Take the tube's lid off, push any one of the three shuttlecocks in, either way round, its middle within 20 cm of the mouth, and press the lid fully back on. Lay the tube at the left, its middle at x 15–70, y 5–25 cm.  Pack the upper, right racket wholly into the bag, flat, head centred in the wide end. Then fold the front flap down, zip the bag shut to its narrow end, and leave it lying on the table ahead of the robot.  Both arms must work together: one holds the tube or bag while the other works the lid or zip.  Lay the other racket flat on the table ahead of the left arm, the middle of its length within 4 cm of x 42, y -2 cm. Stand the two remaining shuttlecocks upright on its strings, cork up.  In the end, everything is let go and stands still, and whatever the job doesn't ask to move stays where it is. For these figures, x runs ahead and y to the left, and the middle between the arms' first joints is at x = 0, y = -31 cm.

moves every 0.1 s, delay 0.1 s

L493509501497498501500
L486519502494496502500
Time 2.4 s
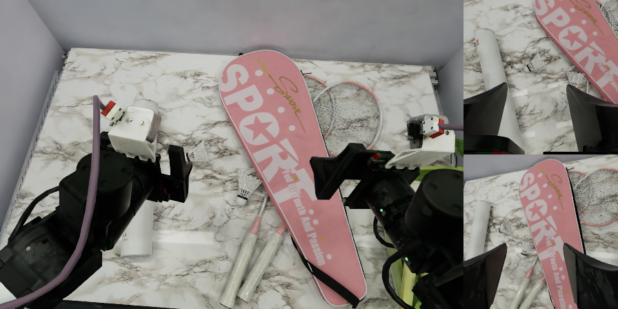C567 R545612295480537591595530509082 L470621300526544586597492475082

L479530502491493503500
L472541503487491503500
L473541502487491503500
L473541502487491503500
L474540502487491502500
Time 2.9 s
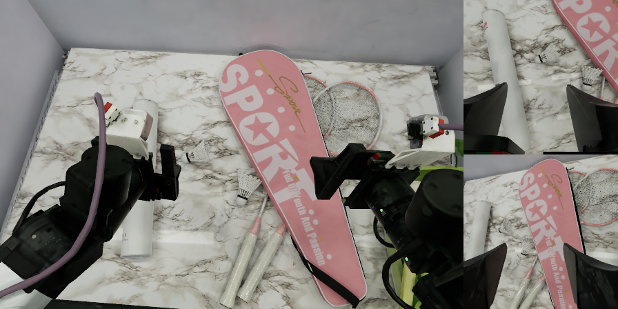C567 R545612295480537591595530509082 L462631301517554582599494484082

L473541502487491502500
L472541501487490502500
L475537500488491502500
L480531500490493502500
L483526500492494501500
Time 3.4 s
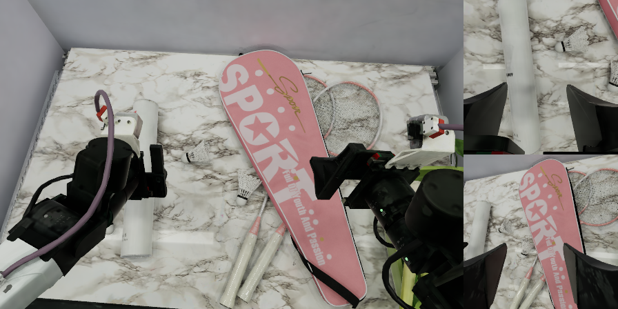C567 R545612295480537591595530509082 L453645303505566575600497496082

L487520499494495500500
L488517498495496500500
L490514499495496500500
L490514500495496500500
L491514500495496500500
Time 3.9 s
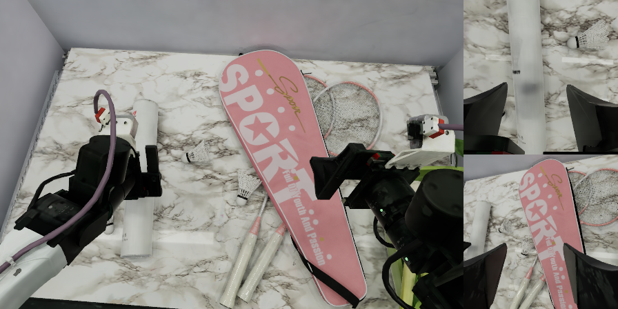C567 R545612295480537591595530509082 L449650303501571571600498500082

L491513499496496500500
L491511499496497500500
L491511499496497500500
L493510499497497500500
L495508498497498500500
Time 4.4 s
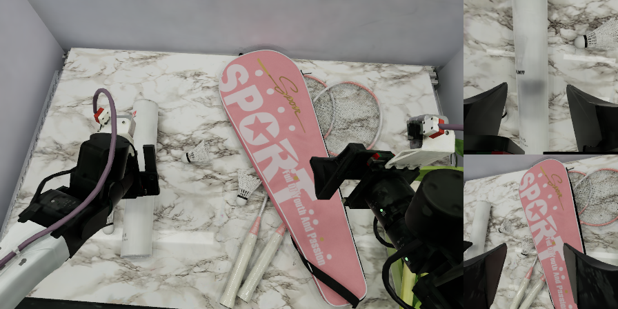C567 R545612295480537591595530509082 L446653303499573568600499503082

L496506498
L496505498
L496505498
L496505498
L497505498
L498505498
L499503498
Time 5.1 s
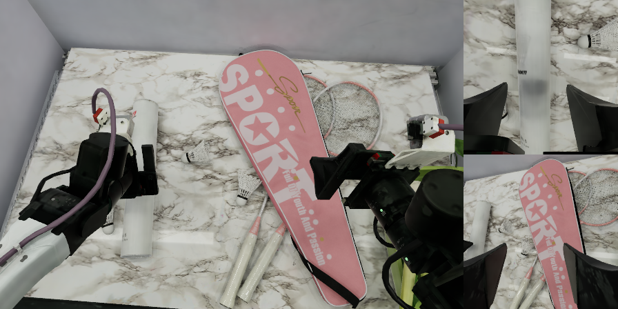C567 R545612295480537591595530509082 L446655303498574567600499504082

L499501499
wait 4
L499506502
L498513503
L497523507
L497528512502500500500
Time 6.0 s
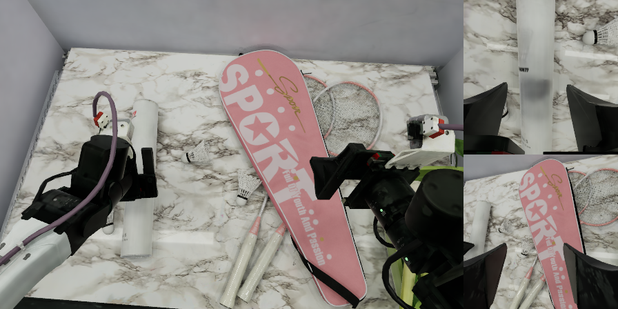C567 R545612295480537591595530509082 L444658302497576565600499505082

L499528516504500500500
L501524518505500500500
L502515519506501499500
L503509519507501499500
L502507518507501499500
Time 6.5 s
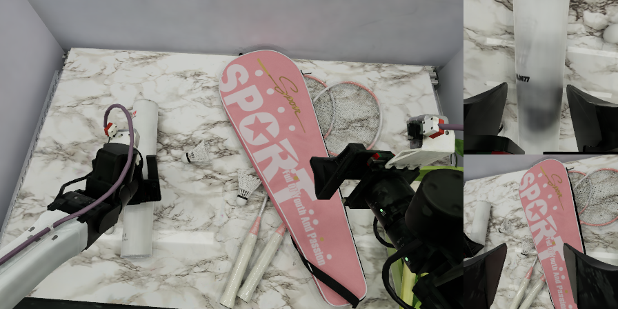C567 R545612295480537591595530509082 L443671303495578562600500507082

L503507515506502500500
L502506514505502500500
L502503512505502500500
L502502511505502500500
L502503510504502500500
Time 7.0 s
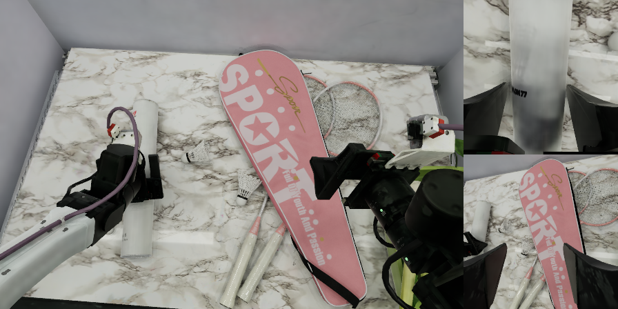C567 R545612295480537591595530509082 L443675306496577564600499507082

L502504510504502500500
L501505510503502501500
L501502509503502501500
L501499508503502501500
L501497507504501501500
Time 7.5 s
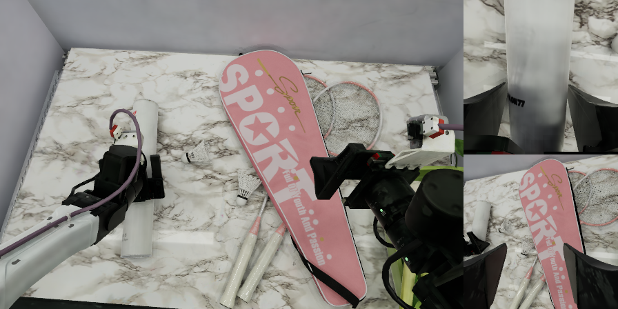C567 R545612295480537591595530509082 L443678307496576564600499507082

L501497507503501501500
L501497506503501501460
L500497506503501501460
L500498505502501501460
L500499503501501501460
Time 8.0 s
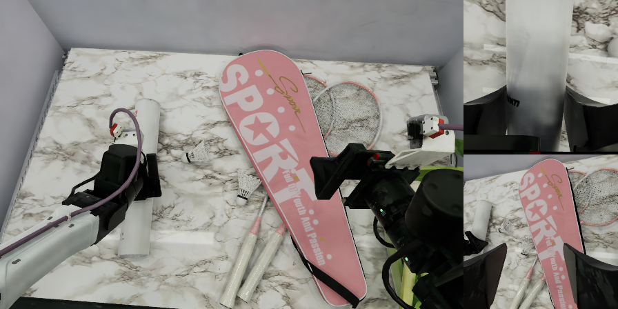C567 R545612295480537591595530509082 L444677308497575566600498506065

L499499503501501501460
L499499502501501501460
L500499502
hold
hold
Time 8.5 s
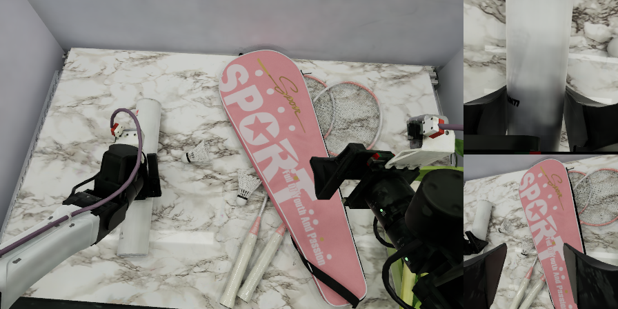C567 R545612295480537591595530509082 L444677308497575566600499505064

hold
R496503501497497499460 L499491499503501500490
R492505502495494499460 L499482497504503500490
R486509503490488498464 L499469493507506500490
R480507503488484497490 L499456489510509500490
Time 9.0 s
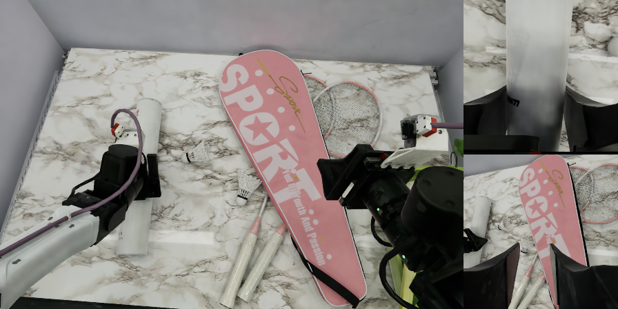C567 R544615295478541589595530510042 L443677308497574567600500504064

R478502504487480498494 L500452487511513498490
R476502503487478498500 L500457485510517498490
R475505502485477499500 L500474482506522498490
R474508500484477500500 L500488479502526499490
R474509499483477501500 L503495478501529498490
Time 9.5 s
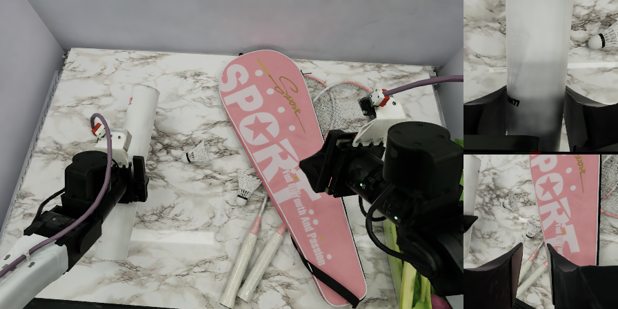C567 R535620298461557572592532524035 L440663305508564576599501489064

R475509498483477503500 L506495478501531498490
R475507497483477504500 L508492478502533497490
R475507497483477506500 L510491478503534496490
R474507496483478507500 L510491477503535496490
R474507495482478509500 L512493475503536496490
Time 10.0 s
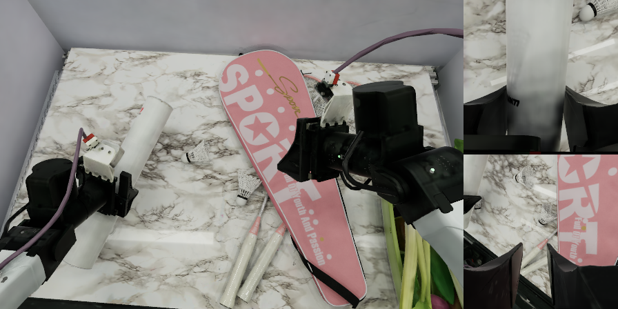C567 R526627300444569546583543537035 L437662300529564571592501461064

R474507495481479510500 L513493473502537495490
R474506495481480512500 L513492473502537495490
R475506495481481513500 L513490473502537494490
R475505493480482515500 L514487476503536494490
R475504493480483517500 L514487476503536493490
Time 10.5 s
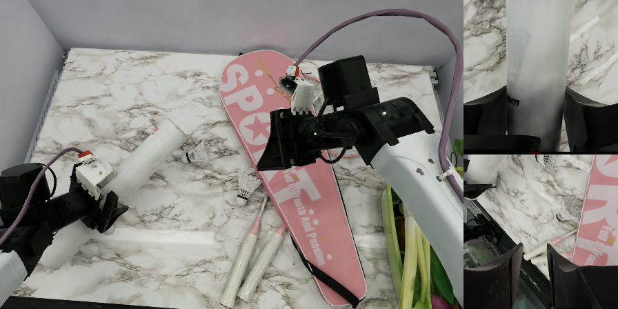C567 R516634302430570516569560541035 L434663293552563557573502432064

R474503493479484518500 L514488474502536492490
R473502493479486519500 L513487472502535491490
R473501493479487520500 L513487471501534491490
R470501489479490518500 L515486472501530490490
R469500488480493516500 L517485473500526489490
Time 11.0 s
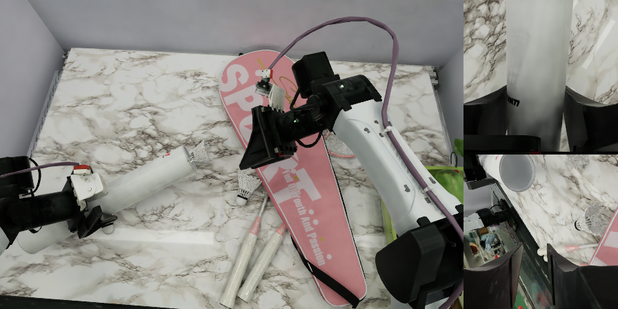C567 R507641305419557490552579532035 L432663289568563536544504410064

R475494487485495512500 L518484477500518489490
R474491486488497509500 L517483481499511489490
R476490488490499507500 L516482486498505489490
R477492490491500506500 L515482490498502489490
R479496491492500505500 L514483493498501489490
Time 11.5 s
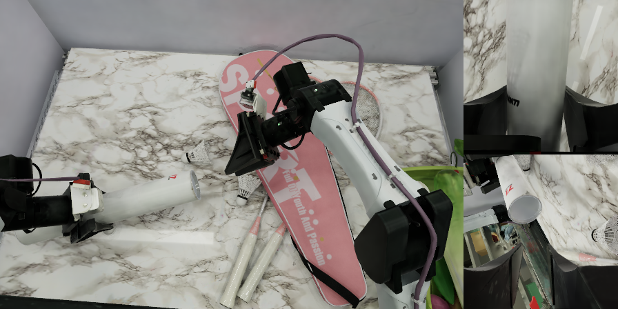C567 R499645303415548480544587521035 L432663285574563524526506404064

R484497491493500504500 L514483493497500489490
R486497492493500504500 L513484494497500490490
R488497493494499504500 L511488494497499491490
R487496493494499504500 L508492495498499493490
R487497492494499503500 L505495496498499496490
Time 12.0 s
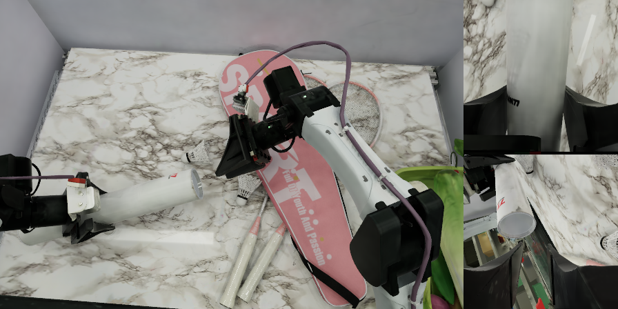C567 R495646302414547479544588516035 L435660284579558523526503403064

R486499491494499503500 L502497498
R488500491494499503500
R491500492495499503500
R494498494496499503500
R496495494497498503500
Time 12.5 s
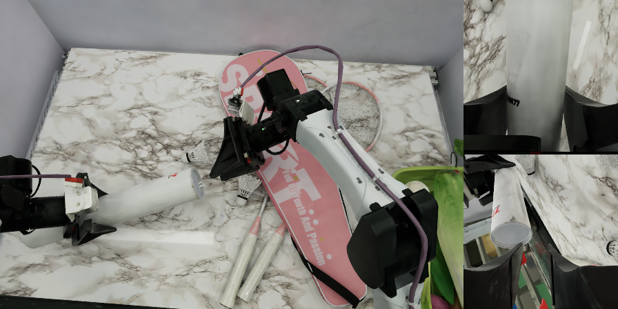C567 R492647301414546478544589514035 L436659283580555522526500404064

R496495494497498503500
R496495494497498503500
R496495494497498503500
R497496495497498502500
R498498496
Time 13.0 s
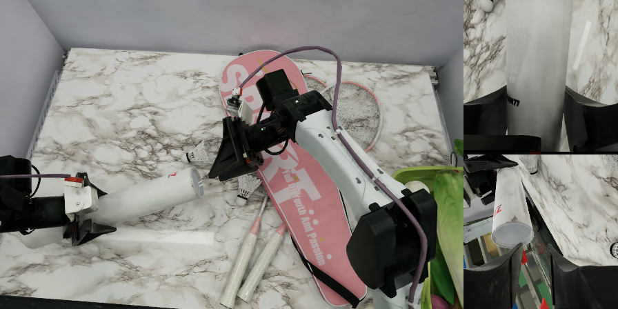C567 R491646300413544477542590513035 L436659283580555522527500404064

R500499498
hold
R500497501
R500497502
R500498502
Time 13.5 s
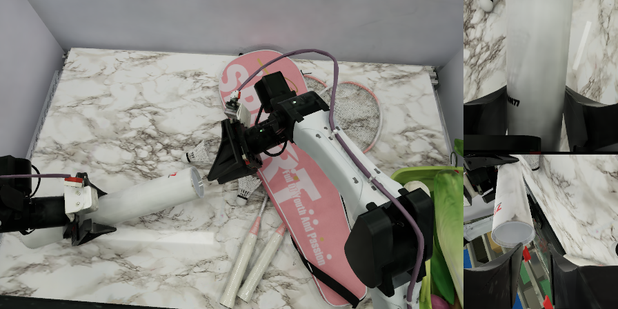C567 R491646299413543475542590510035 L436659283580555522527500404064

hold
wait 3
R497503498
R493505494500500501500
R488507491
R486508489
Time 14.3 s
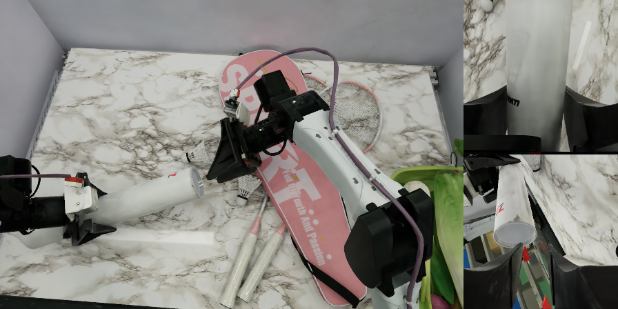C567 R490647299413543475541590511035 L436659283580555522527500404064

R486502490
R488495494502501502500
R490492497503501502500
R491490498503501502500
R493489498503501502500
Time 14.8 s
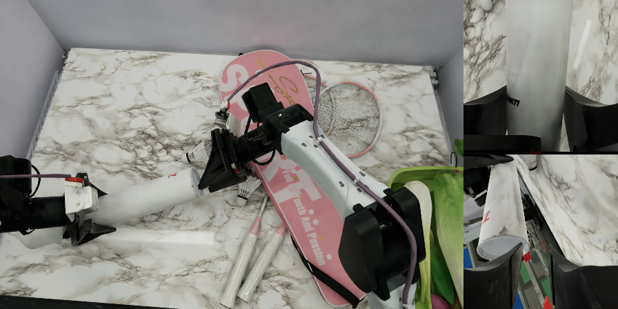C567 R485651296413542473541591510035 L436659283580556522527500404064

R493490497503501502500
R493491496
R494491496
R495490496
R496488496 L502499500
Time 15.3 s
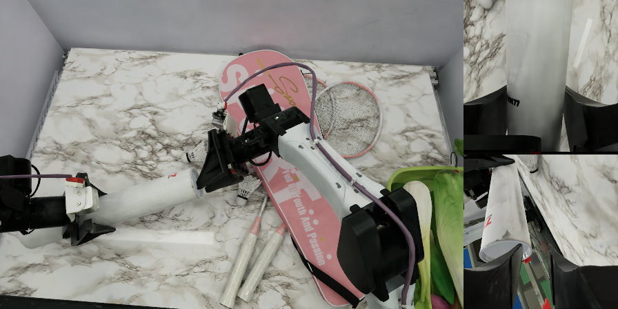C567 R484652296413542474541591510035 L435659283579557522527501404064

R496488496 L502499500
R496488495502501501474 L502499500
R496488495502501501474 L502499500
R497489496502500501483 L502499500
R500492500 L503498499
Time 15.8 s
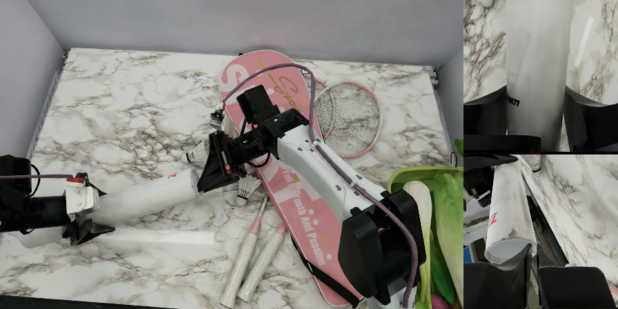C567 R483651295413541474540591510008 L435659283579557522527501404064

R500494500 L502498499
R500495500 L502499499
R500495500501500500492 L502499499
R499496500501500500492 L502499499
R499497499500500501494
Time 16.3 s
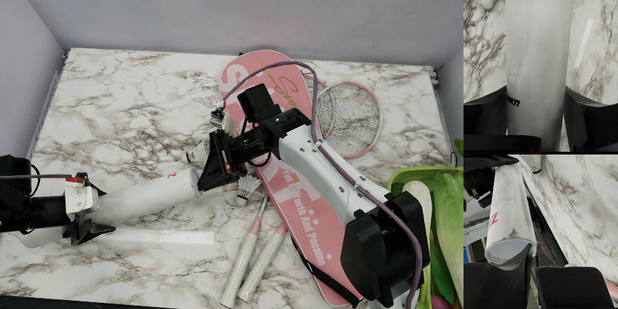C567 R483650295413542475540591511007 L435659283579557523527501404064

R499498499500500501495
R499499499500500501495
hold
hold
hold
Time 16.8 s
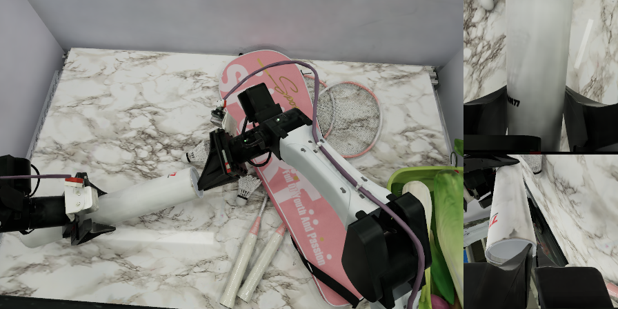C567 R483649296413542476540591511007 L435659283579556523527501404064

hold
R501499500
R504499500
R507498502
R511497503
R514496504
R518495505
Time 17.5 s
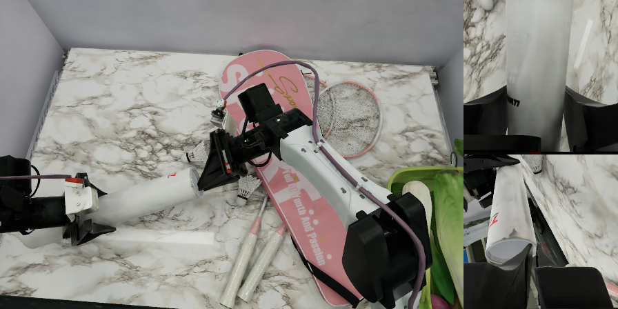C567 R483649295412542476540591511007 L436659283580556523527501404064

R523494507
R525493507 L499500502
R532492510500500498495 L497500502
R538493513499501497495 L496501502
R541497512499503493495 L495502502
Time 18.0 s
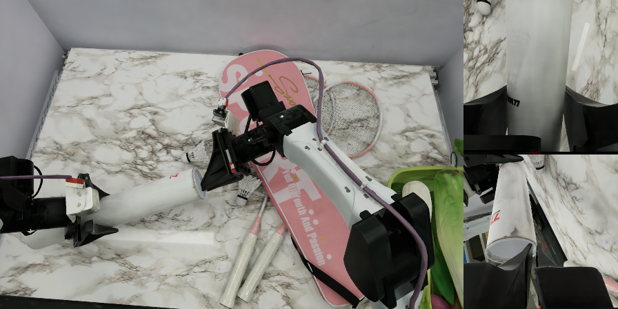C567 R486647295413541474539591514007 L437658282581554522526500403064

R540504508499504489495 L494503501500500503490
R531512498499505482495 L494503502501497503490
R526514494502506476495 L493503504501494503490
R524516490503507472495 L492502506500489503490
R522520489502508469495 L491502506500486503490
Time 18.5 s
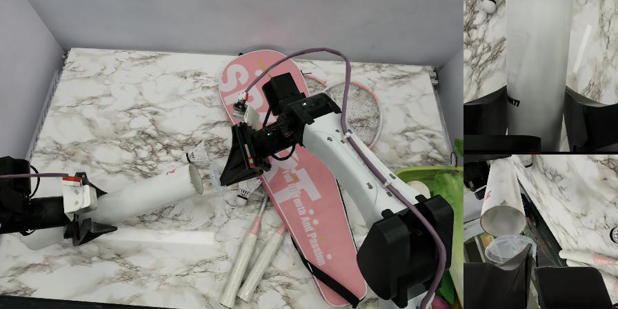C567 R496645297416551479549586513007 L436658283580554525530500405064

R521526488501509468495 L490502507500482502490
R522531489500511466495 L488503510500480502490
R525533490499512465495 L487503512500478502490
R526530492500512465495 L486503515500477502490
R527528493501512465495 L485502516500477502490
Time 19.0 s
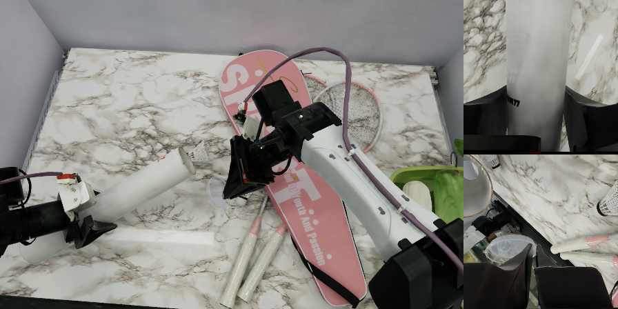C567 R498649291434574487572568513007 L434658284573554541549499413064

R528528491501512465495 L485502517500476502490
R529527490501512465495 L485501517501477502490
R531527489501512464495 L485501516501477502490
R532526490501512464495 L487500516502481502490
R534525490501512464495 L488499515503483503490
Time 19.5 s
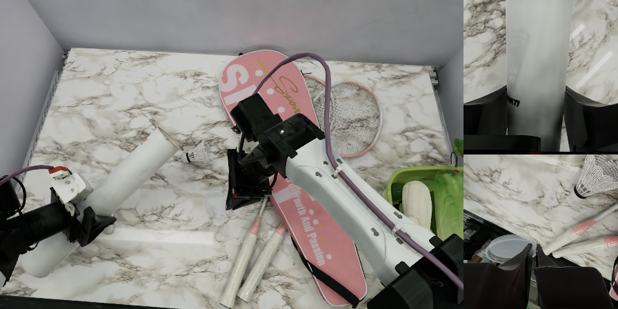C567 R500654286458591495590542508007 L430659287561555557570497429064

R531526490501511465495 L491499513503489503490
R528527491501511466495 L493499510503493504490
R515534492501509470495 L495499509503496504490
R504542495500508474495 L496500508503497504490
R504540500499507479495 L497500507503498504490
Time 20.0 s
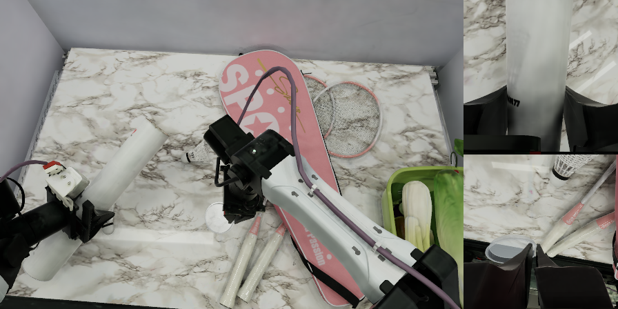C567 R500658279483599500599517501007 L428659289554555563578496437064

R501545504499506483495 L497500506503499504490
R498546506500505486495 L497500505503499503490
R499539509501504488495 L497499504502500502490
R499541510501503489495 L498499502
R502541511501503490495 L499499501
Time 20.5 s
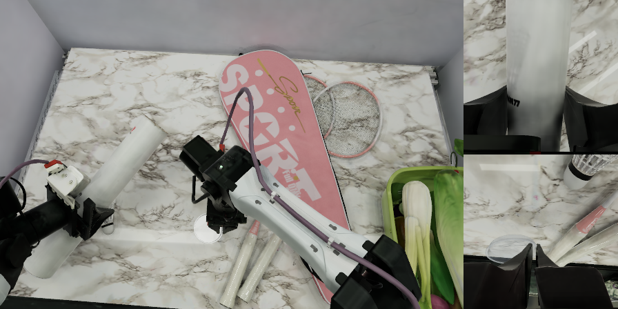C567 R493669276492600498600508499007 L428659290552555565579499438064

R507537513502503491495
R511535513502503491495
R514531511501502490495
R517530508500502489495
R520529505499502487495
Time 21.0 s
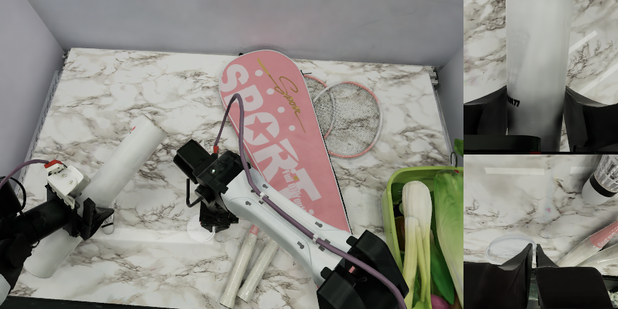C567 R490672278489599501599511497007 L428659290552555565579500438064

R521529505499502487495
R521529504498502487514
R521529504498501487512
R520526503498501488510
R517517503499501491500
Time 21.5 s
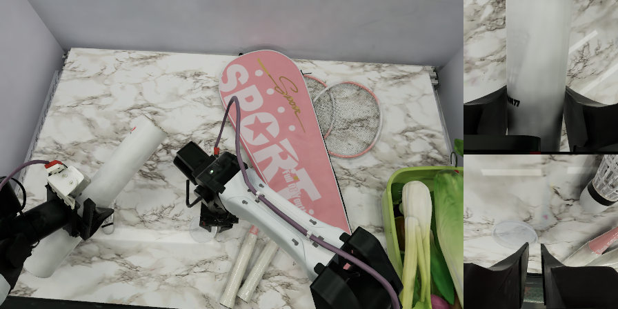C567 R491677278493600501600507497018 L428659290552555565578500438064

R511506503500501495500
R507499502
R505492501
R504486500
R502476500
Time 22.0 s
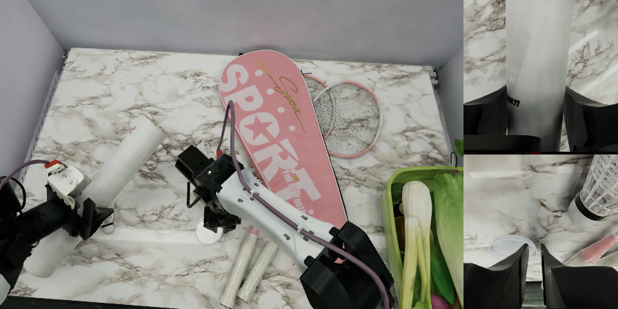C567 R495680279500600500600500496018 L427659290552555565578501438064

R500467502501500501500
R499459508505502502500
R501456512509504502500
R506456517514506502500
R508453522518509503500
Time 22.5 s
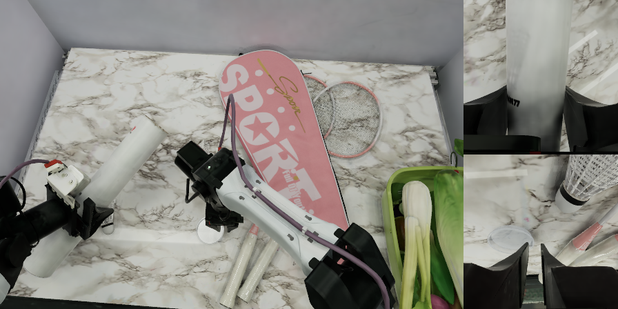C567 R497675279504600501600496496018 L427659290552555565578500438064

R510452528523511503500
R513457531524513503500
R515466534524515501540
R514472536523515501540
R509478530519512502540
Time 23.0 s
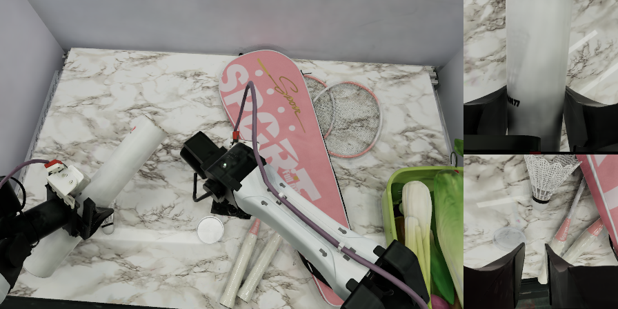C567 R503664286509598520598495483042 L428659290552555565578500438064

R508479527517511502517
R506478525516510503512
R505477524516509503500
R505478523514509504500
R503478519513507504500
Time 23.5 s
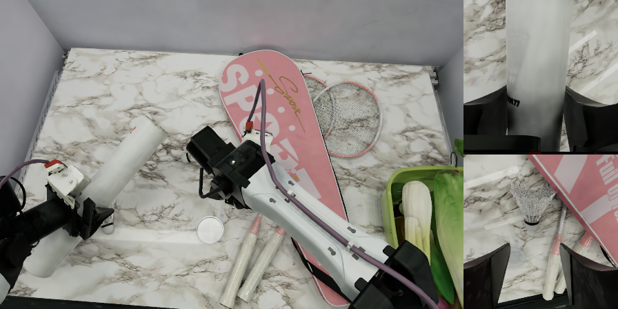C567 R507663293516594531596493472072 L428659290552555565578500438064

R502479517511506504500
R501479516511506504500
R501479516511505504500
R501478517511506504500
R501479516511505505500
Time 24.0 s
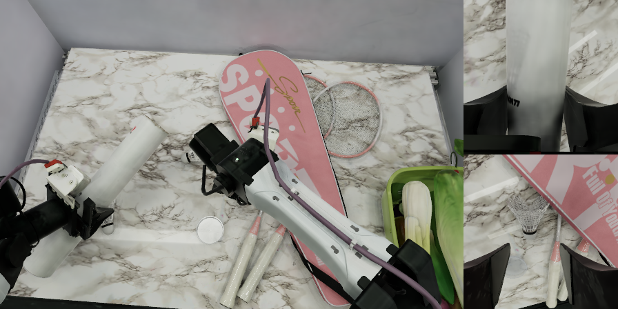C567 R509662296520591535594493467072 L428659290552555565578500438064

R499479514510504505500
R497479512509503505500
R496480509508502505500
R496480508508502506500
R496480508507502506500
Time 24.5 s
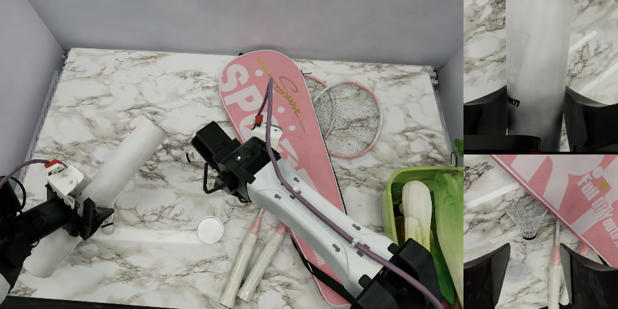C567 R511662298521590537593493464072 L428659290552555565578500438064

R496480508507501506500
R496481507506501505500
R497487506505501503500
R499495504
R499502502
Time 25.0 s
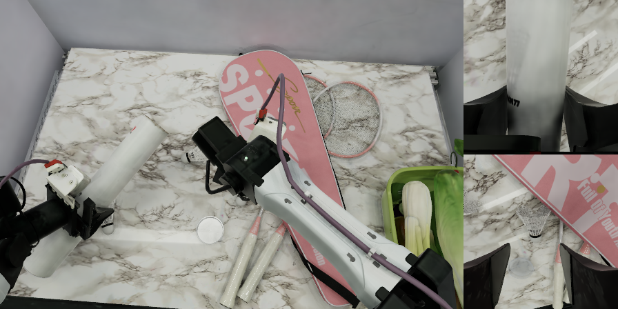C567 R510656300517589543593500463072 L428659290552555565578500438064

R499504500
R499504500
R500504500
R500504500
R500504500
R500503500
R500504500
R500503500
R500503500
R499508502496500498495
R499512504493500497495
R499519506488501495495
R502523505484501494500
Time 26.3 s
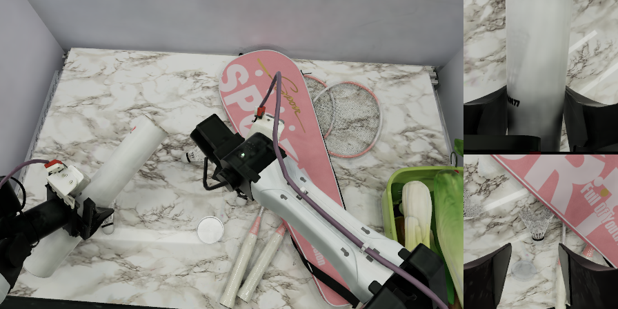C567 R509658302519589542592499462068 L428659290552555565578500438064

R503526501481501494500
R504527496479500495500
R505526490479500498500
R505523486481499500500
R505517484484499501500
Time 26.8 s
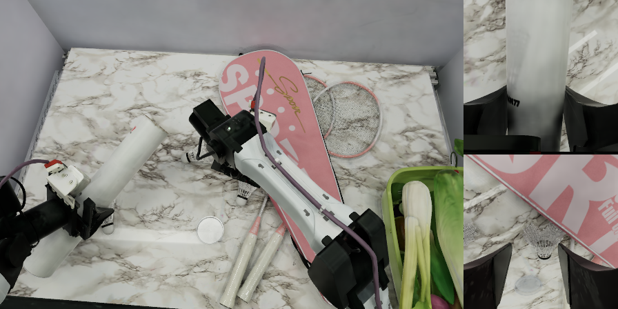C567 R509670308524593526590488459067 L428659290552555565578500438064

R502512486487498502500
R499510489489498503500
R499510490490498503500
R499510490491498502500
R500507491492498502500
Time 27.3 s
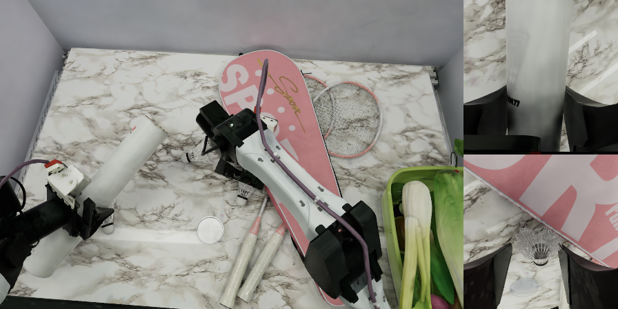C567 R510674306523595519590486460067 L428659290552555565578500438064

R499507491492498502500
R499507492492499502500
R499509492492499502500
R500507492492499502500
R501504491493499502500
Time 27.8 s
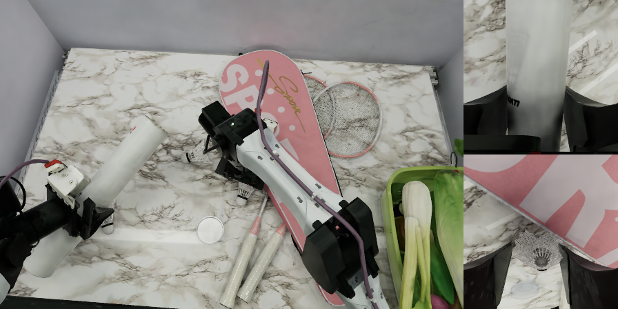C567 R510677306522596516590486460067 L428659290552555565578500438064

R500501491494498501495
R500500492495498501495
R500500491495498501492
R500500492495498501492
R500500492495498501492
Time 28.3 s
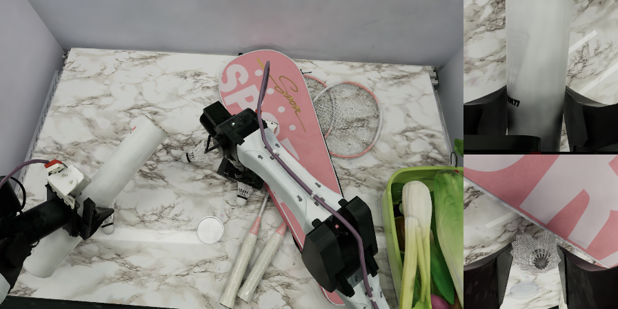C567 R510677306521597514591486460059 L428659290552555565578500438064

R501500494496499500492
R501500496498500500492
R500500499499500500492
R500501500500500500492
R500500500500500500495
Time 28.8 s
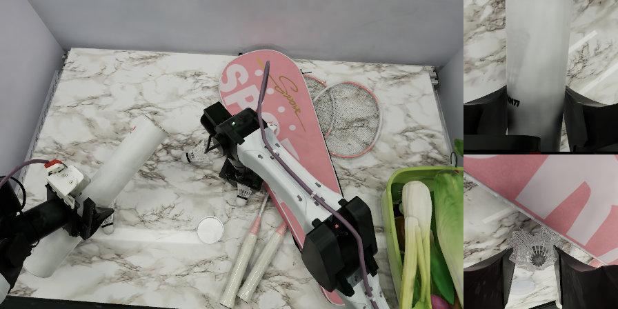C567 R510677304520597510591485462050 L428659290552555565578500438064

R500501501500500500495
R500501501500500500506
hold
hold
hold
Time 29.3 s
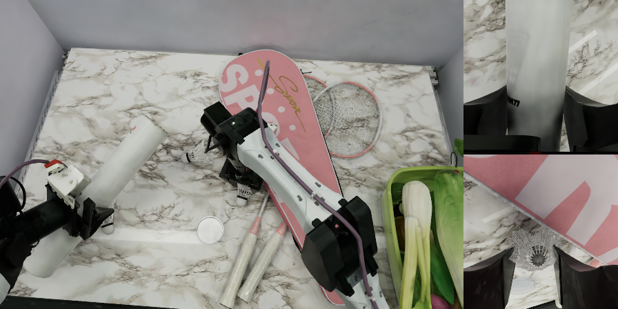C567 R510677304520597510591485462050 L428659290552555565578500438064

R502492501
R504484501501500500500
R506471501503501501500
R508461501504501502500
R507453500507504505500
R505444501512506509500
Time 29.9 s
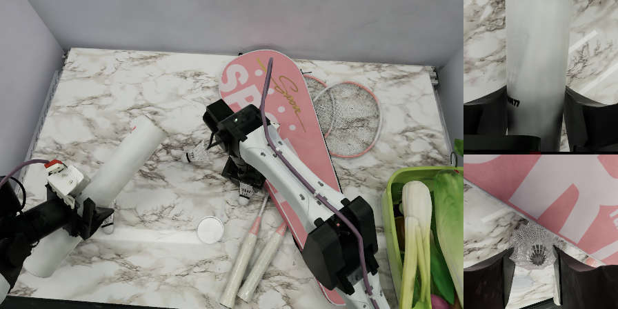C567 R512675304521597509591484461049 L428659290552555565578500438064

R501440500517510513500
R497444500520513516500
R491453503522516518500
R488462506523517520500
R486467507523518520500 L502500499500503501490
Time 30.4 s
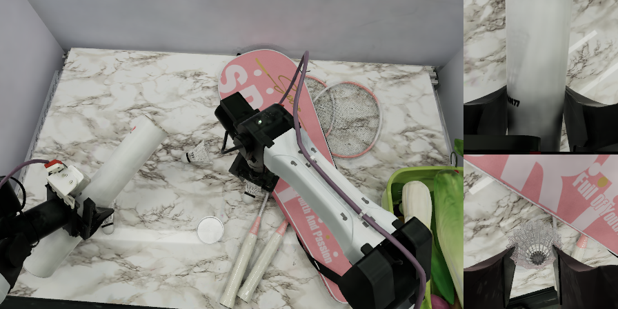C567 R514660301513597520587498451049 L428659290552555565578500438064

R485466507523518521500 L503501497500506501490
R484461508524518522500 L506501495500511501490
R484459508525519522500 L508501492500516500490
R484458507526519521506 L511501490499519500490
R484459507526518521500 L511501487499521500490
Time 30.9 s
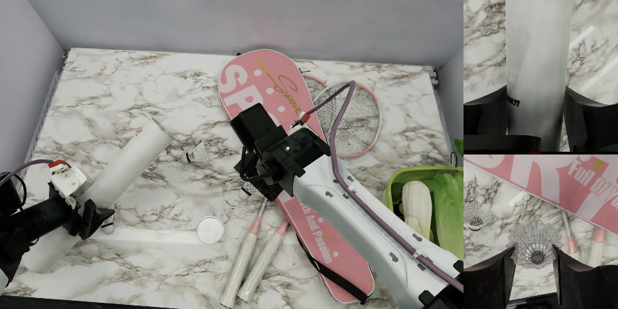C567 R514654300502593537574523437048 L429659290557556560572501430064

R485460506526518520500 L511502485499522500490
R487459507525519520500 L512502483499523499490
R486459507525519520500 L512503482498523499490
R485460506524518520500 L513502481498523498490
R482467504521515517500 L513501480498521498490
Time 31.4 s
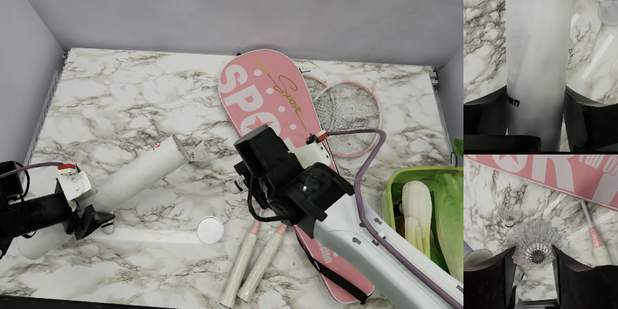C567 R510645299496582558554551432047 L432659289571557542549503413064

R480472503517512514500 L513501480498518497490
R481476503515509511500 L512501481498515497490
R486480502512507509500 L511500483498511496490
R490484501510506507500 L510499485497509496490
R491486501508505506500 L509499487497507496490
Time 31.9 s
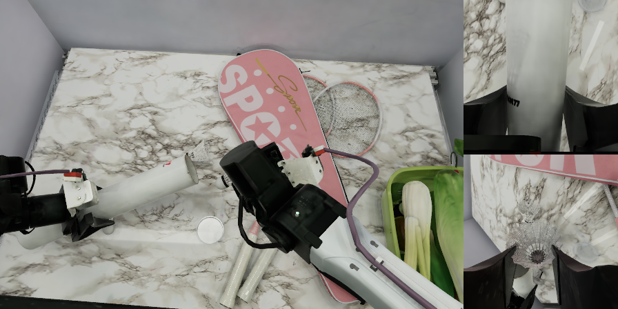C567 R505642299494575566544561434047 L433659286576558531535504406064

R490488500507504505500 L509498488497507496490
R488490499507503504500 L509499488496506496490
R487490499507503504500 L509498488496506496490
R489491500506502504500 L508499488496504496490
R492491502506502504500 L508499489496503496490
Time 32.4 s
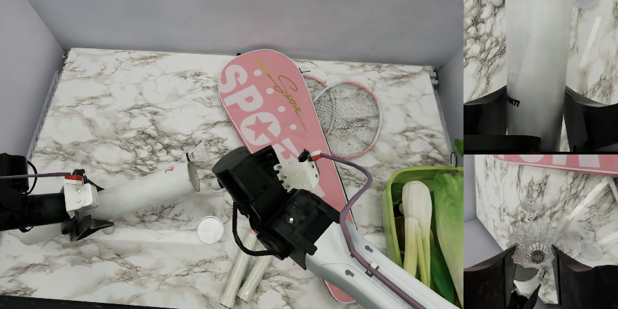C567 R502641298494574567542563435047 L433659286577558526529505404064

R494491504506502504500 L507499489496502496490
R494491504506502504500 L507499490496501496490
R494491504506502503500 L507499490496501496490
R495492504505502503500 L506499491496500496490
R495493503505502503500 L505499493497500497490
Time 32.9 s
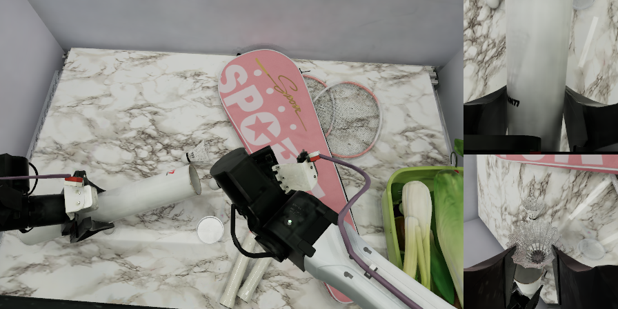C567 R502640298494573569541564435047 L434659284578557524527504404064

R496495501503501502500 L503500495498500498490
R498497500 L502501497
L501501498
R502501499
R502501498
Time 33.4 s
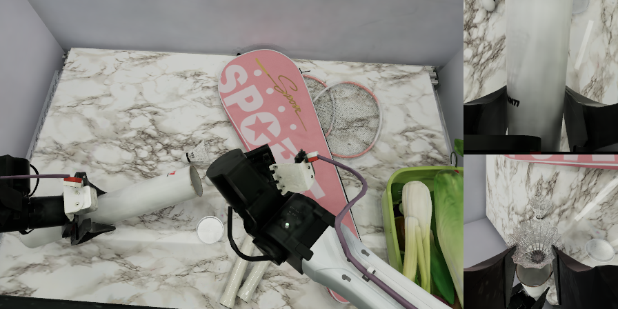C567 R500639299493570571539568438047 L435659283580556523527502404064

R502501498
L500502499
hold
hold
hold
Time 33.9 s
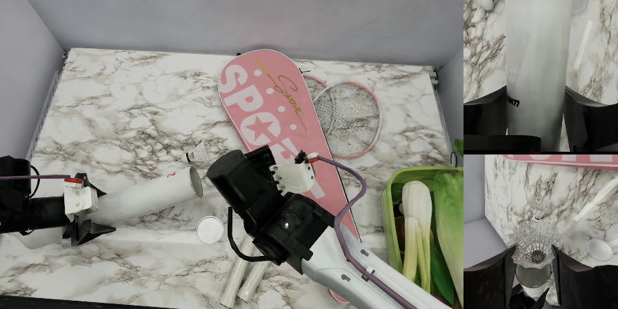C567 R500639299494570571539567437047 L435659283580556523527501404064

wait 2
R494500497500499501490
R488502495499499502490
R478504492498497503490
R470507490497495504490
R467509491496494506490
R465510494495493507490
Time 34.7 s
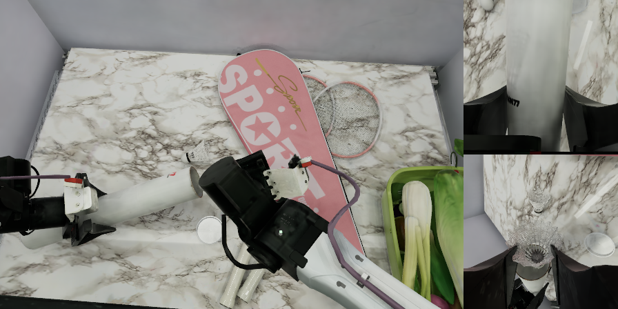C567 R495640295490571570540567438045 L435659283580556523527501404064

R467507497495493508490
R469503499496493508490
R474499500498494507490
R478498501499495506490
R482497502499497505490
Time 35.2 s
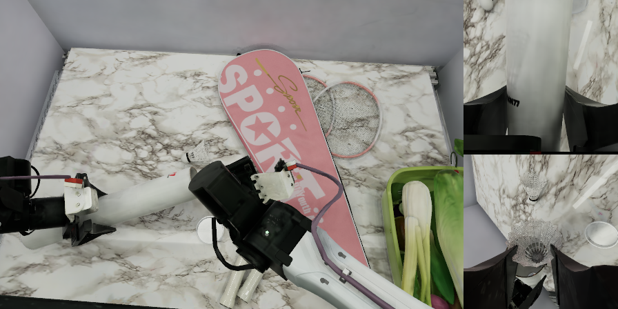C567 R490643294484573566540566437044 L436659283580556523527501404064

R484498503500497504490
R485498503500498503530
R485498503500498503530
R487498503500498503525
R492498502
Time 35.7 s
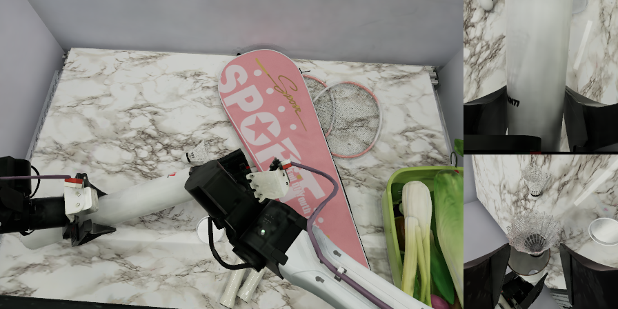C567 R488643294482573566539567437072 L435659283580556523527501404064

R496498502
R497498501
R497498501
R500497502499496504500
R504496503497494506500
R509495504495490509500
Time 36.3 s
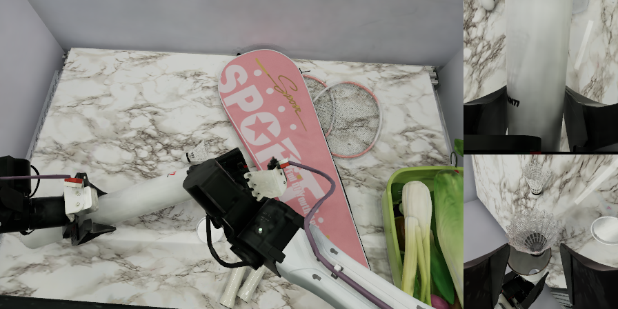C567 R487643294480573565539567437073 L435659283580556523527501404064

R512494503494486512500
R514493502494484514500
R516491500494482515500
R513490494494481515500
R509493490493480516500
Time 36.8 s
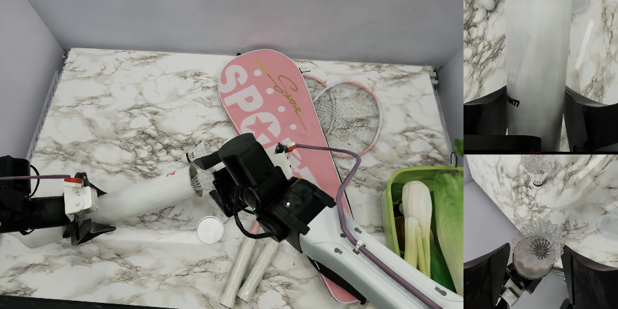C567 R489642299456573552537567436073 L435659283580556523527502404064

R507495487492479516500
R507497487491479516500
R507500488491479515500
R506505488490480514500
R504509489489479514500
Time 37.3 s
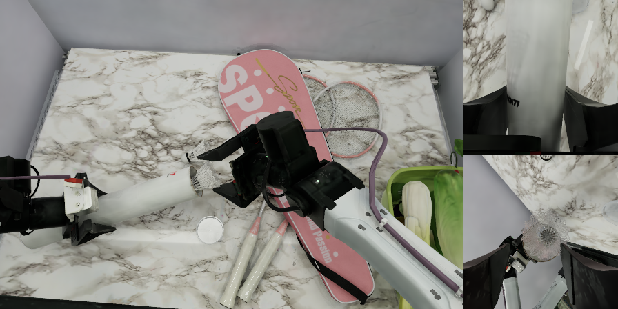C567 R491639298434566536535570437073 L435659283580556523527501404064

R504507490489480515500
R504500492491480516500
R504494493492481516500
R504492494494483515500
R505494493494485513500
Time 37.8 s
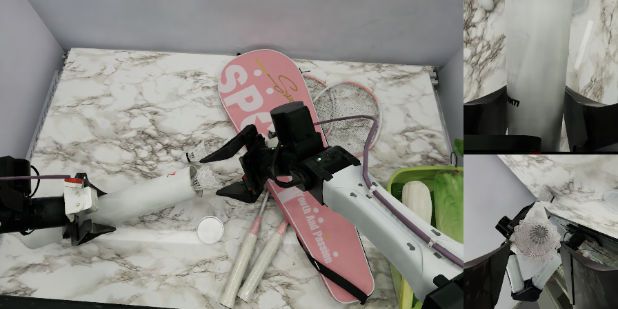C567 R491641298418555513536569437073 L435659283580556523527501404064

R506497491494490508460
R506498491495494504460
R506499491496496501460
R506500493496498500465
R507501494496498500470
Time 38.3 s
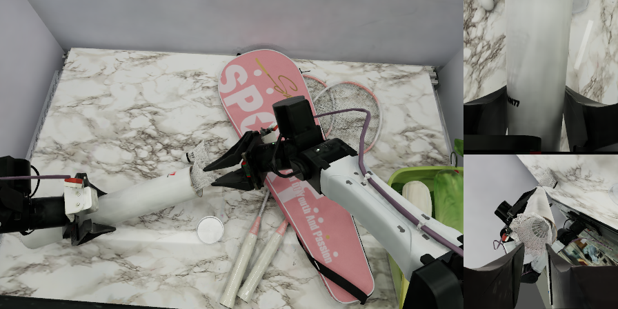C567 R490640297412547504535570438022 L435659283580556523527501404064

R506501496497499499487
R506501497
R505501498
R503501498
R501500498
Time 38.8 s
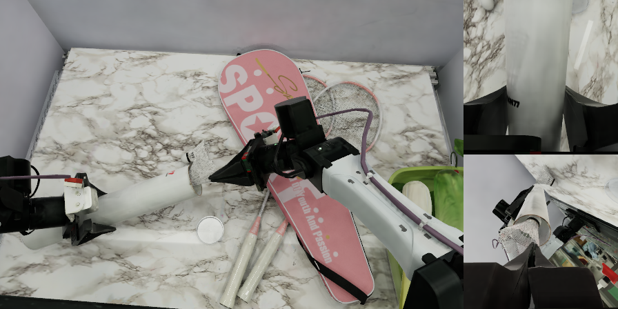C567 R492640296412548502536569437002 L435659283580556523527501404064

R494501497
R487502495
R476505492
R467507491
R459511489
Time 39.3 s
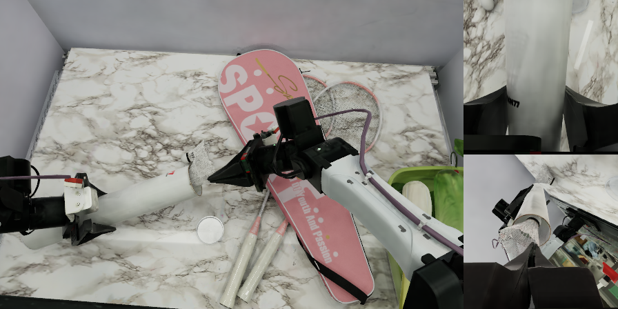C567 R490640295412547501536569437002 L435659283580556523527501404064

R456515489
R459517491
R464516494500503500500
R474513496500503500500 L503497501
R478513495 L505496501501501497490
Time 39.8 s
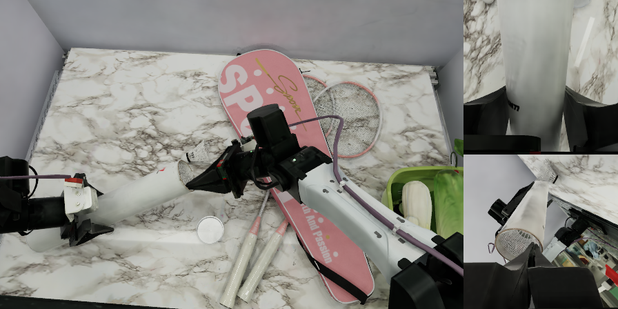C567 R480641293412547500536569437002 L434660283578558524528501404064

R490511497 L507495500501501496490
R501509500 L508495500501502496490
R510507502 L508495500501502496490
R517505504 L508495500501502496490
R521504504 L507495500501501496490
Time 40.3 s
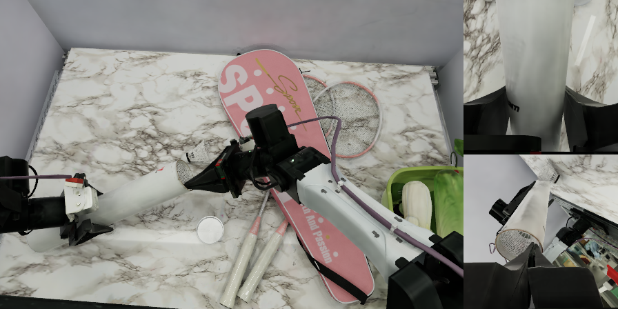C567 R480641293411546499536569437002 L434660283577559523528501404064

R521503506501503497500 L504496500500500497490
R518504506501504497500 L501497500
R517503508502505496500 L498499500
R517502508502505496500 L496500501
R518501509502506496500 L496501501
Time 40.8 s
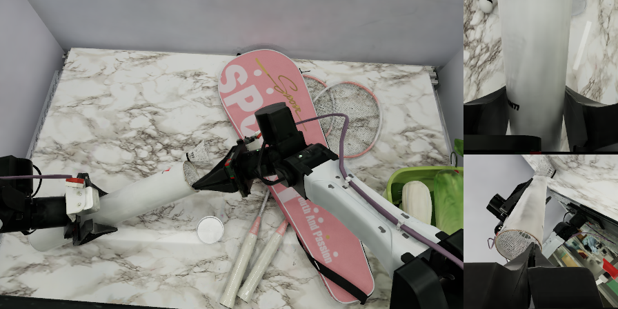C567 R484641293411544496537569437002 L436659283580555522526501403064

R518499510502506496500 L496501501
R517497509503505497500 L496502501
R515496506503504497500 L496502501
R512496504503504497500 L496502501
R509496503503503497500 L496502502
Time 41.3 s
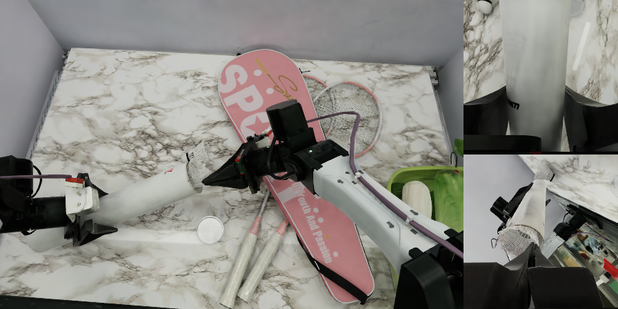C567 R489642295411545498536568436002 L437659282581555522526500403064

R506496502503503497500 L496502502
R505496501503503497500 L496502501
R505496502503503497500 L496502502
R504496502503503497500 L497501501
R504496502503503498500 L497501502
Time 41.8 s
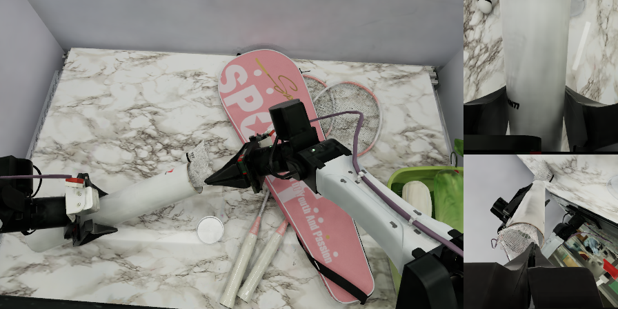C567 R490641295411546498536568436002 L437659282581555522526500403064

R502498501502502499500 L497502501
L498502500
R499502498 L498502500
R499503497 L499502499
R499502497
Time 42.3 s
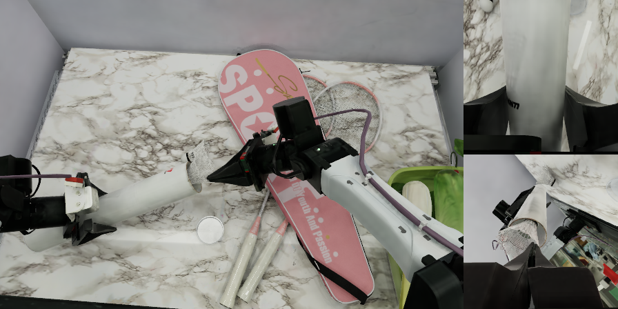C567 R491640296412548502536569437002 L436659283580556522526501404064

R499501498
R498499499
R498498499
R498498499
hold
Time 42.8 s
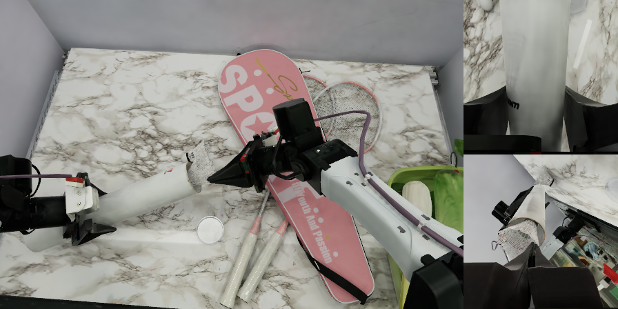C567 R491641296412548502536568437002 L436659283580556522527501404064

hold
hold
R502501497501498497530
R504504495502496493530
R508507492504493487524
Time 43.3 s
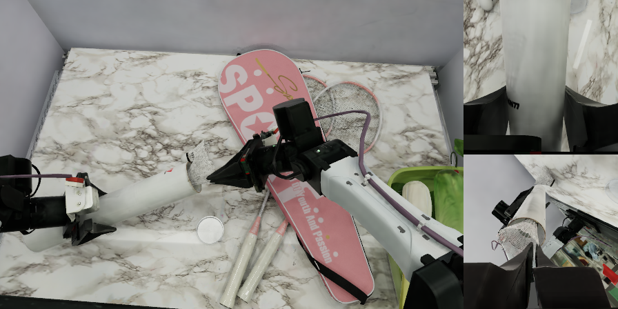C567 R491641296412548502537569437017 L436659283580556522527500404064

R512508491506491482500
R514511492508489478500 L499500501500497499490
R516519488508488474500 L498500502500494499490
R518526484506487472500 L496500504500489499490
R518533482505486470500 L494499507501485499490
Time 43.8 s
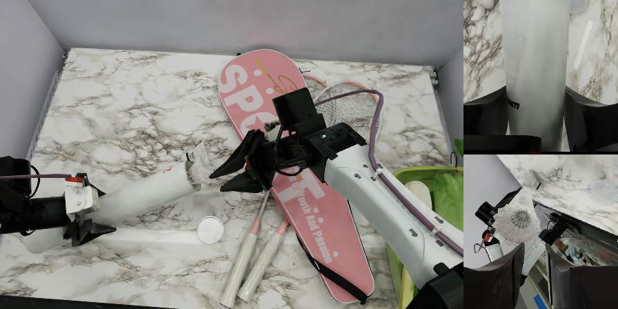C567 R495639294421562500553567448030 L435659283579556525530500404064

R519535482504486469500 L492499510501482499490
R520535483504486468500 L490499513501480499490
R522533483504486468500 L489500516500478499490
R523531483505485469500 L488500517500477499490
R524531484505485469500 L487500518501477500490
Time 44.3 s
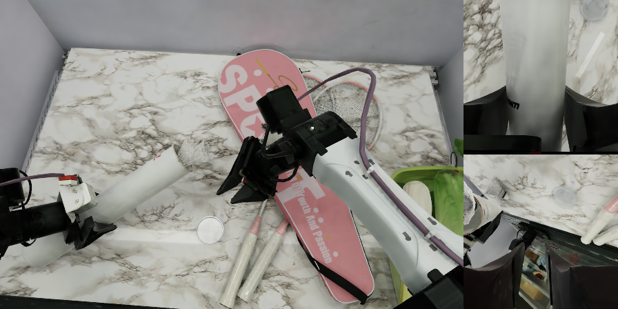C567 R499644288442582496577552463030 L433659284572556541549500413064

R525530485505486468500 L486498519501477500490
R525529486505486468500 L486498519502477500490
R525527487505486468500 L487497519502478500490
R526526487505486469500 L489498517502481501490
R526525489506486469500 L490497517503484501490
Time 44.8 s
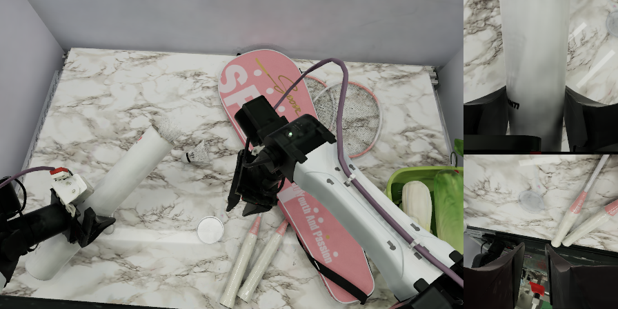C567 R504650283468595497593530480030 L430660287559556558571498429064

R520529490505488471500 L493496515503489501490
R513532491504489474500 L495497512503494501490
R501540492502492479500 L497497510503497502490
R494543493500495483500 L498497509504499502490
R495537496500497487500 L498497508504499502490
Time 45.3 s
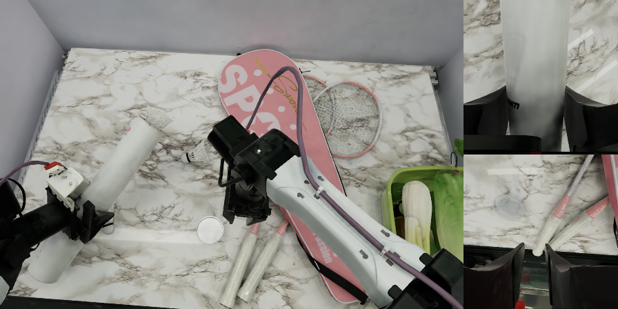C567 R504658278491600500599509495030 L428660289552557564578497438064

R494535498500499489500 L499497508504500502490
R494531500500500491500 L499498506503500502490
R494531499500501492500 L499498505
R494531498499500492500 L499499503
R496526499500500492500
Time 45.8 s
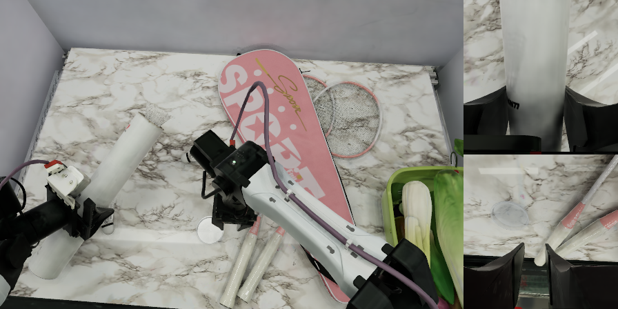C567 R499665278493600500600507496030 L428659290551555566579500438064

R499524499499500492500
R500523499499501492500
R500522500500501492500
R499521500500500492500
R498520499500500493500
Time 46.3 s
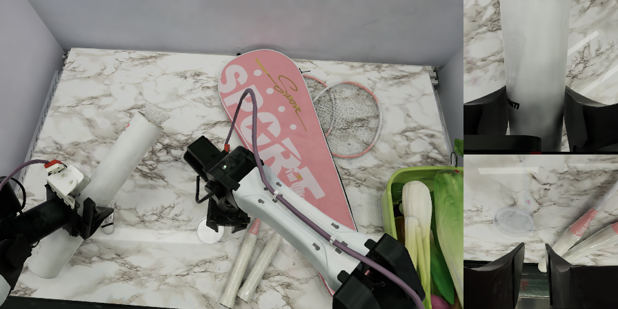C567 R497669277493600500600507496030 L427659291551555566579501438064

R499519499500500493500
R501516501500500493500
R502514501500500493500
R504514501500500493500
R504513501500500493500
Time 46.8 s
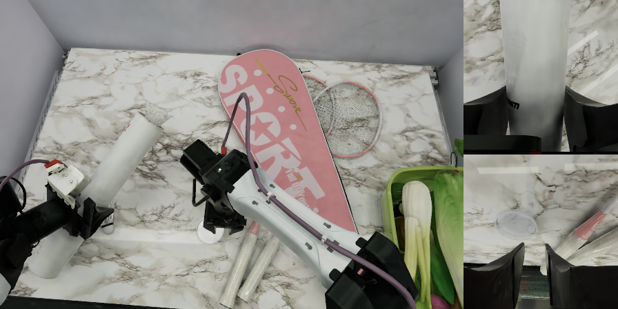C567 R495671277494600500600506496030 L427659291551555566579500438064

R503512501501500493500
R504512501500500493500
R504510500500500493500
R504506500500500495500
R504500500
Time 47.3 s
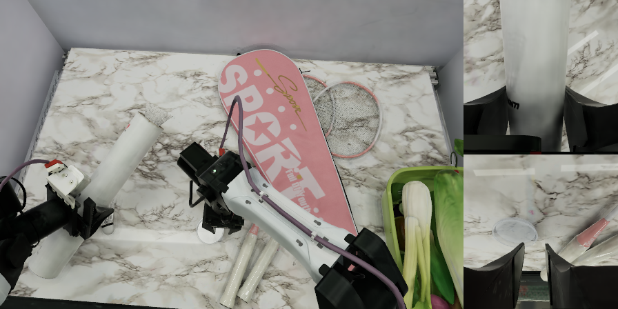C567 R495675277497600500600503496030 L427659291551555566579500438064

R504497499
R502497499
R502498498
R501499499
hold
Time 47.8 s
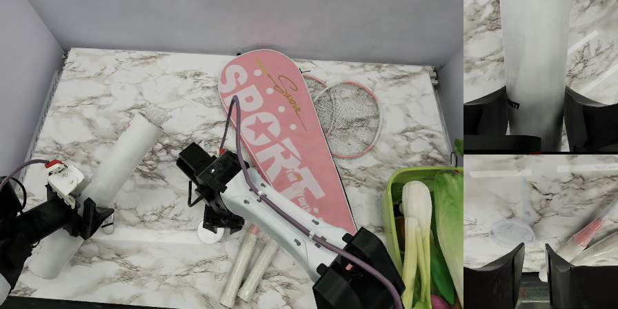C567 R496674277500600500600500496030 L428659290551556566579500438064

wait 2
R498501499
R497503499
R495506499
R494510499
R494513499
R495515500
R496514501
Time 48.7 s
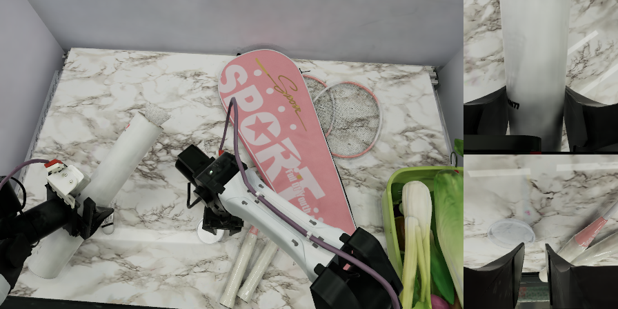C567 R496675277501600500600499496030 L427659291551555566579500438064

R497514501
R498516500
R499517499
R500519498
R501519497
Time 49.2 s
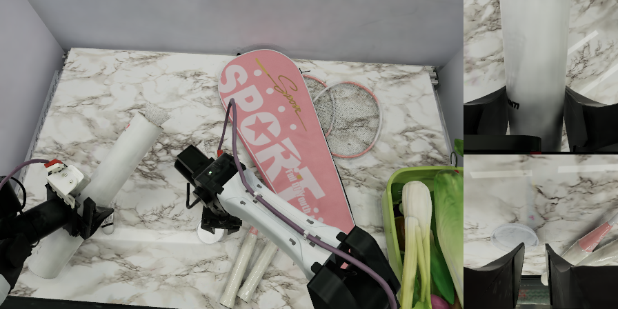C567 R495677277500600501600500496030 L427659291551555566579500438064

R501517497
R501515497
R501513497
R502512497
R502512497
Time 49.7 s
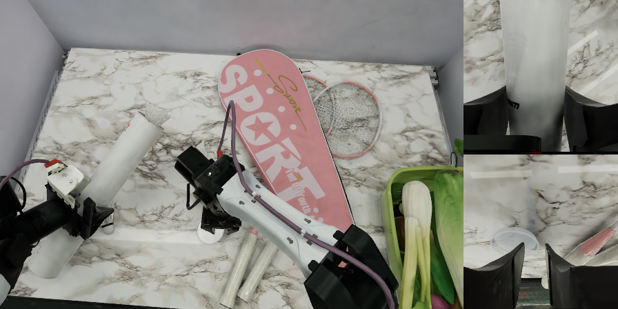C567 R494678278500600501600501496030 L427659291551555566579500438064

R502511497
R500507498
R500504499
R500504499
R500504499
R500504499
R500504499
R500504499
R500504499
R500504499
R500504499
R500504499
R500502499
R500501499
R500501499500500501478
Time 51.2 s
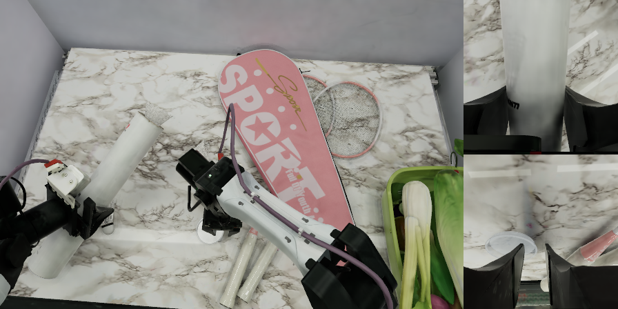C567 R495680277500600500600500496030 L427659291551555566579500438064

R500501499500500500478
R502501499500500499485
R506501500
R506501499
R505501499
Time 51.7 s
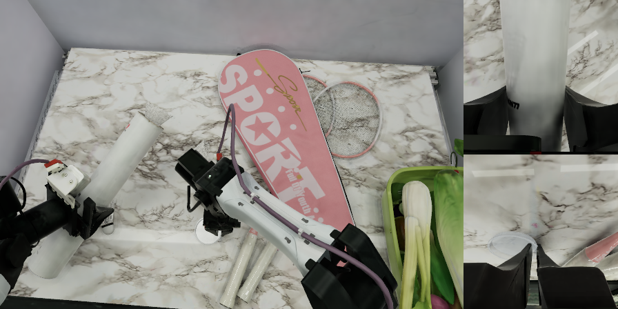C567 R493680277498600500600502496008 L427659291551555566579500438064

R505501499
R505501499500500498493
R505501499500500498493
R505501499500500498495
R505501499500500498495
R505501499500500498495
R506494499
R507488500
R515476501
R523464504
R523464503
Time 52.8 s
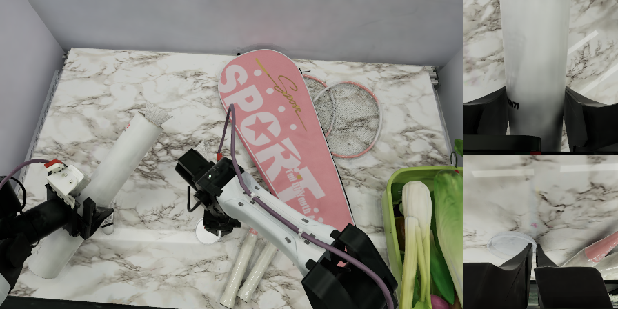C567 R494680277499600500600501496006 L427659291551555566579500438064

R528455505
R531447509502499502495
R534443510503498503495
R535440511503498507495
R534440510502497509495
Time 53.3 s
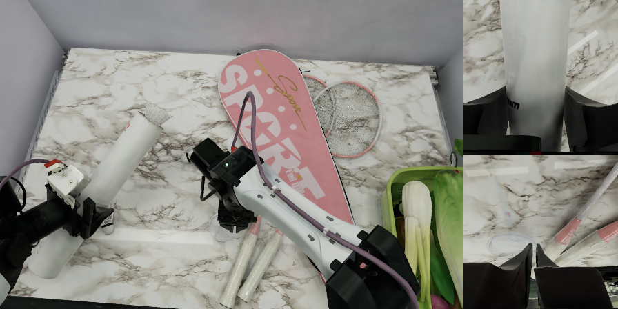C567 R504672278501600499600499495006 L427659291551555566579500438064

R522446509501495515495
R510451508500494521495
R497457506499493526495 L502500499500503500490
R490460506499492530495 L503499498501507499490
R484460509501492533495 L505498497501512499490
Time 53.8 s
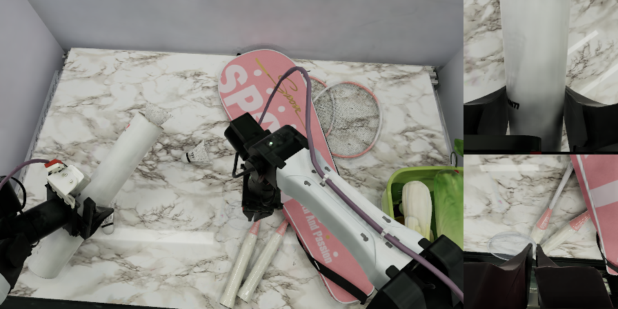C567 R512661282486599496599514496006 L428659291552556565578501437064

R481458511502492535495 L508497495501517498490
R480455512503492536495 L510496494501520497490
R479453513504492537495 L511496491501522497490
R479452513505493537495 L512497489501523496490
R479451513505493538495 L514497487501524495490
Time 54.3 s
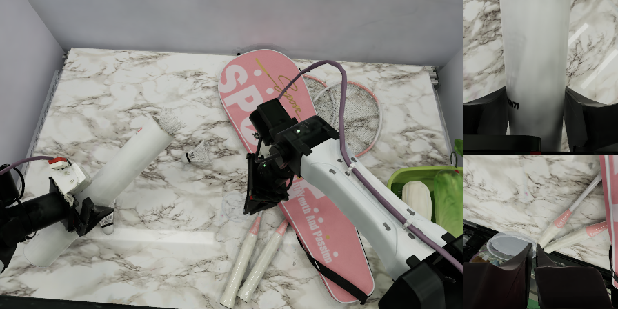C567 R509657285459591491591541497006 L429658292563555555565501424064

R479449513506493538495 L514497485501524495490
R480448513506492539495 L515496484501524494490
R481448513506492539495 L515495483500524494490
R481449512506492539495 L515494482500524493490
R482451512505493538495 L515494481499523493490
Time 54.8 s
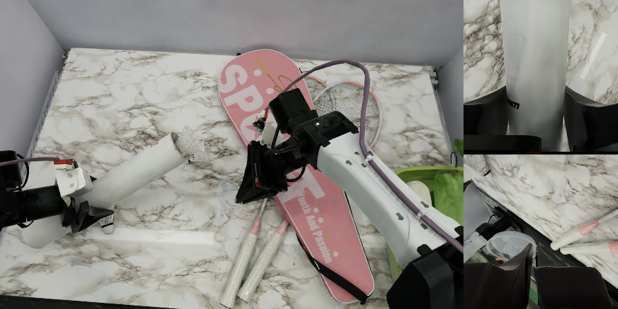C567 R503649290429569489570571499006 L432657291578553534538503408064

R482455511505493537495 L516493480499522492490
R481460509504493533495 L516493480498519492490
R479466508504494530495 L516492480497516492490
R479473506503495523495 L514492481497510492490
R481478503503496518495 L512492483496506493490
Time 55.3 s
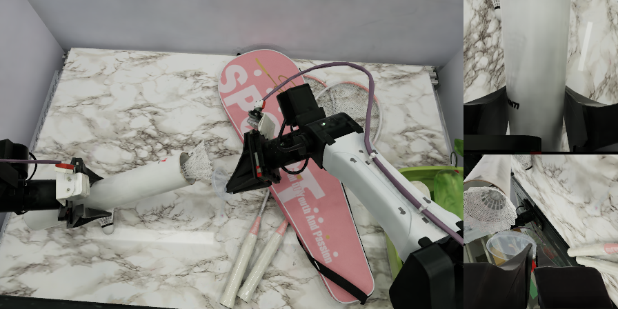C567 R498643293414549487549587502006 L433657290584552518518505402064

R484479503503496514495 L511493485496502493490
R484480500503496512495 L509494488495501493490
R487480499503496510495 L509494489495500494490
R487482498503496509495 L509494489495500494490
R488484498502496509495 L507495491495499494490
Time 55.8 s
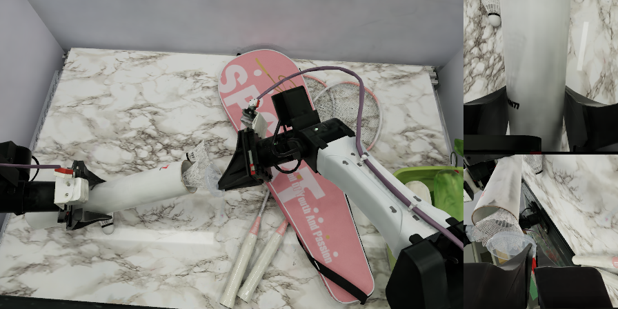C567 R494642294411543488543590502006 L435656288585550515514506401064

R487485498502496508495 L506496492496499496490
R489485498502496508495 L503498494497499497490
R492484498502496508495 L502500496
R494483499503497508495 L501501497
R496483499503497508495 L500502498
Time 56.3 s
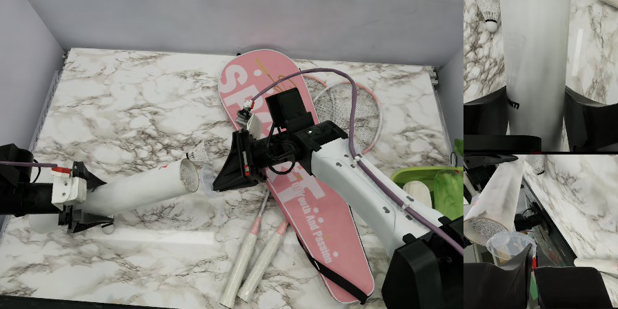C567 R492643294410542488542591502006 L436654287587547514515502401064

R496482499503497508495 L500502498
R496480499504496508495 L499501499
R496480499504496507495
R497483499503497506495
R498485500503498504495
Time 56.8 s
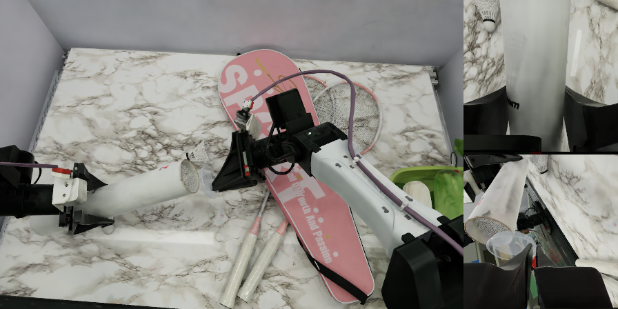C567 R491642293409539486539592502006 L437655286588546514515501401064

R498487501504499503495
R499489502504499502495
R499492502503500501495
R500494501
R501497500
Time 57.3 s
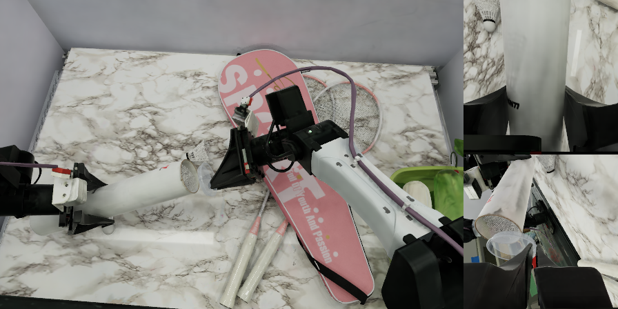C567 R491640294408536486536593504006 L437655286588546514515501401064

R501498499
R501498499
R501498499
hold
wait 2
R500503500
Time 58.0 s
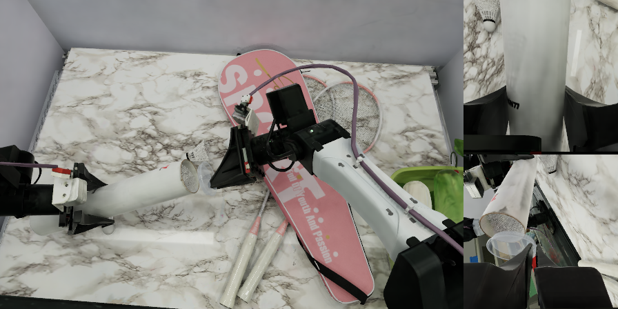C567 R491638293408536486535593506006 L437655286588546514515501401064

R500504500
R500504500
R499503500
R498502501500500498495
R497500501500500497495
R495498502500501496495
R495497504500501496495
R494498504500501496495
R495499504499501496495
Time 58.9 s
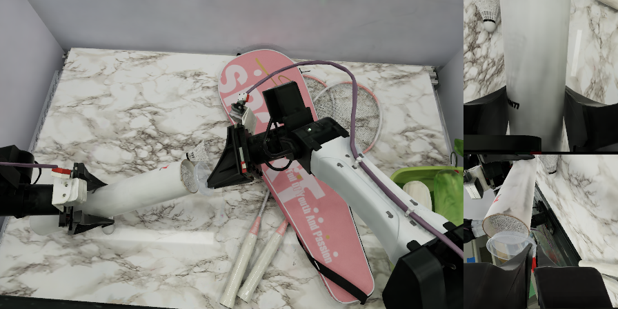C567 R489637293409538486537592508006 L437655286588546514515501401064

R495501504499501495495
R495505503498501496495
R495508503498501496495
R497511503497501497495
R498511503496501497495
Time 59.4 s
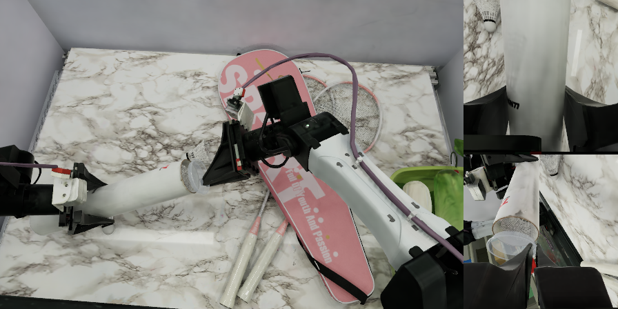C567 R487634293409541487540591510006 L436655286588546514515501401064

R499510504497501498495
R499510504497501498495
R499510504497501498495
R499509504497501498495
R499509503497501498495
R500508502497501499495
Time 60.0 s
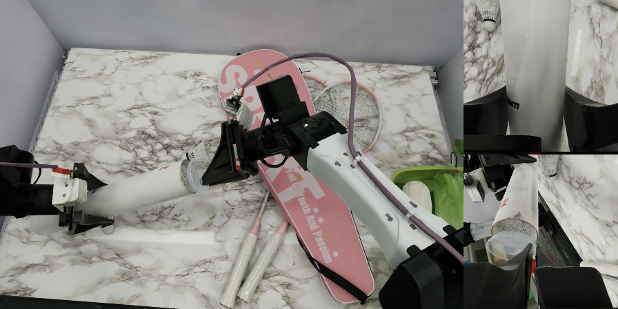C567 R487635294410541488541591509006 L436655286587547514515501401064

R500505501
hold
hold
hold
R499501500
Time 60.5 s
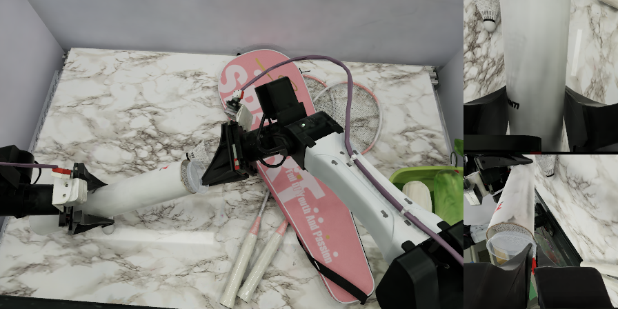C567 R487636294410542487542591506006 L436655286587547514515501401064

R498501500
R497502500
R496502500
R496502499
R497503499
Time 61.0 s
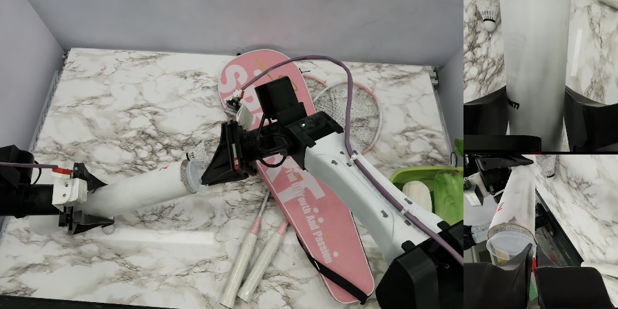C567 R487636295410542488541591506006 L436655286587547514515501401064

R497503499
R498503499
R498503499
R498503499
R499503499
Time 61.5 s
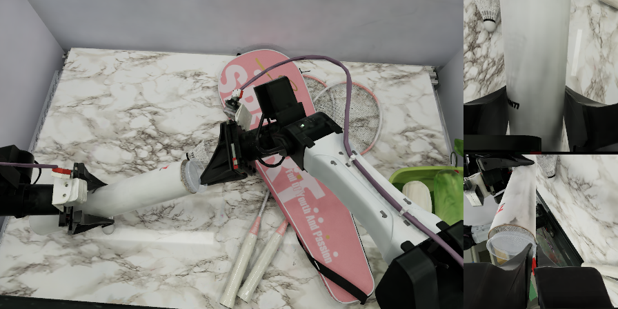C567 R486636295410542488541591507006 L436655286587547514515501401064

R500503499
R501503499
R501503499
R501502499
hold
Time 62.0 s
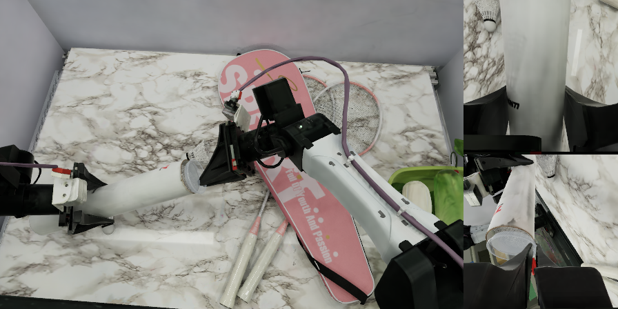C567 R486637294410542487541591507006 L436655286587547514515501401064

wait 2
R499500500
R498501500
R496501500
R495502499
R493502499
R493504499
R492504498
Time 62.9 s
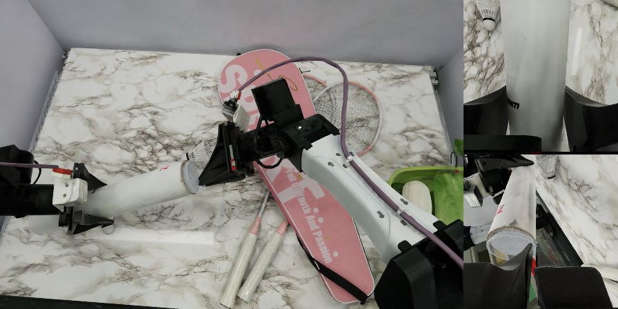C567 R485637294410541488541591507006 L436655286587547513515501401064

R491505498
R493506498
R493506498
R493506498 L502499500
R494506498 L502499499
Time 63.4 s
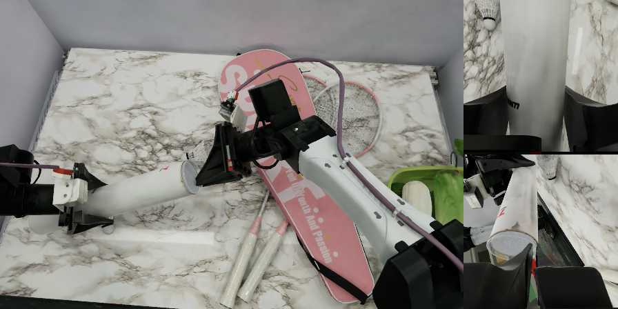C567 R484637294410541488541591507006 L436655286587548513514502401064

R494505498 L502499499
R494505498
R494505498
R494505498
R495505498
R495505497 L502499499
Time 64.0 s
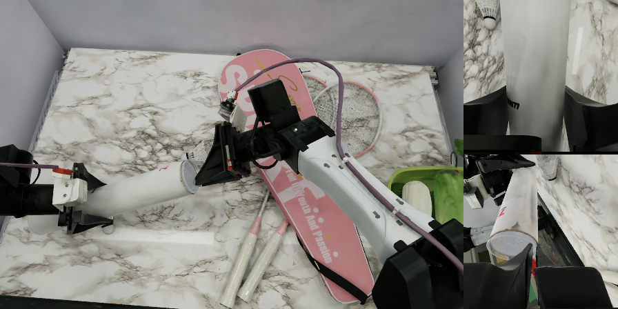C567 R483637294410541488540591507006 L436655286587548514515502401064

R496503498 L503498500
R497503498 L503498500
R497502498 L503498500
R497501498 L503498500
R498501498 L504497500
R498501498 L504497500
R498501498 L503498500
R498501498 L503498500
R498501498 L503498500
R498501498 L503498500
R498501498 L503498500
R498501498 L503498500
R497502498 L503498500
R497502498 L503498500
R496504498 L503498500
R495505498499499501495 L503498500
R495505498 L503498500
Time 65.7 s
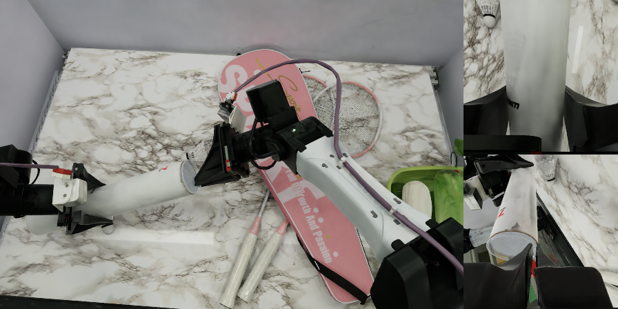C567 R483638295410542488541591506006 L435656286586549514515502401064

R495506498 L503498500
R495505498 L503497499
R496505497 L504497499
R496504498 L504497499
R497504498 L504497499
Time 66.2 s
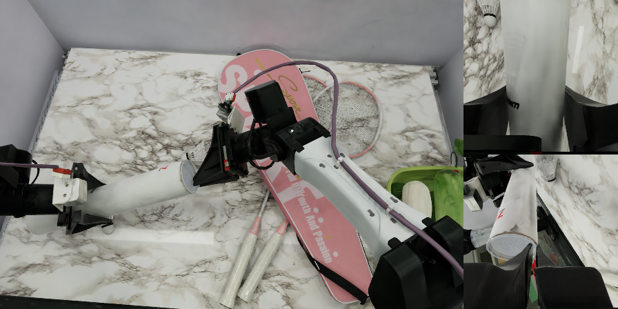C567 R482639295410541488541591505006 L435656287586549514515502401064

R498504498 L504497499
R498503498 L504498499
R499503498 L504498499
R499503498 L503498499
R499503498 L503498499
R499503498 L503498499
R499503498 L503498499
R499503498 L503498499
R499503498 L503498499
R499503498 L503498499
R499503498 L503498499
R499503498 L503498499
R499503498 L503498499
R499503498 L503498499
R499501499501500500521 L503498499
R499498500501500500521 L503498499
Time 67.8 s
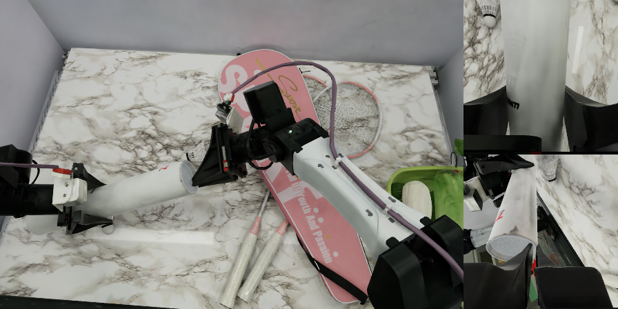C567 R482639295409540487540591505007 L435656286586549514515502401064

R499498500501500500518 L503498499
R498495499 L503498499
R498495499 L503498499
R498495499 L503498499
R502493500 L503498499
R506491500 L503498499
R510490501 L503498499
R513488501 L503498499
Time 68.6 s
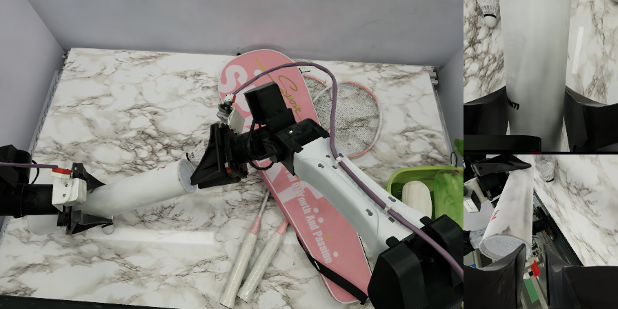C567 R482640295410541488541591505025 L435655286586548514515501401064

R515487502 L503499500
R516486503 L502499500
R517484505502500502500
R518482506503500502500
R519481506503500502500 L498500501
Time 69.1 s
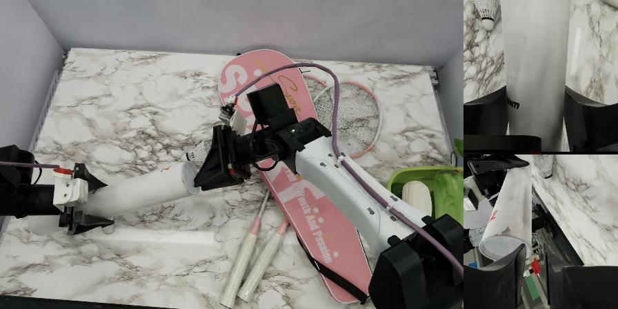C567 R484640294410542486542591504025 L437655286587547513515500401064

R517481506503500503500 L497501501
R516481506503500503500 L496502501
R515481506503501503500 L495503501
R515481506503501503500 L495503501
R515481506503501503500 L495503501
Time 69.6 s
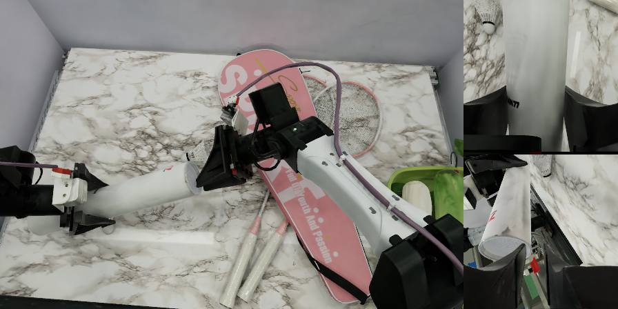C567 R485640294411542486542591504025 L437654286588545513515500401064

R514481506503501503500 L496503501
R512481504502500503500 L497502501
R511481504502501503500 L496503501
R509483504502501502500 L496503501
R505486502502500502500 L495504501500501503490
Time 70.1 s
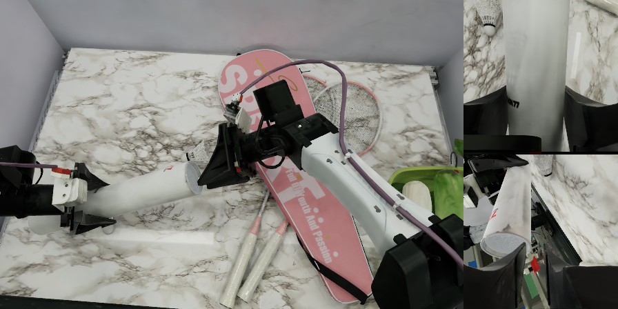C567 R487639295410542486541591504026 L438654286589544514515501401064

R499490499 L494505500499501504490
R496493498 L494506500499501505490
R496495498 L494506499499501505490
R497496499 L495506499499501504490
R498497500 L495505500499501504490
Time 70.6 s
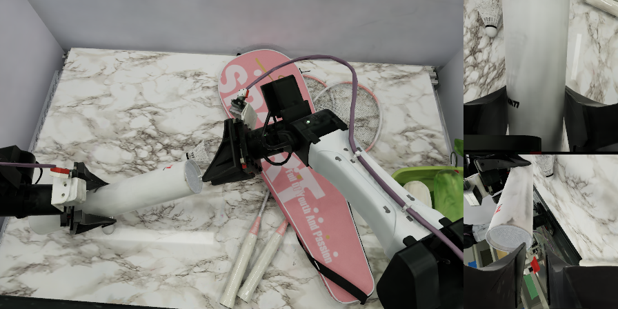C567 R489637296410541487541591505026 L438654286589544514515501401064

R498498499 L496504500499501503490
R498499499 L498503501
R498499500 L499502500
L500502500
hold
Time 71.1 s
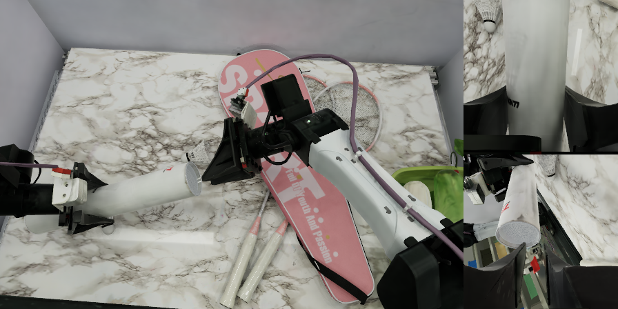C567 R489636295409540487540591506026 L437654286587547513514501401064

hold
hold
hold
hold
hold
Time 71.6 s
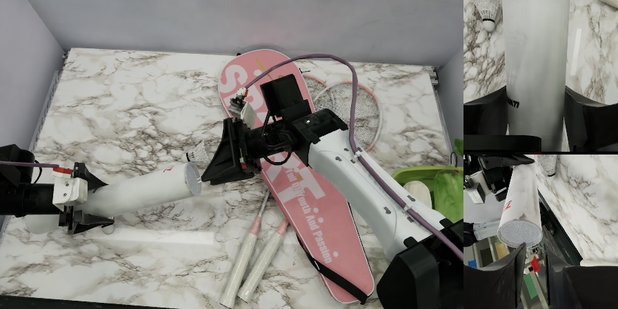C567 R489636295409540487540591506026 L436655286587547513514501401064

hold
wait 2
R511498503 L496501502500496501490
R522495505500501500500 L491502505499492501490
R535496512501503500507 L485503508499487503490
R545499516500504499507 L481503509498484503490
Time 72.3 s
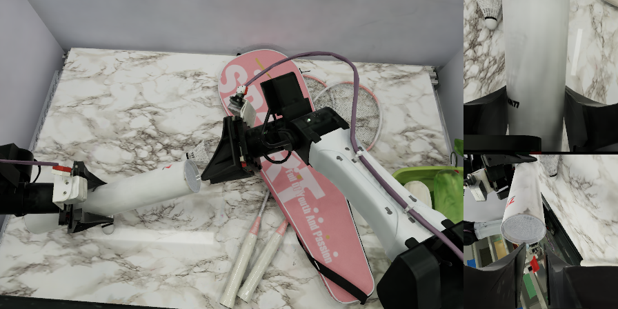C567 R490634296409540487539592507027 L435655288586548517519500402064

R546500518500505499506 L482503508498484504490
R543503519500505500500 L482502509498484504490
R540509518500505500500 L481504509498484505490
R540515520499506500500 L480504509498483505490
R530514515499504500500 L484503507499486504490
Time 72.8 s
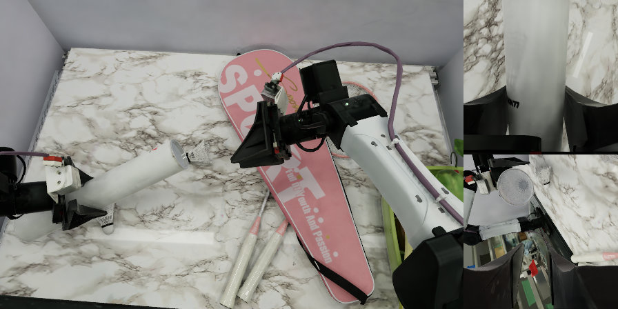C567 R505633304408539496539592507033 L429657291581551529535498406064

R531518518498505500500 L484503508499486504490
R531522520498505500500 L483503509499485504490
R536526525497506501500 L479504510499483505490
R530527520496505500500 L483502508500486505490
R532531522495506500500 L482501510501486505490
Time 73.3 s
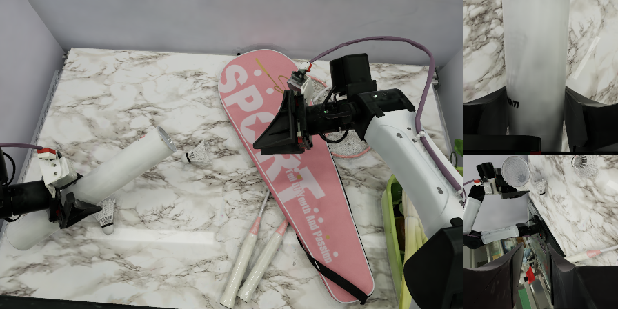C567 R516634312408538505538592508033 L424658293574555539550494414064

R532531522496506500500 L481501511501485505490
R536531526497507501500 L478502512500483506490
R530528521497505500500 L481501510501486505490
R533529523497506500500 L481500511501486506490
R533528524498506501500 L479500512501485506490
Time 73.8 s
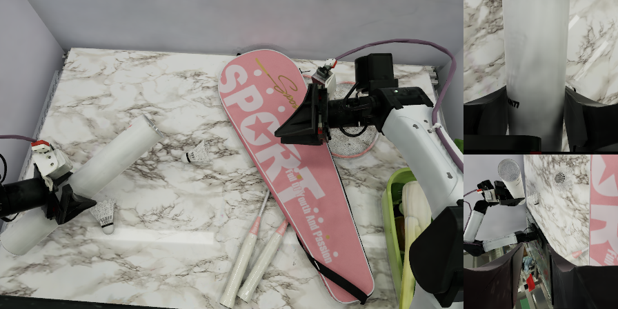C567 R527638321408537513538592505033 L419660296565559548563494422064

R536530526498507501500 L477501512501483506490
R530529520497505501500 L480499510502486506490
R532530522497506501500 L479499511502485506490
R533529523498506501500 L478498513502484506490
R537530526498507501500 L475499514502482507490
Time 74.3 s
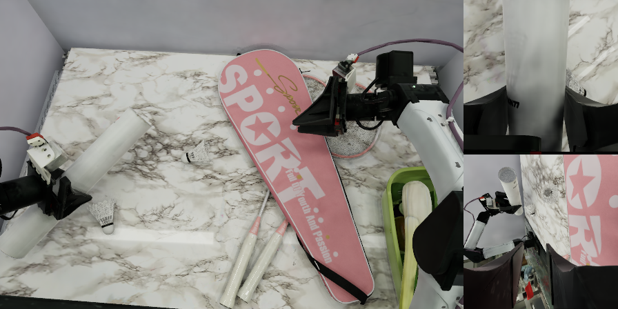C567 R537642329409537521538592504033 L413661299556563555574493433064

R531529521498506501500 L479498512503485506490
R534530522498506501500 L477498512503484506490
R533531522498506501500 L476499513503483506490
R537531527498507501500 L473500515502481507490
R530530518497506501500 L477499513503485506490
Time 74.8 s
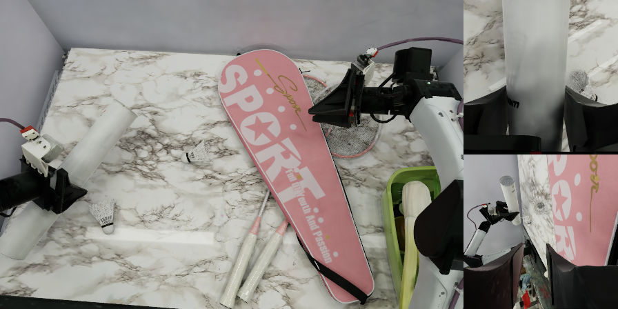C567 R548645338411535530538592504033 L408663302544566560584494446064

R532535518496506502500 L473503515502483506490
R531539518496507502500 L469508517501479506490
R524536517496505502500 L472508515501481505490
R520543513495505502500 L468512517500478505490
R515545509495504502500 L465513519500476505490
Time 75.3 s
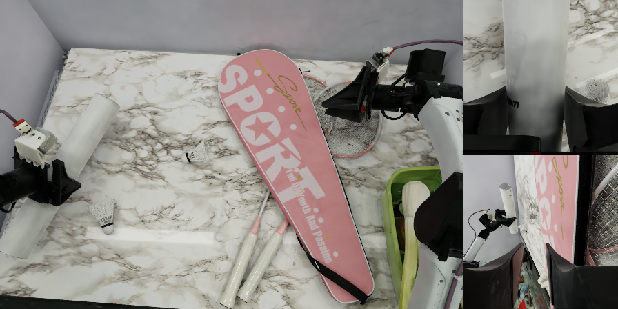C567 R558651346413534537538592504033 L402665305531570565592495462064

R510544506495502501500 L462516521500475506490
R507546503495502501500 L462517521500474506490
R507543499493502501500 L467514521502478507490
R507536498494501501500 L471510521504481507490
R506531496493501501500 L477506519506486507490
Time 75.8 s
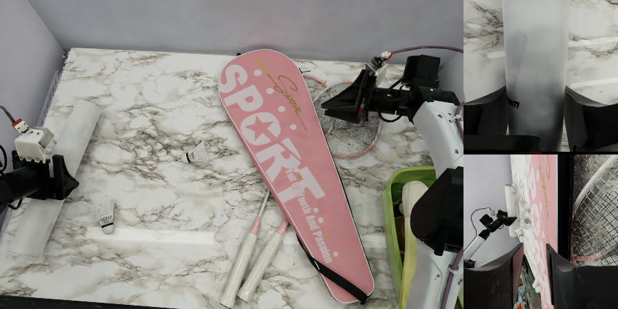C567 R559657348414533539538592505033 L394676308514577563599494485064

R506531496493501501500 L483505517506490507490
R506530496493501501500 L487502512505492506490
R506530496493501501500 L490501509504494505490
R506528496493501501500 L491501507504496505490
R506520496495501501500 L492501506504497505490
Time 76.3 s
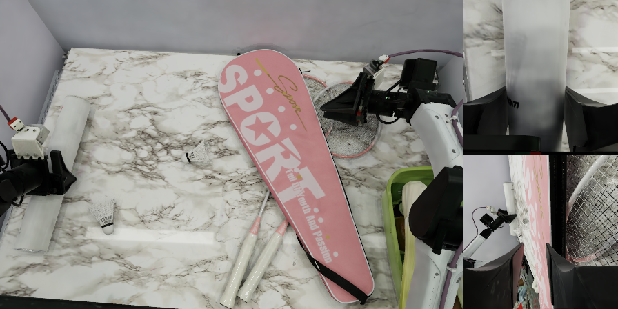C567 R559661348414534538538593502033 L390677311508576565600496493064

R504509496 L493501506504497505518
R501500497 L493501506504497505518
R499497498 L493501506503497504517
R498495499 L496501504502498503500
R498495499 L499501502
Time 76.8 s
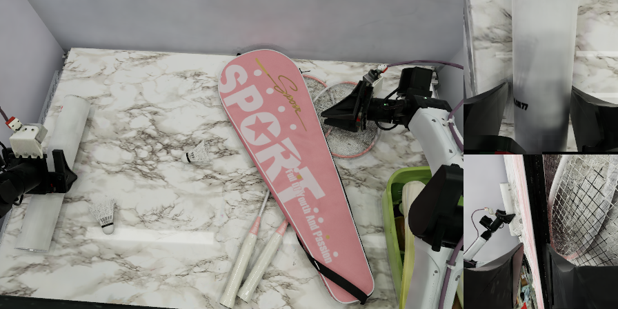C567 R561666347414535537537593498033 L388677312503574567600499496081

R498494500 L501502500
R498493501 L501502499
R498493501 L501494496
R499493501 L501485494
R499493501 L501471491
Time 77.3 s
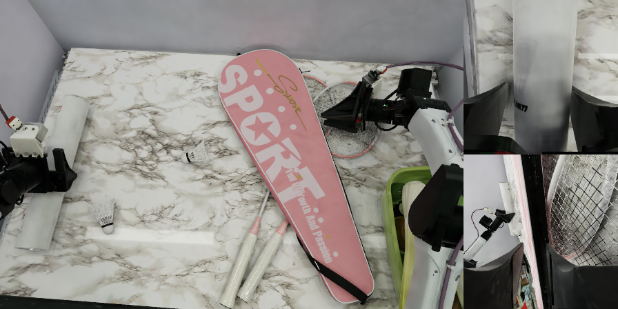C567 R561666347414535537537593497033 L388677313502573568600501496081

R500493501 L502457487
R500493501 L508446485
R500493501 L512437486503501501500
R500494501 L510447490503501501500
R500494501 L518457486
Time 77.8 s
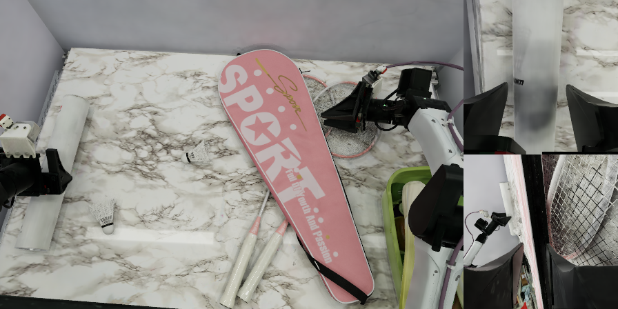C567 R561666347414535537537593497033 L391667308502574567600500497081

R500494501 L526465482
R500494501 L531468480
R500495501 L534470474500498499473
R500498501 L535477470498495498473
L532485469497493497481
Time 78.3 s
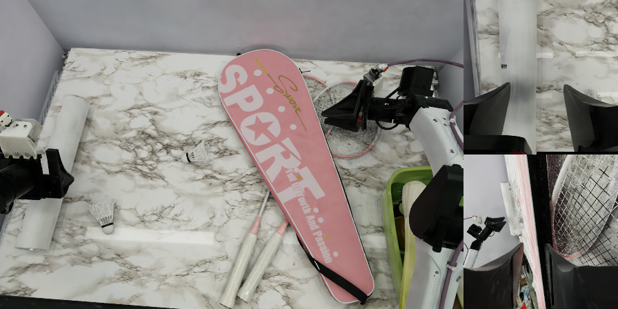C567 R561665347414535538537593499033 L402656302502573568600502495055

L532491466495488497500
L530495464494484497500
L524497468494484497500
L523500466493481497500
L521502464492478497500
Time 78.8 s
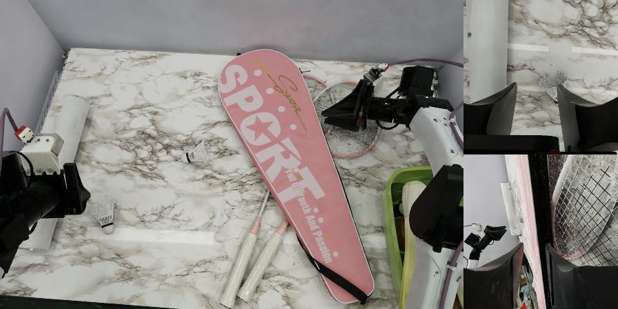C567 R561664347414535538537593499033 L414655293498577564600499504054

L518503467492479497500
L519504466492480497500
L515506467493479498500
L512507469494481499500
R500502500 L511507472496485499500
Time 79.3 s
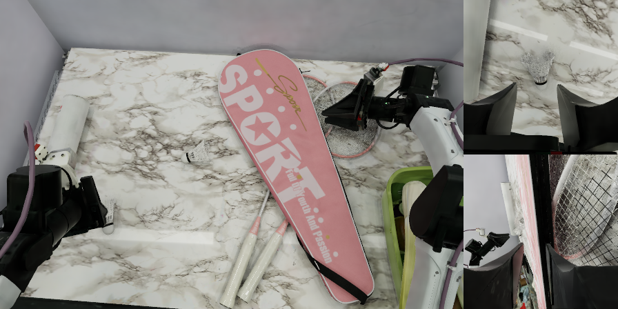C567 R561664347414534538537593499033 L424658283489583555597498522054

R500502500 L505506478497487499500
R500502500 L502506481498489500500
R500502499 L502504485499491500500
R500502499 L502501487500494501500
R500502499 L500500490500495501500
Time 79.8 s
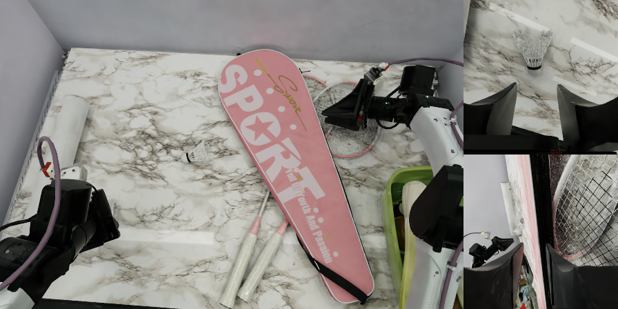C567 R561664347414534538537593499033 L428663276484585550595498533054

R500502499 L498500491501496501500
R500503499 L498501491500497501500
R500502499 L499502492
R500502499 L500499495
R500502499 L499497497502498500500
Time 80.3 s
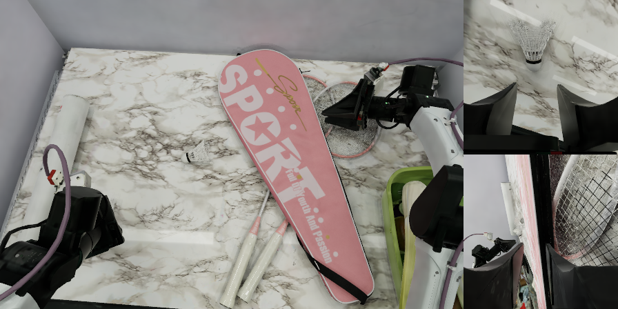C567 R561664347414534538537593499033 L430666273483586548594499535054

R500502499 L497495499503498500500
R500502499 L497493500503498501500
R500502499 L497492500503498501500
R500502499 L497492500503498501500
R500502499 L497492500
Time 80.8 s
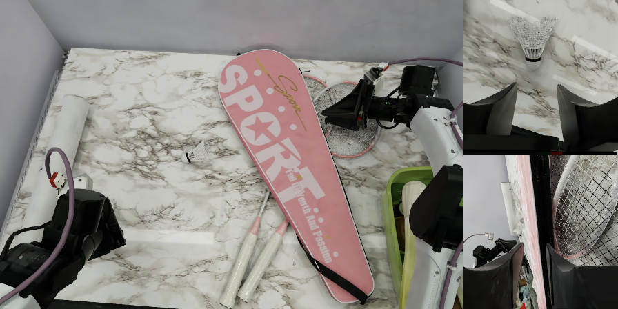C567 R561664347414534538537593499033 L430667273483586548594499535054

R500502499 L497493500
R500502499 L497495499
R500502499 L498498498
L499499498
hold
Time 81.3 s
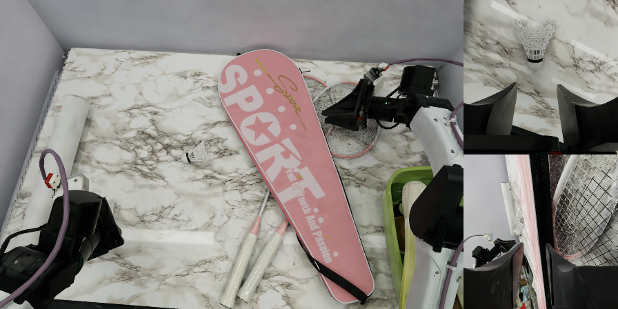C567 R561664347414535538537593499033 L429665273481585550593499536054

L500498501
L500498502
L501498502
L501497502
L501498502
L501498502
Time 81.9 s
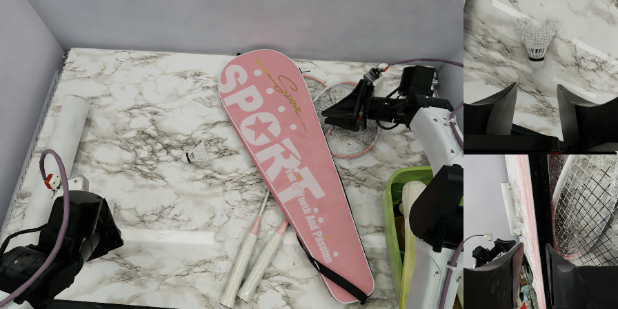C567 R561664347414535538537593499033 L429665272481585549593499537054

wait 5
R497503501
R494505503
R492507504
R491508506
R491508505 L498505502501501500494
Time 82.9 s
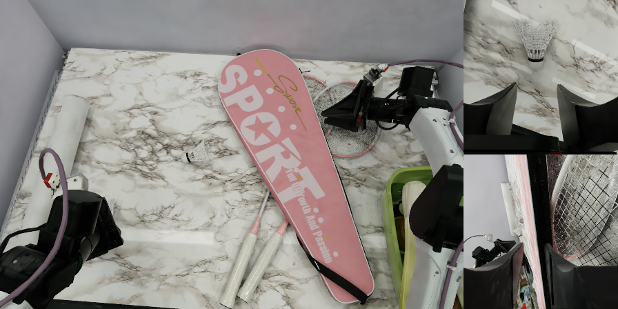C567 R561665347414534538536593498033 L429665273481585550593499537054

R492507504 L497510504502502500494
R491507504 L495518507503502501495
R491508505 L494526508503503502500
R492508504 L495524505501503502500
R490508505 L495522507502503501500
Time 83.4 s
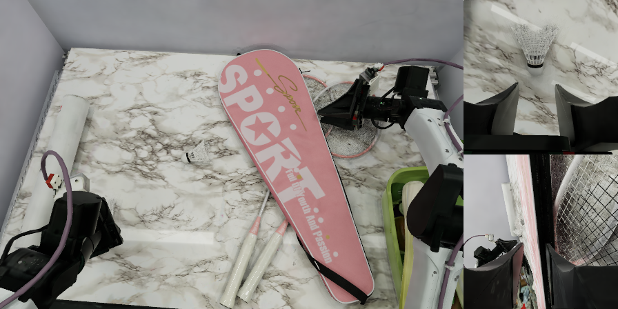C567 R558665348414533538536593499033 L428668274481583552593499536048

R490509506 L496518508503503501500
R490510506 L496519507502502500500
R489511506 L497519505
R490511507 L498517505
R491512507 L498516503
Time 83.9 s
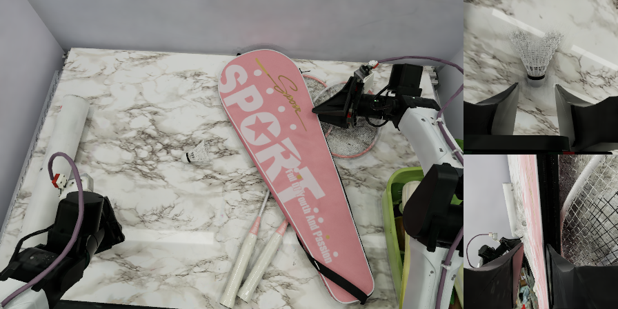C567 R555664350413533537536593500033 L427673277481582554594499535048

R492513506 L499515501
R492513507 L499516500
R491514507 L499516500
R492514506 L499515499
R494514505 L499512498
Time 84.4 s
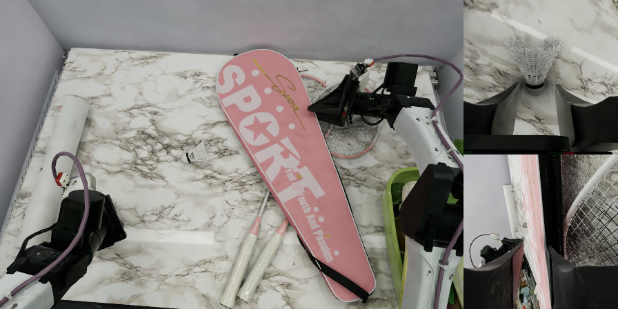C567 R552664351413533538536593500033 L427676279481582555594499535048

R497514504 L499510497
R498514504 L499509496
R499514504 L499509495
R499513503499501499467 L499508495498502500470
R499507503500501499467 L500505498499502500470
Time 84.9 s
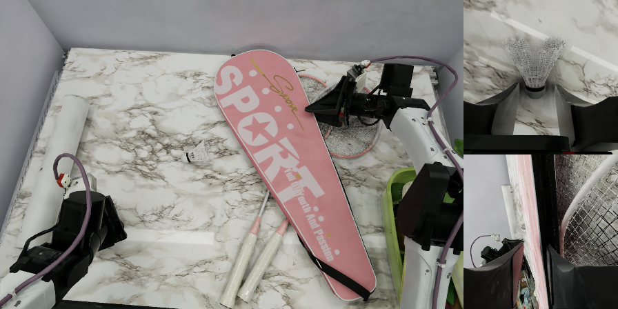C567 R551667351414534537536593498027 L426678279481582554594499534044

R500499503501501499480 L501502500500501500479
R501499503
R502500502
R502500502
R502499501 L500501498499500500506
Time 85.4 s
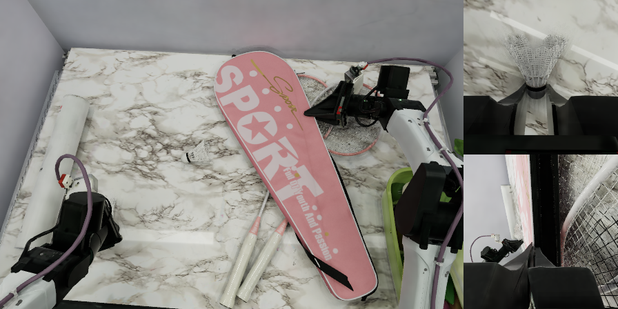C567 R550668352413533537536593499002 L426679279482582555594498533023

R502499501
R502499501
R502499501
hold
hold
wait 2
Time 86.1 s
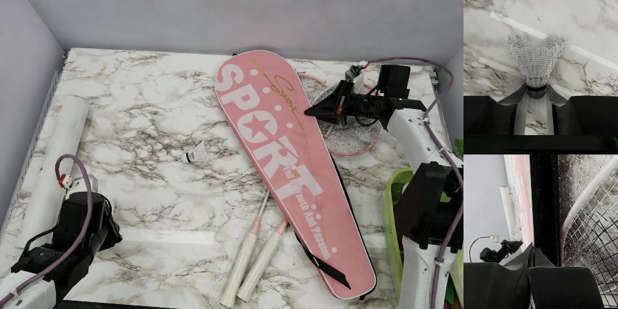C567 R551668352414534538537593499002 L426679279482582555594498533023

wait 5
L502492499
L504483500
L510473502500502500500
L515463508501504500500
L524462515504510500500
L530467518505514499500
L535479517504520500500
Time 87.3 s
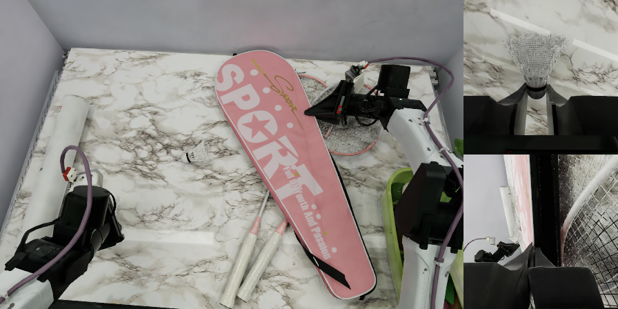C567 R551668352414534538537593499002 L431672279485584553596500527023

L539485518503524500500
L542488522504526500500
L545487525505528499500
L547484529507528498500
L549482531508529497500
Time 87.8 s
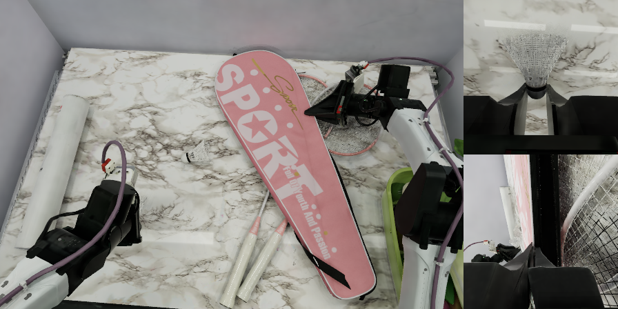C567 R551668352414534538537593499002 L444672280500586551600502498023

L550482532509529496500
L551482531509530496500
L551482531508530496500
L552482531508530496500
L550485530508527496500
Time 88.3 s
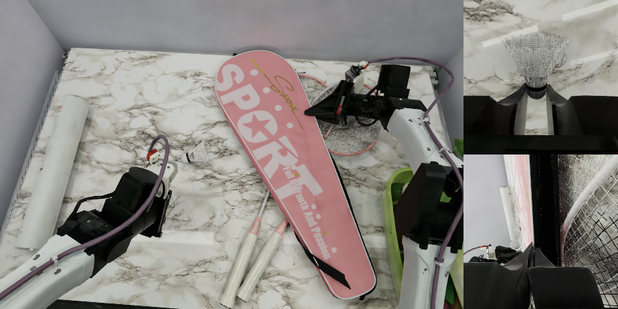C567 R551668352414534538537593499002 L459672286517586547594501465023

L548490527508525495500
L541498523508519495500
L535504522508514495500
L528506521509508495500
L524506521509505495500
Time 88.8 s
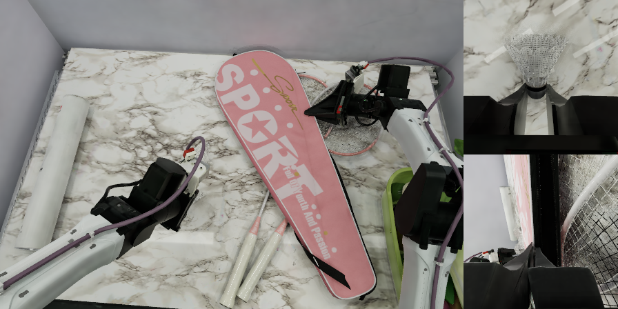C567 R551668352414534538537593499002 L470676289528587541583500444023

L519502519509503494500
L515501516508502495500
L511499512506502496500
L509498509505502497500
L507498507504502498500
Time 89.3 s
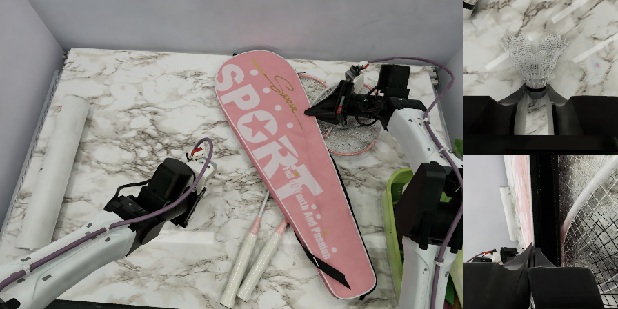C567 R551668352414534538537593499002 L474679293531584544582500442023

L506498505503502498500
L506498505503502498526
L506498505503502498526
L506497505503502498520
L505497503
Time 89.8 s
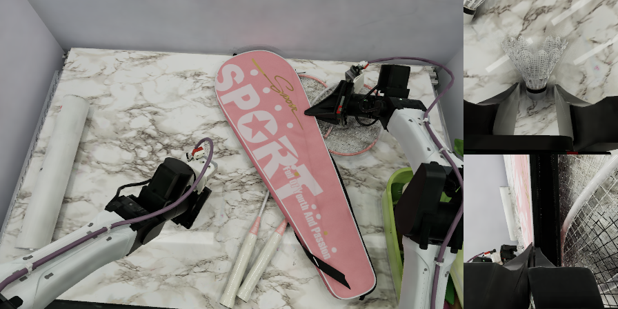C567 R551668352414534538537593499002 L475679293532583545581500442047

L504498502
L502498502
L501498502
L499491499
L497483496
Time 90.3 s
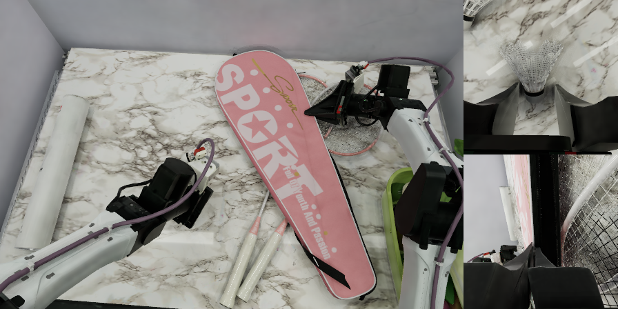C567 R551668352414534538537593499002 L476679294534582546580500440048

L496472490
L497461486500498500500
L507457479501496499507
L517460474500494499507
L514472480500493500505
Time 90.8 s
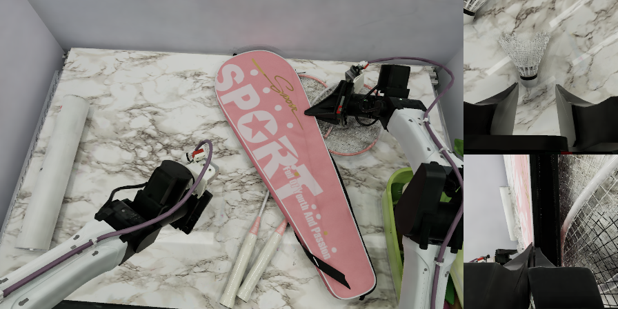C567 R551668352414534538537593499002 L477671289535582545579499439052

L516479481499490500500
L518483481500487500500
L523482480501486500500
L530480478501486499500
L530481479501485499500
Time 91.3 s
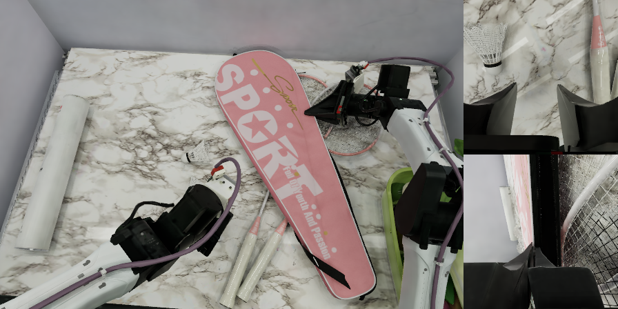C567 R551668352414535538537593499002 L487667277534583545581499441054

L527484481501483499500
L524489481501483501500
L519491483500484502500
L515491488501484502500
L511490493501485501500
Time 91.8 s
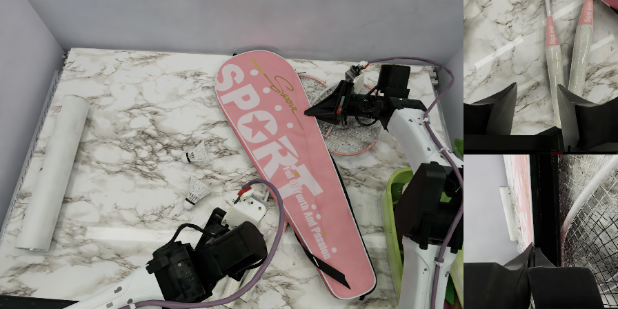C567 R551668352414535538537593499002 L501664266531583547585497448054

L505491497502487501500
L502491499502489502500
L502491499502491502500
L503491499502492502500
L503492500503492501500
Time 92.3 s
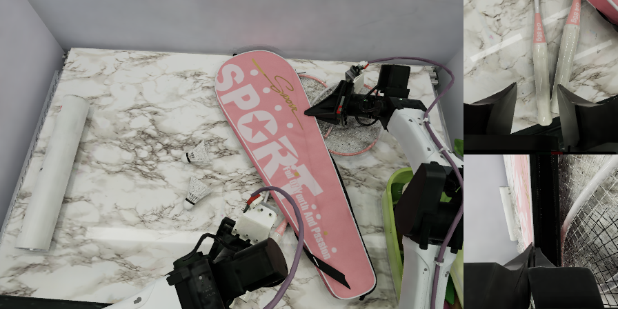C567 R551668352414535538537593499002 L506663263527583548589497455054

L502492500503492502500
L502492501503493502500
L502491501503493502500
L499491503503494501500
L497492505503494501500
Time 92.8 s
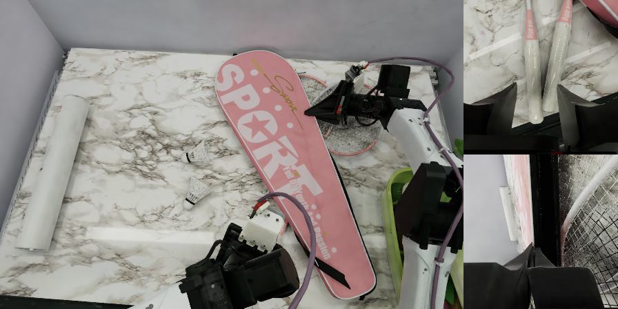C567 R551668352414535538537593499002 L508663260526583549590497457054

L496492506503494502500
L495492507503495502500
L496492507503495502500
L496492506503496501500
L497493506503496501500
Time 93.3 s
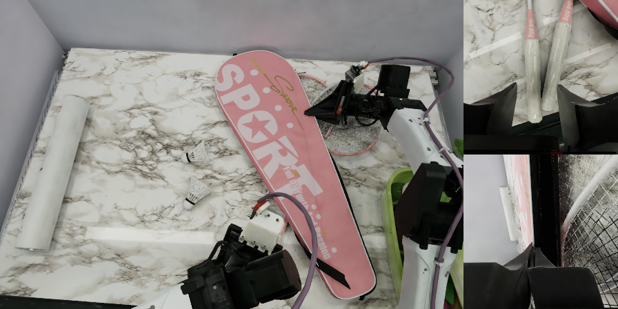C567 R551668352414535538537593499002 L508662260525583550591497459054

L497496504502497501500
L497498502
L498499501
hold
hold
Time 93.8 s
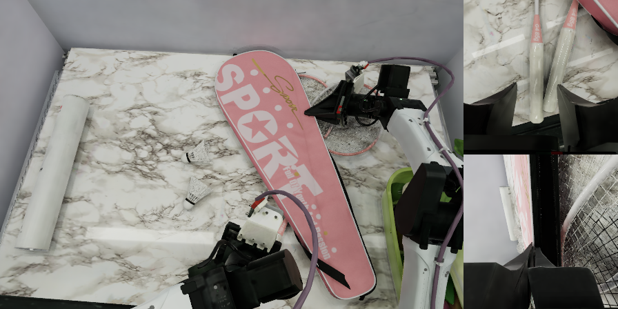C567 R551668352414535538537593499002 L507661262522582553592500462054

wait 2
L501505502500501500495
L501511506500501500495
L502520510
L502529513
L500534514
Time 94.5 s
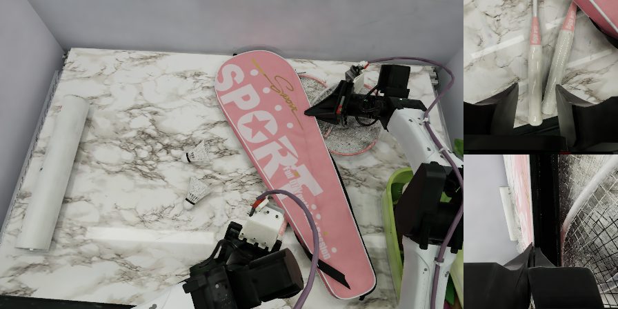C567 R551668352414535538537593498002 L508662263523582553593499462050

L499534512
L502523508
L503520505499503498500
L503518504499503498500
L501518502499503499500
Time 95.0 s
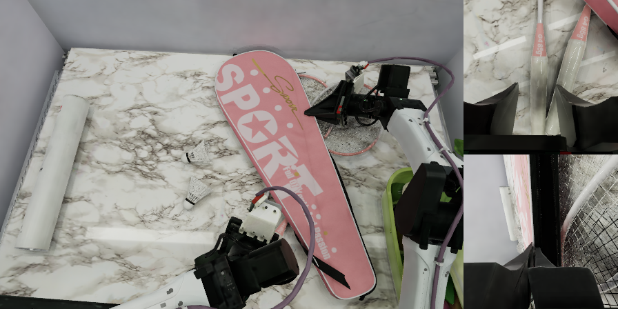C567 R551668352414535538537593498002 L508670267521581554593500463050

L500519502
L500518501
L500517501
L499516501
L498517501
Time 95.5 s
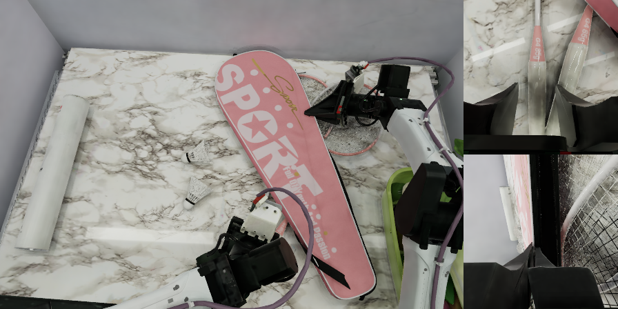C567 R551668352414535538537593498002 L509674267522581554593500462050

L498517501
L498515500497502500500
L497513499497502500500
L497510498498502500500
L497509498
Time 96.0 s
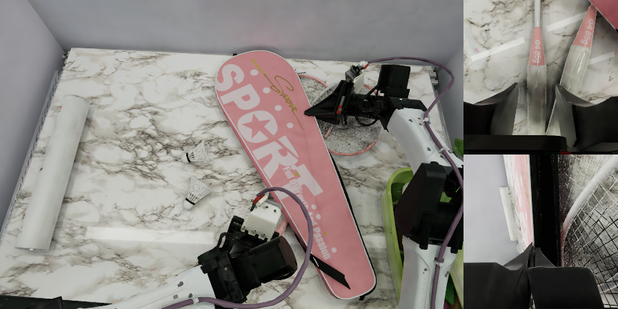C567 R551668352414535538537593498002 L510676268522581554593499462050

L497509498498502501460
L497509498498502501460
L497508498498502501462
L497507499498501501475
L497507498498501501475
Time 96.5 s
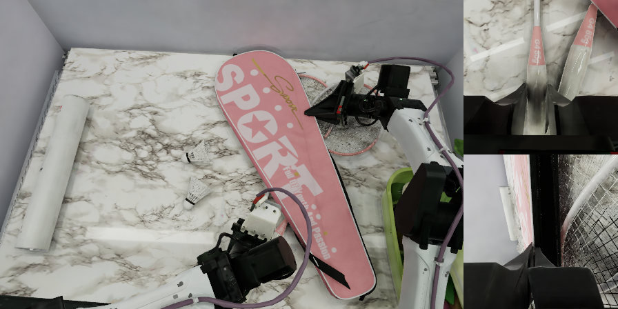C567 R551668352414535538537593498002 L510677268523581554593499462026

L497507498498501501475
L497507498
L497507499
L497507498
L497507498
L497507498
L497507499
L497507498
L497507498
L497507498
L497507499
L497507498
L497507498
L497507498
L497507499498501501525
L497507498498501501525
L497507498498501501523
L499503499
L502498500
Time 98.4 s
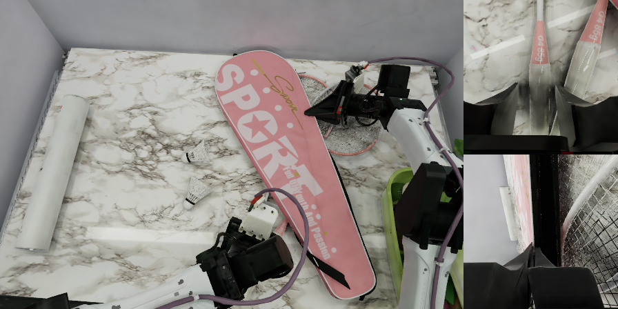C567 R551668352414535538537593498002 L508679268522582552592500461049

L501498500
L501498501
L501498500
L500498500
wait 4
L500499500501500499460
L500499500501500500460
L500499500501500500463
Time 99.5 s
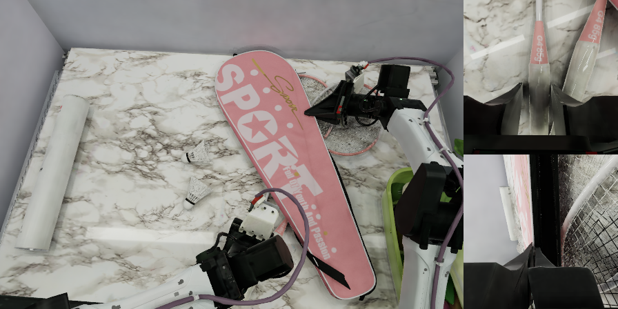C567 R551668352414535538537593498002 L509679268523582552592499461032

L499499500500500500475
L499499500500500500475
L499499500500500500475
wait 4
R500495500501500501499
R500490500501500502499
R500482499501499504499
R499474500501499505499
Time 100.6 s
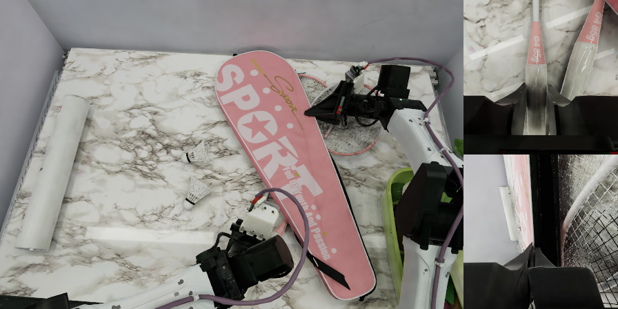C567 R551668352414535538537593498002 L509679268523582552592499461026

R499466500502499507499
R499457499502499508499
R504450497504501509499
R509444497506502510499
R519439495508505510499 L498499500500499500490
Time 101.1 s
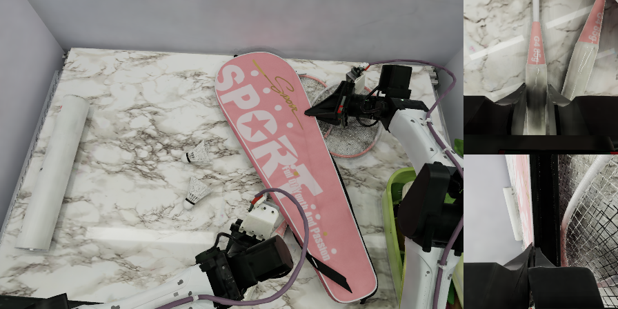C567 R550665350414534538534594493002 L509679268523582552592499461026

R528436496510508510499 L497499501500497500490
R535437495511511509499 L495499502500495500490
R538437495511512508499 L493499503500493500490
R538438496512512507499 L490499503500490500490
R537440496512513506499 L488499504500488500490
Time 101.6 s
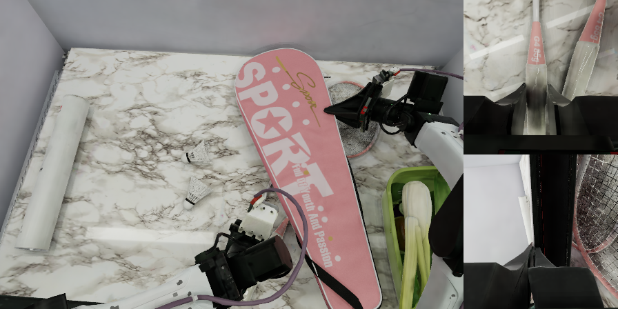C567 R561654345419529551526596487002 L508679267522582552593499462026

R537441495512513506499 L487497505500487500490
R537441494513513505499 L487496506501487500490
R536439495514513504499 L486489506502487500490
R536439495514513503499 L487483506504488499490
R530443496513510503499 L487474506506489498490
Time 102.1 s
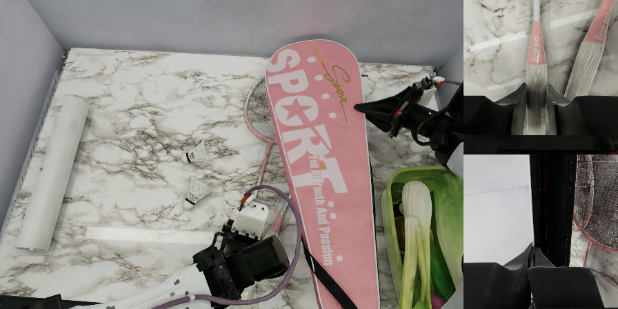C567 R575644340430524567517597483002 L504679267516583553596500471026

R525448497513508502499 L489466507508490497490
R515458499512504501499 L487462509509491497490
R507466500511501500499 L484461509509491497490
R502470502511499499499 L476464508507490498490
R501472502511498499499 L468467508506489499490
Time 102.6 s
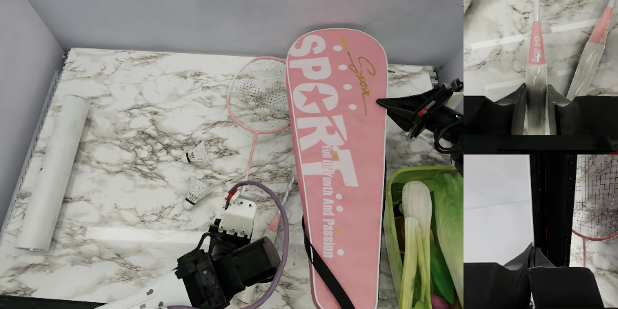C567 R583637339437521575513598483002 L499668267514581557598499478026

R501472502511498499499 L459473508503488500490
R501472501511498499499 L454478507502489501490
R501474501510498498499 L464486505501492502490
R500476500509498498499 L463492503501495502490
R500482500508498498499 L463495502501497502490
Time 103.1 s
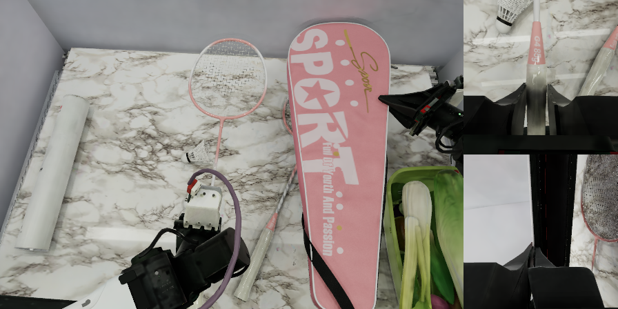C567 R583633339437518576513598487002 L485659269509580560599497489026

R500488500505498499499 L466497502
R501495501503499499499 L466495502501500501490
R502499502 L467496502501503500490
R502500502 L470500501500504500490
R501500503 L468499501500505500490
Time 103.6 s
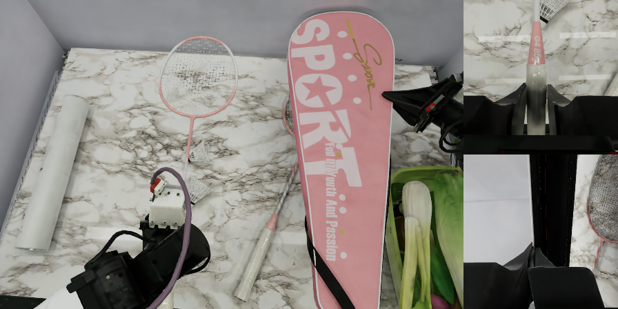C567 R583629339436514575514599493002 L467658269505580560600500493026

R501501502 L469498502501506499490
R500502502 L473499502501506499490
R500504501 L471498503501506499490
R500504501 L472497504501508500490
R500504501 L475498503501508500490
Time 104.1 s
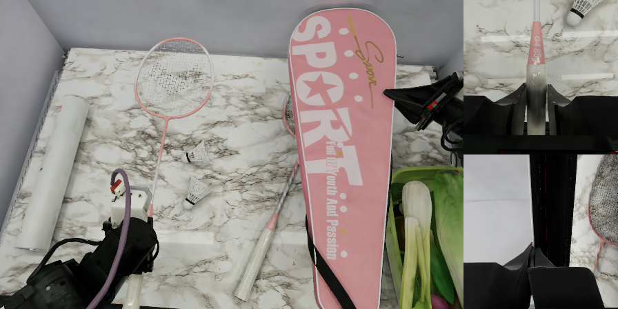C567 R583628339436514575514599494002 L453658268506580560600499491026

R500504501 L472500502501508500490
R500504501 L471502502500508500490
R500504501 L477502502500508500490
R500504501 L478506503500507500490
R500504501 L480509503500508500490
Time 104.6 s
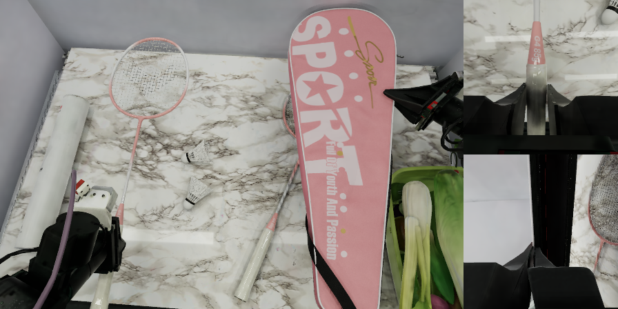C567 R583628339436514575514599494002 L438659268505580560600500491026

R500504501 L478515504499506500490
R500503501 L476516508501504499490
R500503501 L484515511503505499490
R500503501 L490514514504506498490
R500503501 L497512516505506498490
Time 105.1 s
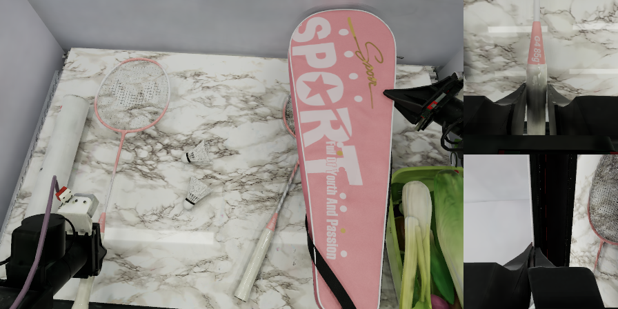C567 R583629339436514575514599493002 L426668265502584555600502493026

R500502500 L501512518506506498490
R500502500 L504511518506505498490
R500502500 L506510518505504498490
R500502500 L506506518506503497490
R500502500 L506505518506503497490
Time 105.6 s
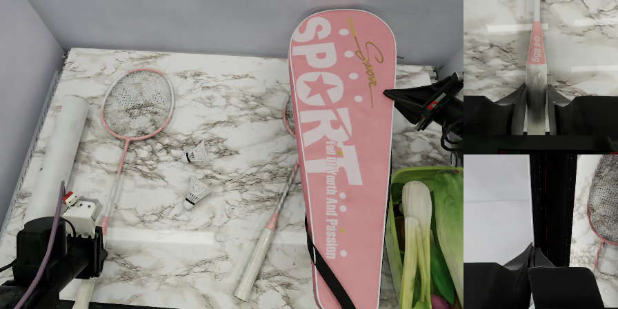C567 R583629339436515576515599493002 L424675265503584554600502491026

R500502500 L506505516505503497490
L505505515504502498490
L505504513504502498490
L505504511503502498490
L505501510503502498490
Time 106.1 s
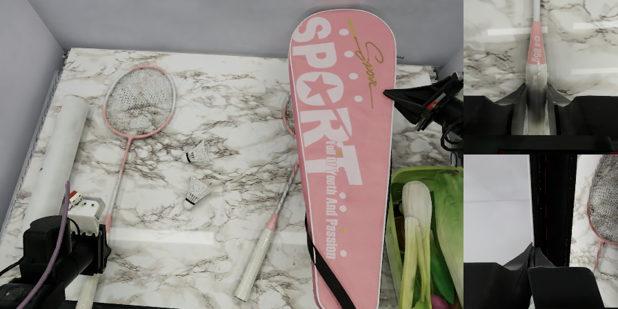C567 R583629339436515576515599493002 L424679267504583556599502490026

L505499510502502498490
L505499508502502498490
L504499508502502498490
L504499508502502498525
L504499507502502498525
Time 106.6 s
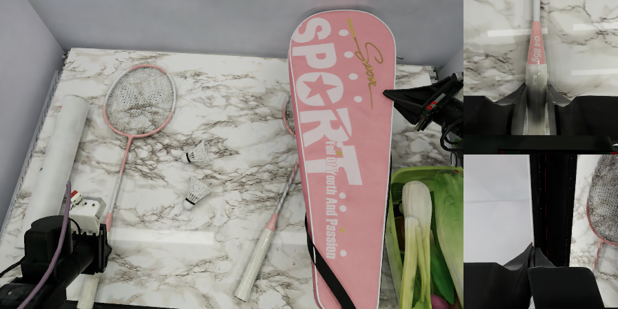C567 R583629339436515576514599493002 L425679268505582557599501490026

L503499505501502498523
L503500501
hold
hold
hold
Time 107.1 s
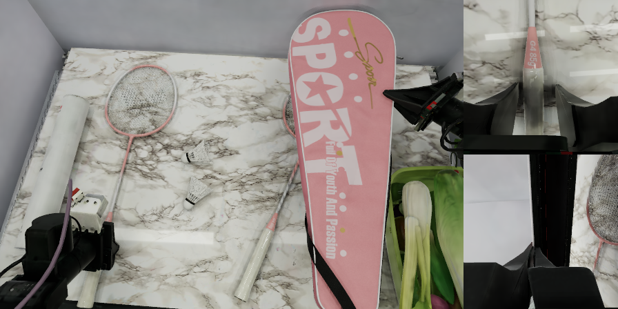C567 R583629339436515576514599493002 L426679270507582557599500488049

L499490499
L499481499
L501468500
L503458502502500500500
L512461503503504500500
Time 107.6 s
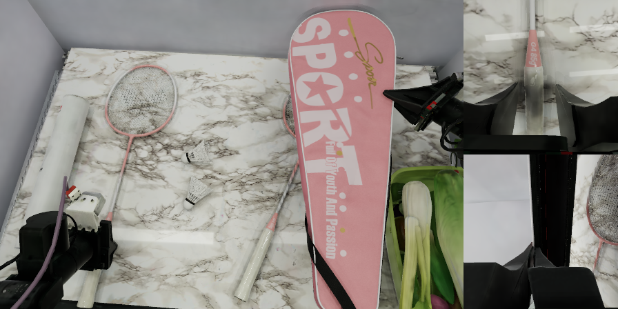C567 R583629339436515576514599493002 L426674271508581558599500488049

L521469501504507500500
L533483503506511499500
L538490507509511498500
L530493510509507498500
L531495515512507497500
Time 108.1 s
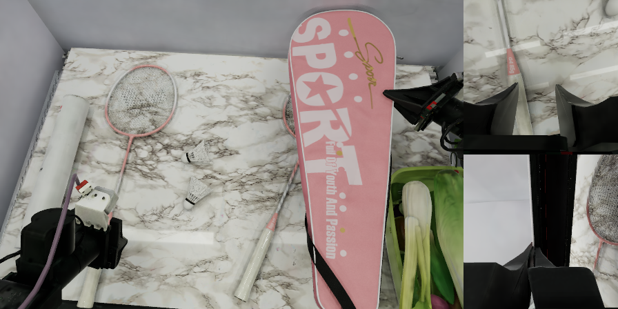C567 R583629339436515576514599493002 L437664272519576562596499471049

L533497518513507496500
L530498516512507496500
L535496519514508495500
L536493521515509493500
L534493520514508493500
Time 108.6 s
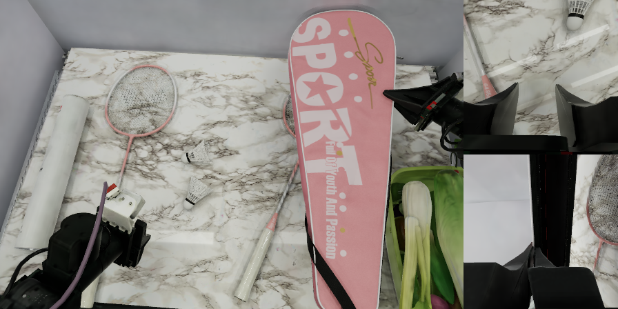C567 R583629339436515576514599493002 L449665276531567567591500458049

L533492519513508493500
L530490518513507493500
L529490516512507493500
L526492513511507494500
L520492510509505495500
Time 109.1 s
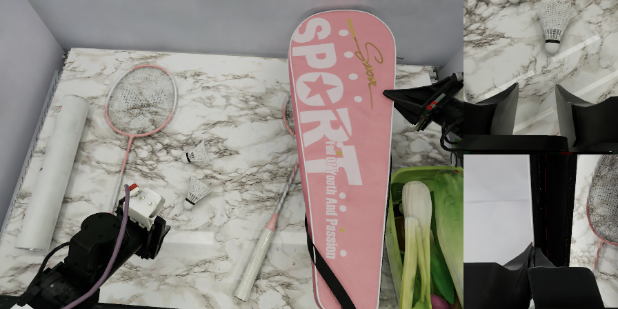C567 R583629339436515576514599493002 L460665281542558570586500449049

L517492508508505495500
L515493506507504496500
L514495505506505496500
L514496504505505497500
L513496504505505497500
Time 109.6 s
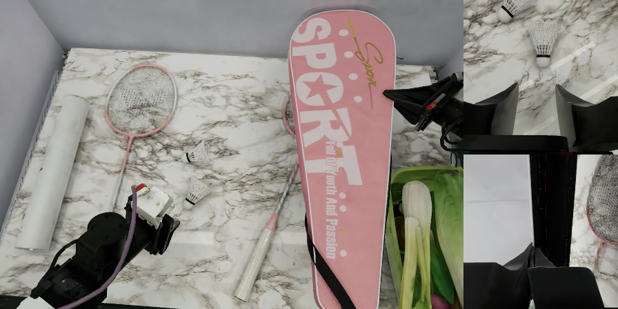C567 R583629339436515576514599493002 L465664284548551571583500444049

L513496504505504497500
L511496502505503497500
L508496501504502498500
L506497500503502498500
L504497500
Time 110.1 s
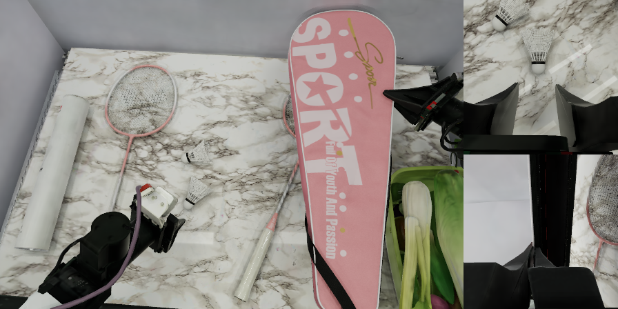C567 R583629339436515576514599493002 L468663285551549571581500442049

L504498499
L503499499
L502499499
hold
hold
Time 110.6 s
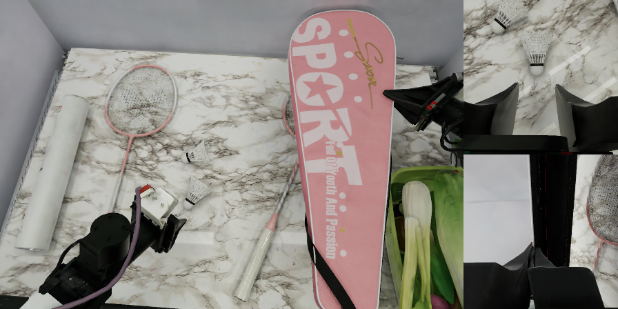C567 R583629339436515576514599493002 L468663285552547571581500441049

hold
hold
hold
L502505504502499499500
L505511508504499498500
L508519514506498496500
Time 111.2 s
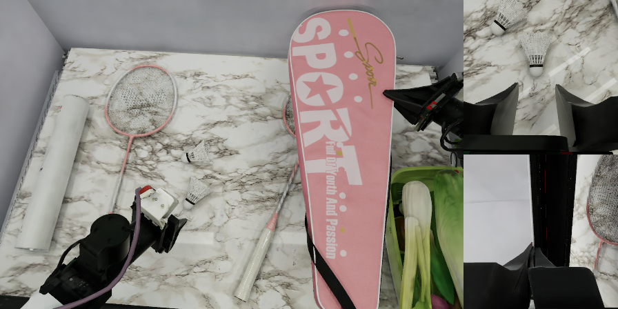C567 R583629339436515576514599493002 L469664285553546571580500440049

L510521519509497494500
L509508520510497493500
L510498522512496492500
L510488524513496491500
L509493522511496492500
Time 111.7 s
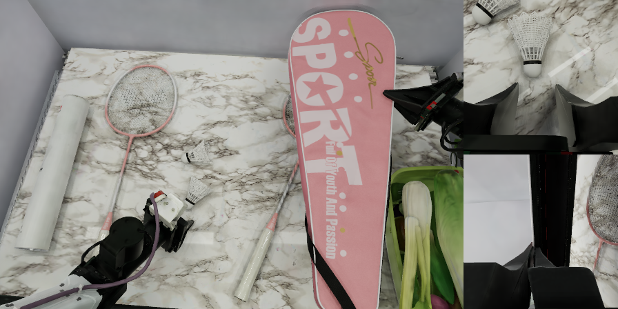C567 R583629339436515576514599493002 L472675287554544572580500440049

L506499517507496494500
L505498514506496495500
L504496513506497495500
L504497512504497496500
L503499511503497496500
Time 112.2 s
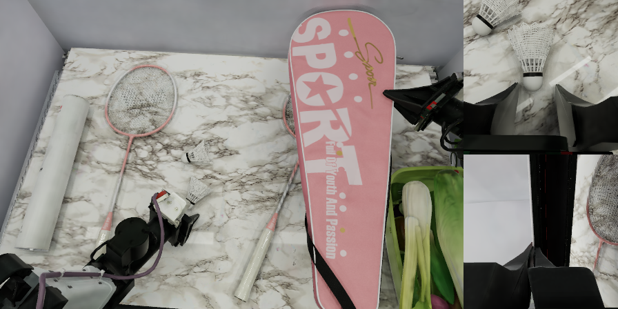C567 R583629339436515576514599493002 L474678291555537574580501440049

L502502510502497497500
L502503510501497498500
L501503508500497499500
L500503507499497500500
L499503506498497500500
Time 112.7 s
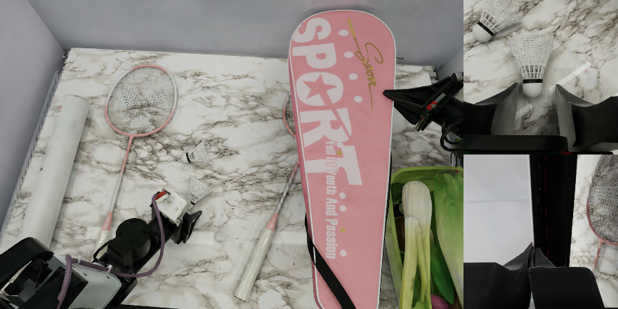C567 R583629339436515576514599493002 L475677292556533576580501440049

L499503506498497500500
L499503506498497500494
L499503506498497500494
L498503505498497500488
L498503502498498500488
L498503500499499500488
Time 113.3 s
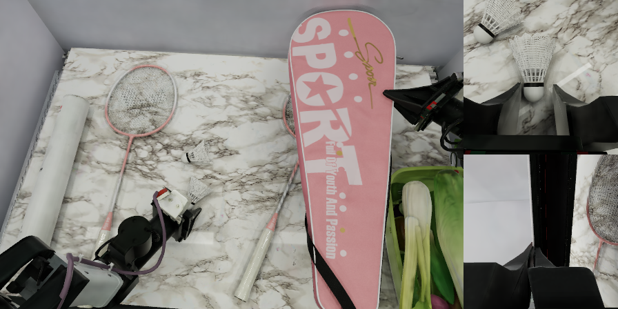C567 R583629339436515576514599493002 L476677293556533576581500441039

L499503499499499501488
L499503499499500501488
L499503499499500501488
L498503499499500501488
L500503498499500501488
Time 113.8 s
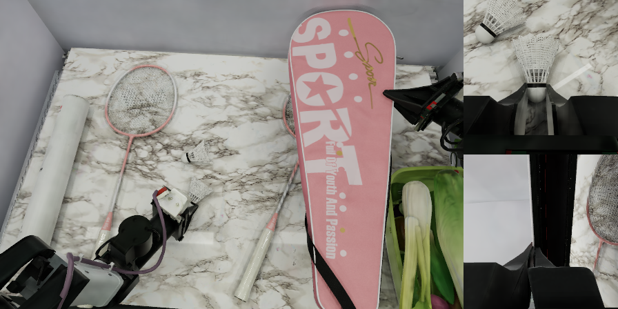C567 R583629339436515576514599493002 L475678294555533577582500442022

L499503498499500501494
L499503498499500501494
L498503499499500501494
L499502499499500501504
L499503499
L499503498
L499502499
L499502499
L499503499
L499502499
L499502499
L500502498
L500502498
L499502499
L498502499
L499494499
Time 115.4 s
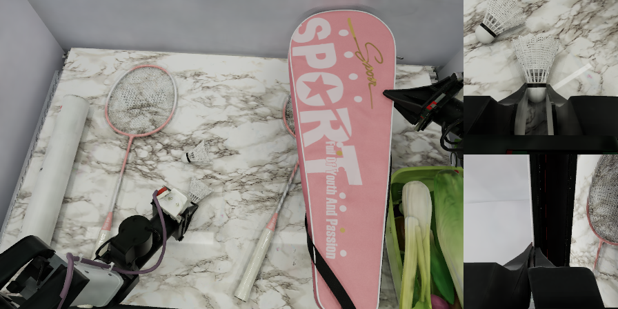C567 R583629339436515576514599493002 L475678294555533577582500442022

L500485498
L499471498
L500456500
L499449507504500501500
L499447515507500503500
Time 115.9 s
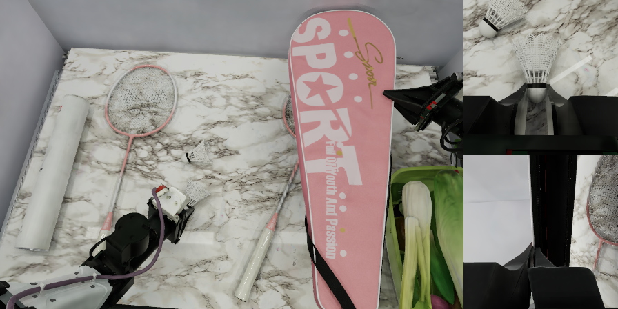C567 R583629339436515576514599493002 L473673291553540575582500442022

L494461521507500510500
L488474525506500517500
L482481530506500521500
L480480534508500523500
L481478536510501524500
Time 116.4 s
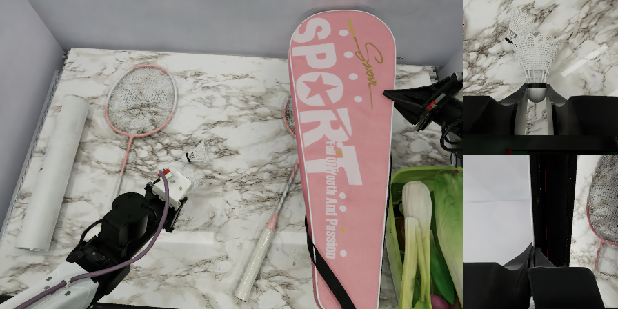C567 R583629339436515576514599493002 L470665297546548575580514442022

L481480537509502525500
L481483537508503526500
L480482538508504526500
L480481539507504525500
L480481539507505525500
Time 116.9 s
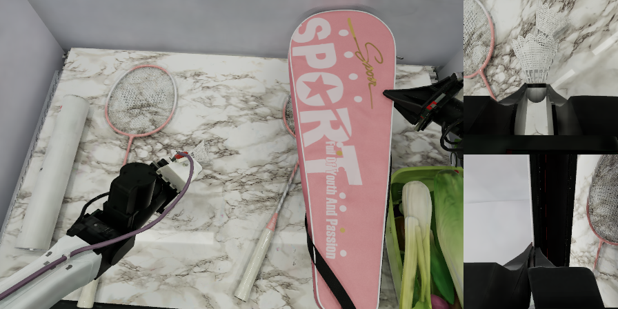C567 R583629339436515576514599493002 L463663306530560574568540439022

L481480540506506525500
L480480540505506525500
L481481540504507525500
L480481540504507525500
L480482539503508524500
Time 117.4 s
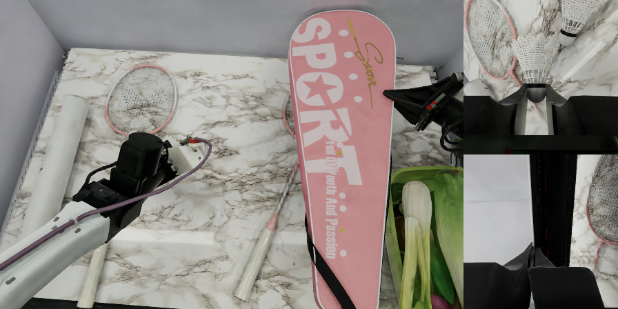C567 R583629339436515576514599493002 L455662316515570570547557433022

L480482539502508524500
L480482539501509524500
L480482540500509523500
L479483539499510523500
L479484538498510523500
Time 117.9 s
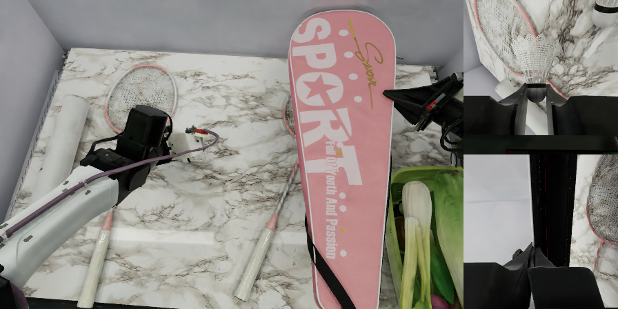C567 R583629339436515576514599493002 L448660327499577564520562424022

L478485538497511523500
L479485537496511522500
L479486537495512522500
L478486536494512522500
L478487536493512521500
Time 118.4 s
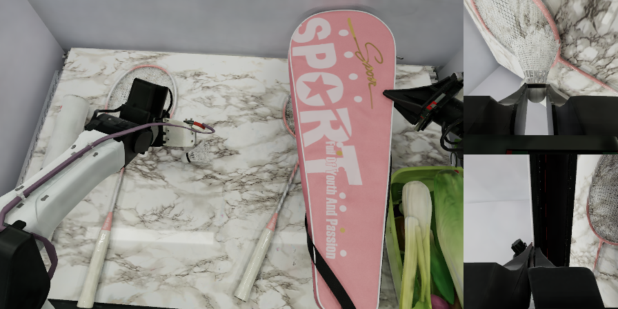C567 R583629339436515576514599493002 L441658337485582555492555417022

L478488536492512521500
L477488535491512520500
L477489533490513520500
L477490532489513520500
L476490531488513520500
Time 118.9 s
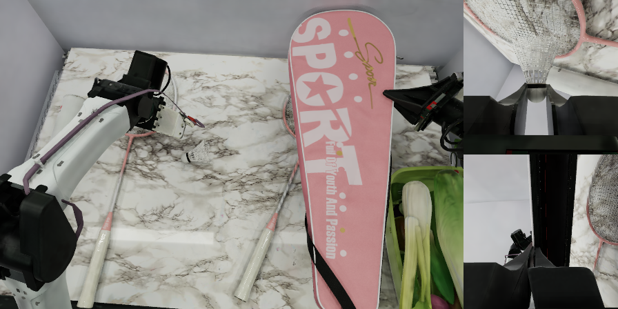C567 R583629339436515576514599493002 L434656348472585545468536413022

L476492530487513519500
L476494528486513518500
L479501523486511515500
L481508518486510513500
L486516511489507509500
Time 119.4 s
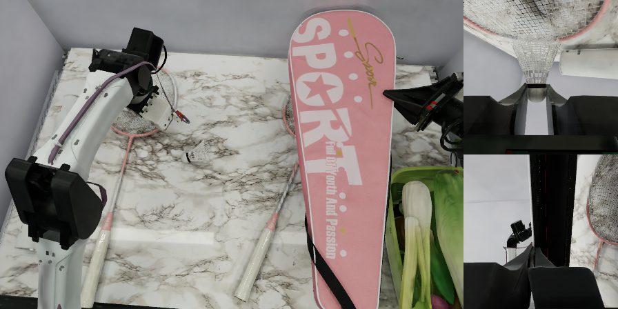C567 R583629339436515576514599493002 L428655359461585536450513414022

L490519506491504506500
L493517504495502503500
L494510508
L495507509
L495507511504500500500
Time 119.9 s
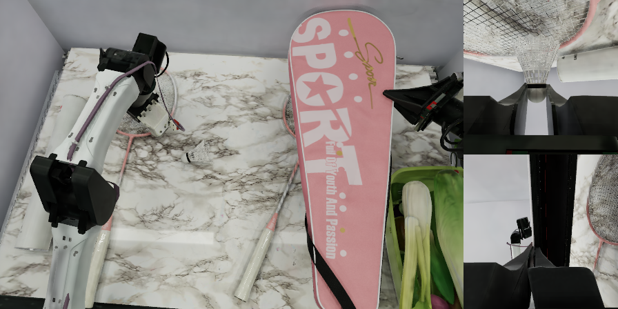C567 R583629339436515576514599493002 L426662358458587525445497417022

L495507512505500500500
L496504514507500500500
L496507514507500500500
L496501515508500500500
L498497515508500498500
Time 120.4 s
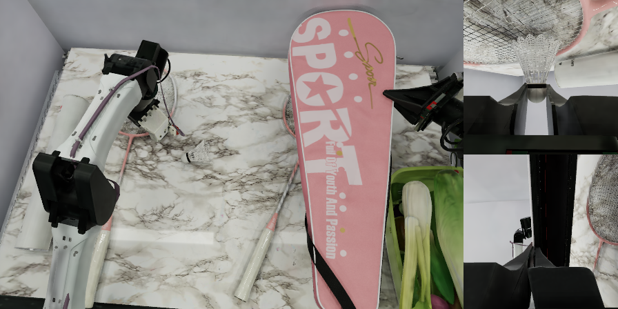C567 R583629339436515576514599493002 L425666357455586523445494417022

L499497513507500497500
L500497512506500496500
L500497512506500496500
L500497512506500496500
L500497512506500497500
L500497511506500497500
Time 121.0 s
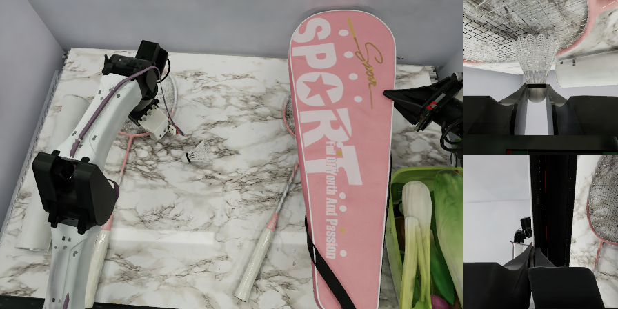C567 R583629339436515576514599493002 L424666358455586525445495416022

L501497509504500498500
L502497506503501499500
L502497503
hold
hold
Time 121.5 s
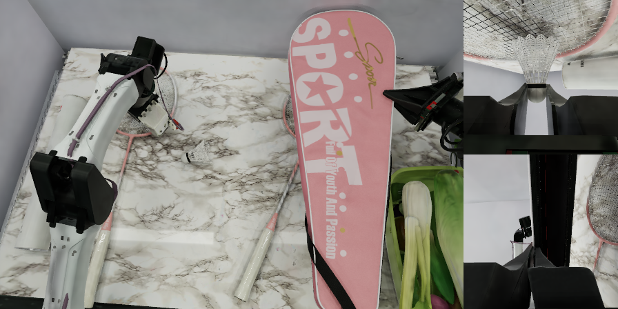C567 R583629339436515576514599493002 L425666361458586529445501417022

L499500497
L499500497
L499499498
L500498497
L501498497
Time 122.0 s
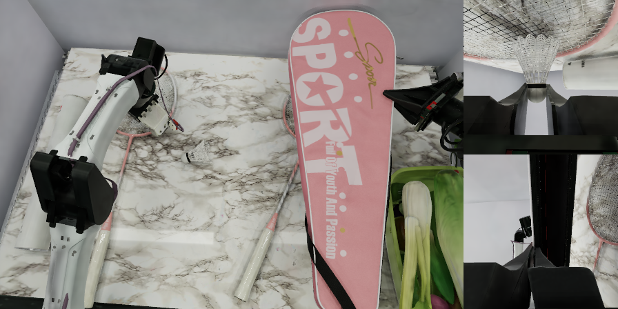C567 R583629339436515576514599493002 L424666361457586529445501417022

L501498497
L501498498
L501498498
L501498498
L501498499
L501498499
L501498499
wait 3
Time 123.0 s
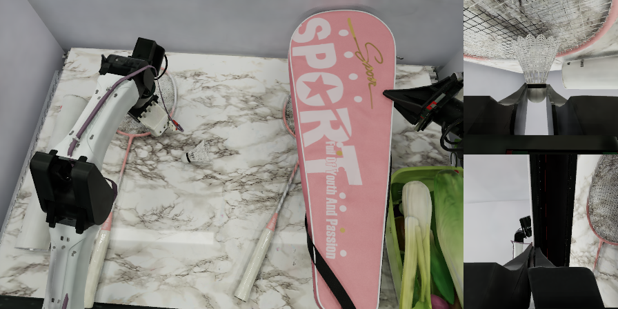C567 R583629339436515576514599493002 L424666361457586529445500417022

L500498501501500500526
L500499501501500500526
L500498501501500500521
L500496503
L501495503
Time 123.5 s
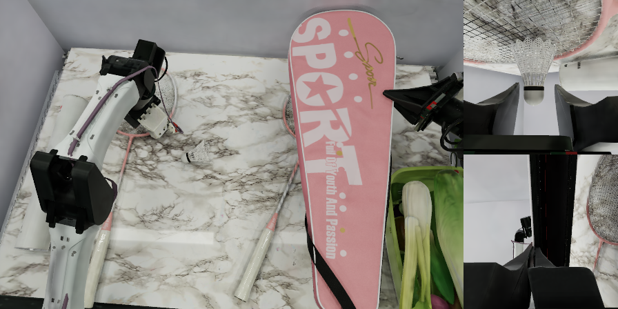C567 R583629339436515576514599493002 L424667360457586527445498417047

L500495503
L500495503
L503491501
L506489499
L510481494
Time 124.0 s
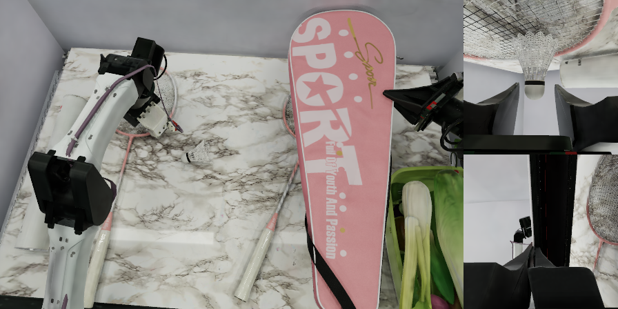C567 R583629339436515576514599493002 L424665360457586528445499417047

L514472490
L518463481
L520458473
L520459462500498499500
L519464455499497498500
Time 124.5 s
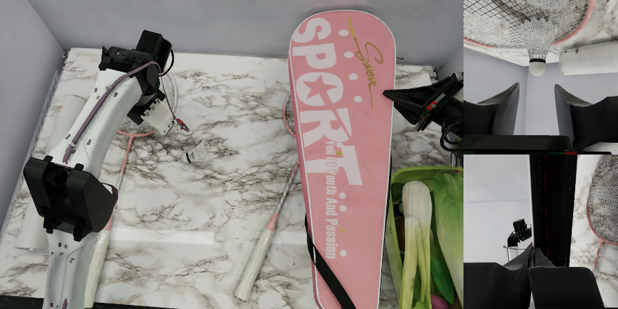C567 R583629339436515576514599493002 L431654356459586530443502418047

L516479458498494494500
L514492464499492491500
L512508474498490485500
L511519479497489481500
L512521487499488477500
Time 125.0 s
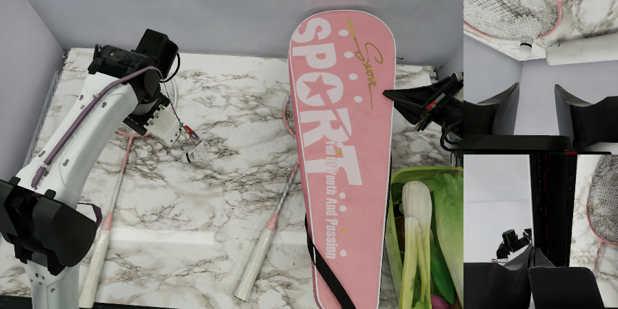C567 R583629339436515576514599493002 L438643342466589530447508415047

L512520489500487475500
L511518491501487473500
L511515493501487472500
L513515494501487472500
L515516495500487472500
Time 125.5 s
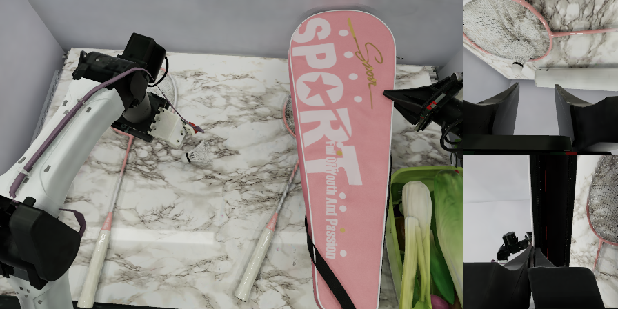C567 R583629339436515576514599493002 L441647336487596525463519409047

L516518494499488471500
L517518494499489471500
L517517495499489470500
L518514496499489470500
L520513497499490470500
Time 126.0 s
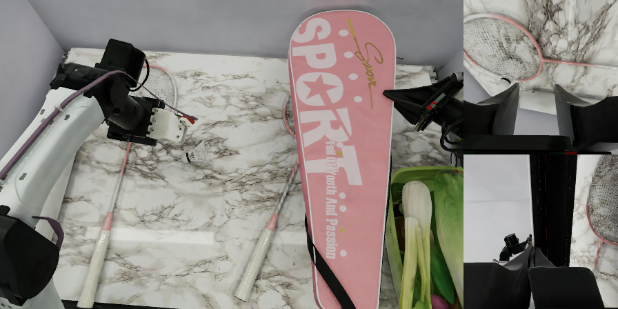C567 R583629339436515576514599493002 L444652331512596524483525405047

L520513497498490469500
L521514496498491469500
L521513496497491468500
L521512497497492468500
L522510498497493468500
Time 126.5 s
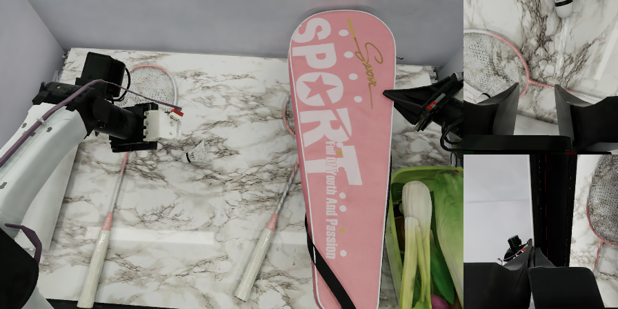C567 R583629339436515576514599493002 L448656326538589523502524403047

L522509497497494468500
L523508496497495468500
L523507496496496467500
L522505497496497468500
L518502500497498474500
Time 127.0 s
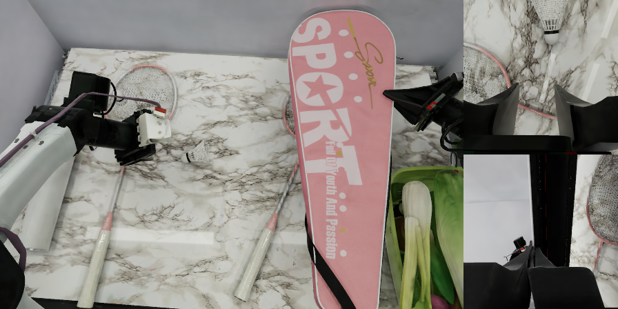C567 R583629339436515576514599493002 L453661322562575523517515403047

L517501500498499477500
L516500500498500479500
L514502498498500480500
L511501498497500482500
L510502498497500482500
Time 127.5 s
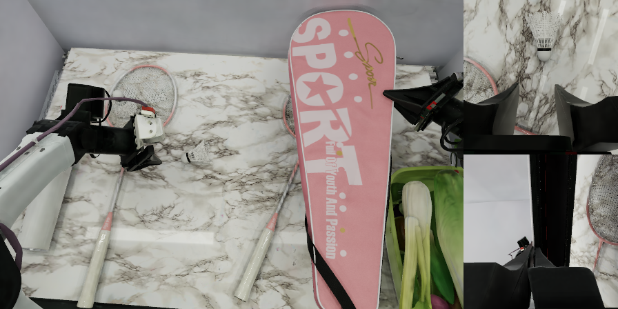C567 R583629339436515576514599493002 L457662320576561522523508403047

L511501497497501482500
L509502497497501484500
L507502498498501488500
L505501500499501491500
L504502501498501493500
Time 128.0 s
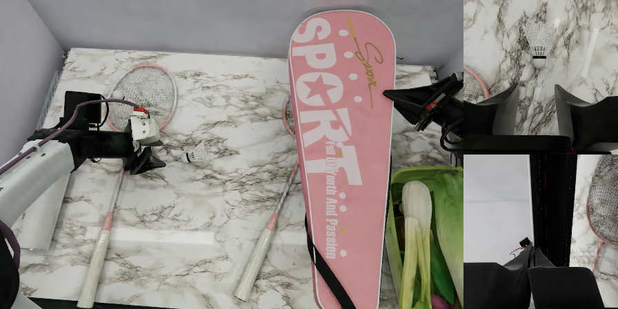C567 R583629339436515576514599493002 L459662319582552522524503403047

L503502500498501494500
L503502500498501494500
L502503500498501495500
L501505499498501496500
L501507499497501498500
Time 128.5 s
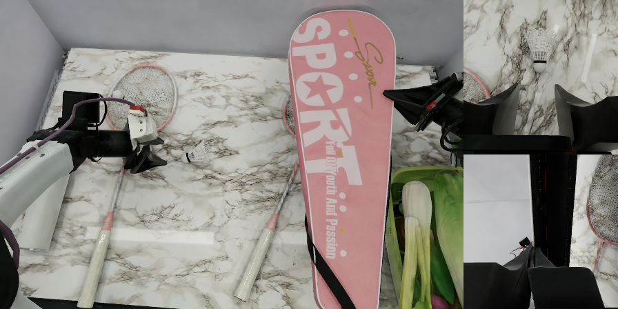C567 R583629339436515576514599493002 L460661320585548522524503403047

L501509498
L500508498
L500504499
hold
hold
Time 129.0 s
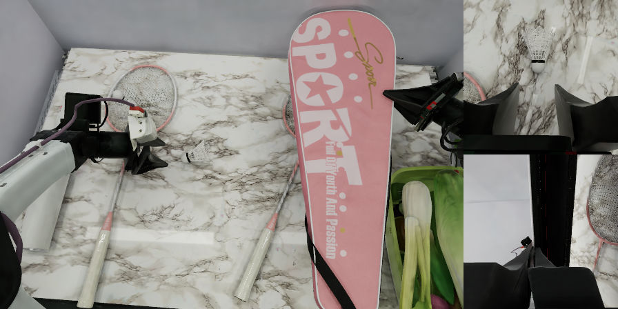C567 R583629339436515576514599493002 L460663320586547521523500403047

hold
L504504501501500499506
L508507503501500497506
L515514505502500494505
L521520505502501492500
L525523507503501491500
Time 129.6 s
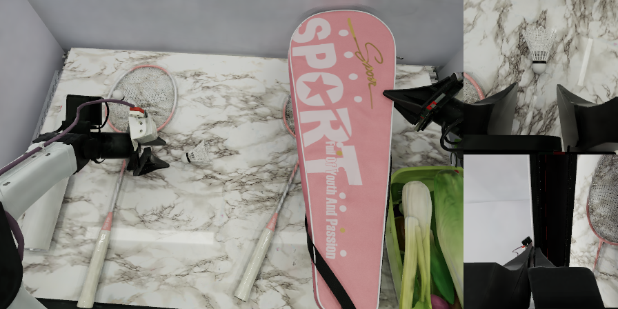C567 R583629339436515576514599493002 L461665320587545522525499403053

L526519508504502491500
L520510509506501493500
L516506510506501494500
L513504508506500495500
L513506507505501496500
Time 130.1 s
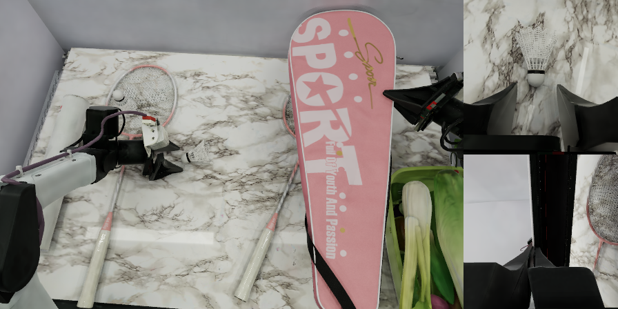C567 R583629339436515576514599493002 L467673321590538521524498403053

L512508503503501497500
L511508503502501498500
L509507502
L507506501
L507506501
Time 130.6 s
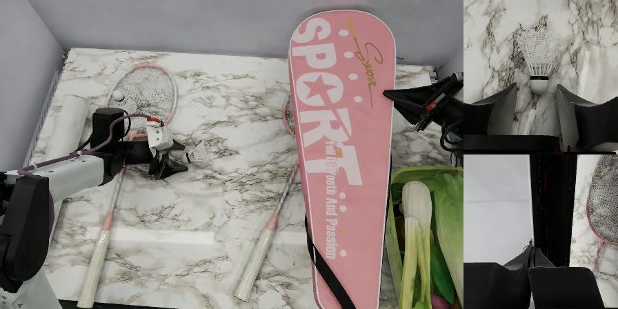C567 R583629339436515576514599493002 L470676323591535522523499403053

L507507501
L507506500
L506505500
L505503500
L504503499
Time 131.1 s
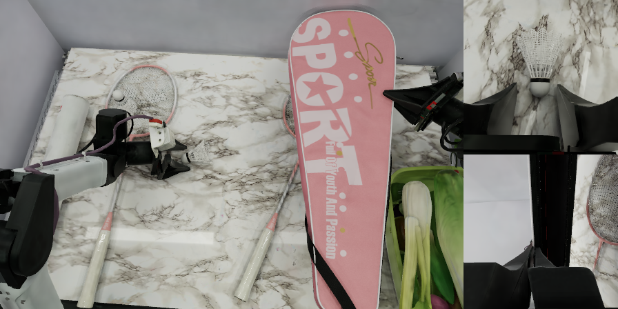C567 R583629339436515576514599493002 L471677323591535521523499403053

L504503499501500501494
L503503499501500501494
L503503499501500501488
L501503500501499501488
L499503500500499501488
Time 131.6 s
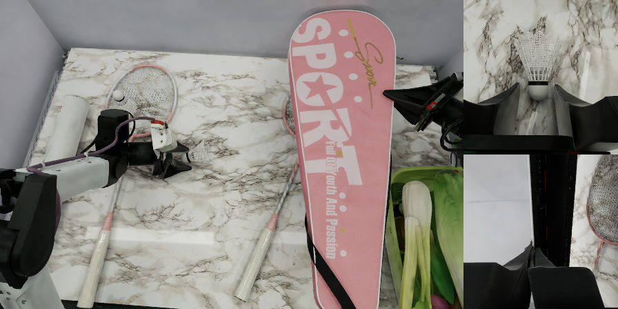C567 R583629339436515576514599493002 L472678323592534521522500402043

L498503501500499501488
L498503501500499501488
L498503501500499501488
L498503501500499501488
L498503501500499501488
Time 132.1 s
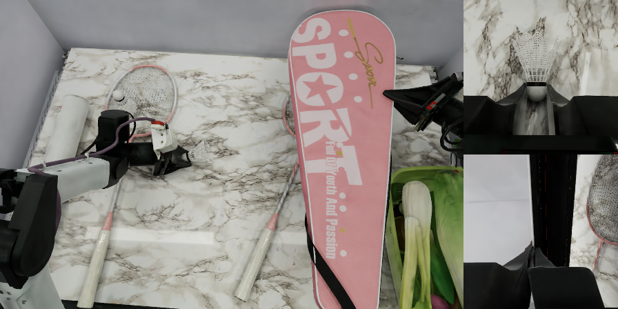C567 R583629339436515576514599493002 L472678323592534521522500402023

L499503501500499501488
L499503500499499501494
L499502500499499501494
L499502500499499501494
L499503500499499501504
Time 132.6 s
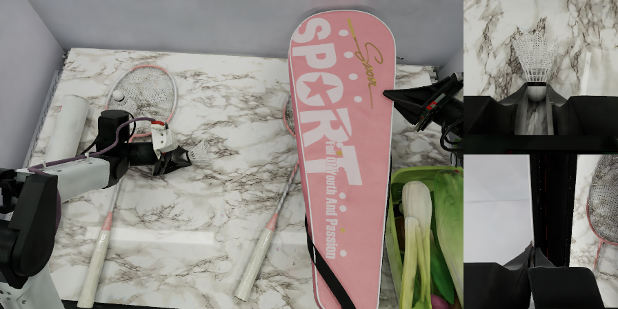C567 R583629339436515575514599493002 L472678323592534521522501403022

L499502500
L499502500
L499502500
L499502499
hold
hold
L500502499
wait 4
L499493499
L499484499
L499470499
L499456499
L499447502502500502500
L500438507507501503500
L498438516513502508500
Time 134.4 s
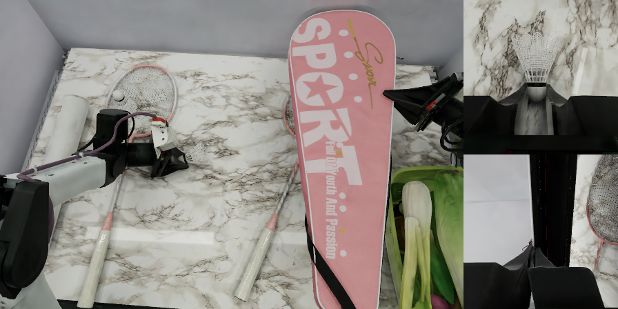C567 R583629339436515575514599493002 L470676321588541522527494404022

L496443520517502512500
L493453522518502516500
L493461520518502518500
L493464521517503520500
L492462523518504521500
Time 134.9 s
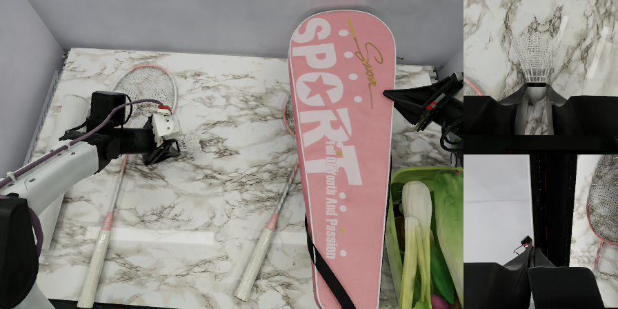C567 R583629339436515575514599493002 L466669326577557528529508405022

L492459526519505522500
L491460526518506522500
L491463524516507522500
L491466524515508522500
L492470523513508522500
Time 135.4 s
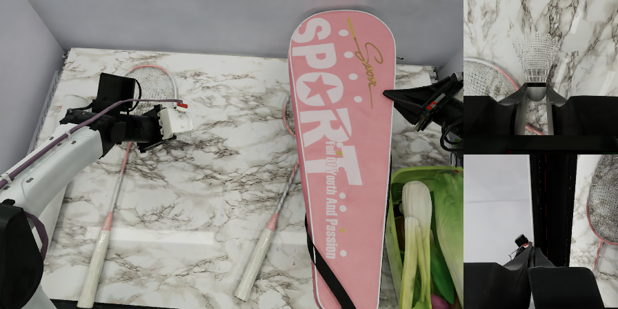C567 R583629339436515575514599493002 L461664333557575535519529406022

L492476522511509523500
L492480521509509523500
L492479521508510523500
L492478522507511522500
L493476522507511522500
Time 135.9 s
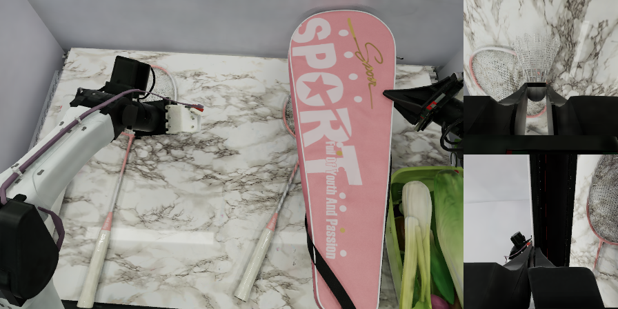C567 R583629339436515575514599493002 L455662340530588537498539408022

L493477521506512522500
L493477519505512522500
L494478519504512522500
L493478519504512522500
R495502500500502500499 L493478519503513522500
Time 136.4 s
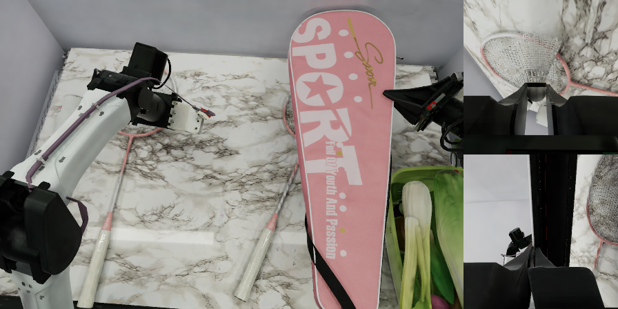C567 R583629339436515575514599493002 L451660346508593536477537410022

R490503501500503500499 L493478519502513521500
R483505501500506500499 L493478519501513521500
R477502503501509500499 L493478518501513521500
R471497503502510499499 L493479516500514522500
R470489504504512498499 L493479515499514522500
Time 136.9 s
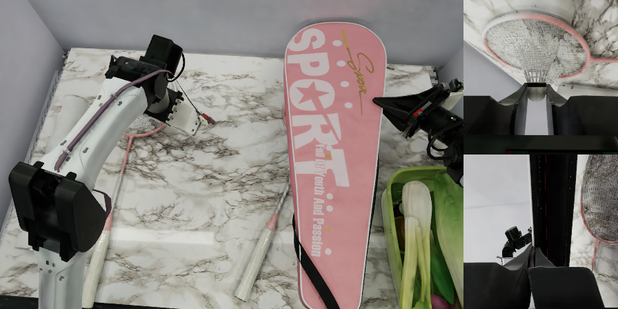C567 R579637339439518577513598487002 L446659352485592535455525414022

R473484505507512497499 L493480516498513521500
R476484505508513497499 L493481515497513520500
R479490504507511497499 L494489512497511517500
R481495503506510498499 L495496507495510514500
R481498503506509498499 L498504503496507509500
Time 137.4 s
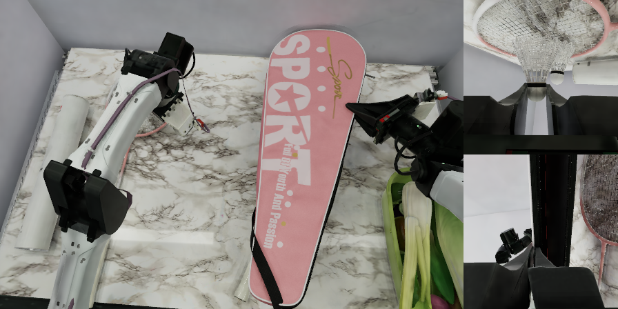C567 R566641338446521582514598484002 L443658358464587534440507420022

R481497502507508498499 L502507504498506504500
R480497502507507498499 L504508503500504500500
R480497502508507499499 L507504507503503498500
R481498502507507499499 L510496510506503495500
R483499502507507499499 L512498509505503492500
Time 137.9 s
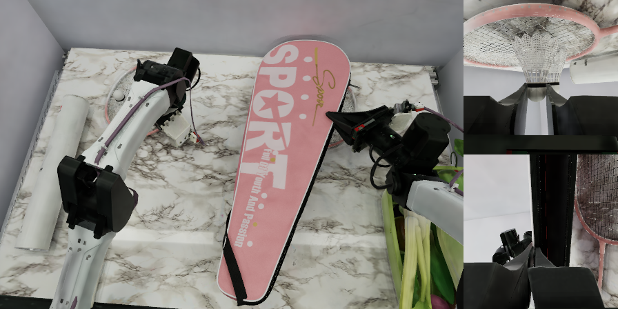C567 R557648337451523584516597483002 L440666357454583530437493423022

R488497503507506499499 L511498507504503491500
R491497504506506500499 L512498507503503490500
R493498505506506500499 L512498506502503490500
R493500504505505500499 L512498505501503490500
R492502504504504500499 L512497505501503490500
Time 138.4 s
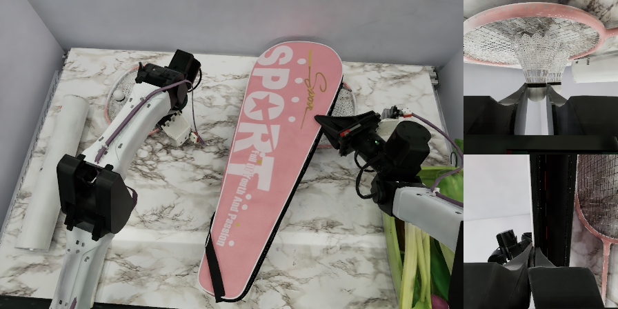C567 R552650336454521586517597485002 L440666358453582532437494423022

R494502504503504500499 L512497505501503490500
R495503504503504500499 L512497504501503490500
R495504503503504501499 L511498504501503490500
R495505503503504501499 L511498503500502491500
R495504502502503501499 L508498501500502493500
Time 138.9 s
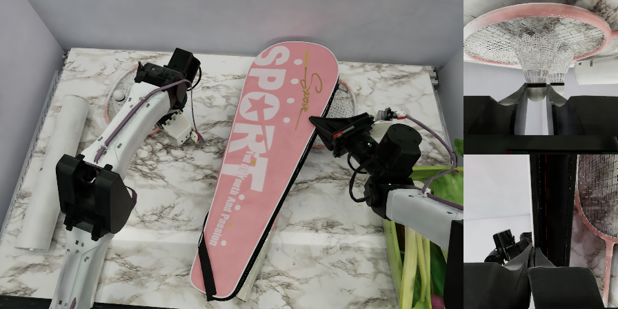C567 R549651336455521587517597485002 L441666359456583534436497424022

R497502503502503501499 L506498500500501495500
R498498503503503501499 L502499498
R500498504503503500499 L501499498
R500498503503503500499 L499499498
R499498503503502500499 L498499498
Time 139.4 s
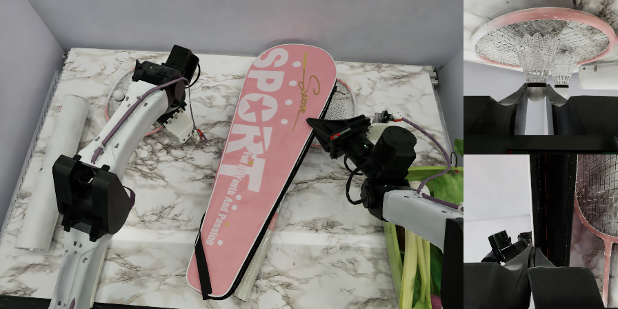C567 R548652336456522587517597484002 L443666359462586535434501425022

R499498503503502501499 L498499499
R499498503503502501499 L498499499
R500499502 L498499499
L498499499
L498499499
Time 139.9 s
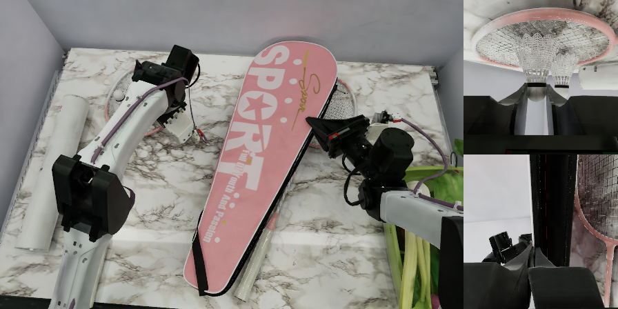C567 R548652337457519588516598486002 L444666359462586535434501425022

L498499499
L498499499
L498499499
hold
L499499500500499501526
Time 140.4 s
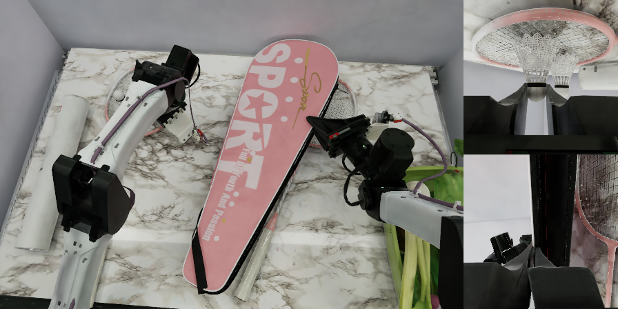C567 R548652337458518589516598487002 L444666359462586535434501425022

L499499500500499501526
L499498501500499501521
L499498503
L500500504
L499506502
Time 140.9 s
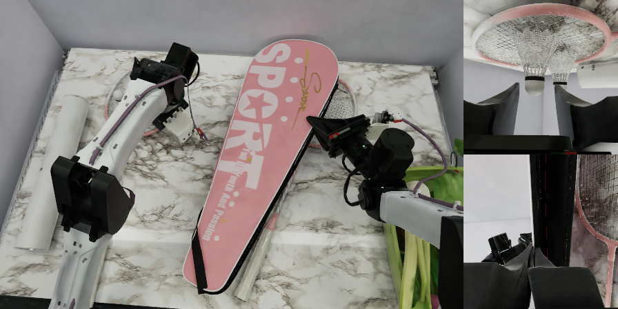C567 R548652337458518589516598487002 L444664359463586534435501424047

L499506502
L501499498
L504490496
R492502500 L509477491
R484503500 L512468488
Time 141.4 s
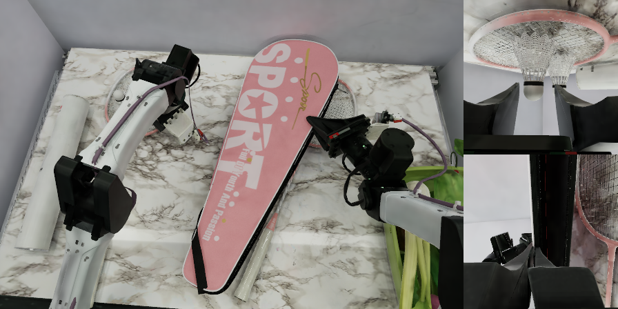C567 R548652337458518589516598487002 L443665358462586533435500424047

R473506500 L517464479
R466506500499500499499 L520462471
R472504501 L515466472
R473501503 L513458468502499499500
R475500505501503500499 L512451466505497498500
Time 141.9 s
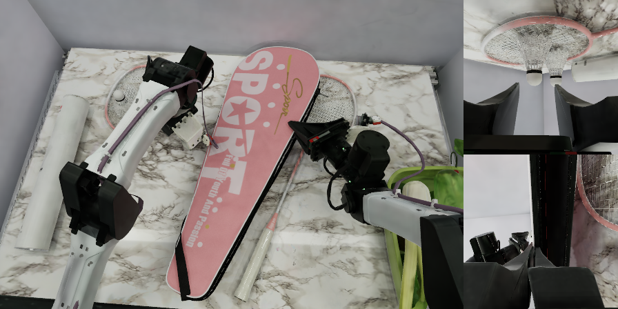C567 R537655335456521587517597485002 L451659352461587531434497425047

R476499507502504500499 L511453466506497497500
R468497507502503500499 L514456466510493494500
R462495508503503500499 L516465464512490492500
R472492510503503501499 L512474474510491493500
R470494510503503501499 L513478478513488490500
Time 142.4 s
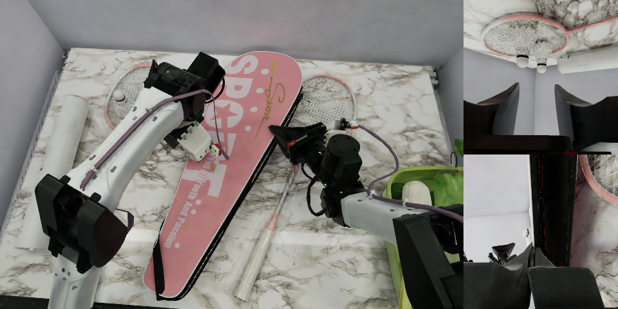C567 R525659335457524587519597483002 L456649338461587531438501421047

R469496510502503501499 L513481479516484487500
R467499511503504500499 L512484473517481484500
R464501509502503500499 L515481471519479482500
R473506508502502501499 L520478472521479480500
R483508509502503501499 L521479472520478479500
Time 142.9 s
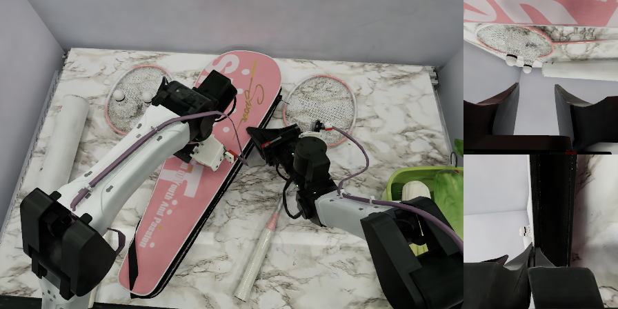C567 R512663335458524587520596483002 L460648328465587535454517413047

R492511510502503501499 L520482472519478478500
R495512510503503501499 L518485472518478478500
R495510510503502502499 L518486471517478477500
R494509510504502502499 L519486470516478476500
R494505509504502502499 L520486471515478475500
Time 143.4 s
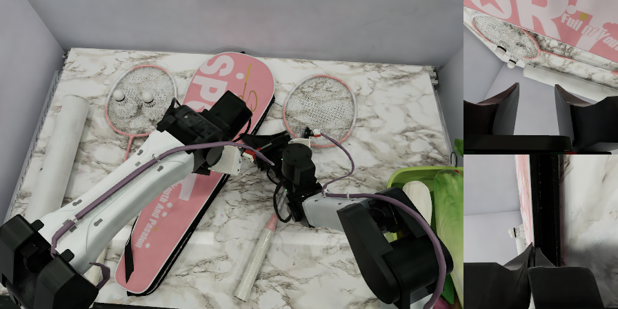C567 R509672336459525588521596482002 L467646316472586542481538410047

R494504508503501502499 L520487470514478475500
R495502506 L521488470513478474500
R496502505 L521489469512478474500
R496500504497501496499 L521490469511478473500
R496500504494501492499 L521490469510478473500
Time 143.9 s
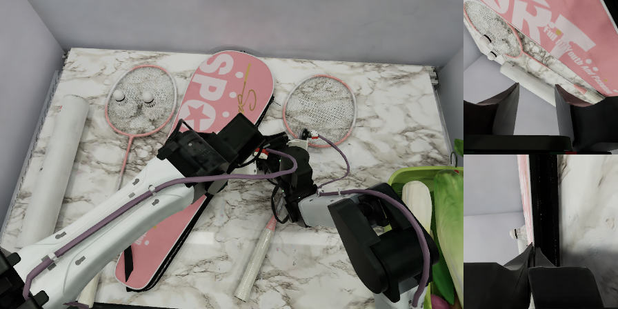C567 R508673337459521589518597485002 L473644305480586548513550415047

R497500504490501487499 L521490469510478473500
R498499503486501482499 L522490469509478473500
R499500501483500479499 L522491469508478472500
R500500500481500477499 L522491469507479472500
R501501498481500477499 L521492469506479471500
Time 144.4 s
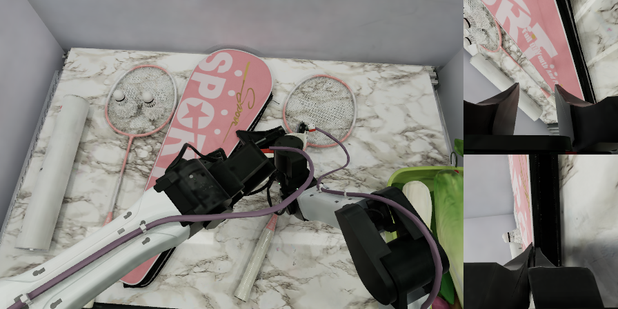C567 R507672339463534587529593476002 L480643293488585551545550426047

R503502495480500476499 L522491469506479471500
R504503493480500476499 L522491469505479471500
R505504493480500476499 L523491470504478471500
R507505492480500476499 L523492470502478471500
R510506492480501476499 L523493470502479471500
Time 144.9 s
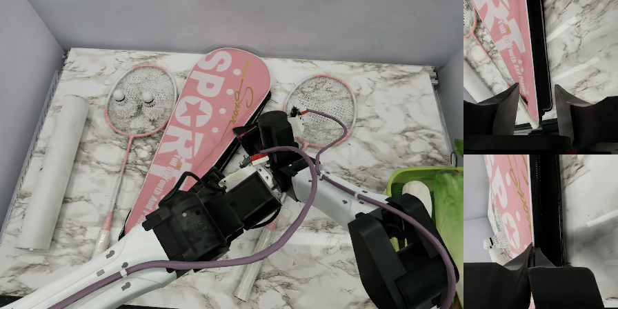C567 R505670340472556578547579461002 L486642281498585553572538442047

R510507492481501476499 L522493469501479471500
R511511491481501476499 L522492468500479471500
R511515491482501477499 L524495470500481471500
R512514490482501478499 L526500471501483472500
R513511490484501480499 L528513475503490476500
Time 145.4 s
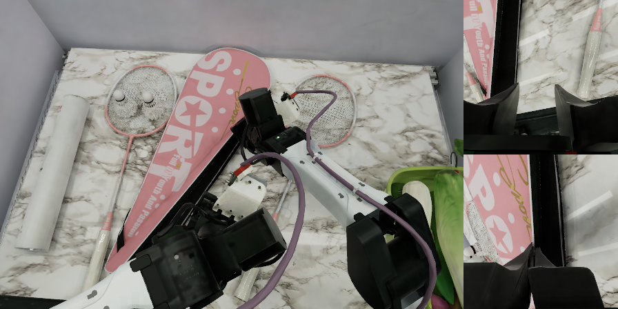C567 R504669340485573567562560449002 L492641269508584554590517461047

R514509489485501482499 L530521479505496480500
R515510489488501484499 L528520488507499483500
R515510489488501486499 L529520494509501485500
R515510488489501486499 L531519498511503486500
R515510488489501486499 L531521499512505487500
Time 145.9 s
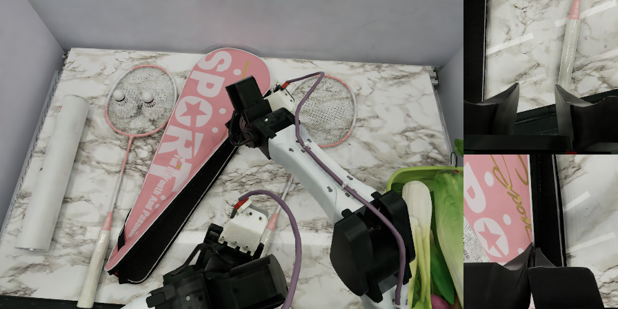C567 R503669341494580560568547444002 L499653260518581555593505463047

R515511488490501488499 L527515501511504489500
R515511488490501488499 L526513503509503491500
R515511488490501488499 L524510505508502492500
R515511488490500488499 L522511504507502494500
R516511487491500489499 L518512502506502495500
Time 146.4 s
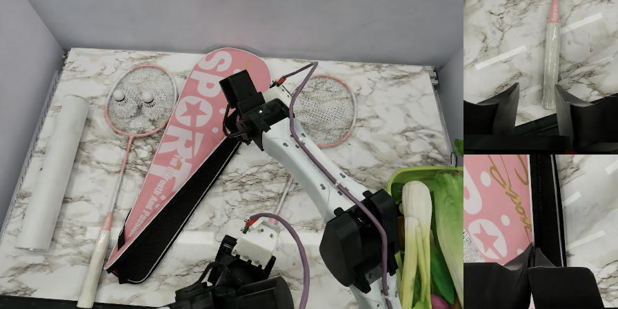C567 R503669341498583556570541442002 L506660258527575560591500459047

R516511487492500489499 L515509502506502496500
R516511488492501490499 L511505503505502496500
R516511488492501490499 L510503503504501497500
R515511488492500490499 L509503503504501497500
R515511488492500490499 L510505503504501498500
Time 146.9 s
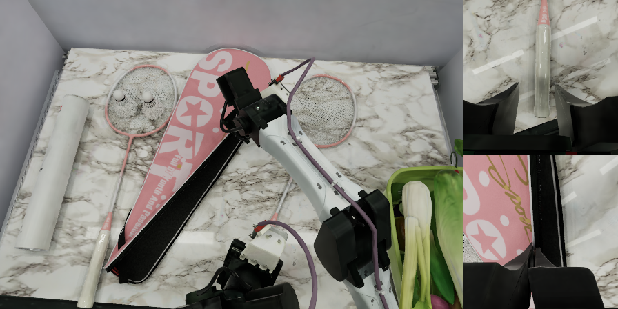C567 R503669341501584554571537441002 L510664257529574561591499458047

R514511488492500490499 L511504502503501498500
R512511489492500491499 L511503502503501498500
R511511489493500492499 L509499503503501497500
R508510491495499494499 L510495503504501496500
R507510491496499495499 L509492504504500495500
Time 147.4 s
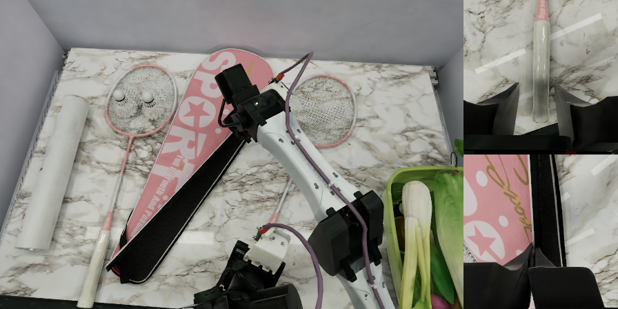C567 R505668341505586551572532439002 L511668257528574561590501457047

R507510492496499495499 L508492503504500496500
R507510492496499495499 L507493503503500496500
R506509492496499495499 L507493503503501496500
R506509492496499495499 L507494503503501496500
R506509493496499496499 L505495502502500497500
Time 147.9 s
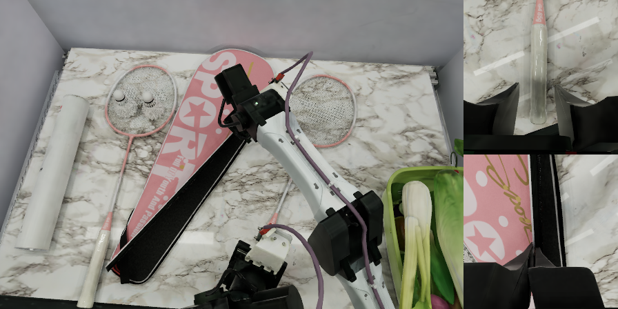C567 R505668340506586551572532439002 L513667257530573562590500457047

R506509493496499496499 L502497501
R506509493496499497499
R506509493496499497499
R505509493496499497499
R505509493496499497499
R505509493496499497499
R505509493496499497499
R505509493496499497499
R505509493496499497499
R505509493496499497499
R505509493496499497499
R505509493496499497499 L499502501502501505508
R505509493496499497499 L499505503504501509508
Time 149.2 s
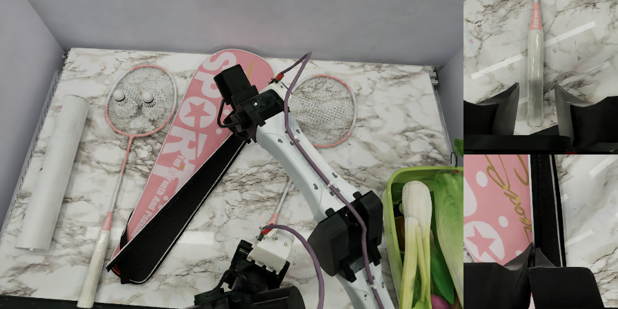C567 R505668340506585552573531439002 L514666258531571563590499457048

R505509493496499497499 L499510505506501515506
R505509493496499497499 L501514506508500520500
R505509493496499497499 L501519508508500521500
R505509493496499497499 L498522508508500520500
R505509493496499497499 L496521508506500515500
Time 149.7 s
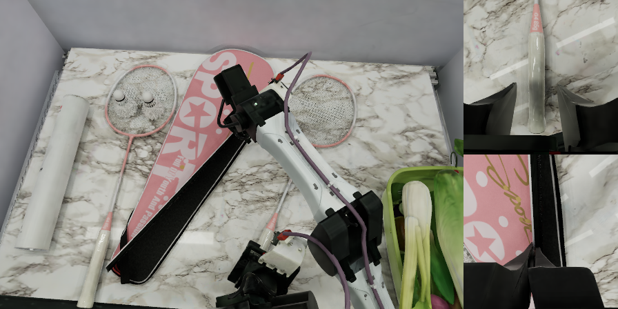C567 R505668340507585552573531439002 L515669259522570568588515456055

R505509493496499497499 L497518508504499510500
R505509493496499497499 L500515507503499506500
R505509493496499497499 L502512506502499503500
R505509493496499497499 L504512506
R505509493496499497499 L505511506
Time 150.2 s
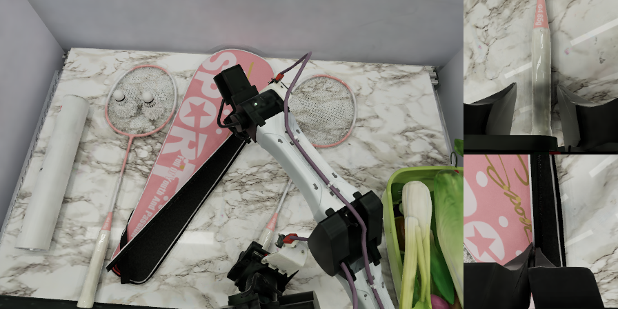C567 R505668340507585552573531439002 L514674261515569571586525456055

R505509493496499497499 L504511504
R505509493496499497499 L503510504
R505509493496499497499 L501511503501499502481
R505509493496499497499 L501512503501499502481
R505509493496499497499 L500512503501499502486
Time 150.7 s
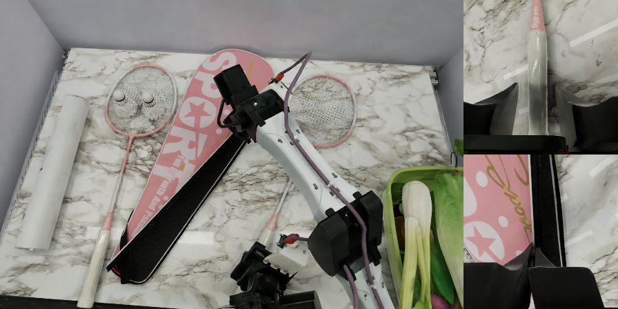C567 R505668340507585552573531439002 L515675261516569571586525456044

R505509493496499497499 L500513503
R505509493496499497499 L500511503
R505509493496499497499 L499511502
R505509493496499497499 L498511502500499503500
R505509493496499497499 L498511502500499503500
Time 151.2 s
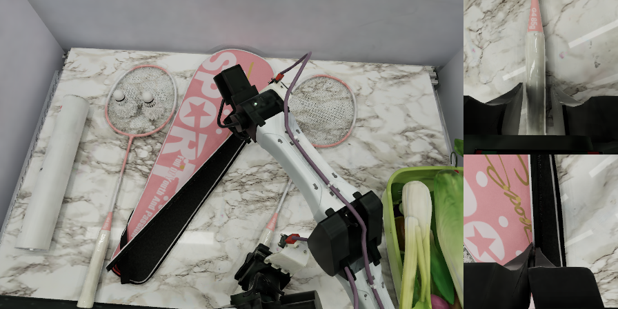C567 R505668340507585552573531439002 L516676261517568571587525456037

R505509493496499497499 L498509502
R505509493496499497499 L499505502
R505509493496499497499 L499504501499500501463
R505509493496499497499 L499504500499500501463
R505509493496499497499 L499503500499500501477
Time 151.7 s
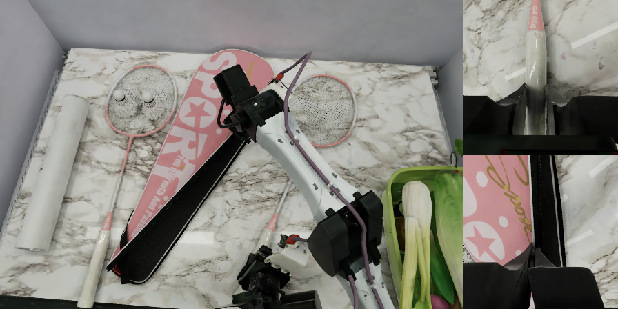C567 R505668340507585552573531439002 L515677262515567572586527457024

R505509493496499497499 L499503499498500501476
R505509493496499497499 L499503499498500501476
R505509493496499497499 L499503499
R505509493496499497499 L499503499
R505509493496499497499 L499503499
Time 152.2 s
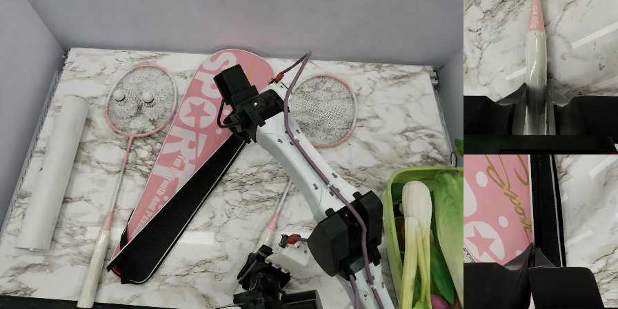C567 R505668340507585552573531439002 L516677262515568572586527457025

R505509493496499497499 L499503499
R505509493496499497499 L499503499
R505509493496499497499 L498503498
R505509493496499497499 L498502498
R505509493496499497499 L498502498
R505509493496499497499 L498502498
R505509493496499497499 L498502498
R505509493496499497499 L498502499
R505509493496499497499 L498502499
R505509493496499497499 L498502499
R505509493496499497499 L499498497500500500490
R505509493496499497499 L499495495501500500490
R505509493496499497499 L500490491502500499490
R505509493496499497499 L500485488503500499490
R505509493496499497499 L494483485503501498490
R505509493496499497499 L488480484504502498490
R505509493496499497499 L478480483503503498490
R505509493496499497499 L471479485503504497490
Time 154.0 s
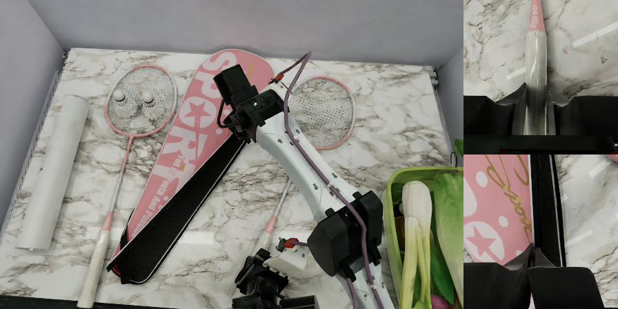C567 R505668340507585552573531439002 L513677259514568572586528457025

R505509493496499497499 L468477488504505496490
R505509493496499497499 L470476489504506495490
R505509493496499497499 L473476490505506494490
R505509493496499498499 L475476491506505493490
R505509493496499498499 L479478488506504493490
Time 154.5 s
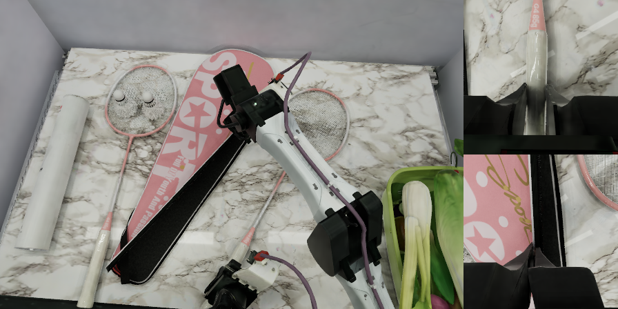C567 R505668340507585552573531439002 L498676254516570569582529451025

R505509493496499497499 L482479485506503493490
R505509493496499497499 L486481479506501493490
R505509493496499498499 L488483475505499493490
R505509493496499498499 L487484474505498493490
R505509493496499497499 L484485475506497494490
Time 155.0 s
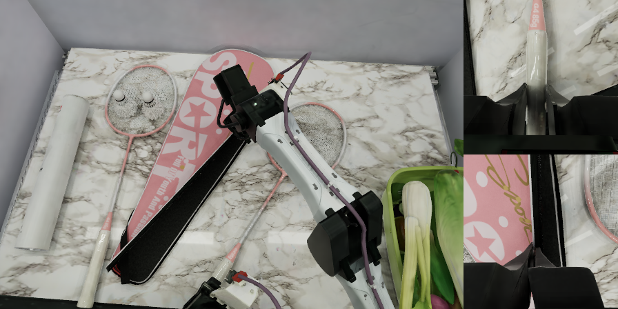C567 R505668340507585552573531439002 L489676244520571567580528446024

R505509493496499497499 L480486476506496495490
R505509493496499498499 L480487476505496495490
R505509493496499498499 L480489479505495495490
R505509493496499498499 L479491482505495495490
R505509493496499498499 L480493487504495495490
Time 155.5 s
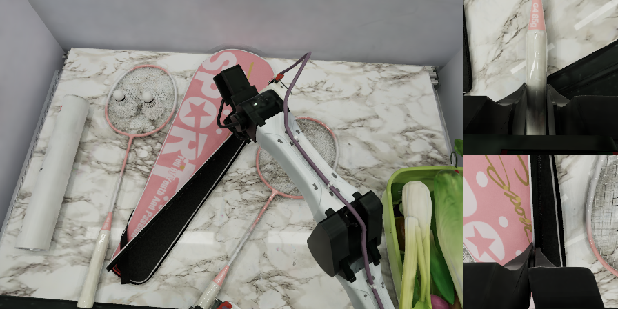C567 R505668340507585552573531439002 L482676233519572567580528447025

R505509493495499497499 L480495490504495495490
R505509493496499498499 L481495495504494494490
R505509493496499498499 L481494497504494494490
R503509495496499498499 L481492500504493494490
R503509495496499498499 L481490503503492494490
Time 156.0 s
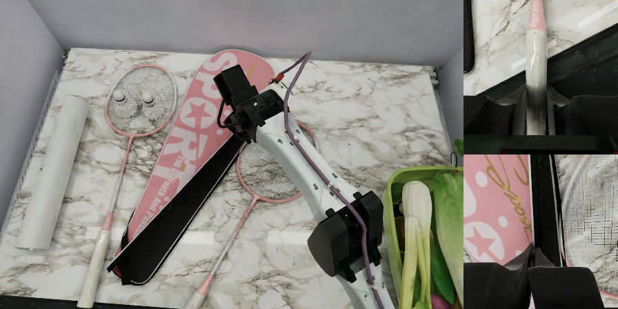C567 R506668340508586551573530439002 L474678228514572568583529452024

R503509495496499498499 L479490506504492495490
R502509496497499499499 L479490509504491495490
R501509496497499499499 L481490512504492495490
R501509497497499500499 L483490515504492495490
R501508497497499500499 L487490520504493495490
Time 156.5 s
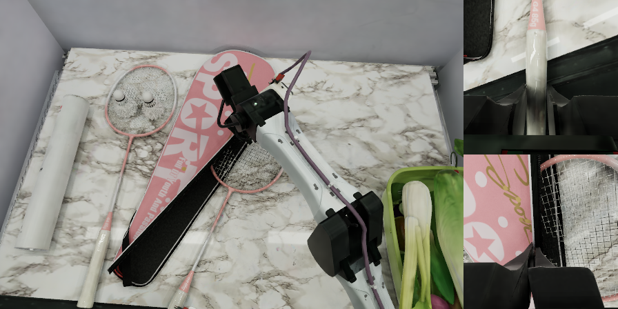C567 R506668339508586551573529439002 L466678229507572569588529461024

R501508497 L491490524505493495490
R499508496497499500499 L495490527505496496490
R499508495497499500499 L500490528505499496490
R499508496497499500499 L504490530506501496490
R499508496497499500499 L506489530506502495490
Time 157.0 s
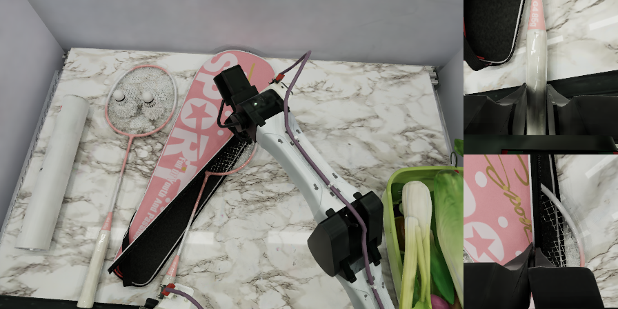C567 R506668339508586551573529439002 L461678237499573568592528472024

R499508496497499500499 L507489531507504496490
R499508496497499500499 L507489531507505496490
R500508496497499500499 L507488532507506496490
R499508496497499500499 L508488532507506496490
R499508496497499500499 L509487532507506496490
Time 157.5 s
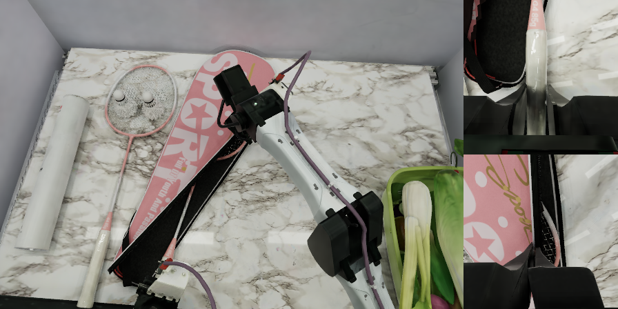C567 R506668339508586551573529439002 L459677246497574568592528474024

R499508496497499500499 L509487532507507496490
R500508496497499500499 L509487532507507496490
R499508496497499500499 L508486532507507496490
R499508496497499500499 L509486532507507496490
R499508496497499500499 L509486531507507496490
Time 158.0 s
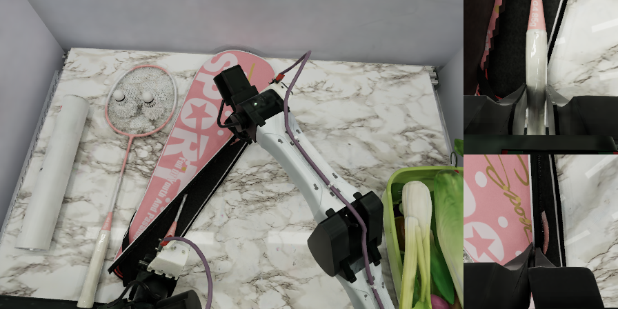C567 R506668339508586551573529439002 L458677256498574567591528471024

R499508496 L509486531508507496490
R499508496497499500499 L510486530508507495490
R499508496497499500499 L511486530508507495490
R500508496497499500499 L512486531508507495490
R500508496497499500499 L512486531508506495490
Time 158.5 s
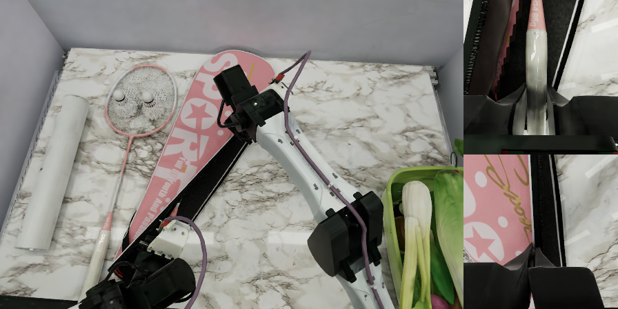C567 R506668339508586551573529439002 L457677264501575567590528468024

R499508496497499500499 L512486531508506496490
R499508496497499500499 L513486525508505496490
R499508496497499500499 L512486523509505495490
R499508496497499500499 L511485522509505495490
R499508496497499500499 L510485520509504495490
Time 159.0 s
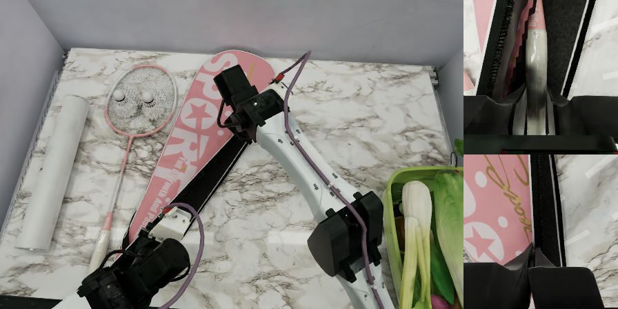C567 R506668339508586551573529439002 L457677270503575566589528465024

R499508496497499500499 L508487518509504495490
R499508496497499500499 L507489516509504495490
R500508496497499500499 L506489515510503495490
R499508496497499500499 L506492513510502495490
R499508496497499500499 L504494512510501495490
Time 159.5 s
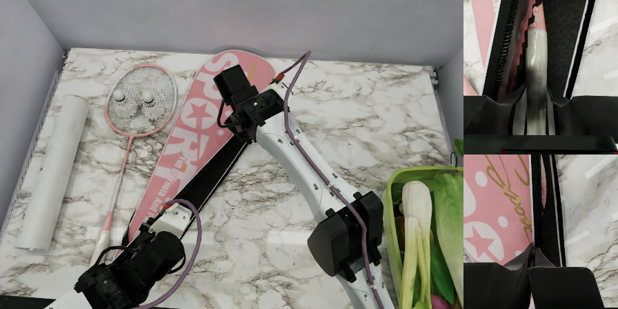C567 R506668340509586551573529439002 L457678272506574567588528461024

R499508496497499500499 L503495512509500495490
R499508496497499500499 L503497511509500495490
R499508496497499500499 L503497510508499495490
R499508495497499500499 L503497509507498495490
R499508495497499500499 L503497508506498495490
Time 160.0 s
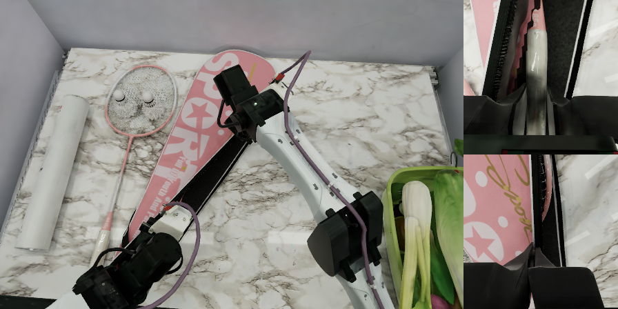C567 R506668340509586551573529439002 L457678274509572569587529459024

R499508495497499500499 L502497508506498495490
R499508495497499500499 L502497508506498495490
R499508496497499500499 L502496507506498495490
R499508496497499500499 L502496507505497495490
R499508496497499500499 L502496507505497496490
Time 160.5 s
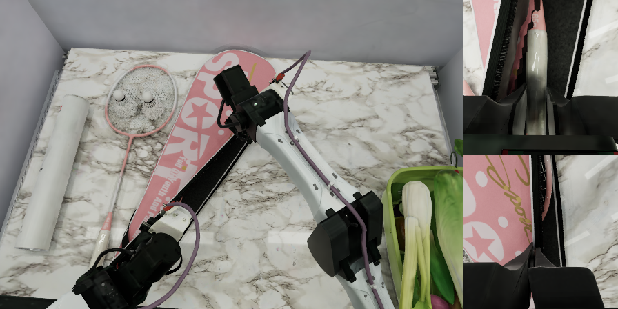C567 R507668340509586551573529438002 L458678274509571570587529459024

R499508496497499501499 L502496507505497496490
R500508496497499500499 L502496507505497495490
R499508496497499500499 L502497507505497495490
R499508495497499500499 L502496507505497495490
R499508495497499500499 L502497507505497496490
R499508496497499501499 L502496509505497495490
R499508496497499501499 L501496511506497495490
R499508496497499501499 L501496513506496495490
R498508495497498501499 L501496514506496495490
R498508495496498501499 L501496513506495495490
R498508494496498501499 L501496511506495495490
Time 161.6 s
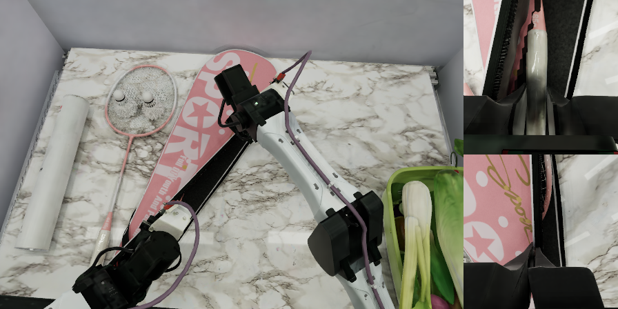C567 R507668340510585551573529438002 L458678275510571570586529459024

R497508494496498501499 L501496510505495495490
R497508494496498501499 L501496509505495495490
R497508494496498501499 L501496509505495495490
R497508494496498501499 L501496509505495495490
R497508494496498501499 L501496509505495495490
R497508494496498501499 L501496509505495495490
R497508494496498501499 L501496509505495495490
R497508494496498501499 L501496509505495495490
R497508494496498501499 L501496509505495495490
R497508494496498501499 L501496509505495495490
R497508494496498501499 L500496509505495495490
R497508494496498501499 L500497508504495496490
R497508494496498501499 L500497507504496496490
R497508494496498501499 L500498506503496497490
R497508494496498501499 L500499504502497498490
R497508494496498501499 L500500503501497499490
R497508494496498501499 L500500501500498499490
R497508494496498501499 L499501500499498500490
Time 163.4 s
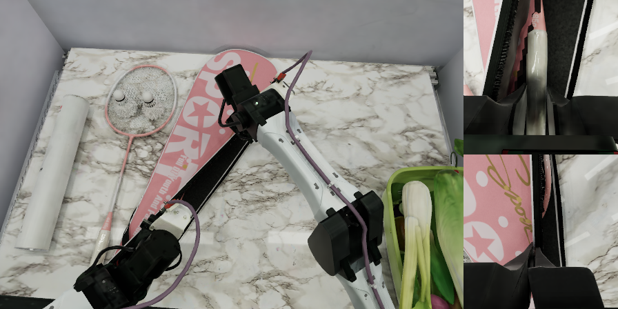C567 R507668340510585551573529438002 L458678276510571570586529459024

R497508494496498501499 L498502499499498501490
R497508493496498501499 L498502500
R497508494496498501499 L497502500
R497508494496498501499 L497502501499497500490
R497508493496498501499 L497502501499497500490
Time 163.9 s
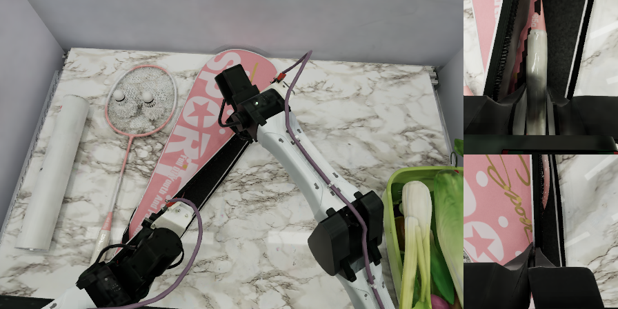C567 R507668340510585551573529438002 L458678276509571570586530459024

R497508493496498501499 L497502502499497500490
R497508494496498501499 L496502502499496500490
R497508493496498501499 L496502501499497500490
R497508493496498501499 L496502501500497499490
R497508493496498501499 L495502500500497499490
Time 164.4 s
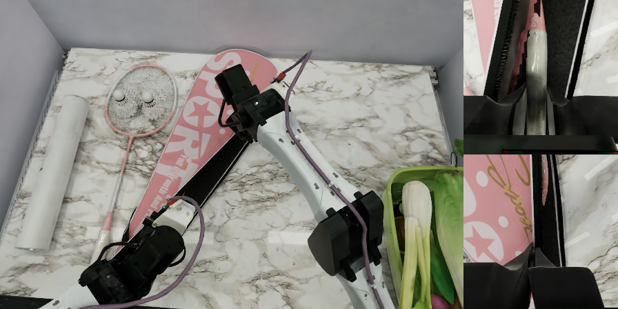C567 R507668340510585551573529438002 L458678277508572569586530459024

R497508493496498501499 L495502500500497499490
R497508493496498501499 L495502500500497499490
R497508493496498501499 L495502500500497499490
R497508493496498501499 L495502500500497499490
R497508493496498501499 L495502500500497499490
R497508493496498501499 L495502500500497499490
R497508493496498501499 L495502500500497499490
R497508493496498501499 L495502500500497500490
R497508493496498501499 L495502500500497500490
R497508493496498501499 L495502500500497499490
R497508493496498501499 L497501500500497499515
R497508493496498501499 L498500500500497500515
R497508493496498501499 L498500500500497500514
R497509493496498501499 L497502498499497499506
R497509492496499501499 L497503498499497499500
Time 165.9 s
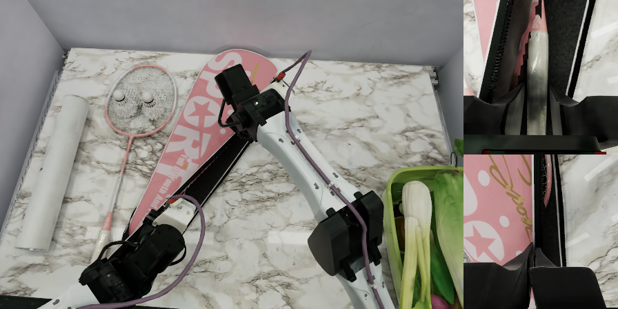C567 R507668341510585552574529439003 L459677277508571570586530459033

R497509492496499501499 L497502498499497499500
R497509493496499501499 L499497497500497499500
R497509493496499501499 L500491496500497499500
R497509493496499501499 L503480495500497499500
R497509492496499501499 L507470494
R496508493496499502499 L511455495501498499500
R496508493496499502499 L517440500505497497500
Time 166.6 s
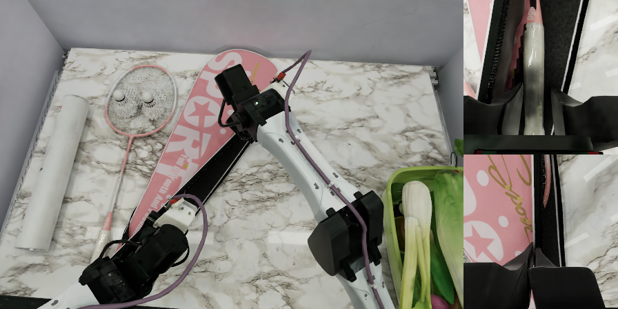C567 R508668340510585551574528439002 L459676274506576565586529458037

R496508493496499502499 L517433504506498495500
R496508493496499502499 L512435504505498494500
R496508493496499502499 L498446506502498492500
R496508493496499502499 L490454507499499489500
R496508493496499502499 L485466508498500486500
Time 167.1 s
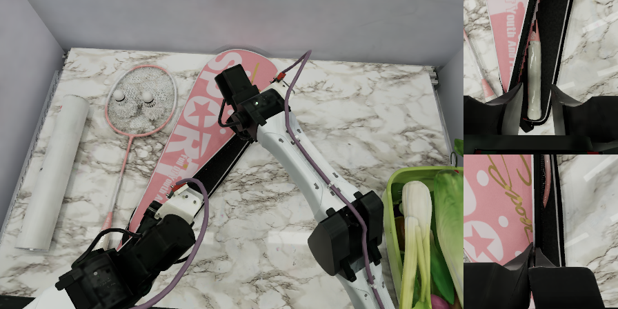C567 R508668340510585551574528439002 L464658275510576564588523458037

R496508493496499502499 L488472507499503487500
R496508493496499502499 L495476506501505487500
R496508493496499502499 L500478506503506489500
R496508493496499502499 L503478507505506491500
R496508493496499502499 L503478508506505491500
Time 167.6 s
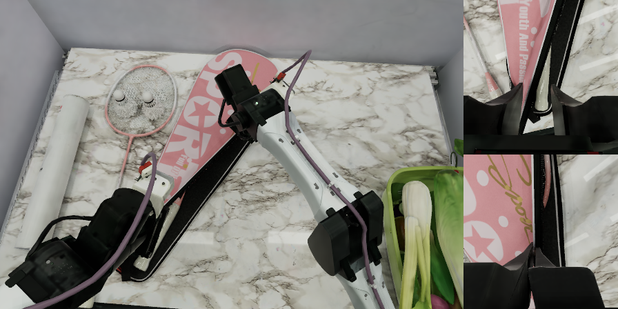C567 R508668340510585551574528439002 L457654276517581556591508460037

R496508493496499502499 L502477509506505491500
R496508493496499502499 L499477511506504491500
R496508493496499502499 L500476511507504492500
R496508493496499502499 L503476510508504494500
R496508493496499502499 L506476509510504495500
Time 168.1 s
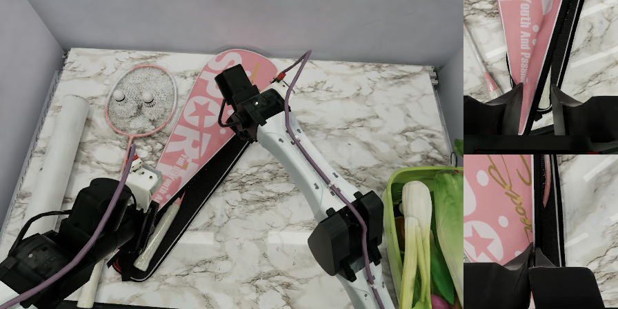C567 R508668340510585551574528439002 L454654277523582552591500459037

R496508493496499502499 L507476509511503496500
R496508493496499502499 L506476510511502497500
R496508493496499502499 L505477511511502497500
R496508493496499502499 L505478511510502497500
R496508493496499502499 L505479511510502498500
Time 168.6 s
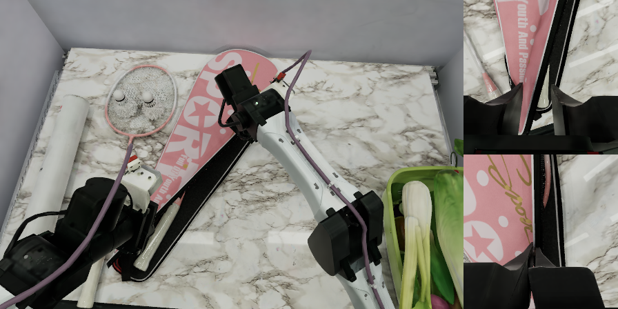C567 R508668340510585551574528439002 L455652277526581552590499457037

R496508493496499502499 L505483510508501498500
R496508493496499502499 L503491507505500499500
R496508493496499502499 L501498504
R496508493496499502499
R496508493496499502499
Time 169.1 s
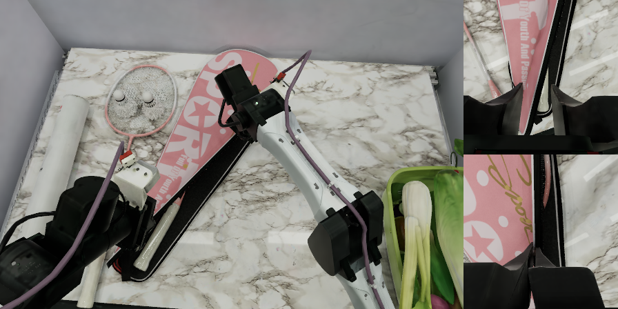C567 R508668340510585551574528439002 L456648279529577557590499456037

R496508493496499502499
R496508493496499502499 L499502499
R496508493496499502499 L500502499
R496508493496499502499 L500502499
R496508493496499502499 L500502499
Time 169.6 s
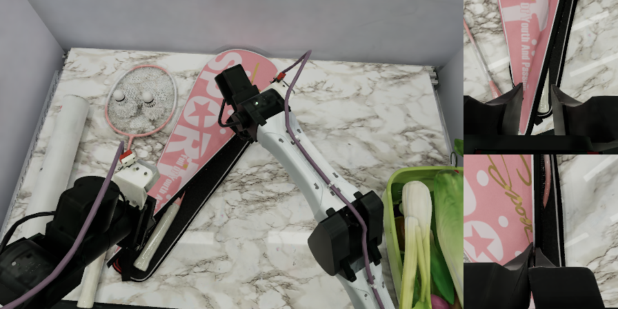C567 R508668340510585551574528439002 L456648279529576558590500456037

R496508493496499502499 L499502499
R496508493496499502499 L499502499
R496508493496499502499 L499502499
R496508493496499502499 L506504497502500504505
R496508493496499502499 L513506494504500507505
R496508493496499502499 L522511491508499512500
R496508493496499502499 L524515491510496515500
R496508493496499502499 L514524494510493515500
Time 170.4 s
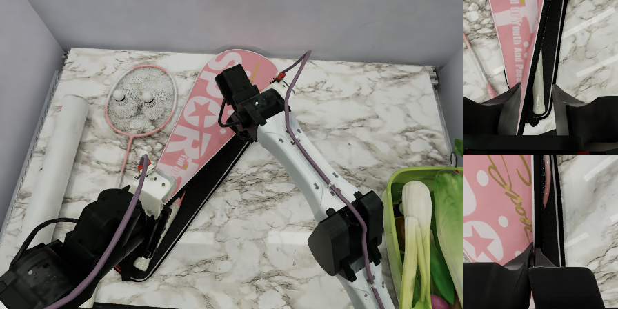C567 R508668340510585551574528439002 L463648277527575561587508451041

R496508493496499502499 L504529498510491513500
R496508493496499502499 L488535504508490509500
R496508493496499502499 L481538507507491505500
R496508493496499502499 L480538508505494502500
R496508493496499502499 L482535508504495500500
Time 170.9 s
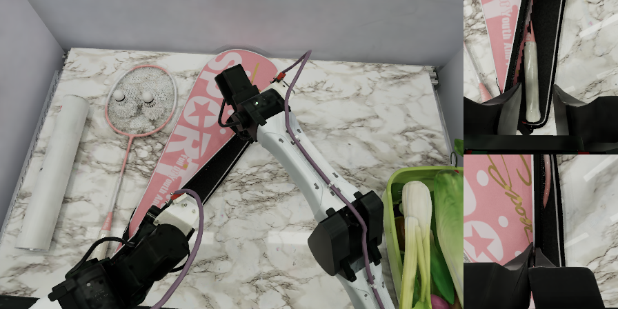C567 R508668340510585551574528439002 L465661273515573567586524454041

R496508493496499502499 L488523509503497499500
R496508493496499502499 L492520508503498499500
R496508493496499502499 L494518507
R496508493496499502499 L493519505
R496508493496499502499 L493518503
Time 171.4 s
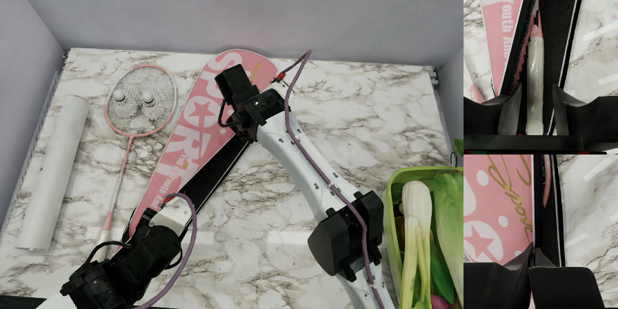C567 R508668340510585551574528439002 L461670276513571569588524458041

R496508493496499502499 L493515503
R496508493496499502499 L492515502
R496508493496498502499 L491515501
R496508493496498502499 L490515500
R496508493496498502499 L489515500
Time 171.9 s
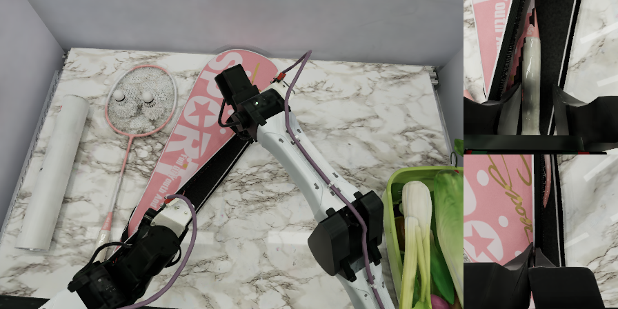C567 R508668340511585551573528438002 L461674277515570570588523458041

R496508493496498502499 L489513500499499503493
R496508493496498502499 L489513499499499503493
R496508493496498502499 L489512498499499503495
R496508493496498502499 L491511497
R496508493496498502499 L492509497
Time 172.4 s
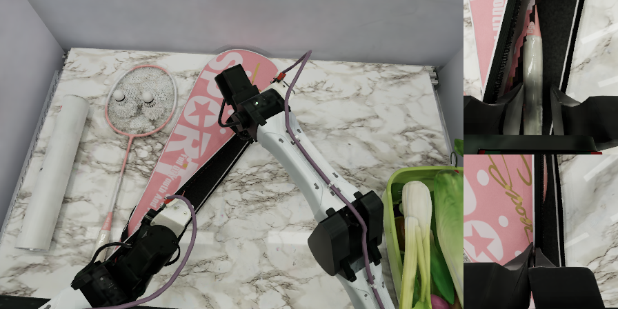C567 R508668340511585551573528438002 L461676277515569570587524458035

R496508493496498502499 L492509497498499502500
R496508493496498502499 L492508497498499503500
R496508493496498502499 L491508497498499503500
R496508493496498502499 L492507497498499502465
R496508493496498502499 L492506498498499502465
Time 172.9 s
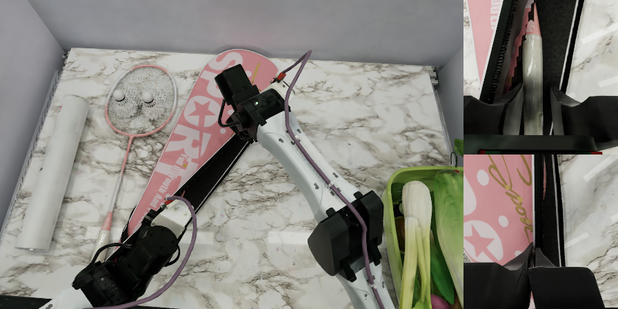C567 R508668340511585551573528438002 L460677277515570570587524458030

R496508493496498502499 L496503499499499501477
R496508493496498502499 L498503497499500501476
R496508493496498502499 L499503497499500501476
R496508493496498502499 L499502497
R496508493496498502499 L498502498
R496508493496498502499 L498502498
R496508493496498502499 L499502498
R496508493496498502499 L499502498
R496508493496498502499 L499502498
R496508493496498502499 L499502498
R496508493496498502499 L499502498
R496508493496498502499 L499502498
R496508493496498502499 L498502498
R496508493496498502499 L498502498
R496508493496498502499 L498502498
R496508493496498502499 L498502498
R496508493496498502499 L498501499
R496508493496498502499 L497501499
R496508493496498502499 L497501499
R496508493496498502499 L496501499499501501490
R496508493496498502499 L497501499
R496508493496498502499 L497501499
R496508493496498502499 L497501499
R496508493496498502499 L497501499
R496508493496498502499 L497501499499501501514
R496508493496498502499 L497500499499501501514
R496508493496498502499 L497501499499501501513
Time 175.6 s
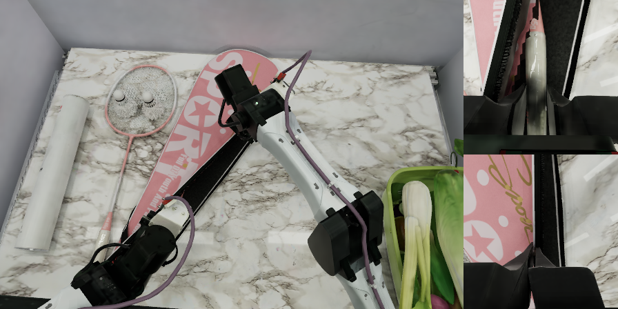C567 R508668340511585552573528438002 L459677277514570570587525457029

R496508493496498502499 L497502499
R496508493496498502499 L497502500
R496508493496498502499 L497502500
R496508493496498502499 L497502500
R496508493496498502499 L499495499
R496508493496498502499 L501489498
R496508493496498502499 L505475497
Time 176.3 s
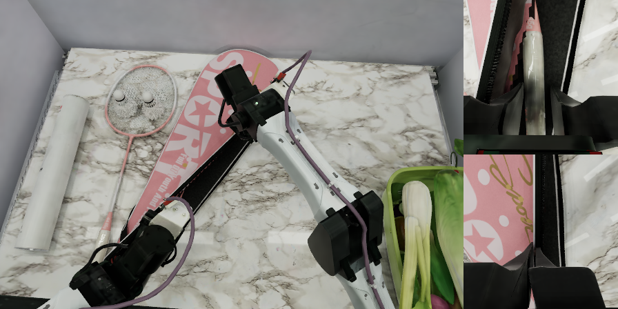C567 R508668340511585552573528438003 L459677277515570569586525456036

R496508493496498502499 L511462497
R496508493496498502499 L520444500502498497500
R496508493496498502499 L530428506506498493500
R496508493496498502499 L528424512506498488500
R496508493496498502499 L519429512503498486500
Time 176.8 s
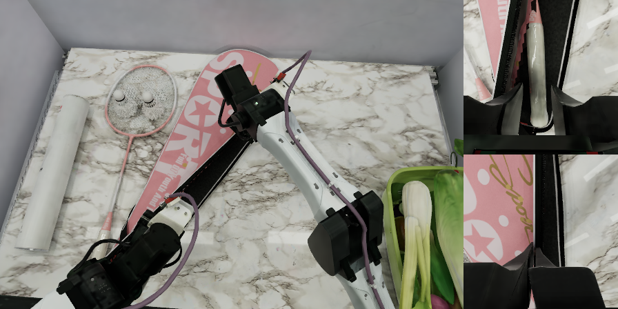C567 R508668340511585552573528438002 L459667273510576564585527454037

R496508493496498502499 L506447513500498485500
R496508493496498502499 L502460513498500483500
R496508493496498502499 L503469512498502483500
R496508493496498502499 L505471513501504485500
R496508493496498502499 L507471514504504489500
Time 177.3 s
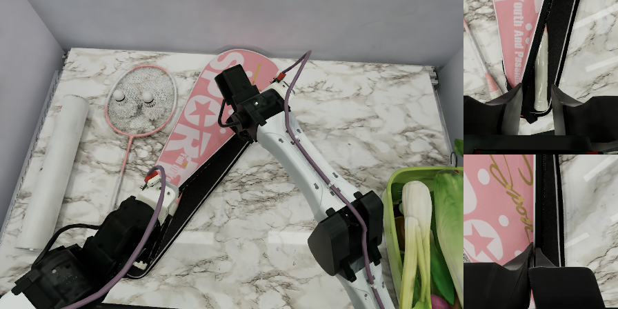C567 R508668340511585552573528438002 L457656274518580557589510457037

R496508493496498502499 L506472516506503491500
R496508493496498502499 L504471518507502492500
R496508493496498502499 L503470520508502492500
R496508493496498502499 L501470521509501492500
R496508493496498502499 L499470522509501493500
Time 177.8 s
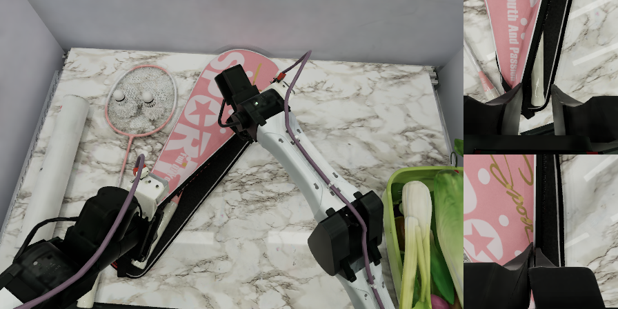C567 R508668340511585552573528438002 L456655274525583551589501455037

R496508493496498502499 L501471522510501494500
R496508493496498502499 L503471521511501496500
R496508493496498501499 L505473521513501498500
R496508493496497501499 L506473521513501498500
R496508493496497501499 L506473522513500498500
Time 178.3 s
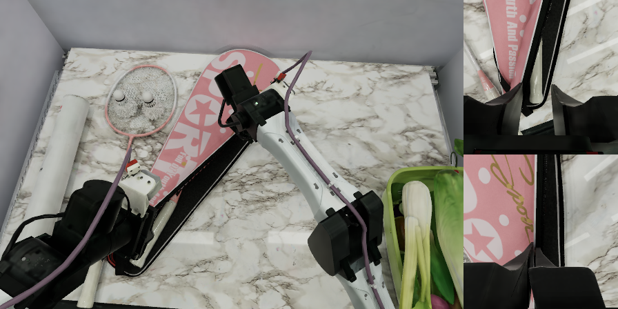C567 R508668340511585552573529438003 L454655274528583548589496455037

R496508493496498501499 L506473522513500498500
R496508493496498501499 L506474521513500498500
R496508493496498501499 L506478518511500497500
R496508493496497501499 L509485511508501496500
R496508493496497501499 L509493506504501496500
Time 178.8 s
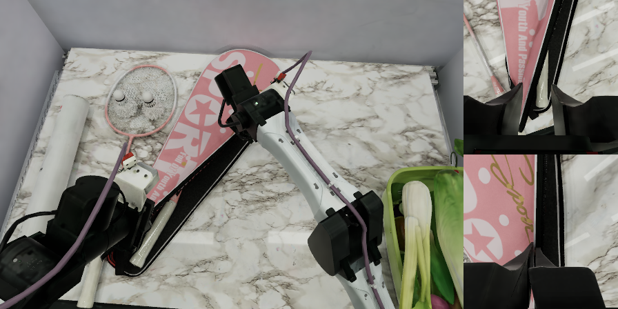C567 R508668340511585552573529438003 L454649279527579556589501455037

R496508493496497501499 L507498502501501497500
R496508493496498501499 L506500500
R496508493496497502499 L504501498
R496508493496498501499 L503502498
R496508493496497501499 L502502498
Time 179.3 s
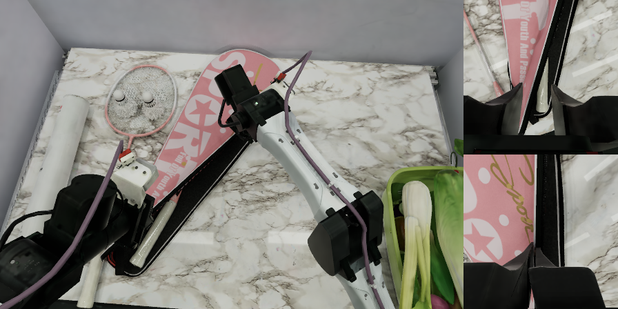C567 R508669340511585552573529438003 L455648280528576559590501455037

R496508493496497501499 L502502498
R496508493496498501499 L502502498
R496508493496497502499 L502502498
R496508493496497501499 L501502498
R496508493496498501499 L500502499
R496508493496498501499 L500501499
R496508493496497502499
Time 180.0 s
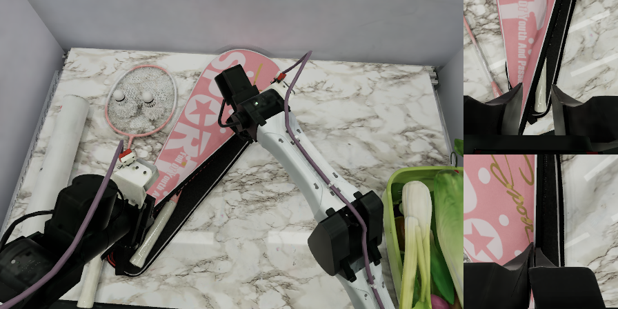C567 R508669340511585552573529438003 L455648280529576558589500455037

R496508493496498502499
R496508493496497501499
R496508493496497501499
R497508493499497505499
R497508492502497509499
R498507493507497515499
R496508492509496518499
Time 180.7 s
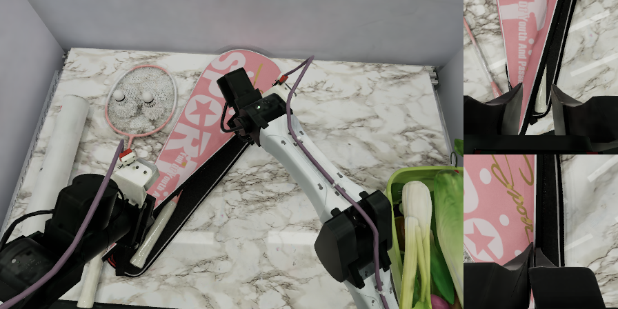C567 R508669339508583554572533439003 L456648280529576558589500455037

R494508496511496521499
R493507498512496523499
R493506498513496523499
R493506498513495524499
R493505498514495524499
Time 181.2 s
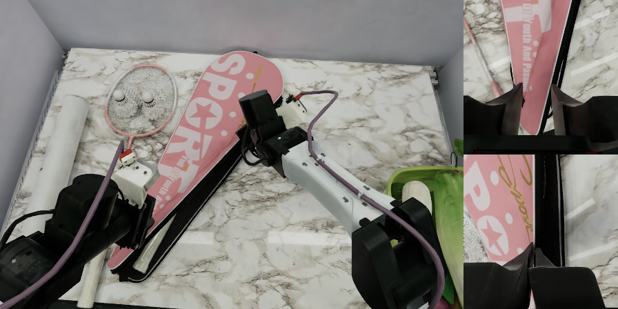C567 R510669337493573568564556447002 L455648280529577558589500455037

R493504498514495525499
R493504499514495524499
R492503499514494524499
R492502499513494522499
R492502498513495521499
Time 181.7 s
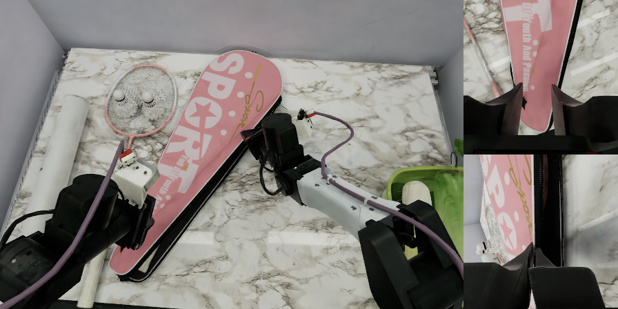C567 R510671337477555580548578460002 L455648280529577558589500455037

R492501498512495520499
R492500497511495519499
R493499496510495517499
R493499496509495516499
R493498495508495515499
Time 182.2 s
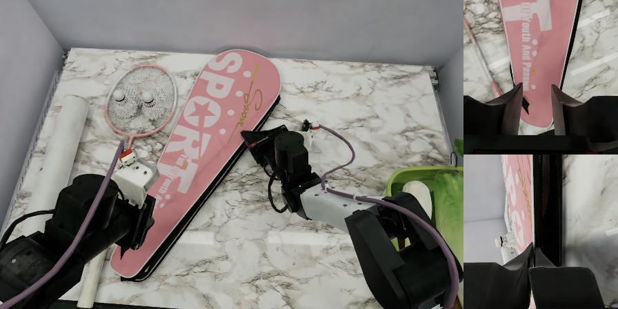C567 R510672338468537587534590474002 L455648280529577558589500455037

R493498495507495514499
R494497495506495512499
R494497495505495511499
R494496495504495509499
R494495494502495507499
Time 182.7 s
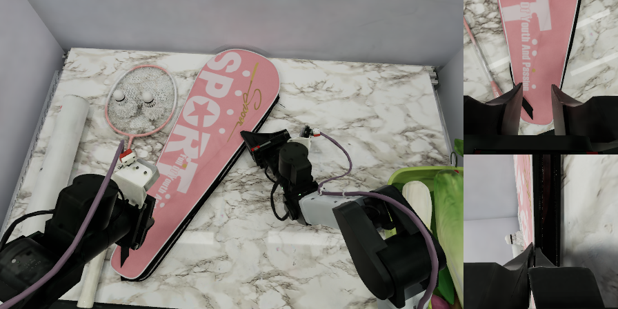C567 R510673338464525590524596483002 L455648280529577558589500455037

R494495494501495505499
R494495494500495504499
R494497494500495504527
R495498495500496504527
R495498496501496504522 L499504501
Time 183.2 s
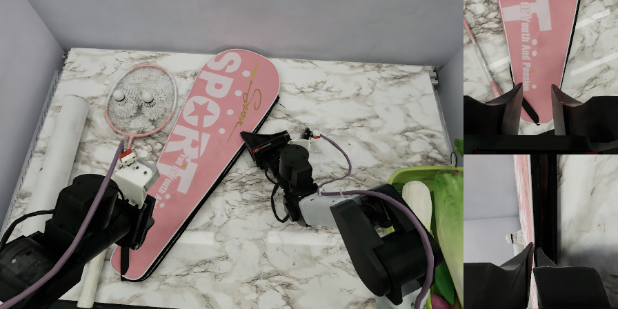C567 R510675337463526589523596482016 L455648280529577558589500455037

R493492499503497504500 L498507501
R494492499503497504500 L497512502
R494493499503497504500 L497518502
R497492495503498504500 L496525503
R499493489502498504500 L494528503
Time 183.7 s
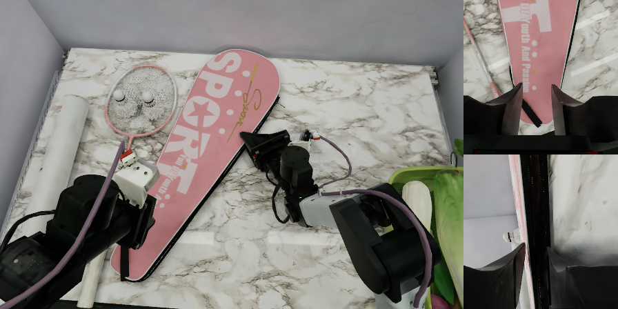C567 R510676337462526589522596482027 L455650280529576558590500455037

R505488480502498503500 L494528505
R509483473502498503500 L495527505
R512477471503496499500 L496525505
R512469475505494497500 L496524505
R511466490509490493500 L496521504
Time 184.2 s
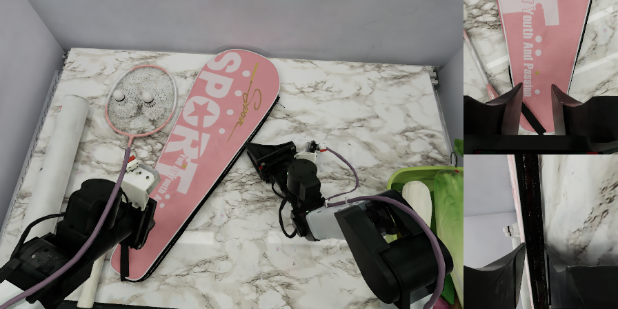C567 R514676328461528588522595480027 L453658281528577557590500456037

R512462502513487490500 L497518504
R511463514517484487500 L498514502
R512464519519483485500 L499510502
R511464524521482483500 L498508500
R511464527522482482500 L498508499
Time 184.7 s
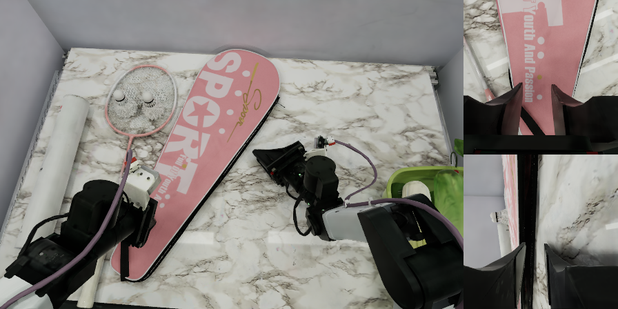C567 R520676326450531581541591490027 L453661282528576558590500456037

R512466527522482482500 L497509498
R513467528522482481500 L497509498
R513467528522482481500 L498508498
R513468528522482481500 L499504499
R513468528522482482500
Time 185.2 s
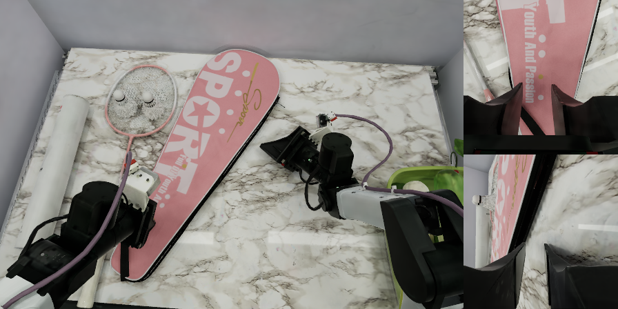C567 R524676331441535573559580509027 L452663282529577557589500455037

R512469529523482482500
R513469530523481482500
R514469531524481482500
R515470531524482482500
R515470531524482482500
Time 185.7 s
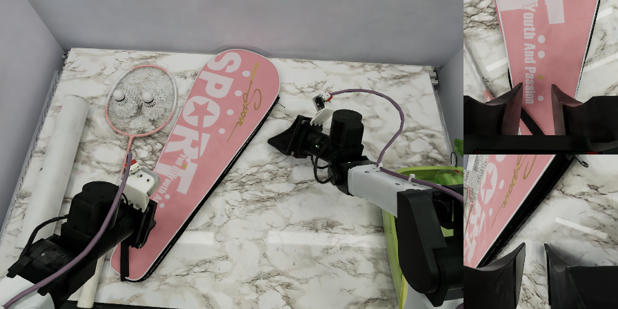C567 R530676336433541562570563533027 L452664282529576557589500455037

R515471532524482481500
R516470533524482481500
R517471533524483481500
R518470533524483481500
R518470533523483482500
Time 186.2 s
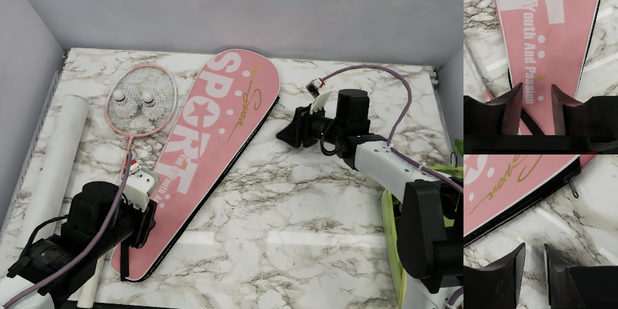C567 R535676342430549552571541557027 L452664282529576557589500455037

R517470533523484483500
R514470529521487487500
R512469527520489489500
R510469527519491491500
R511468529518492492500
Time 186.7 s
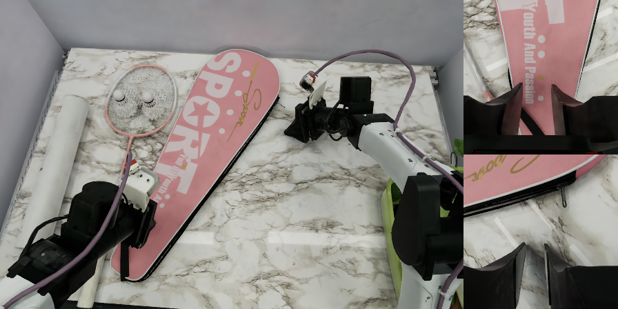C567 R539677345430557543564522574027 L452664282529576557589500455037

R511468530518494493500
R511468531518494493500
R511468531519495493500
R510467531518496494500
R509467529517498496500
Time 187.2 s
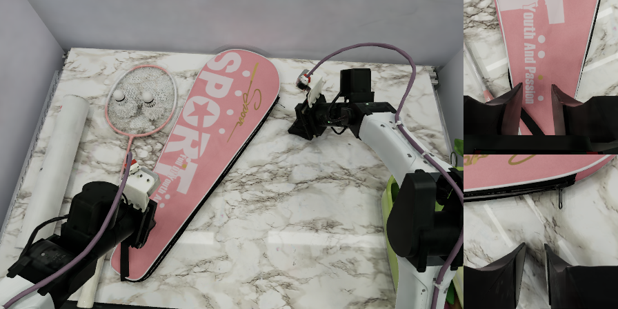C567 R542677347431562538556513582027 L452664282529576557589500455037

R507467529516500498500
R506466528515502500500
R506466528515503501500
R505466529514503501500
R505466529514503501500
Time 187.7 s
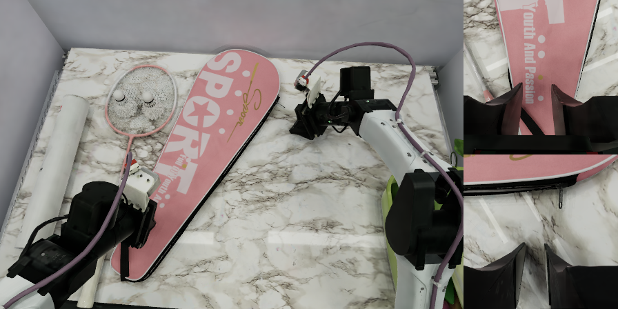C567 R542678347432564536554509584027 L452664282529576557589500455037

R504466528514503501500
R500467523513501502500
R495470518512500503500
R492473515511499503500
R493476512509499503500
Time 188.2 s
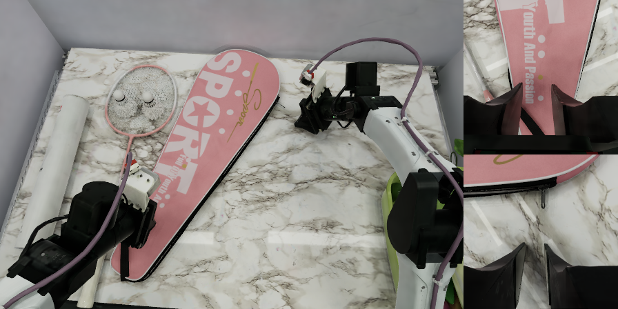C567 R546675352434563542556504582027 L452664282529577557589500455037

R493479508507499503500
R495481505505499502500
R496483503504499502500
R497486501503499502500
R498490500
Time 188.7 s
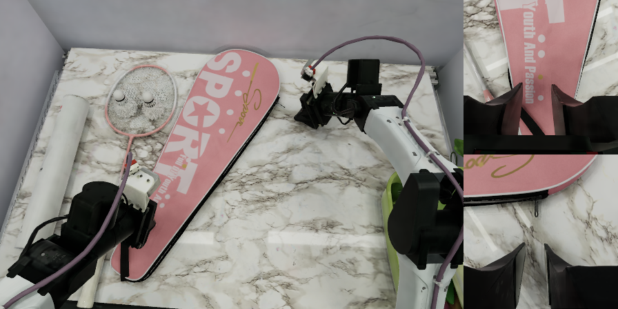C567 R545672355434559546557500582027 L452664282529577557589500455037

R499496499
R500503497
R500508497
R501508497
R501508497
R501508497
R500508497
R500508497
R500508497
R501507497
R496510500 L500504501
R492512503 L500508502
R485516509498501499500 L500513503
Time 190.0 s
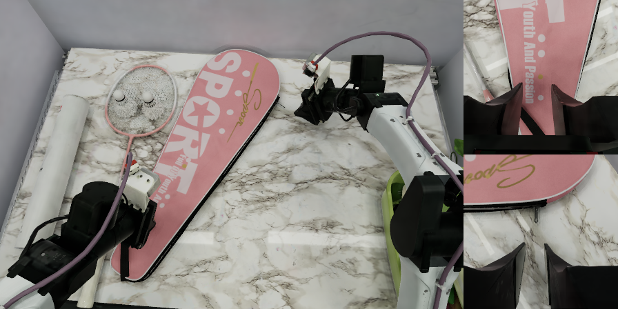C567 R545668355432557547556499583027 L452665281529577557589500455037

R479520514 L502515507
R481520514 L503511508
R482522513498502499500 L503510509
R487520513498503498500 L503507509503501499500
R491515515500503498500 L503506508503501499500
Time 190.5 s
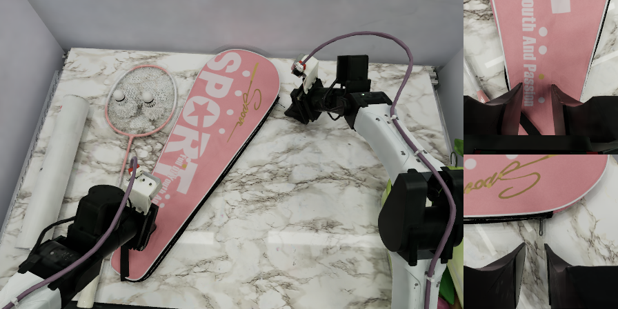C567 R538671358432557546556500583027 L452669281528578556589500455037

R490513515500502498500 L504507507503501499500
R490514511 L504506507503501499500
R490515510 L504506507
R492516506498502498500 L504504506
R493517505498502498500 L503507504
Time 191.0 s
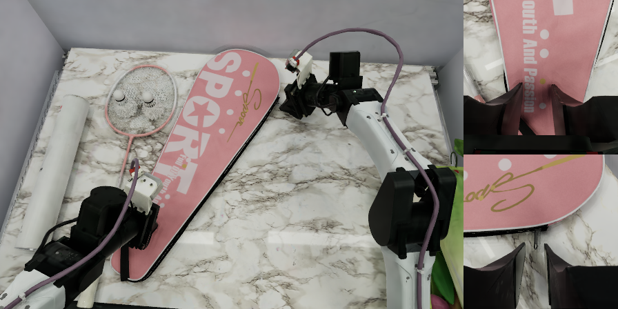C567 R535672362432556547557499582027 L452672282529577557590500456037

R493516506498502498500 L502510502
R494515507 L502510501
R495514505 L501511500
R497514503 L500513498
R498513502 L500513496497501501500
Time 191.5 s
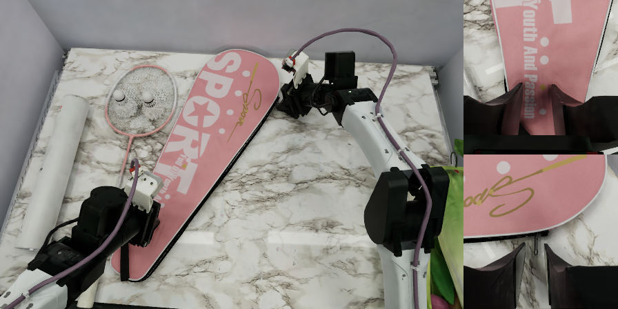C567 R534673363432556548557499582027 L453672284530574560590500455037

R498513502 L499513495496501502500
R498513502499501498473 L499513494496501502500
R498512502499501498473 L498513493495501502500
R498509501499500499483 L498513493495501502500
R499507500499500499495 L498513493495501502500
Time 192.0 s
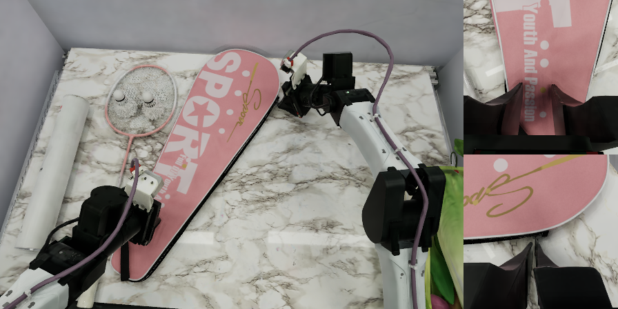C567 R534675364433557548558499582006 L453672285530573561590500455037

R500507499498500499495 L498513492495501502500
R500507497 L498513491495501502500
R500506497 L497513490494501502500
R500506497 L497513490494501502500
R500506497 L497513490494501503500
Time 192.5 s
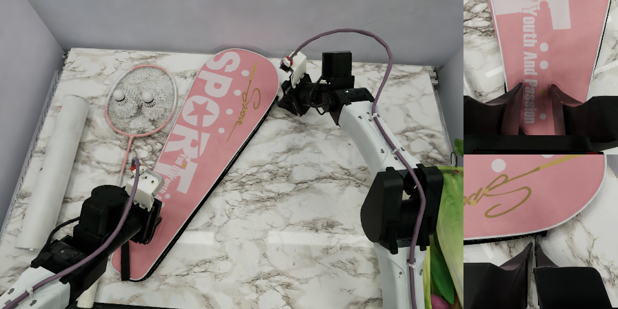C567 R533675364433557548558498582006 L453672286531573562589500455037

R500506497 L497513490494501503500
R500506496 L497513490494501503500
R500506496 L497513490494501503500
R500506496 L497513489494501503500
R500506496 L496513489494501503500
R500506496 L496512489494501503500
R500505496 L496513489494501503500
R500505496 L497513489494501503500
R500505496 L496513489494501503500
R500505496 L496512489494501503500
R497504493 L496513489494501503500
R495503491 L497513489494501503500
R490503484 L497513489494501503500
R486501479 L496513489494501503500
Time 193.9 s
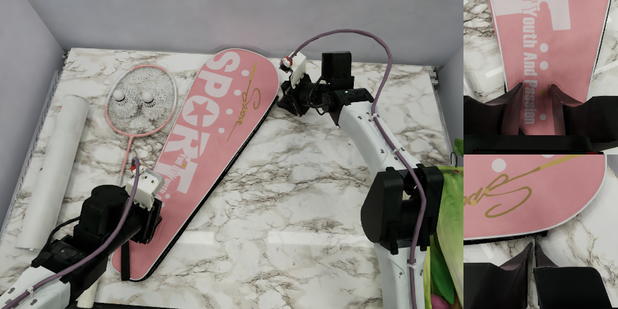C567 R533675364434557549558498582006 L453672286531572562589500455037

R481501471 L496513489494501503500
R477501466 L496513489494501503500
R475501461 L497512489494501503500
R473502458 L496513489494501503500
R478501466 L496513489494501503500
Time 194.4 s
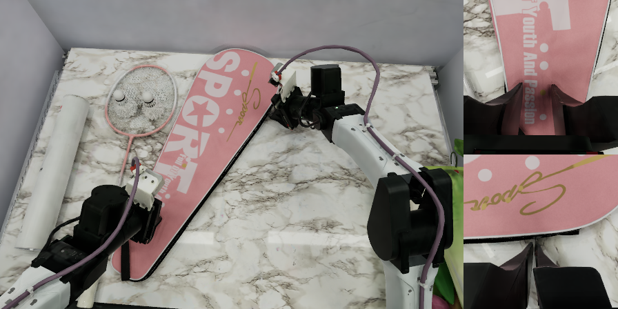C567 R526675353434557548557497582006 L453672286531572562589500455037

R478502466 L496513489494501503500
R477502465 L496513489494501503500
R479502468498501502496 L496513489494501503500
R477502464498501502496 L496513489494501503500
R476503463498501502496 L496513489494501503500
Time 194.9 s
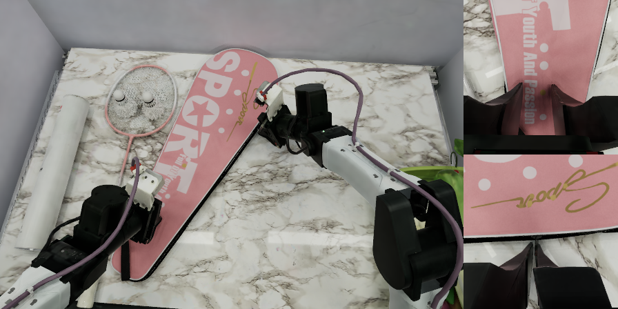C567 R518675341434558549557496582006 L453672286531572562589500455037

R479503465497501502496 L496513489494501503500
R477503463497500502496 L496513489494501503500
R476504461497500503496 L496512489494501503500
R478504464496500503496 L497512489494501503500
R476504462496500503496 L496512489494501503500
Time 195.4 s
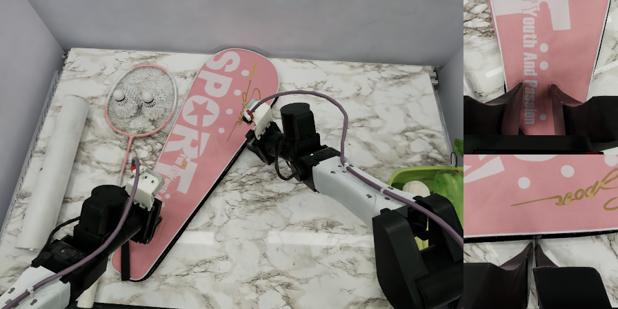C567 R511675330435557550558495582006 L453672286531572562589500455037

R475504460496500502496 L496512489494501503500
R478505462496500502496 L496512489494501503500
R475505460496500502496 L496512489494501503500
R474505459496500503496 L496512489494501503500
R478506463495500503496 L497512489494501503500
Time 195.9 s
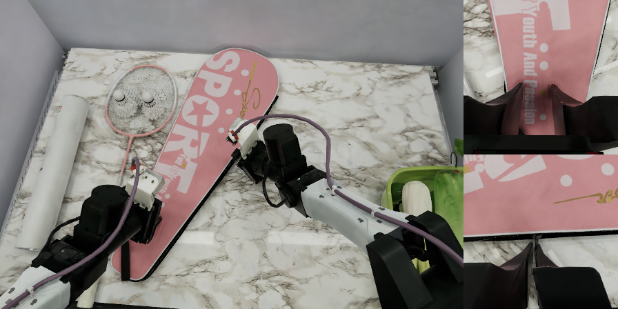C567 R503675318435557550558494582006 L453672286531572562589500455037

R477506460495500503496 L497512489494501503500
R476506458495500503496 L497512489494501503500
R478506462495500503496 L497512489494501503500
R476507459495500503496 L497512489494501503500
R476507458495500503496 L497512489494501502500
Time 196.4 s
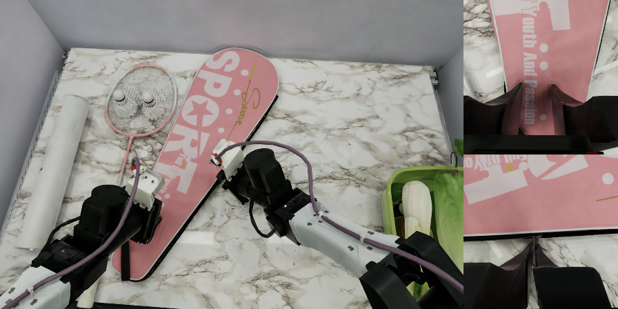C567 R495675306435557550558494581006 L453672286531572562589500455037

R478507462495500503496 L497512489494501503500
R477507459495500503496 L497512489494501503500
R476507458495500503496 L497512489494501502500
R479508462495500503496 L497512489494501502500
R477508460495500503496 L497512489494501502500
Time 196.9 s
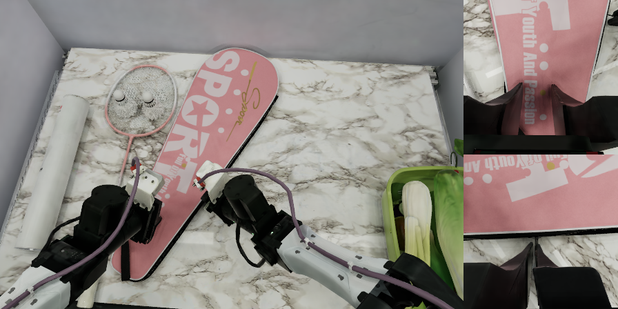C567 R487675294435557551558494581006 L453672286531572562589500455037

R477508459495500503496 L497512489494501503500
R480508464495500503496 L497512489494501502500
R478508462494500503496 L497512489494501502500
R478509460494499503496 L497512489494501502500
R481509465494499503496 L497512489494501502500
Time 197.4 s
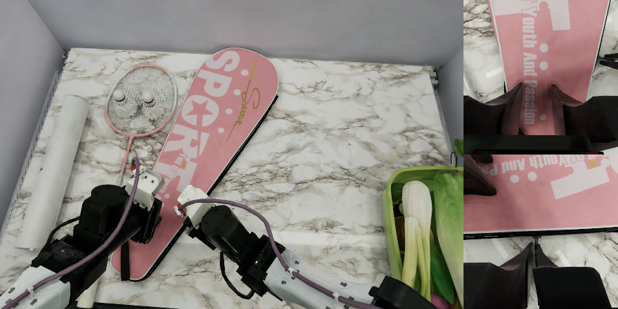C567 R479675281435556551558494581006 L453672286531572562589500455037

R479509461494499503496 L498512488494501502500
R478509460494499503496 L498512488494501502500
R481509464494499502496 L498512488494501502500
R480509462494500502496 L498512488494501502500
R479510461494500502496 L498512488494501502500
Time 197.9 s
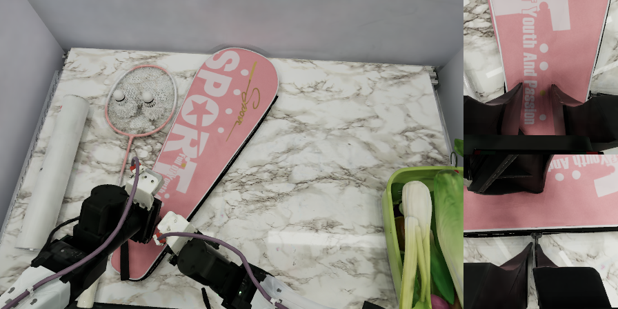C567 R471675269434555551558494581006 L453672286531572562589500455037

R482510466494500501496 L497512488494501502500
R481509465493500501496 L498512488494501502500
R482510467493500501496 L498512488494501502500
R485509473493500501496 L498512488494501502500
R486509475493500500496 L498512488494501502500
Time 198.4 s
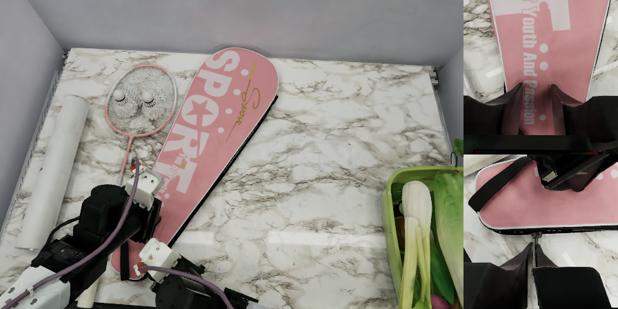C567 R463675257433554551558495581006 L453672286531572562589500455037

R488509478493500500496 L498512488494501502500
R490509481493500500496 L498512488494501502500
R491510483493500500496 L498512489494501502500
R493509485493500500496 L498512489494501502500
R494510487493500500496 L498512488494501502500
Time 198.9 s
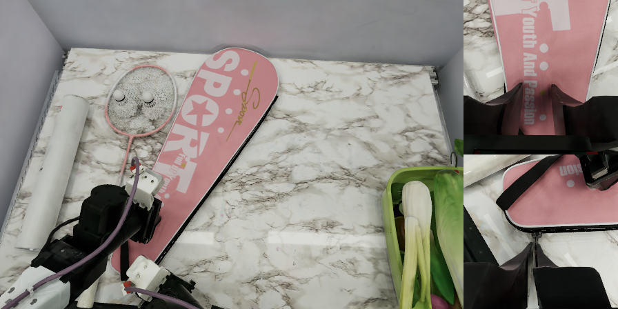C567 R459675250433553551558495581006 L453672286531572562589500455037

R494510488493500499496 L498512488494501502500
R496509490493500499496 L498512488494501502500
R496510490493500499496 L498512488494501502500
R496510491494500499496 L498512488494501502500
R496510491494500499496 L498512488494501502500
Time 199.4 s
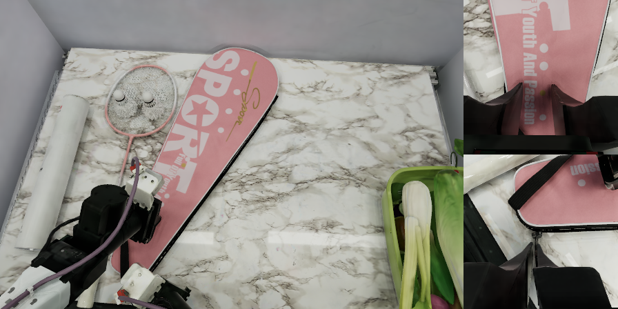C567 R457675247433553551558495581006 L453672286531572562589500455037

R497510492494500499496 L498512488494501502500
R497510492493499500496 L498512489494501502500
R497510492493499500496 L498512488494501502500
R497510492493498500496 L498512488494501502500
R497510492493498500496 L497512488494501502500
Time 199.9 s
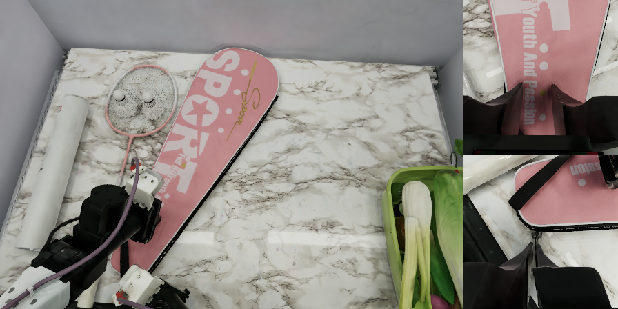C567 R456675247434553553559495580006 L453672286531572562589500455037

R497510492493498500496 L498512488494501502500
R497510492493498500496 L498512488494501502500
R497510492493498500496 L498512488494501502500
R497510492493498500496 L497512488494501502500
R497510492493498500496 L497512488494501502500
R497510492493498500496 L498512488494501502500
R497510492493498500496 L498512488494501502500
R497510492493498500496 L498512488494501502500
R498507495493498500496 L498512488494501502500
R499505497493498500496 L498512488494501502500
R499503500493498500496 L498512488494501502500
R500501502493498500496 L497512488494501502500
R500501502493498499496 L497512488494501502500
R499501500493497500496 L498512488494501502500
R499501499493497500520 L498512488494501502500
R499501499493497500520 L497512488494501502500
R499501499494497500517 L497512488494501502500
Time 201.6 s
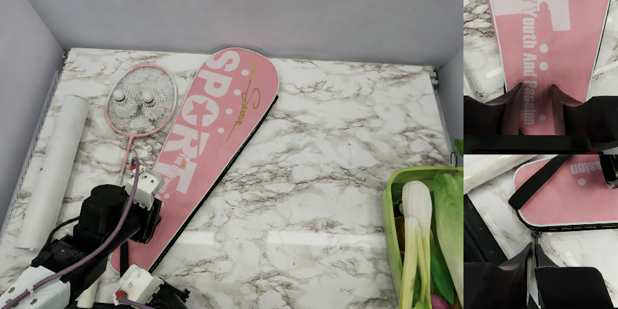C567 R457677247435556551559495581015 L453672286531572562589500455037

R494493503496499504500 L497513488494501502500
R495493502497499504500 L498512488494501502500
R495493502498499503500 L497512488494501502500
R495492503498499503500 L497512488494501502500
R499490500498499503500 L497504488494501502500
R504488497498499503500 L497495488494501502500
R511482496498499503500 L497480487494501502500
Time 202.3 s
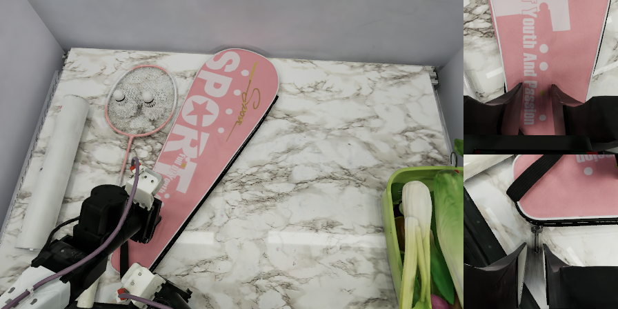C567 R458678246435558549558496582023 L453672286531572562589500455037

R519475496498499503500 L497465488496501502500
R518474498499500503500 L499464493
R520462504500501504500 L503444501505501497500
R521449509501502507500 L504429505510500495500
R525435514502502509500 L504413505513500494500
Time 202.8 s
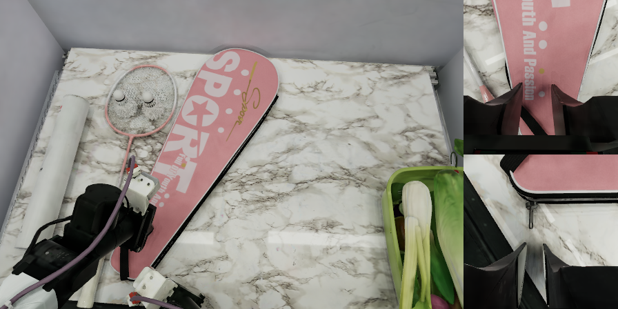C567 R466678243438565544556496583024 L450666280527580554589500455037

R512435515503502512500 L505427507513500494500
R509430520504502514500 L503427503512500494500
R506442517504501512500 L502439500509500495500
R507451515504500510500 L502438500510500495500
R503454514505501511500 L503439503512501494500
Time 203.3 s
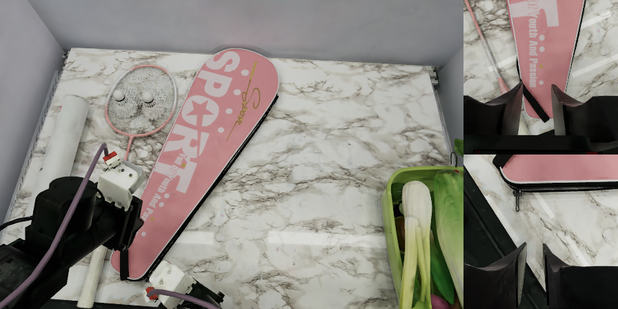C567 R476665244439566544557498582024 L450644279529574560589501455037

R500457513505500511500 L503446503511501494500
R497460513505501511500 L503455503510501494500
R494462513505501512500 L504458504510500495500
R492463513505501513500 L504459505511500495500
R490463512506501513500 L504458506511500494500
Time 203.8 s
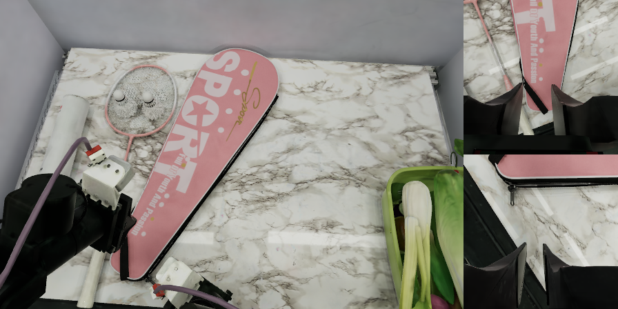C567 R479663245440567543556498583024 L450637278530573561589500455037

R489463512506501513500 L504458507512500494500
R489463512506501514500 L505459507512500494500
R488462513506501514500 L505459507512500494500
R488464512506501514500 L505459507512500494500
R488471509505501512500 L505461507512500494500
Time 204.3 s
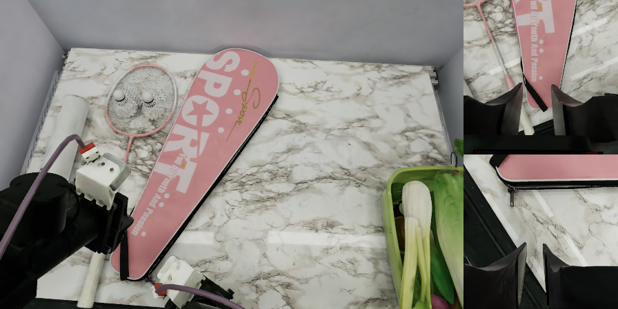C567 R480660246438565544556498583024 L450633278531572562589500455037

R489482506503501509500 L505464507512501494500
R491491503502501505500 L504467507511500494500
R495497502 L505467508511500494500
R497499502 L505468508511500494500
R498500501 L505467508511500494500
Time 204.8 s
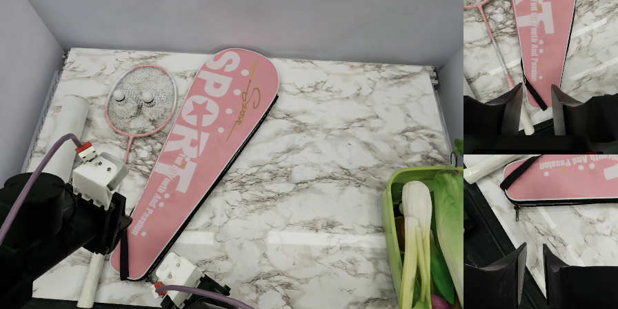C567 R477654247433558546557500582024 L449631278531572562589500455037

R500502501 L504471508510500495500
R500503500 L504480506508500496500
R500502500 L503491505504500498500
R500502500 L502498504
R500502500 L501501503
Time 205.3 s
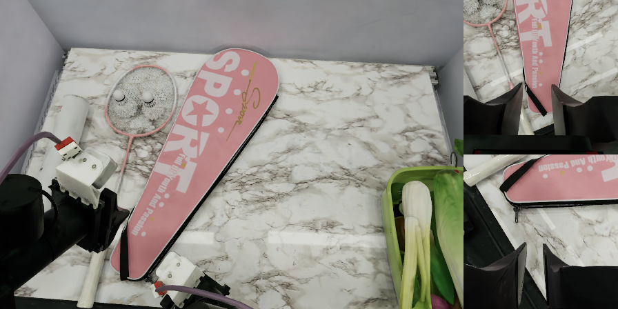C567 R477653248433557547557500582024 L450623279534564569589501455037

R499502500 L501501502
R499502499 L501501501
R499502500
hold
hold
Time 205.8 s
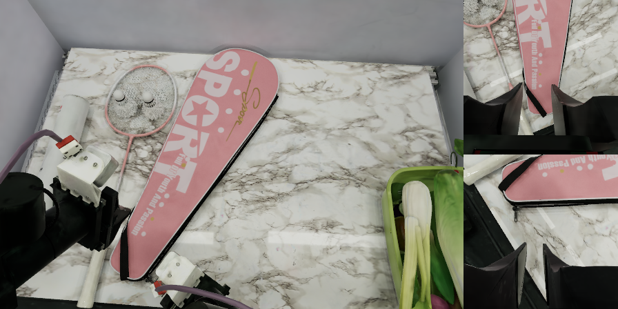C567 R477654248433558547557499582024 L451624280534564569589500455037

hold
hold
hold
hold
hold
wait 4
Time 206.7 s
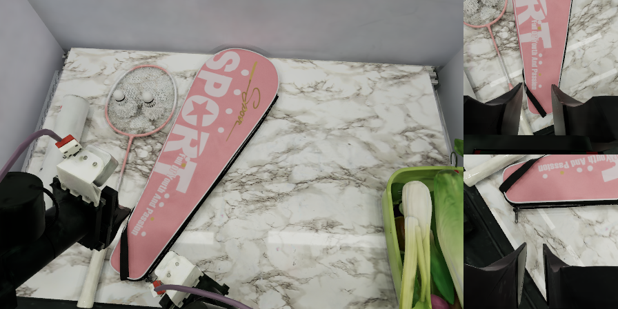C567 R476654248433557547557500582024 L451623280534564569589500455037

hold
hold
hold
hold
hold
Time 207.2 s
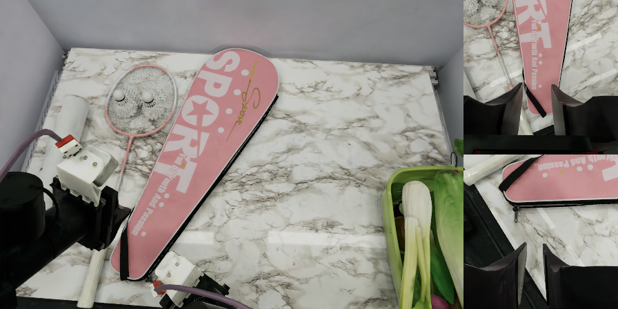C567 R477654248433558547557499582024 L451623280534564569589500455037

hold
hold
hold
hold
hold
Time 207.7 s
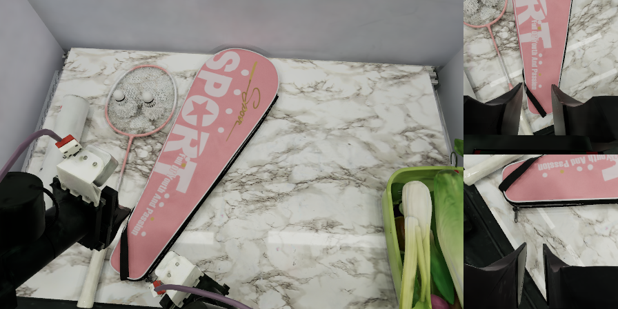C567 R477654248433558547557499582024 L451623280534564569589500455037

done
